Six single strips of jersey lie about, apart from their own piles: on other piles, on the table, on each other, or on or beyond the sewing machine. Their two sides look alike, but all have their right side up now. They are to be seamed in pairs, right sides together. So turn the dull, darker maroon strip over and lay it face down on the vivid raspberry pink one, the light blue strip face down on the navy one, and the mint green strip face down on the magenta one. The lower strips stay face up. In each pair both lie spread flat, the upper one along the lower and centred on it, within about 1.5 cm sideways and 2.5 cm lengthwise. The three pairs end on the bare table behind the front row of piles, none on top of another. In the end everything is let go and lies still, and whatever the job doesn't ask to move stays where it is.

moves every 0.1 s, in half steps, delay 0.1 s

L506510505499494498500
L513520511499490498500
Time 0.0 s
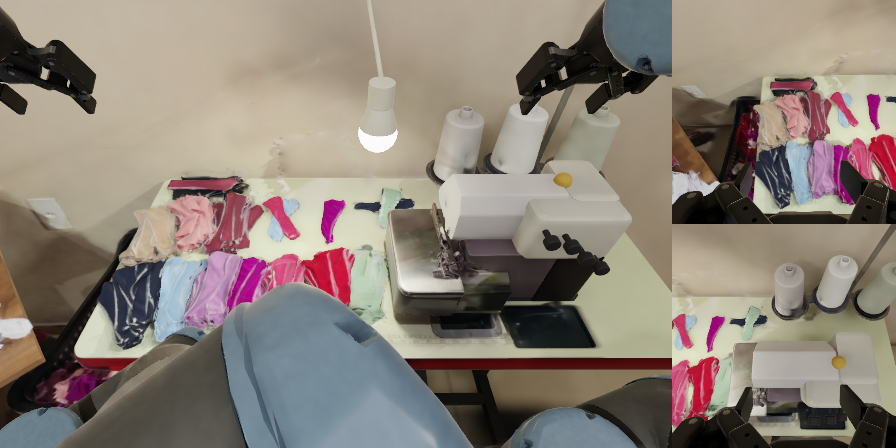C544 R576563368499589546600500503087 L410563366499589546600500502088

L526538523498480497500
L536554533495470494500
L550576545494458492491
L563592556494448492491
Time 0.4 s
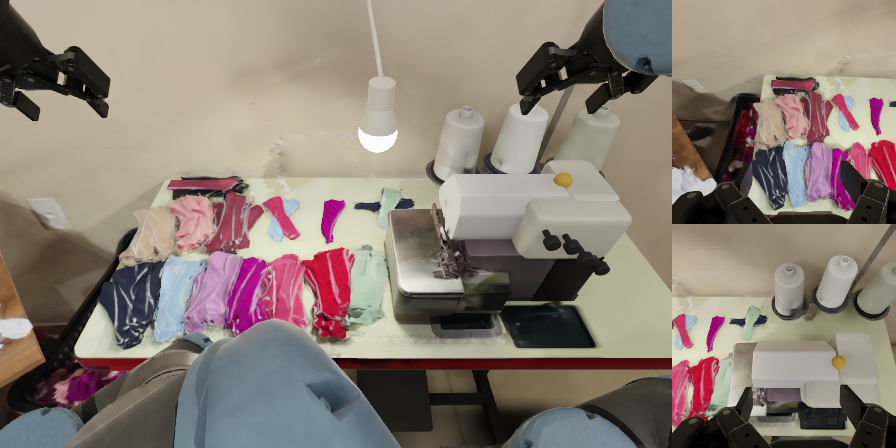C544 R576563368499589546600500503087 L413567368497589545600499509088

L573604563494440492487
L579610568494434492487
L583612570495430494490
L587614572494428495491
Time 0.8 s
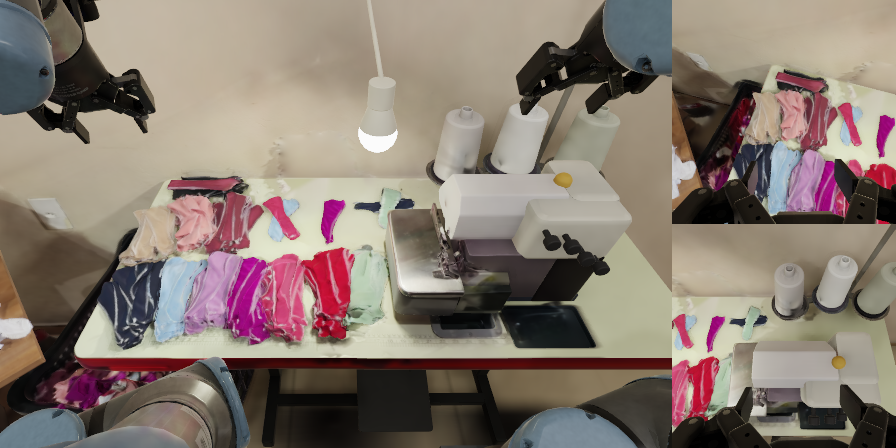C544 R576563368499589546600500503087 L421578376490591541595496532077

L589612574495426496490
L590610573493424498490
L592606572494422499490
L593600573494422499490
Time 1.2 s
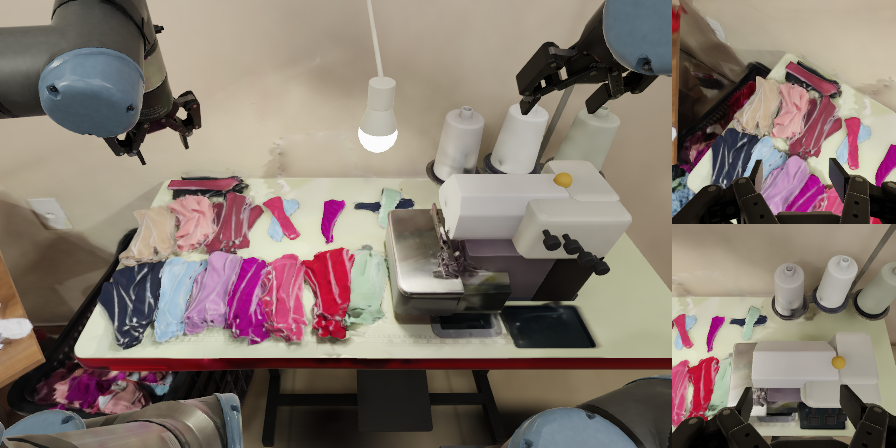C544 R576563368499589546600500503087 L431592384480592533580495560067

L595596572496420501490
L593594571494420502490
L597592568494418502490
L597590565494418502490
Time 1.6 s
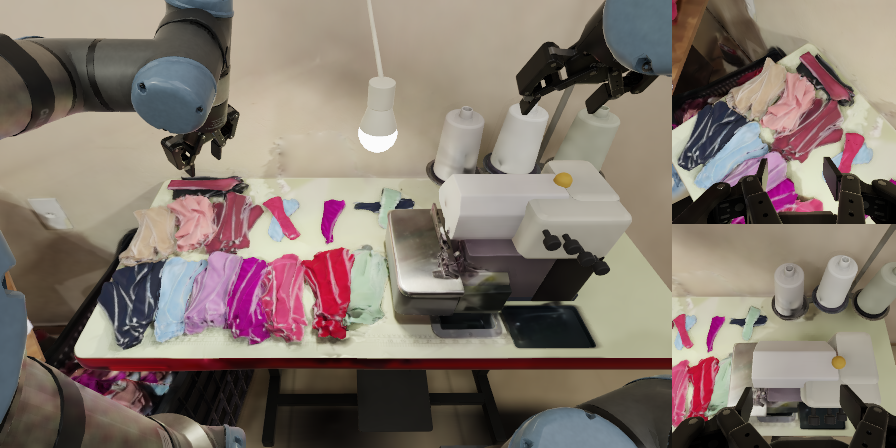C544 R576563368499589546600500503087 L442604393471593522556497583057

L597588563494418502490
L599586561494416502490
L598586557494416502489
L599586554492414503490
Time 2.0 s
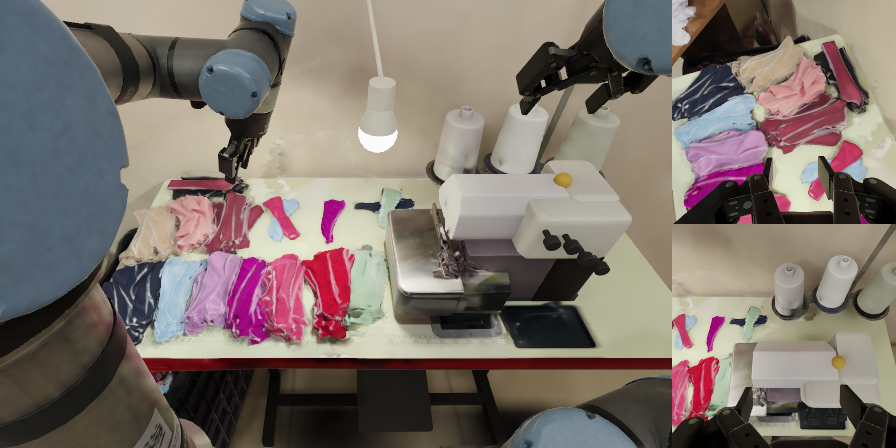C544 R576563368499589546600500503087 L454615400466594509525500597047

L600586549492414503489
L601586543492414503490
L600588536494414505490
L598590530494416505490
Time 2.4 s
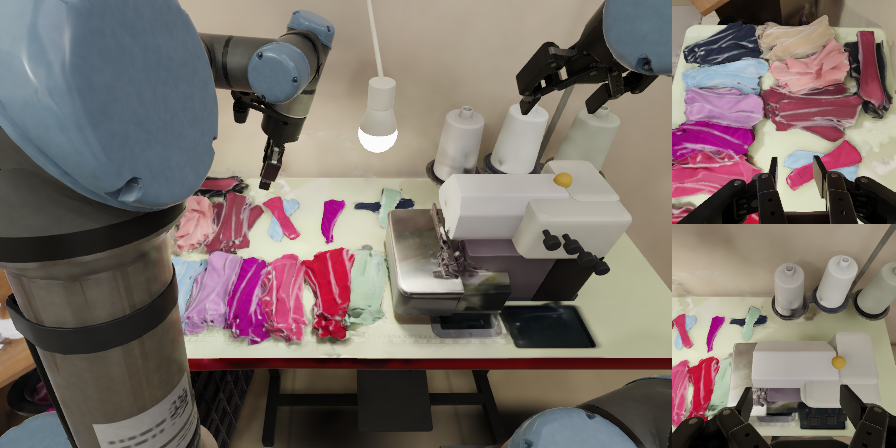C544 R576563368499589546600500503087 L465625406465593493489503599037

L591586523495422506491
L582580517495428506492
L567568511495440506494
L555556507496452505495
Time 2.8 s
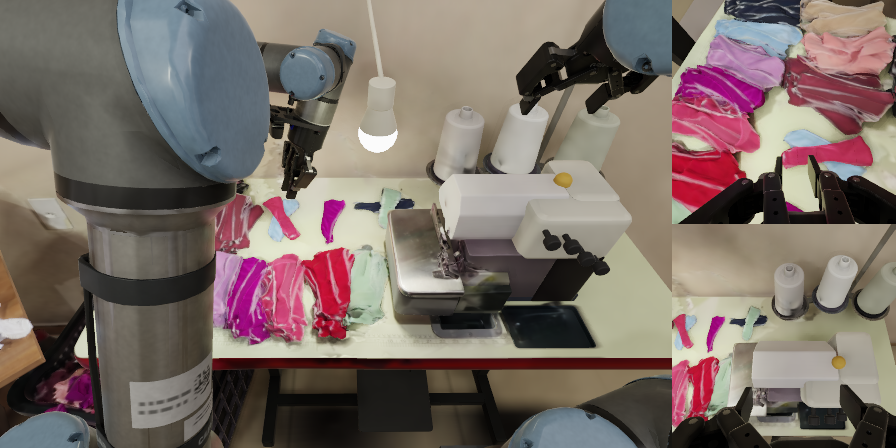C544 R576563368499589546600500503087 L476635409467592479457505590027

L537540503495468504500
L524526502497480502500
L514514502498490501500
L507508502
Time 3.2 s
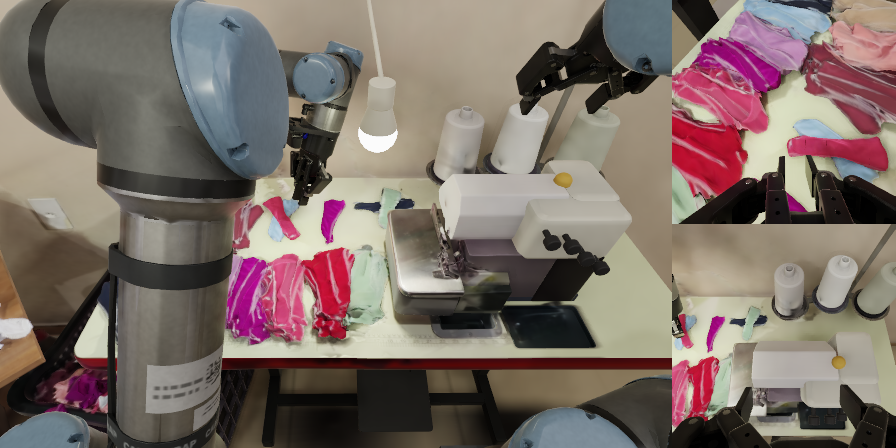C544 R576563368499589546600500503087 L481640410469591473443505582024

L504504502
hold
hold
hold
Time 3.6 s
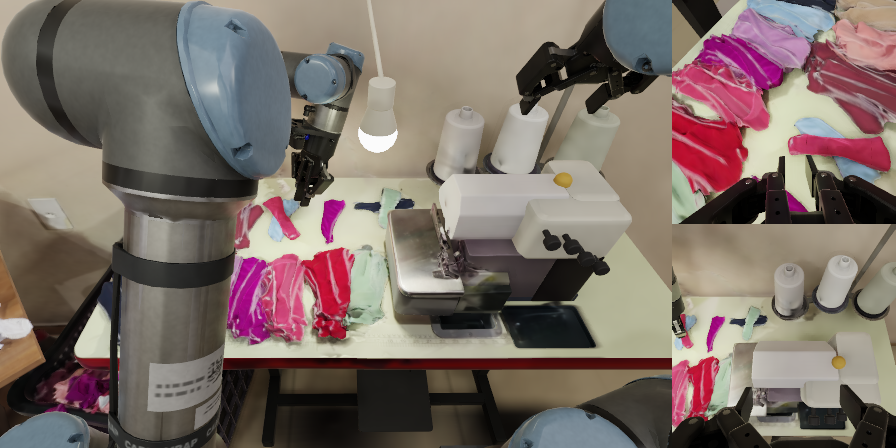C544 R576563368499589546600500503087 L482641410470591472442505581024

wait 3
L494512495
L490526493
L480554483
L472578476
L467592472
L464600471
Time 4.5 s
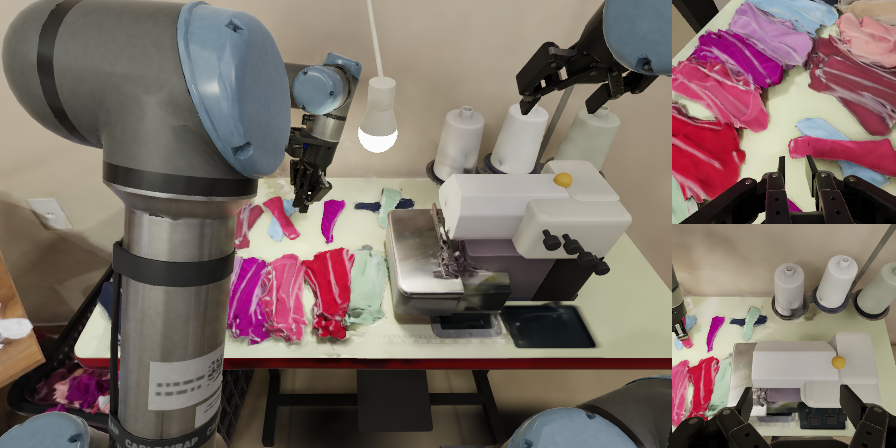C544 R576563368499589546600500503087 L480648408470591472442505581024

L470592475
L475582479
L481562484
L486546488
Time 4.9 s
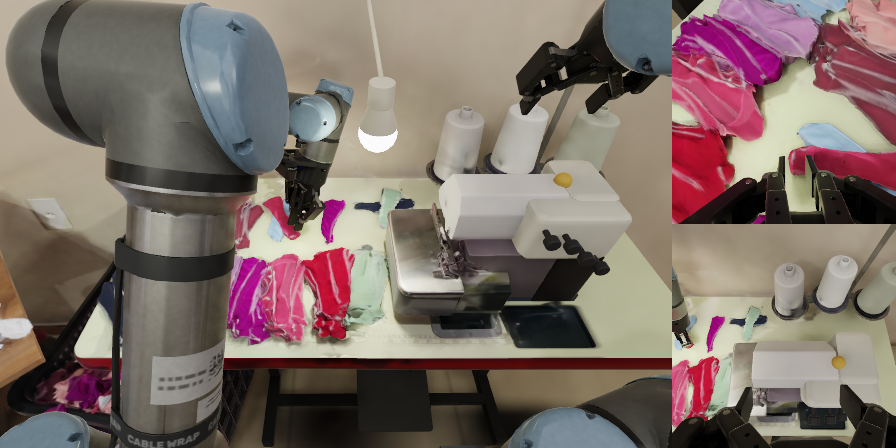C544 R576563368499589546600500503087 L477657406470591472442505581024

L490528493
L494518495
L495510496500498500476
L496506498500498500476
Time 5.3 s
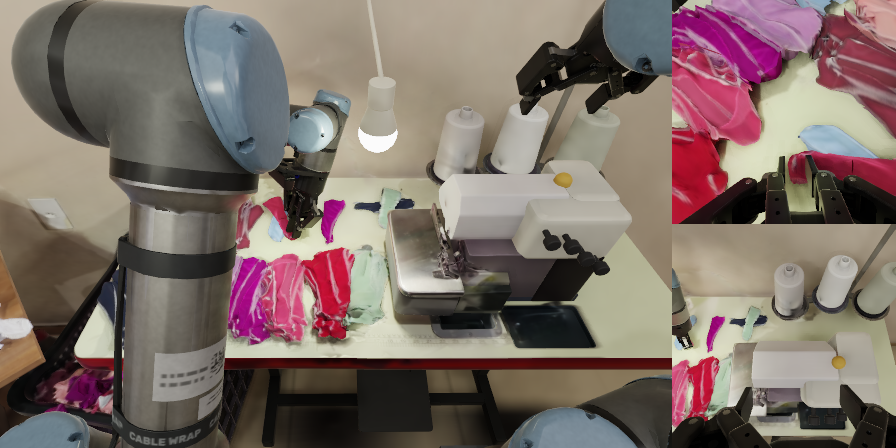C544 R576563368499589546600500503087 L476661405470591472442505581024

L496504498500498500476
L499502498500498500477
L499502498500500500489
L499500498500500500489
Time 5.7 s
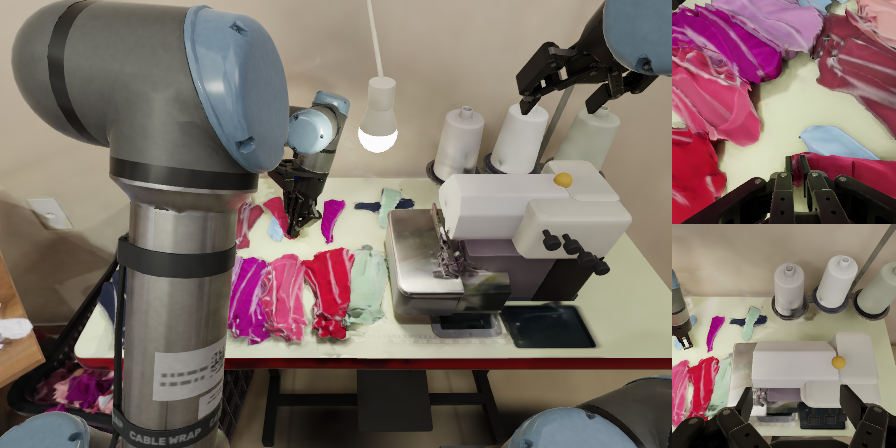C544 R576563368499589546600500503087 L476662405470591472441505581011

L499500498500500500489
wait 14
L500490503
L498482504
L495464511
L492450513
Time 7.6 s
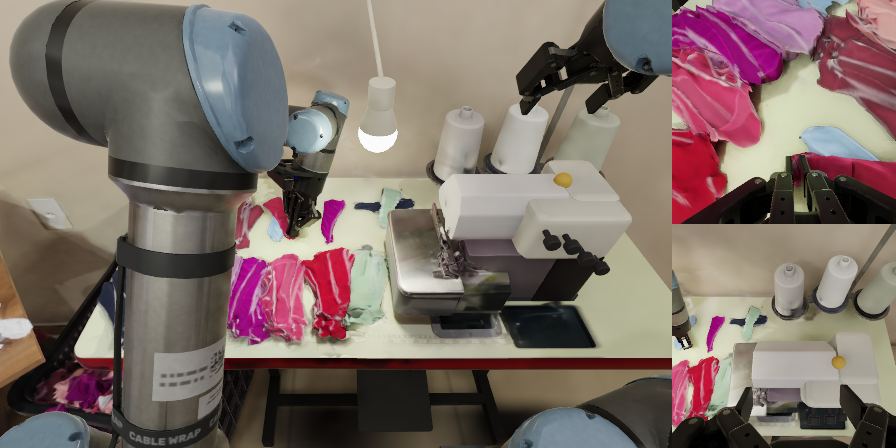C544 R576563368499589546600500503087 L476661405470591472441505581011

L488428521
L484412526501500502490
L479388535502500503490
L473372542
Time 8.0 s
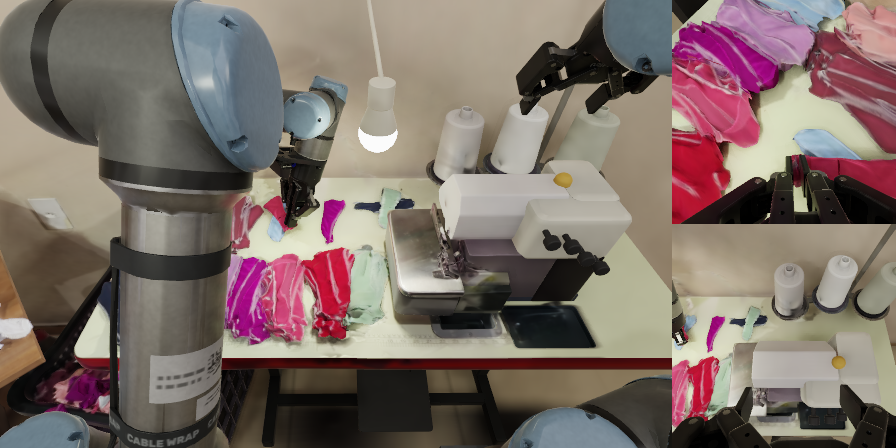C544 R576563368499589546600500503087 L475653407470591472441505581011

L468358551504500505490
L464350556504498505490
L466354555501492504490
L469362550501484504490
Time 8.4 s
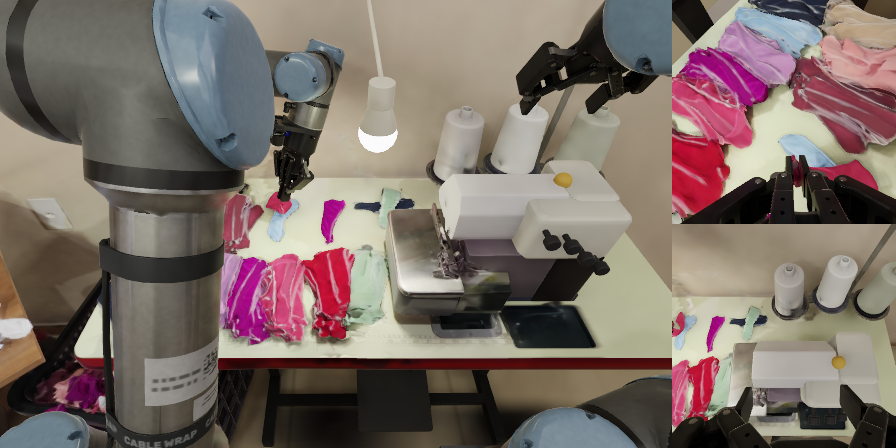C544 R576563368499589546600500503087 L471637413468591473441504581011

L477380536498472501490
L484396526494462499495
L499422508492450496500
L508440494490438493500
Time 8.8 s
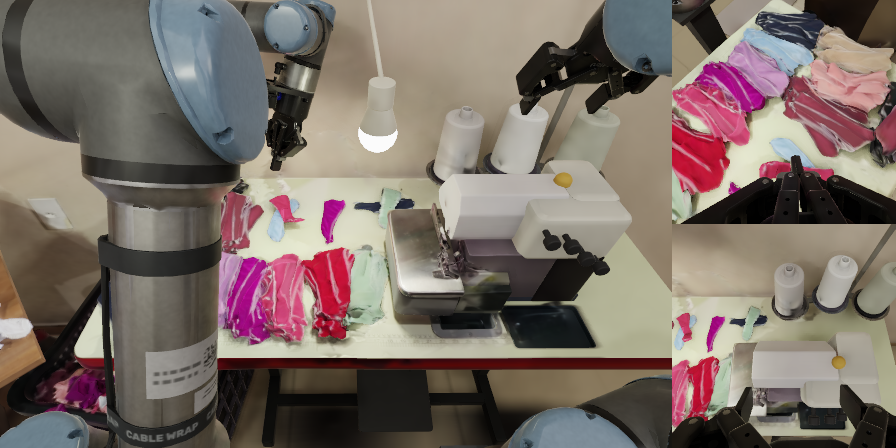C544 R576563368499589546600500503087 L468622418471591470434503575000

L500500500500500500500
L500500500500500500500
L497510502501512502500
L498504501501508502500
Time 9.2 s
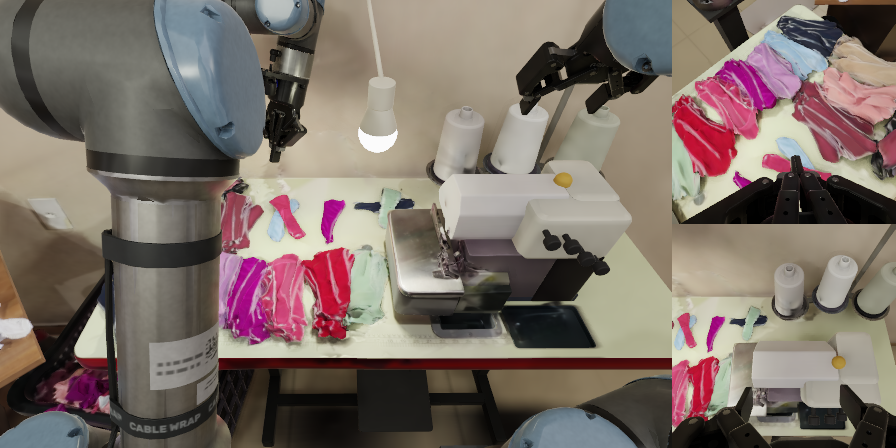C544 R576563368499589546600500503087 L468618418475590465426506567000

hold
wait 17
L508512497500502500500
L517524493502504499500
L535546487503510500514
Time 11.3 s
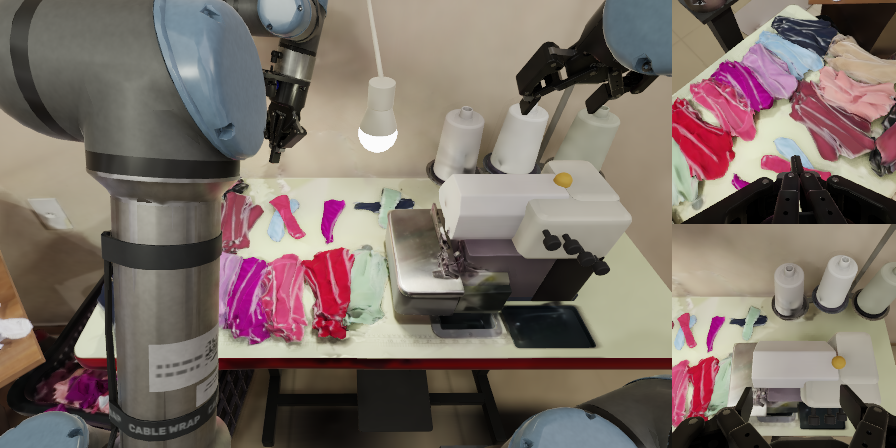C544 R576563368499589546600500503087 L468619418474590466428505569000

L549564479506514501507
L566584472507522502515
L576598465508528504514
L577598464507530507507
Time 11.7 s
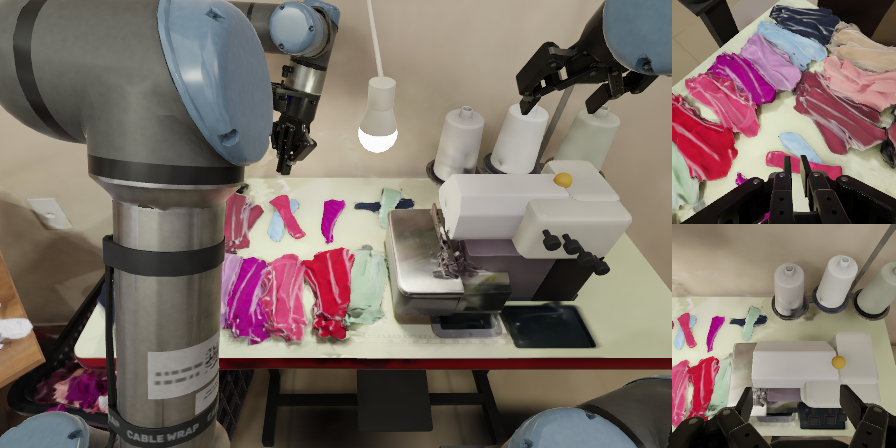C544 R576563368499589546600500503087 L474626416472591469431503573010

L576594462509530509513
L562580467507528510509
L548568470506524508509
L532548479503518508500
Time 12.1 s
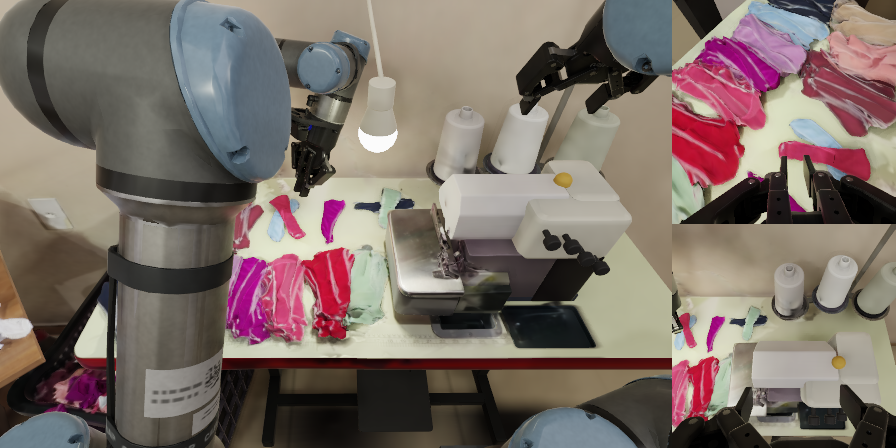C544 R576563368499589546600500503087 L484637411465591477442498581021

L518532487501512504500
L510518493500506503500
L504512495
L500508497
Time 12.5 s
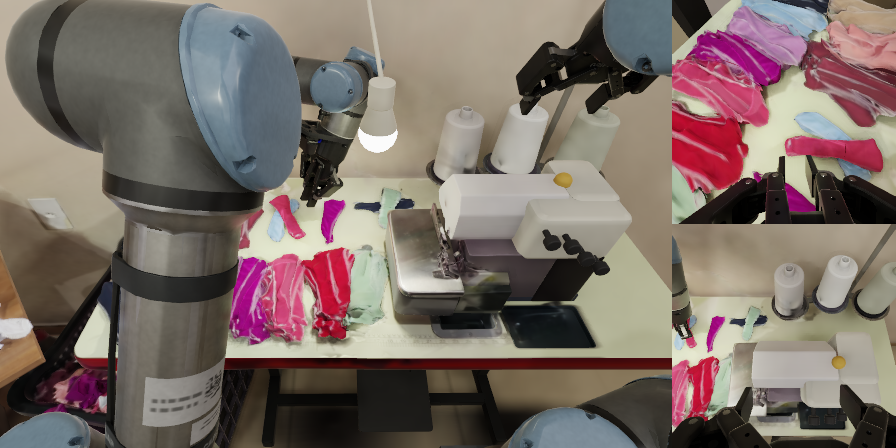C544 R576563368499589546600500503087 L486641409463590480446496584024

L500506497
L500504500
hold
hold
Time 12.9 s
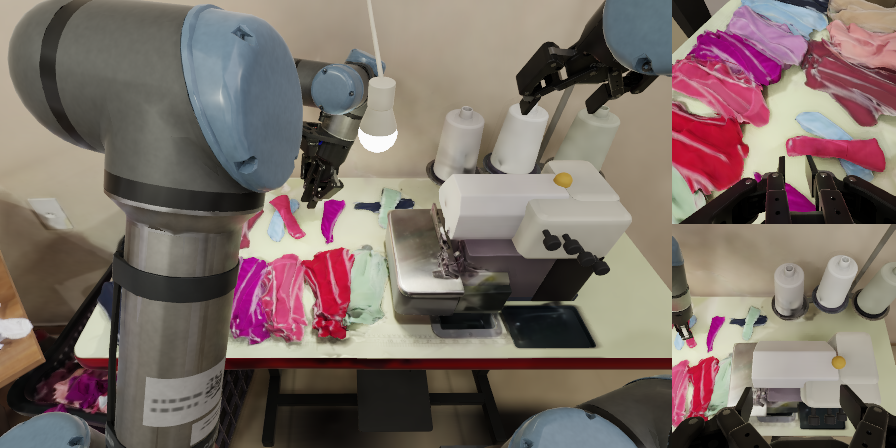C544 R576563368499589546600500503087 L486641409462590479446497584024

hold
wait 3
L493512498
L488526494
L476554488499500498500
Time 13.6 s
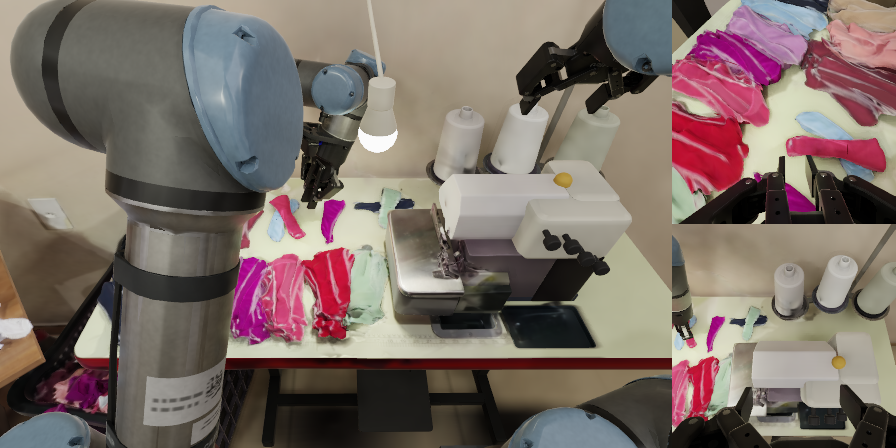C544 R576563368499589546600500503087 L486642409462590479446497584024

L467576482498500497500
L462592478496502495500
L461600477496502495500
L466592480
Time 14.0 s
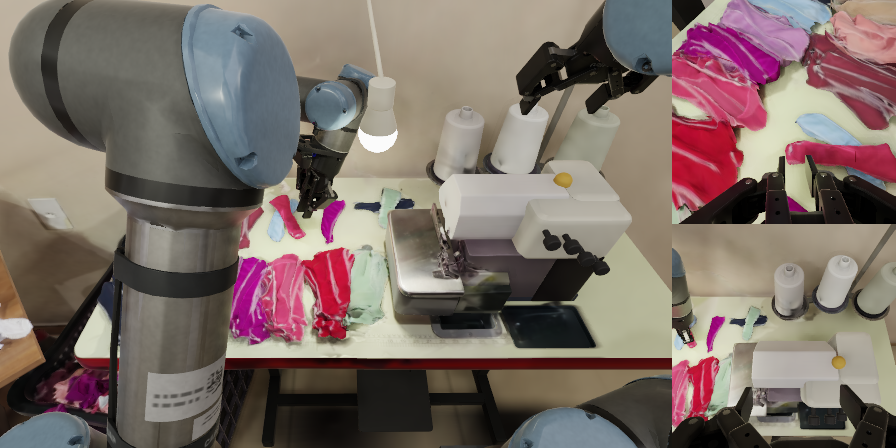C544 R576563368499589546600500503087 L482649408463591479446498584024

L473580483
L481562487
L487546489
L493530493
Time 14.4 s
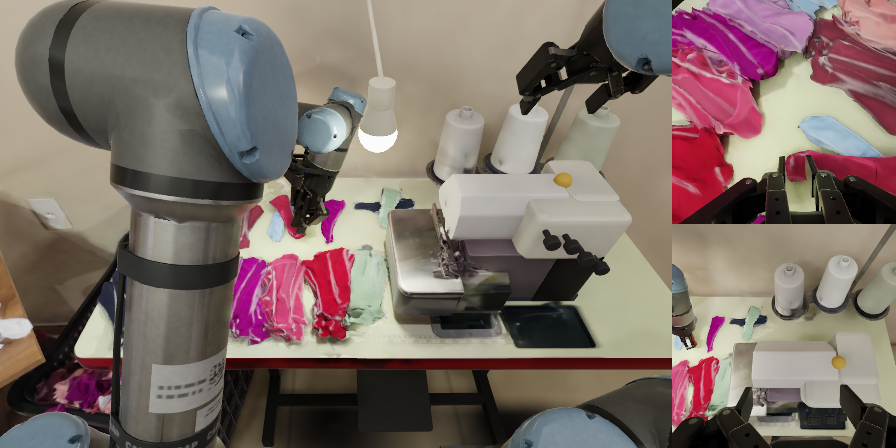C544 R576563368499589546600500503087 L479659406464591478447499585024

L495518494
L498510497499500498476
L498506497499498498476
L499504498499498498476
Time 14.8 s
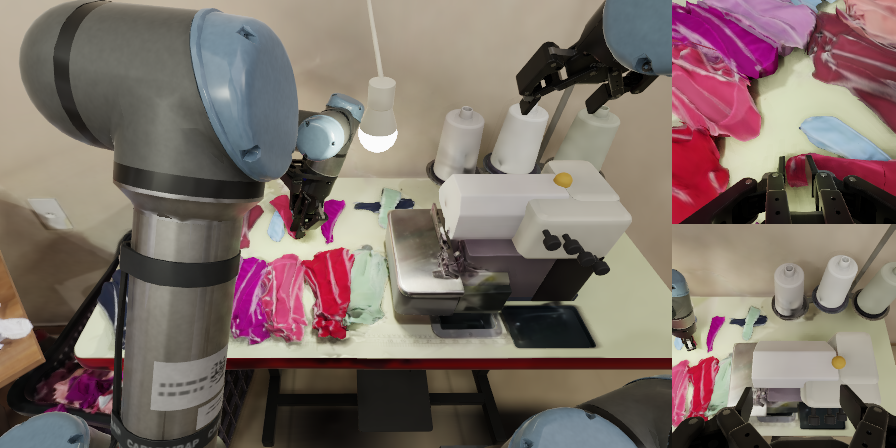C544 R576563368499589546600500503087 L478661405464591478447499585024

L499504498
L499504498500500500490
L500502497500500500490
L500502497500500500490
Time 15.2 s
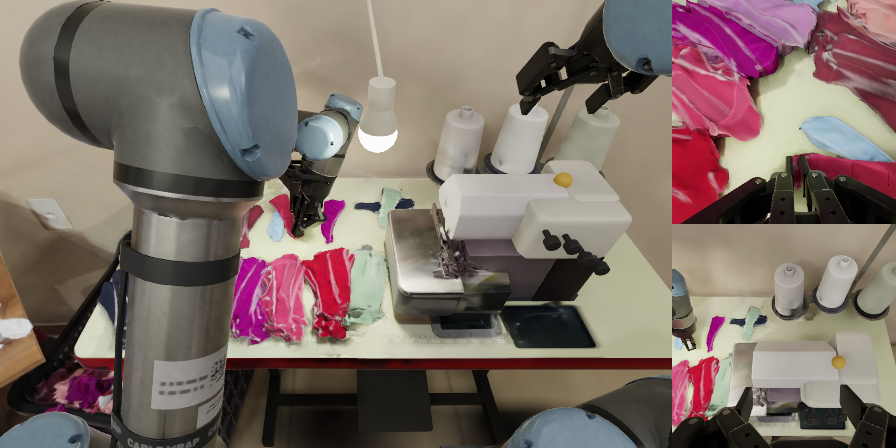C544 R576563368499589546600500503087 L478662405465591478446500584010

hold
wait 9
L500488503
L498480504
L498462507497500500490
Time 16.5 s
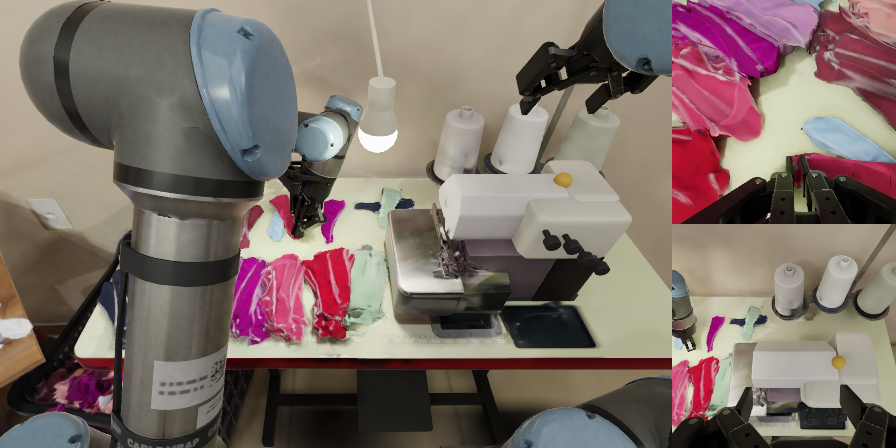C544 R576563368499589546600500503087 L478662405465591478446500584010

L495448511
L492428516495500496490
L490410520492500496490
L486388525490500493490
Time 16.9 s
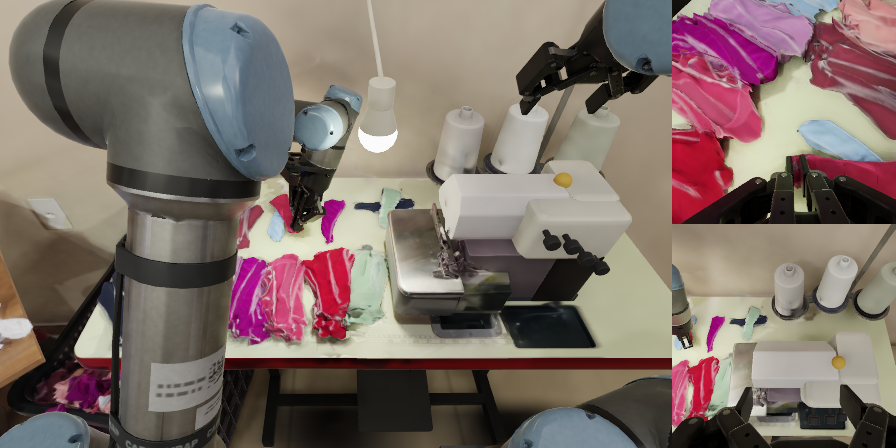C544 R576563368499589546600500503087 L478656406465591477446501584010

L484370529487500492490
L481356536485498489490
L479348540483496487490
L481352536482490486490
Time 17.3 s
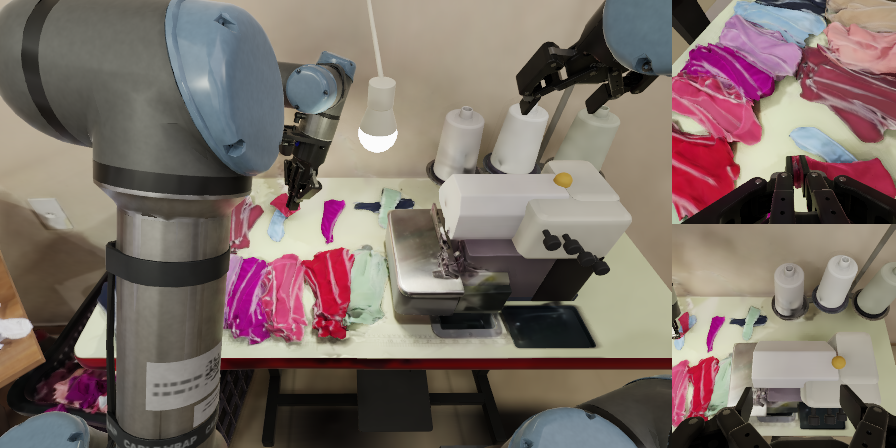C544 R576563368499589546600500503087 L476642410468591472446507584010

L484360532482482486490
L490380520483470487490
L494400512483460487490
L503424500486446488490
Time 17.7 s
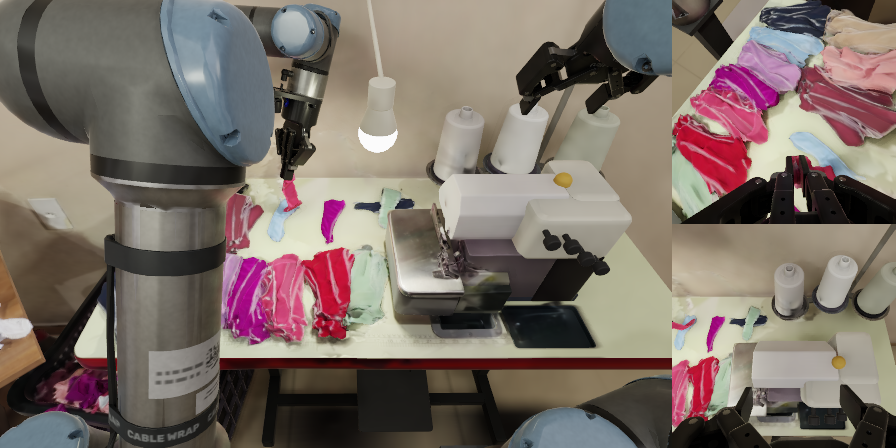C544 R576563368499589546600500503087 L474624413476590464441516579010

L510442490489436488490
L516464478490424490490
L522480469493416490490
L526488464493410490490
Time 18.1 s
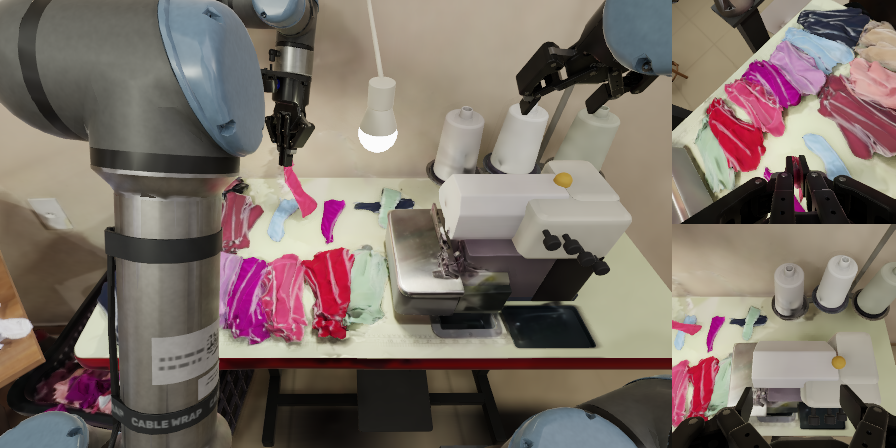C544 R576563368499589546600500503087 L475617413491589455424523561010

L526494461493406490490
L526498461495404489490
L527498463497404490490
L526498464497404490490
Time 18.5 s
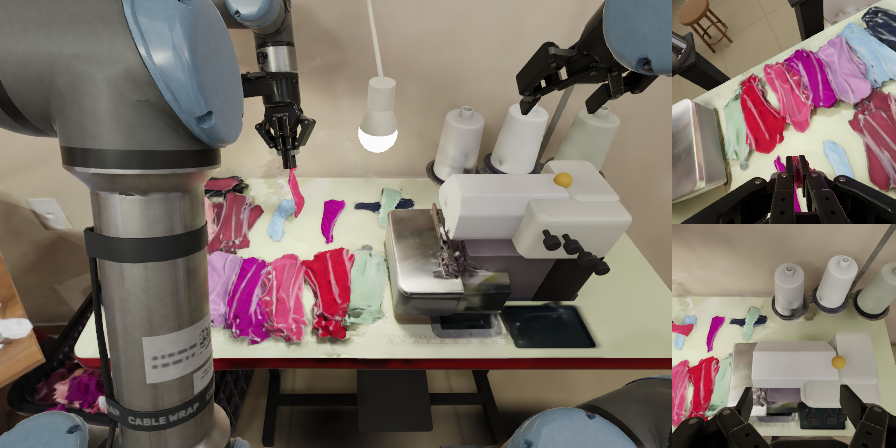C544 R576563368499589546600500503087 L479616408512588454408527528010

L526498464499404488490
L523500464499404488490
L521500465501404487490
L518500467502404486490
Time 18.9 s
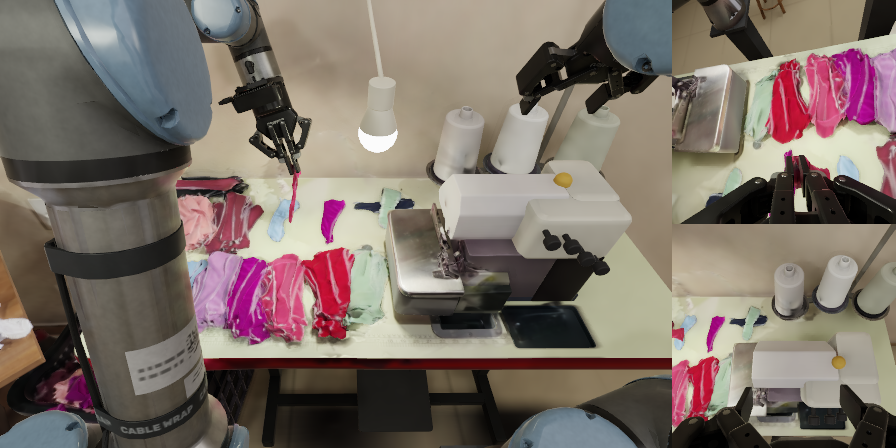C544 R576563368499589546600500503087 L482615404533587463406532490010

L515500467503404488490
L512500469505404486490
L509498469506404488490
L506500468508404487490
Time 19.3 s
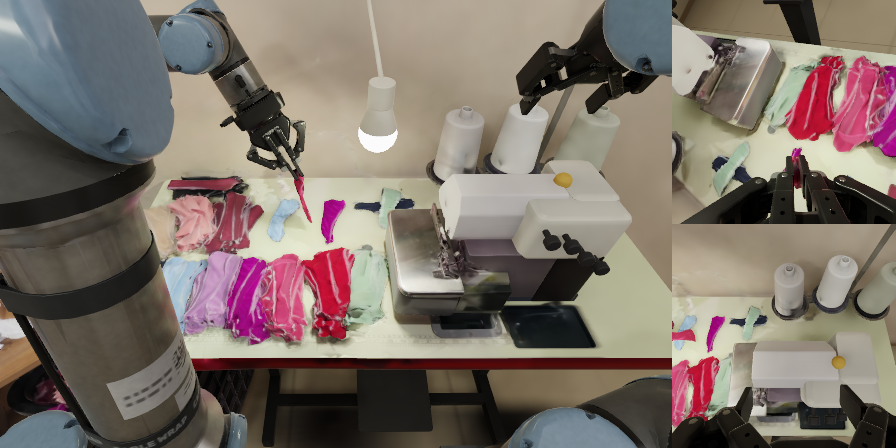C544 R576563368499589546600500503087 L484615399550585484421537451010

L505500469509404489490
L500500470509404489490
L496500471510404490490
L492502471511410492490
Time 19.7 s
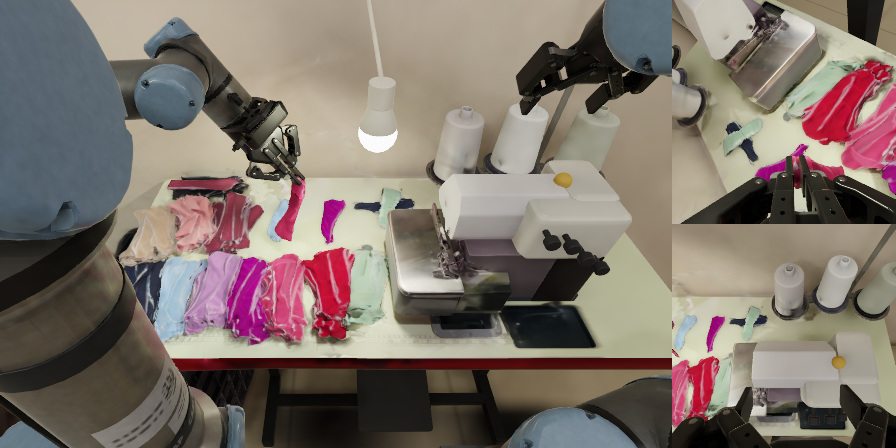C544 R576563368499589546600500503087 L485615396555583506445542428010

L490502473511414492490
L487502475511424495490
L486502478511434495490
L489502481509446496490
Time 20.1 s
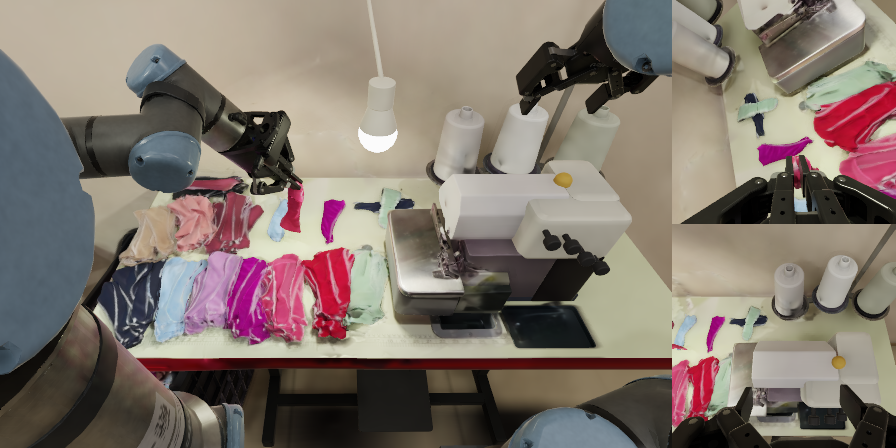C544 R576563368499589546600500503087 L483615393552581529475547415010

L489502485508456497490
L492502489504470499490
L495502494502480499490
L496502495502490499490
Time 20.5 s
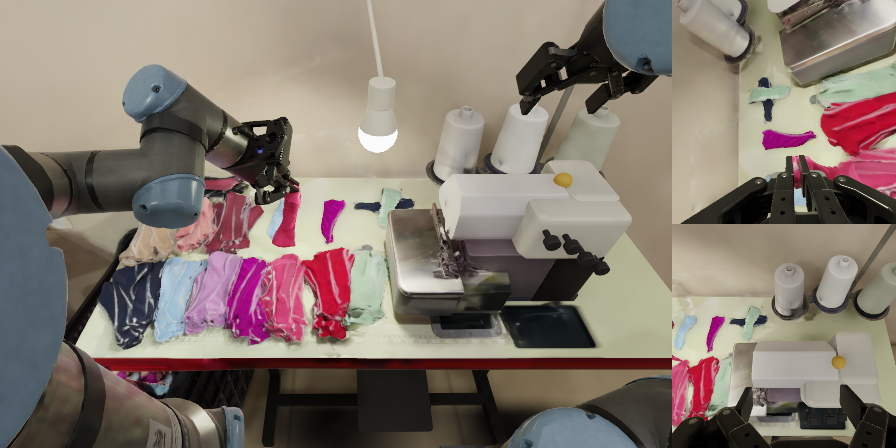C544 R576563368499589546600500503087 L482615392546579541492550414010

L498504497
hold
hold
hold
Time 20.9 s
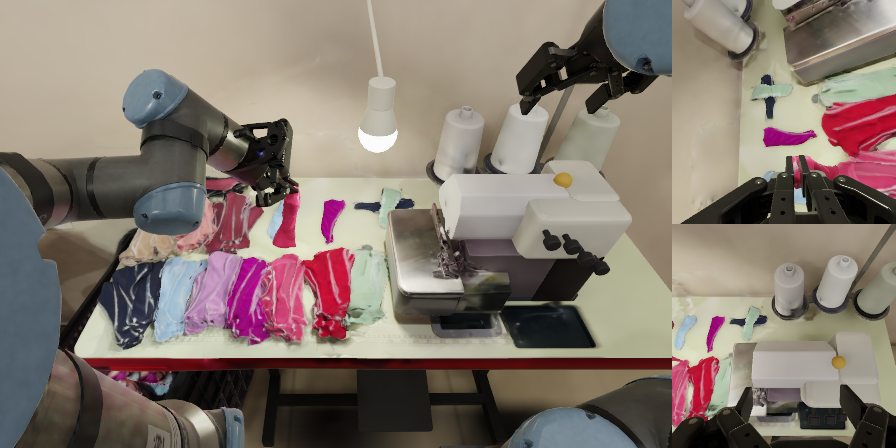C544 R576563368499589546600500503087 L482615391545578543495550414010

hold
hold
hold
hold
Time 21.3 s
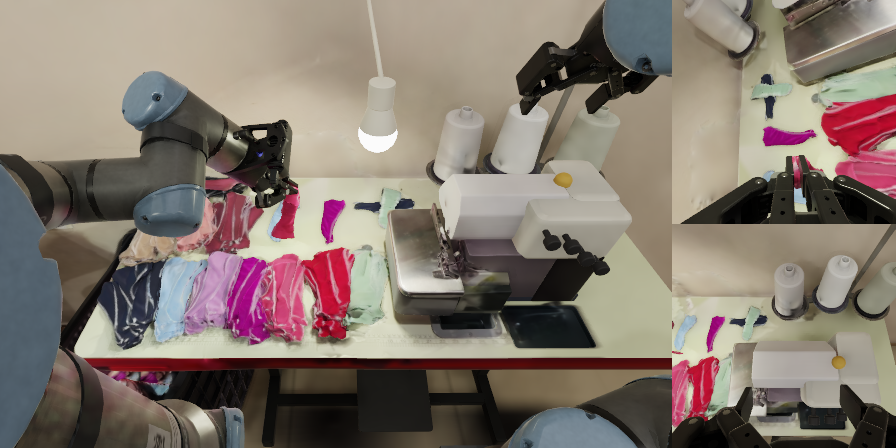C544 R576563368499589546600500503087 L482616391545578543495550414010

hold
hold
hold
hold
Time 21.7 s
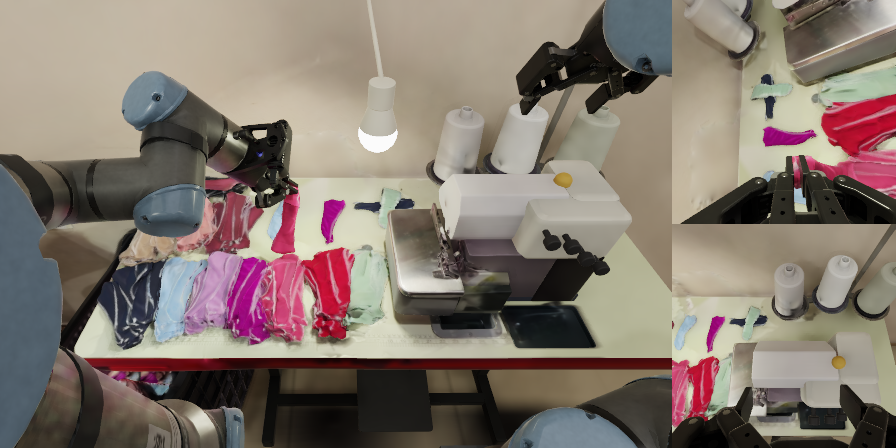C544 R576563368499589546600500503087 L482616391545578543495550414010

hold
hold
hold
hold
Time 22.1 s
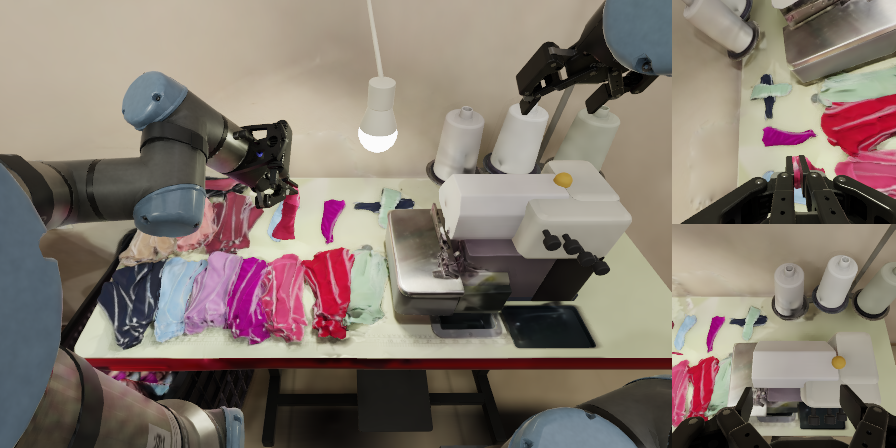C544 R576563368499589546600500503087 L482616391545578543495550414010

hold
hold
hold
hold
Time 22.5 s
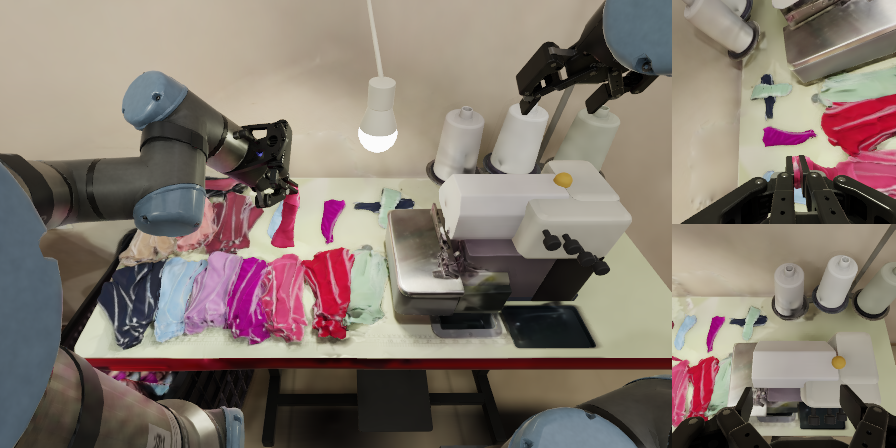C544 R576563368499589546600500503087 L482616391545578543495550414010

hold
hold
hold
hold
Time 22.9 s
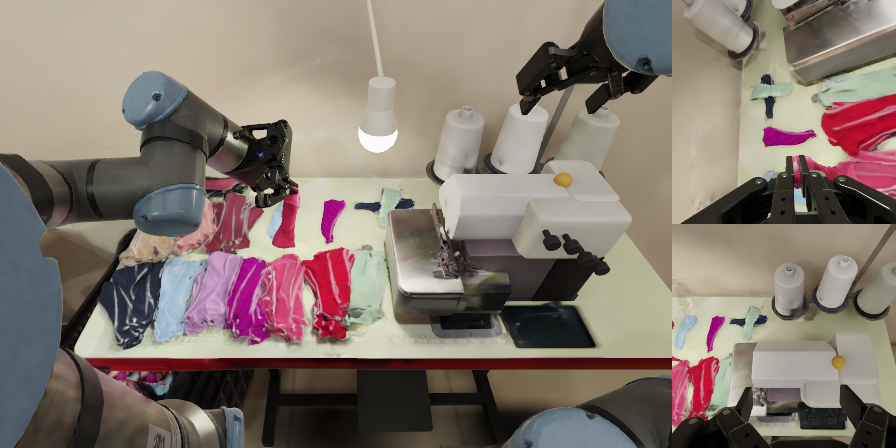C544 R576563368499589546600500503087 L482616391545578543495550414010

hold
hold
hold
hold
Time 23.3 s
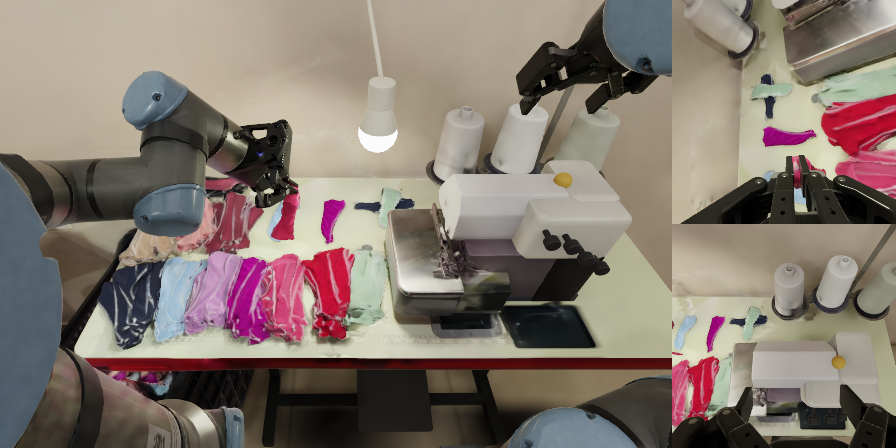C544 R576563368499589546600500503087 L482616391545578543495550414010

hold
hold
hold
hold
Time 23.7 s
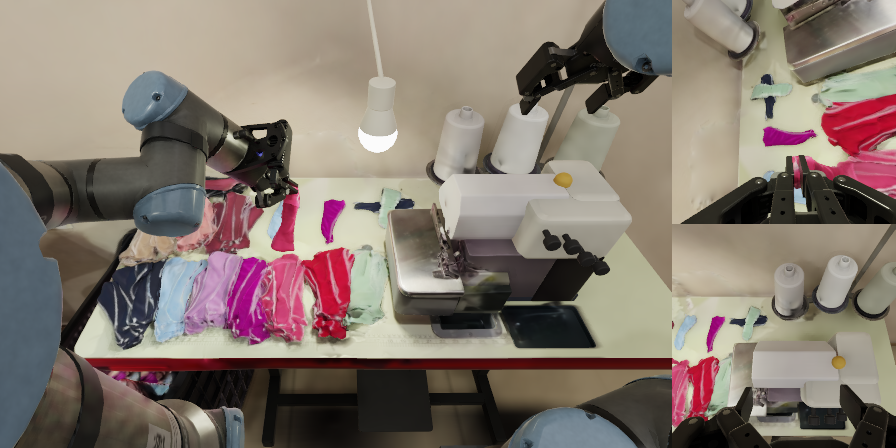C544 R576563368499589546600500503087 L482616391545578543495550414010

hold
hold
hold
hold
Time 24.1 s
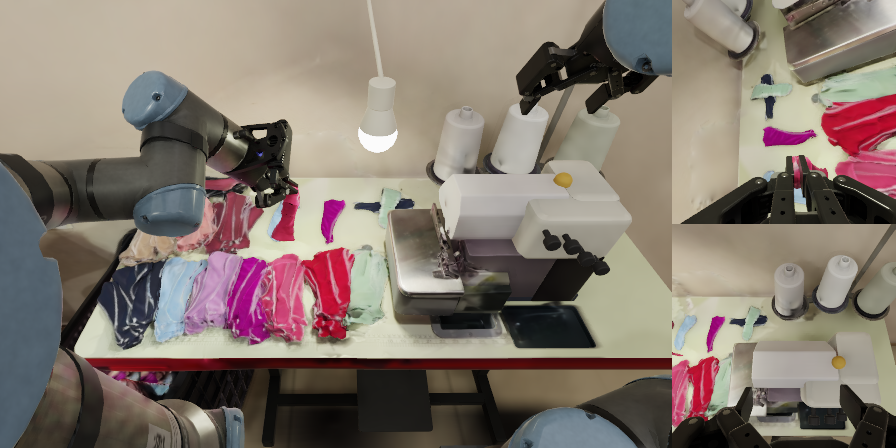C544 R576563368499589546600500503087 L482616391545578543495550414009

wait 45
L500504507
L502508513
L506516528
L506524542
L508534559
L510544572
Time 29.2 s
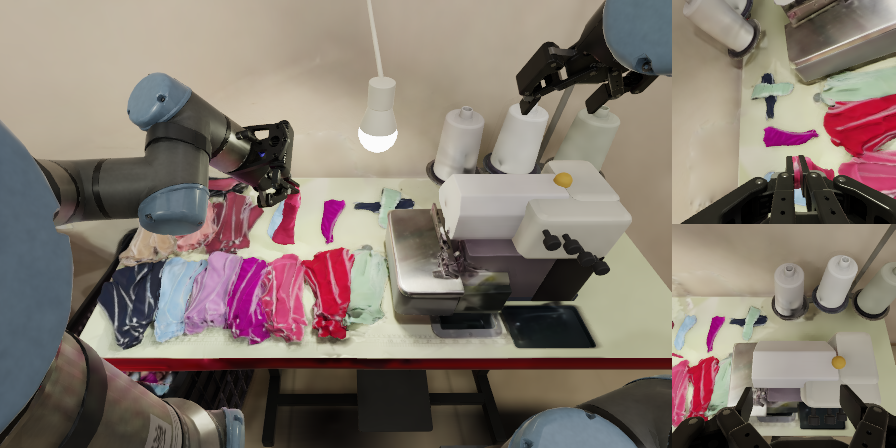C544 R576563368499589546600500503087 L482618394545578543495550414009

L510554582
L512562588
L511570591
L513576592
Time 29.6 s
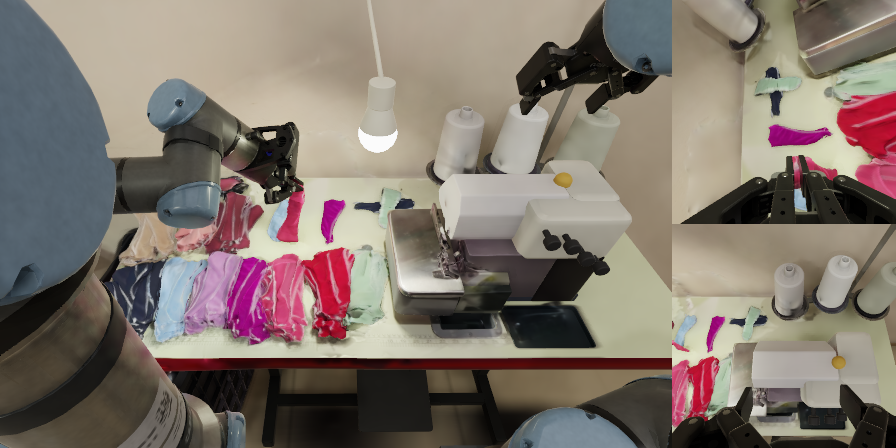C544 R576563368499589546600500503087 L484624403545578543495550414009

L511580591
L511584591
L510586589
L510588589
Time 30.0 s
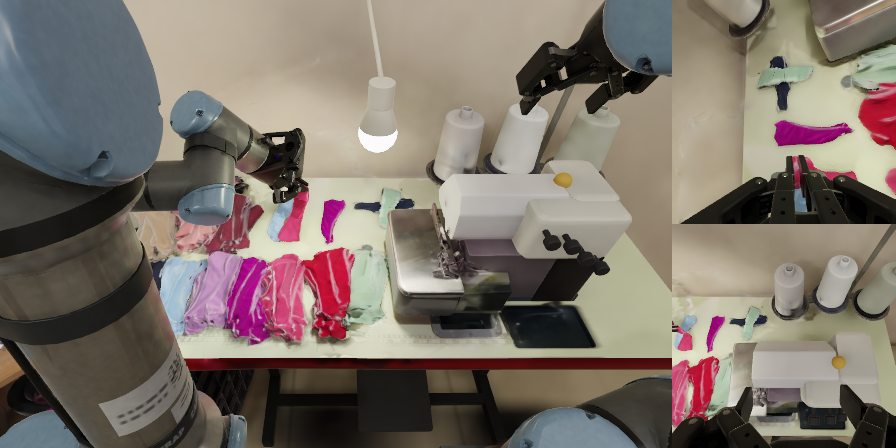C544 R576563368499589546600500503087 L485633413545578543495550414009

L510588589
L510588589
L510588589
L512588588
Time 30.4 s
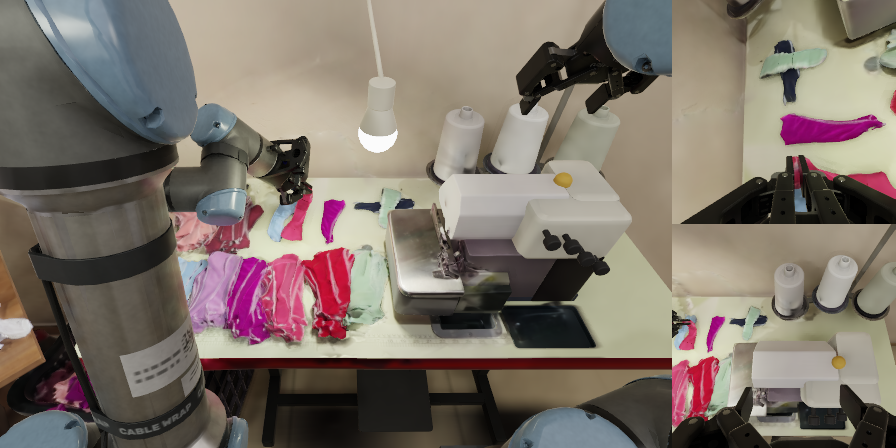C544 R576563368499589546600500503087 L486643424545578543495550414009

L511582586
L510574582
L509560577
L509548573
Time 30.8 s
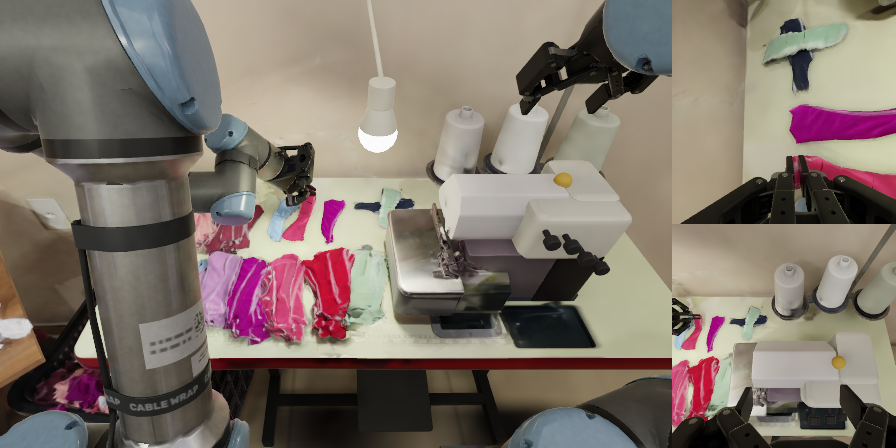C544 R576563368499589546600500503087 L488653434545578543495550414009

L508534566
L508524561
L506518550
L505512541
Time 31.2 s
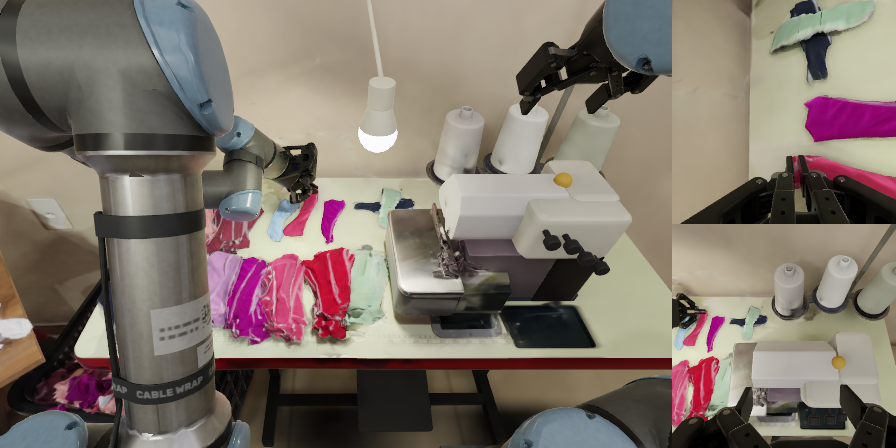C544 R576563368499589546600500503087 L489657442545578543495550414009

L503508528
L503506518
L501504509
L501504504
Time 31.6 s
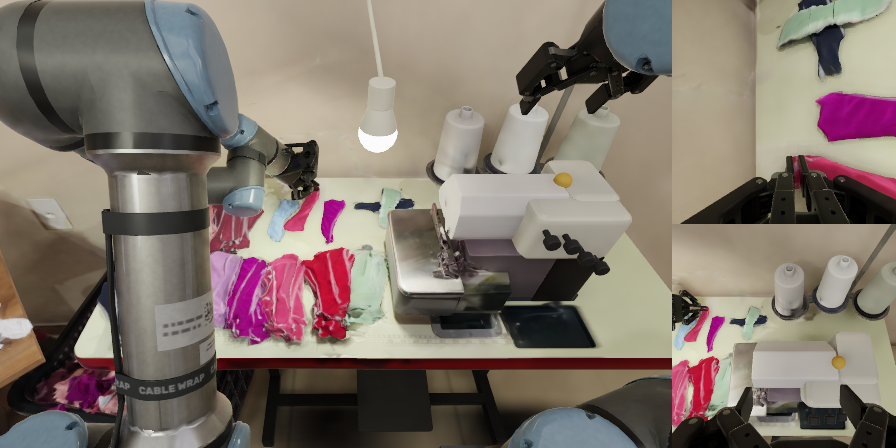C544 R576563368499589546600500503087 L489658446545578543495550414009

L500504503
hold
hold
hold
hold
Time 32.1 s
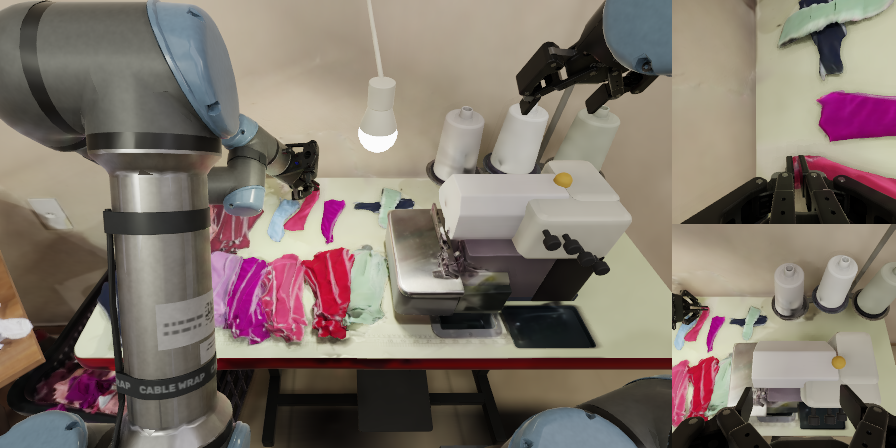C544 R576563368499589546600500503087 L489659447545578543495550414009

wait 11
L501498502500492500491
L502498506500484500491
L501500509500476500491
L503500510500470500491
L501502509500476500491
L501504504498482501491
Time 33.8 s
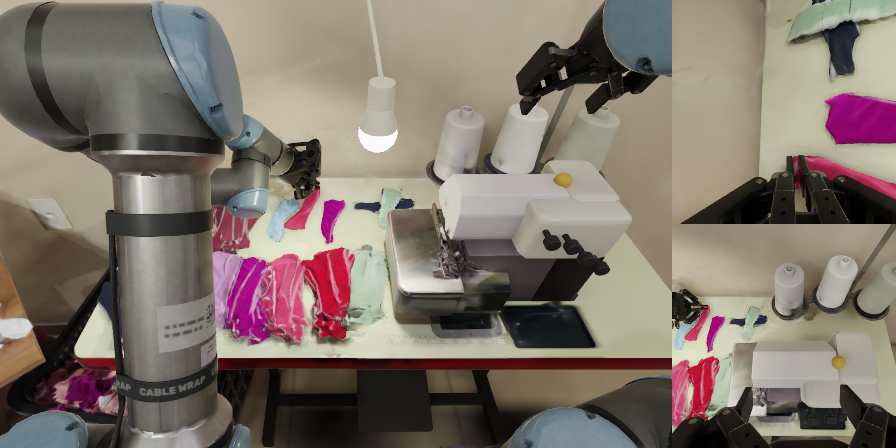C544 R576563368499589546600500503087 L489658448541578547502551414009

L500504503498490501491
hold
hold
hold
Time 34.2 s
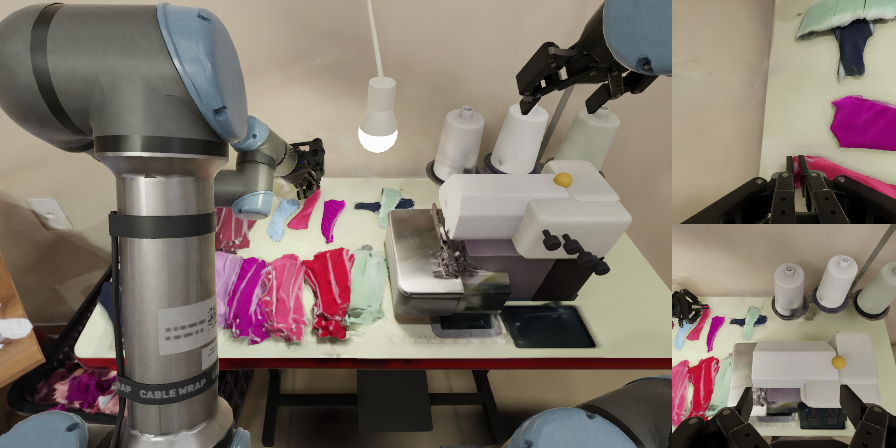C544 R576563368499589546600500503087 L489658448538579549507550414009

hold
hold
hold
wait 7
L501500502500500500514
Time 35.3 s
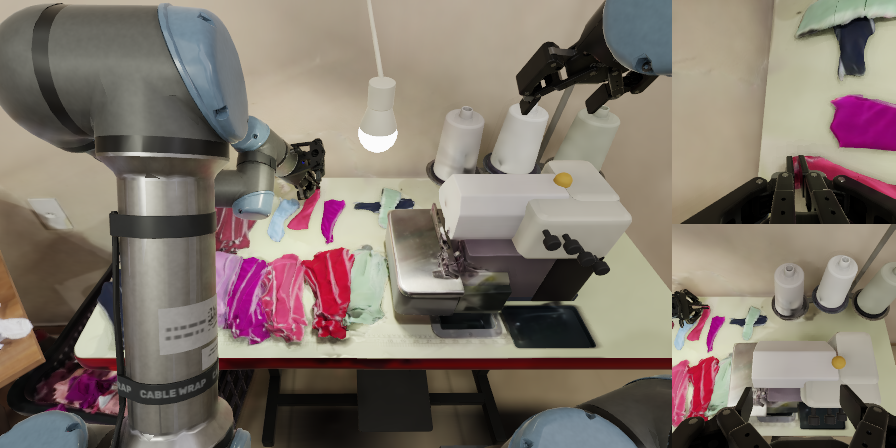C544 R576563368499589546600500503087 L489659448538579549507550414009

L501500504500500500511
L500492507500500500513
L501488509500500500513
L506470508499502498500
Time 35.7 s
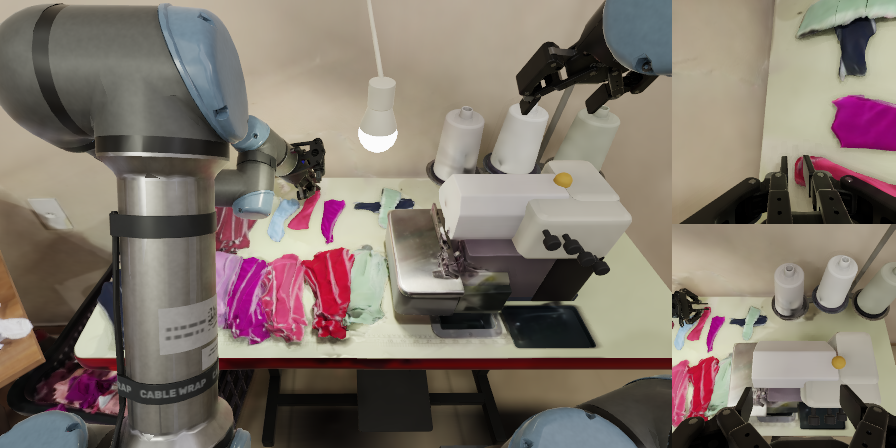C544 R576563368499589546600500503087 L489659449538579549507550414020

L509452509
L526430508495510496500
L540414508489516495500
L571408505484526495500
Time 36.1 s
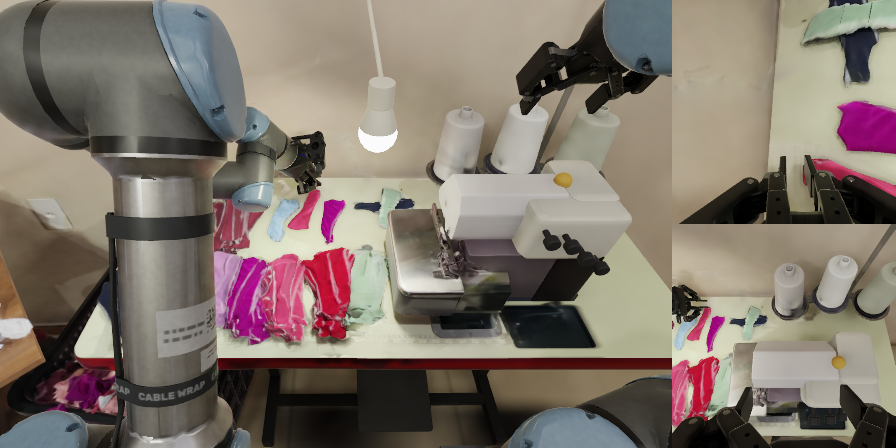C544 R576563368499589546600500503087 L491654450539579547506549413022

L594406501478534496500
L624418497474540499500
L644428494470544502500
L659448491469546505500
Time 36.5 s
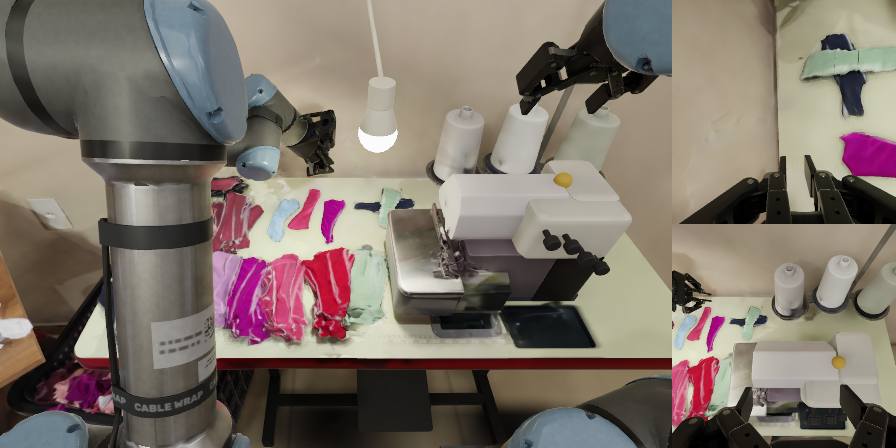C544 R576563368499589546600500503087 L501644450546582535495541409022

L665468489468548511500
L655488486469544512500
L643500485472542513500
L614510486478536514500
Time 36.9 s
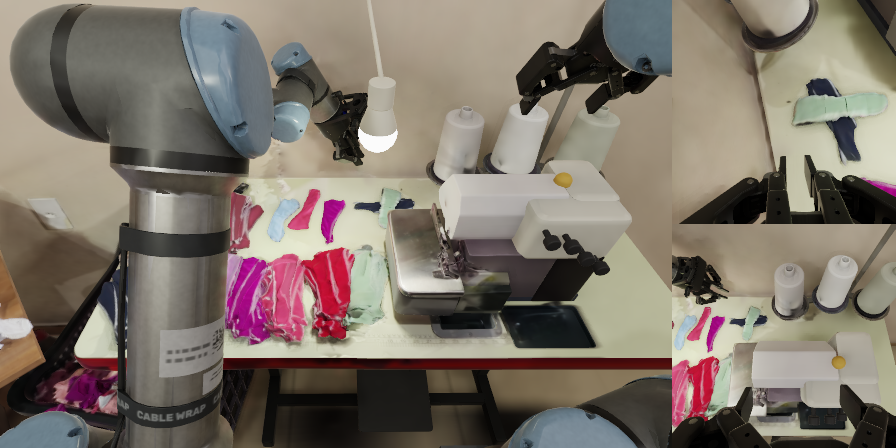C544 R576563368499589546600500503087 L520639449548587515476529407022

L591516489481530511500
L560516491487520509500
L537512493492512506500
L519508496495506504500
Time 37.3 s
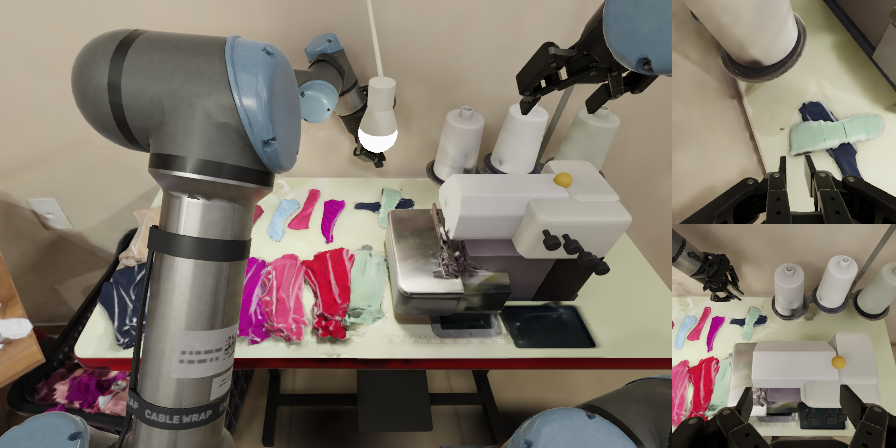C544 R576563368499589546600500503087 L532641448544590501463519409022

L509504499
L504502499
hold
hold
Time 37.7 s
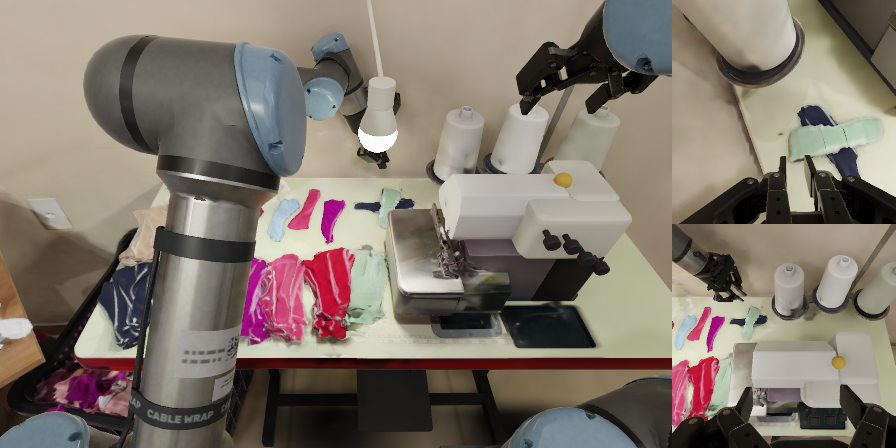C544 R576563368499589546600500503087 L533641448544590499461518410022

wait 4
L504514499
L512528499
L524554500
L534578500499500498500
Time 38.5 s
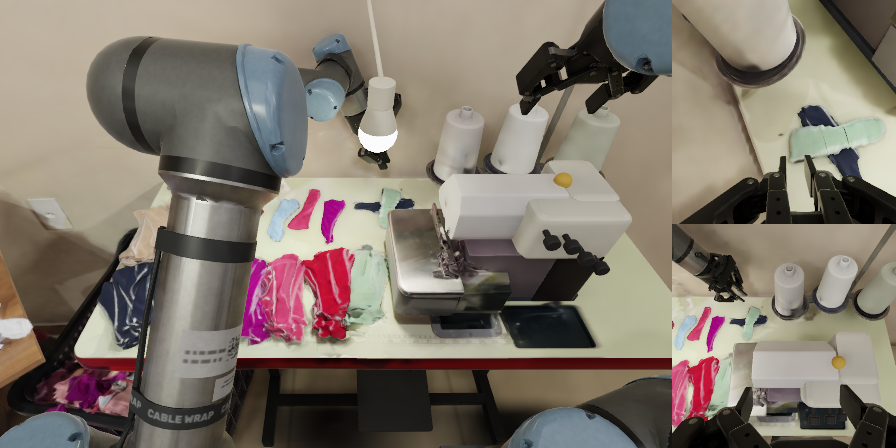C544 R576563368499589546600500503087 L534642448543590499461518410022

L540592501
L543600501
L537590500
L532578499
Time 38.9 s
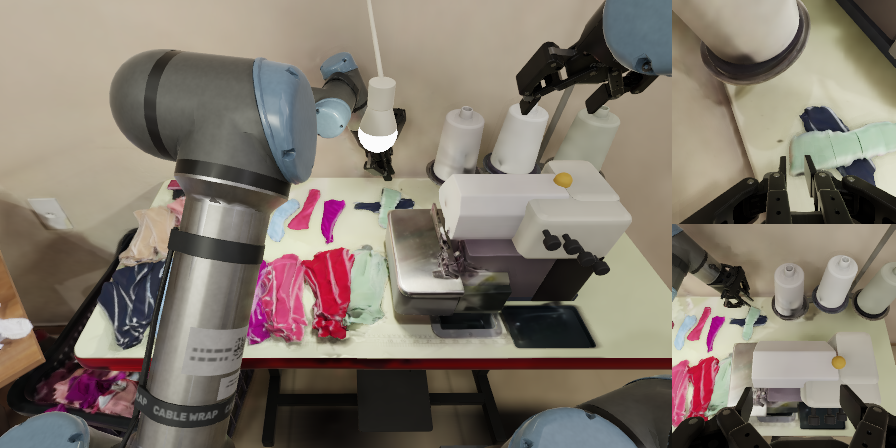C544 R576563368499589546600500503087 L539654448544590499461518410022

L522558499
L517542500
L510526500
L507516500
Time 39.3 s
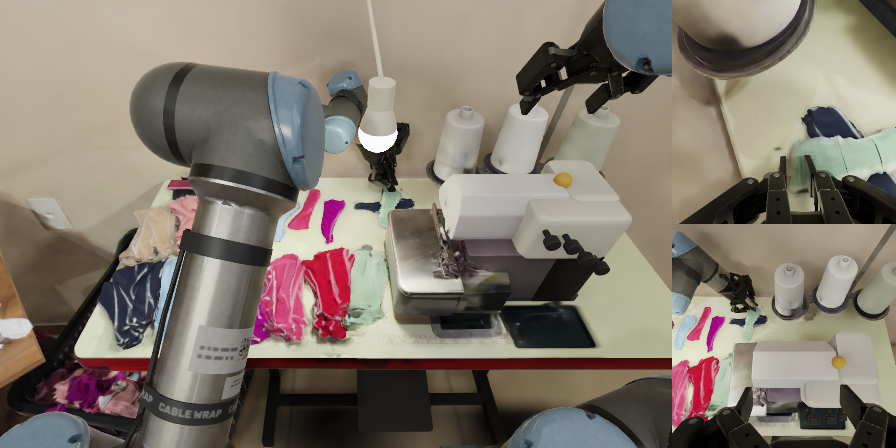C544 R576563368499589546600500503087 L541660448544590499461518410022

L503508500500500497478
L503504500500500497478
L502500499500500497478
hold
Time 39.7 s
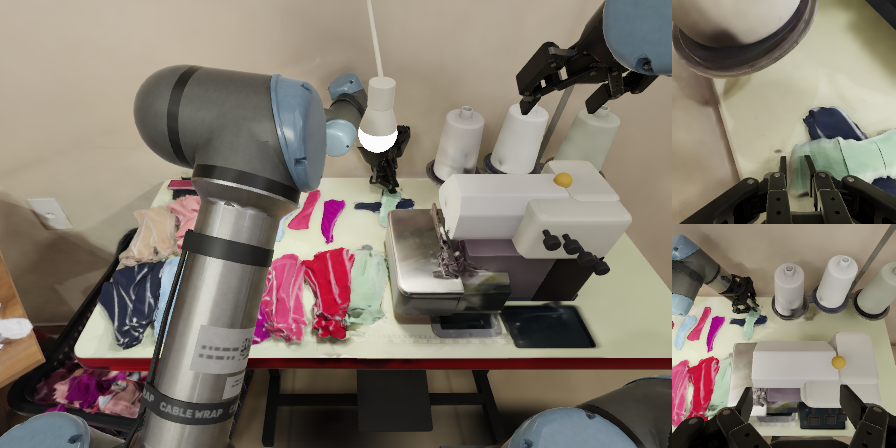C544 R576563368499589546600500503087 L542662448545590499461518410016

L497500500500500500491
L497500500498500501491
L497500500498500501491
hold
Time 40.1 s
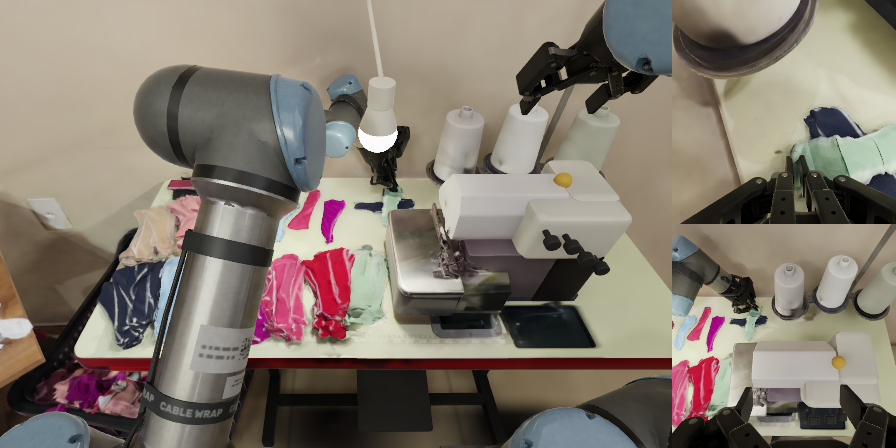C544 R576563368499589546600500503087 L542662448545589499462519410010

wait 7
L499490498
L498482497503500500491
L497464492506500498491
L496450488509500499491
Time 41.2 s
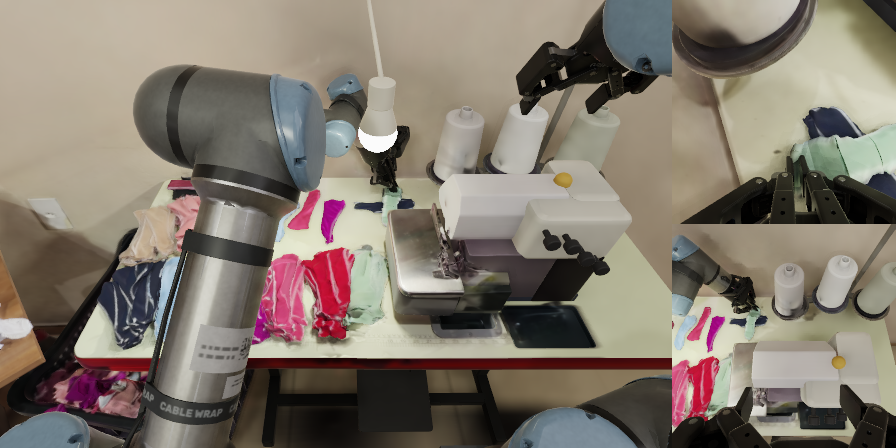C544 R576563368499589546600500503087 L542661447545589499462518409009

L497426482514500495491
L495410476518500494491
L494390468523500491491
L492374459529500489491
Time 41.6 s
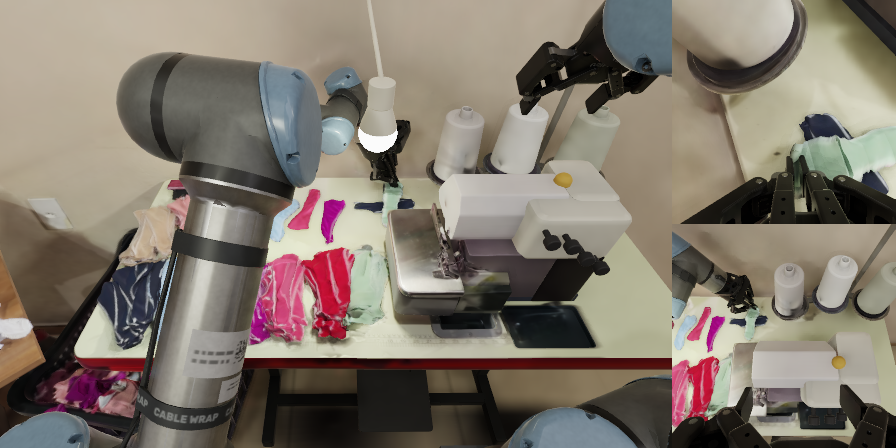C544 R576563368499589546600500503087 L542654445547588503462523411009

L489362451535500487491
L486352443538500485491
L480354445541496485491
L472358448541492485491
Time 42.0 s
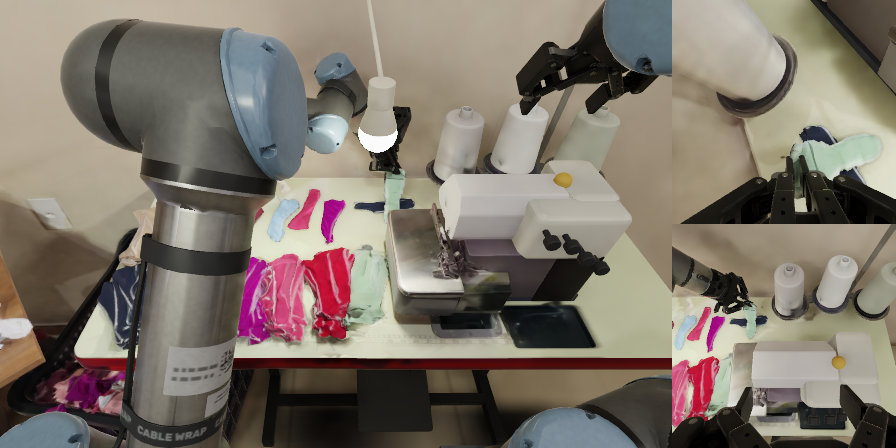C544 R576563368499589546600500503087 L541639440551585515463537414009

L459372463536486489491
L445384478532478489491
L427406501524470492491
L412422522518462497491
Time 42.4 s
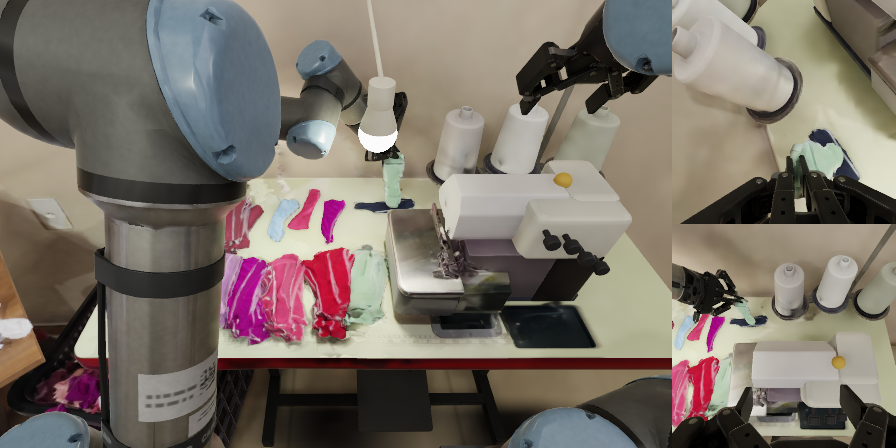C544 R576563368499589546600500503087 L536624435555578530470551420009

L396444548507454500491
L385460566501446502491
L380474577495444504491
L381482581492444503491
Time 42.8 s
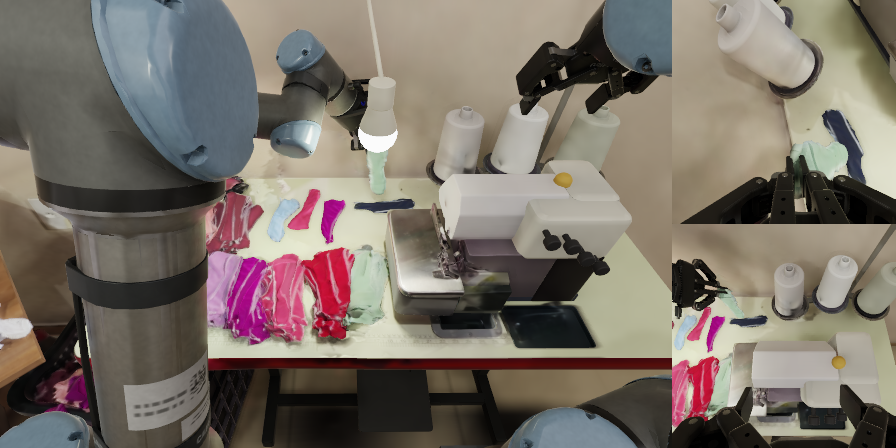C544 R576563368499589546600500503087 L523617441547577543488555417009

L393486578492450503491
L404488572492454503491
L420494560494462502491
L433496551494470502491
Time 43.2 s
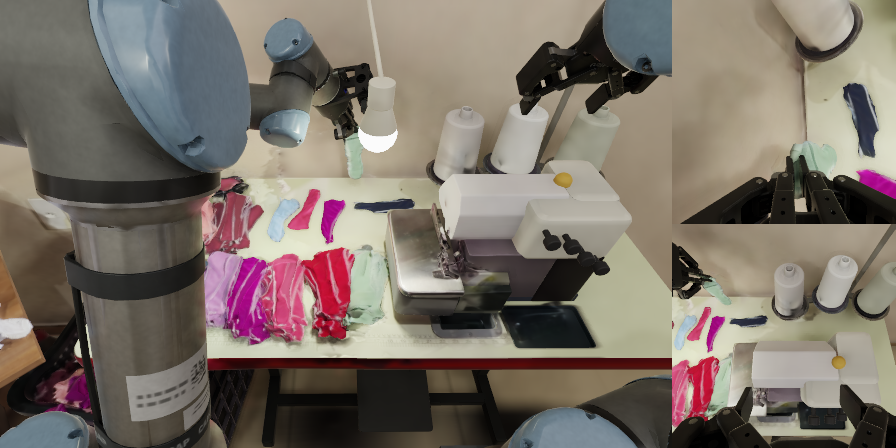C544 R576563368499589546600500503087 L512616449538578549503552415009

L453496534496478501491
L469496522497486500491
L482496513498492501491
L490496507
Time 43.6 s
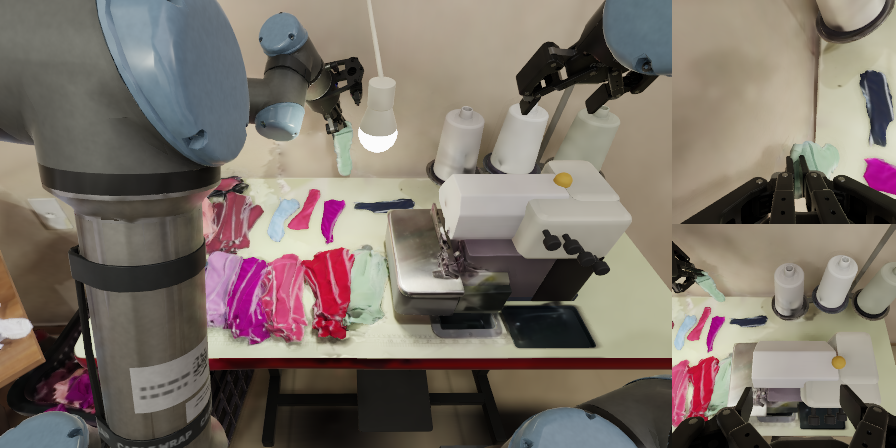C544 R576563368499589546600500503087 L506616453533580551511550414009

L495496504
L498496504
L500496503
hold
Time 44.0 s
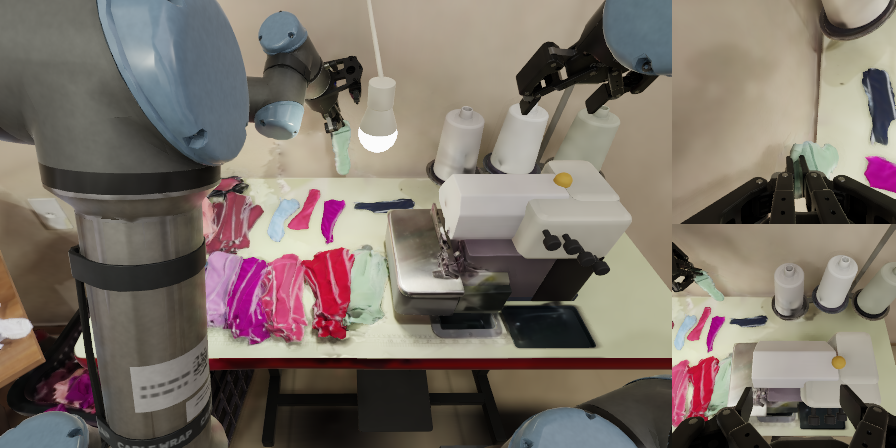C544 R576563368499589546600500503087 L505616454532580551512550414009

hold
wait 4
L496508498
L492514496
L487526485
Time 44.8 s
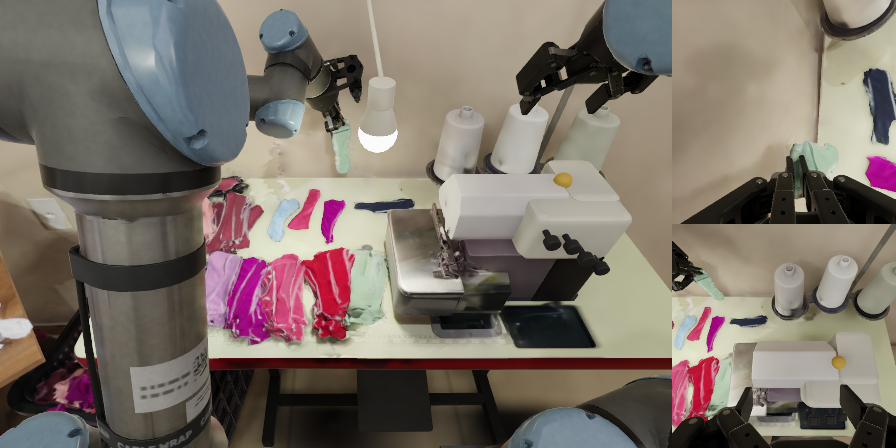C544 R576563368499589546600500503087 L505615454531580551512550414009

L484538475
L481544454
L483546436
L486548419
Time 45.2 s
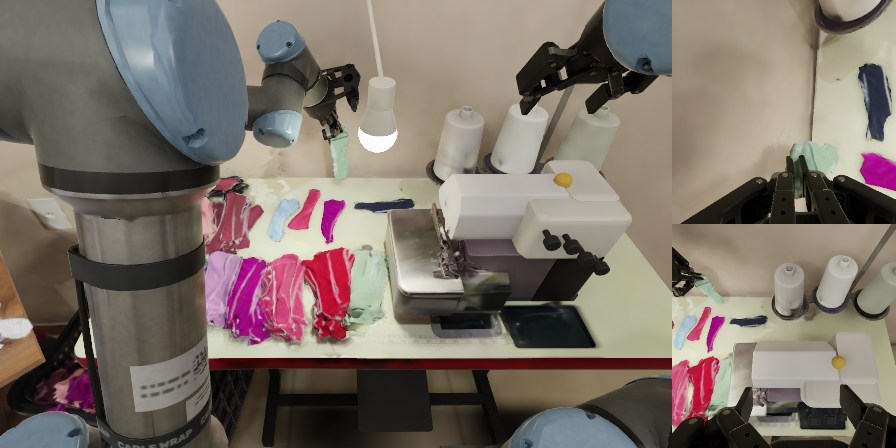C544 R576563368499589546600500503087 L503620451531580551512550414009

L487550408
L491558403
L494564403
L495572405
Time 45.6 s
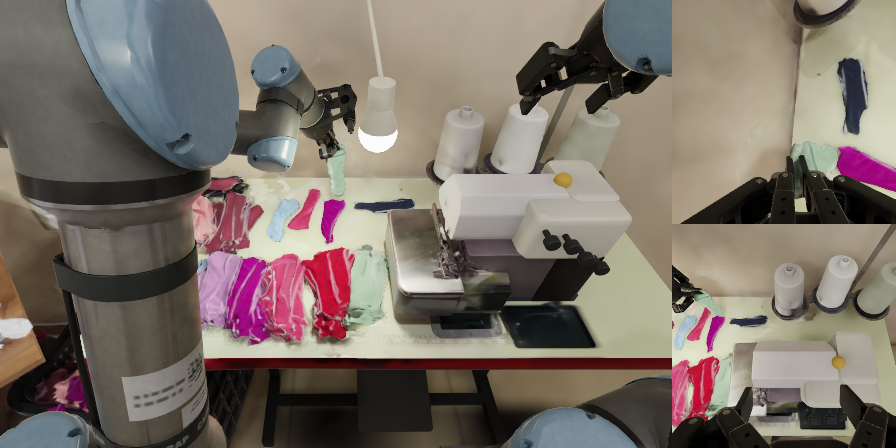C544 R576563368499589546600500503087 L502627440531580551512550414009

L495576408
L494580410
L495582412
L495584412
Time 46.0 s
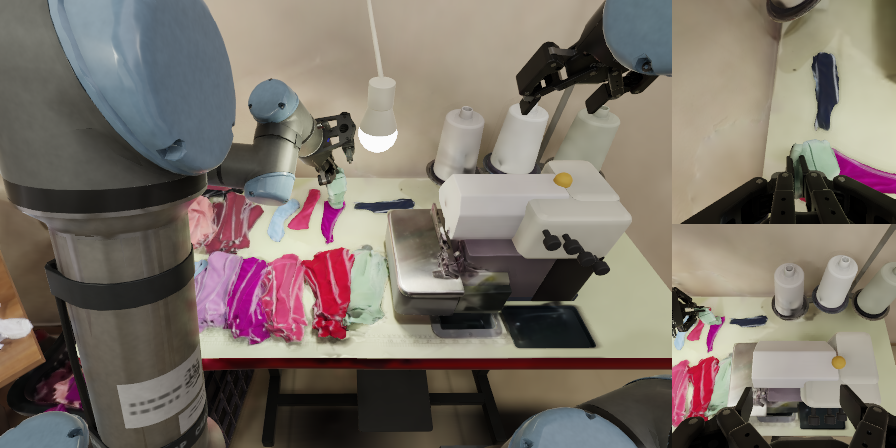C544 R576563368499589546600500503087 L501635430532580551512550414009

L495584412
L495586412
L495586412
L496578414
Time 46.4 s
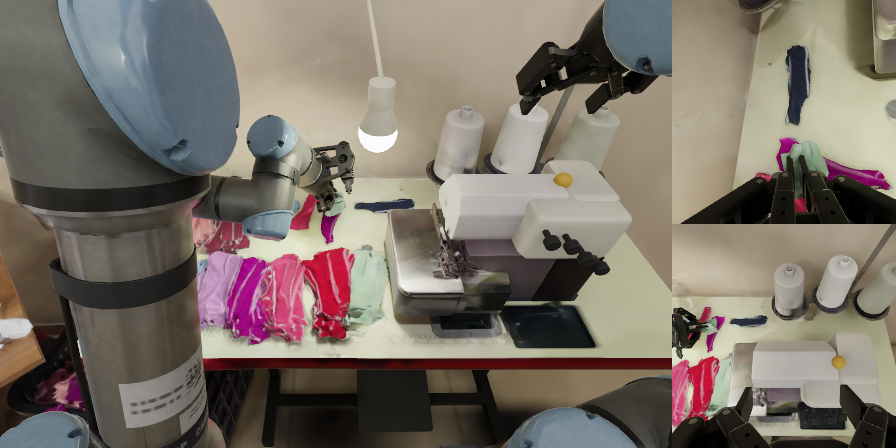C544 R576563368499589546600500503087 L501645420532580551512550414009

L496570416
L495556425
L495544432
L496530446
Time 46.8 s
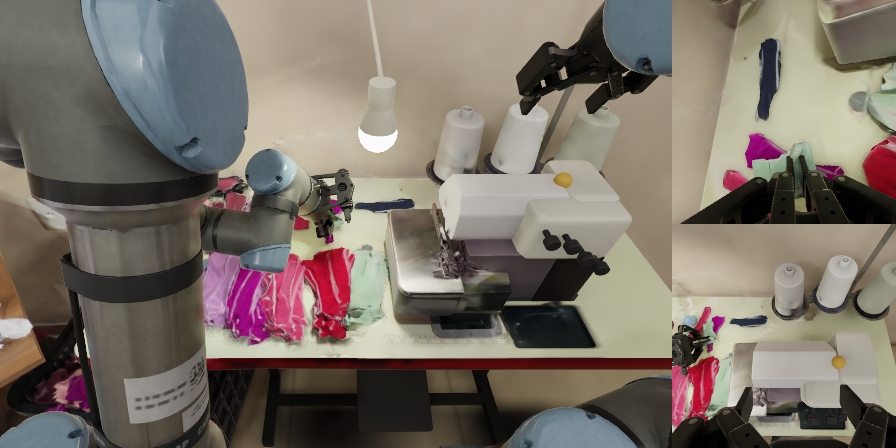C544 R576563368499589546600500503087 L501654409532580551512550414009

L497520458
L497512472
L497508482
L497504490
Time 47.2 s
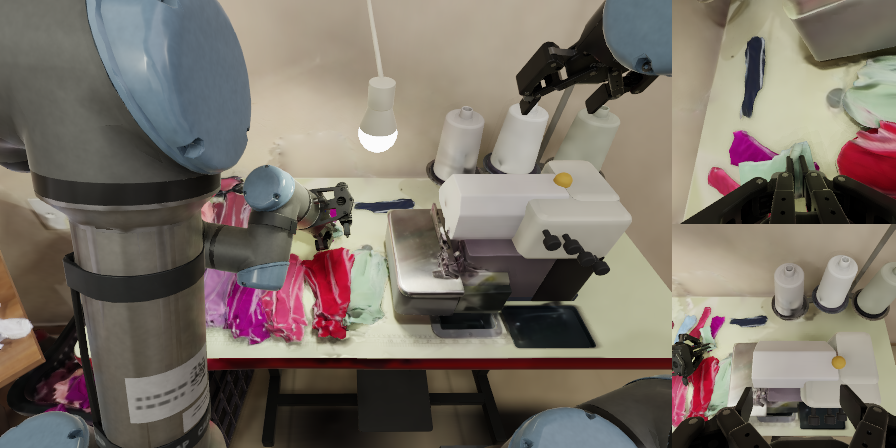C544 R576563368499589546600500503087 L500656405532580551512550414009

L498502494
L499502496
hold
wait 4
L500490503
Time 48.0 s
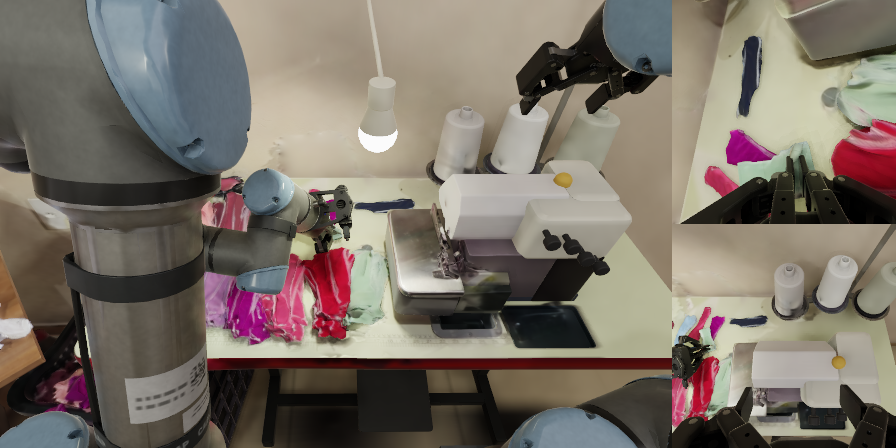C544 R576563368499589546600500503087 L500657404531580551512550414009

L499482506
L499468508
L498454514
L497432520
L495416524
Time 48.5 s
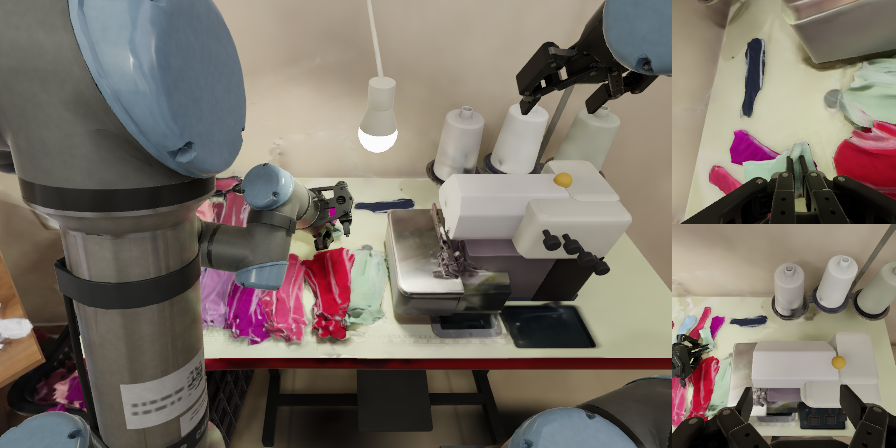C544 R576563368499589546600500503087 L500654404531580551512550414009

L491398529
L488384531
L479372532
L474364532502502499492
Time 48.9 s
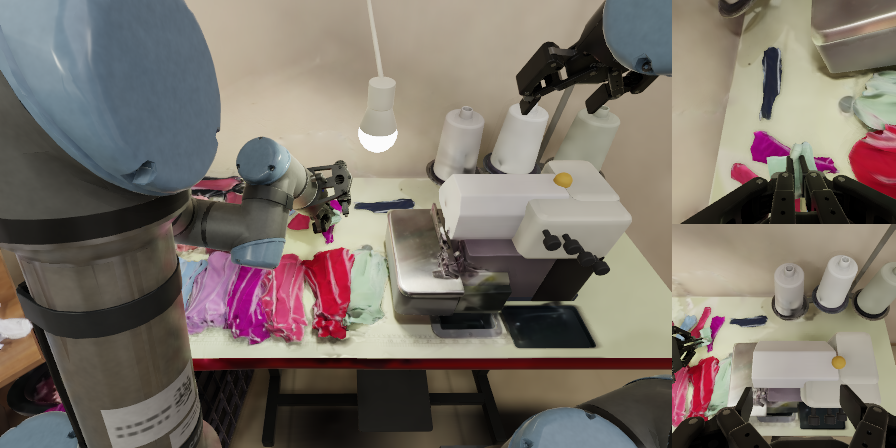C544 R576563368499589546600500503087 L499642408531580551512550414009

L458362523502506499492
L445362516502508499492
L423376496500512500492
L404388481500516500492
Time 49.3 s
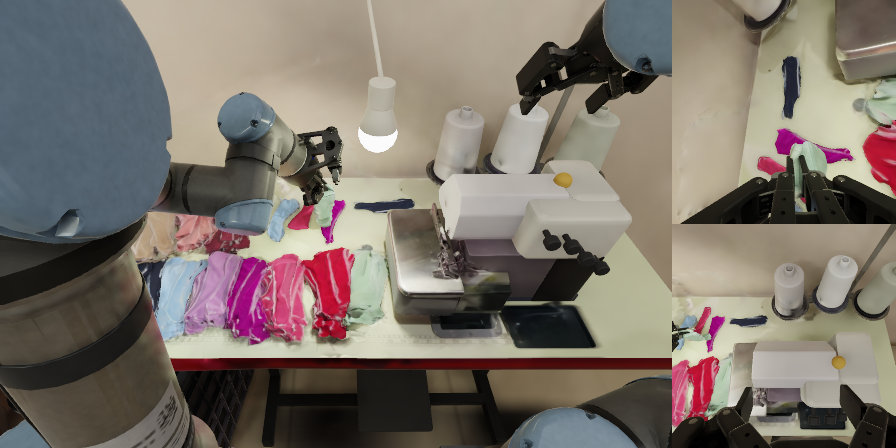C544 R576563368499589546600500503087 L494628410532580551511550414009

L383410459500520500492
L366428442500524500492
L351454421500526500492
L341472408500528500492
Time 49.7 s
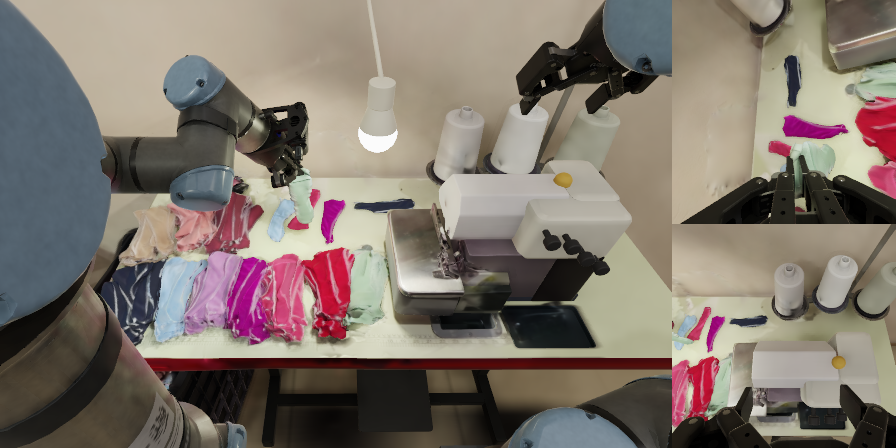C544 R576563368499589546600500503087 L481616406536580548504550413009

L339484402502528499492
L343492399500528497492
L359496408500526497492
L373498414500524497492
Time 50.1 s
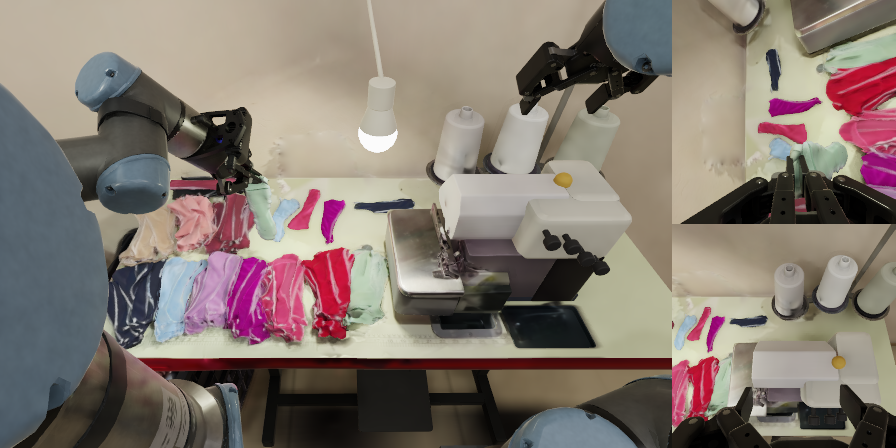C544 R576563368499589546600500503087 L462614395541580543494550413009

L398498431502520499492
L416498442502516499492
L443498462502510499492
L465498476502506499492
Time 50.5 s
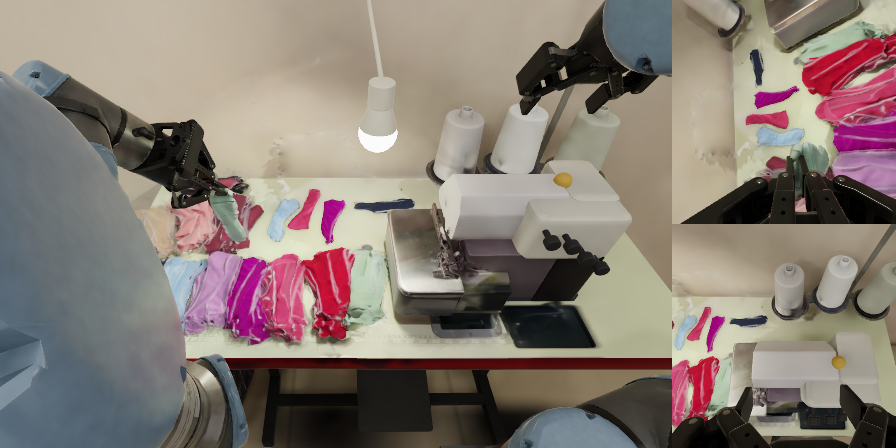C544 R576563368499589546600500503087 L447614385546580539486550414009

L481498487
L491498494
L496498498
hold
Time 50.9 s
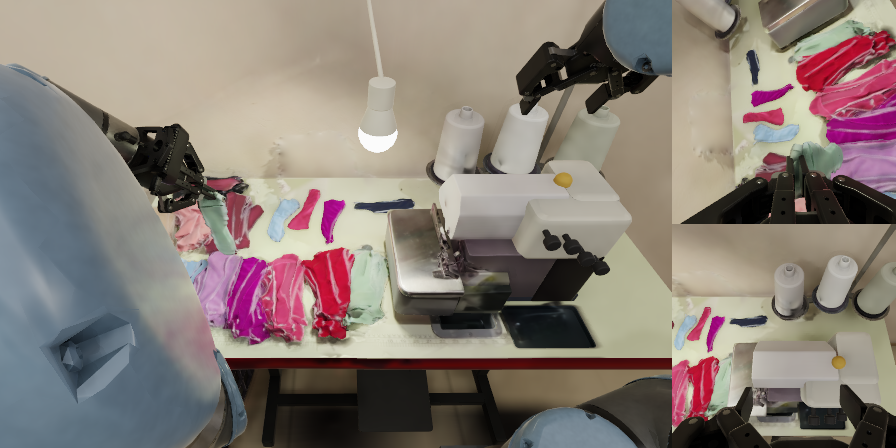C544 R576563368499589546600500503087 L445614384546580539485550415009

hold
hold
hold
hold
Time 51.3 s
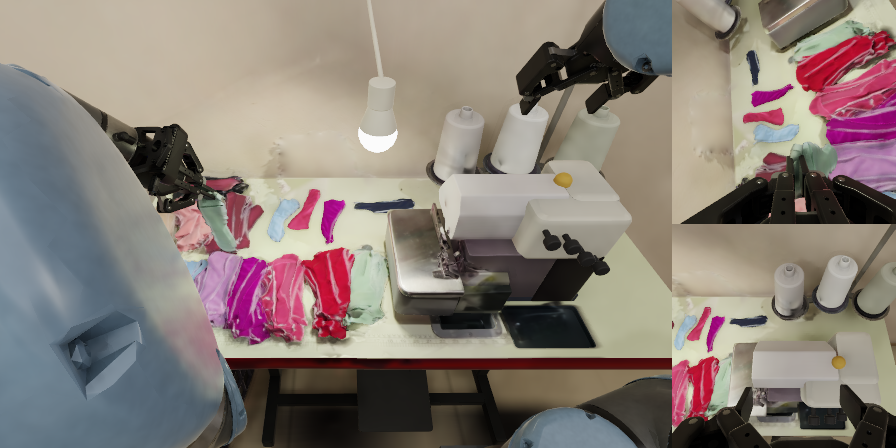C544 R576563368499589546600500503087 L445613384546580539485550415009

hold
hold
hold
hold
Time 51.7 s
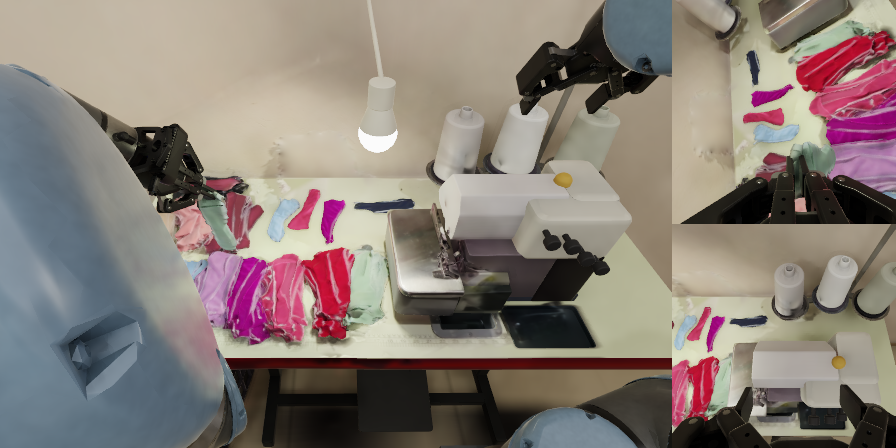C544 R576563368499589546600500503087 L445613384547580539485550415009

hold
hold
hold
hold
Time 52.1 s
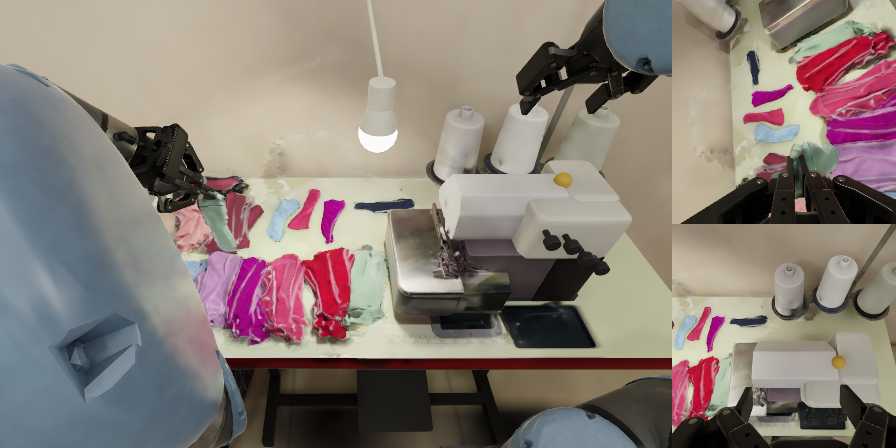C544 R576563368499589546600500503087 L445613384546580539485550415009

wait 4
L501504504
L500510510
L500518524
L501526536
L502534550
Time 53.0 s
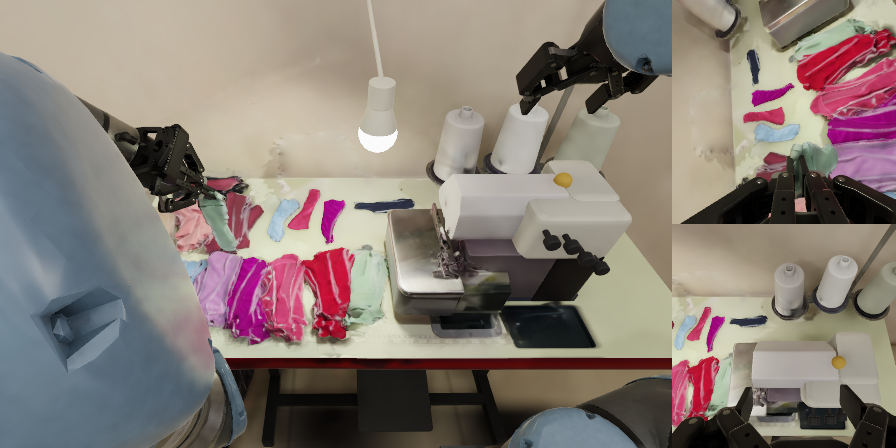C544 R576563368499589546600500503087 L445614385546580539485550415009

L501538563
L499544577
L499548587
L497554591
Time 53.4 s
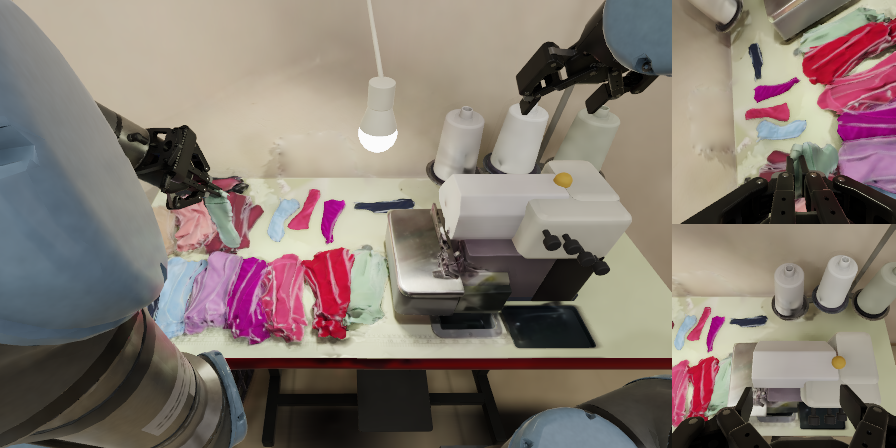C544 R576563368499589546600500503087 L445619392546580539485550415009

L497560594
L497568591
L496574590
L496578587
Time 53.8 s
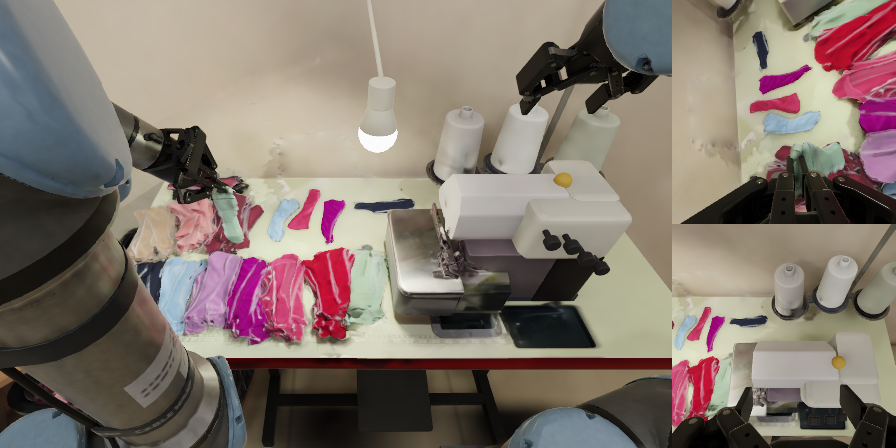C544 R576563368499589546600500503087 L444626403546580539485550415009

L498582586498500501492
L497582584494500502492
L498584583491500501492
L498582583490500503492
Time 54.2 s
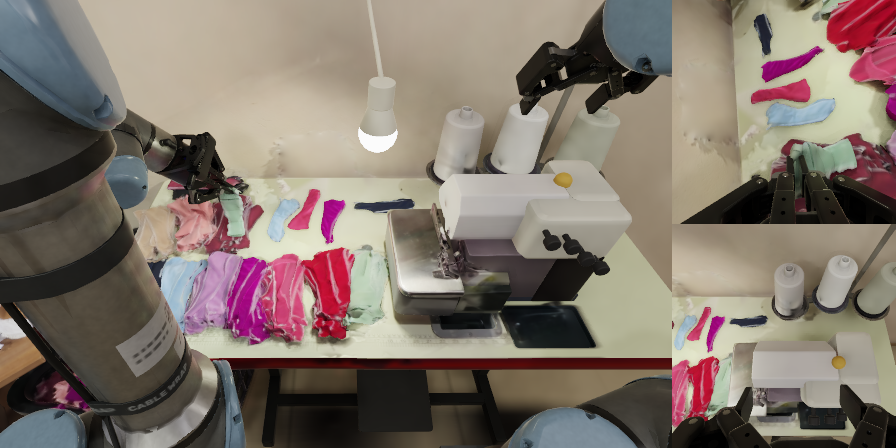C544 R576563368499589546600500503087 L444635414546580538485550414009

L498582583488500501492
L497574581488500501492
L498566578488500501492
L499552573491500501492
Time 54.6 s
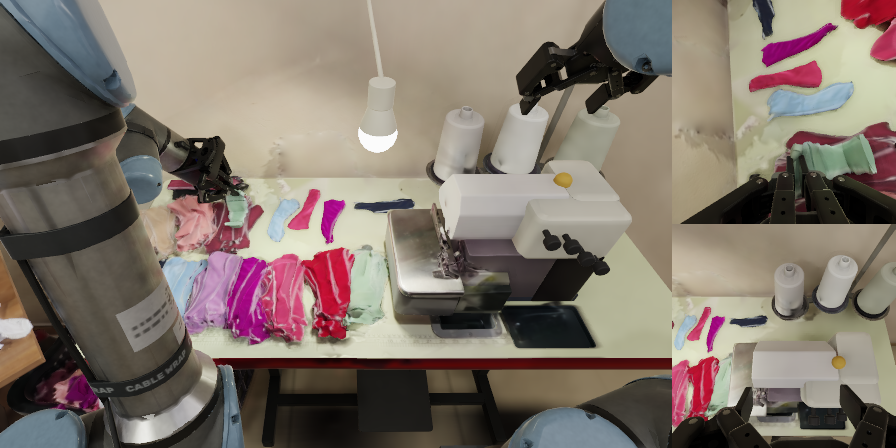C544 R576563368499589546600500503087 L443645424546582534484545412009

L498542568494500502492
L499530560
L498522556
L500516544
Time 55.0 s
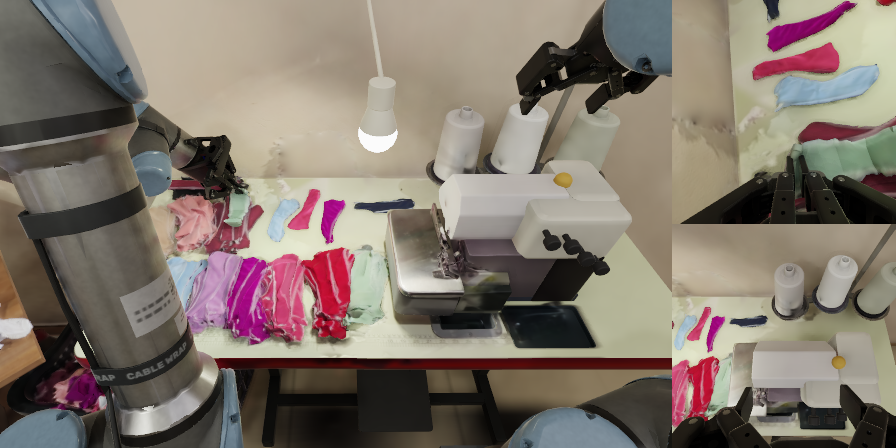C544 R576563368499589546600500503087 L443650432545583532484543411009

L500510537
L500506524
L501504514
L500502507
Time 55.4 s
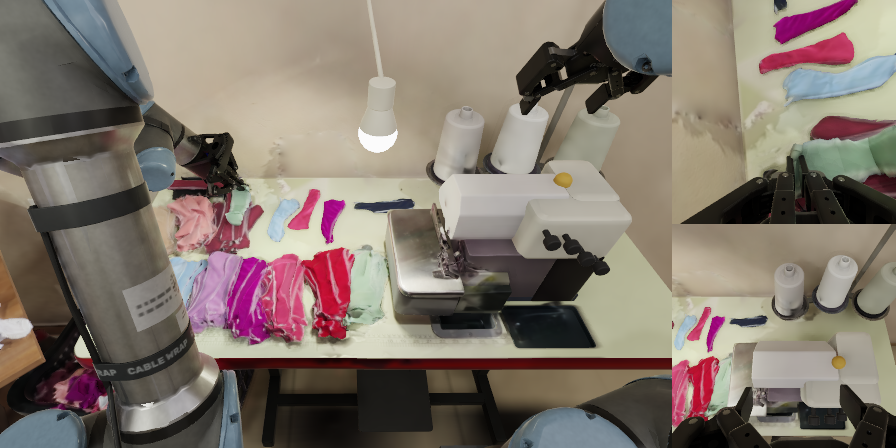C544 R576563368499589546600500503087 L443651437545584532484543411009

hold
hold
hold
hold
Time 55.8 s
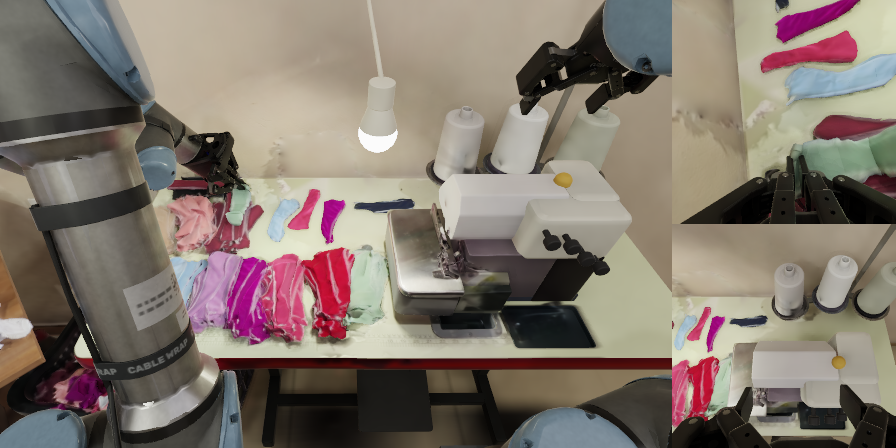C544 R576563368499589546600500503087 L443652438545584532484542411009

hold
L502500503
L503500508
L504502519500502500492
L506502528500504500492
L508502534
L508502539500506500492
L508500534
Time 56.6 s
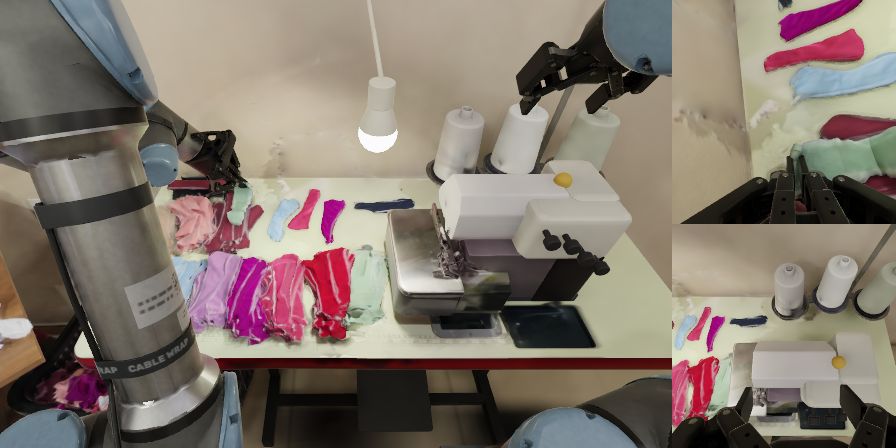C544 R576563368499589546600500503087 L443652441545584531483542411009

L505500531
L504500522
L503500515
L501500509
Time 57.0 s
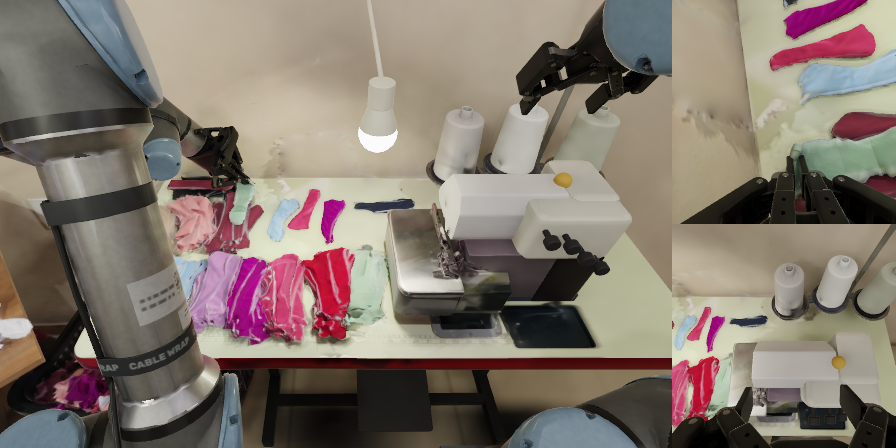C544 R576563368499589546600500503087 L444652444546584530482542411009

L501500504
hold
hold
hold
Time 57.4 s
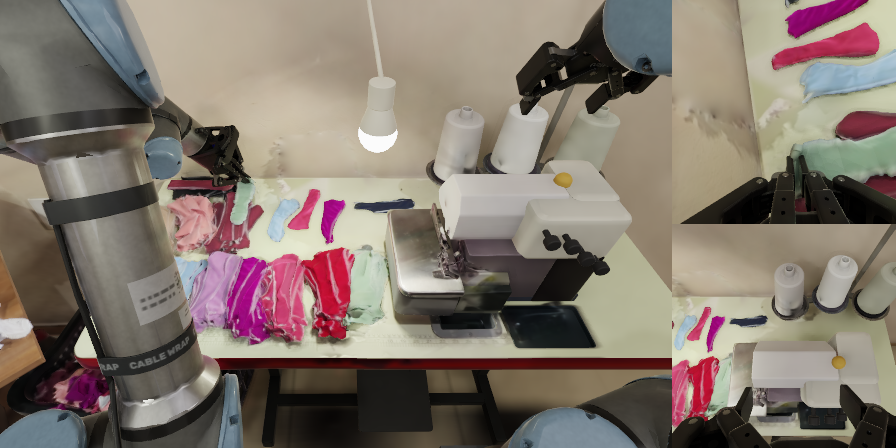C544 R576563368499589546600500503087 L444652445546584530482542411009

hold
hold
hold
L500500500500502500514
L501500504500502500511
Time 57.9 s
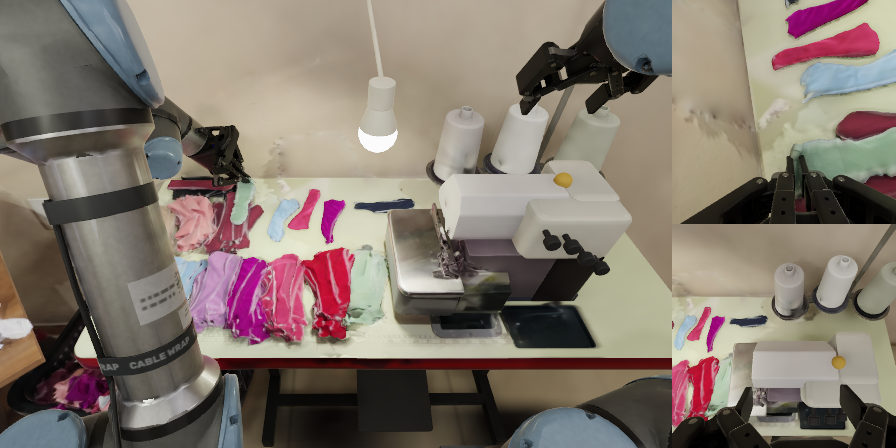C544 R576563368499589546600500503087 L444652445546584530481542411009

L499494506500502500513
L499488508500500500513
L499472508498498501500
L500460507498496504500
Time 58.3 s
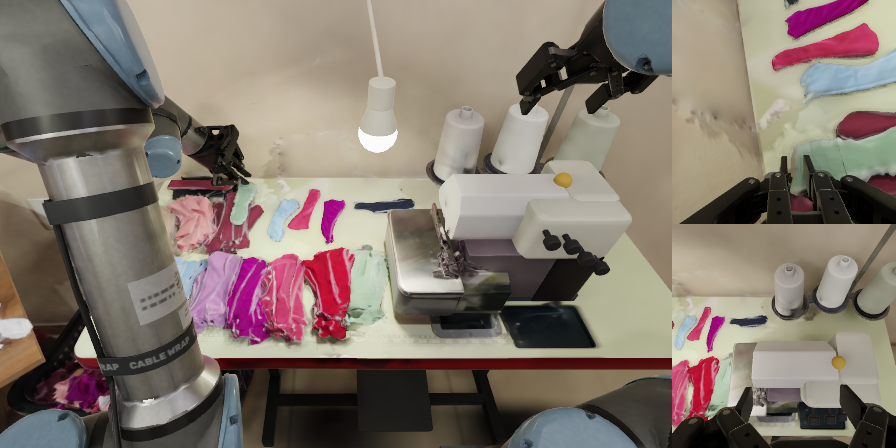C544 R576563368499589546600500503087 L444651445546584530481542411020

L499442498495492511500
L500428490493488520500
L500422470489482533500
L501420454485478543500
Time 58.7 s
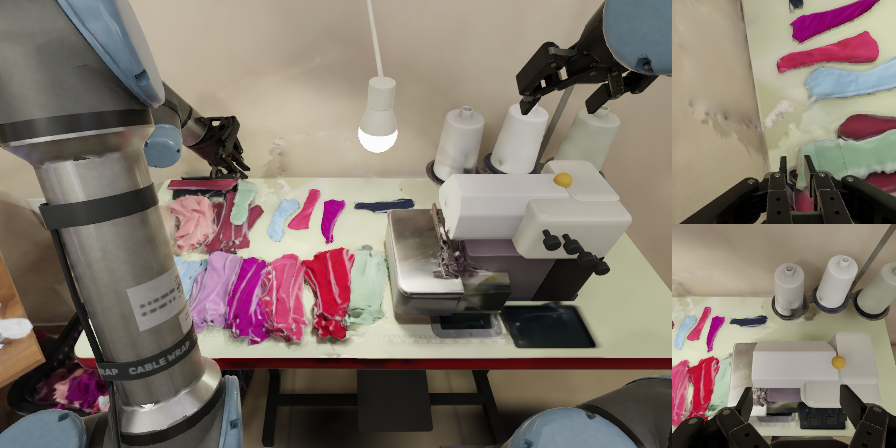C544 R576563368499589546600500503087 L444646445542586529482540410021

L504428430481474556500
L505436412480472564500
L508448395479472570500
L508456385478474575500
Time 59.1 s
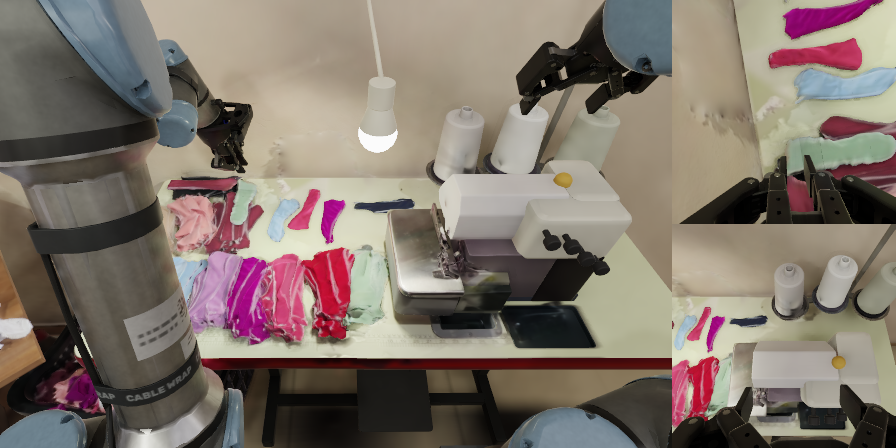C544 R576563368499589546600500503087 L445637438520595525483529406021

L509468383478478575500
L507476384478480578500
L505484398479484572500
L503490409479488567500
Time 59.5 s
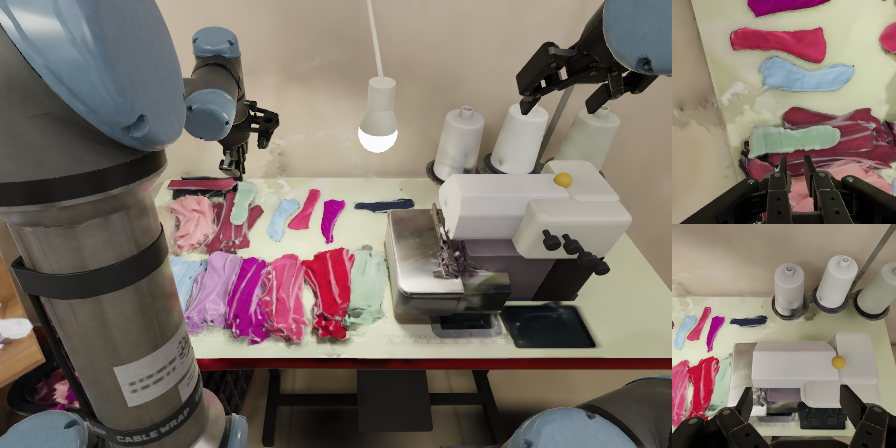C544 R576563368499589546600500503087 L446634422484598515486512402021

L501496430483490555500
L500500448486492545500
L498502467490496530500
L499502481494498519500
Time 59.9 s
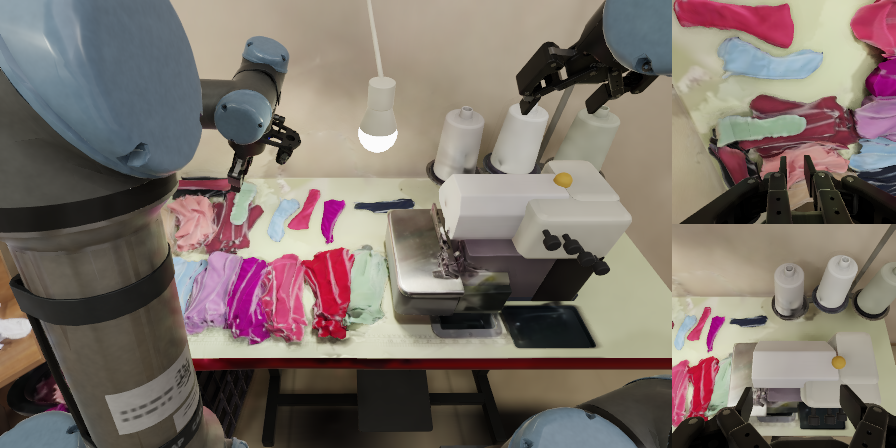C544 R576563368499589546600500503087 L446634414464593507488503401021

L499500491495498511500
L500500497499498506500
hold
hold
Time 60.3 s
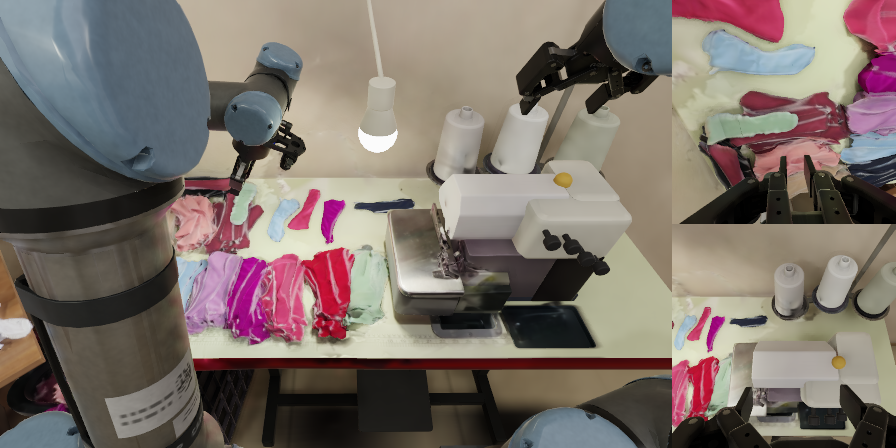C544 R576563368499589546600500503087 L446634412458591505489500401021

hold
hold
hold
hold
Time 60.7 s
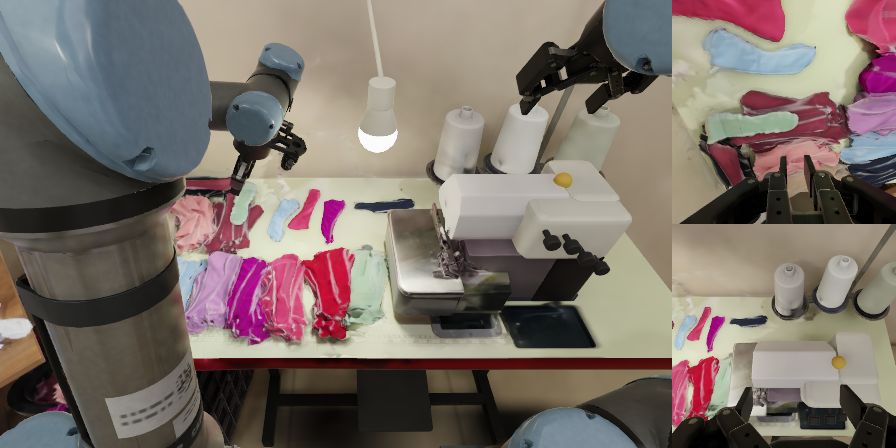C544 R576563368499589546600500503087 L446634413458590505490500401021

hold
L496514501
L490530500
L483558500
L476586498
L472602498
L470610497497498500500
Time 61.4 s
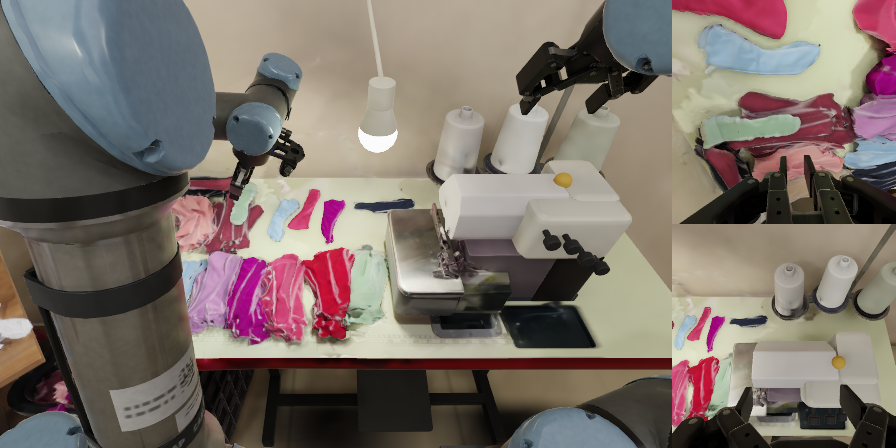C544 R576563368499589546600500503087 L444639413458590505490501401021

L473600497
L478588496
L483566497
L488548497
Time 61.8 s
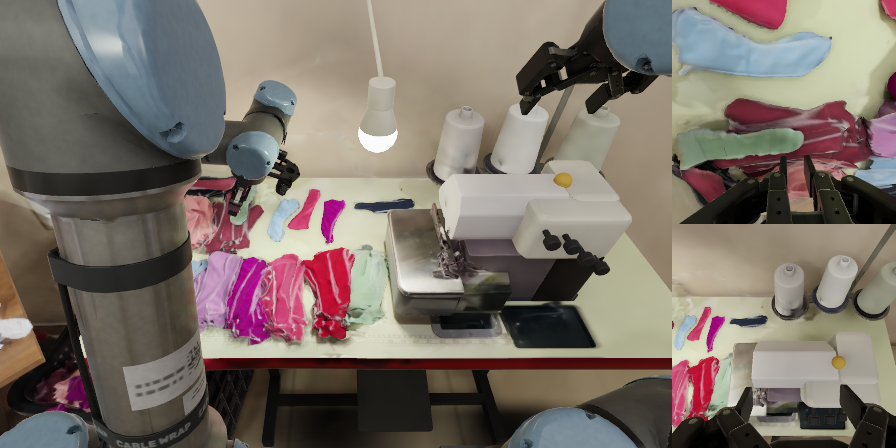C544 R576563368499589546600500503087 L441651413458590504490500400021

L493530498
L495518496
L498512497500500500479
L498508497500500500479
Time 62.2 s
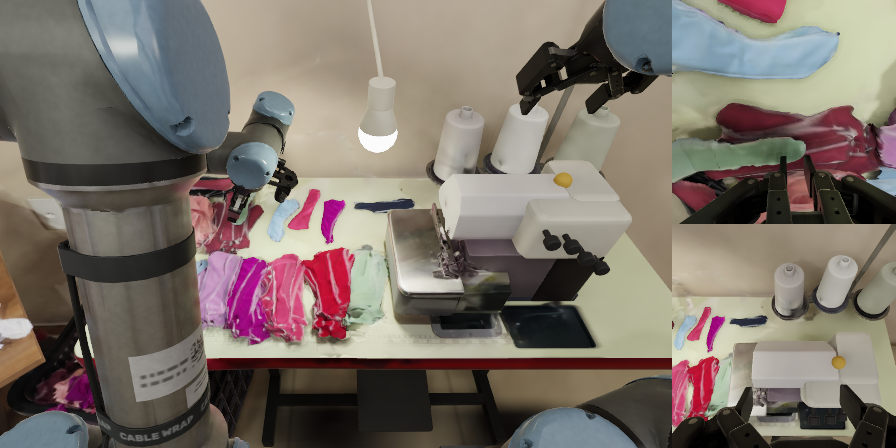C544 R576563368499589546600500503087 L440655413458590504491500400021

L499504498500500500479
L499504498
L499502498500500500492
L499502498500500500492
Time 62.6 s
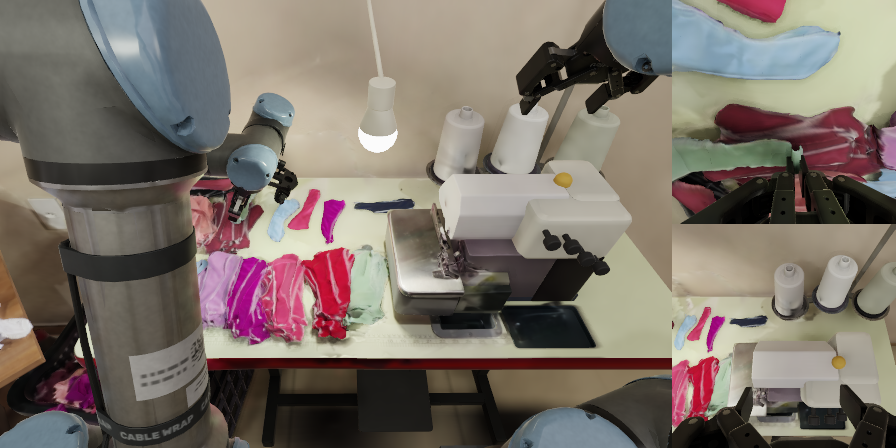C544 R576563368499589546600500503087 L440656413458590504491500400009

L499500498500500500492
hold
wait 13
L502492503
L501482504
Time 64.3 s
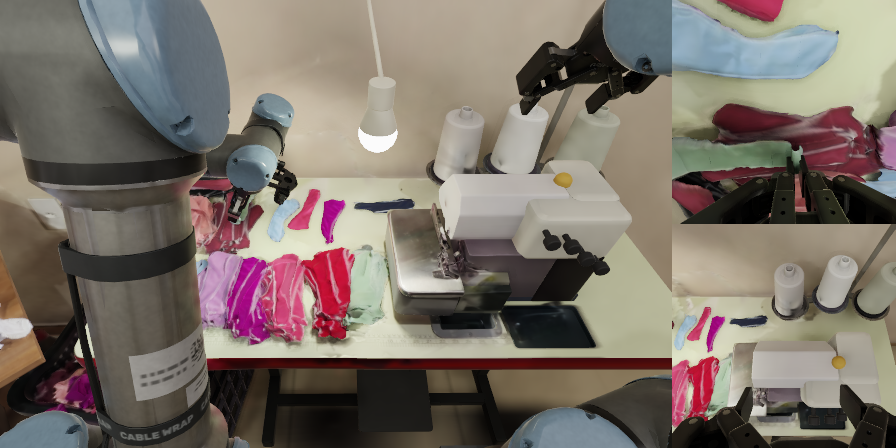C544 R576563368499589546600500503087 L440656413458590504491500400009

L501466509
L502452513
L501430522
L503414528
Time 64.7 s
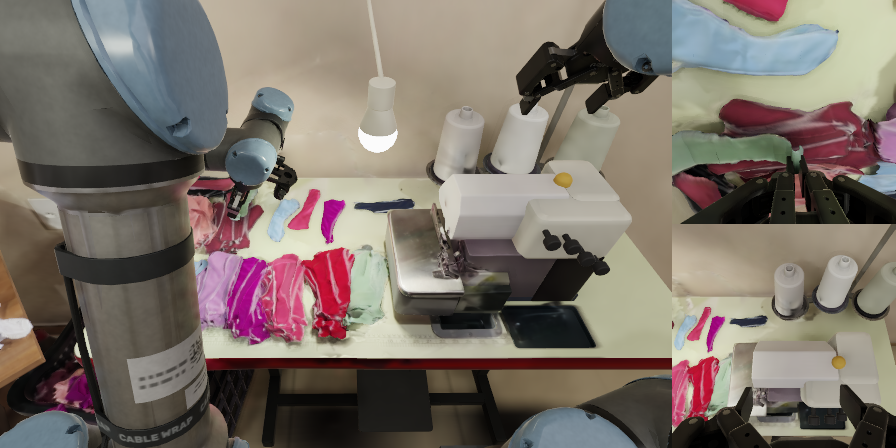C544 R576563368499589546600500503087 L440652414458590504491500400009

L503392538
L503374548
L504362556
L505352565500502500492
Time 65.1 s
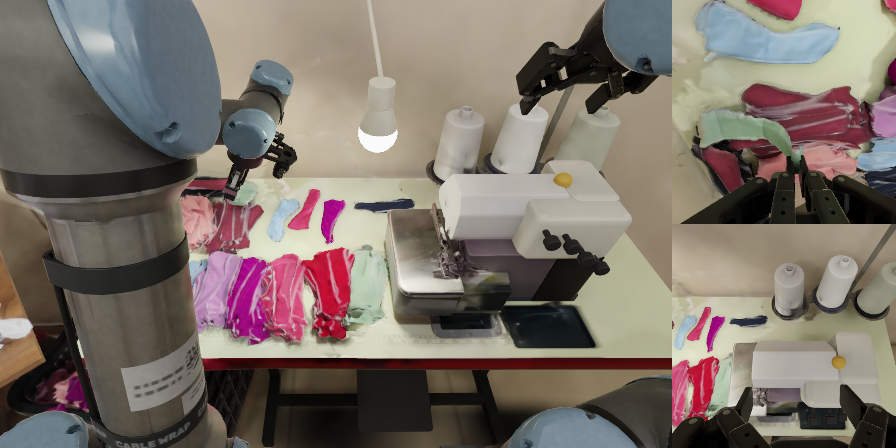C544 R576563368499589546600500503087 L440641418458590504491500400009

L509356567498508501492
L513362569497516500492
L521380566496528501492
L528398562494536502492
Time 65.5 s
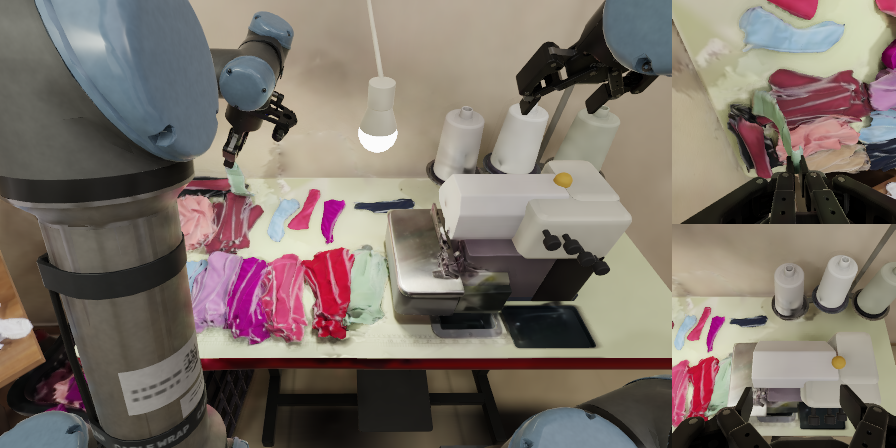C544 R576563368499589546600500503087 L441623426458590505488500401009

L537424555491550501492
L547444547490560503492
L554466540486572505492
L561484532488582507492
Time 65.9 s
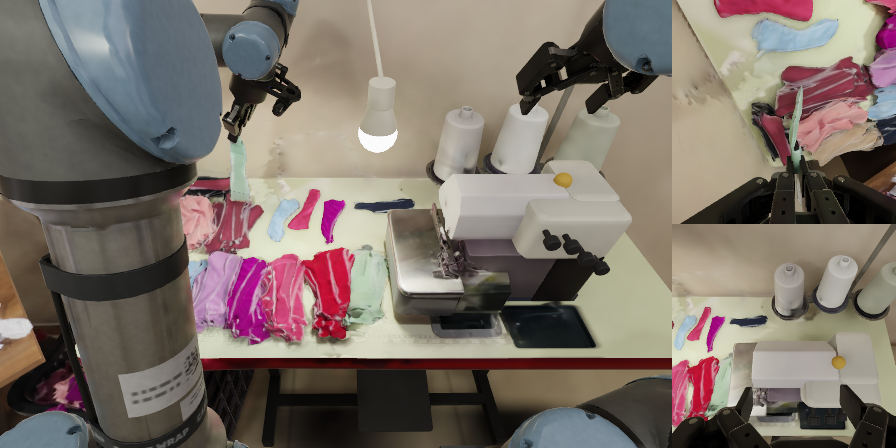C544 R576563368499589546600500503087 L445613433458590510469497405009

L564496527486588508492
L566502523487592509492
L567506521487594512492
L569506519489596513492
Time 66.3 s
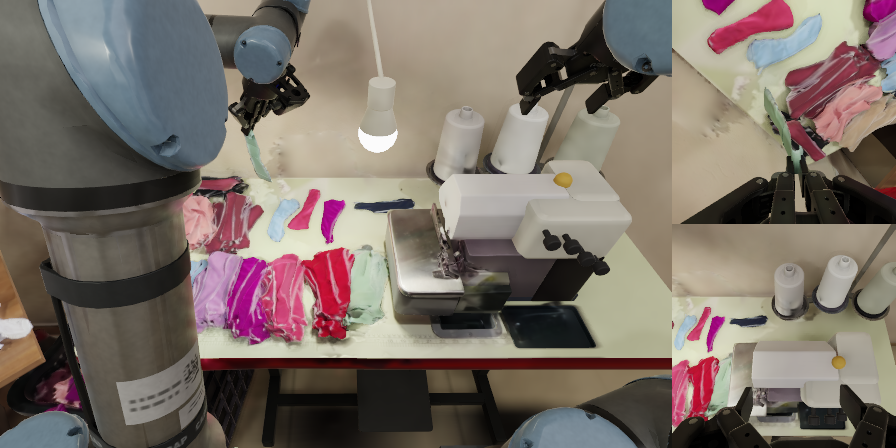C544 R576563368499589546600500503087 L453611437461590519438490422009

L570508521491596514492
L570508521491596514492
L570508521492596516492
L569508519493596515492
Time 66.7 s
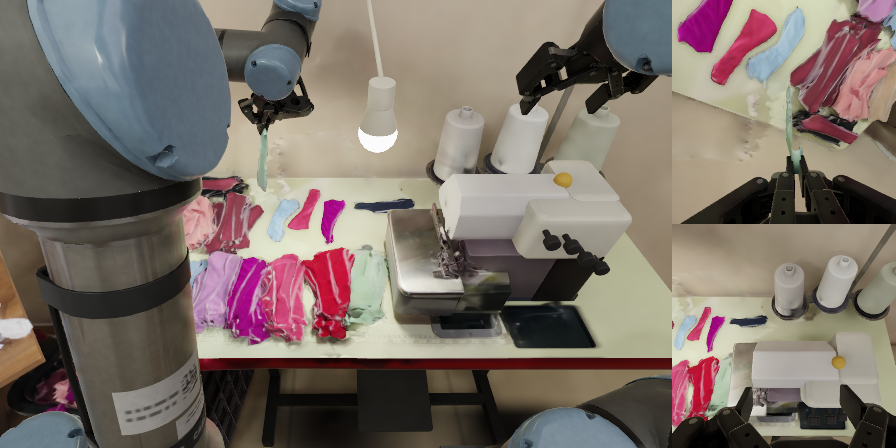C544 R576563368499589546600500503087 L461612440466589530414484452009

L570508518495596516492
L570506518497596517492
L570506518499596518492
L570506518500596517492
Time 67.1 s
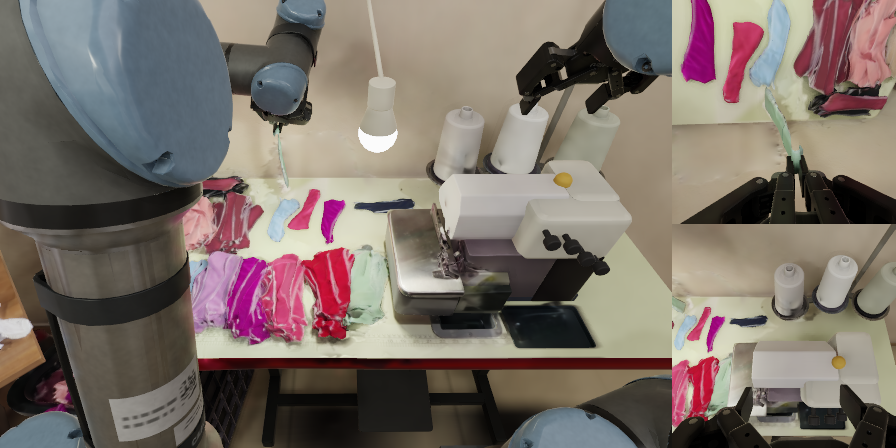C544 R576563368499589546600500503087 L469613442475588540403477490009

L571508520503596518492
L571508520505596516492
L571508520506596515492
L570508518506596515492
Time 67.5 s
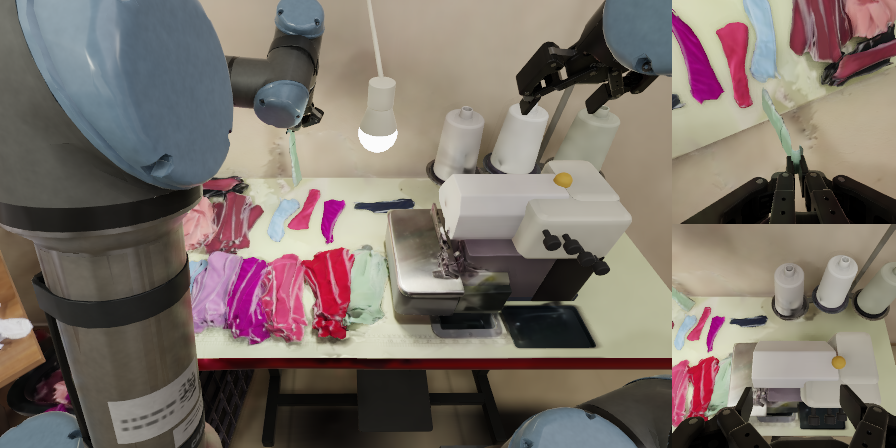C544 R576563368499589546600500503087 L478613445487586549409470528009

L570508518508596514492
L570510518511596515492
L570512518512596513492
L570512518511596512492
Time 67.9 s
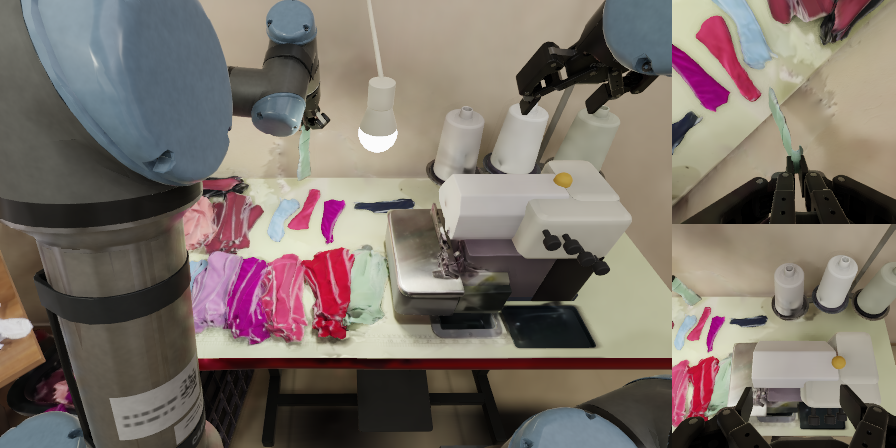C544 R576563368499589546600500503087 L486613447503584554429464560009

L570512518513594511492
L569510517514594509492
L566508516515590507492
L562506517514584505492
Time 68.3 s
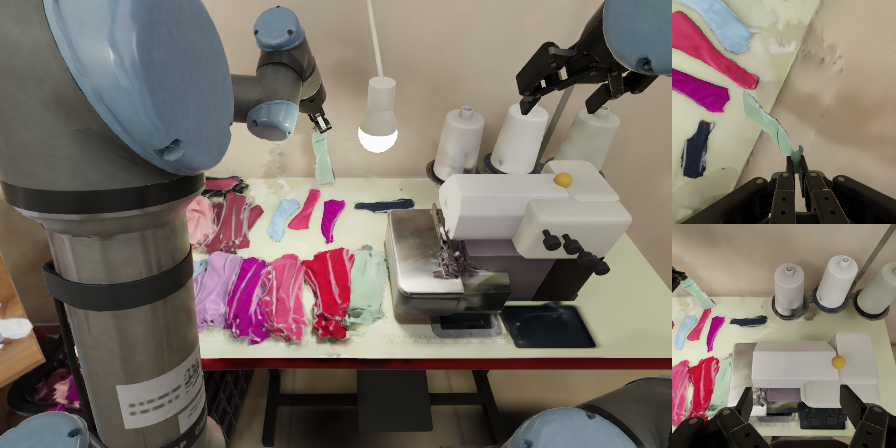C544 R576563368499589546600500503087 L495614449520582553459458581009

L555506514512574503492
L548506512511566502492
L539506509508554501492
L533506508508544501492
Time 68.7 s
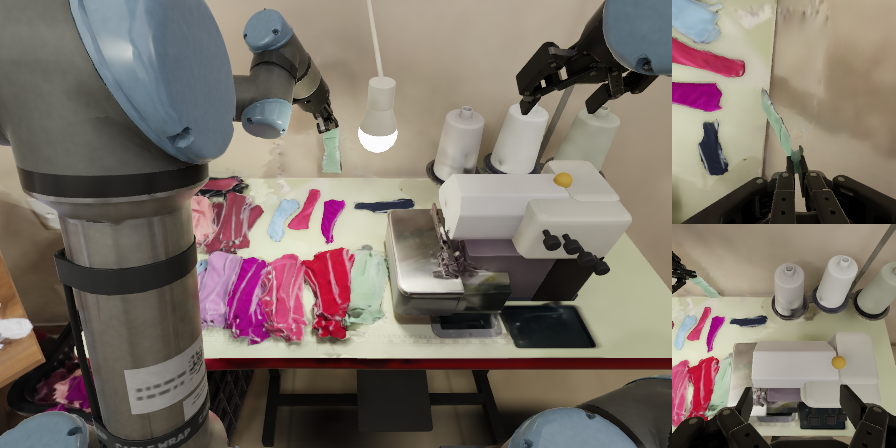C544 R576563368499589546600500503087 L502615451536580549488452587009

L522506506506530501492
L514506505503518500492
L507506502502510499492
L503504500
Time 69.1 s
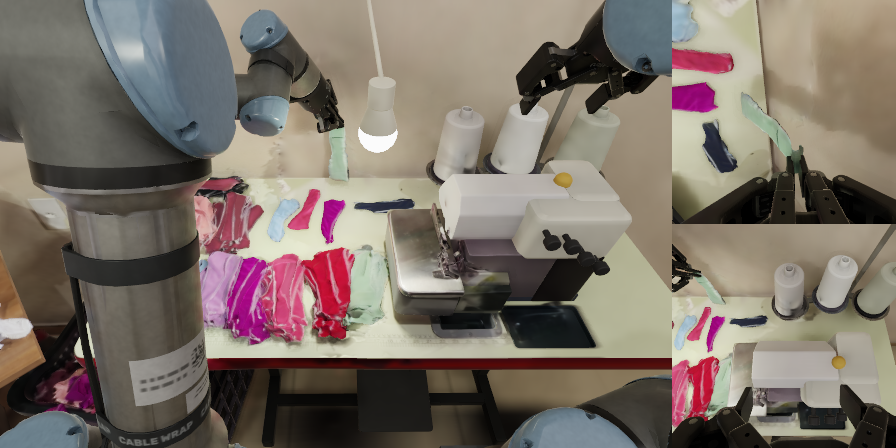C544 R576563368499589546600500503087 L505615452542579545501450587009

L500504500
hold
L500504500
L500504500
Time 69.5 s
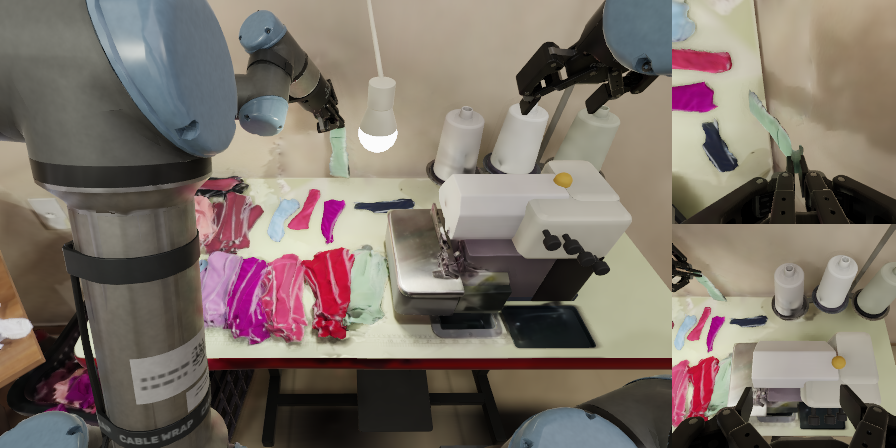C544 R576563368499589546600500503087 L505615452543578545502450586009

hold
hold
hold
hold
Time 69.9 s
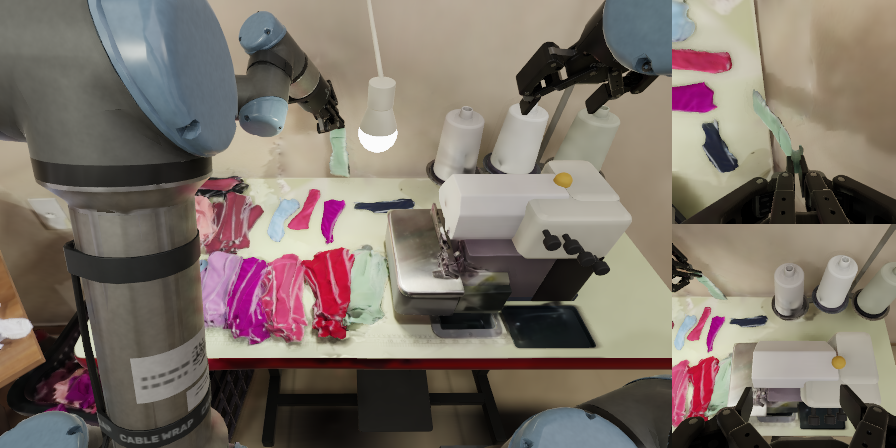C544 R576563368499589546600500503087 L505615452543578545502450586009

hold
hold
hold
hold
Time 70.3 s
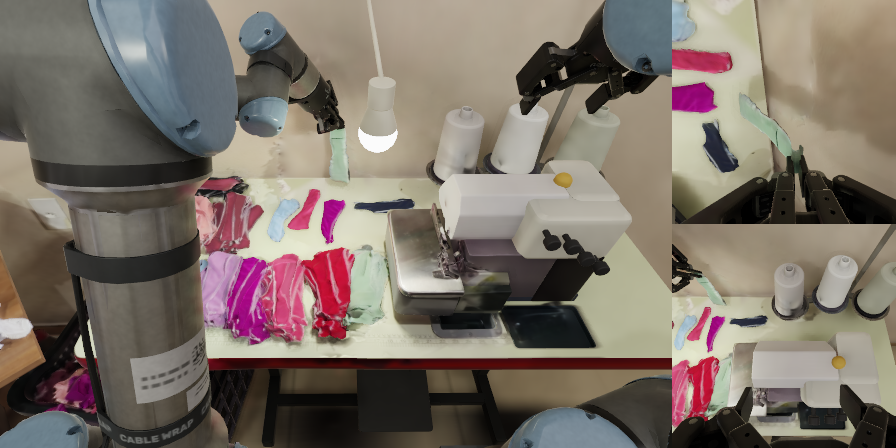C544 R576563368499589546600500503087 L505616452543578545502450587009

hold
hold
hold
hold
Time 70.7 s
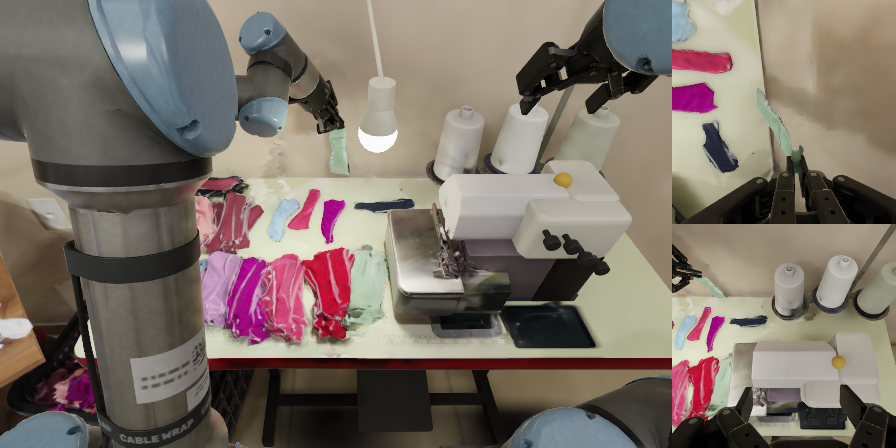C544 R576563368499589546600500503087 L505616452543578545502450587009

hold
hold
hold
hold
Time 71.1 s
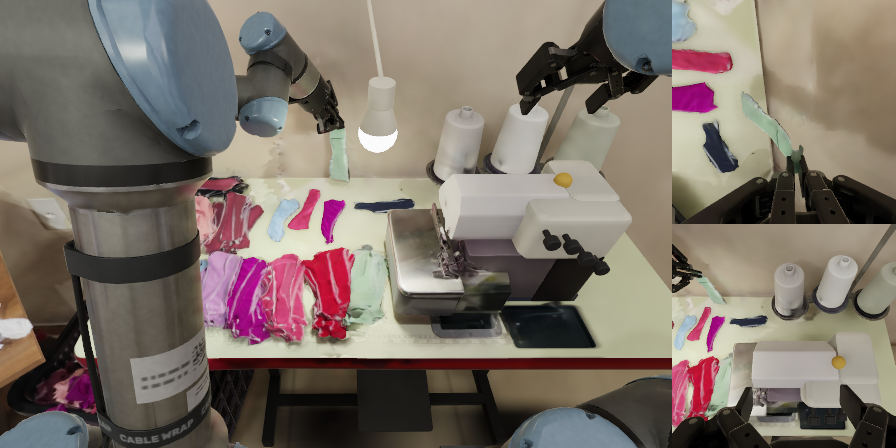C544 R576563368499589546600500503087 L505616452543578545502450587009

hold
hold
hold
hold
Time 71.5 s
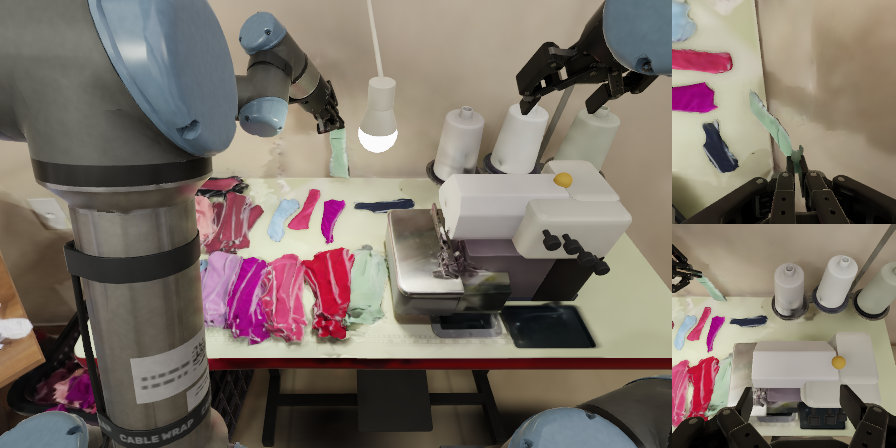C544 R576563368499589546600500503087 L505616452543578545502450587009

hold
hold
hold
hold
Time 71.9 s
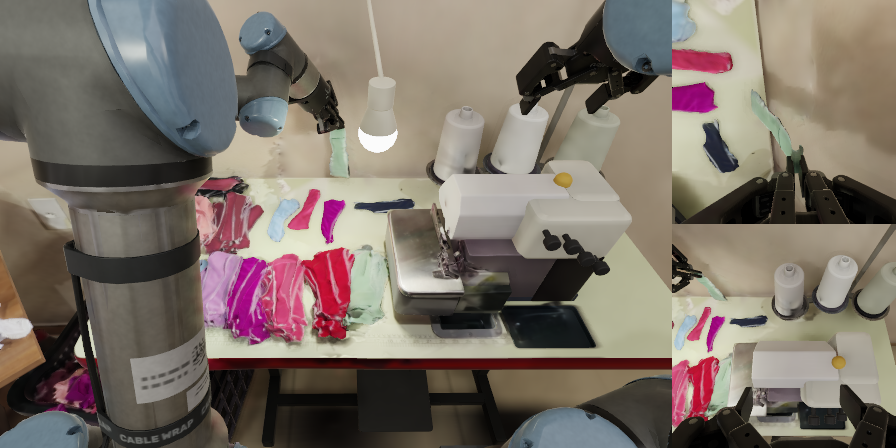C544 R576563368499589546600500503087 L505616452543578545502450587009

hold
hold
hold
hold
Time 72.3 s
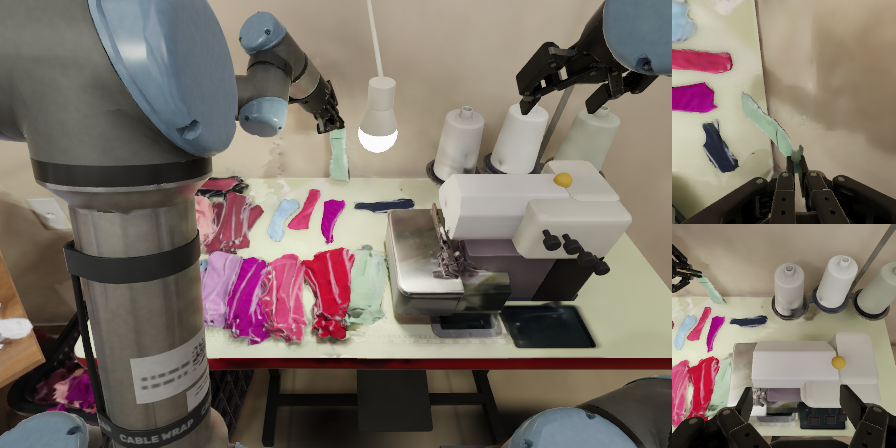C544 R576563368499589546600500503087 L505616452543578545502450587009

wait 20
L499508498
L499516496
L498528484500502500492
L497540472
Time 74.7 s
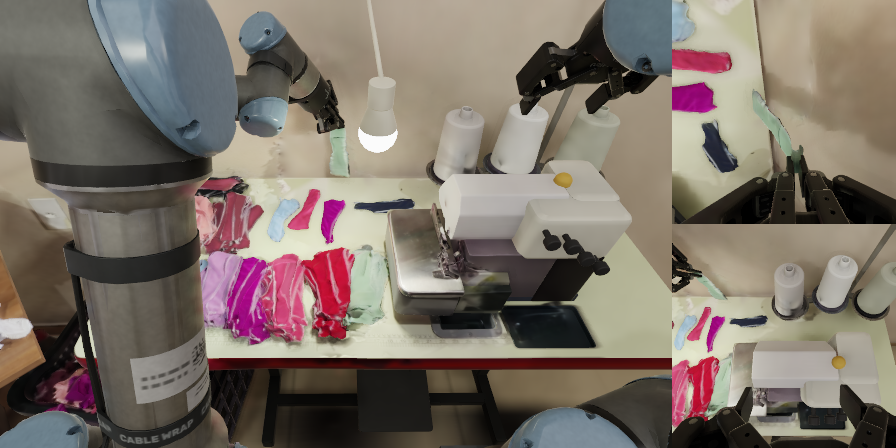C544 R576563368499589546600500503087 L505616452543578545502449586009

L495548452
L493552433
L492554417
L489556407
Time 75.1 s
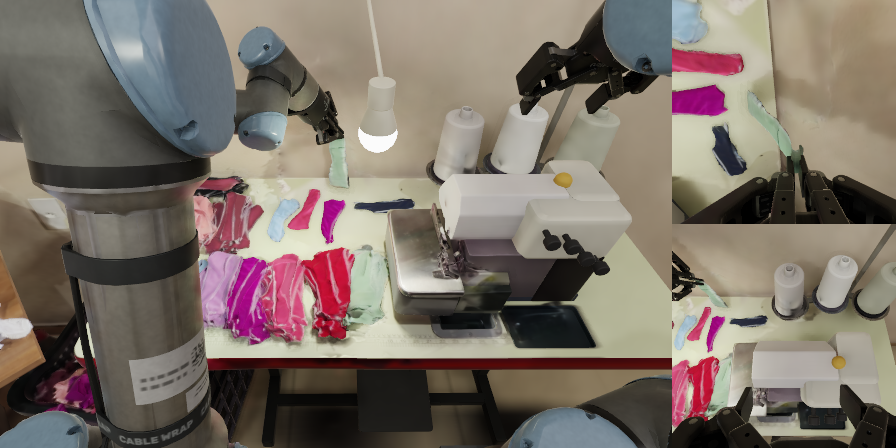C544 R576563368499589546600500503087 L504621447544578544502450586009

L489562404
L489568404
L489576407
L490582408
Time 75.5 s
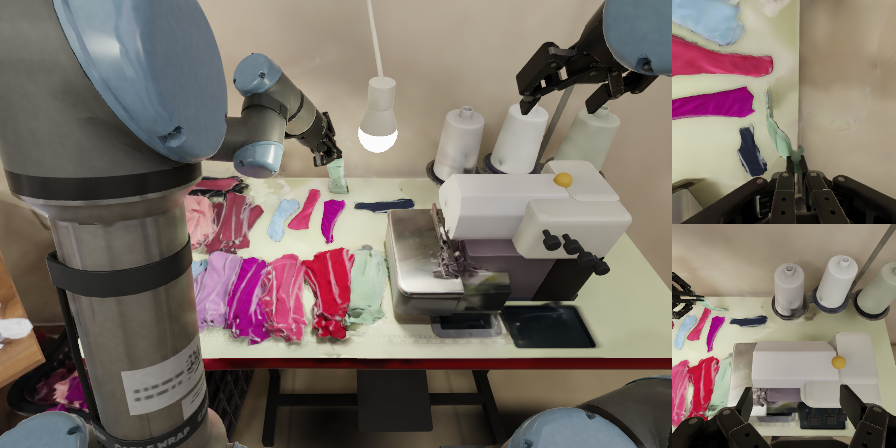C544 R576563368499589546600500503087 L503628436544578544502450586009

L491584410
L490586411
L490586411
L490588411
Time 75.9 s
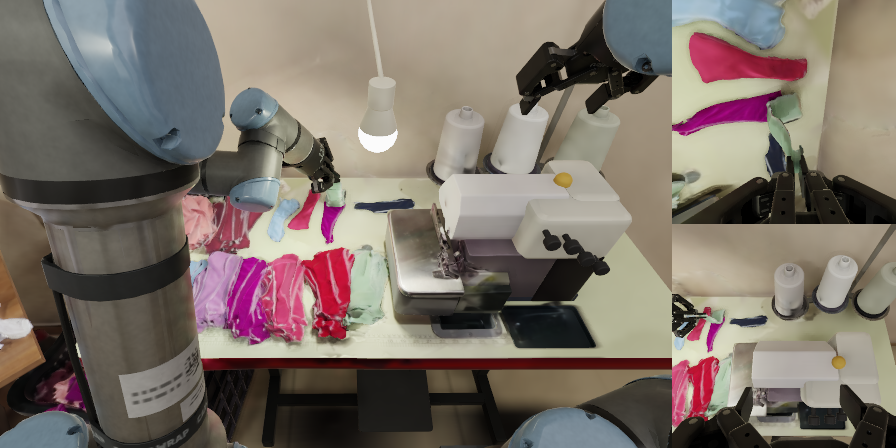C544 R576563368499589546600500503087 L502639424544578545502450586009

L490588411
L491588413
L492580414
L492572417
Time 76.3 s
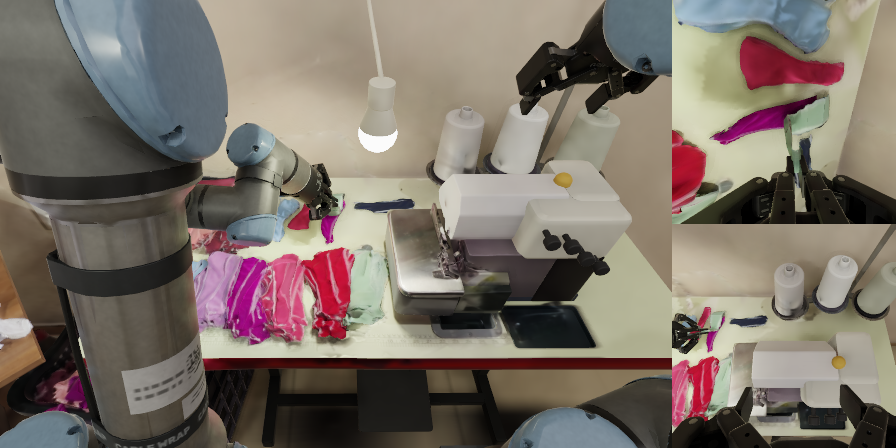C544 R576563368499589546600500503087 L501649414544578545502449586009

L493558426
L493546433
L496532446
L495524456
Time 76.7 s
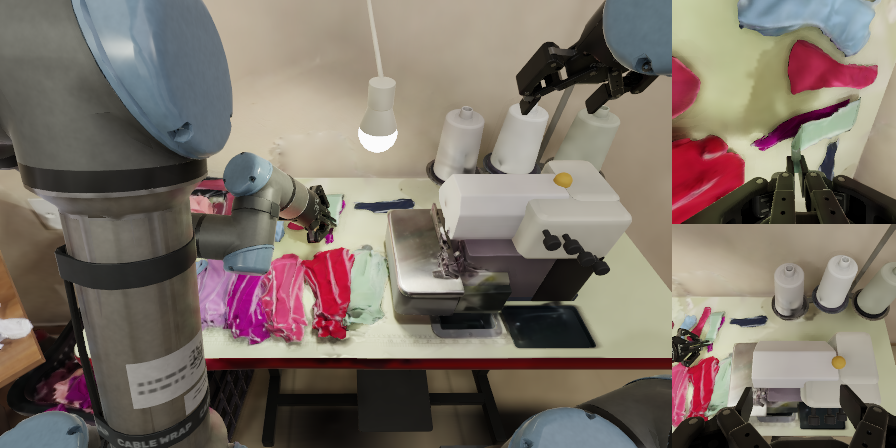C544 R576563368499589546600500503087 L500655406544578545502449586009

L498516470
L499510481
L499506488
L500504493
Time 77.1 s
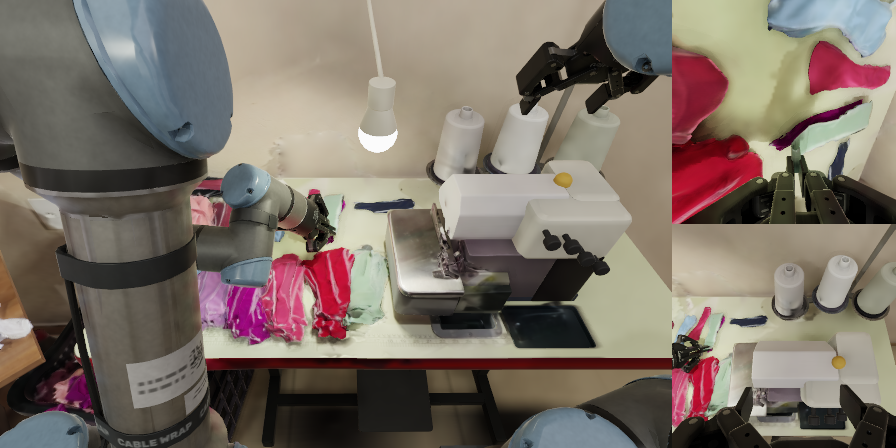C544 R576563368499589546600500503087 L500657402544578545502449586009

L499504496
L499504496
hold
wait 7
L502498499500500500514
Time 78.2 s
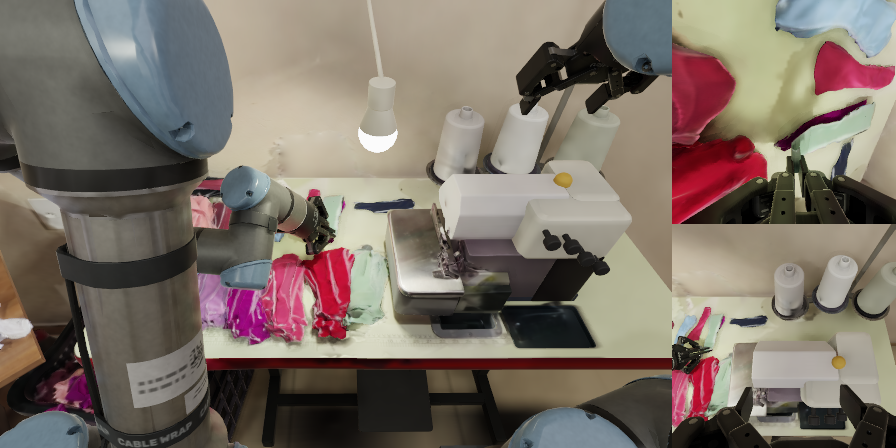C544 R576563368499589546600500503087 L500657401544578544502450586009

L499498496500500500512
L501492494500500500513
L500488493500500500513
L500472493498498501500
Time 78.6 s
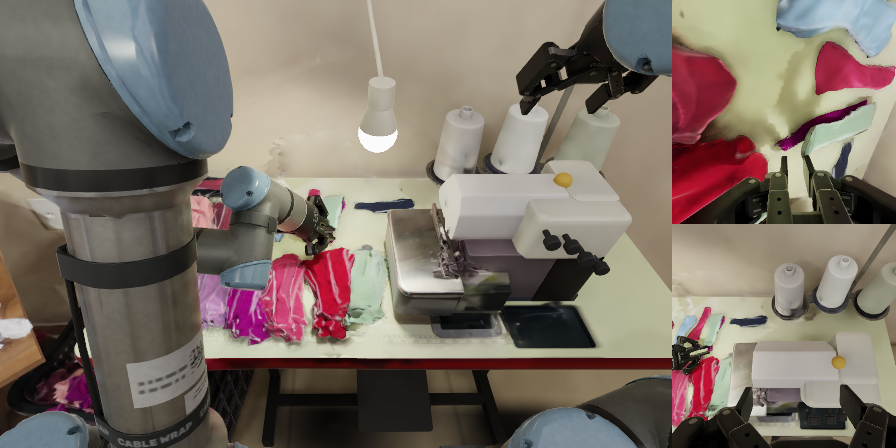C544 R576563368499589546600500503087 L500657401544578544502450587020

L500458493
L501442494493488500500
L502430499488480501500
L505422511481466501500
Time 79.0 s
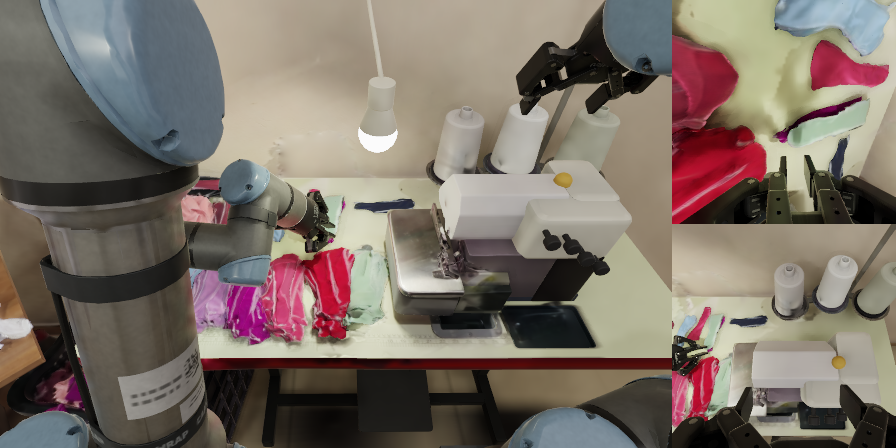C544 R576563368499589546600500503087 L500652400542579544500452588021

L509418519476454500500
L514424532469442498500
L518430541464432494500
L523442552461426491500
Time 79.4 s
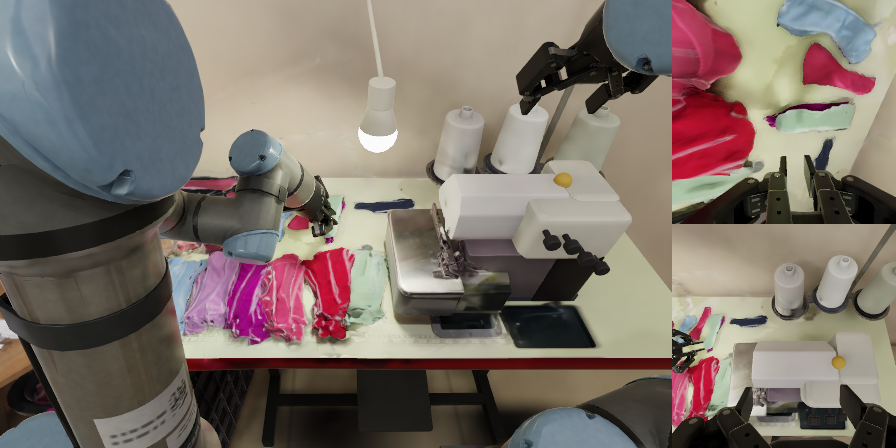C544 R576563368499589546600500503087 L501644402535583542486460591021

L526450560461422487500
L531460566463420483500
L533470570463420480500
L536480573466418478500
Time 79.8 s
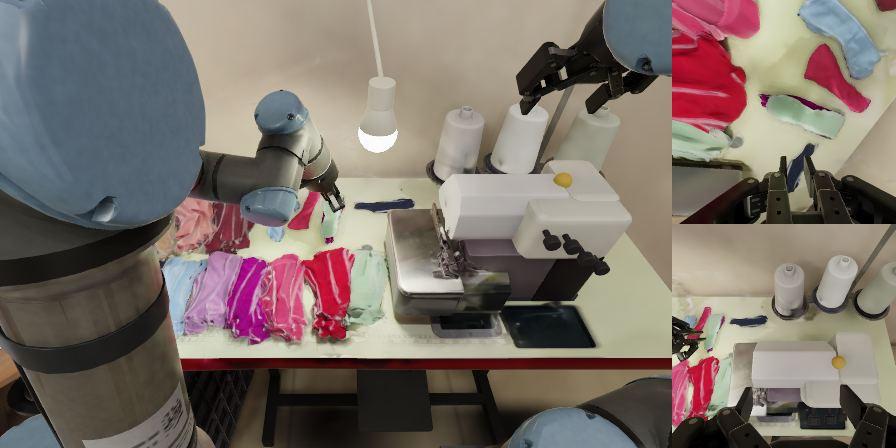C544 R576563368499589546600500503087 L504638410526589537452479585021

L539486573468418474500
L540494572473418473500
L539500571476418470500
L537508565480418470500
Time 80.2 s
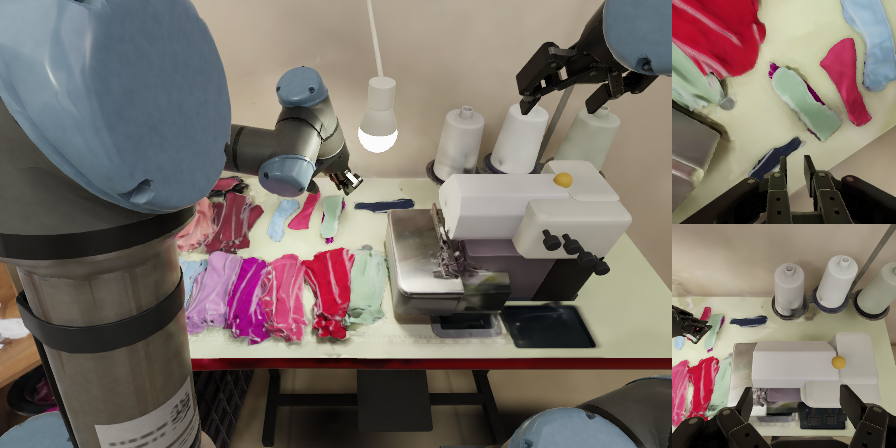C544 R576563368499589546600500503087 L508636418524591534427493568021

L535514561483418470500
L530520552487424472500
L526522546491430474500
L520522535494442478500
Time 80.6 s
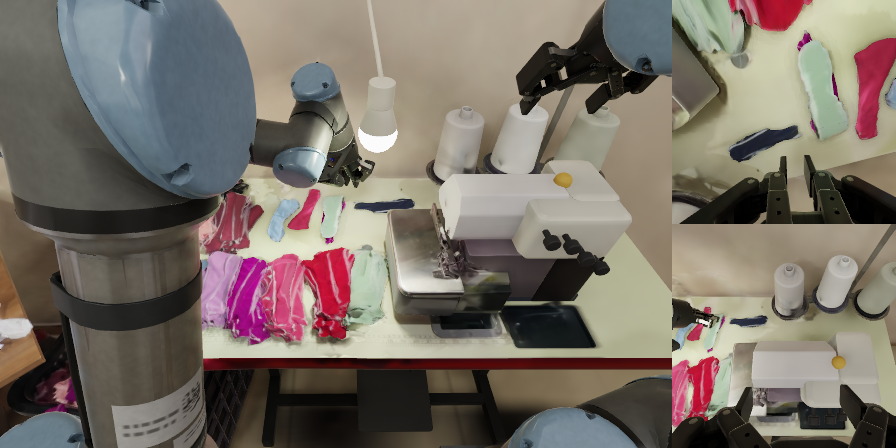C544 R576563368499589546600500503087 L512638425523591536409508540021

L514520527497454482500
L510514517498468487500
L505508511500480493500
L503504508499490496500
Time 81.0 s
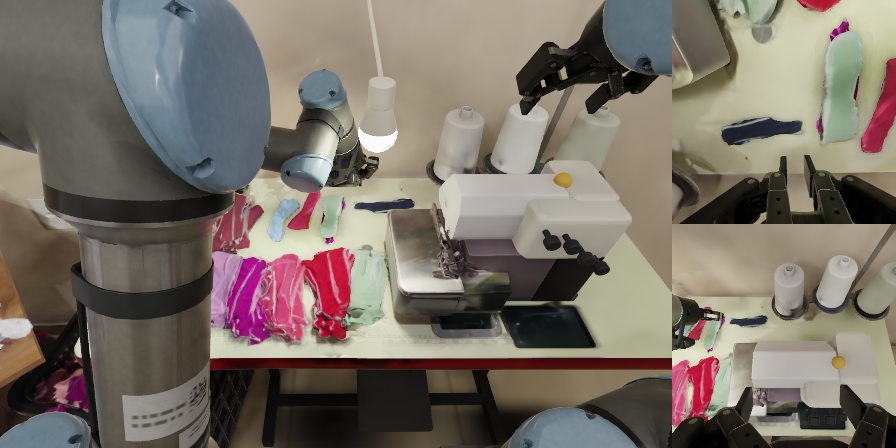C544 R576563368499589546600500503087 L514641428523589538403516520021

L502500503
hold
hold
hold
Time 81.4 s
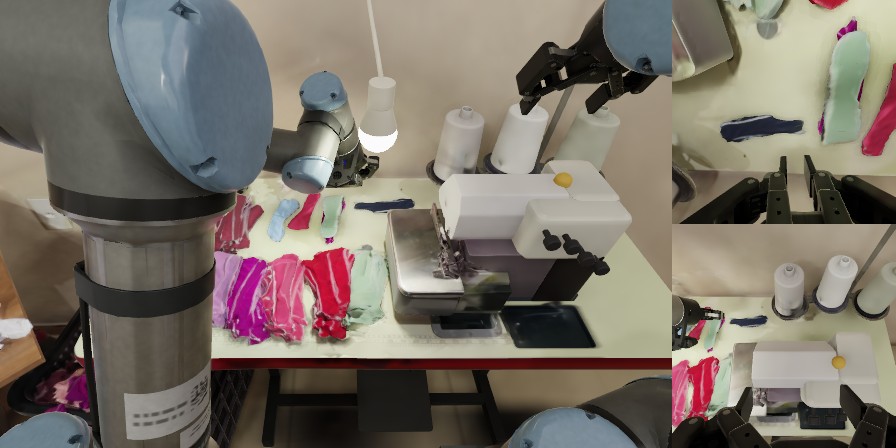C544 R576563368499589546600500503087 L514641429523589539403517517021

L502514506
L505528511
L507556520
L510578527501502502500
L512594531
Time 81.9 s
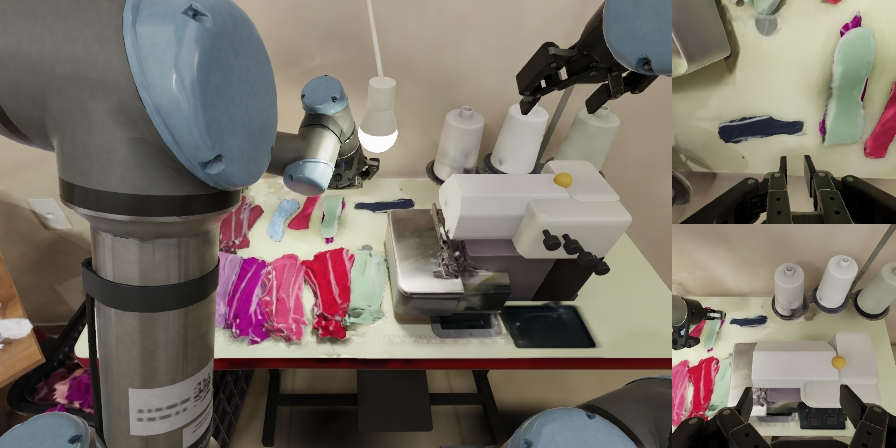C544 R576563368499589546600500503087 L515644430523589539403517517021

L515602534503504500500
L511592529
L510580525
L507560517
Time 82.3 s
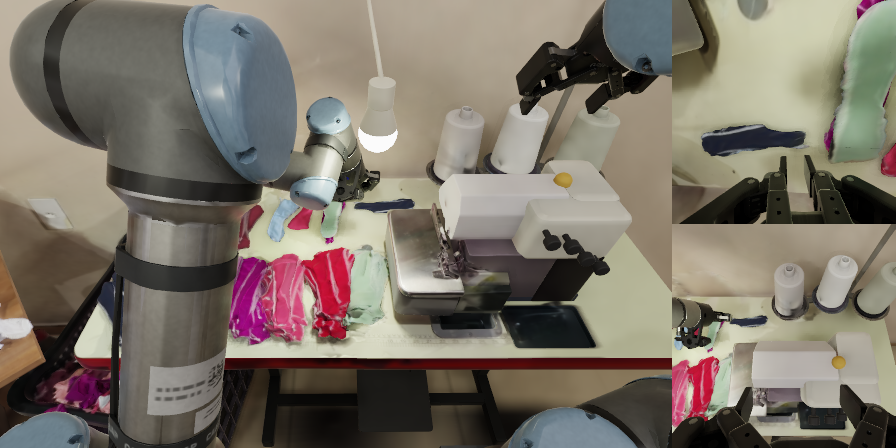C544 R576563368499589546600500503087 L517655434523589539403517518021

L505544511
L503528508
L502516503
L501508502500500500479
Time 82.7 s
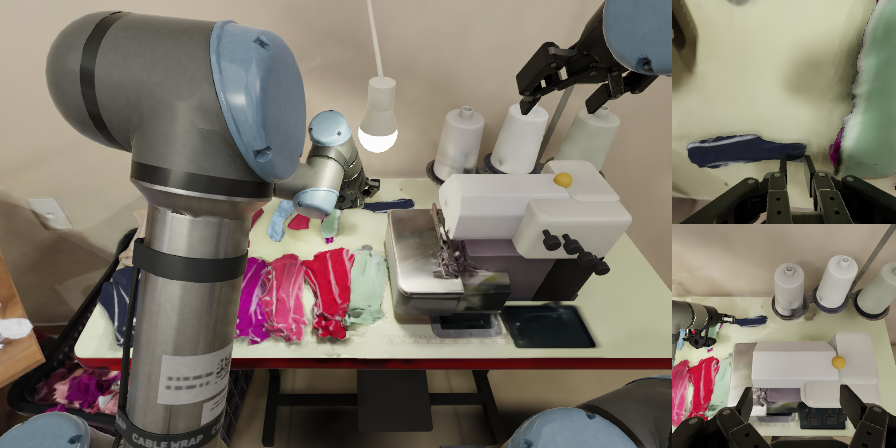C544 R576563368499589546600500503087 L517661436523589540403517519021

L500504500500500500479
L500502500500500500479
hold
L496504498498500501492
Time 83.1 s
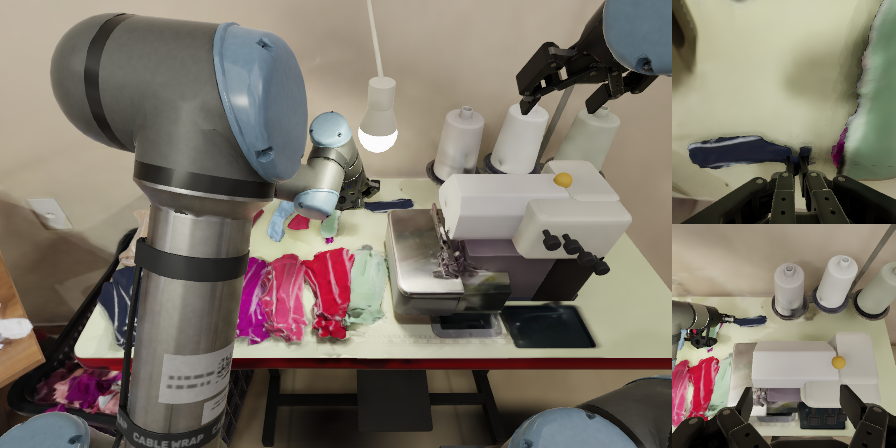C544 R576563368499589546600500503087 L518662436524589540403517519009

L497502500498500501492
L497502500498500501492
hold
hold
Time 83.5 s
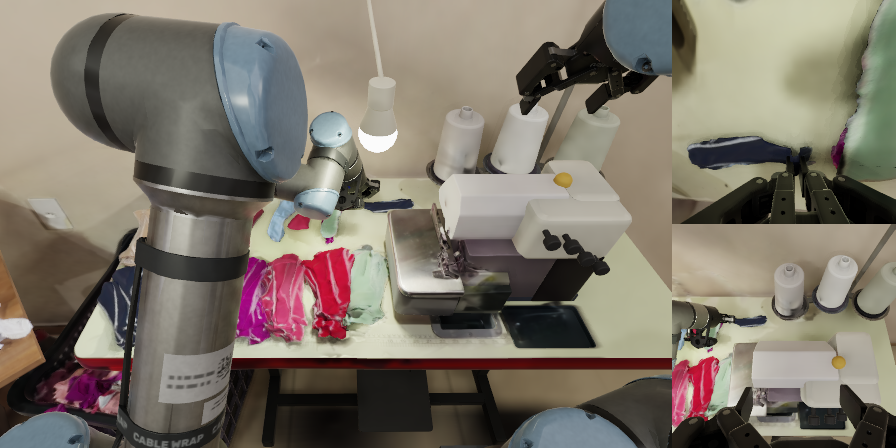C544 R576563368499589546600500503087 L518662436523589539403517519009

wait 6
L496500505501506504492
L495498514501512509492
L493496527503524515492
L491494541506534518492
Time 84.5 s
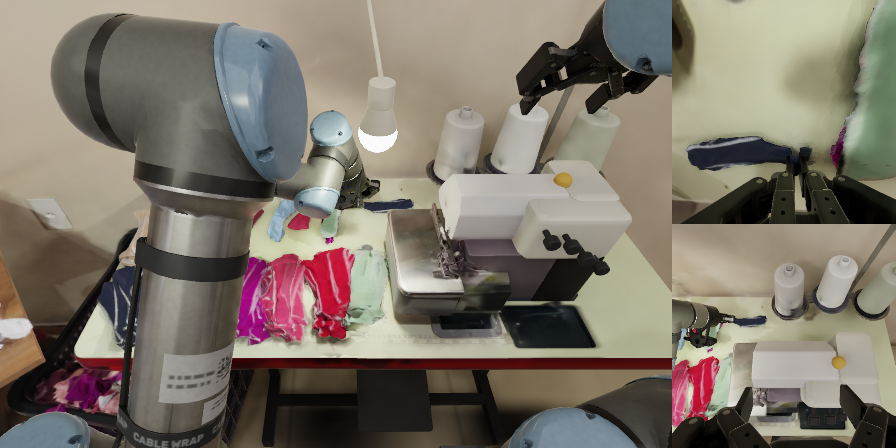C544 R576563368499589546600500503087 L518662436523589539403516521009

L487496557508546521492
L485496568509554523492
L486498569510556520492
L485500568507554517492
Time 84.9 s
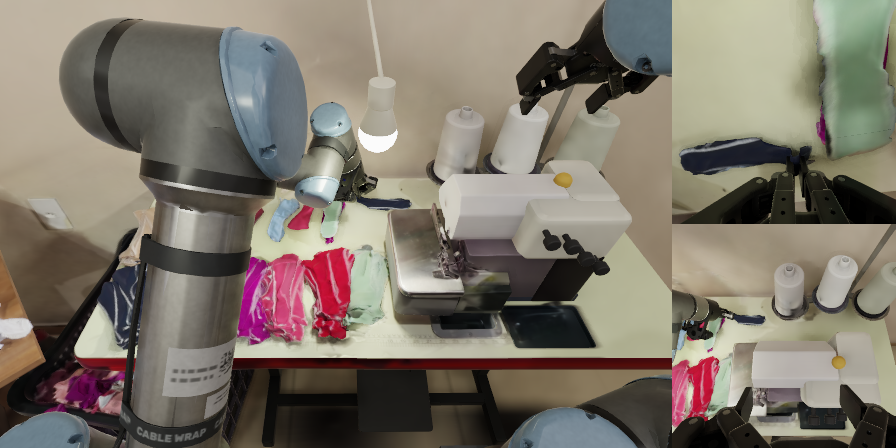C544 R576563368499589546600500503087 L516661442522590538407507537009

L488502555507546512492
L489504545503536508492
L492504530504524505492
L494502519501514502492
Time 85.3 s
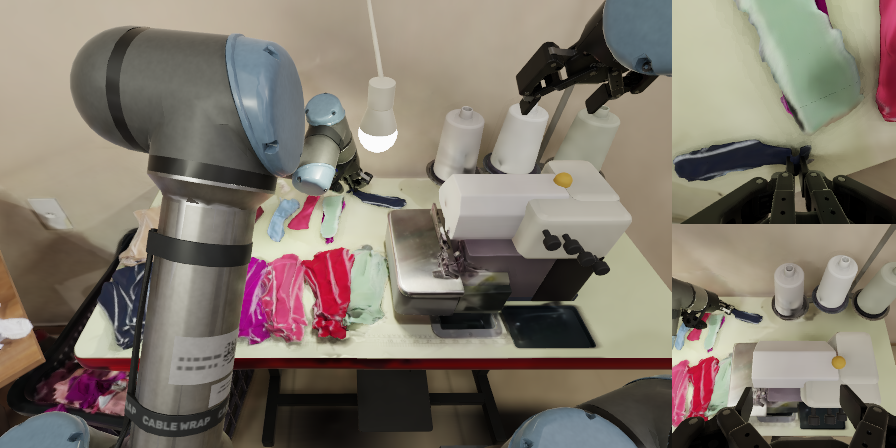C544 R576563368499589546600500503087 L515662449524590535416501555009

L495502511501508502492
L496502505
L498502504
hold
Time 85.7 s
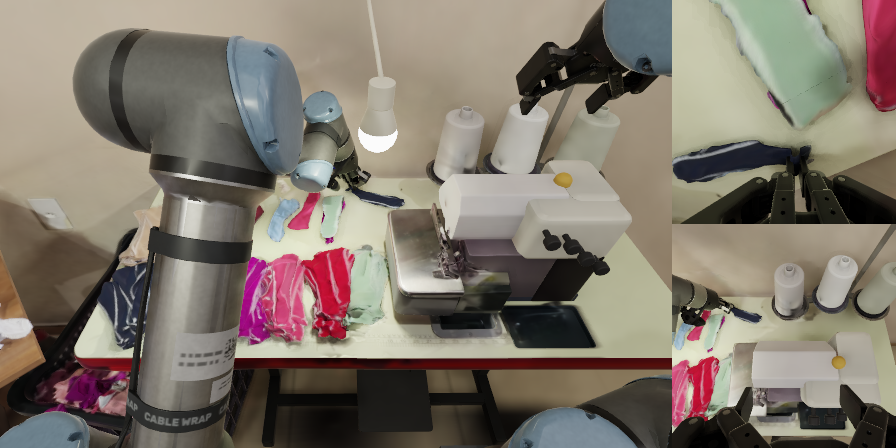C544 R576563368499589546600500503087 L515662451525590535419500559009

hold
hold
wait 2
L498500501500500500514
L498500501500500500511
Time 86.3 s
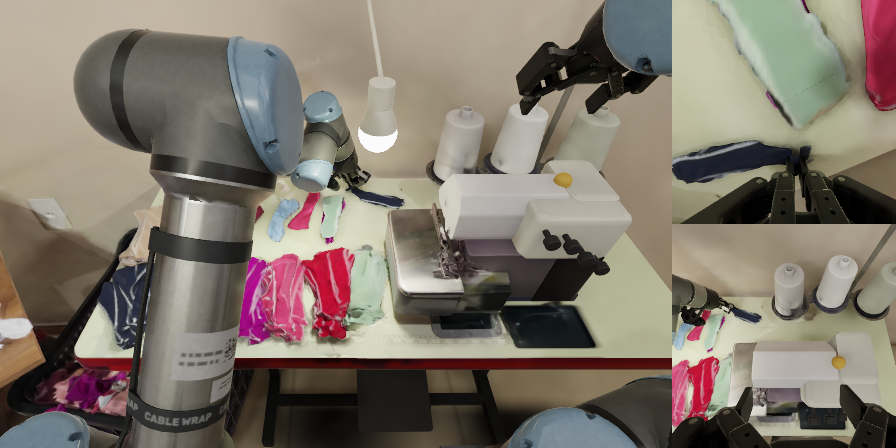C544 R576563368499589546600500503087 L515662451525590535419500559009

L498500501500500500511
L498500501500500500511
L502502496
L502502496
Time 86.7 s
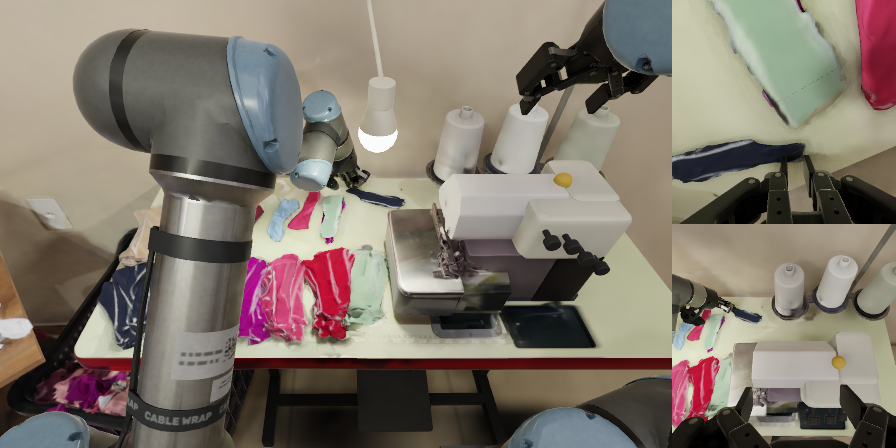C544 R576563368499589546600500503087 L514662452525590535419499559019

L502502496
L502502496
L502502496
L502502496
L502502496
L502496496
L502490496
L499472491500504500500
L495454489498506501500
L479430478500514500504
L465414469498522501500
L444404450500532500500
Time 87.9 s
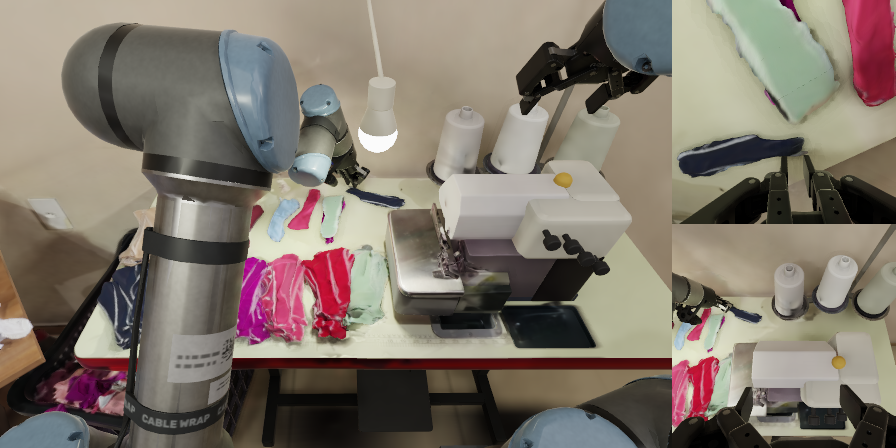C544 R576563368499589546600500503087 L513656450526591533421500561019

L426400435498542501500
L407408419499552498500
L393416410500558497500
L383428400499562496500
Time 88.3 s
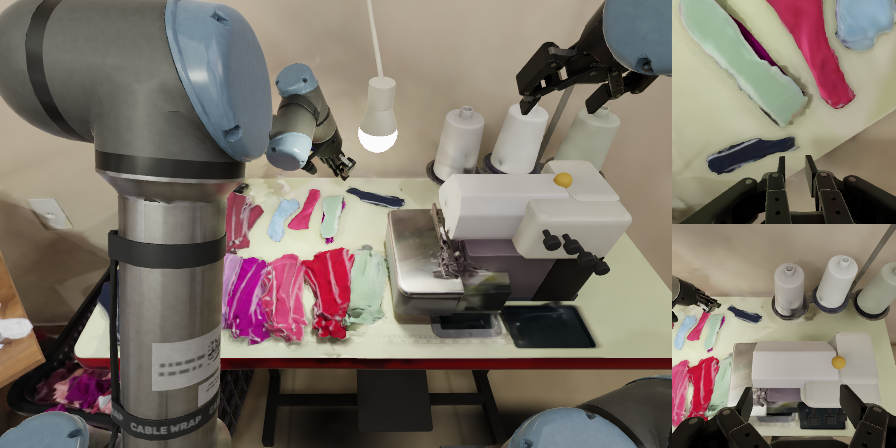C544 R576563368499589546600500503087 L503645442531591527433500575024

L375438396501564494500
L372450393501566492500
L370460389501566492500
L370470389502568489500
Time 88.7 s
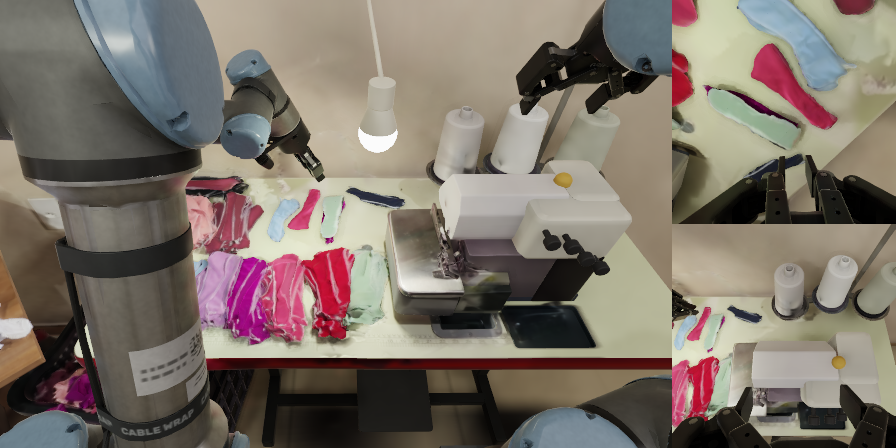C544 R576563368499589546600500503087 L490639431538591519453501588024

L373478390502568489500
L380490392501572487500
L386502395501572487500
L402512406502570489500
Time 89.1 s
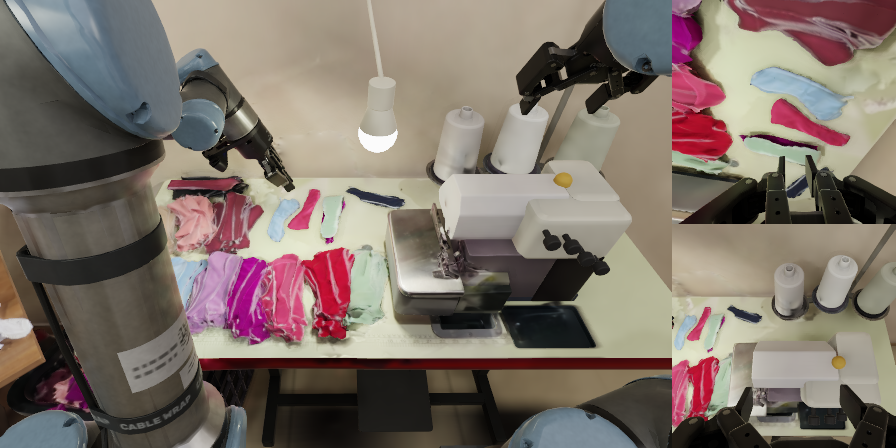C544 R576563368499589546600500503087 L474637418545589507480503598024

L416518415502566489500
L439520433503556490500
L455522449502548493500
L472516466504532495500
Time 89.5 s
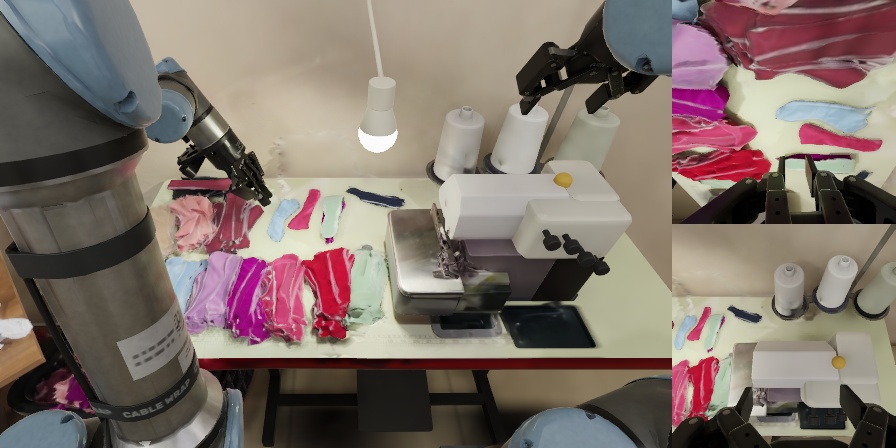C544 R576563368499589546600500503087 L463639408549587494507503600024

L483512480502520496500
L490506490500510497500
L495502494
hold
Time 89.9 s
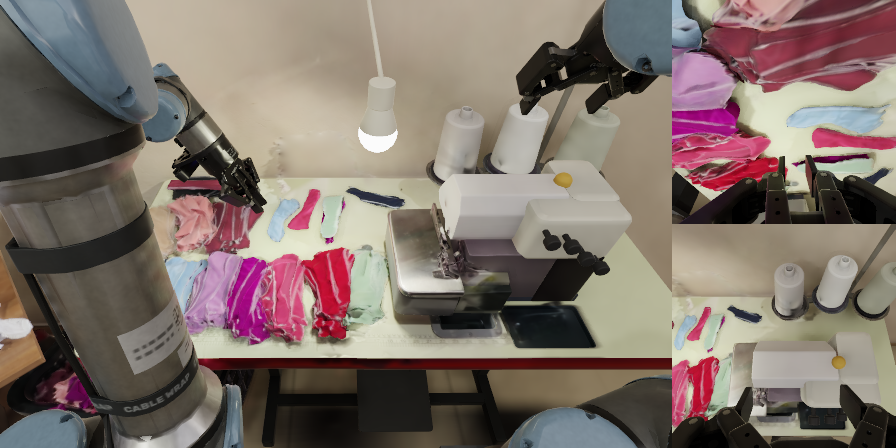C544 R576563368499589546600500503087 L461641405550586489518502598024

hold
hold
hold
hold
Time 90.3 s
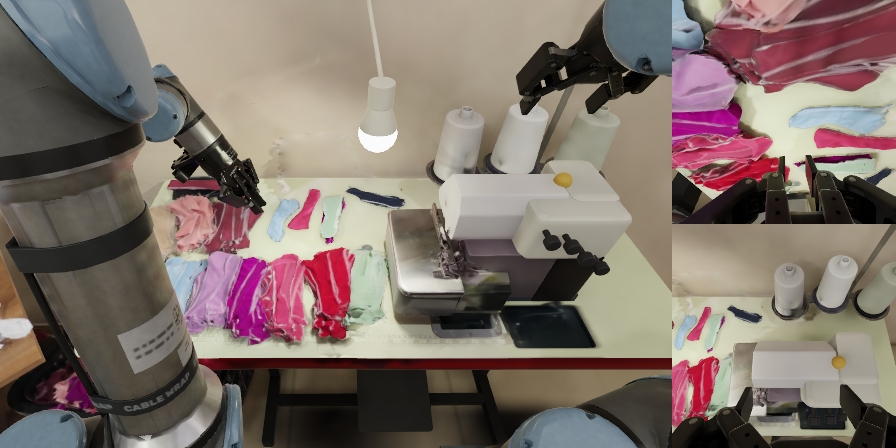C544 R576563368499589546600500503087 L460641404550586489518502598024

L506512501
L511526502
L523554501
L534582495
L540596493
L542606494
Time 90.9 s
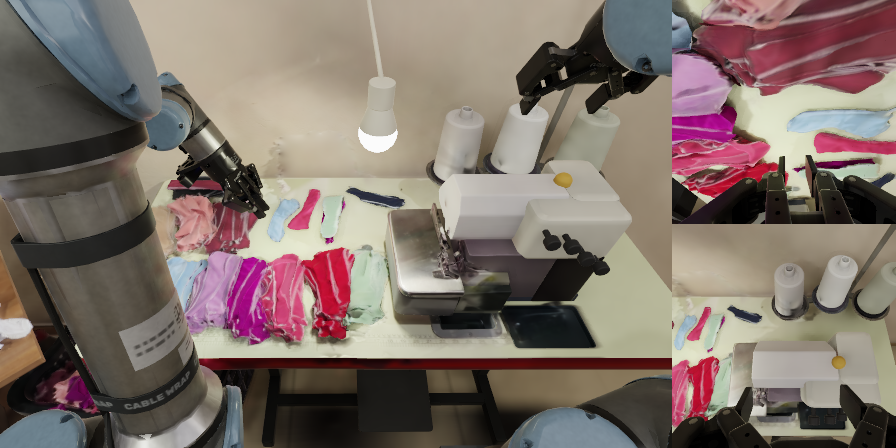C544 R576563368499589546600500503087 L462646405550586489518502598024

L537594493
L532582494
L524562495
L518546494
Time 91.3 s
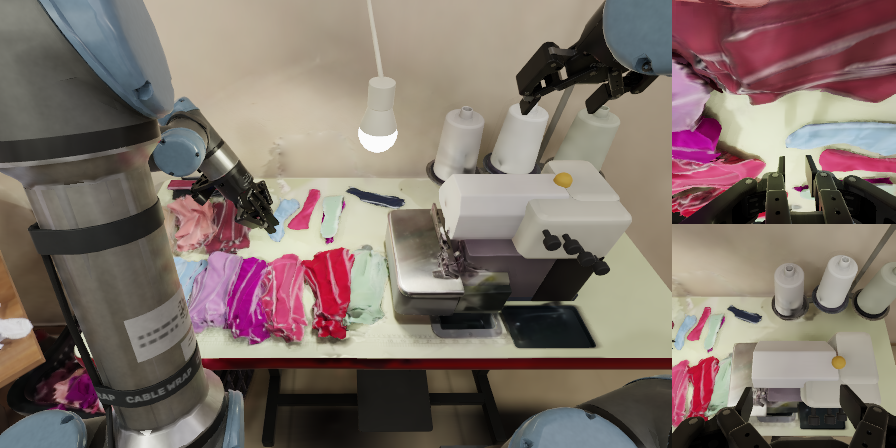C544 R576563368499589546600500503087 L467657404550586489518502598024

L511530495
L506520495
L505512496500500500476
L503508498500500500476
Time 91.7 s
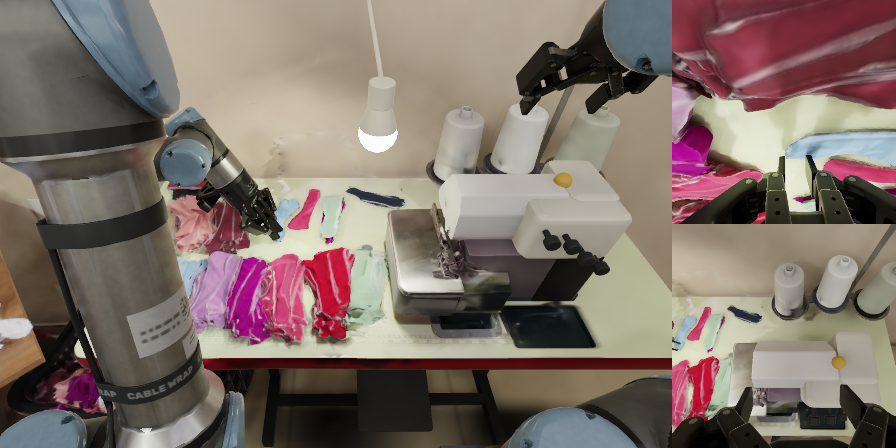C544 R576563368499589546600500503087 L468661404550586489518502598024

L503504498500500500476
L503504498
L503502498500500500489
L502502499500500500489
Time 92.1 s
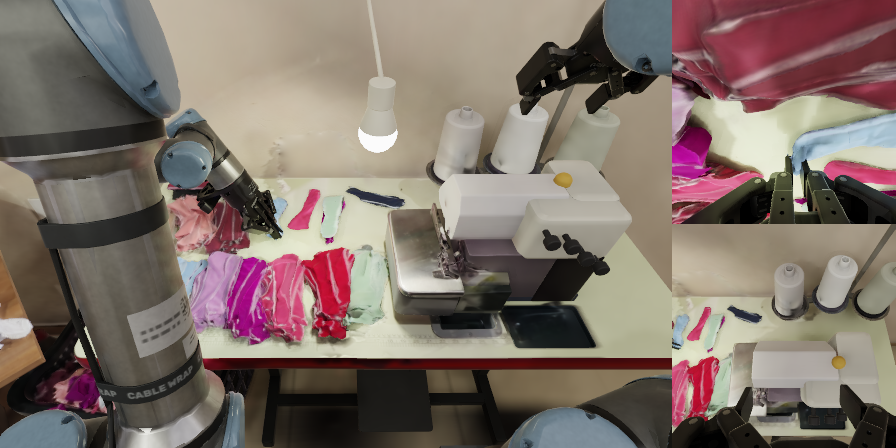C544 R576563368499589546600500503087 L468661404550586489519501598011

L502500499500500500489
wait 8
L500490503
L499482506
L498466511
L498452514
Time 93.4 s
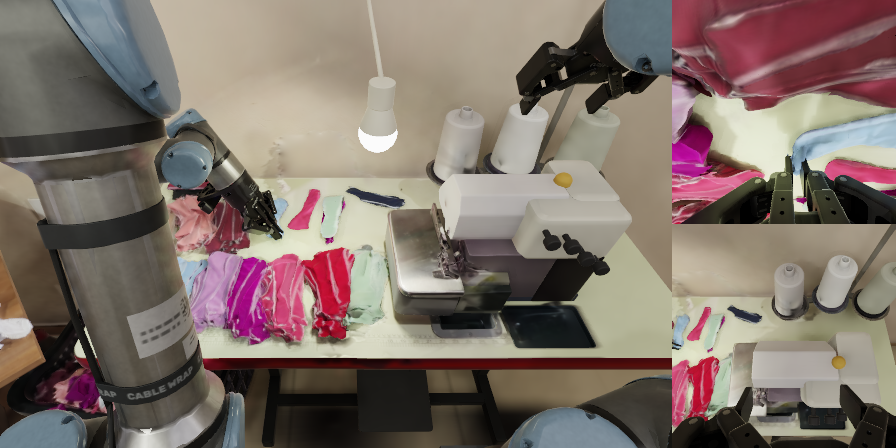C544 R576563368499589546600500503087 L469661404550586489519502598011

L498432521
L497416527
L497396537
L496378545
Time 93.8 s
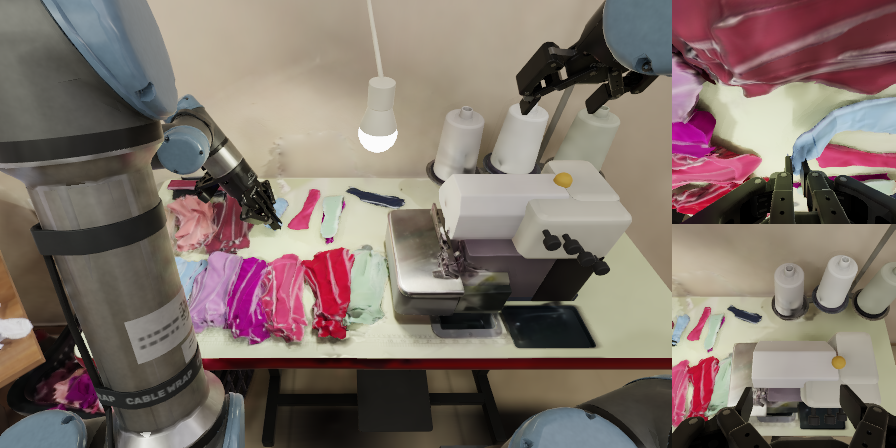C544 R576563368499589546600500503087 L468654406550586489519502598011

L497364554
L498352561
L504352564501494502490
L509356563498490501490
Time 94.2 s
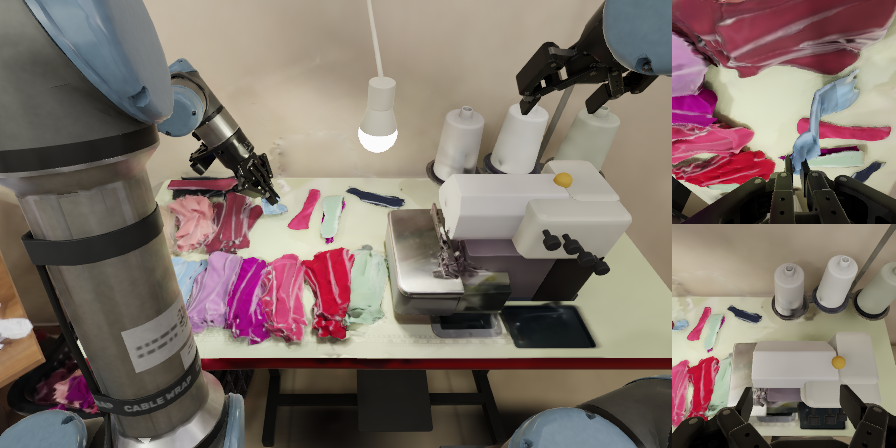C544 R576563368499589546600500503087 L468638412550586489518502598011

L521370556497482502490
L532384551493474500490
L548406542488462501490
L561424532483454500490
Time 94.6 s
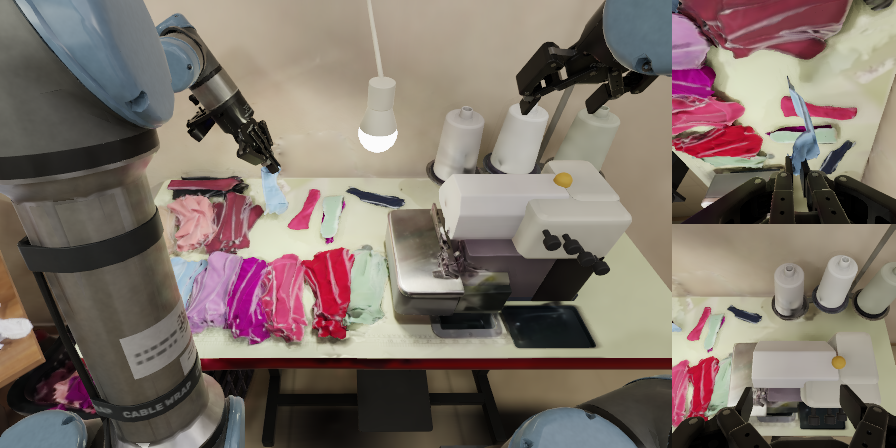C544 R576563368499589546600500503087 L470623419550586491512503599011

L578448522477442499490
L591466513473434497490
L604482506469428495490
L610490502467424492490
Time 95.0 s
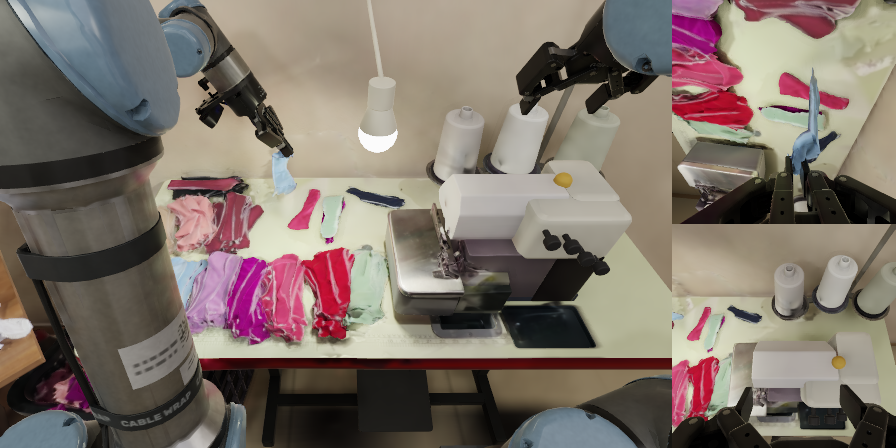C544 R576563368499589546600500503087 L478615422552585495489512599011

L618498499465422489490
L620500499465422486490
L624502501464422481490
L627502501465424479490
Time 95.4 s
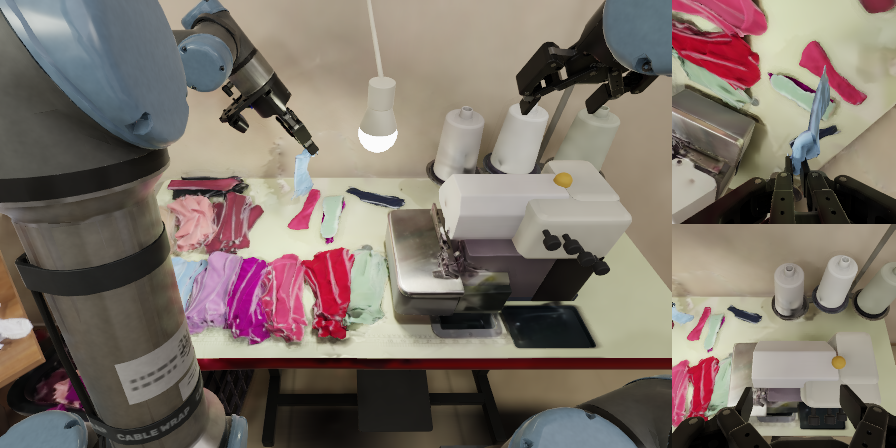C544 R576563368499589546600500503087 L492615422556583501460526588011

L631504504466426473490
L632506505466428470490
L635508508468430466490
L637508509469432464490
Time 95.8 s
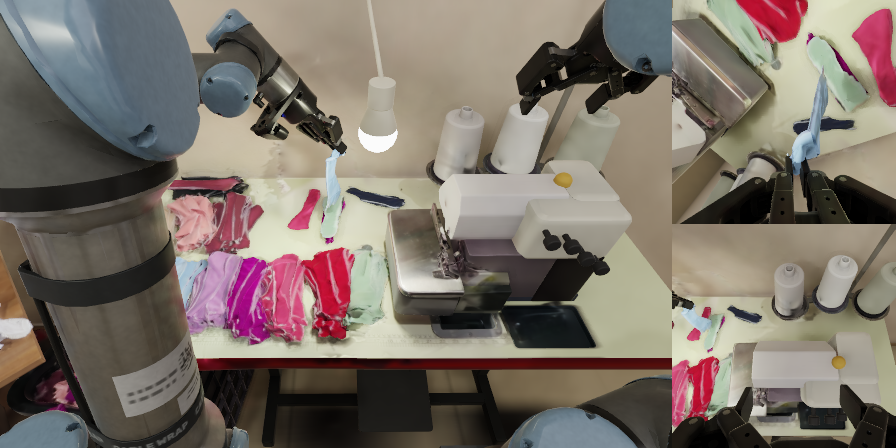C544 R576563368499589546600500503087 L508615423563578509438542566011

L640508512470434462490
L641510514472438458490
L642510515475440456490
L643512517477444455490
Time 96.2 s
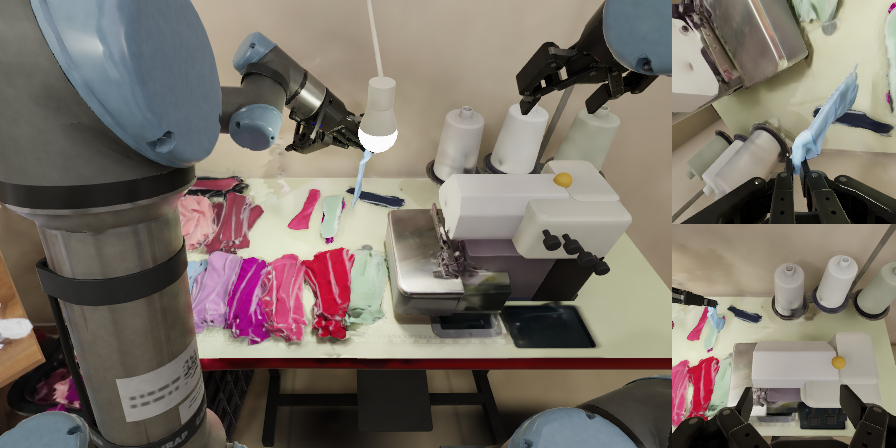C544 R576563368499589546600500503087 L524615425570569519431559542011

L636512517480448455490
L629512515483452456490
L614512514486460461490
L601512513489466464490
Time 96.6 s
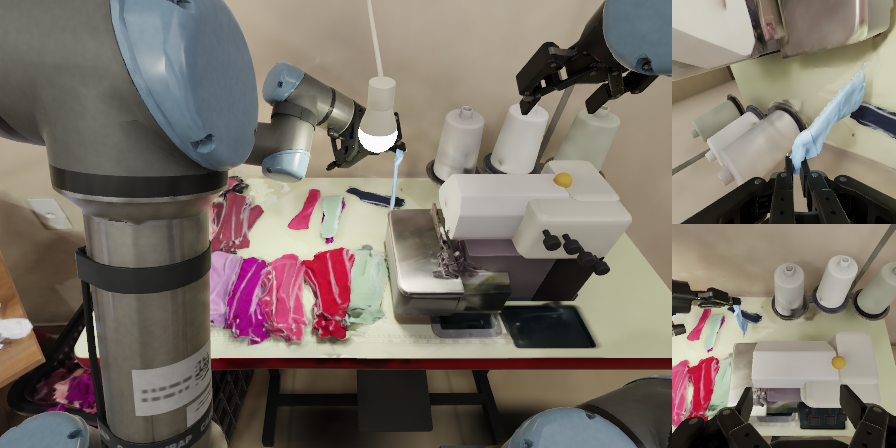C544 R576563368499589546600500503087 L541616427576557530436574521011

L583508512493472470490
L567506511494478475490
L546506509497484482490
L529504506497490490490
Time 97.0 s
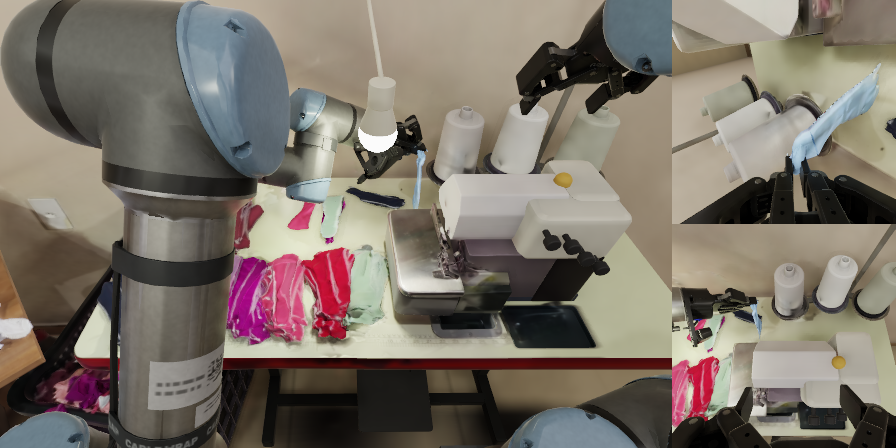C544 R576563368499589546600500503087 L551617429579548538445583510011

L515504504498494494490
L508504501
L504502502
hold
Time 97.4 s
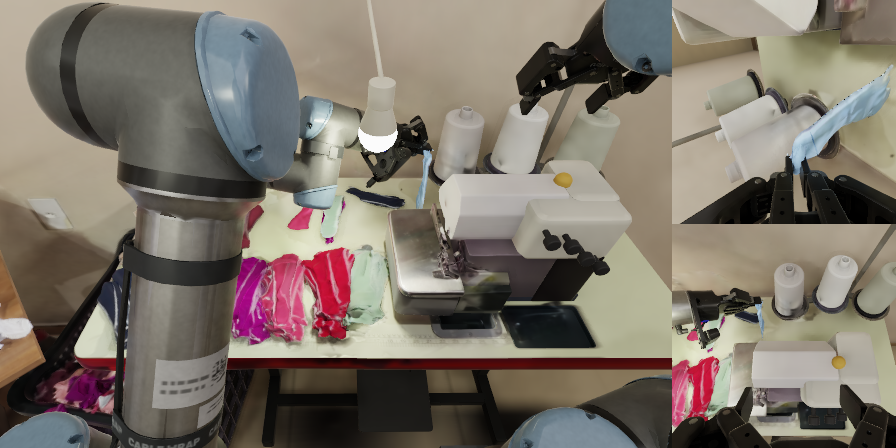C544 R576563368499589546600500503087 L554617429579546540447585508011

hold
hold
hold
hold
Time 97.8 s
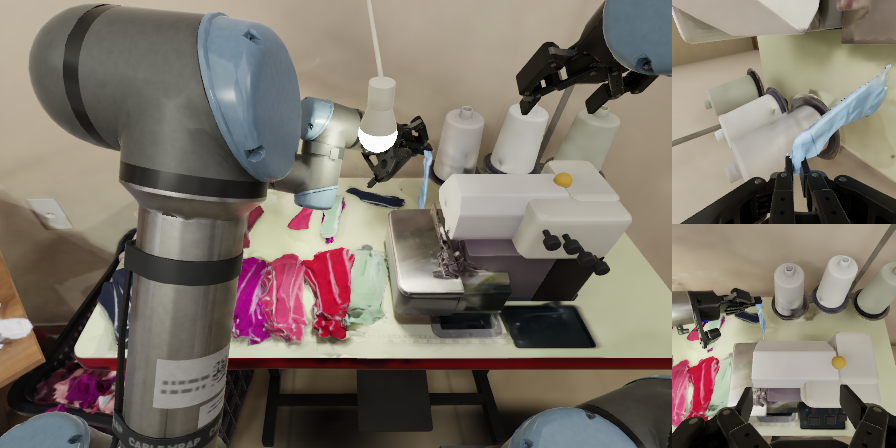C544 R576563368499589546600500503087 L554618429579546540447585507011

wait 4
L488500497501506504490
L475500496501510509490
L456498495503518515490
L441498491504526519490
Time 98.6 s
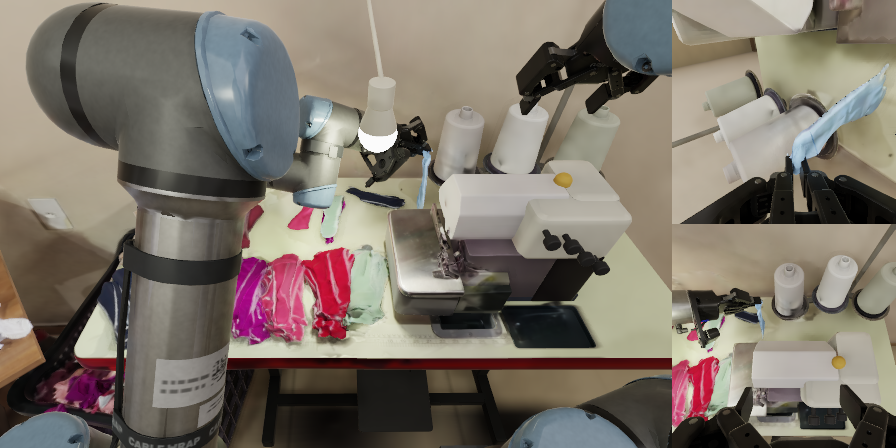C544 R576563368499589546600500503087 L553618429579547539446584509011

L421498490506536528490
L406498489508544534490
L387500488511554542490
L373498489515564548490
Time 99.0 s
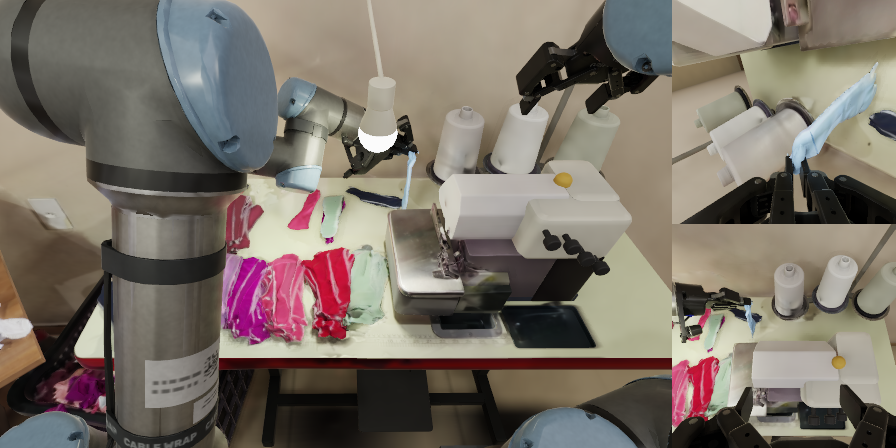C544 R576563368499589546600500503087 L543619428578557527438575520011

L364498490520570552490
L358500492524576554490
L356502496531580556490
L357504500536582556490
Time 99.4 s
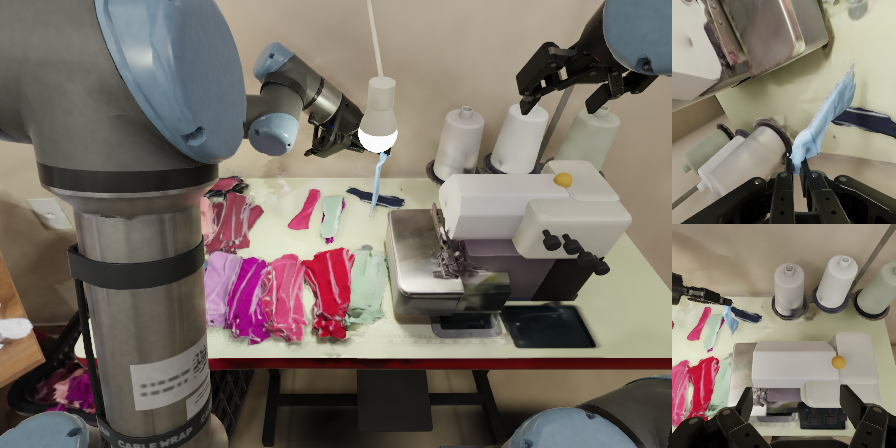C544 R576563368499589546600500503087 L529619428570570513432560542011

L357506508542584554490
L359506514546584553490
L362508521551584550490
L364510527554584547490
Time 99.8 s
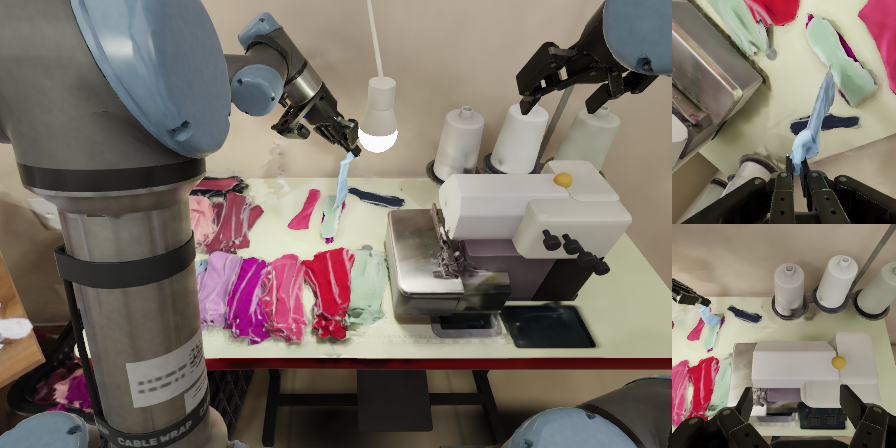C544 R576563368499589546600500503087 L512620429555583504441536572011

L368512536559584541490
L370512543563584539490
L375514549567584531490
L379518551569584527490
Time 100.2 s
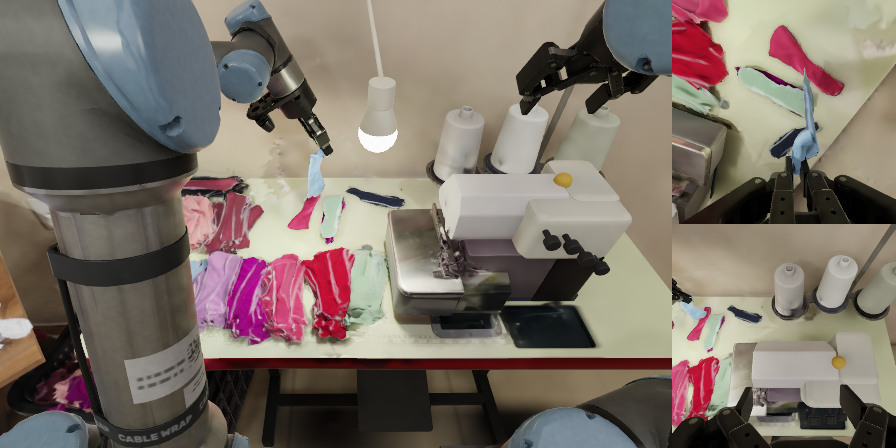C544 R576563368499589546600500503087 L494622434541591510471503596011

L387520555569580519490
L394522555569578514490
L406522554565572507490
L416522551561566502490
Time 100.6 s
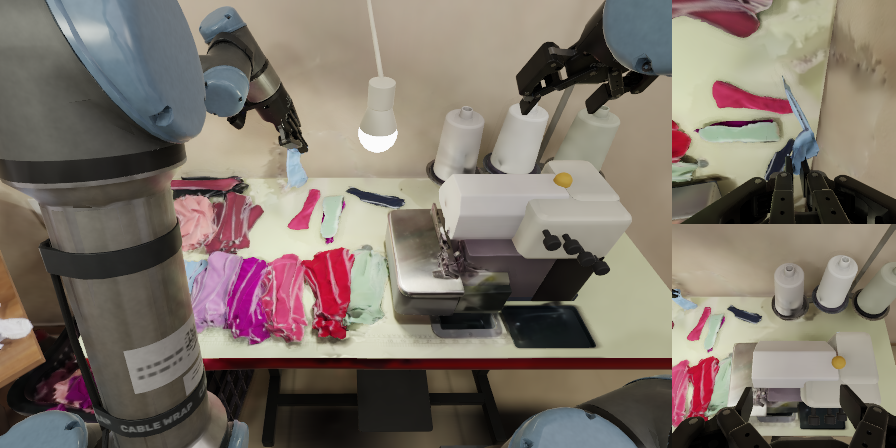C544 R576563368499589546600500503087 L482624440539590521501477597011

L430520543553558498490
L441520538546550496490
L455518530536540496490
L465516523529532496490
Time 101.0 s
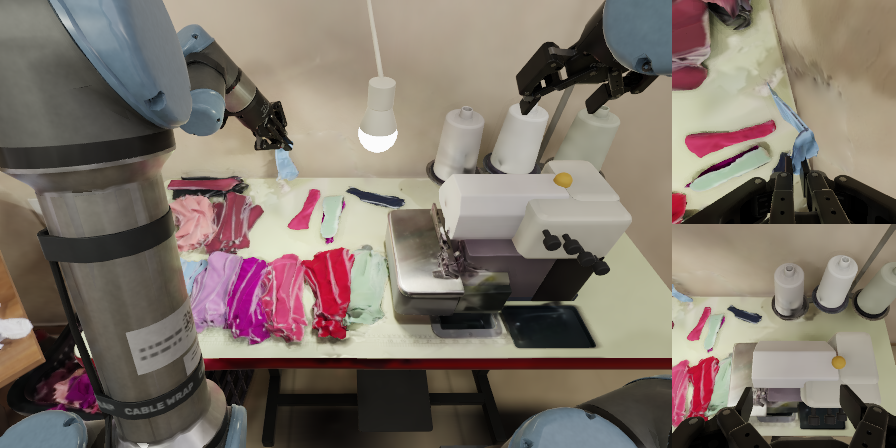C544 R576563368499589546600500503087 L473626445546584530524455586011

L477512516519520496490
L487508509512512496490
L494506505506506498490
L497504502
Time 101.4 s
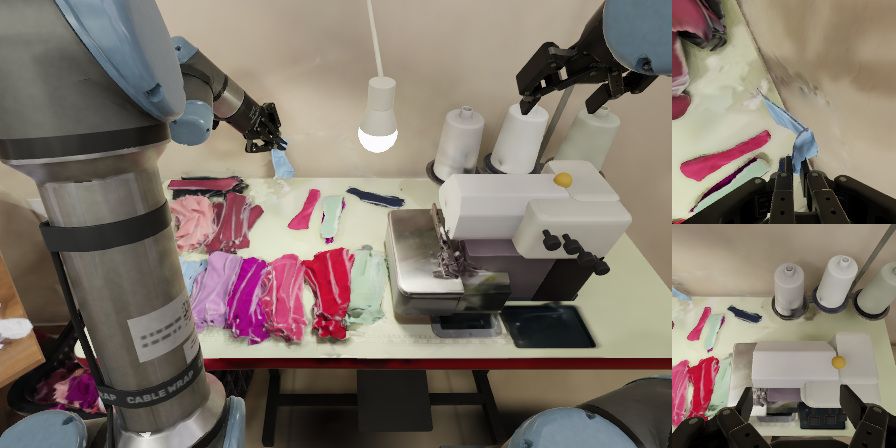C544 R576563368499589546600500503087 L470628448550580533532447578011

hold
hold
hold
hold
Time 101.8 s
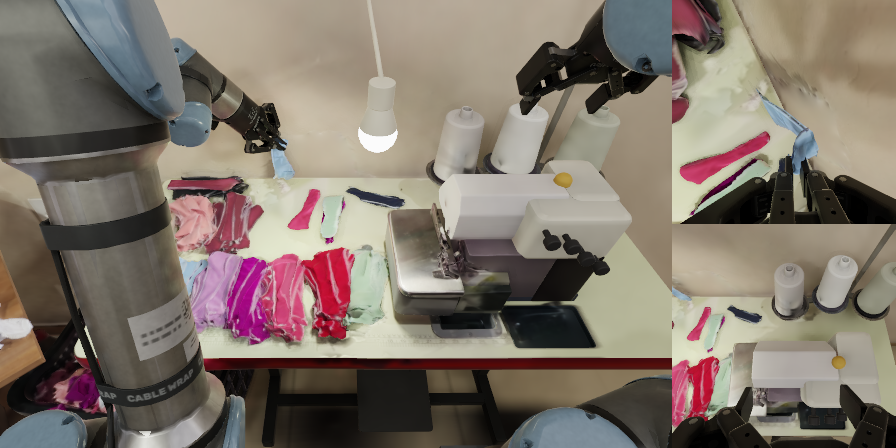C544 R576563368499589546600500503087 L469628448551579534533446578011

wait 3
L500508497
L501514494
L500526483494500499490
L502536472488500501490
L499542451477500502490
L499544434467500502490
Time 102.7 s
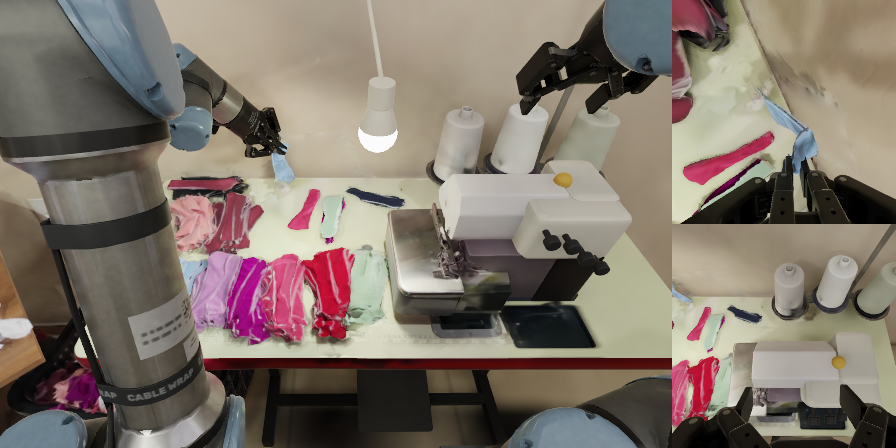C544 R576563368499589546600500503087 L469631446551580532533448579011

L497546418458500503490
L496546406451500504490
L494552403451500504490
L494556403451500504490
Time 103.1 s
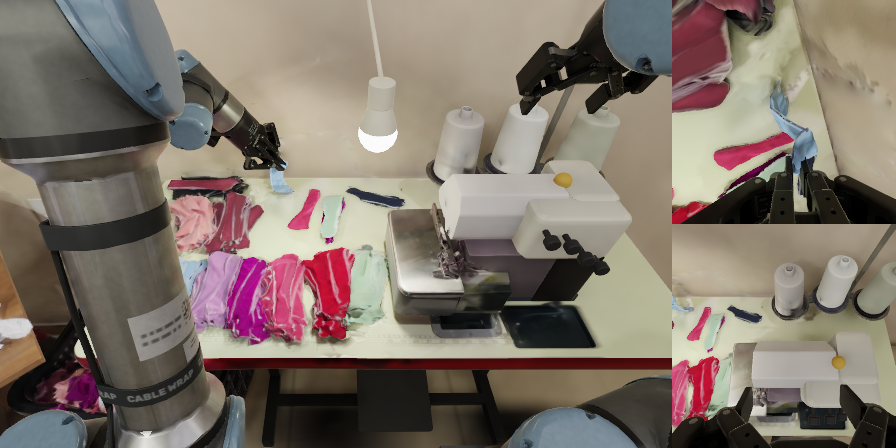C544 R576563368499589546600500503087 L469637437550585518533462586011

L493564406454500504490
L495570408455502503490
L496576409458500503490
L496580409460500502490
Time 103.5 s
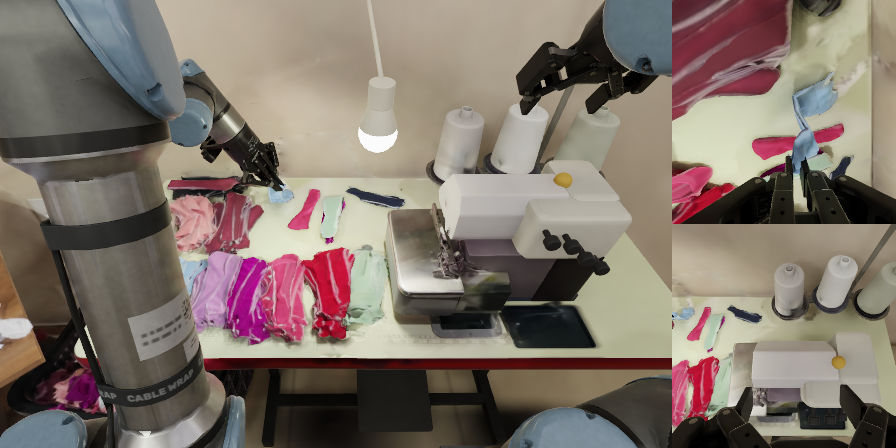C544 R576563368499589546600500503087 L468645426549587501533480592011

L494578410464500501490
L495574412467500502490
L494564418474500502490
L494554423481500501490
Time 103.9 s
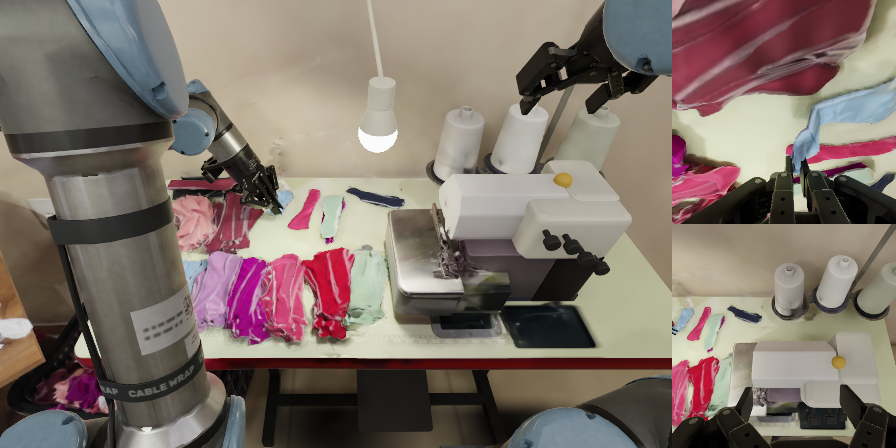C544 R576563368499589546600500503087 L468654415548587488533495594011

L495542432488500501490
L495532439493500500490
L496522451
L496514461
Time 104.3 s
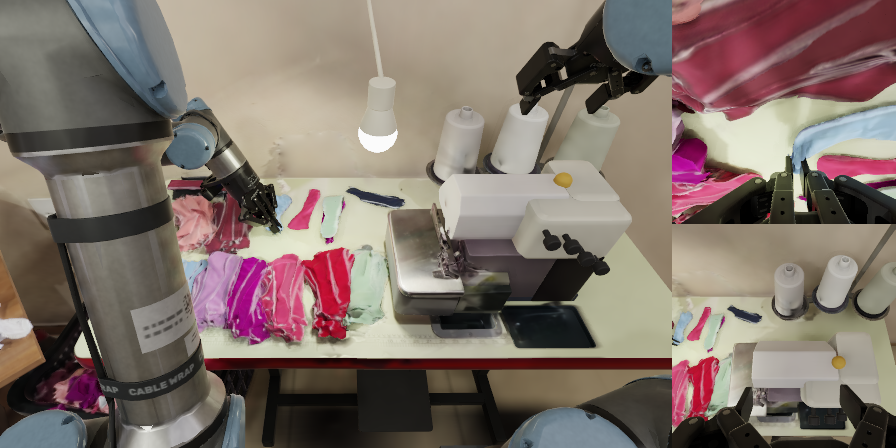C544 R576563368499589546600500503087 L467660406548586482533501594011

L497508472
L497504482
L497502490
L498500494
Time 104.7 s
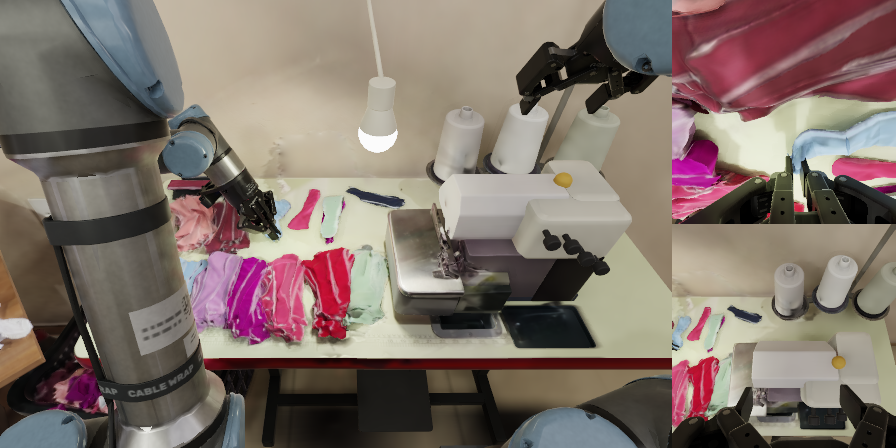C544 R576563368499589546600500503087 L467661403548586482533501594011

hold
hold
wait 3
L500498500500500500514
L500498500500500500514
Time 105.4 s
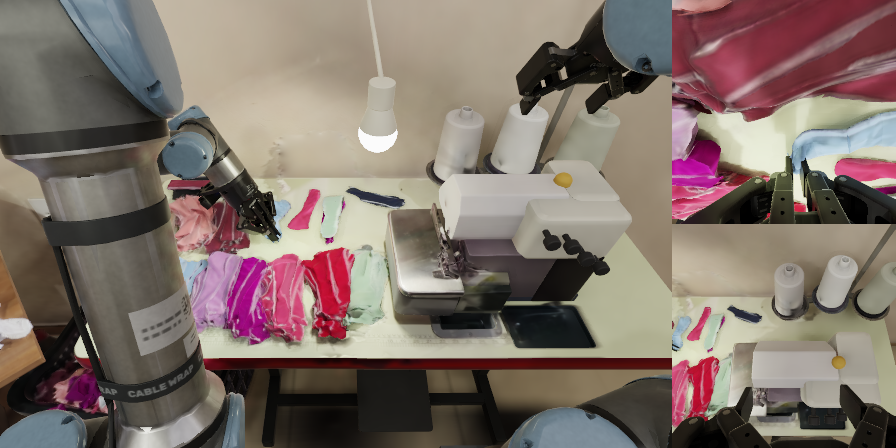C544 R576563368499589546600500503087 L467662402548586482533501594011

L500500500500500500514
L500500500500500500514
hold
hold
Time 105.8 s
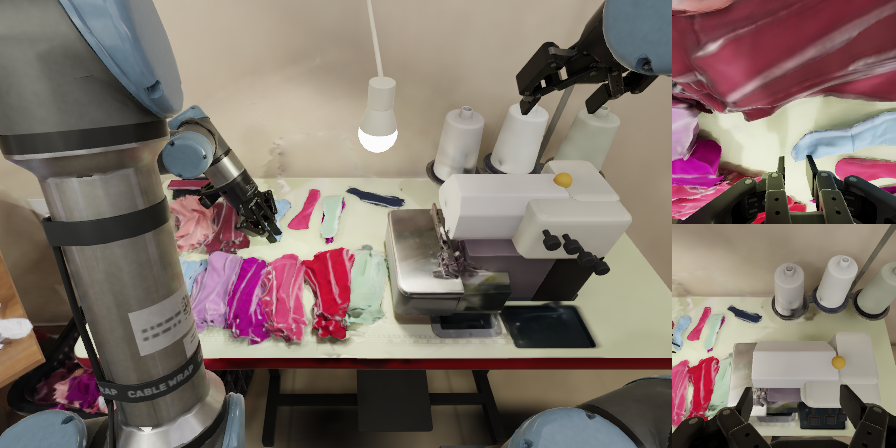C544 R576563368499589546600500503087 L467662402548586482533501594025

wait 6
L501496502
L500492500500498500500
L498486501500486500500
L498480501500476500500
L498478501502466499500
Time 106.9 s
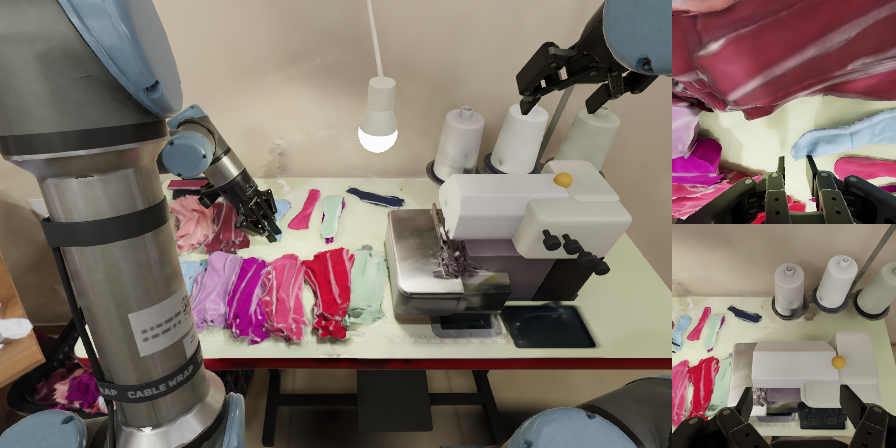C544 R576563368499589546600500503087 L467661402548586483532501595025

L498476501502458499500
L498480501502456499500
L500484500502458499500
L500488500502468499500
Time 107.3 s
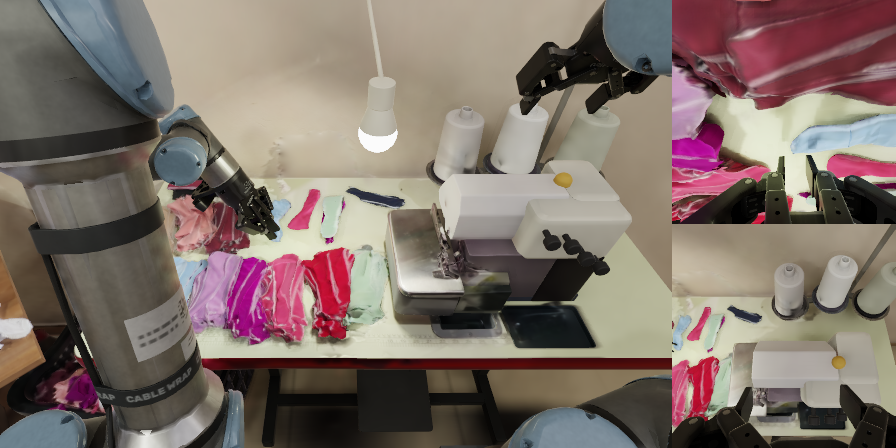C544 R576563368499589546600500503087 L467658402550586491517501599025

L500492500502478499500
L500496500500488500500
L500498500500494500500
hold
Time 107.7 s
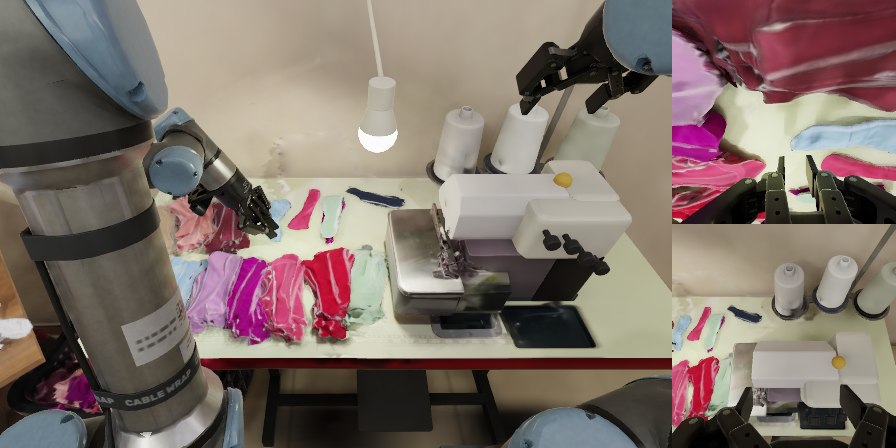C544 R576563368499589546600500503087 L467657402551586497506500600025

hold
hold
hold
hold
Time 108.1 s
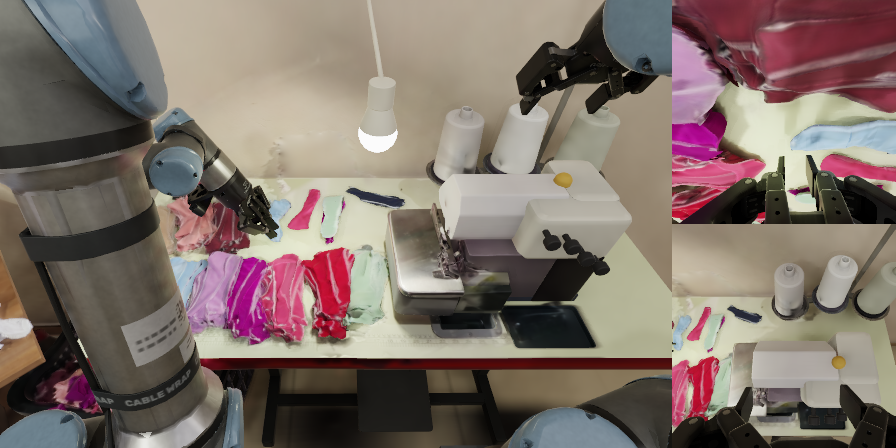C544 R576563368499589546600500503087 L467657402551586497505500600025

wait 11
L502504503
L505508504500496500500
L509516506
L512524506500492500500
L514526505500492500500
L512528503500492500500
L510520503500494500500
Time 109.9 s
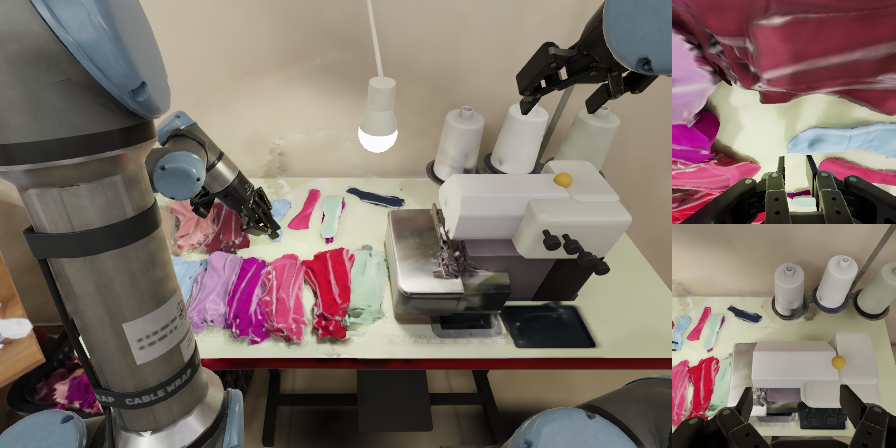C544 R576563368499589546600500503087 L468660404551586499502500600025

L507514500
L504510499500498500476
L503506498500498500476
L503504498500498500476
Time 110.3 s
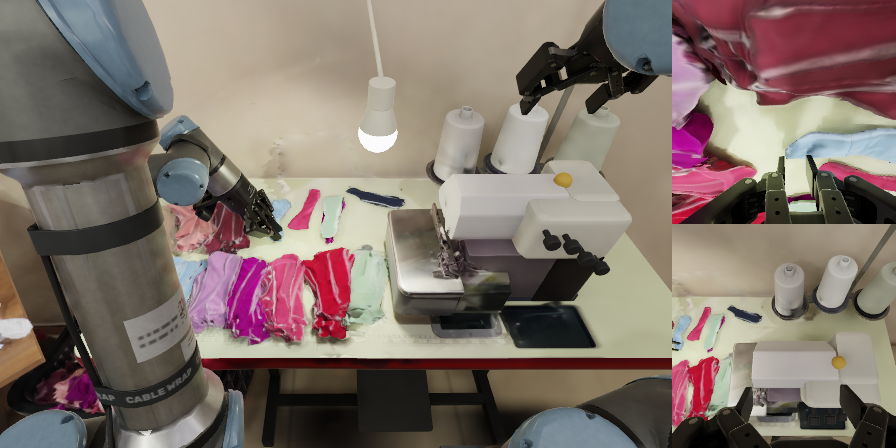C544 R576563368499589546600500503087 L468661404551586500501499600024

L502504496
L502502496499500498490
L500502497497500500490
L500502497497500500490
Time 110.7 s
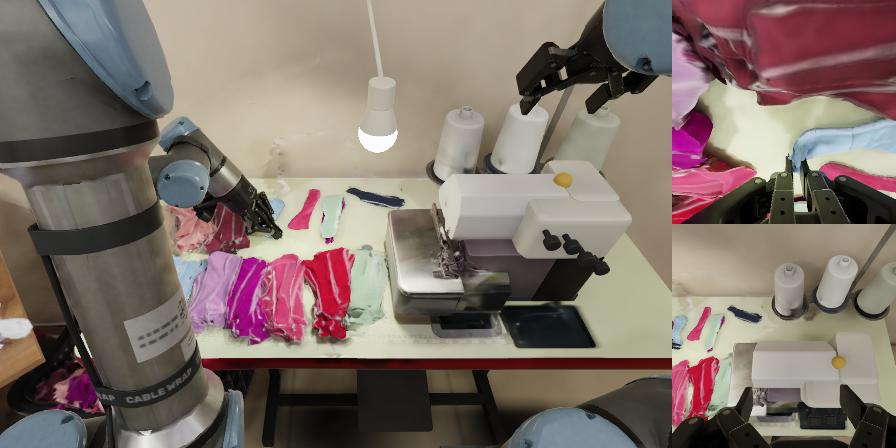C544 R576563368499589546600500503087 L469661404551586501500499600011

hold
hold
hold
hold
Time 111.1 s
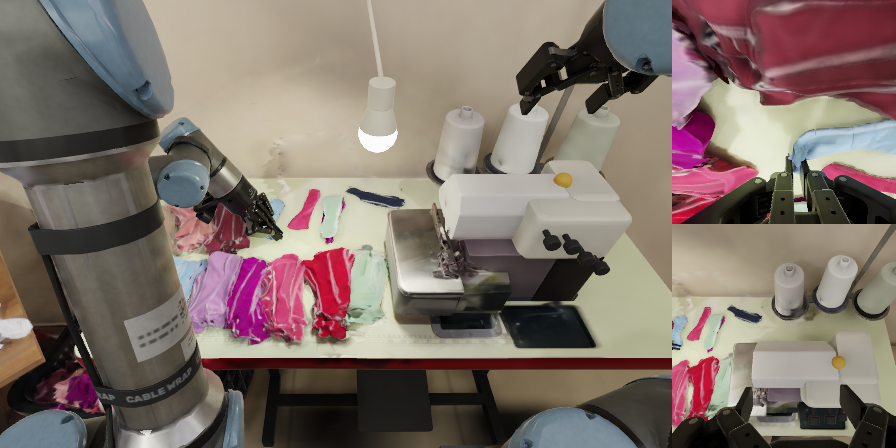C544 R576563368499589546600500503087 L469662403552586499500501600011

hold
hold
hold
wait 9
L502500499500500500514
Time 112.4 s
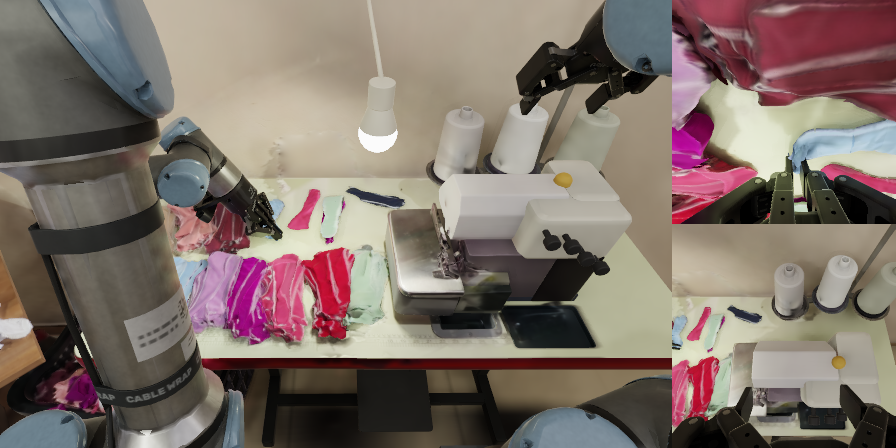C544 R576563368499589546600500503087 L469662404551586500500500600011

L502500499500500500512
L500500500500500500512
L500500500500500500512
hold
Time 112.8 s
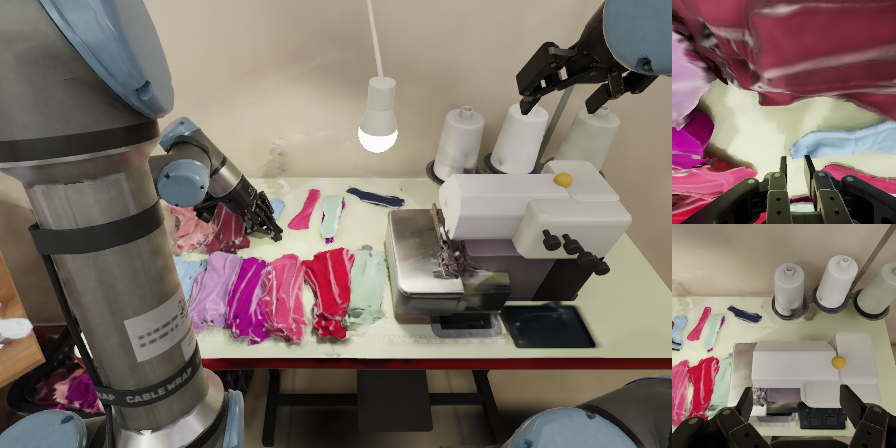C544 R576563368499589546600500503087 L469662404551586500500500600022

hold
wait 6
L501496502500494500500
L501494504500488500500
L501494504500488500500
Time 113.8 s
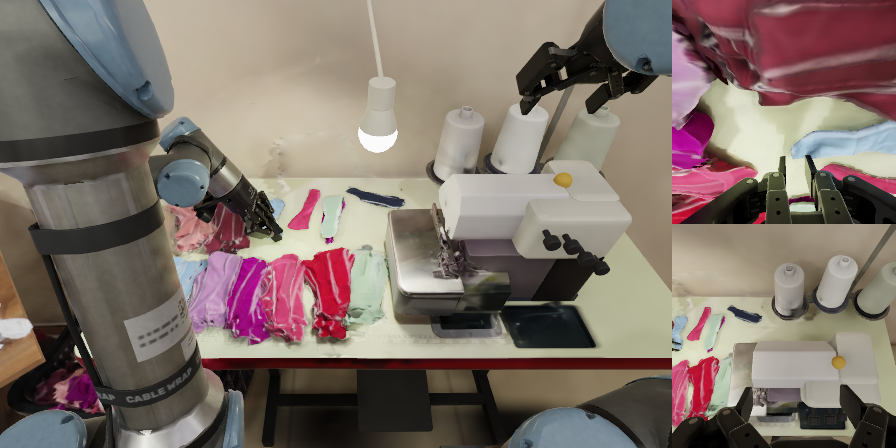C544 R576563368499589546600500503087 L469661404551586500499500600023

L501496502500490500500
L500498500500494500478
L500500500500498500478
L500500500500498500478
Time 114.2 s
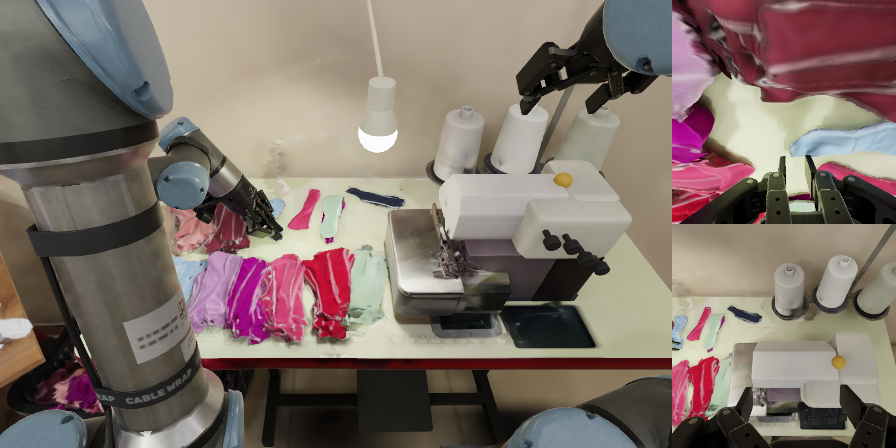C544 R576563368499589546600500503087 L469661404551586502495500600022

hold
L500500500500500500490
L500500500500500500490
L500500500500500500490
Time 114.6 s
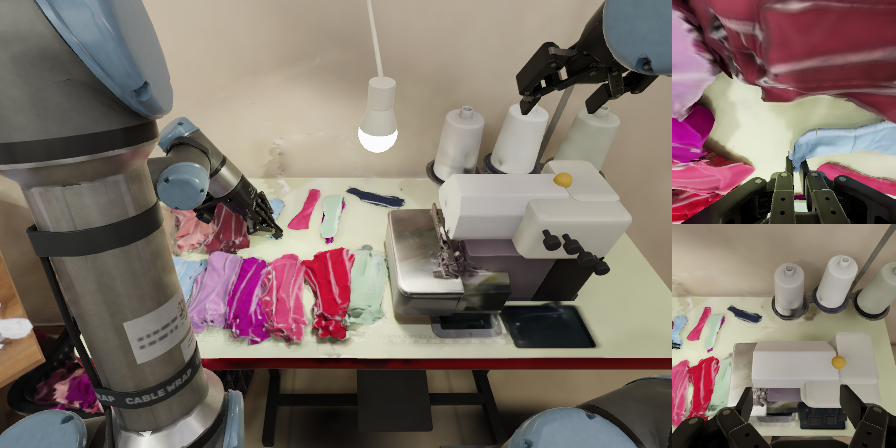C544 R576563368499589546600500503087 L469661404551586502495500600010

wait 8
L500492503
L501482504
L501466509
L501450514
L501428522
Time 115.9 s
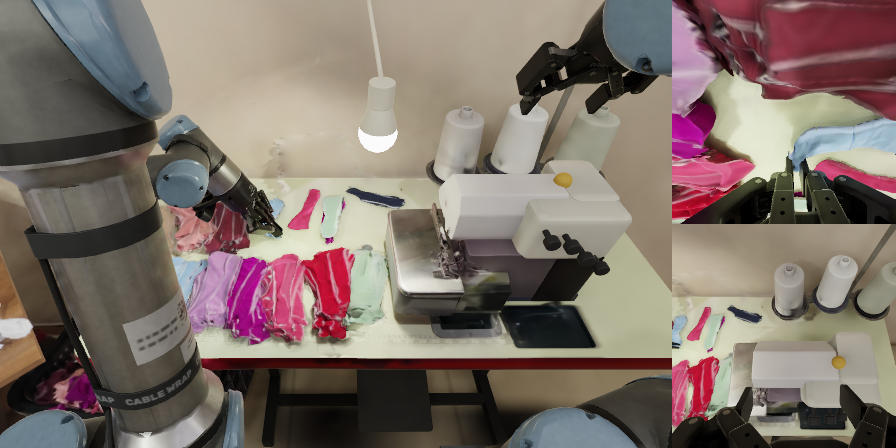C544 R576563368499589546600500503087 L469659404551586502495500600010

L503410528
L504390539502496499490
L506376545502494499490
L507364554502490499490
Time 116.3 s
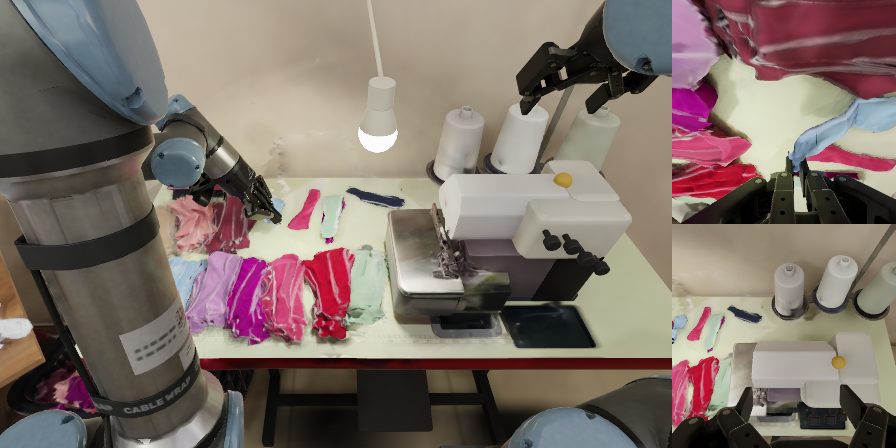C544 R576563368499589546600500503087 L469648408551586503494500600010

L509356560500488500490
L510356565500486500490
L511358566500486500490
L509372560500486500490
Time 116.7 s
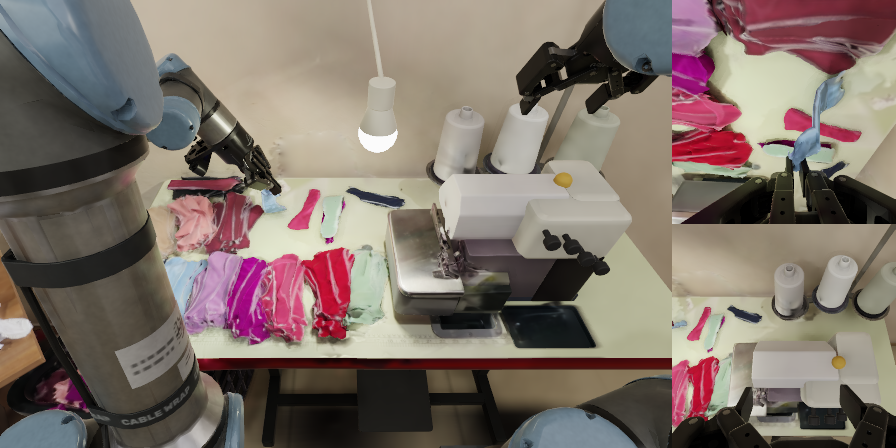C544 R576563368499589546600500503087 L470633414551586505490500599010

L508386556500486500490
L509406546500488500490
L507424537500488500490
L506448525500492500490
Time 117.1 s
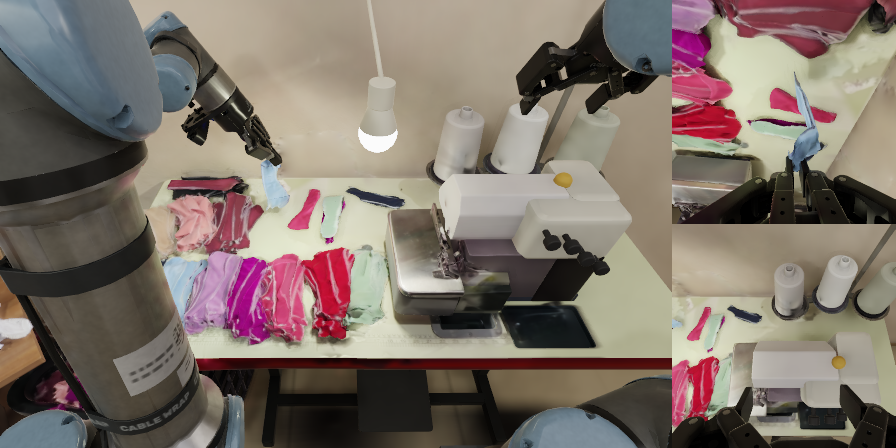C544 R576563368499589546600500503087 L470619421551586508484500599010

L505466516
L503480510
L502490506
L501494504
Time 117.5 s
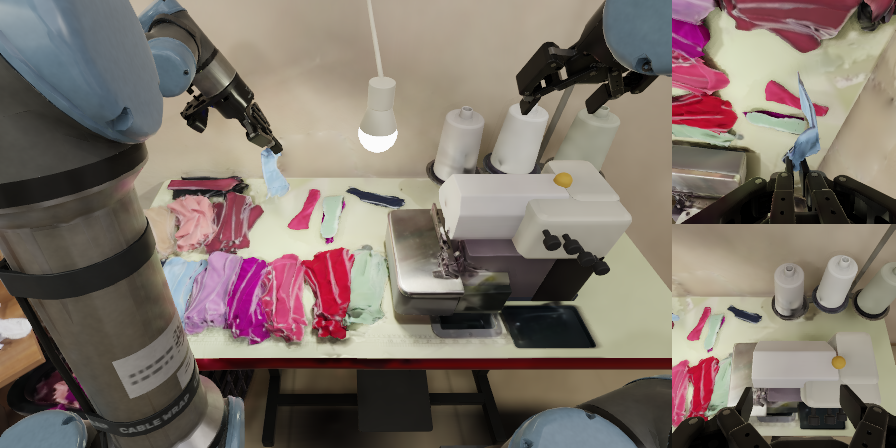C544 R576563368499589546600500503087 L471614424551586509481500598010

L501496502
hold
hold
hold
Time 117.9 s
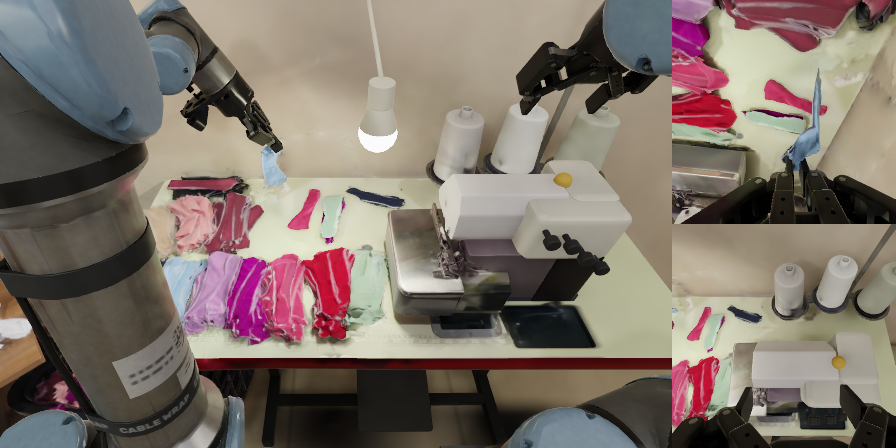C544 R576563368499589546600500503087 L471614424550586509481500598010

hold
hold
hold
hold
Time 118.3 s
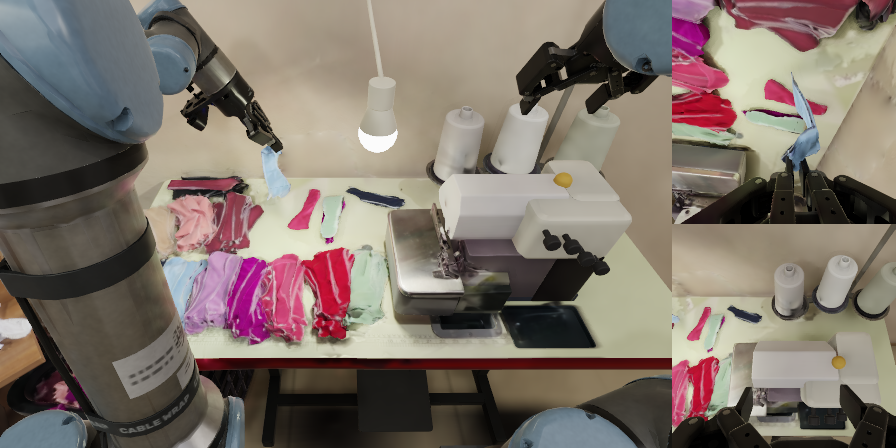C544 R576563368499589546600500503087 L471614424550586509481500598010

hold
hold
hold
hold
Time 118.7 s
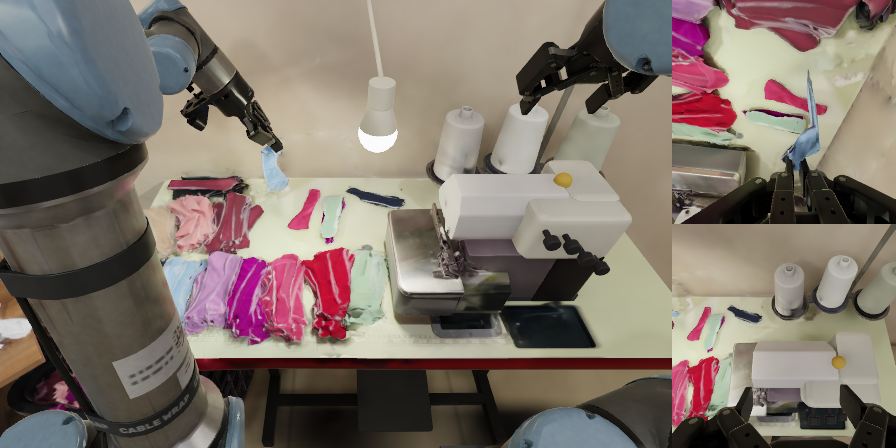C544 R576563368499589546600500503087 L471614424550586509481500598010

hold
hold
hold
hold
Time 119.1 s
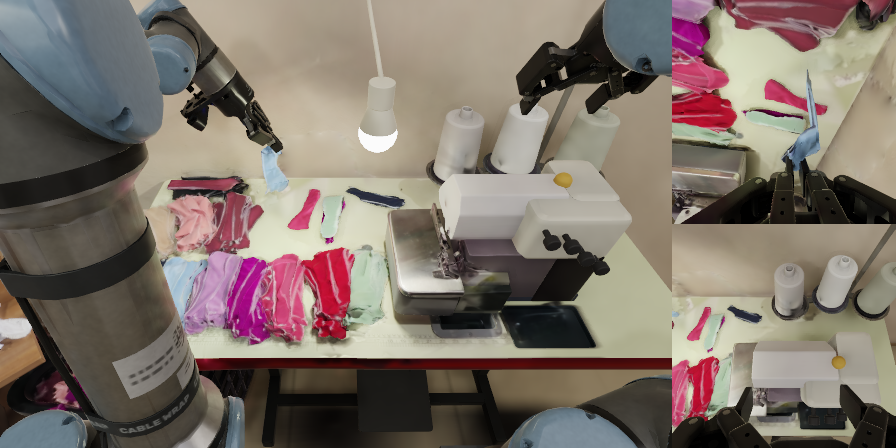C544 R576563368499589546600500503087 L471614424550586509481500598010

hold
hold
hold
hold
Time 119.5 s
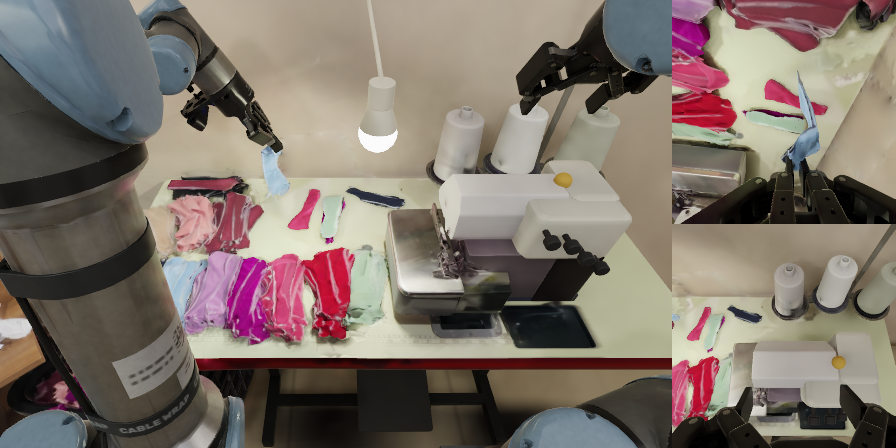C544 R576563368499589546600500503087 L471614424550586509481500598010

hold
hold
hold
hold
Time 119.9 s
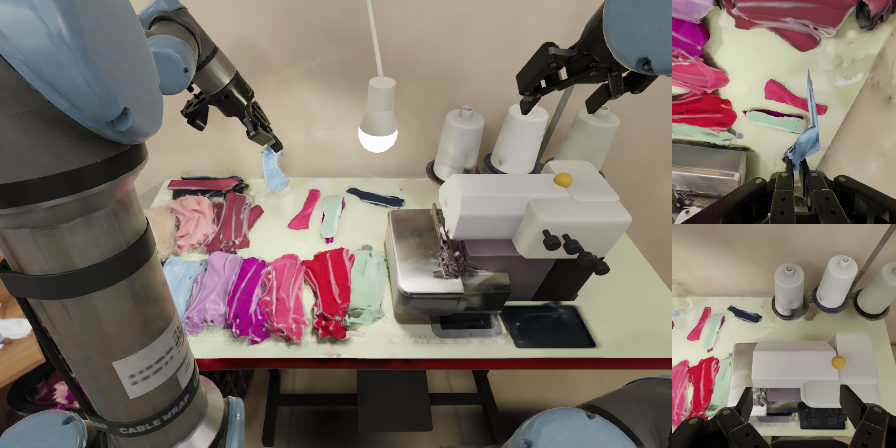C544 R576563368499589546600500503087 L471614424550586509481500598010

hold
hold
hold
hold
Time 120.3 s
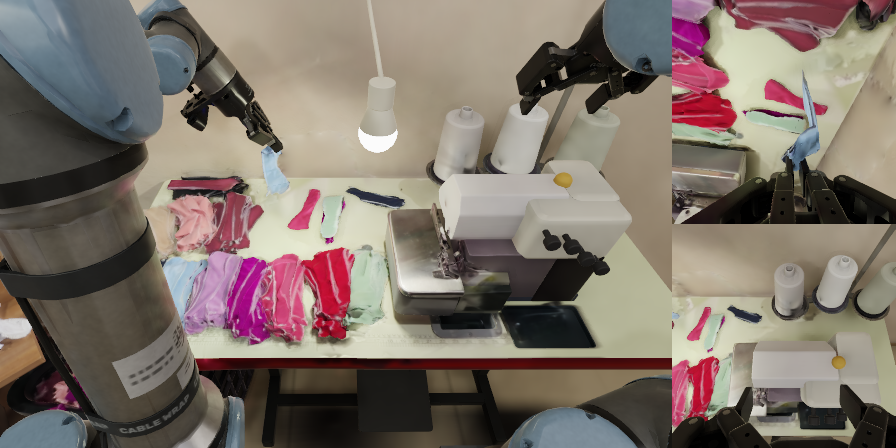C544 R576563368499589546600500503087 L471614424550586509481500598010

hold
hold
hold
hold
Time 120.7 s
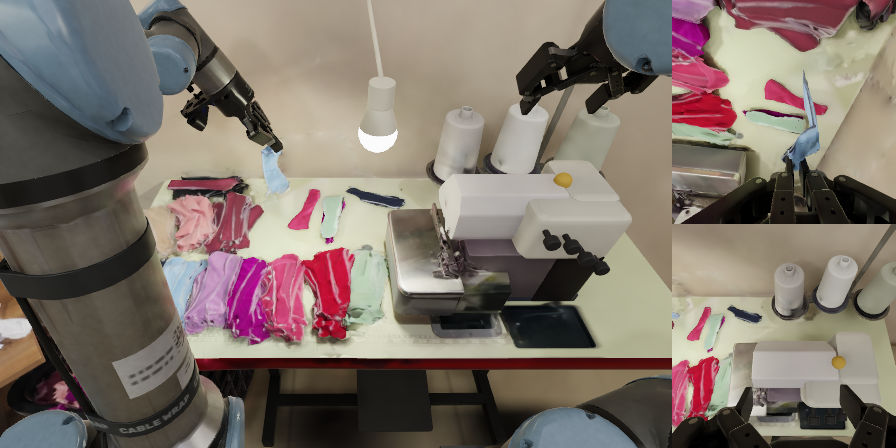C544 R576563368499589546600500503087 L471614424550586509481500598010

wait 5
L516500501494494499490
L530500500489488498490
L564498500478474494490
L592498500469464491490
L622496501458452486490
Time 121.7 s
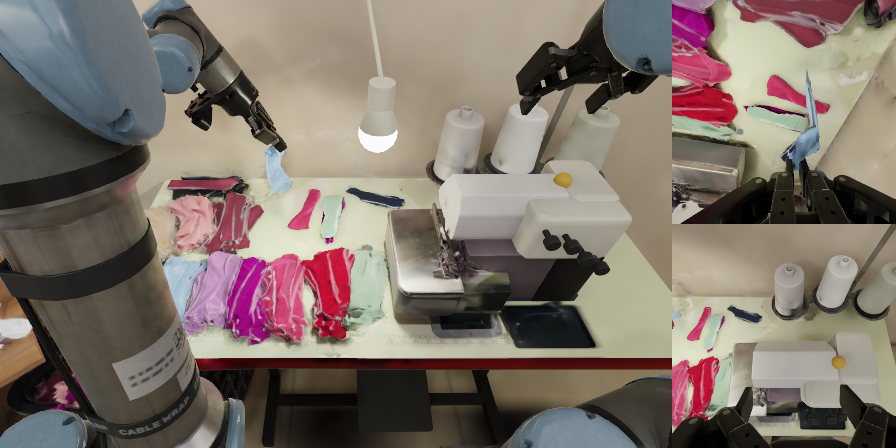C544 R576563368499589546600500503087 L474614424551586508476504597010

L644496501451444481490
L662498501448440476490
L671500504447438472490
L677502505449438468490
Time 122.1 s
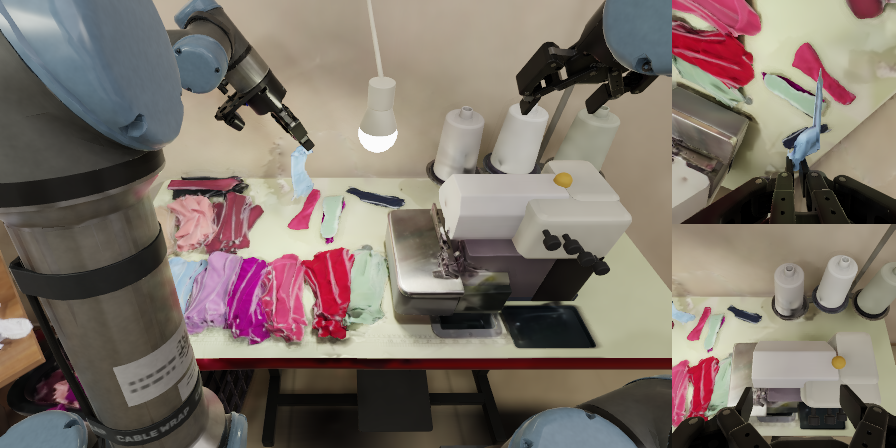C544 R576563368499589546600500503087 L490613424556583504457524587010

L681504507451438466490
L682506509453440463490
L681506511456440460490
L681510511458440456490
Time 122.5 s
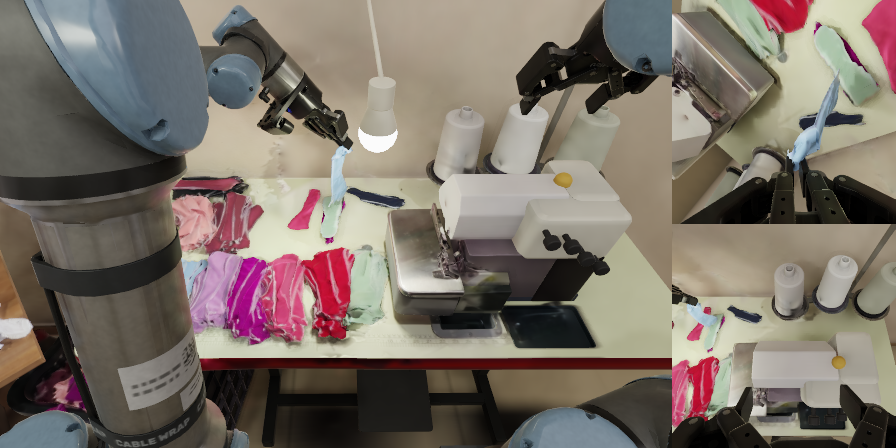C544 R576563368499589546600500503087 L512613425566575504442547566010

L680512513461440454490
L672514516466442453490
L666516518469444454490
L646520520474452457490
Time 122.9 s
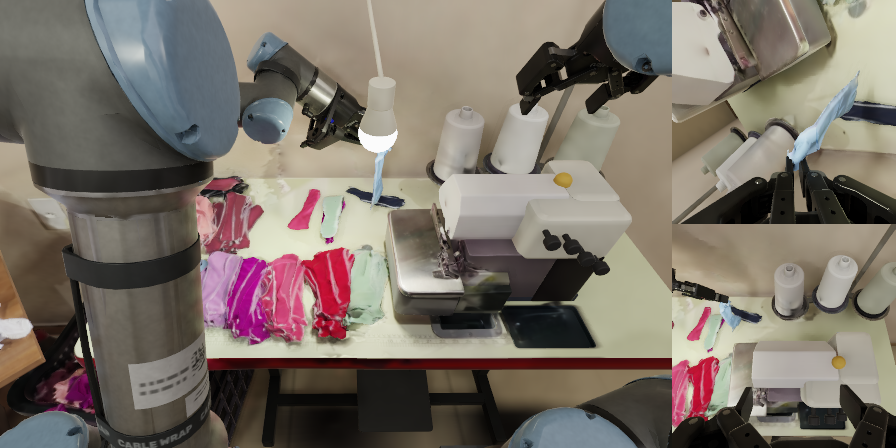C544 R576563368499589546600500503087 L533614428576564512438567542010

L628524523479458461490
L594534523485468469490
L563540526488476477490
L520546527493484483490
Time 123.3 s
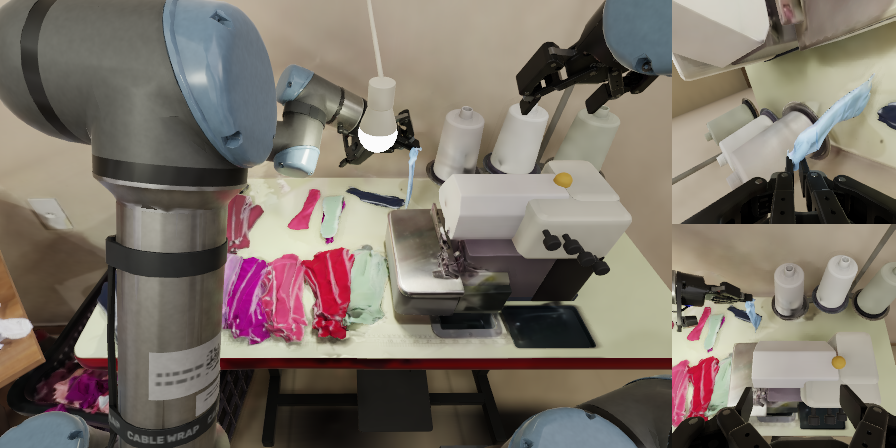C544 R576563368499589546600500503087 L548617431583552521444579524010

L487552529496490491490
L455554533498494494490
L431556538
L419564539
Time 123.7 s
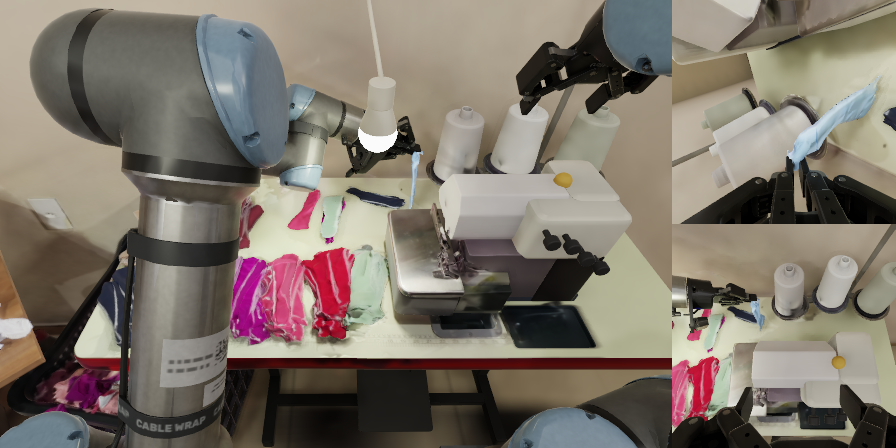C544 R576563368499589546600500503087 L548622435584548525447582519010

L412568539
L413576536
L414580535
L418584533
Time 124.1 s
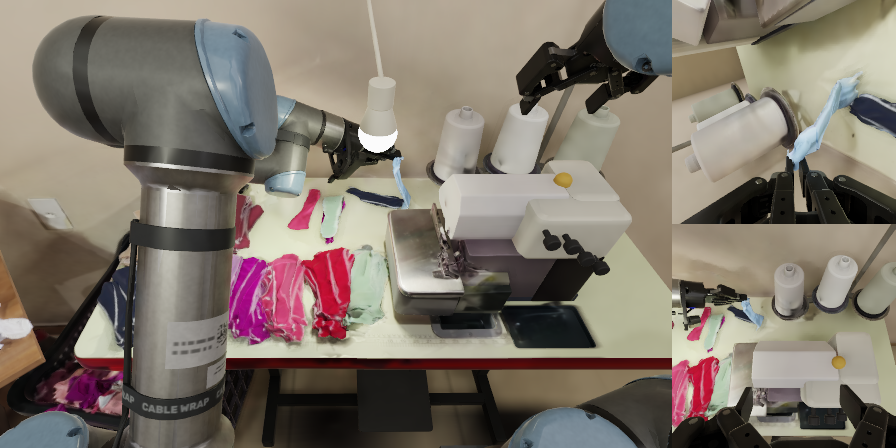C544 R576563368499589546600500503087 L538630439584548525447583519010

L419586532
L422586532
L424586531
L426582531
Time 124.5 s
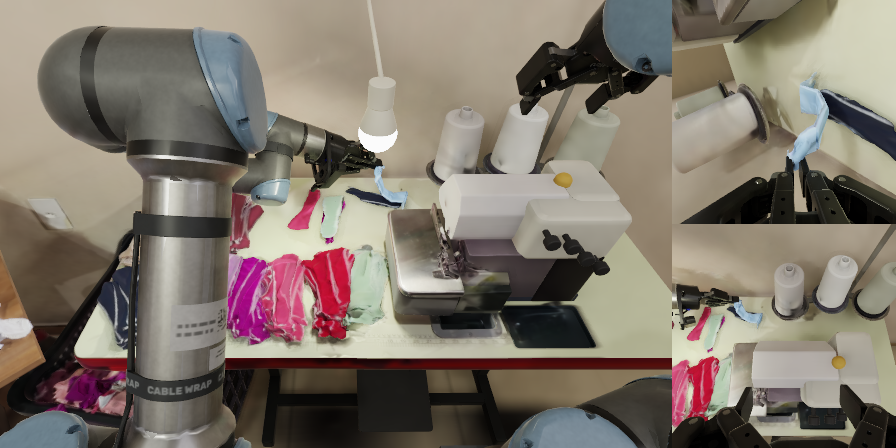C544 R576563368499589546600500503087 L527641444584548525447583519010

L431576531498500501490
L435564530501500504490
L440552526502500506490
L444540526503500510490
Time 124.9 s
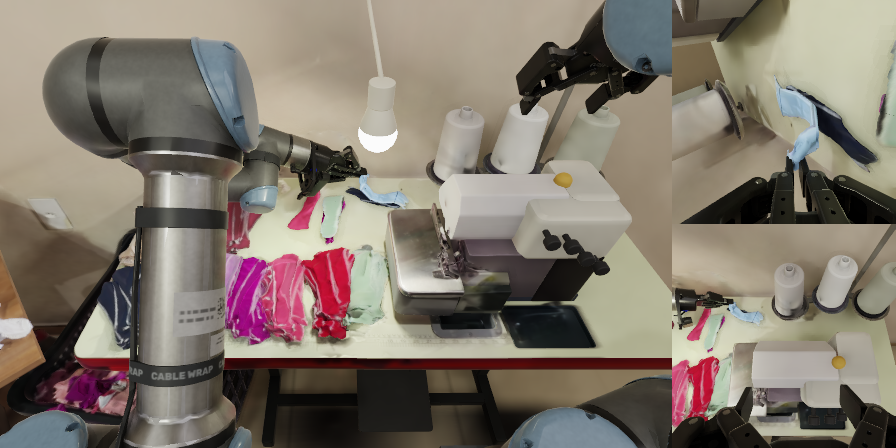C544 R576563368499589546600500503087 L520648447584548525447582519010

L448532523503500515490
L454528521506500518490
L457526519506500522490
L463522517508500521490
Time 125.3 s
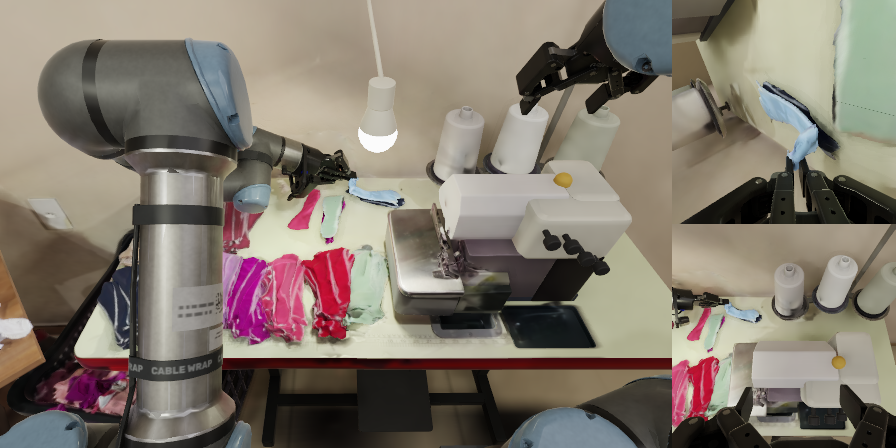C544 R576563368499589546600500503087 L514653450581553526442579520010

L467522516508500521490
L475520513506500518490
L480518510506500515490
L488512507504500509491
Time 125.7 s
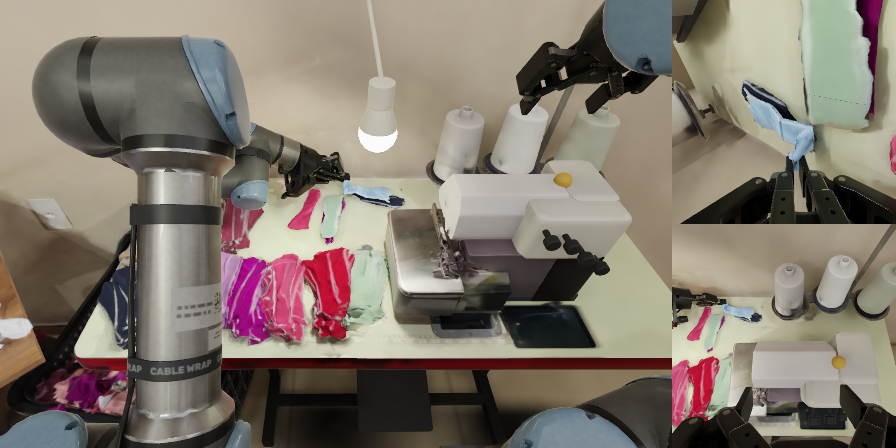C544 R576563368499589546600500503087 L510656452576559528436573522010

L494508505502500506491
L497504502
hold
hold
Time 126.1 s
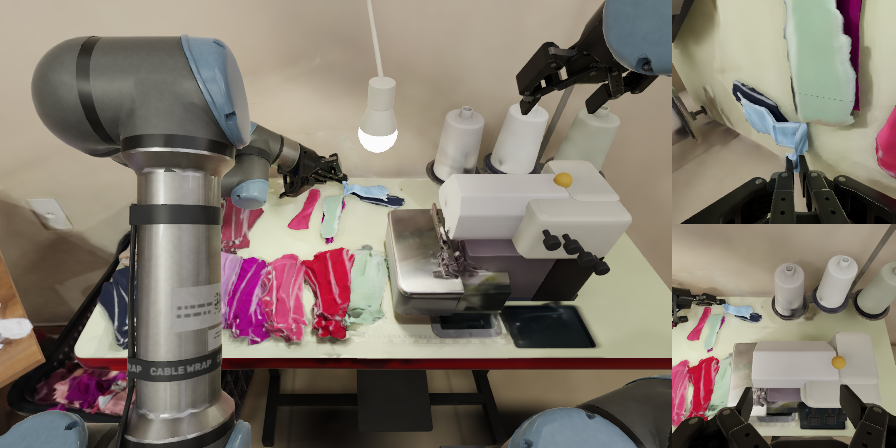C544 R576563368499589546600500503087 L508657452574561529433571523010

hold
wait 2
L500498500500502500514
L500498500500500500513
L500498500500500500513
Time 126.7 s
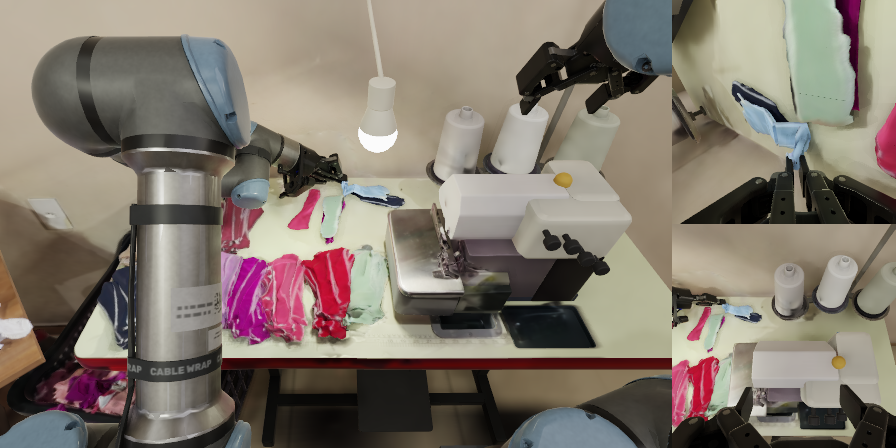C544 R576563368499589546600500503087 L508657453574561528433571523010

L500500500502500499513
hold
hold
hold
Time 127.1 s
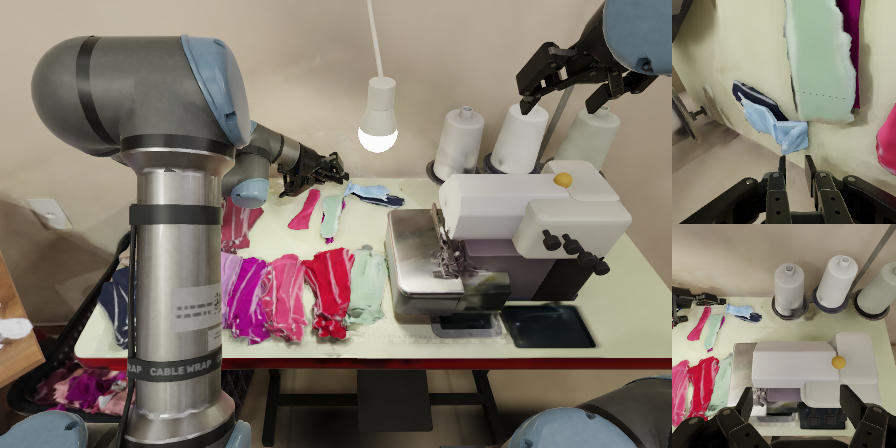C544 R576563368499589546600500503087 L508656453574561529433570524023

L499504498
L499504498
L499504498
hold
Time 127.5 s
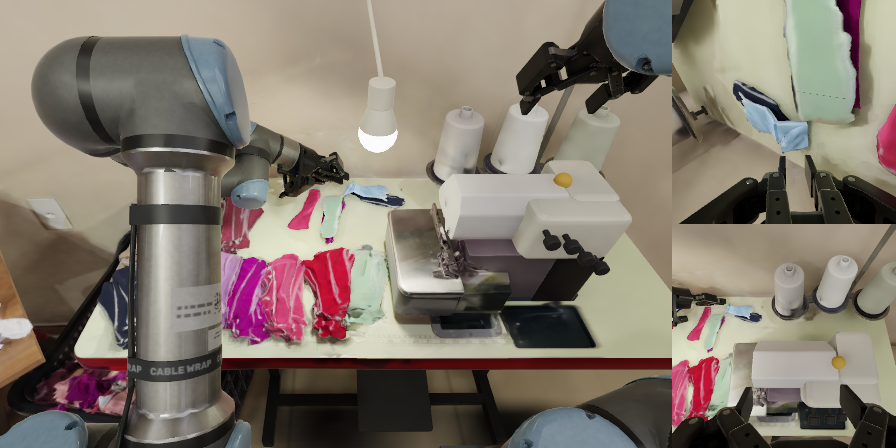C544 R576563368499589546600500503087 L508657453574560529433571524023

hold
L497494500
L496488498
L498474497500500503500
L501462494498502504500
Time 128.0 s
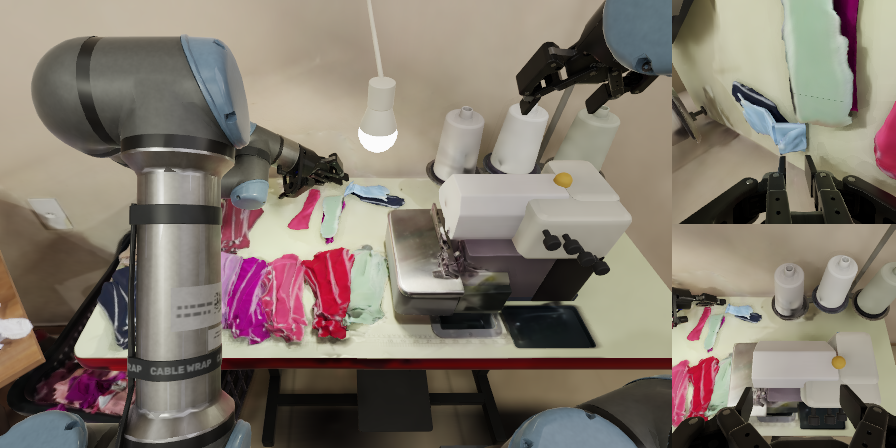C544 R576563368499589546600500503087 L508657452574561529433571523023

L515448489497502510500
L528440484495504514500
L555438477494506522500
L576436472491506529500
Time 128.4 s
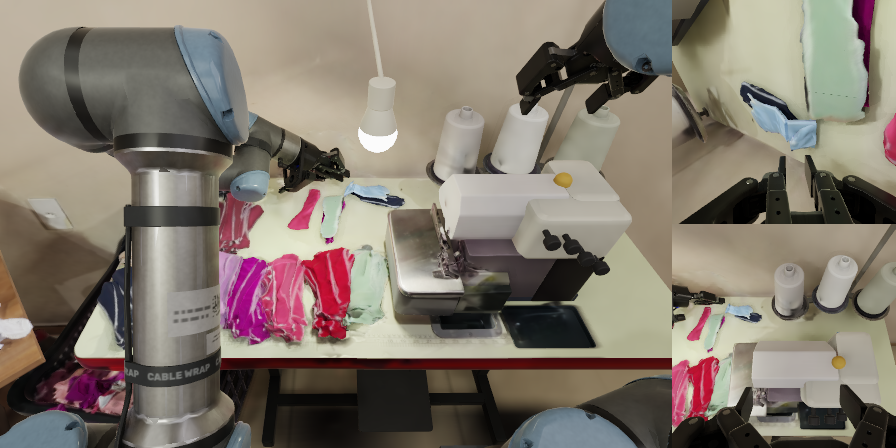C544 R576563368499589546600500503087 L509652451573563527431569522023

L597444464489506535500
L610452457487504539500
L610464454487502539500
L606472455487502539500
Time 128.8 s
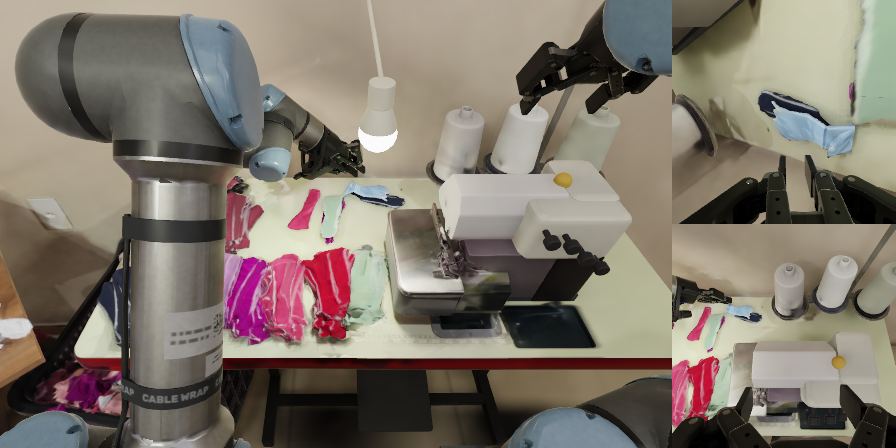C544 R576563368499589546600500503087 L520647447564574522423560521023

L588478461489500533500
L574482469491500529500
L551486478494500519500
L532488486497500512500
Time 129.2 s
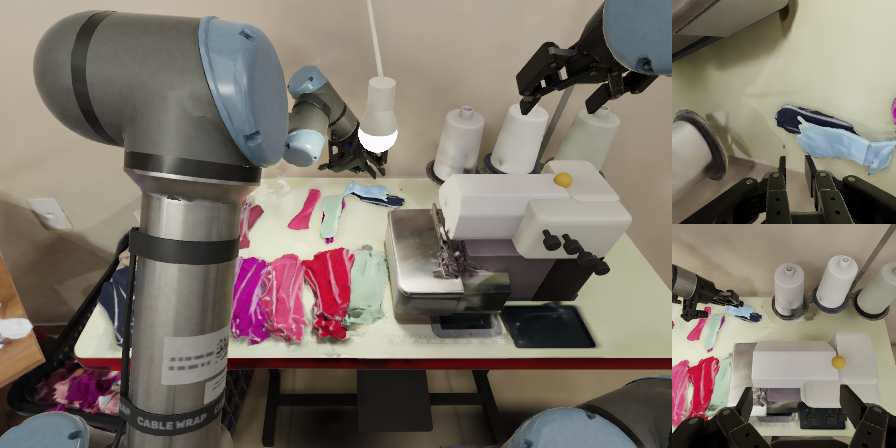C544 R576563368499589546600500503087 L531645442553583517415550518023

L518490494499500506500
L509490499
L506492501
L503492500
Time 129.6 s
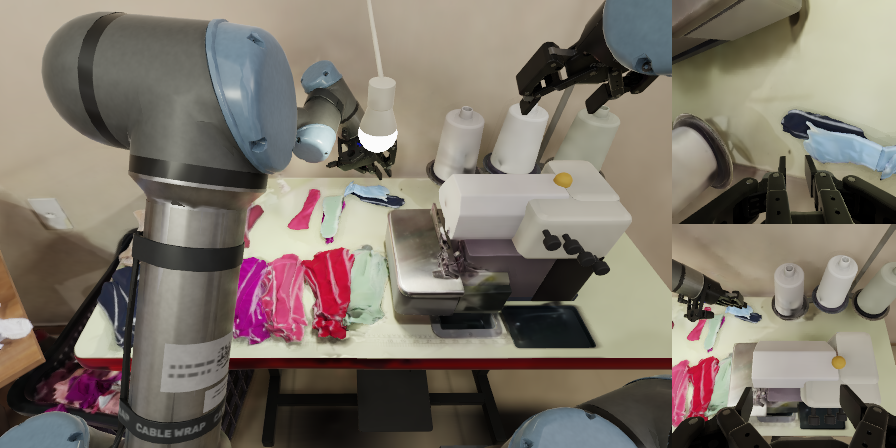C544 R576563368499589546600500503087 L534644441550585516413547517023

L501492502
L501494502
L501496502
hold
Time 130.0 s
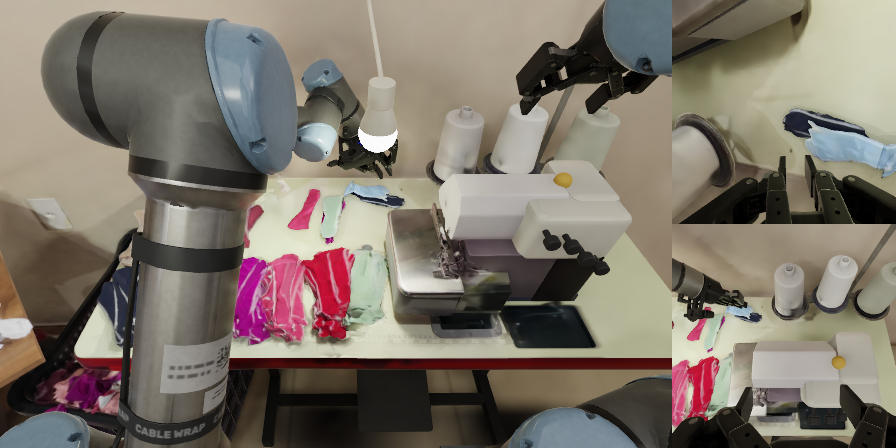C544 R576563368499589546600500503087 L534644441549585516413547518023

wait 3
L501510502500500507500
L501518504502500513500
L503536508504500526500
L505552511507500537500
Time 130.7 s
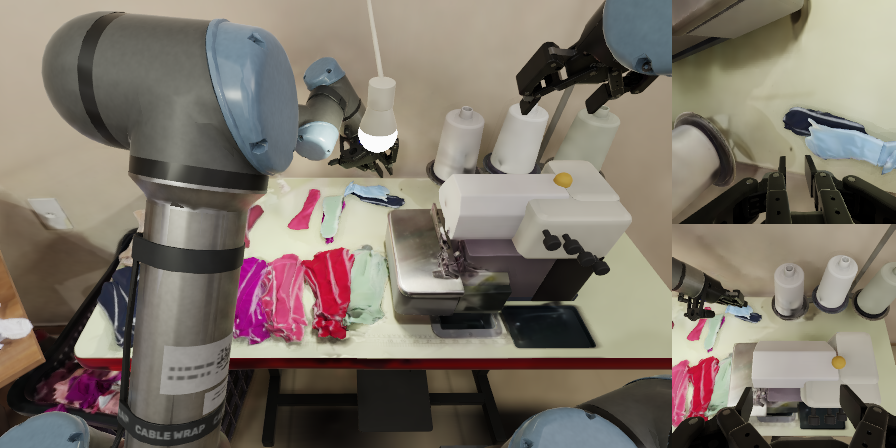C544 R576563368499589546600500503087 L534644441548586517412545518023

L505564514509498546500
L506572515510498552500
L506572515509498550500
L505570514510500547500
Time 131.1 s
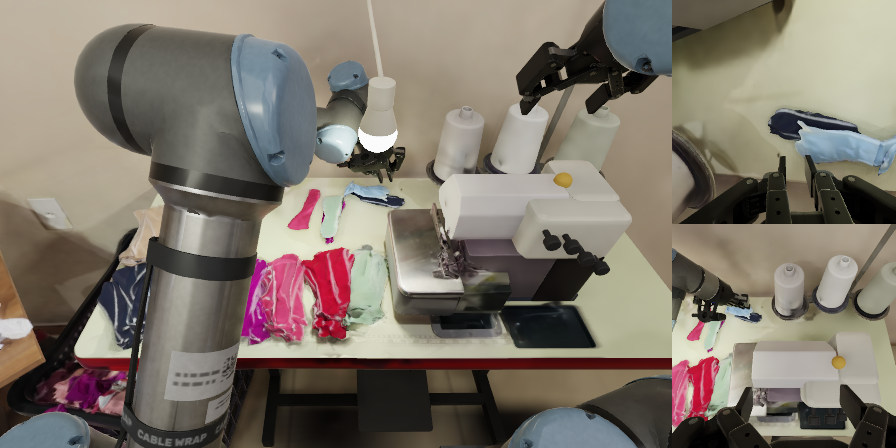C544 R576563368499589546600500503087 L535651443529593521405525519023

L504558509507500537500
L503550508504500529500
L501538504503500520500
L501530502501500514500
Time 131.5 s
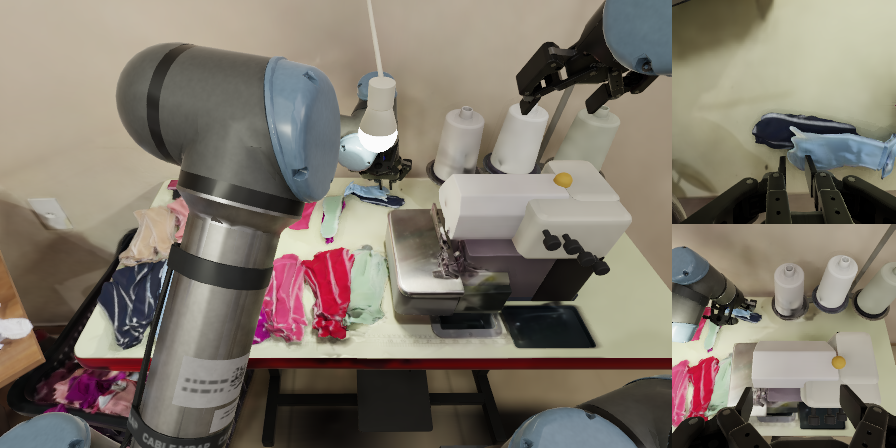C544 R576563368499589546600500503087 L535657444516596524403512519023

L501522502501500509500
L500516500
L500510500500500503478
L500508500498500501478
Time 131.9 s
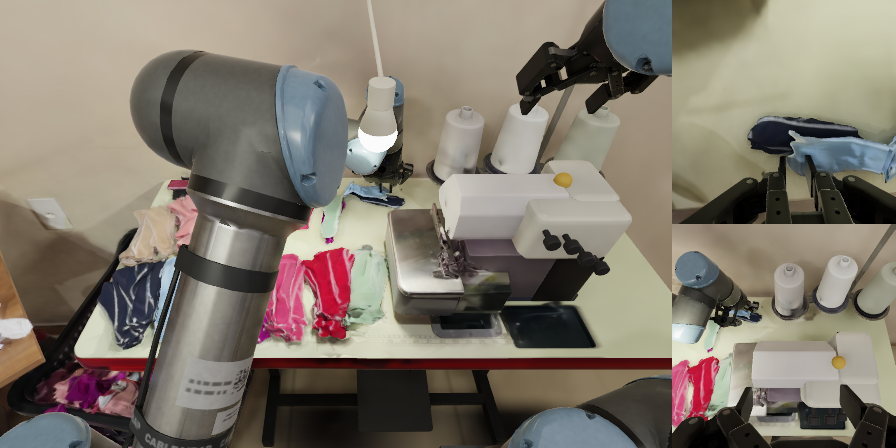C544 R576563368499589546600500503087 L536659445512596524402507520023

L500506500500500500478
L499506498
L499506498500500500490
L499506498500500500490
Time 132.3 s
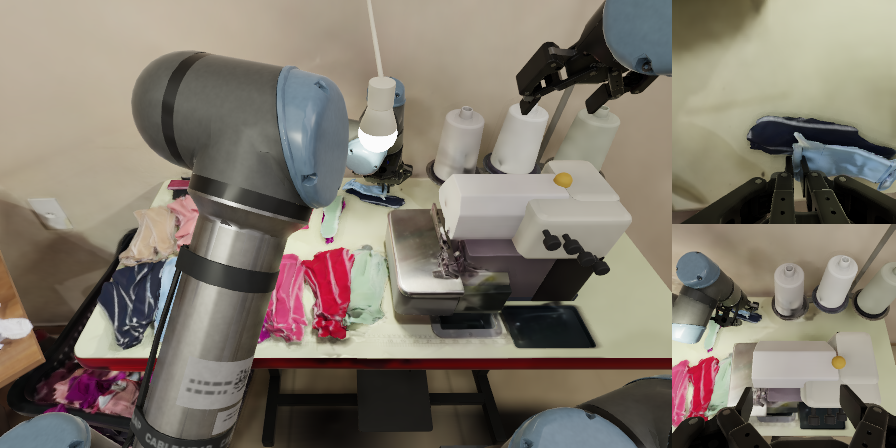C544 R576563368499589546600500503087 L536660445512596525402507520010

L499506498498500501490
L499504498
hold
hold
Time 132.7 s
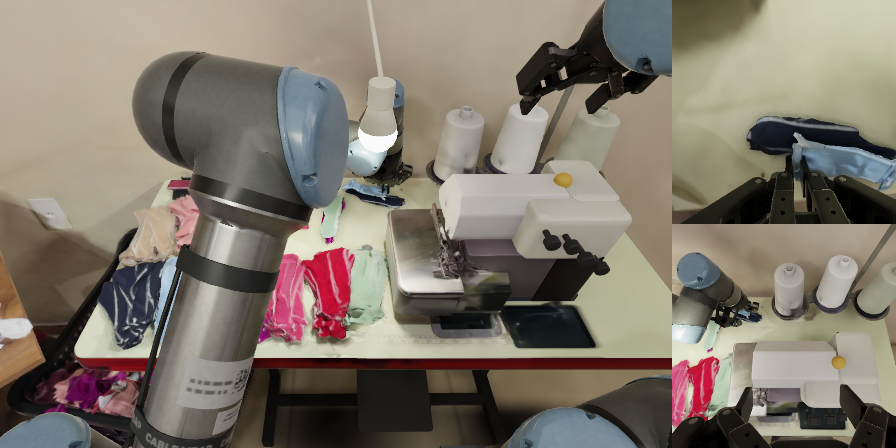C544 R576563368499589546600500503087 L536660445512596525402507520010

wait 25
L499492498499500496490
L497486500497498492490
L493474500495498486490
L490462503493498480490
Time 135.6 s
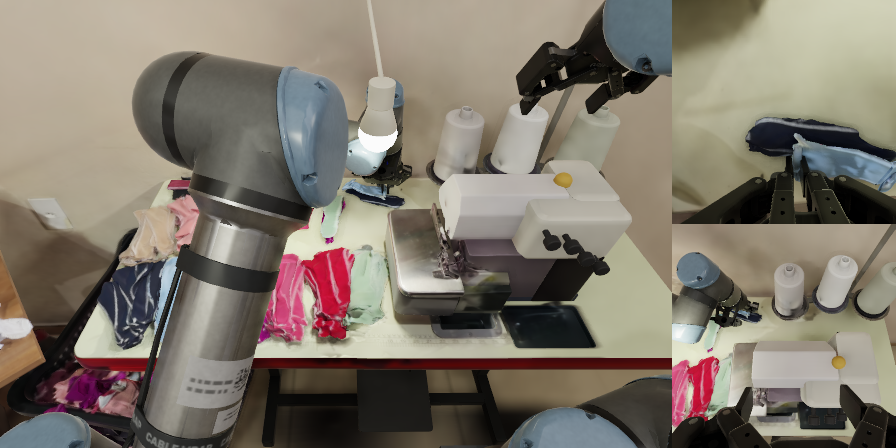C544 R576563368499589546600500503087 L535660445512596524402508519010

L480444507493496473490
L475430510491496467490
L463416514489494461491
L456406517488494457491
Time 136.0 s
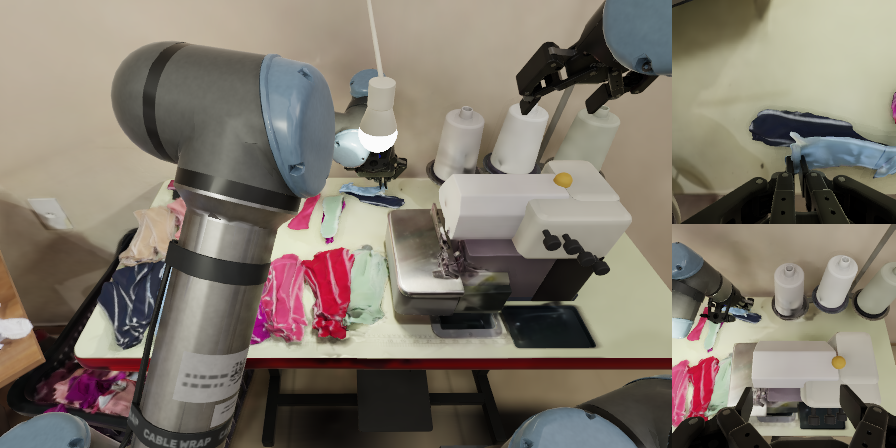C544 R576563368499589546600500503087 L533654445523595520404520517009

L445398520487492455491
L436392521487492455492
L428392523489490458492
L422392525489490461492
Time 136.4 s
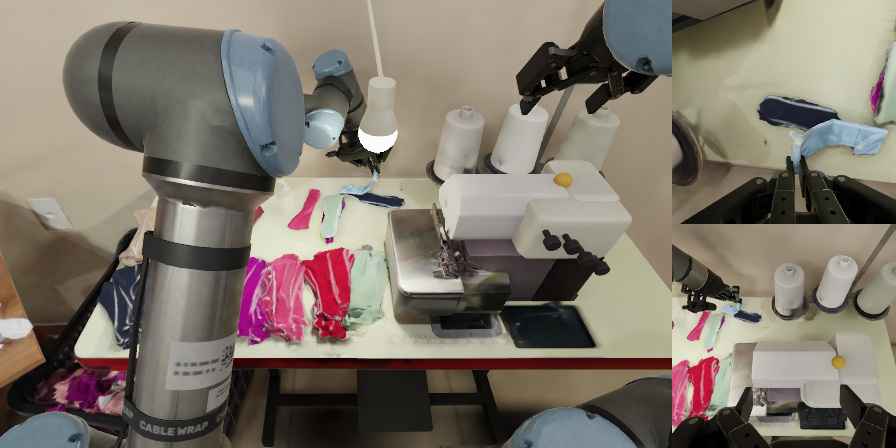C544 R576563368499589546600500503087 L527645447538591516408536513009

L417396526492490466492
L414400525494490472492
L415410522496490478492
L418418520498490484492
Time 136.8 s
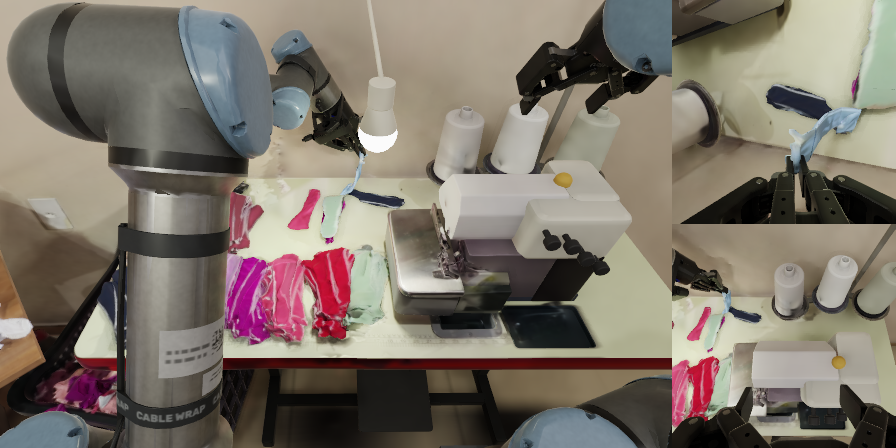C544 R576563368499589546600500503087 L518633450550585514413550507009

L427432516499492488492
L436442514500492493492
L448454510500494497492
L459464508
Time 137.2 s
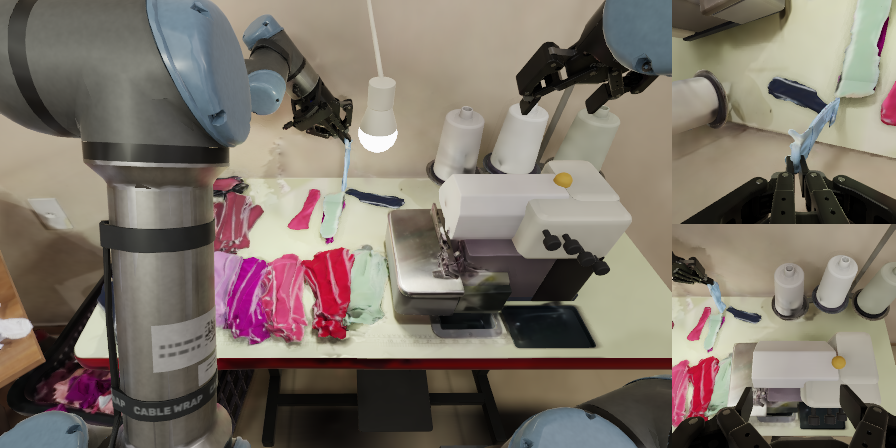C544 R576563368499589546600500503087 L508625452554583515416555503009

L472474506
L484480505
L491484504
L495486504
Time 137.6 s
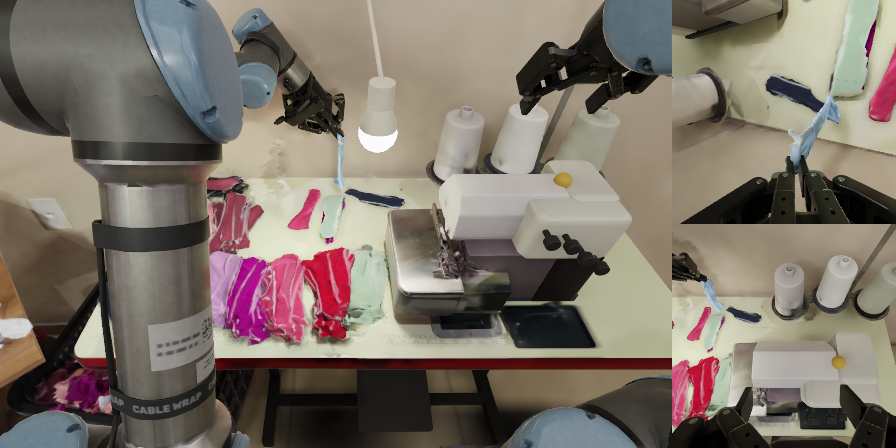C544 R576563368499589546600500503087 L505623453554583516416554502009

L497488502
L497488502
L500490503
L500492503
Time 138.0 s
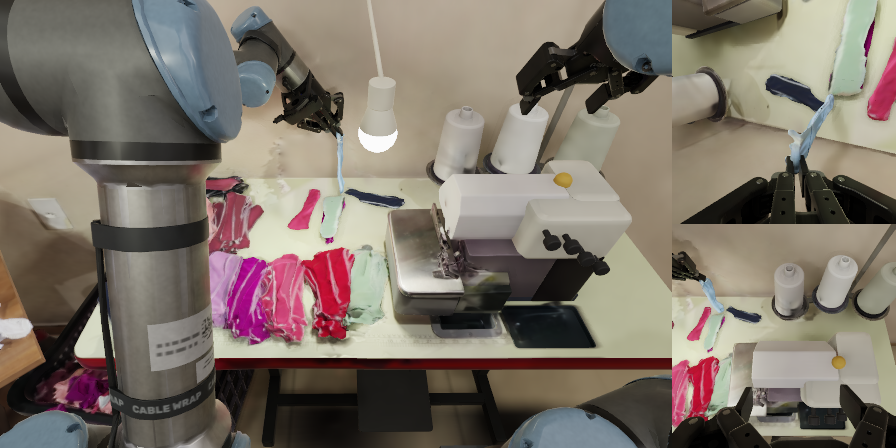C544 R576563368499589546600500503087 L504622453554583516416554502009

L501494502
L500498500
hold
hold
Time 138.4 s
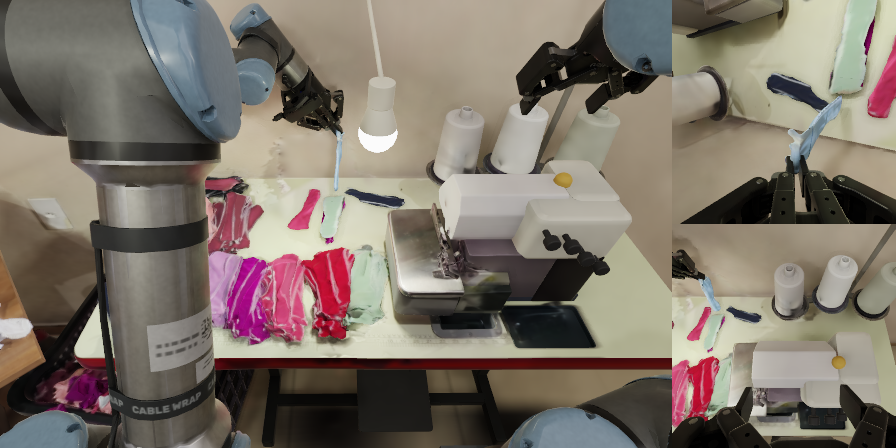C544 R576563368499589546600500503087 L504621453554583516416554502009

hold
hold
hold
hold
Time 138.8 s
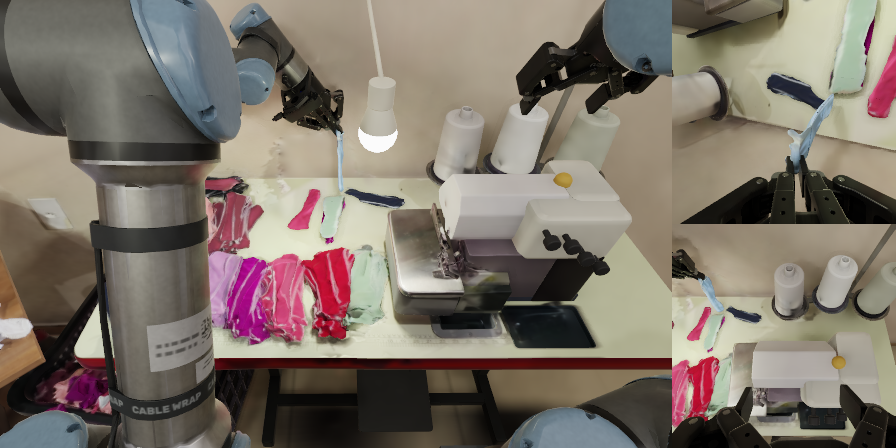C544 R576563368499589546600500503087 L504621453554583517416554502009

hold
hold
hold
hold
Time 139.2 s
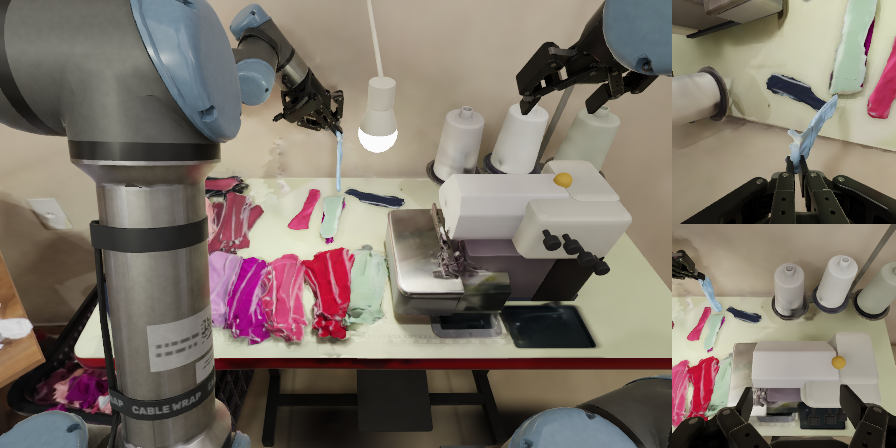C544 R576563368499589546600500503087 L504621453554583516416554502009

hold
hold
hold
hold
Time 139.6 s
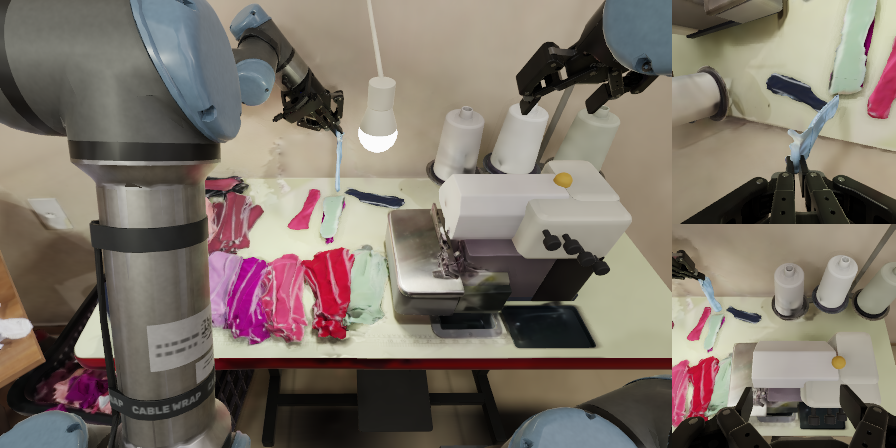C544 R576563368499589546600500503087 L504621453554583516416554502009

hold
hold
hold
hold
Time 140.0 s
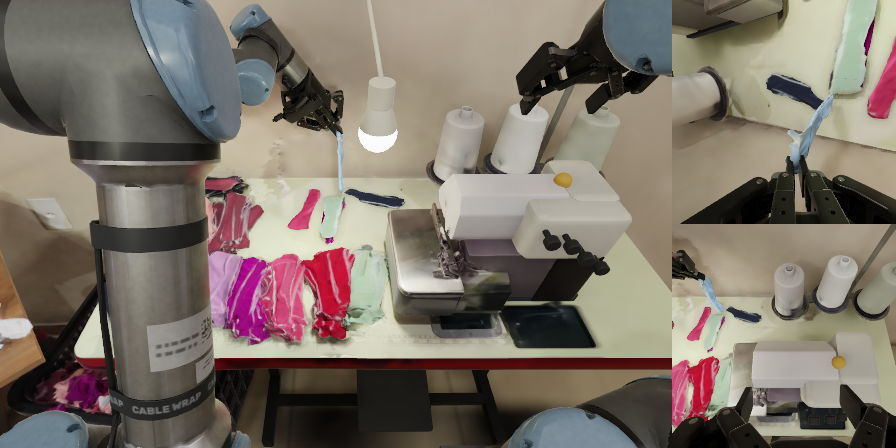C544 R576563368499589546600500503087 L504621453554583516416554502009

hold
hold
hold
hold
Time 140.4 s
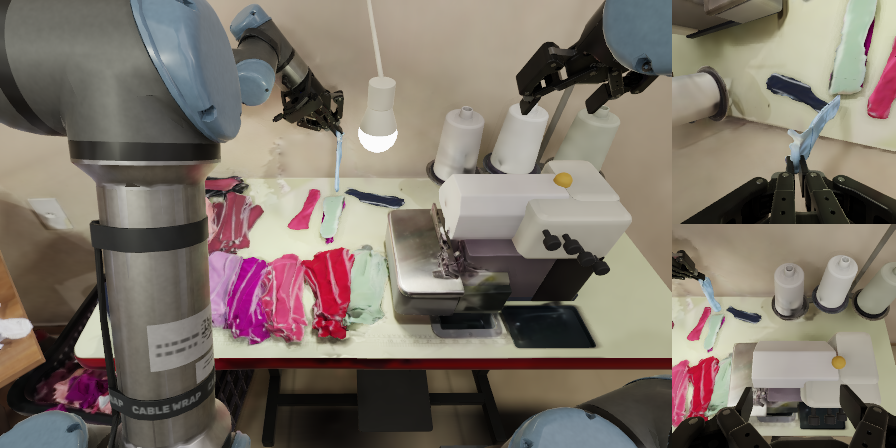C544 R576563368499589546600500503087 L504621453554583516416554502009

hold
hold
hold
hold
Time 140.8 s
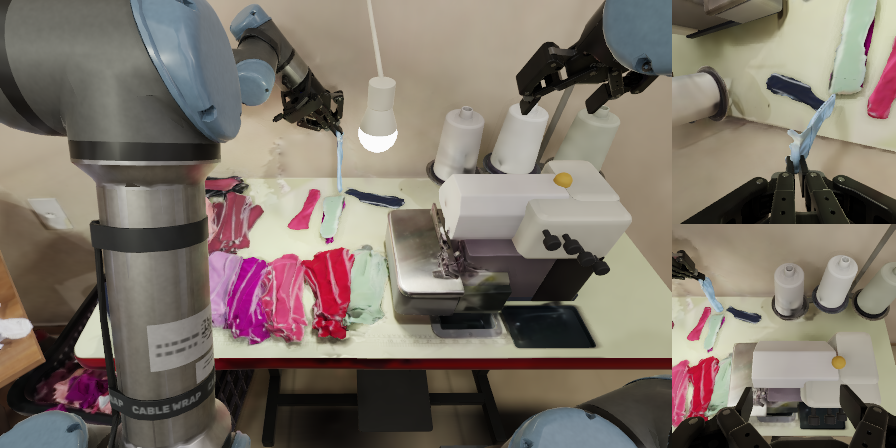C544 R576563368499589546600500503087 L504621453554583516416554502009

hold
hold
hold
hold
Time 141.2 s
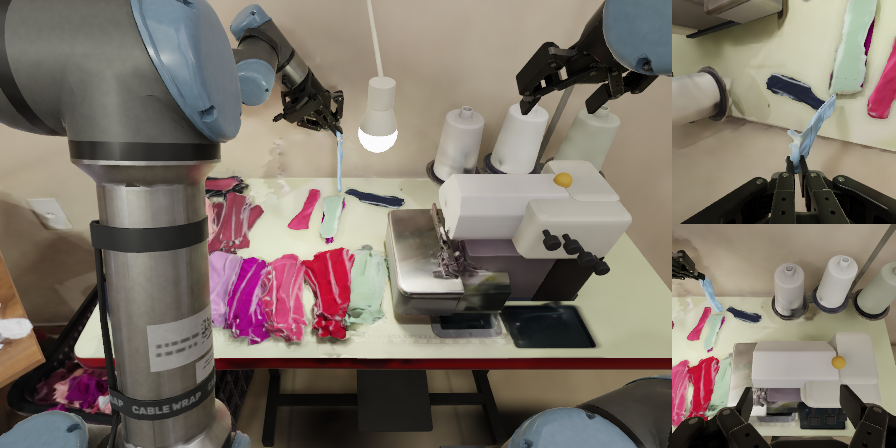C544 R576563368499589546600500503087 L504621453554583516416554502009

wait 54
L500500500506504498492
L497500500512508499492
L498502497520514497492
L501502494528518494492
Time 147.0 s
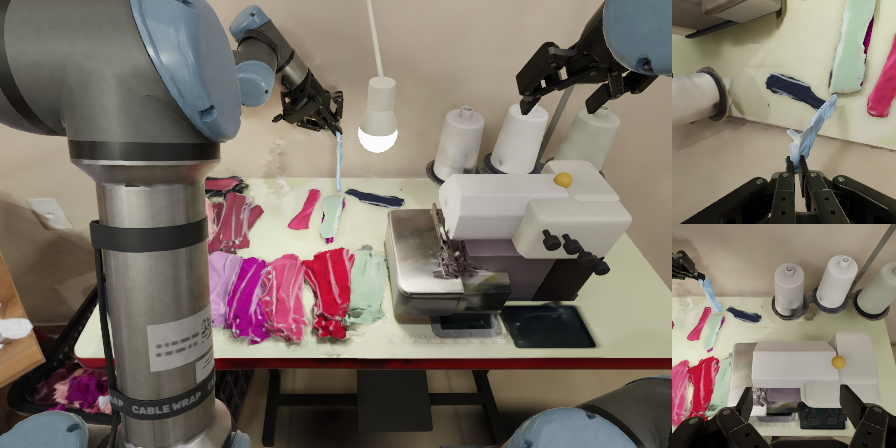C544 R576563368499589546600500503087 L504622453554582517416555504009

L510508490528520494492
L518512487527518493492
L534520482521514495492
L547526480515510497492
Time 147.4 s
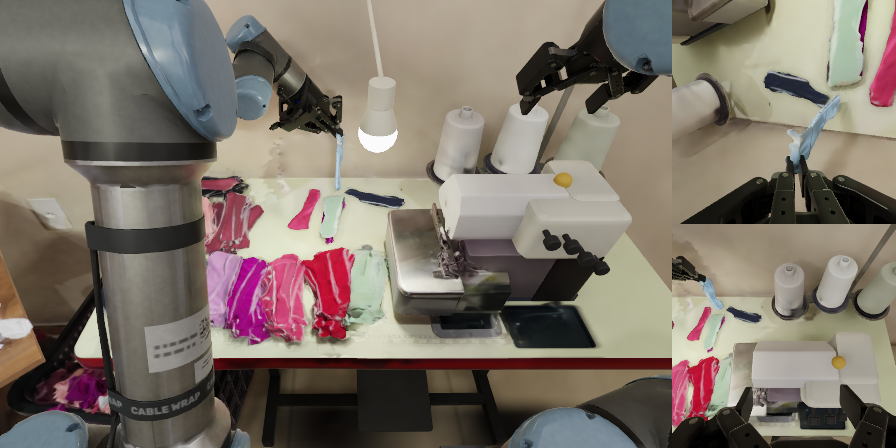C544 R576563368499589546600500503087 L505623452558579522418555516009

L561536475509506499492
L572542473506504501492
L575556470502502503492
L578562471502500506492
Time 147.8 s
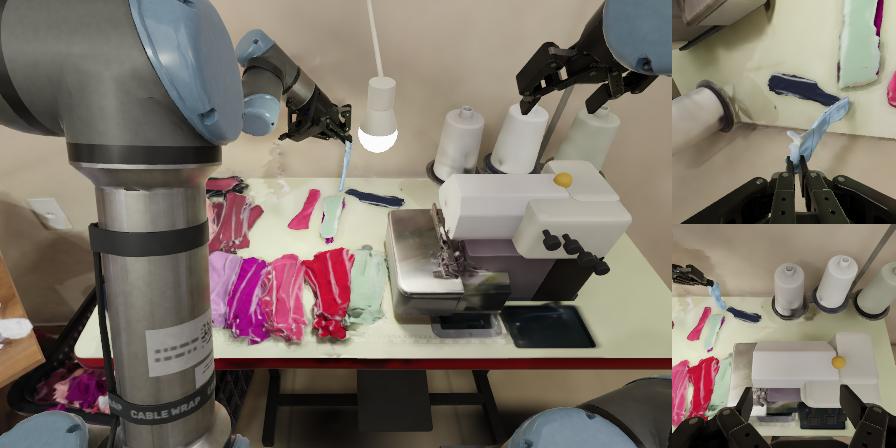C544 R576563368499589546600500503087 L511626450559577524419555522009

L578568471501500509492
L578574471503500510492
L576576472503500515492
L575576470505500516492
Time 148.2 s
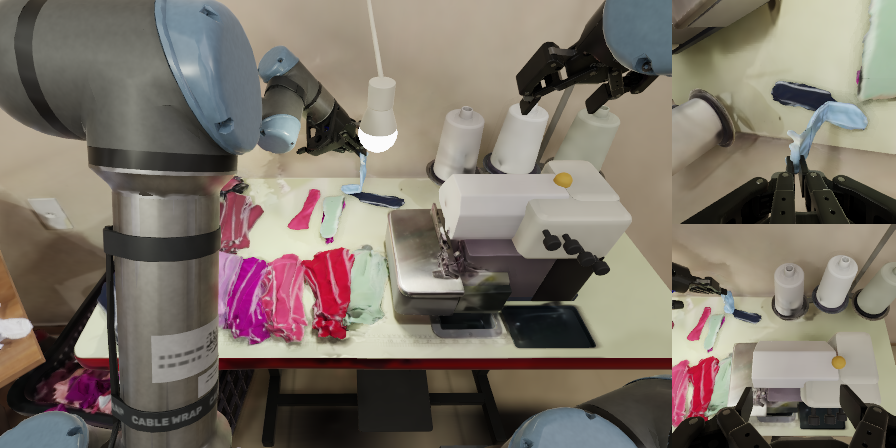C544 R576563368499589546600500503087 L520634447556579525418552523009

L573576471505500521492
L573574471506500525492
L572572473507500527492
L570568474508500529492
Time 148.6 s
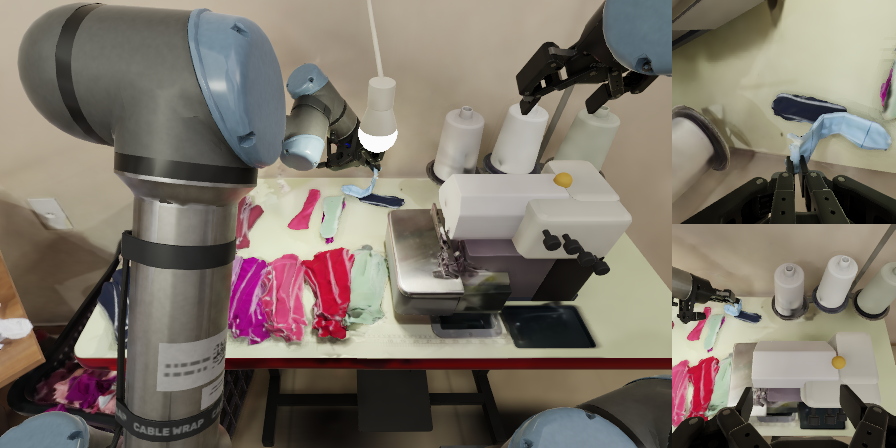C544 R576563368499589546600500503087 L530644443549583527413543524009

L568560475508500529492
L567556476508500529492
L562546477508500524492
L559538479506500522492
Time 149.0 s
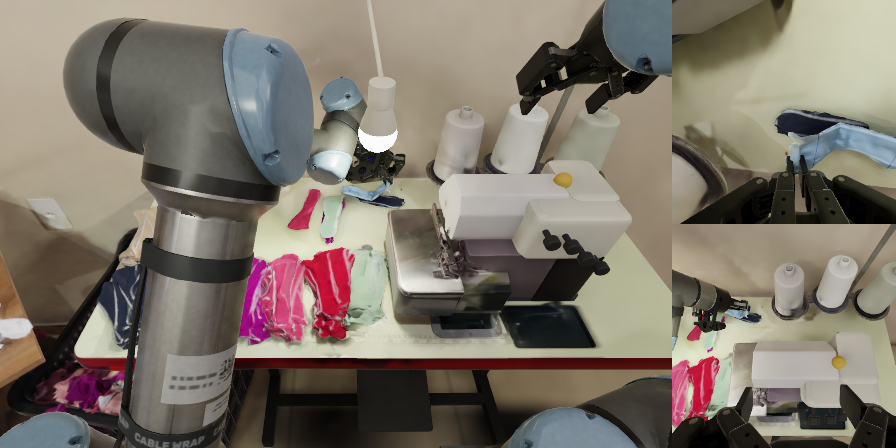C544 R576563368499589546600500503087 L537650440540587530409533525009

L551528482506500518492
L545522484503500515492
L538516487503500510492
L529512489501500509492
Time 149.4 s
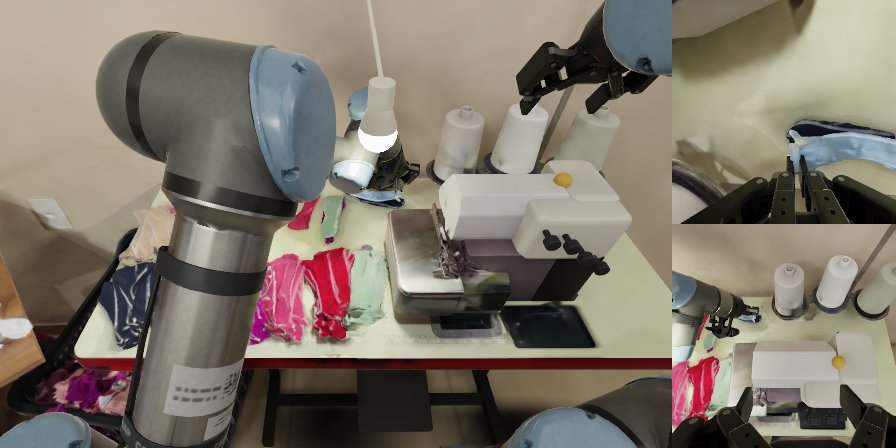C544 R576563368499589546600500503087 L544654438532589532407525526009

L521508492
L514506495
L508504497
L504504499
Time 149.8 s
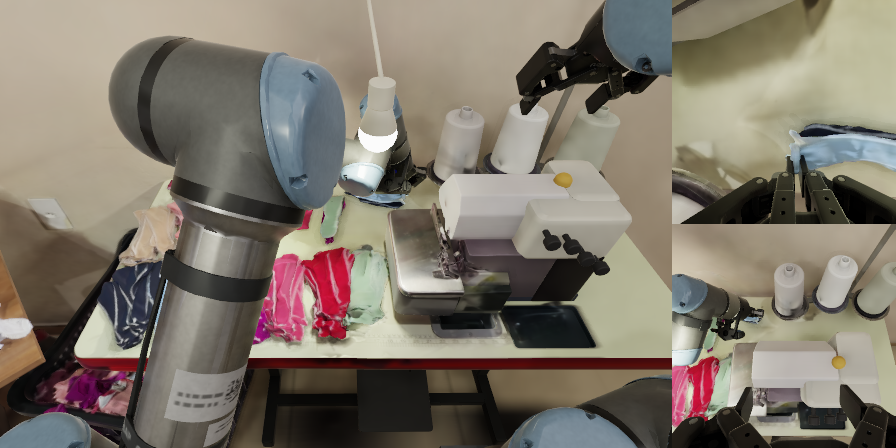C544 R576563368499589546600500503087 L546655437530590532406522526009

L502504499
hold
hold
hold
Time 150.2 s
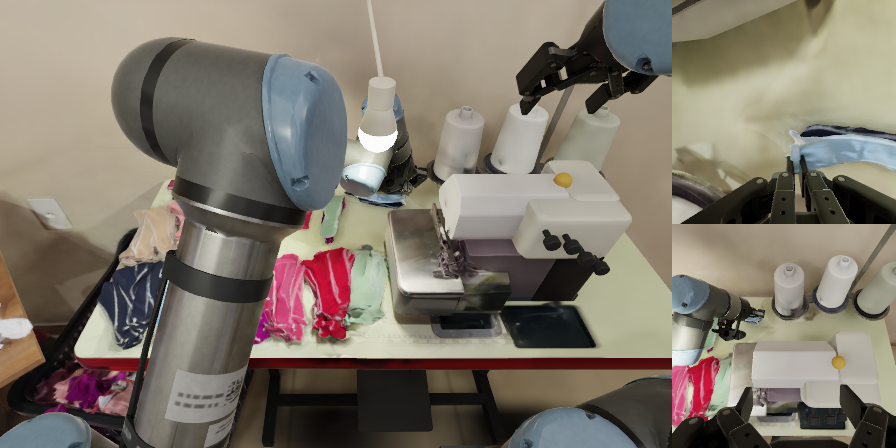C544 R576563368499589546600500503087 L547655437530590532406522526009

hold
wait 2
L503498500500500500514
L506498498500500500511
L506494498499500496513
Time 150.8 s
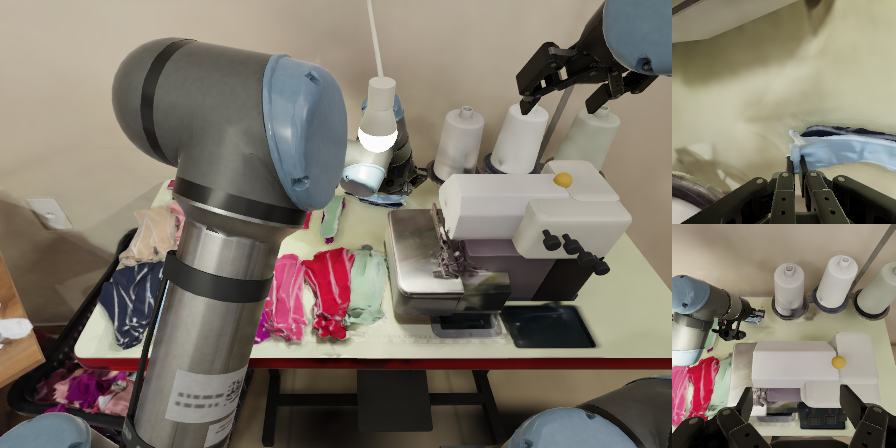C544 R576563368499589546600500503087 L547655437529590532406522526009

L508488497498500494513
L504474499497500485500
L501460502494500478500
L484440502493498473500
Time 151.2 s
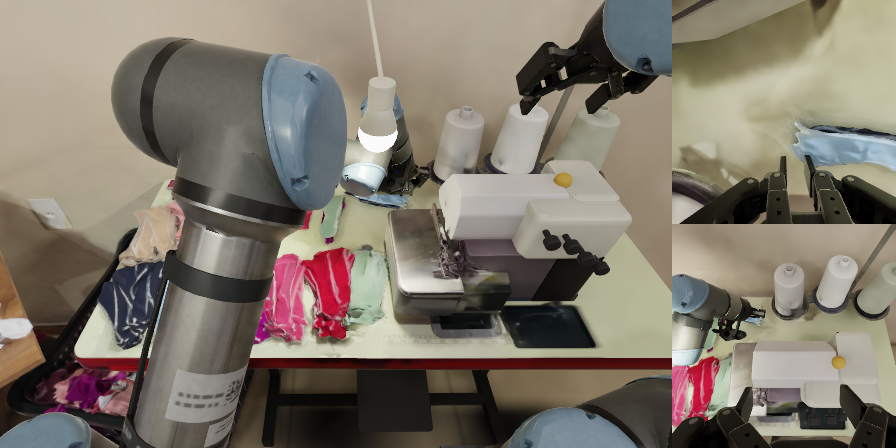C544 R576563368499589546600500503087 L548654437532589531406524526021

L467426502492498469500
L435416503493496473500
L406412504494496478500
L370416505496494488500
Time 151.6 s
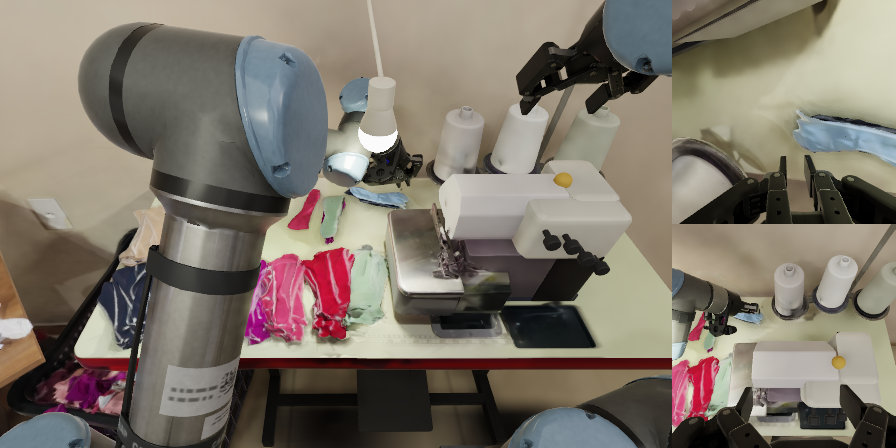C544 R576563368499589546600500503087 L544647437542586529410536524021

L342422504499492498500
L319432503500490507500
L305438504502490513500
L295448503505488516500
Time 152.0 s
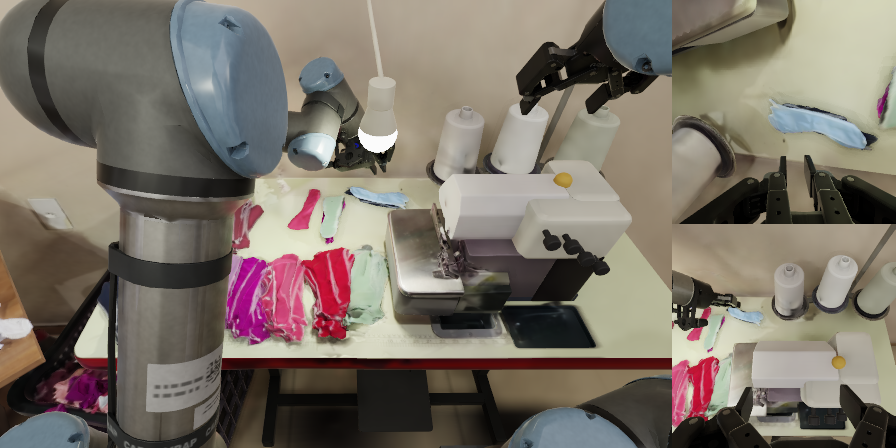C544 R576563368499589546600500503087 L527637438543585529410538521021

L288454504504488519500
L285460503506488518500
L285466503506488518500
L282470503506490518500
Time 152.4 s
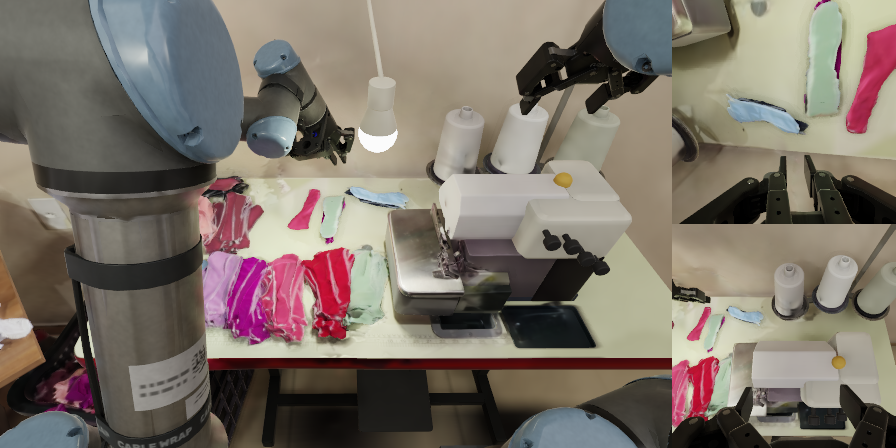C544 R576563368499589546600500503087 L498631439534588533406530516021

L282474503506490518500
L282478503507490520500
L282482503506490518500
L282486503506490518500
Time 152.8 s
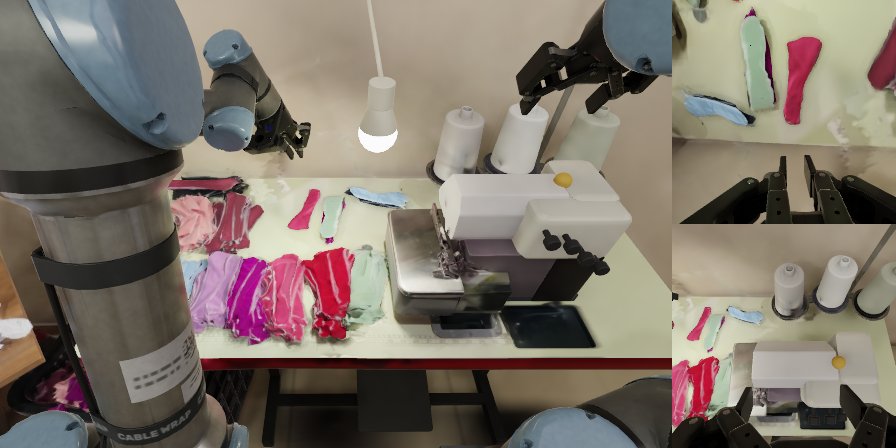C544 R576563368499589546600500503087 L475628440527589536404524513021

L281488501506490518500
L279492502506492518500
L279494502506492518500
L279498502503492518500
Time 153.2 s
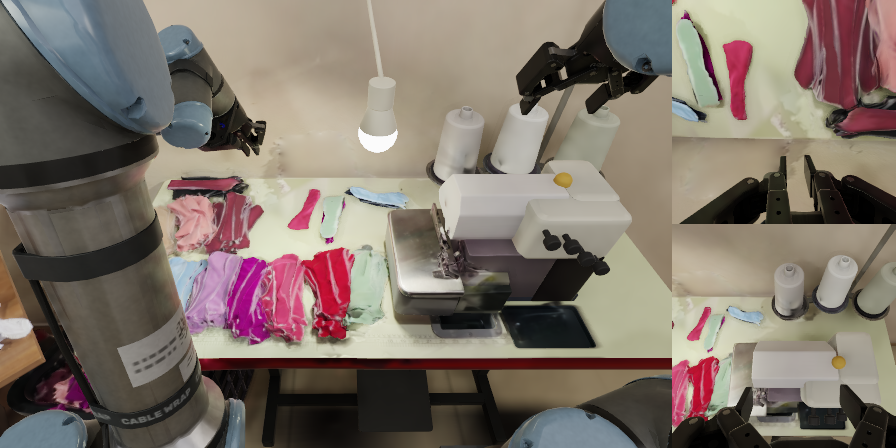C544 R576563368499589546600500503087 L449627440519590539402516510021

L279500502503492518500
L282508503503492518500
L286514505503492518500
L304520506502490516500
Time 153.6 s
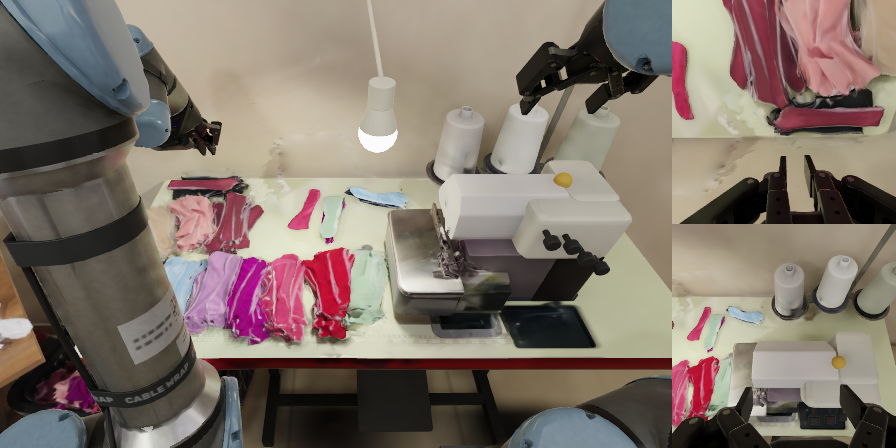C544 R576563368499589546600500503087 L423627441511590541401509506021

L323526508502490516500
L357528508502490513500
L384528508501492512500
L423520506501494509500
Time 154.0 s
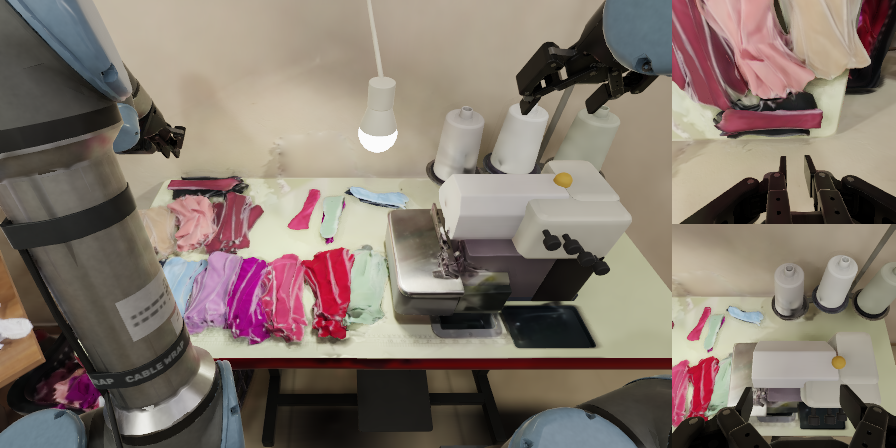C544 R576563368499589546600500503087 L401630442504591542400503502021

L452514505501496504500
L472506503
L486502501
L493500500
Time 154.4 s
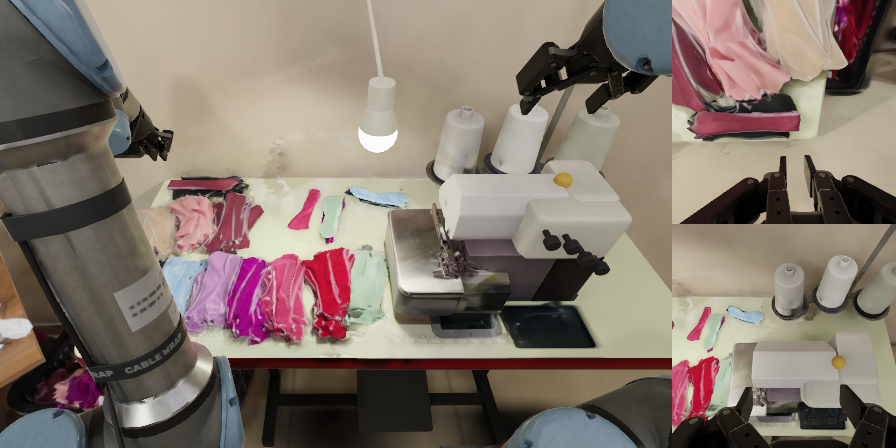C544 R576563368499589546600500503087 L394632442501591542400500500021

hold
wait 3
L499514506
L500528510
L499558518
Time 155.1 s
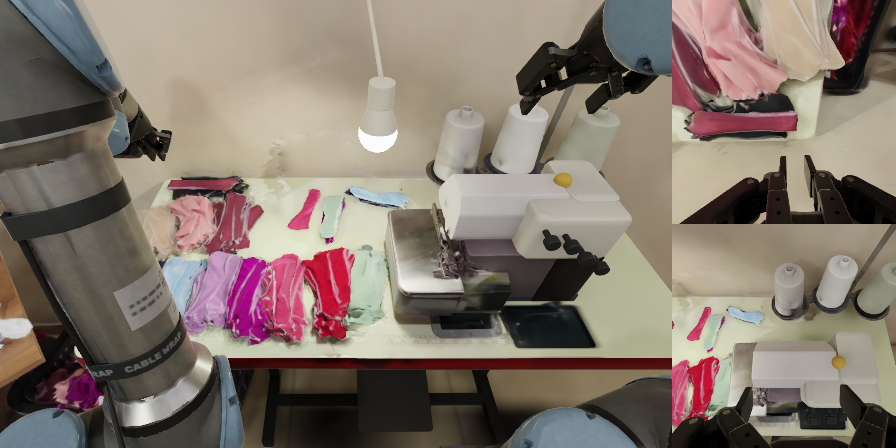C544 R576563368499589546600500503087 L393633442500590543400500500021

L499582526500502500500
L500598530
L498606531
L498596528
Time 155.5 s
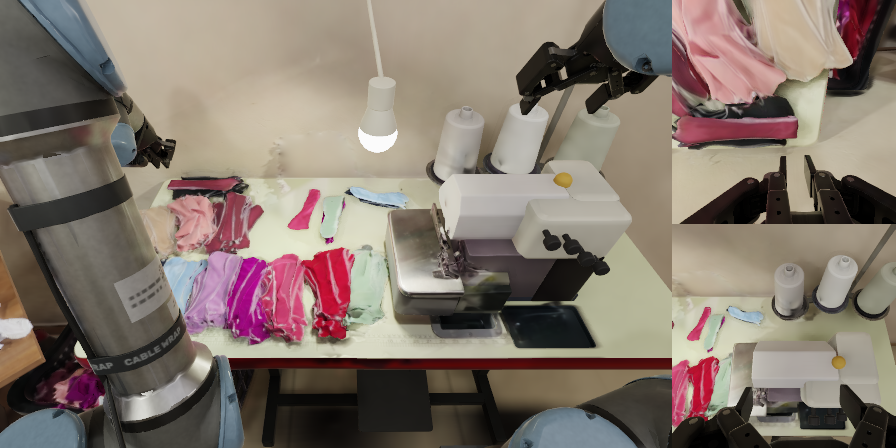C544 R576563368499589546600500503087 L393643446500590543400500501021

L499584523
L500562517
L501546512
L502528506
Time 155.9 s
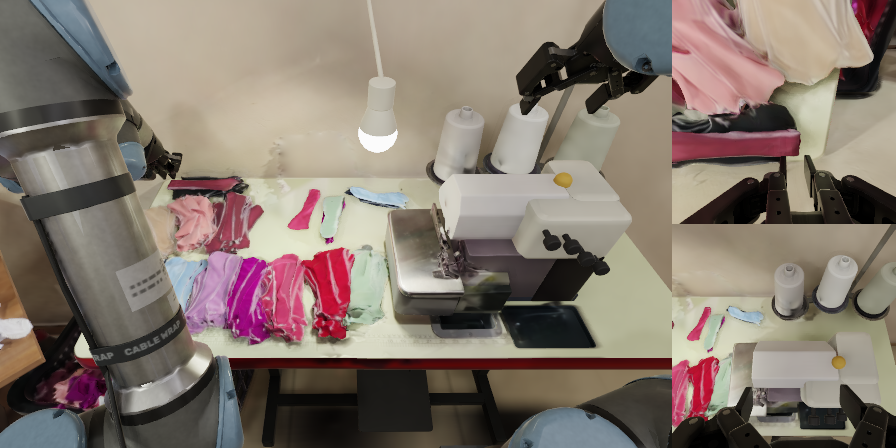C544 R576563368499589546600500503087 L393652448501590543400500501021

L502516503
L503508500500500500478
L503506500500500500478
L503504500500500500479
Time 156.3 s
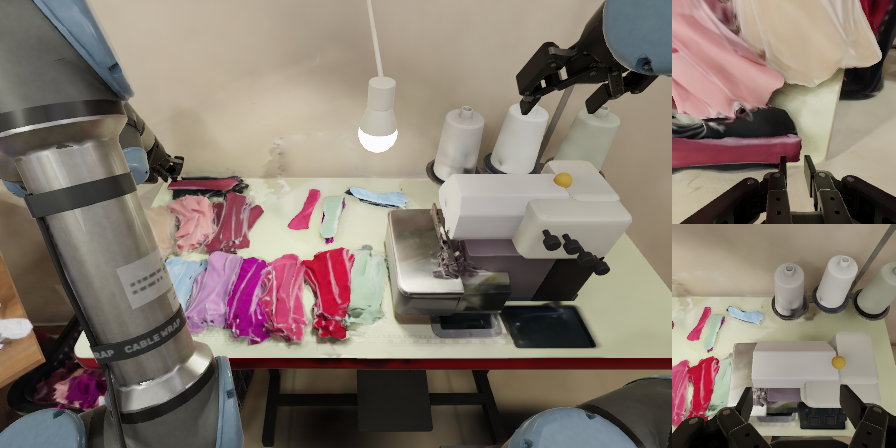C544 R576563368499589546600500503087 L393654449501590543400500501021

L503504500
L502502499498500501492
L502502499498500501492
L502500499498500501492
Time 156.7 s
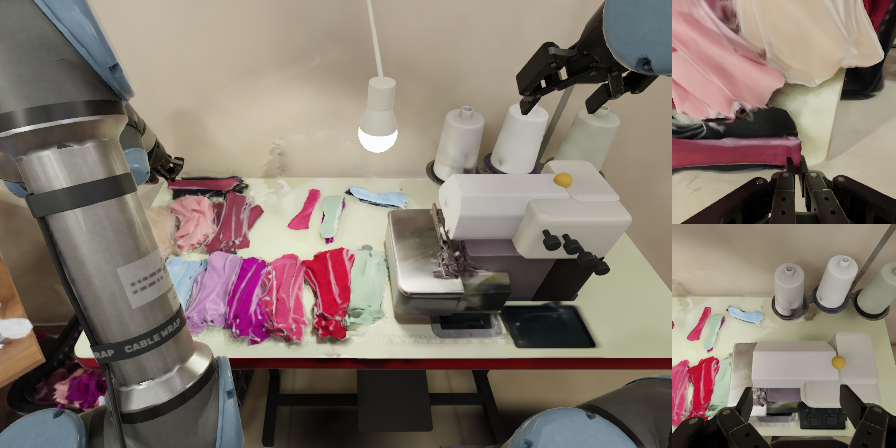C544 R576563368499589546600500503087 L393654449500590543400500501009

hold
hold
hold
hold
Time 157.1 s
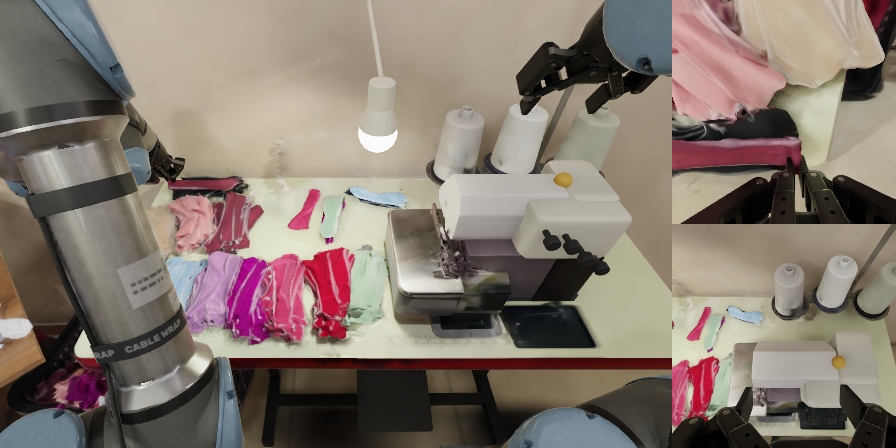C544 R576563368499589546600500503087 L393655449500591542400499501009

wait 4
L500490500
L503480500
L508462501
L513448501
L521426502
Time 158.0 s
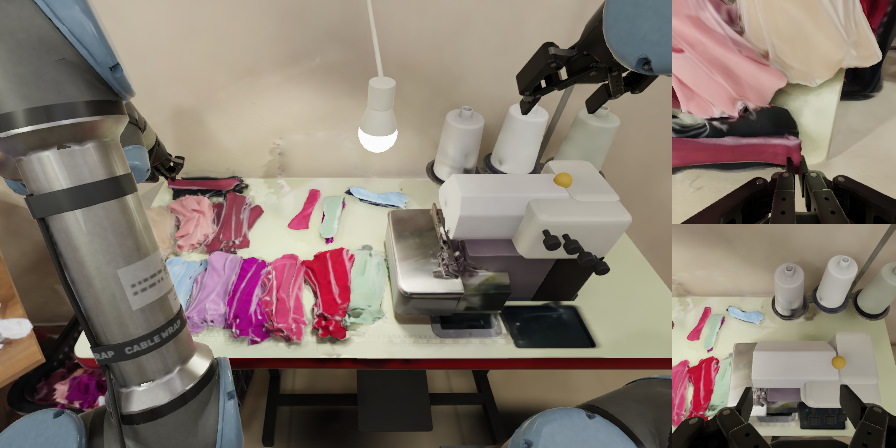C544 R576563368499589546600500503087 L394652449500591542400500501009

L528410502
L537390500
L546372501
L556358502
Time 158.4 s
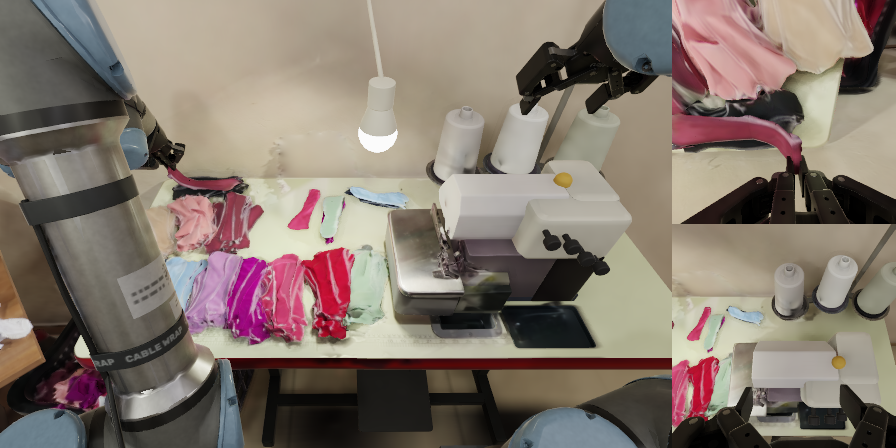C544 R576563368499589546600500503087 L397641449500591542400500501009

L566348502
L576344502500502500492
L584342500501504502492
L592352500501512504492
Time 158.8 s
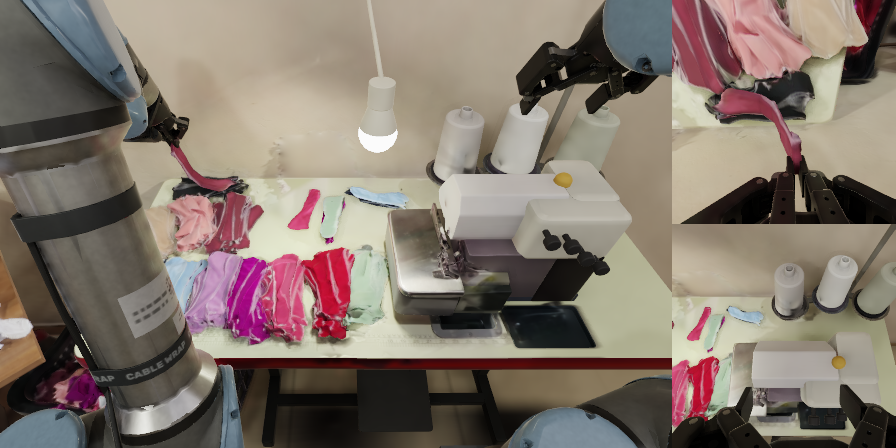C544 R576563368499589546600500503087 L404625449500591542400500501009

L599364500500518507492
L605386498502530513492
L610404499502540516492
L615430498505552521492
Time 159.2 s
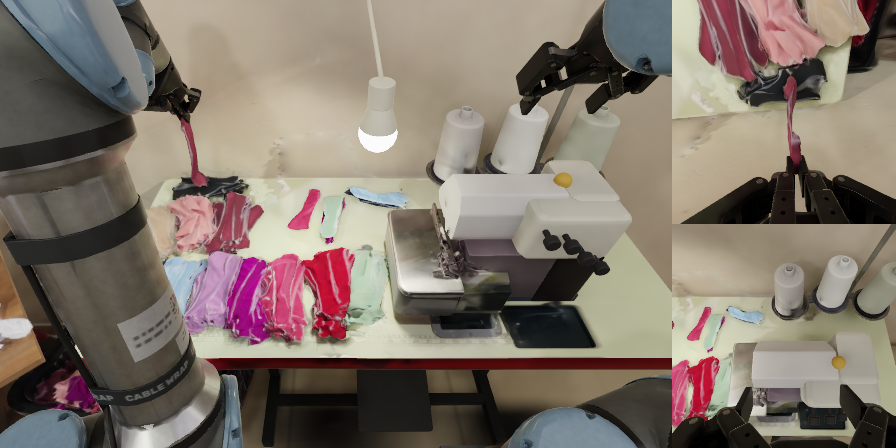C544 R576563368499589546600500503087 L416609449501591542400497509009

L619450497506562525492
L622472498510570530492
L623488499512576531492
L626500503515580531492
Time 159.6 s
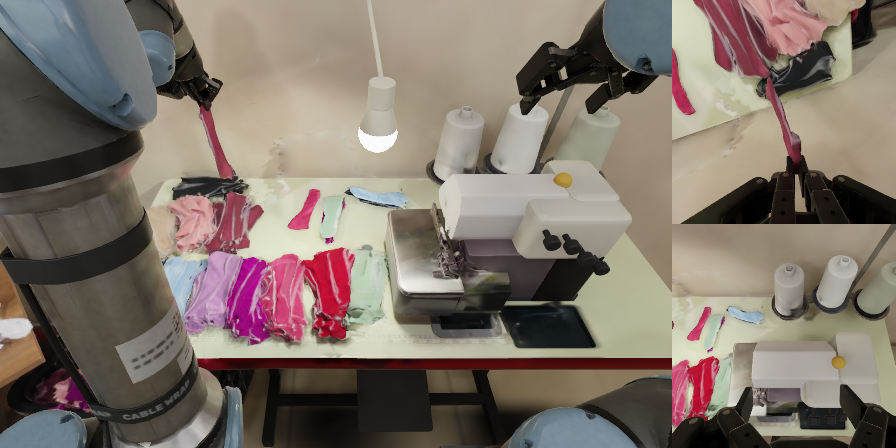C544 R576563368499589546600500503087 L432602449503589545408485536009

L627510501518584531492
L630514505521584529492
L631518506523586528492
L631524511525584524492
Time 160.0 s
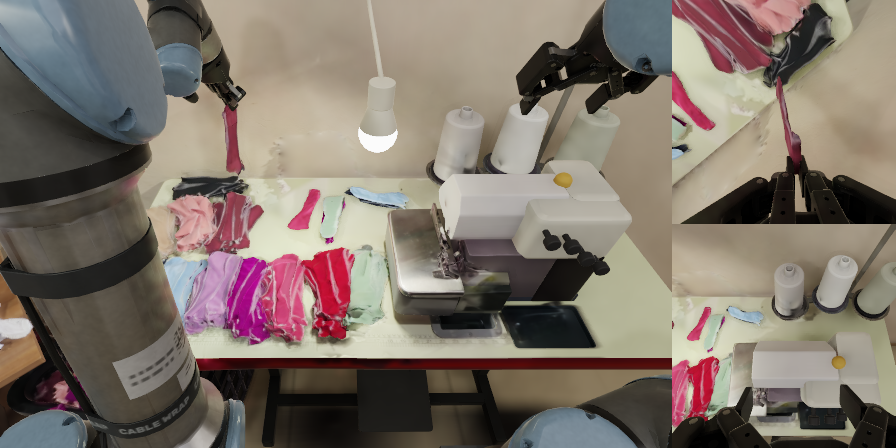C544 R576563368499589546600500503087 L445603450507587549425472560009

L631530514526584523492
L632534515529584519492
L633536517530584518492
L632536518531584515492
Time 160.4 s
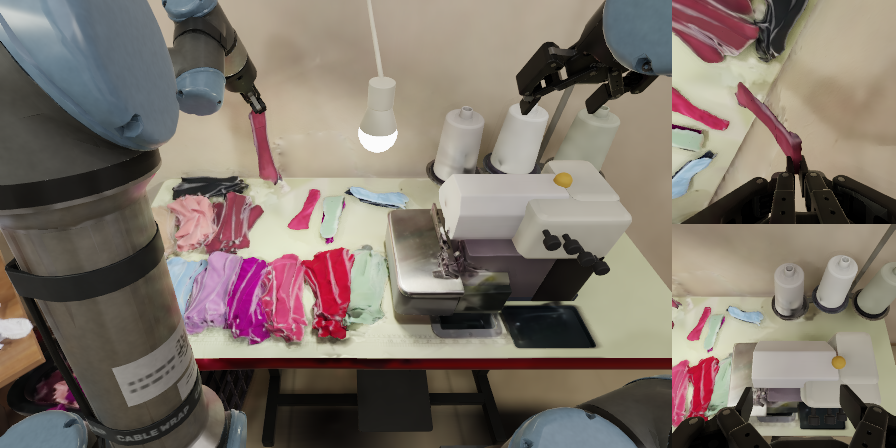C544 R576563368499589546600500503087 L461605451517582554453459578009

L633538520531582512492
L627538519530578508492
L620536519529574506492
L606534517525566504492
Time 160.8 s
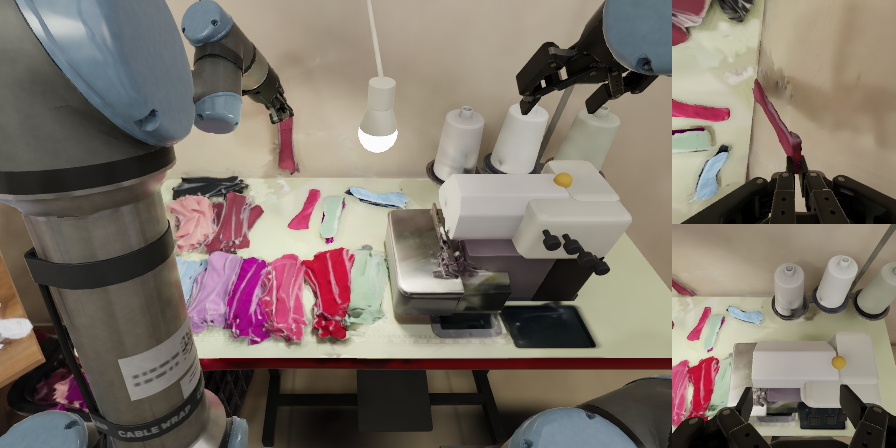C544 R576563368499589546600500503087 L478610454534576556486446583009

L593530516524558502492
L577522514520548500492
L563518511517538500492
L543514508512526499492
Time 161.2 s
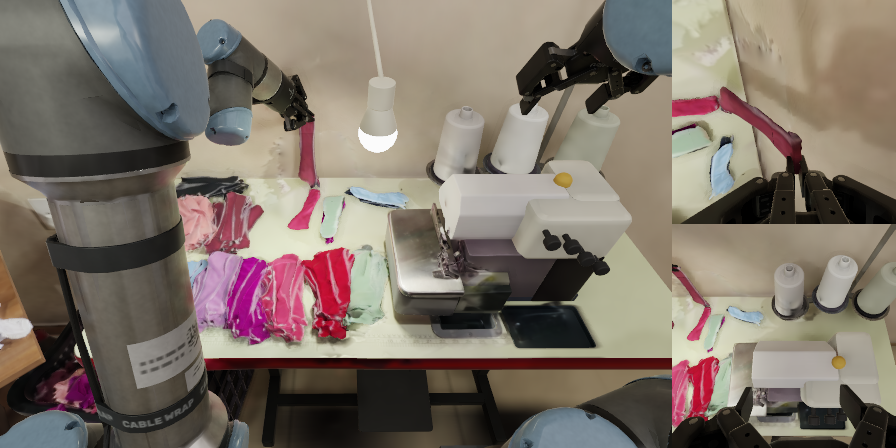C544 R576563368499589546600500503087 L488613456545572553504439579009

L528508504507516500492
L515506504503510500492
L508504501
L504502502
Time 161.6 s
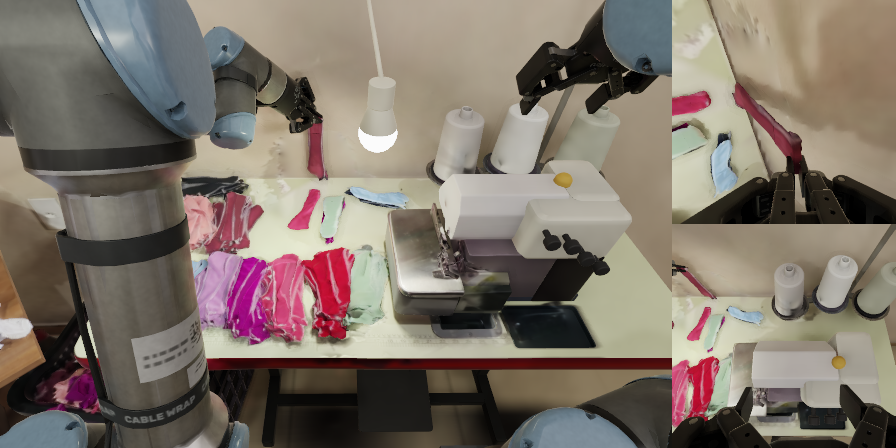C544 R576563368499589546600500503087 L492614456549570552511436576009

hold
hold
hold
hold
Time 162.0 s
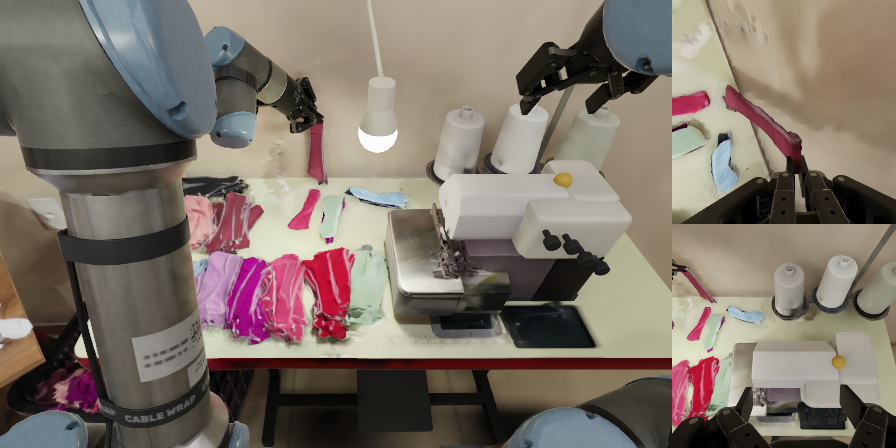C544 R576563368499589546600500503087 L492614456550570551512436576009

hold
hold
hold
hold
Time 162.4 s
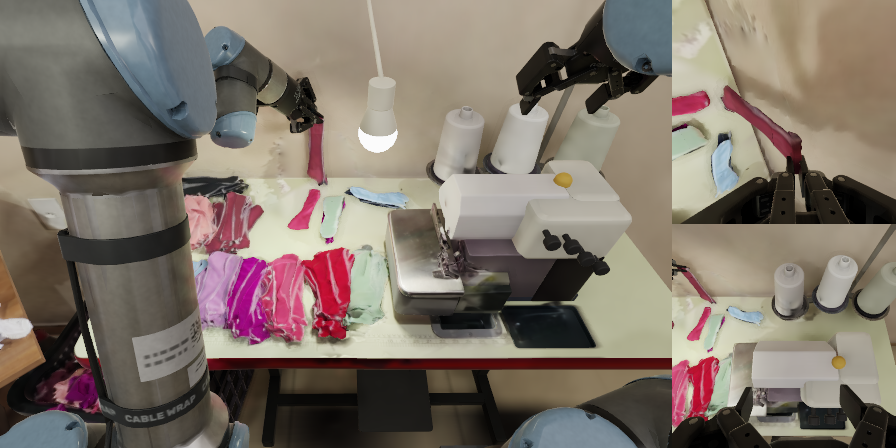C544 R576563368499589546600500503087 L492614456550570551512436576009

hold
hold
hold
hold
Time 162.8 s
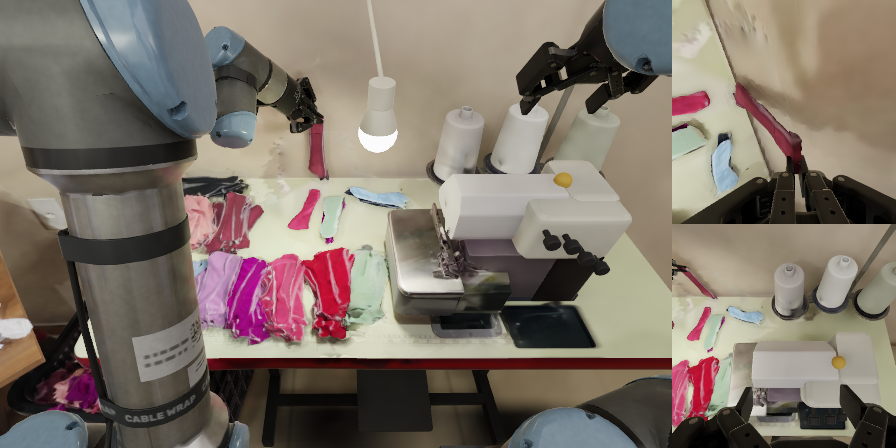C544 R576563368499589546600500503087 L492614456550570551512436576009

hold
hold
hold
hold
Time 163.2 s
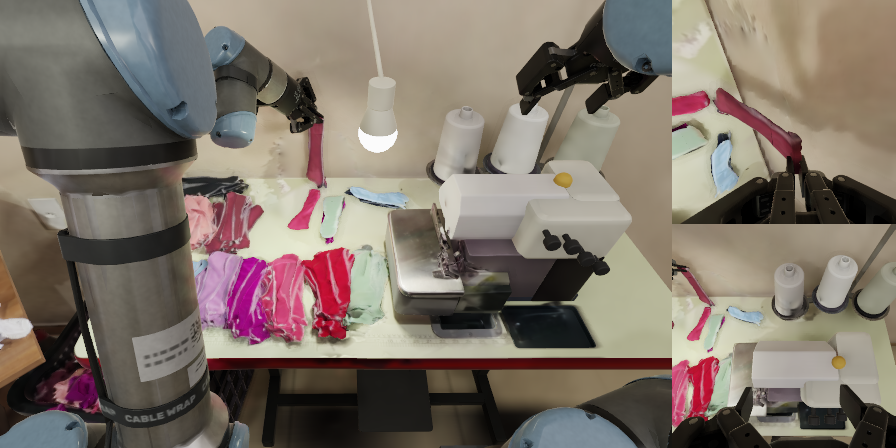C544 R576563368499589546600500503087 L492614457550570551512436576009

hold
hold
hold
hold
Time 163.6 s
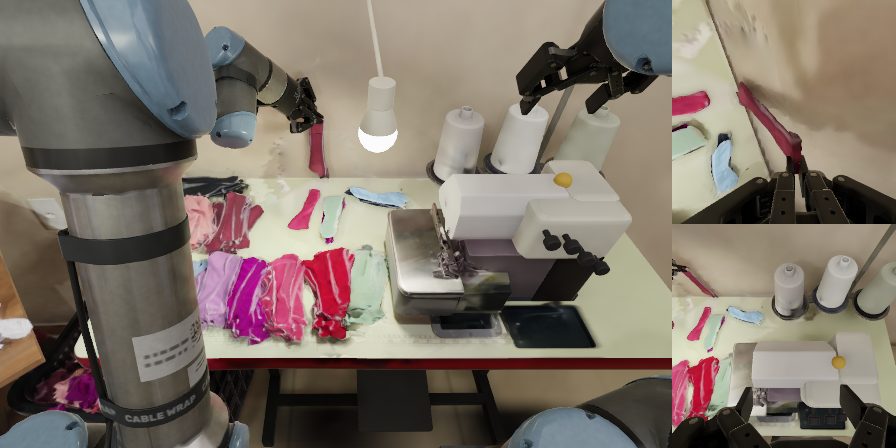C544 R576563368499589546600500503087 L492614456550570551512436576009

hold
hold
hold
hold
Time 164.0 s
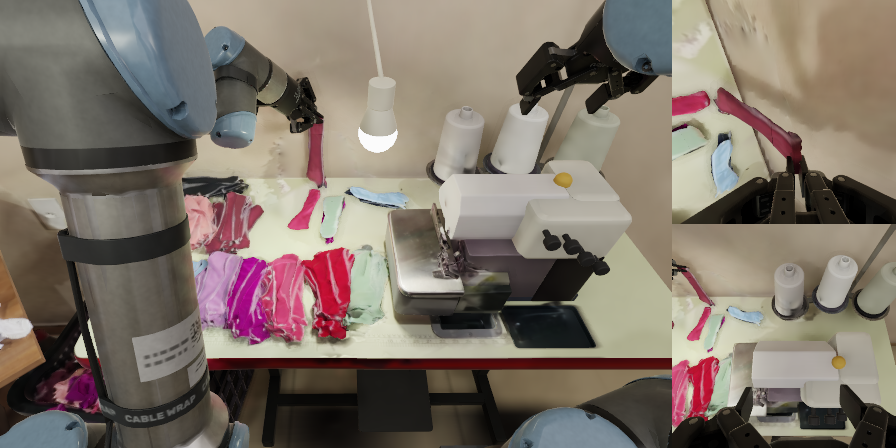C544 R576563368499589546600500503087 L492614456550570551512436576009

hold
hold
hold
hold
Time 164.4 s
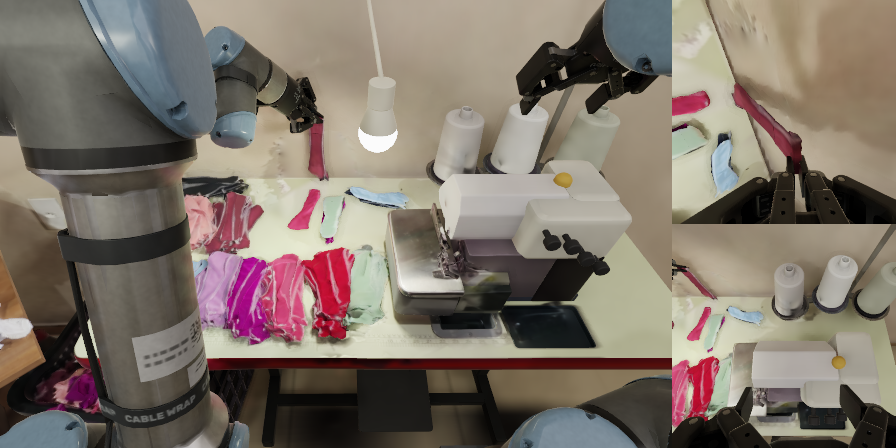C544 R576563368499589546600500503087 L492614456550570551512436576009

hold
hold
hold
hold
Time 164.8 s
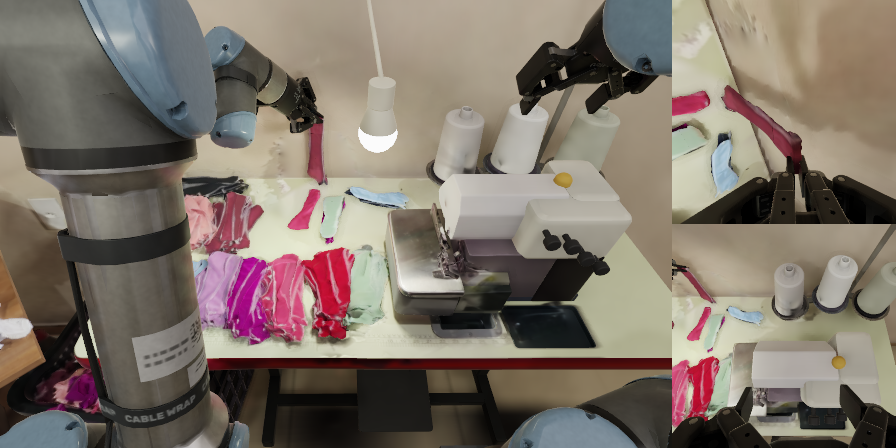C544 R576563368499589546600500503087 L492614456550570551512436576009

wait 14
L499508498
L496516495
L494528485496498501492
L490540473491498501492
L485548452484498502492
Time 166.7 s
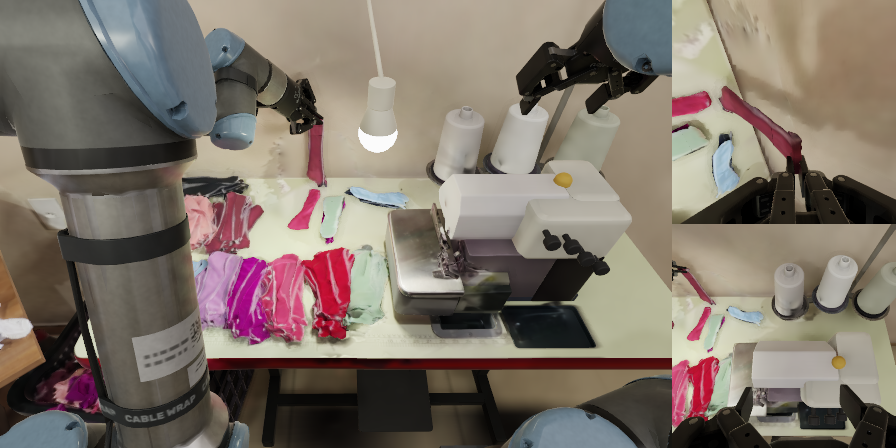C544 R576563368499589546600500503087 L492616456550570551512436576009

L482550434477498502492
L480552418475498503492
L477556408474500504492
L478564405478500504492
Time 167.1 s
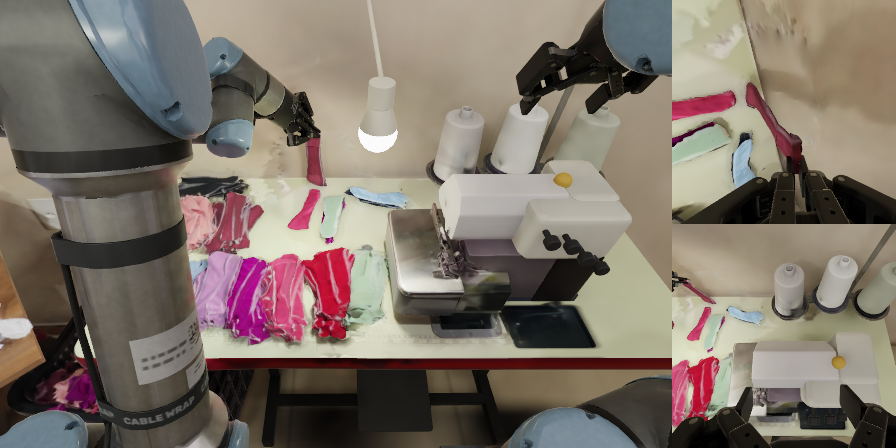C544 R576563368499589546600500503087 L490622449549574546512443581009

L479570406484500502492
L480578408488500501492
L481582410
L481584413
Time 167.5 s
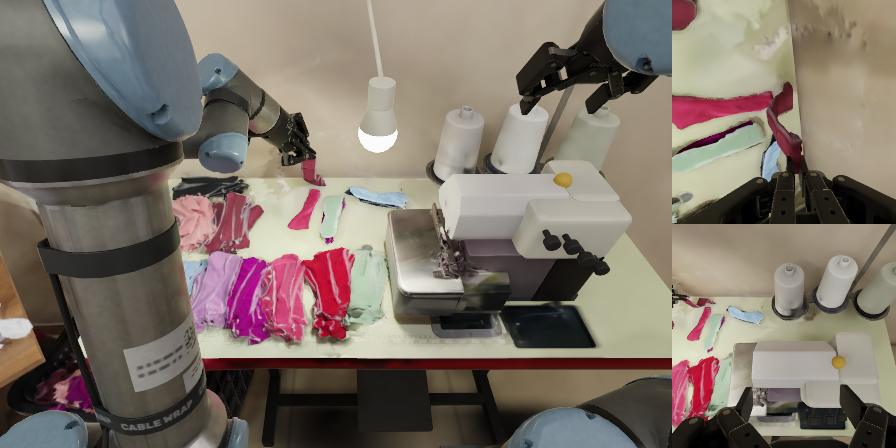C544 R576563368499589546600500503087 L488630438548578540512449585009

L481586413
L481586413
L481586413
L482586414
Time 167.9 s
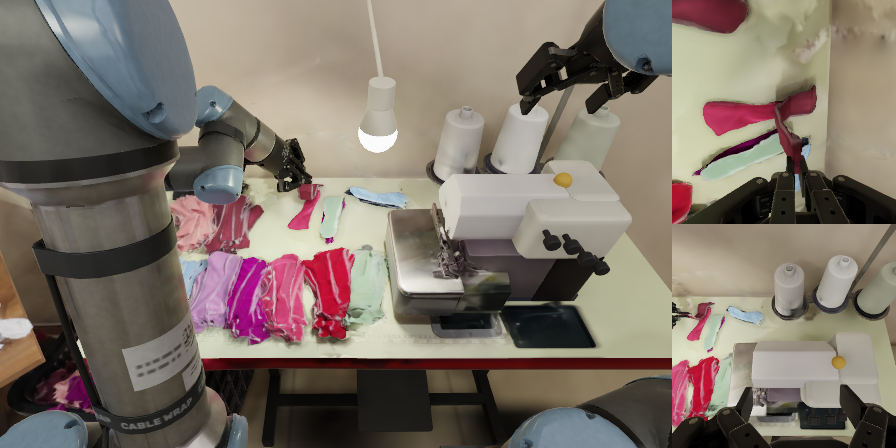C544 R576563368499589546600500503087 L485640427548579539512450586009

L482586414
L482580417
L483574419
L484558427
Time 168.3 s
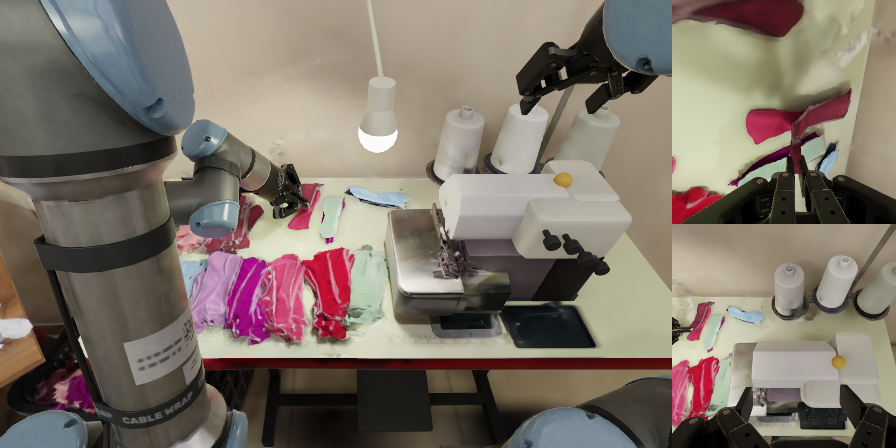C544 R576563368499589546600500503087 L483650417548579539512450586009

L486546433
L488532447
L491522457
L494512472
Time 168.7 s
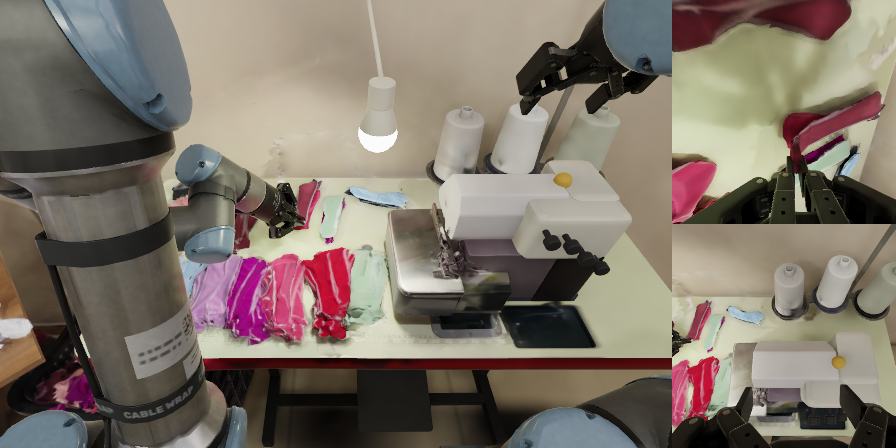C544 R576563368499589546600500503087 L481656409548579539512450586009

L495506484
L499502491
L499500496
hold
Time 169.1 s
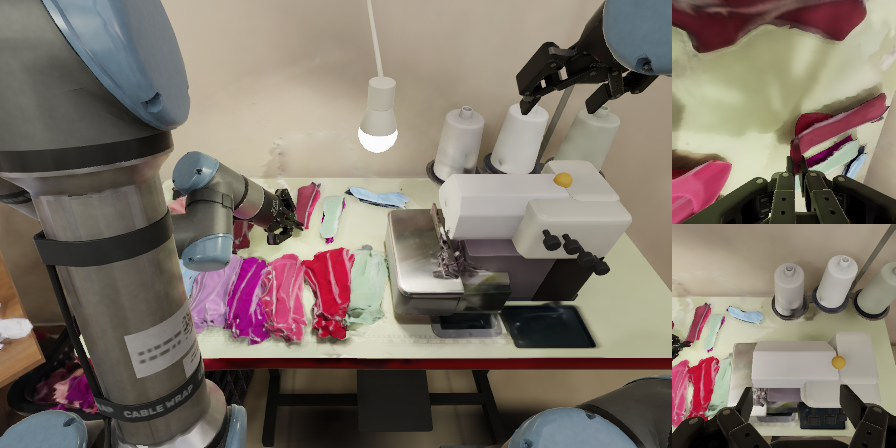C544 R576563368499589546600500503087 L481657407548579539512451586009

hold
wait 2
L499500498502500499514
L498500494500500500512
L498496494500500500513
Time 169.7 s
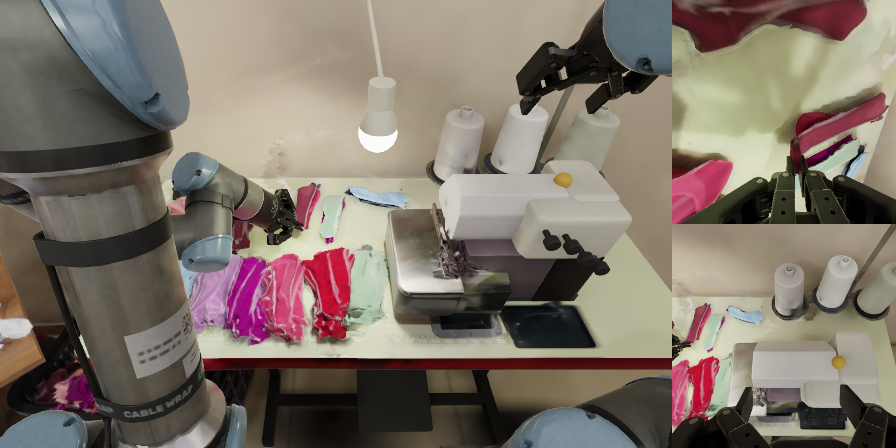C544 R576563368499589546600500503087 L481657406548579539512450586009

L499490491500500500513
L499474491
L500460490
L503436490
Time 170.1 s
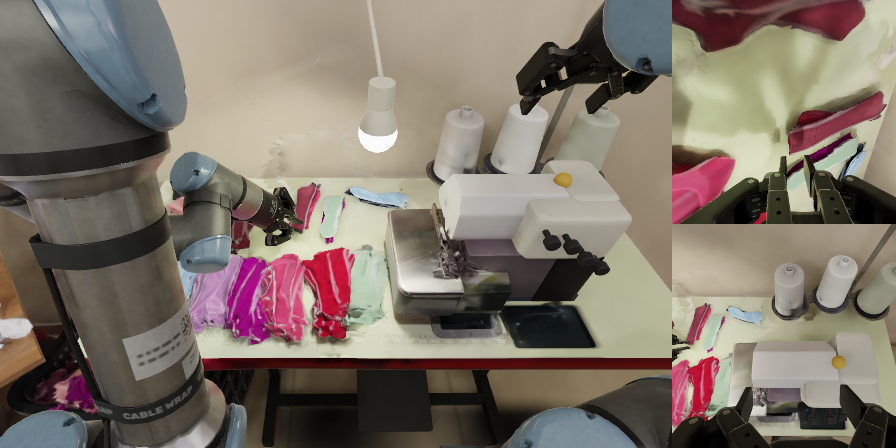C544 R576563368499589546600500503087 L481656405548578539512450586021

L507414490497502500500
L512394489494504499500
L516376491493506498500
L520374493493506498500
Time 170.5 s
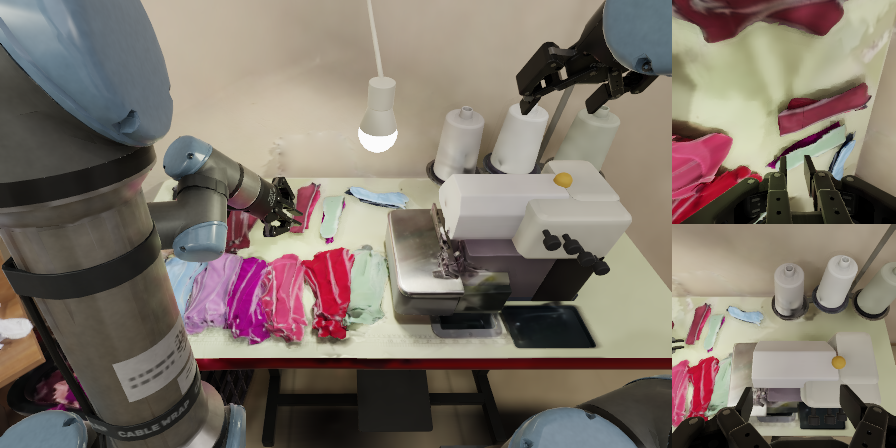C544 R576563368499589546600500503087 L481645404549579538513451586021

L521378495492506496500
L519396496493506498500
L518412497493506498500
L513440498
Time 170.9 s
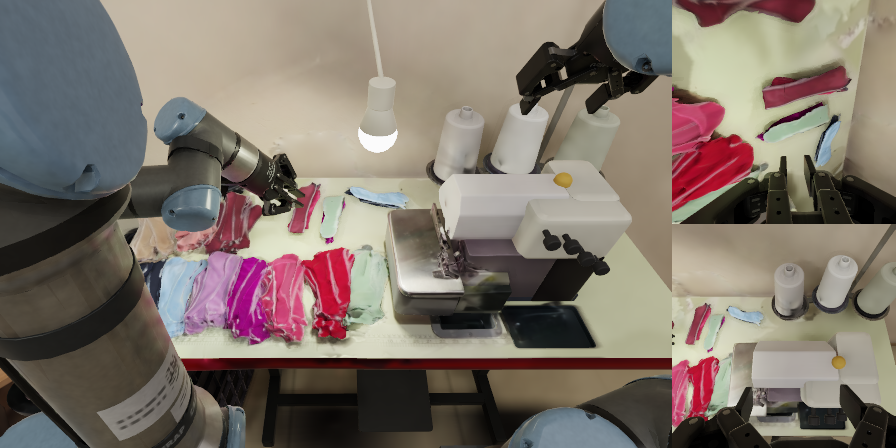C544 R576563368499589546600500503087 L483632403550579534514453587021

L509462499
L504478499
L503488500
L501494502
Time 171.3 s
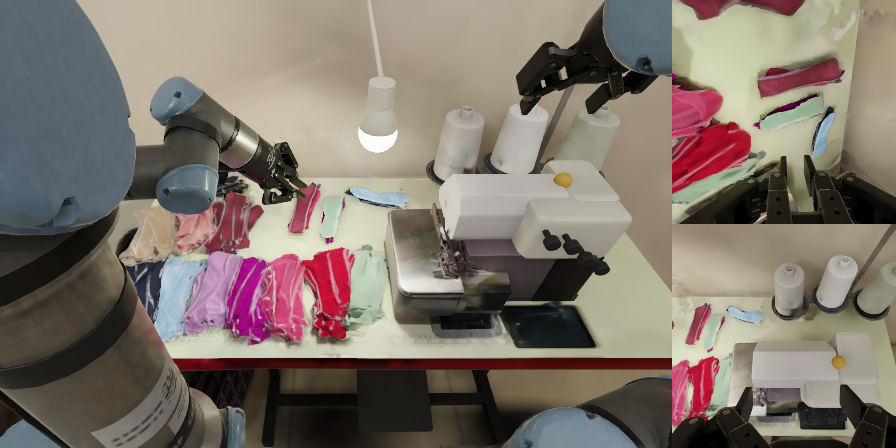C544 R576563368499589546600500503087 L484627403551579532515455588021

hold
hold
hold
hold
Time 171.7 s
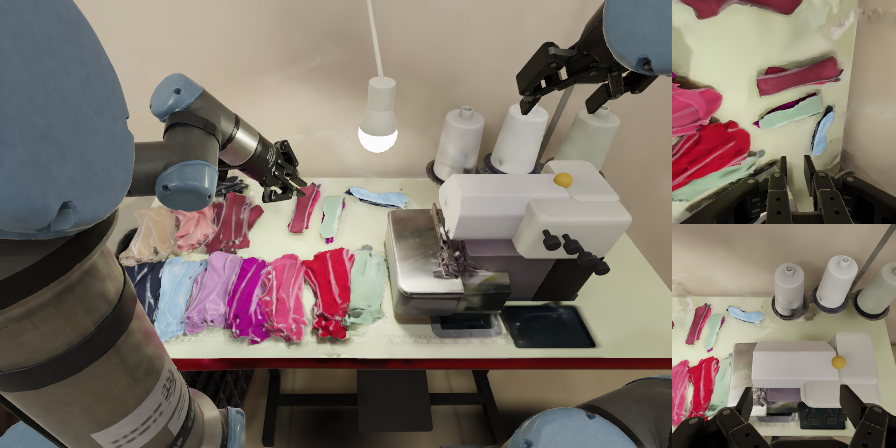C544 R576563368499589546600500503087 L485626403552580532515455588021

hold
hold
hold
hold
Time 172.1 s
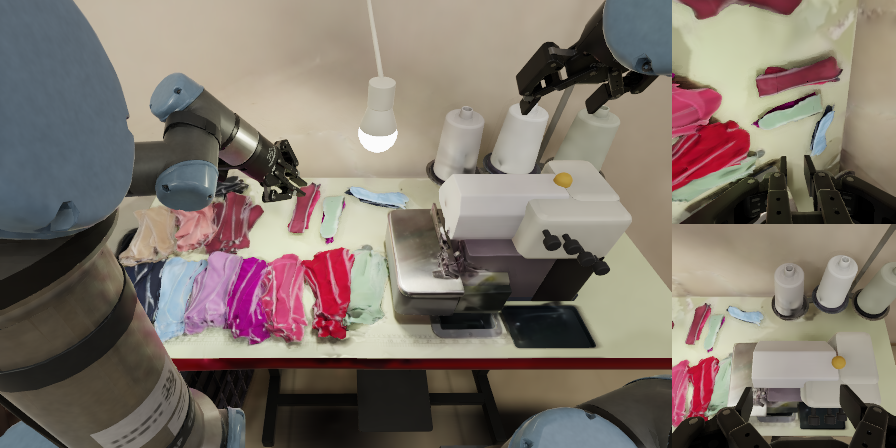C544 R576563368499589546600500503087 L485626403552579532515455588021

hold
hold
hold
hold
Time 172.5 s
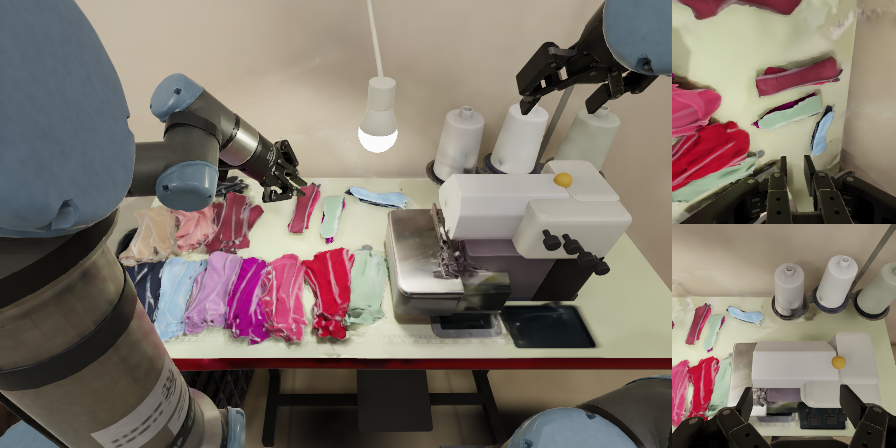C544 R576563368499589546600500503087 L485626403552579532515455588021

hold
hold
hold
hold
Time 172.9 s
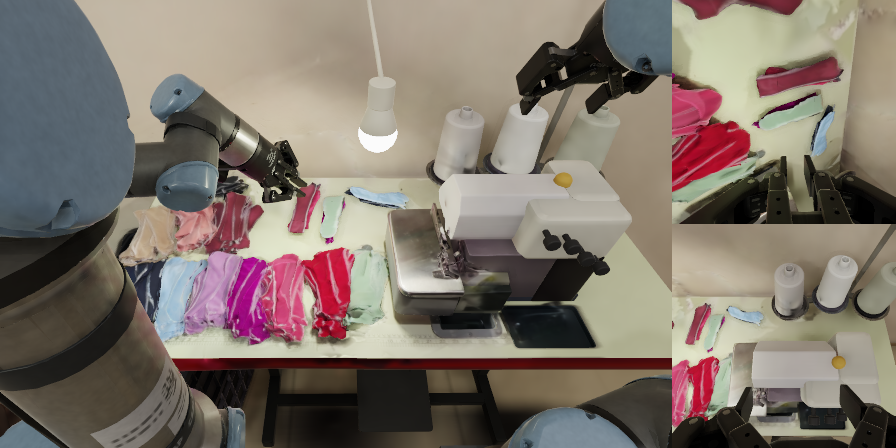C544 R576563368499589546600500503087 L485626403551579532515455588021

done
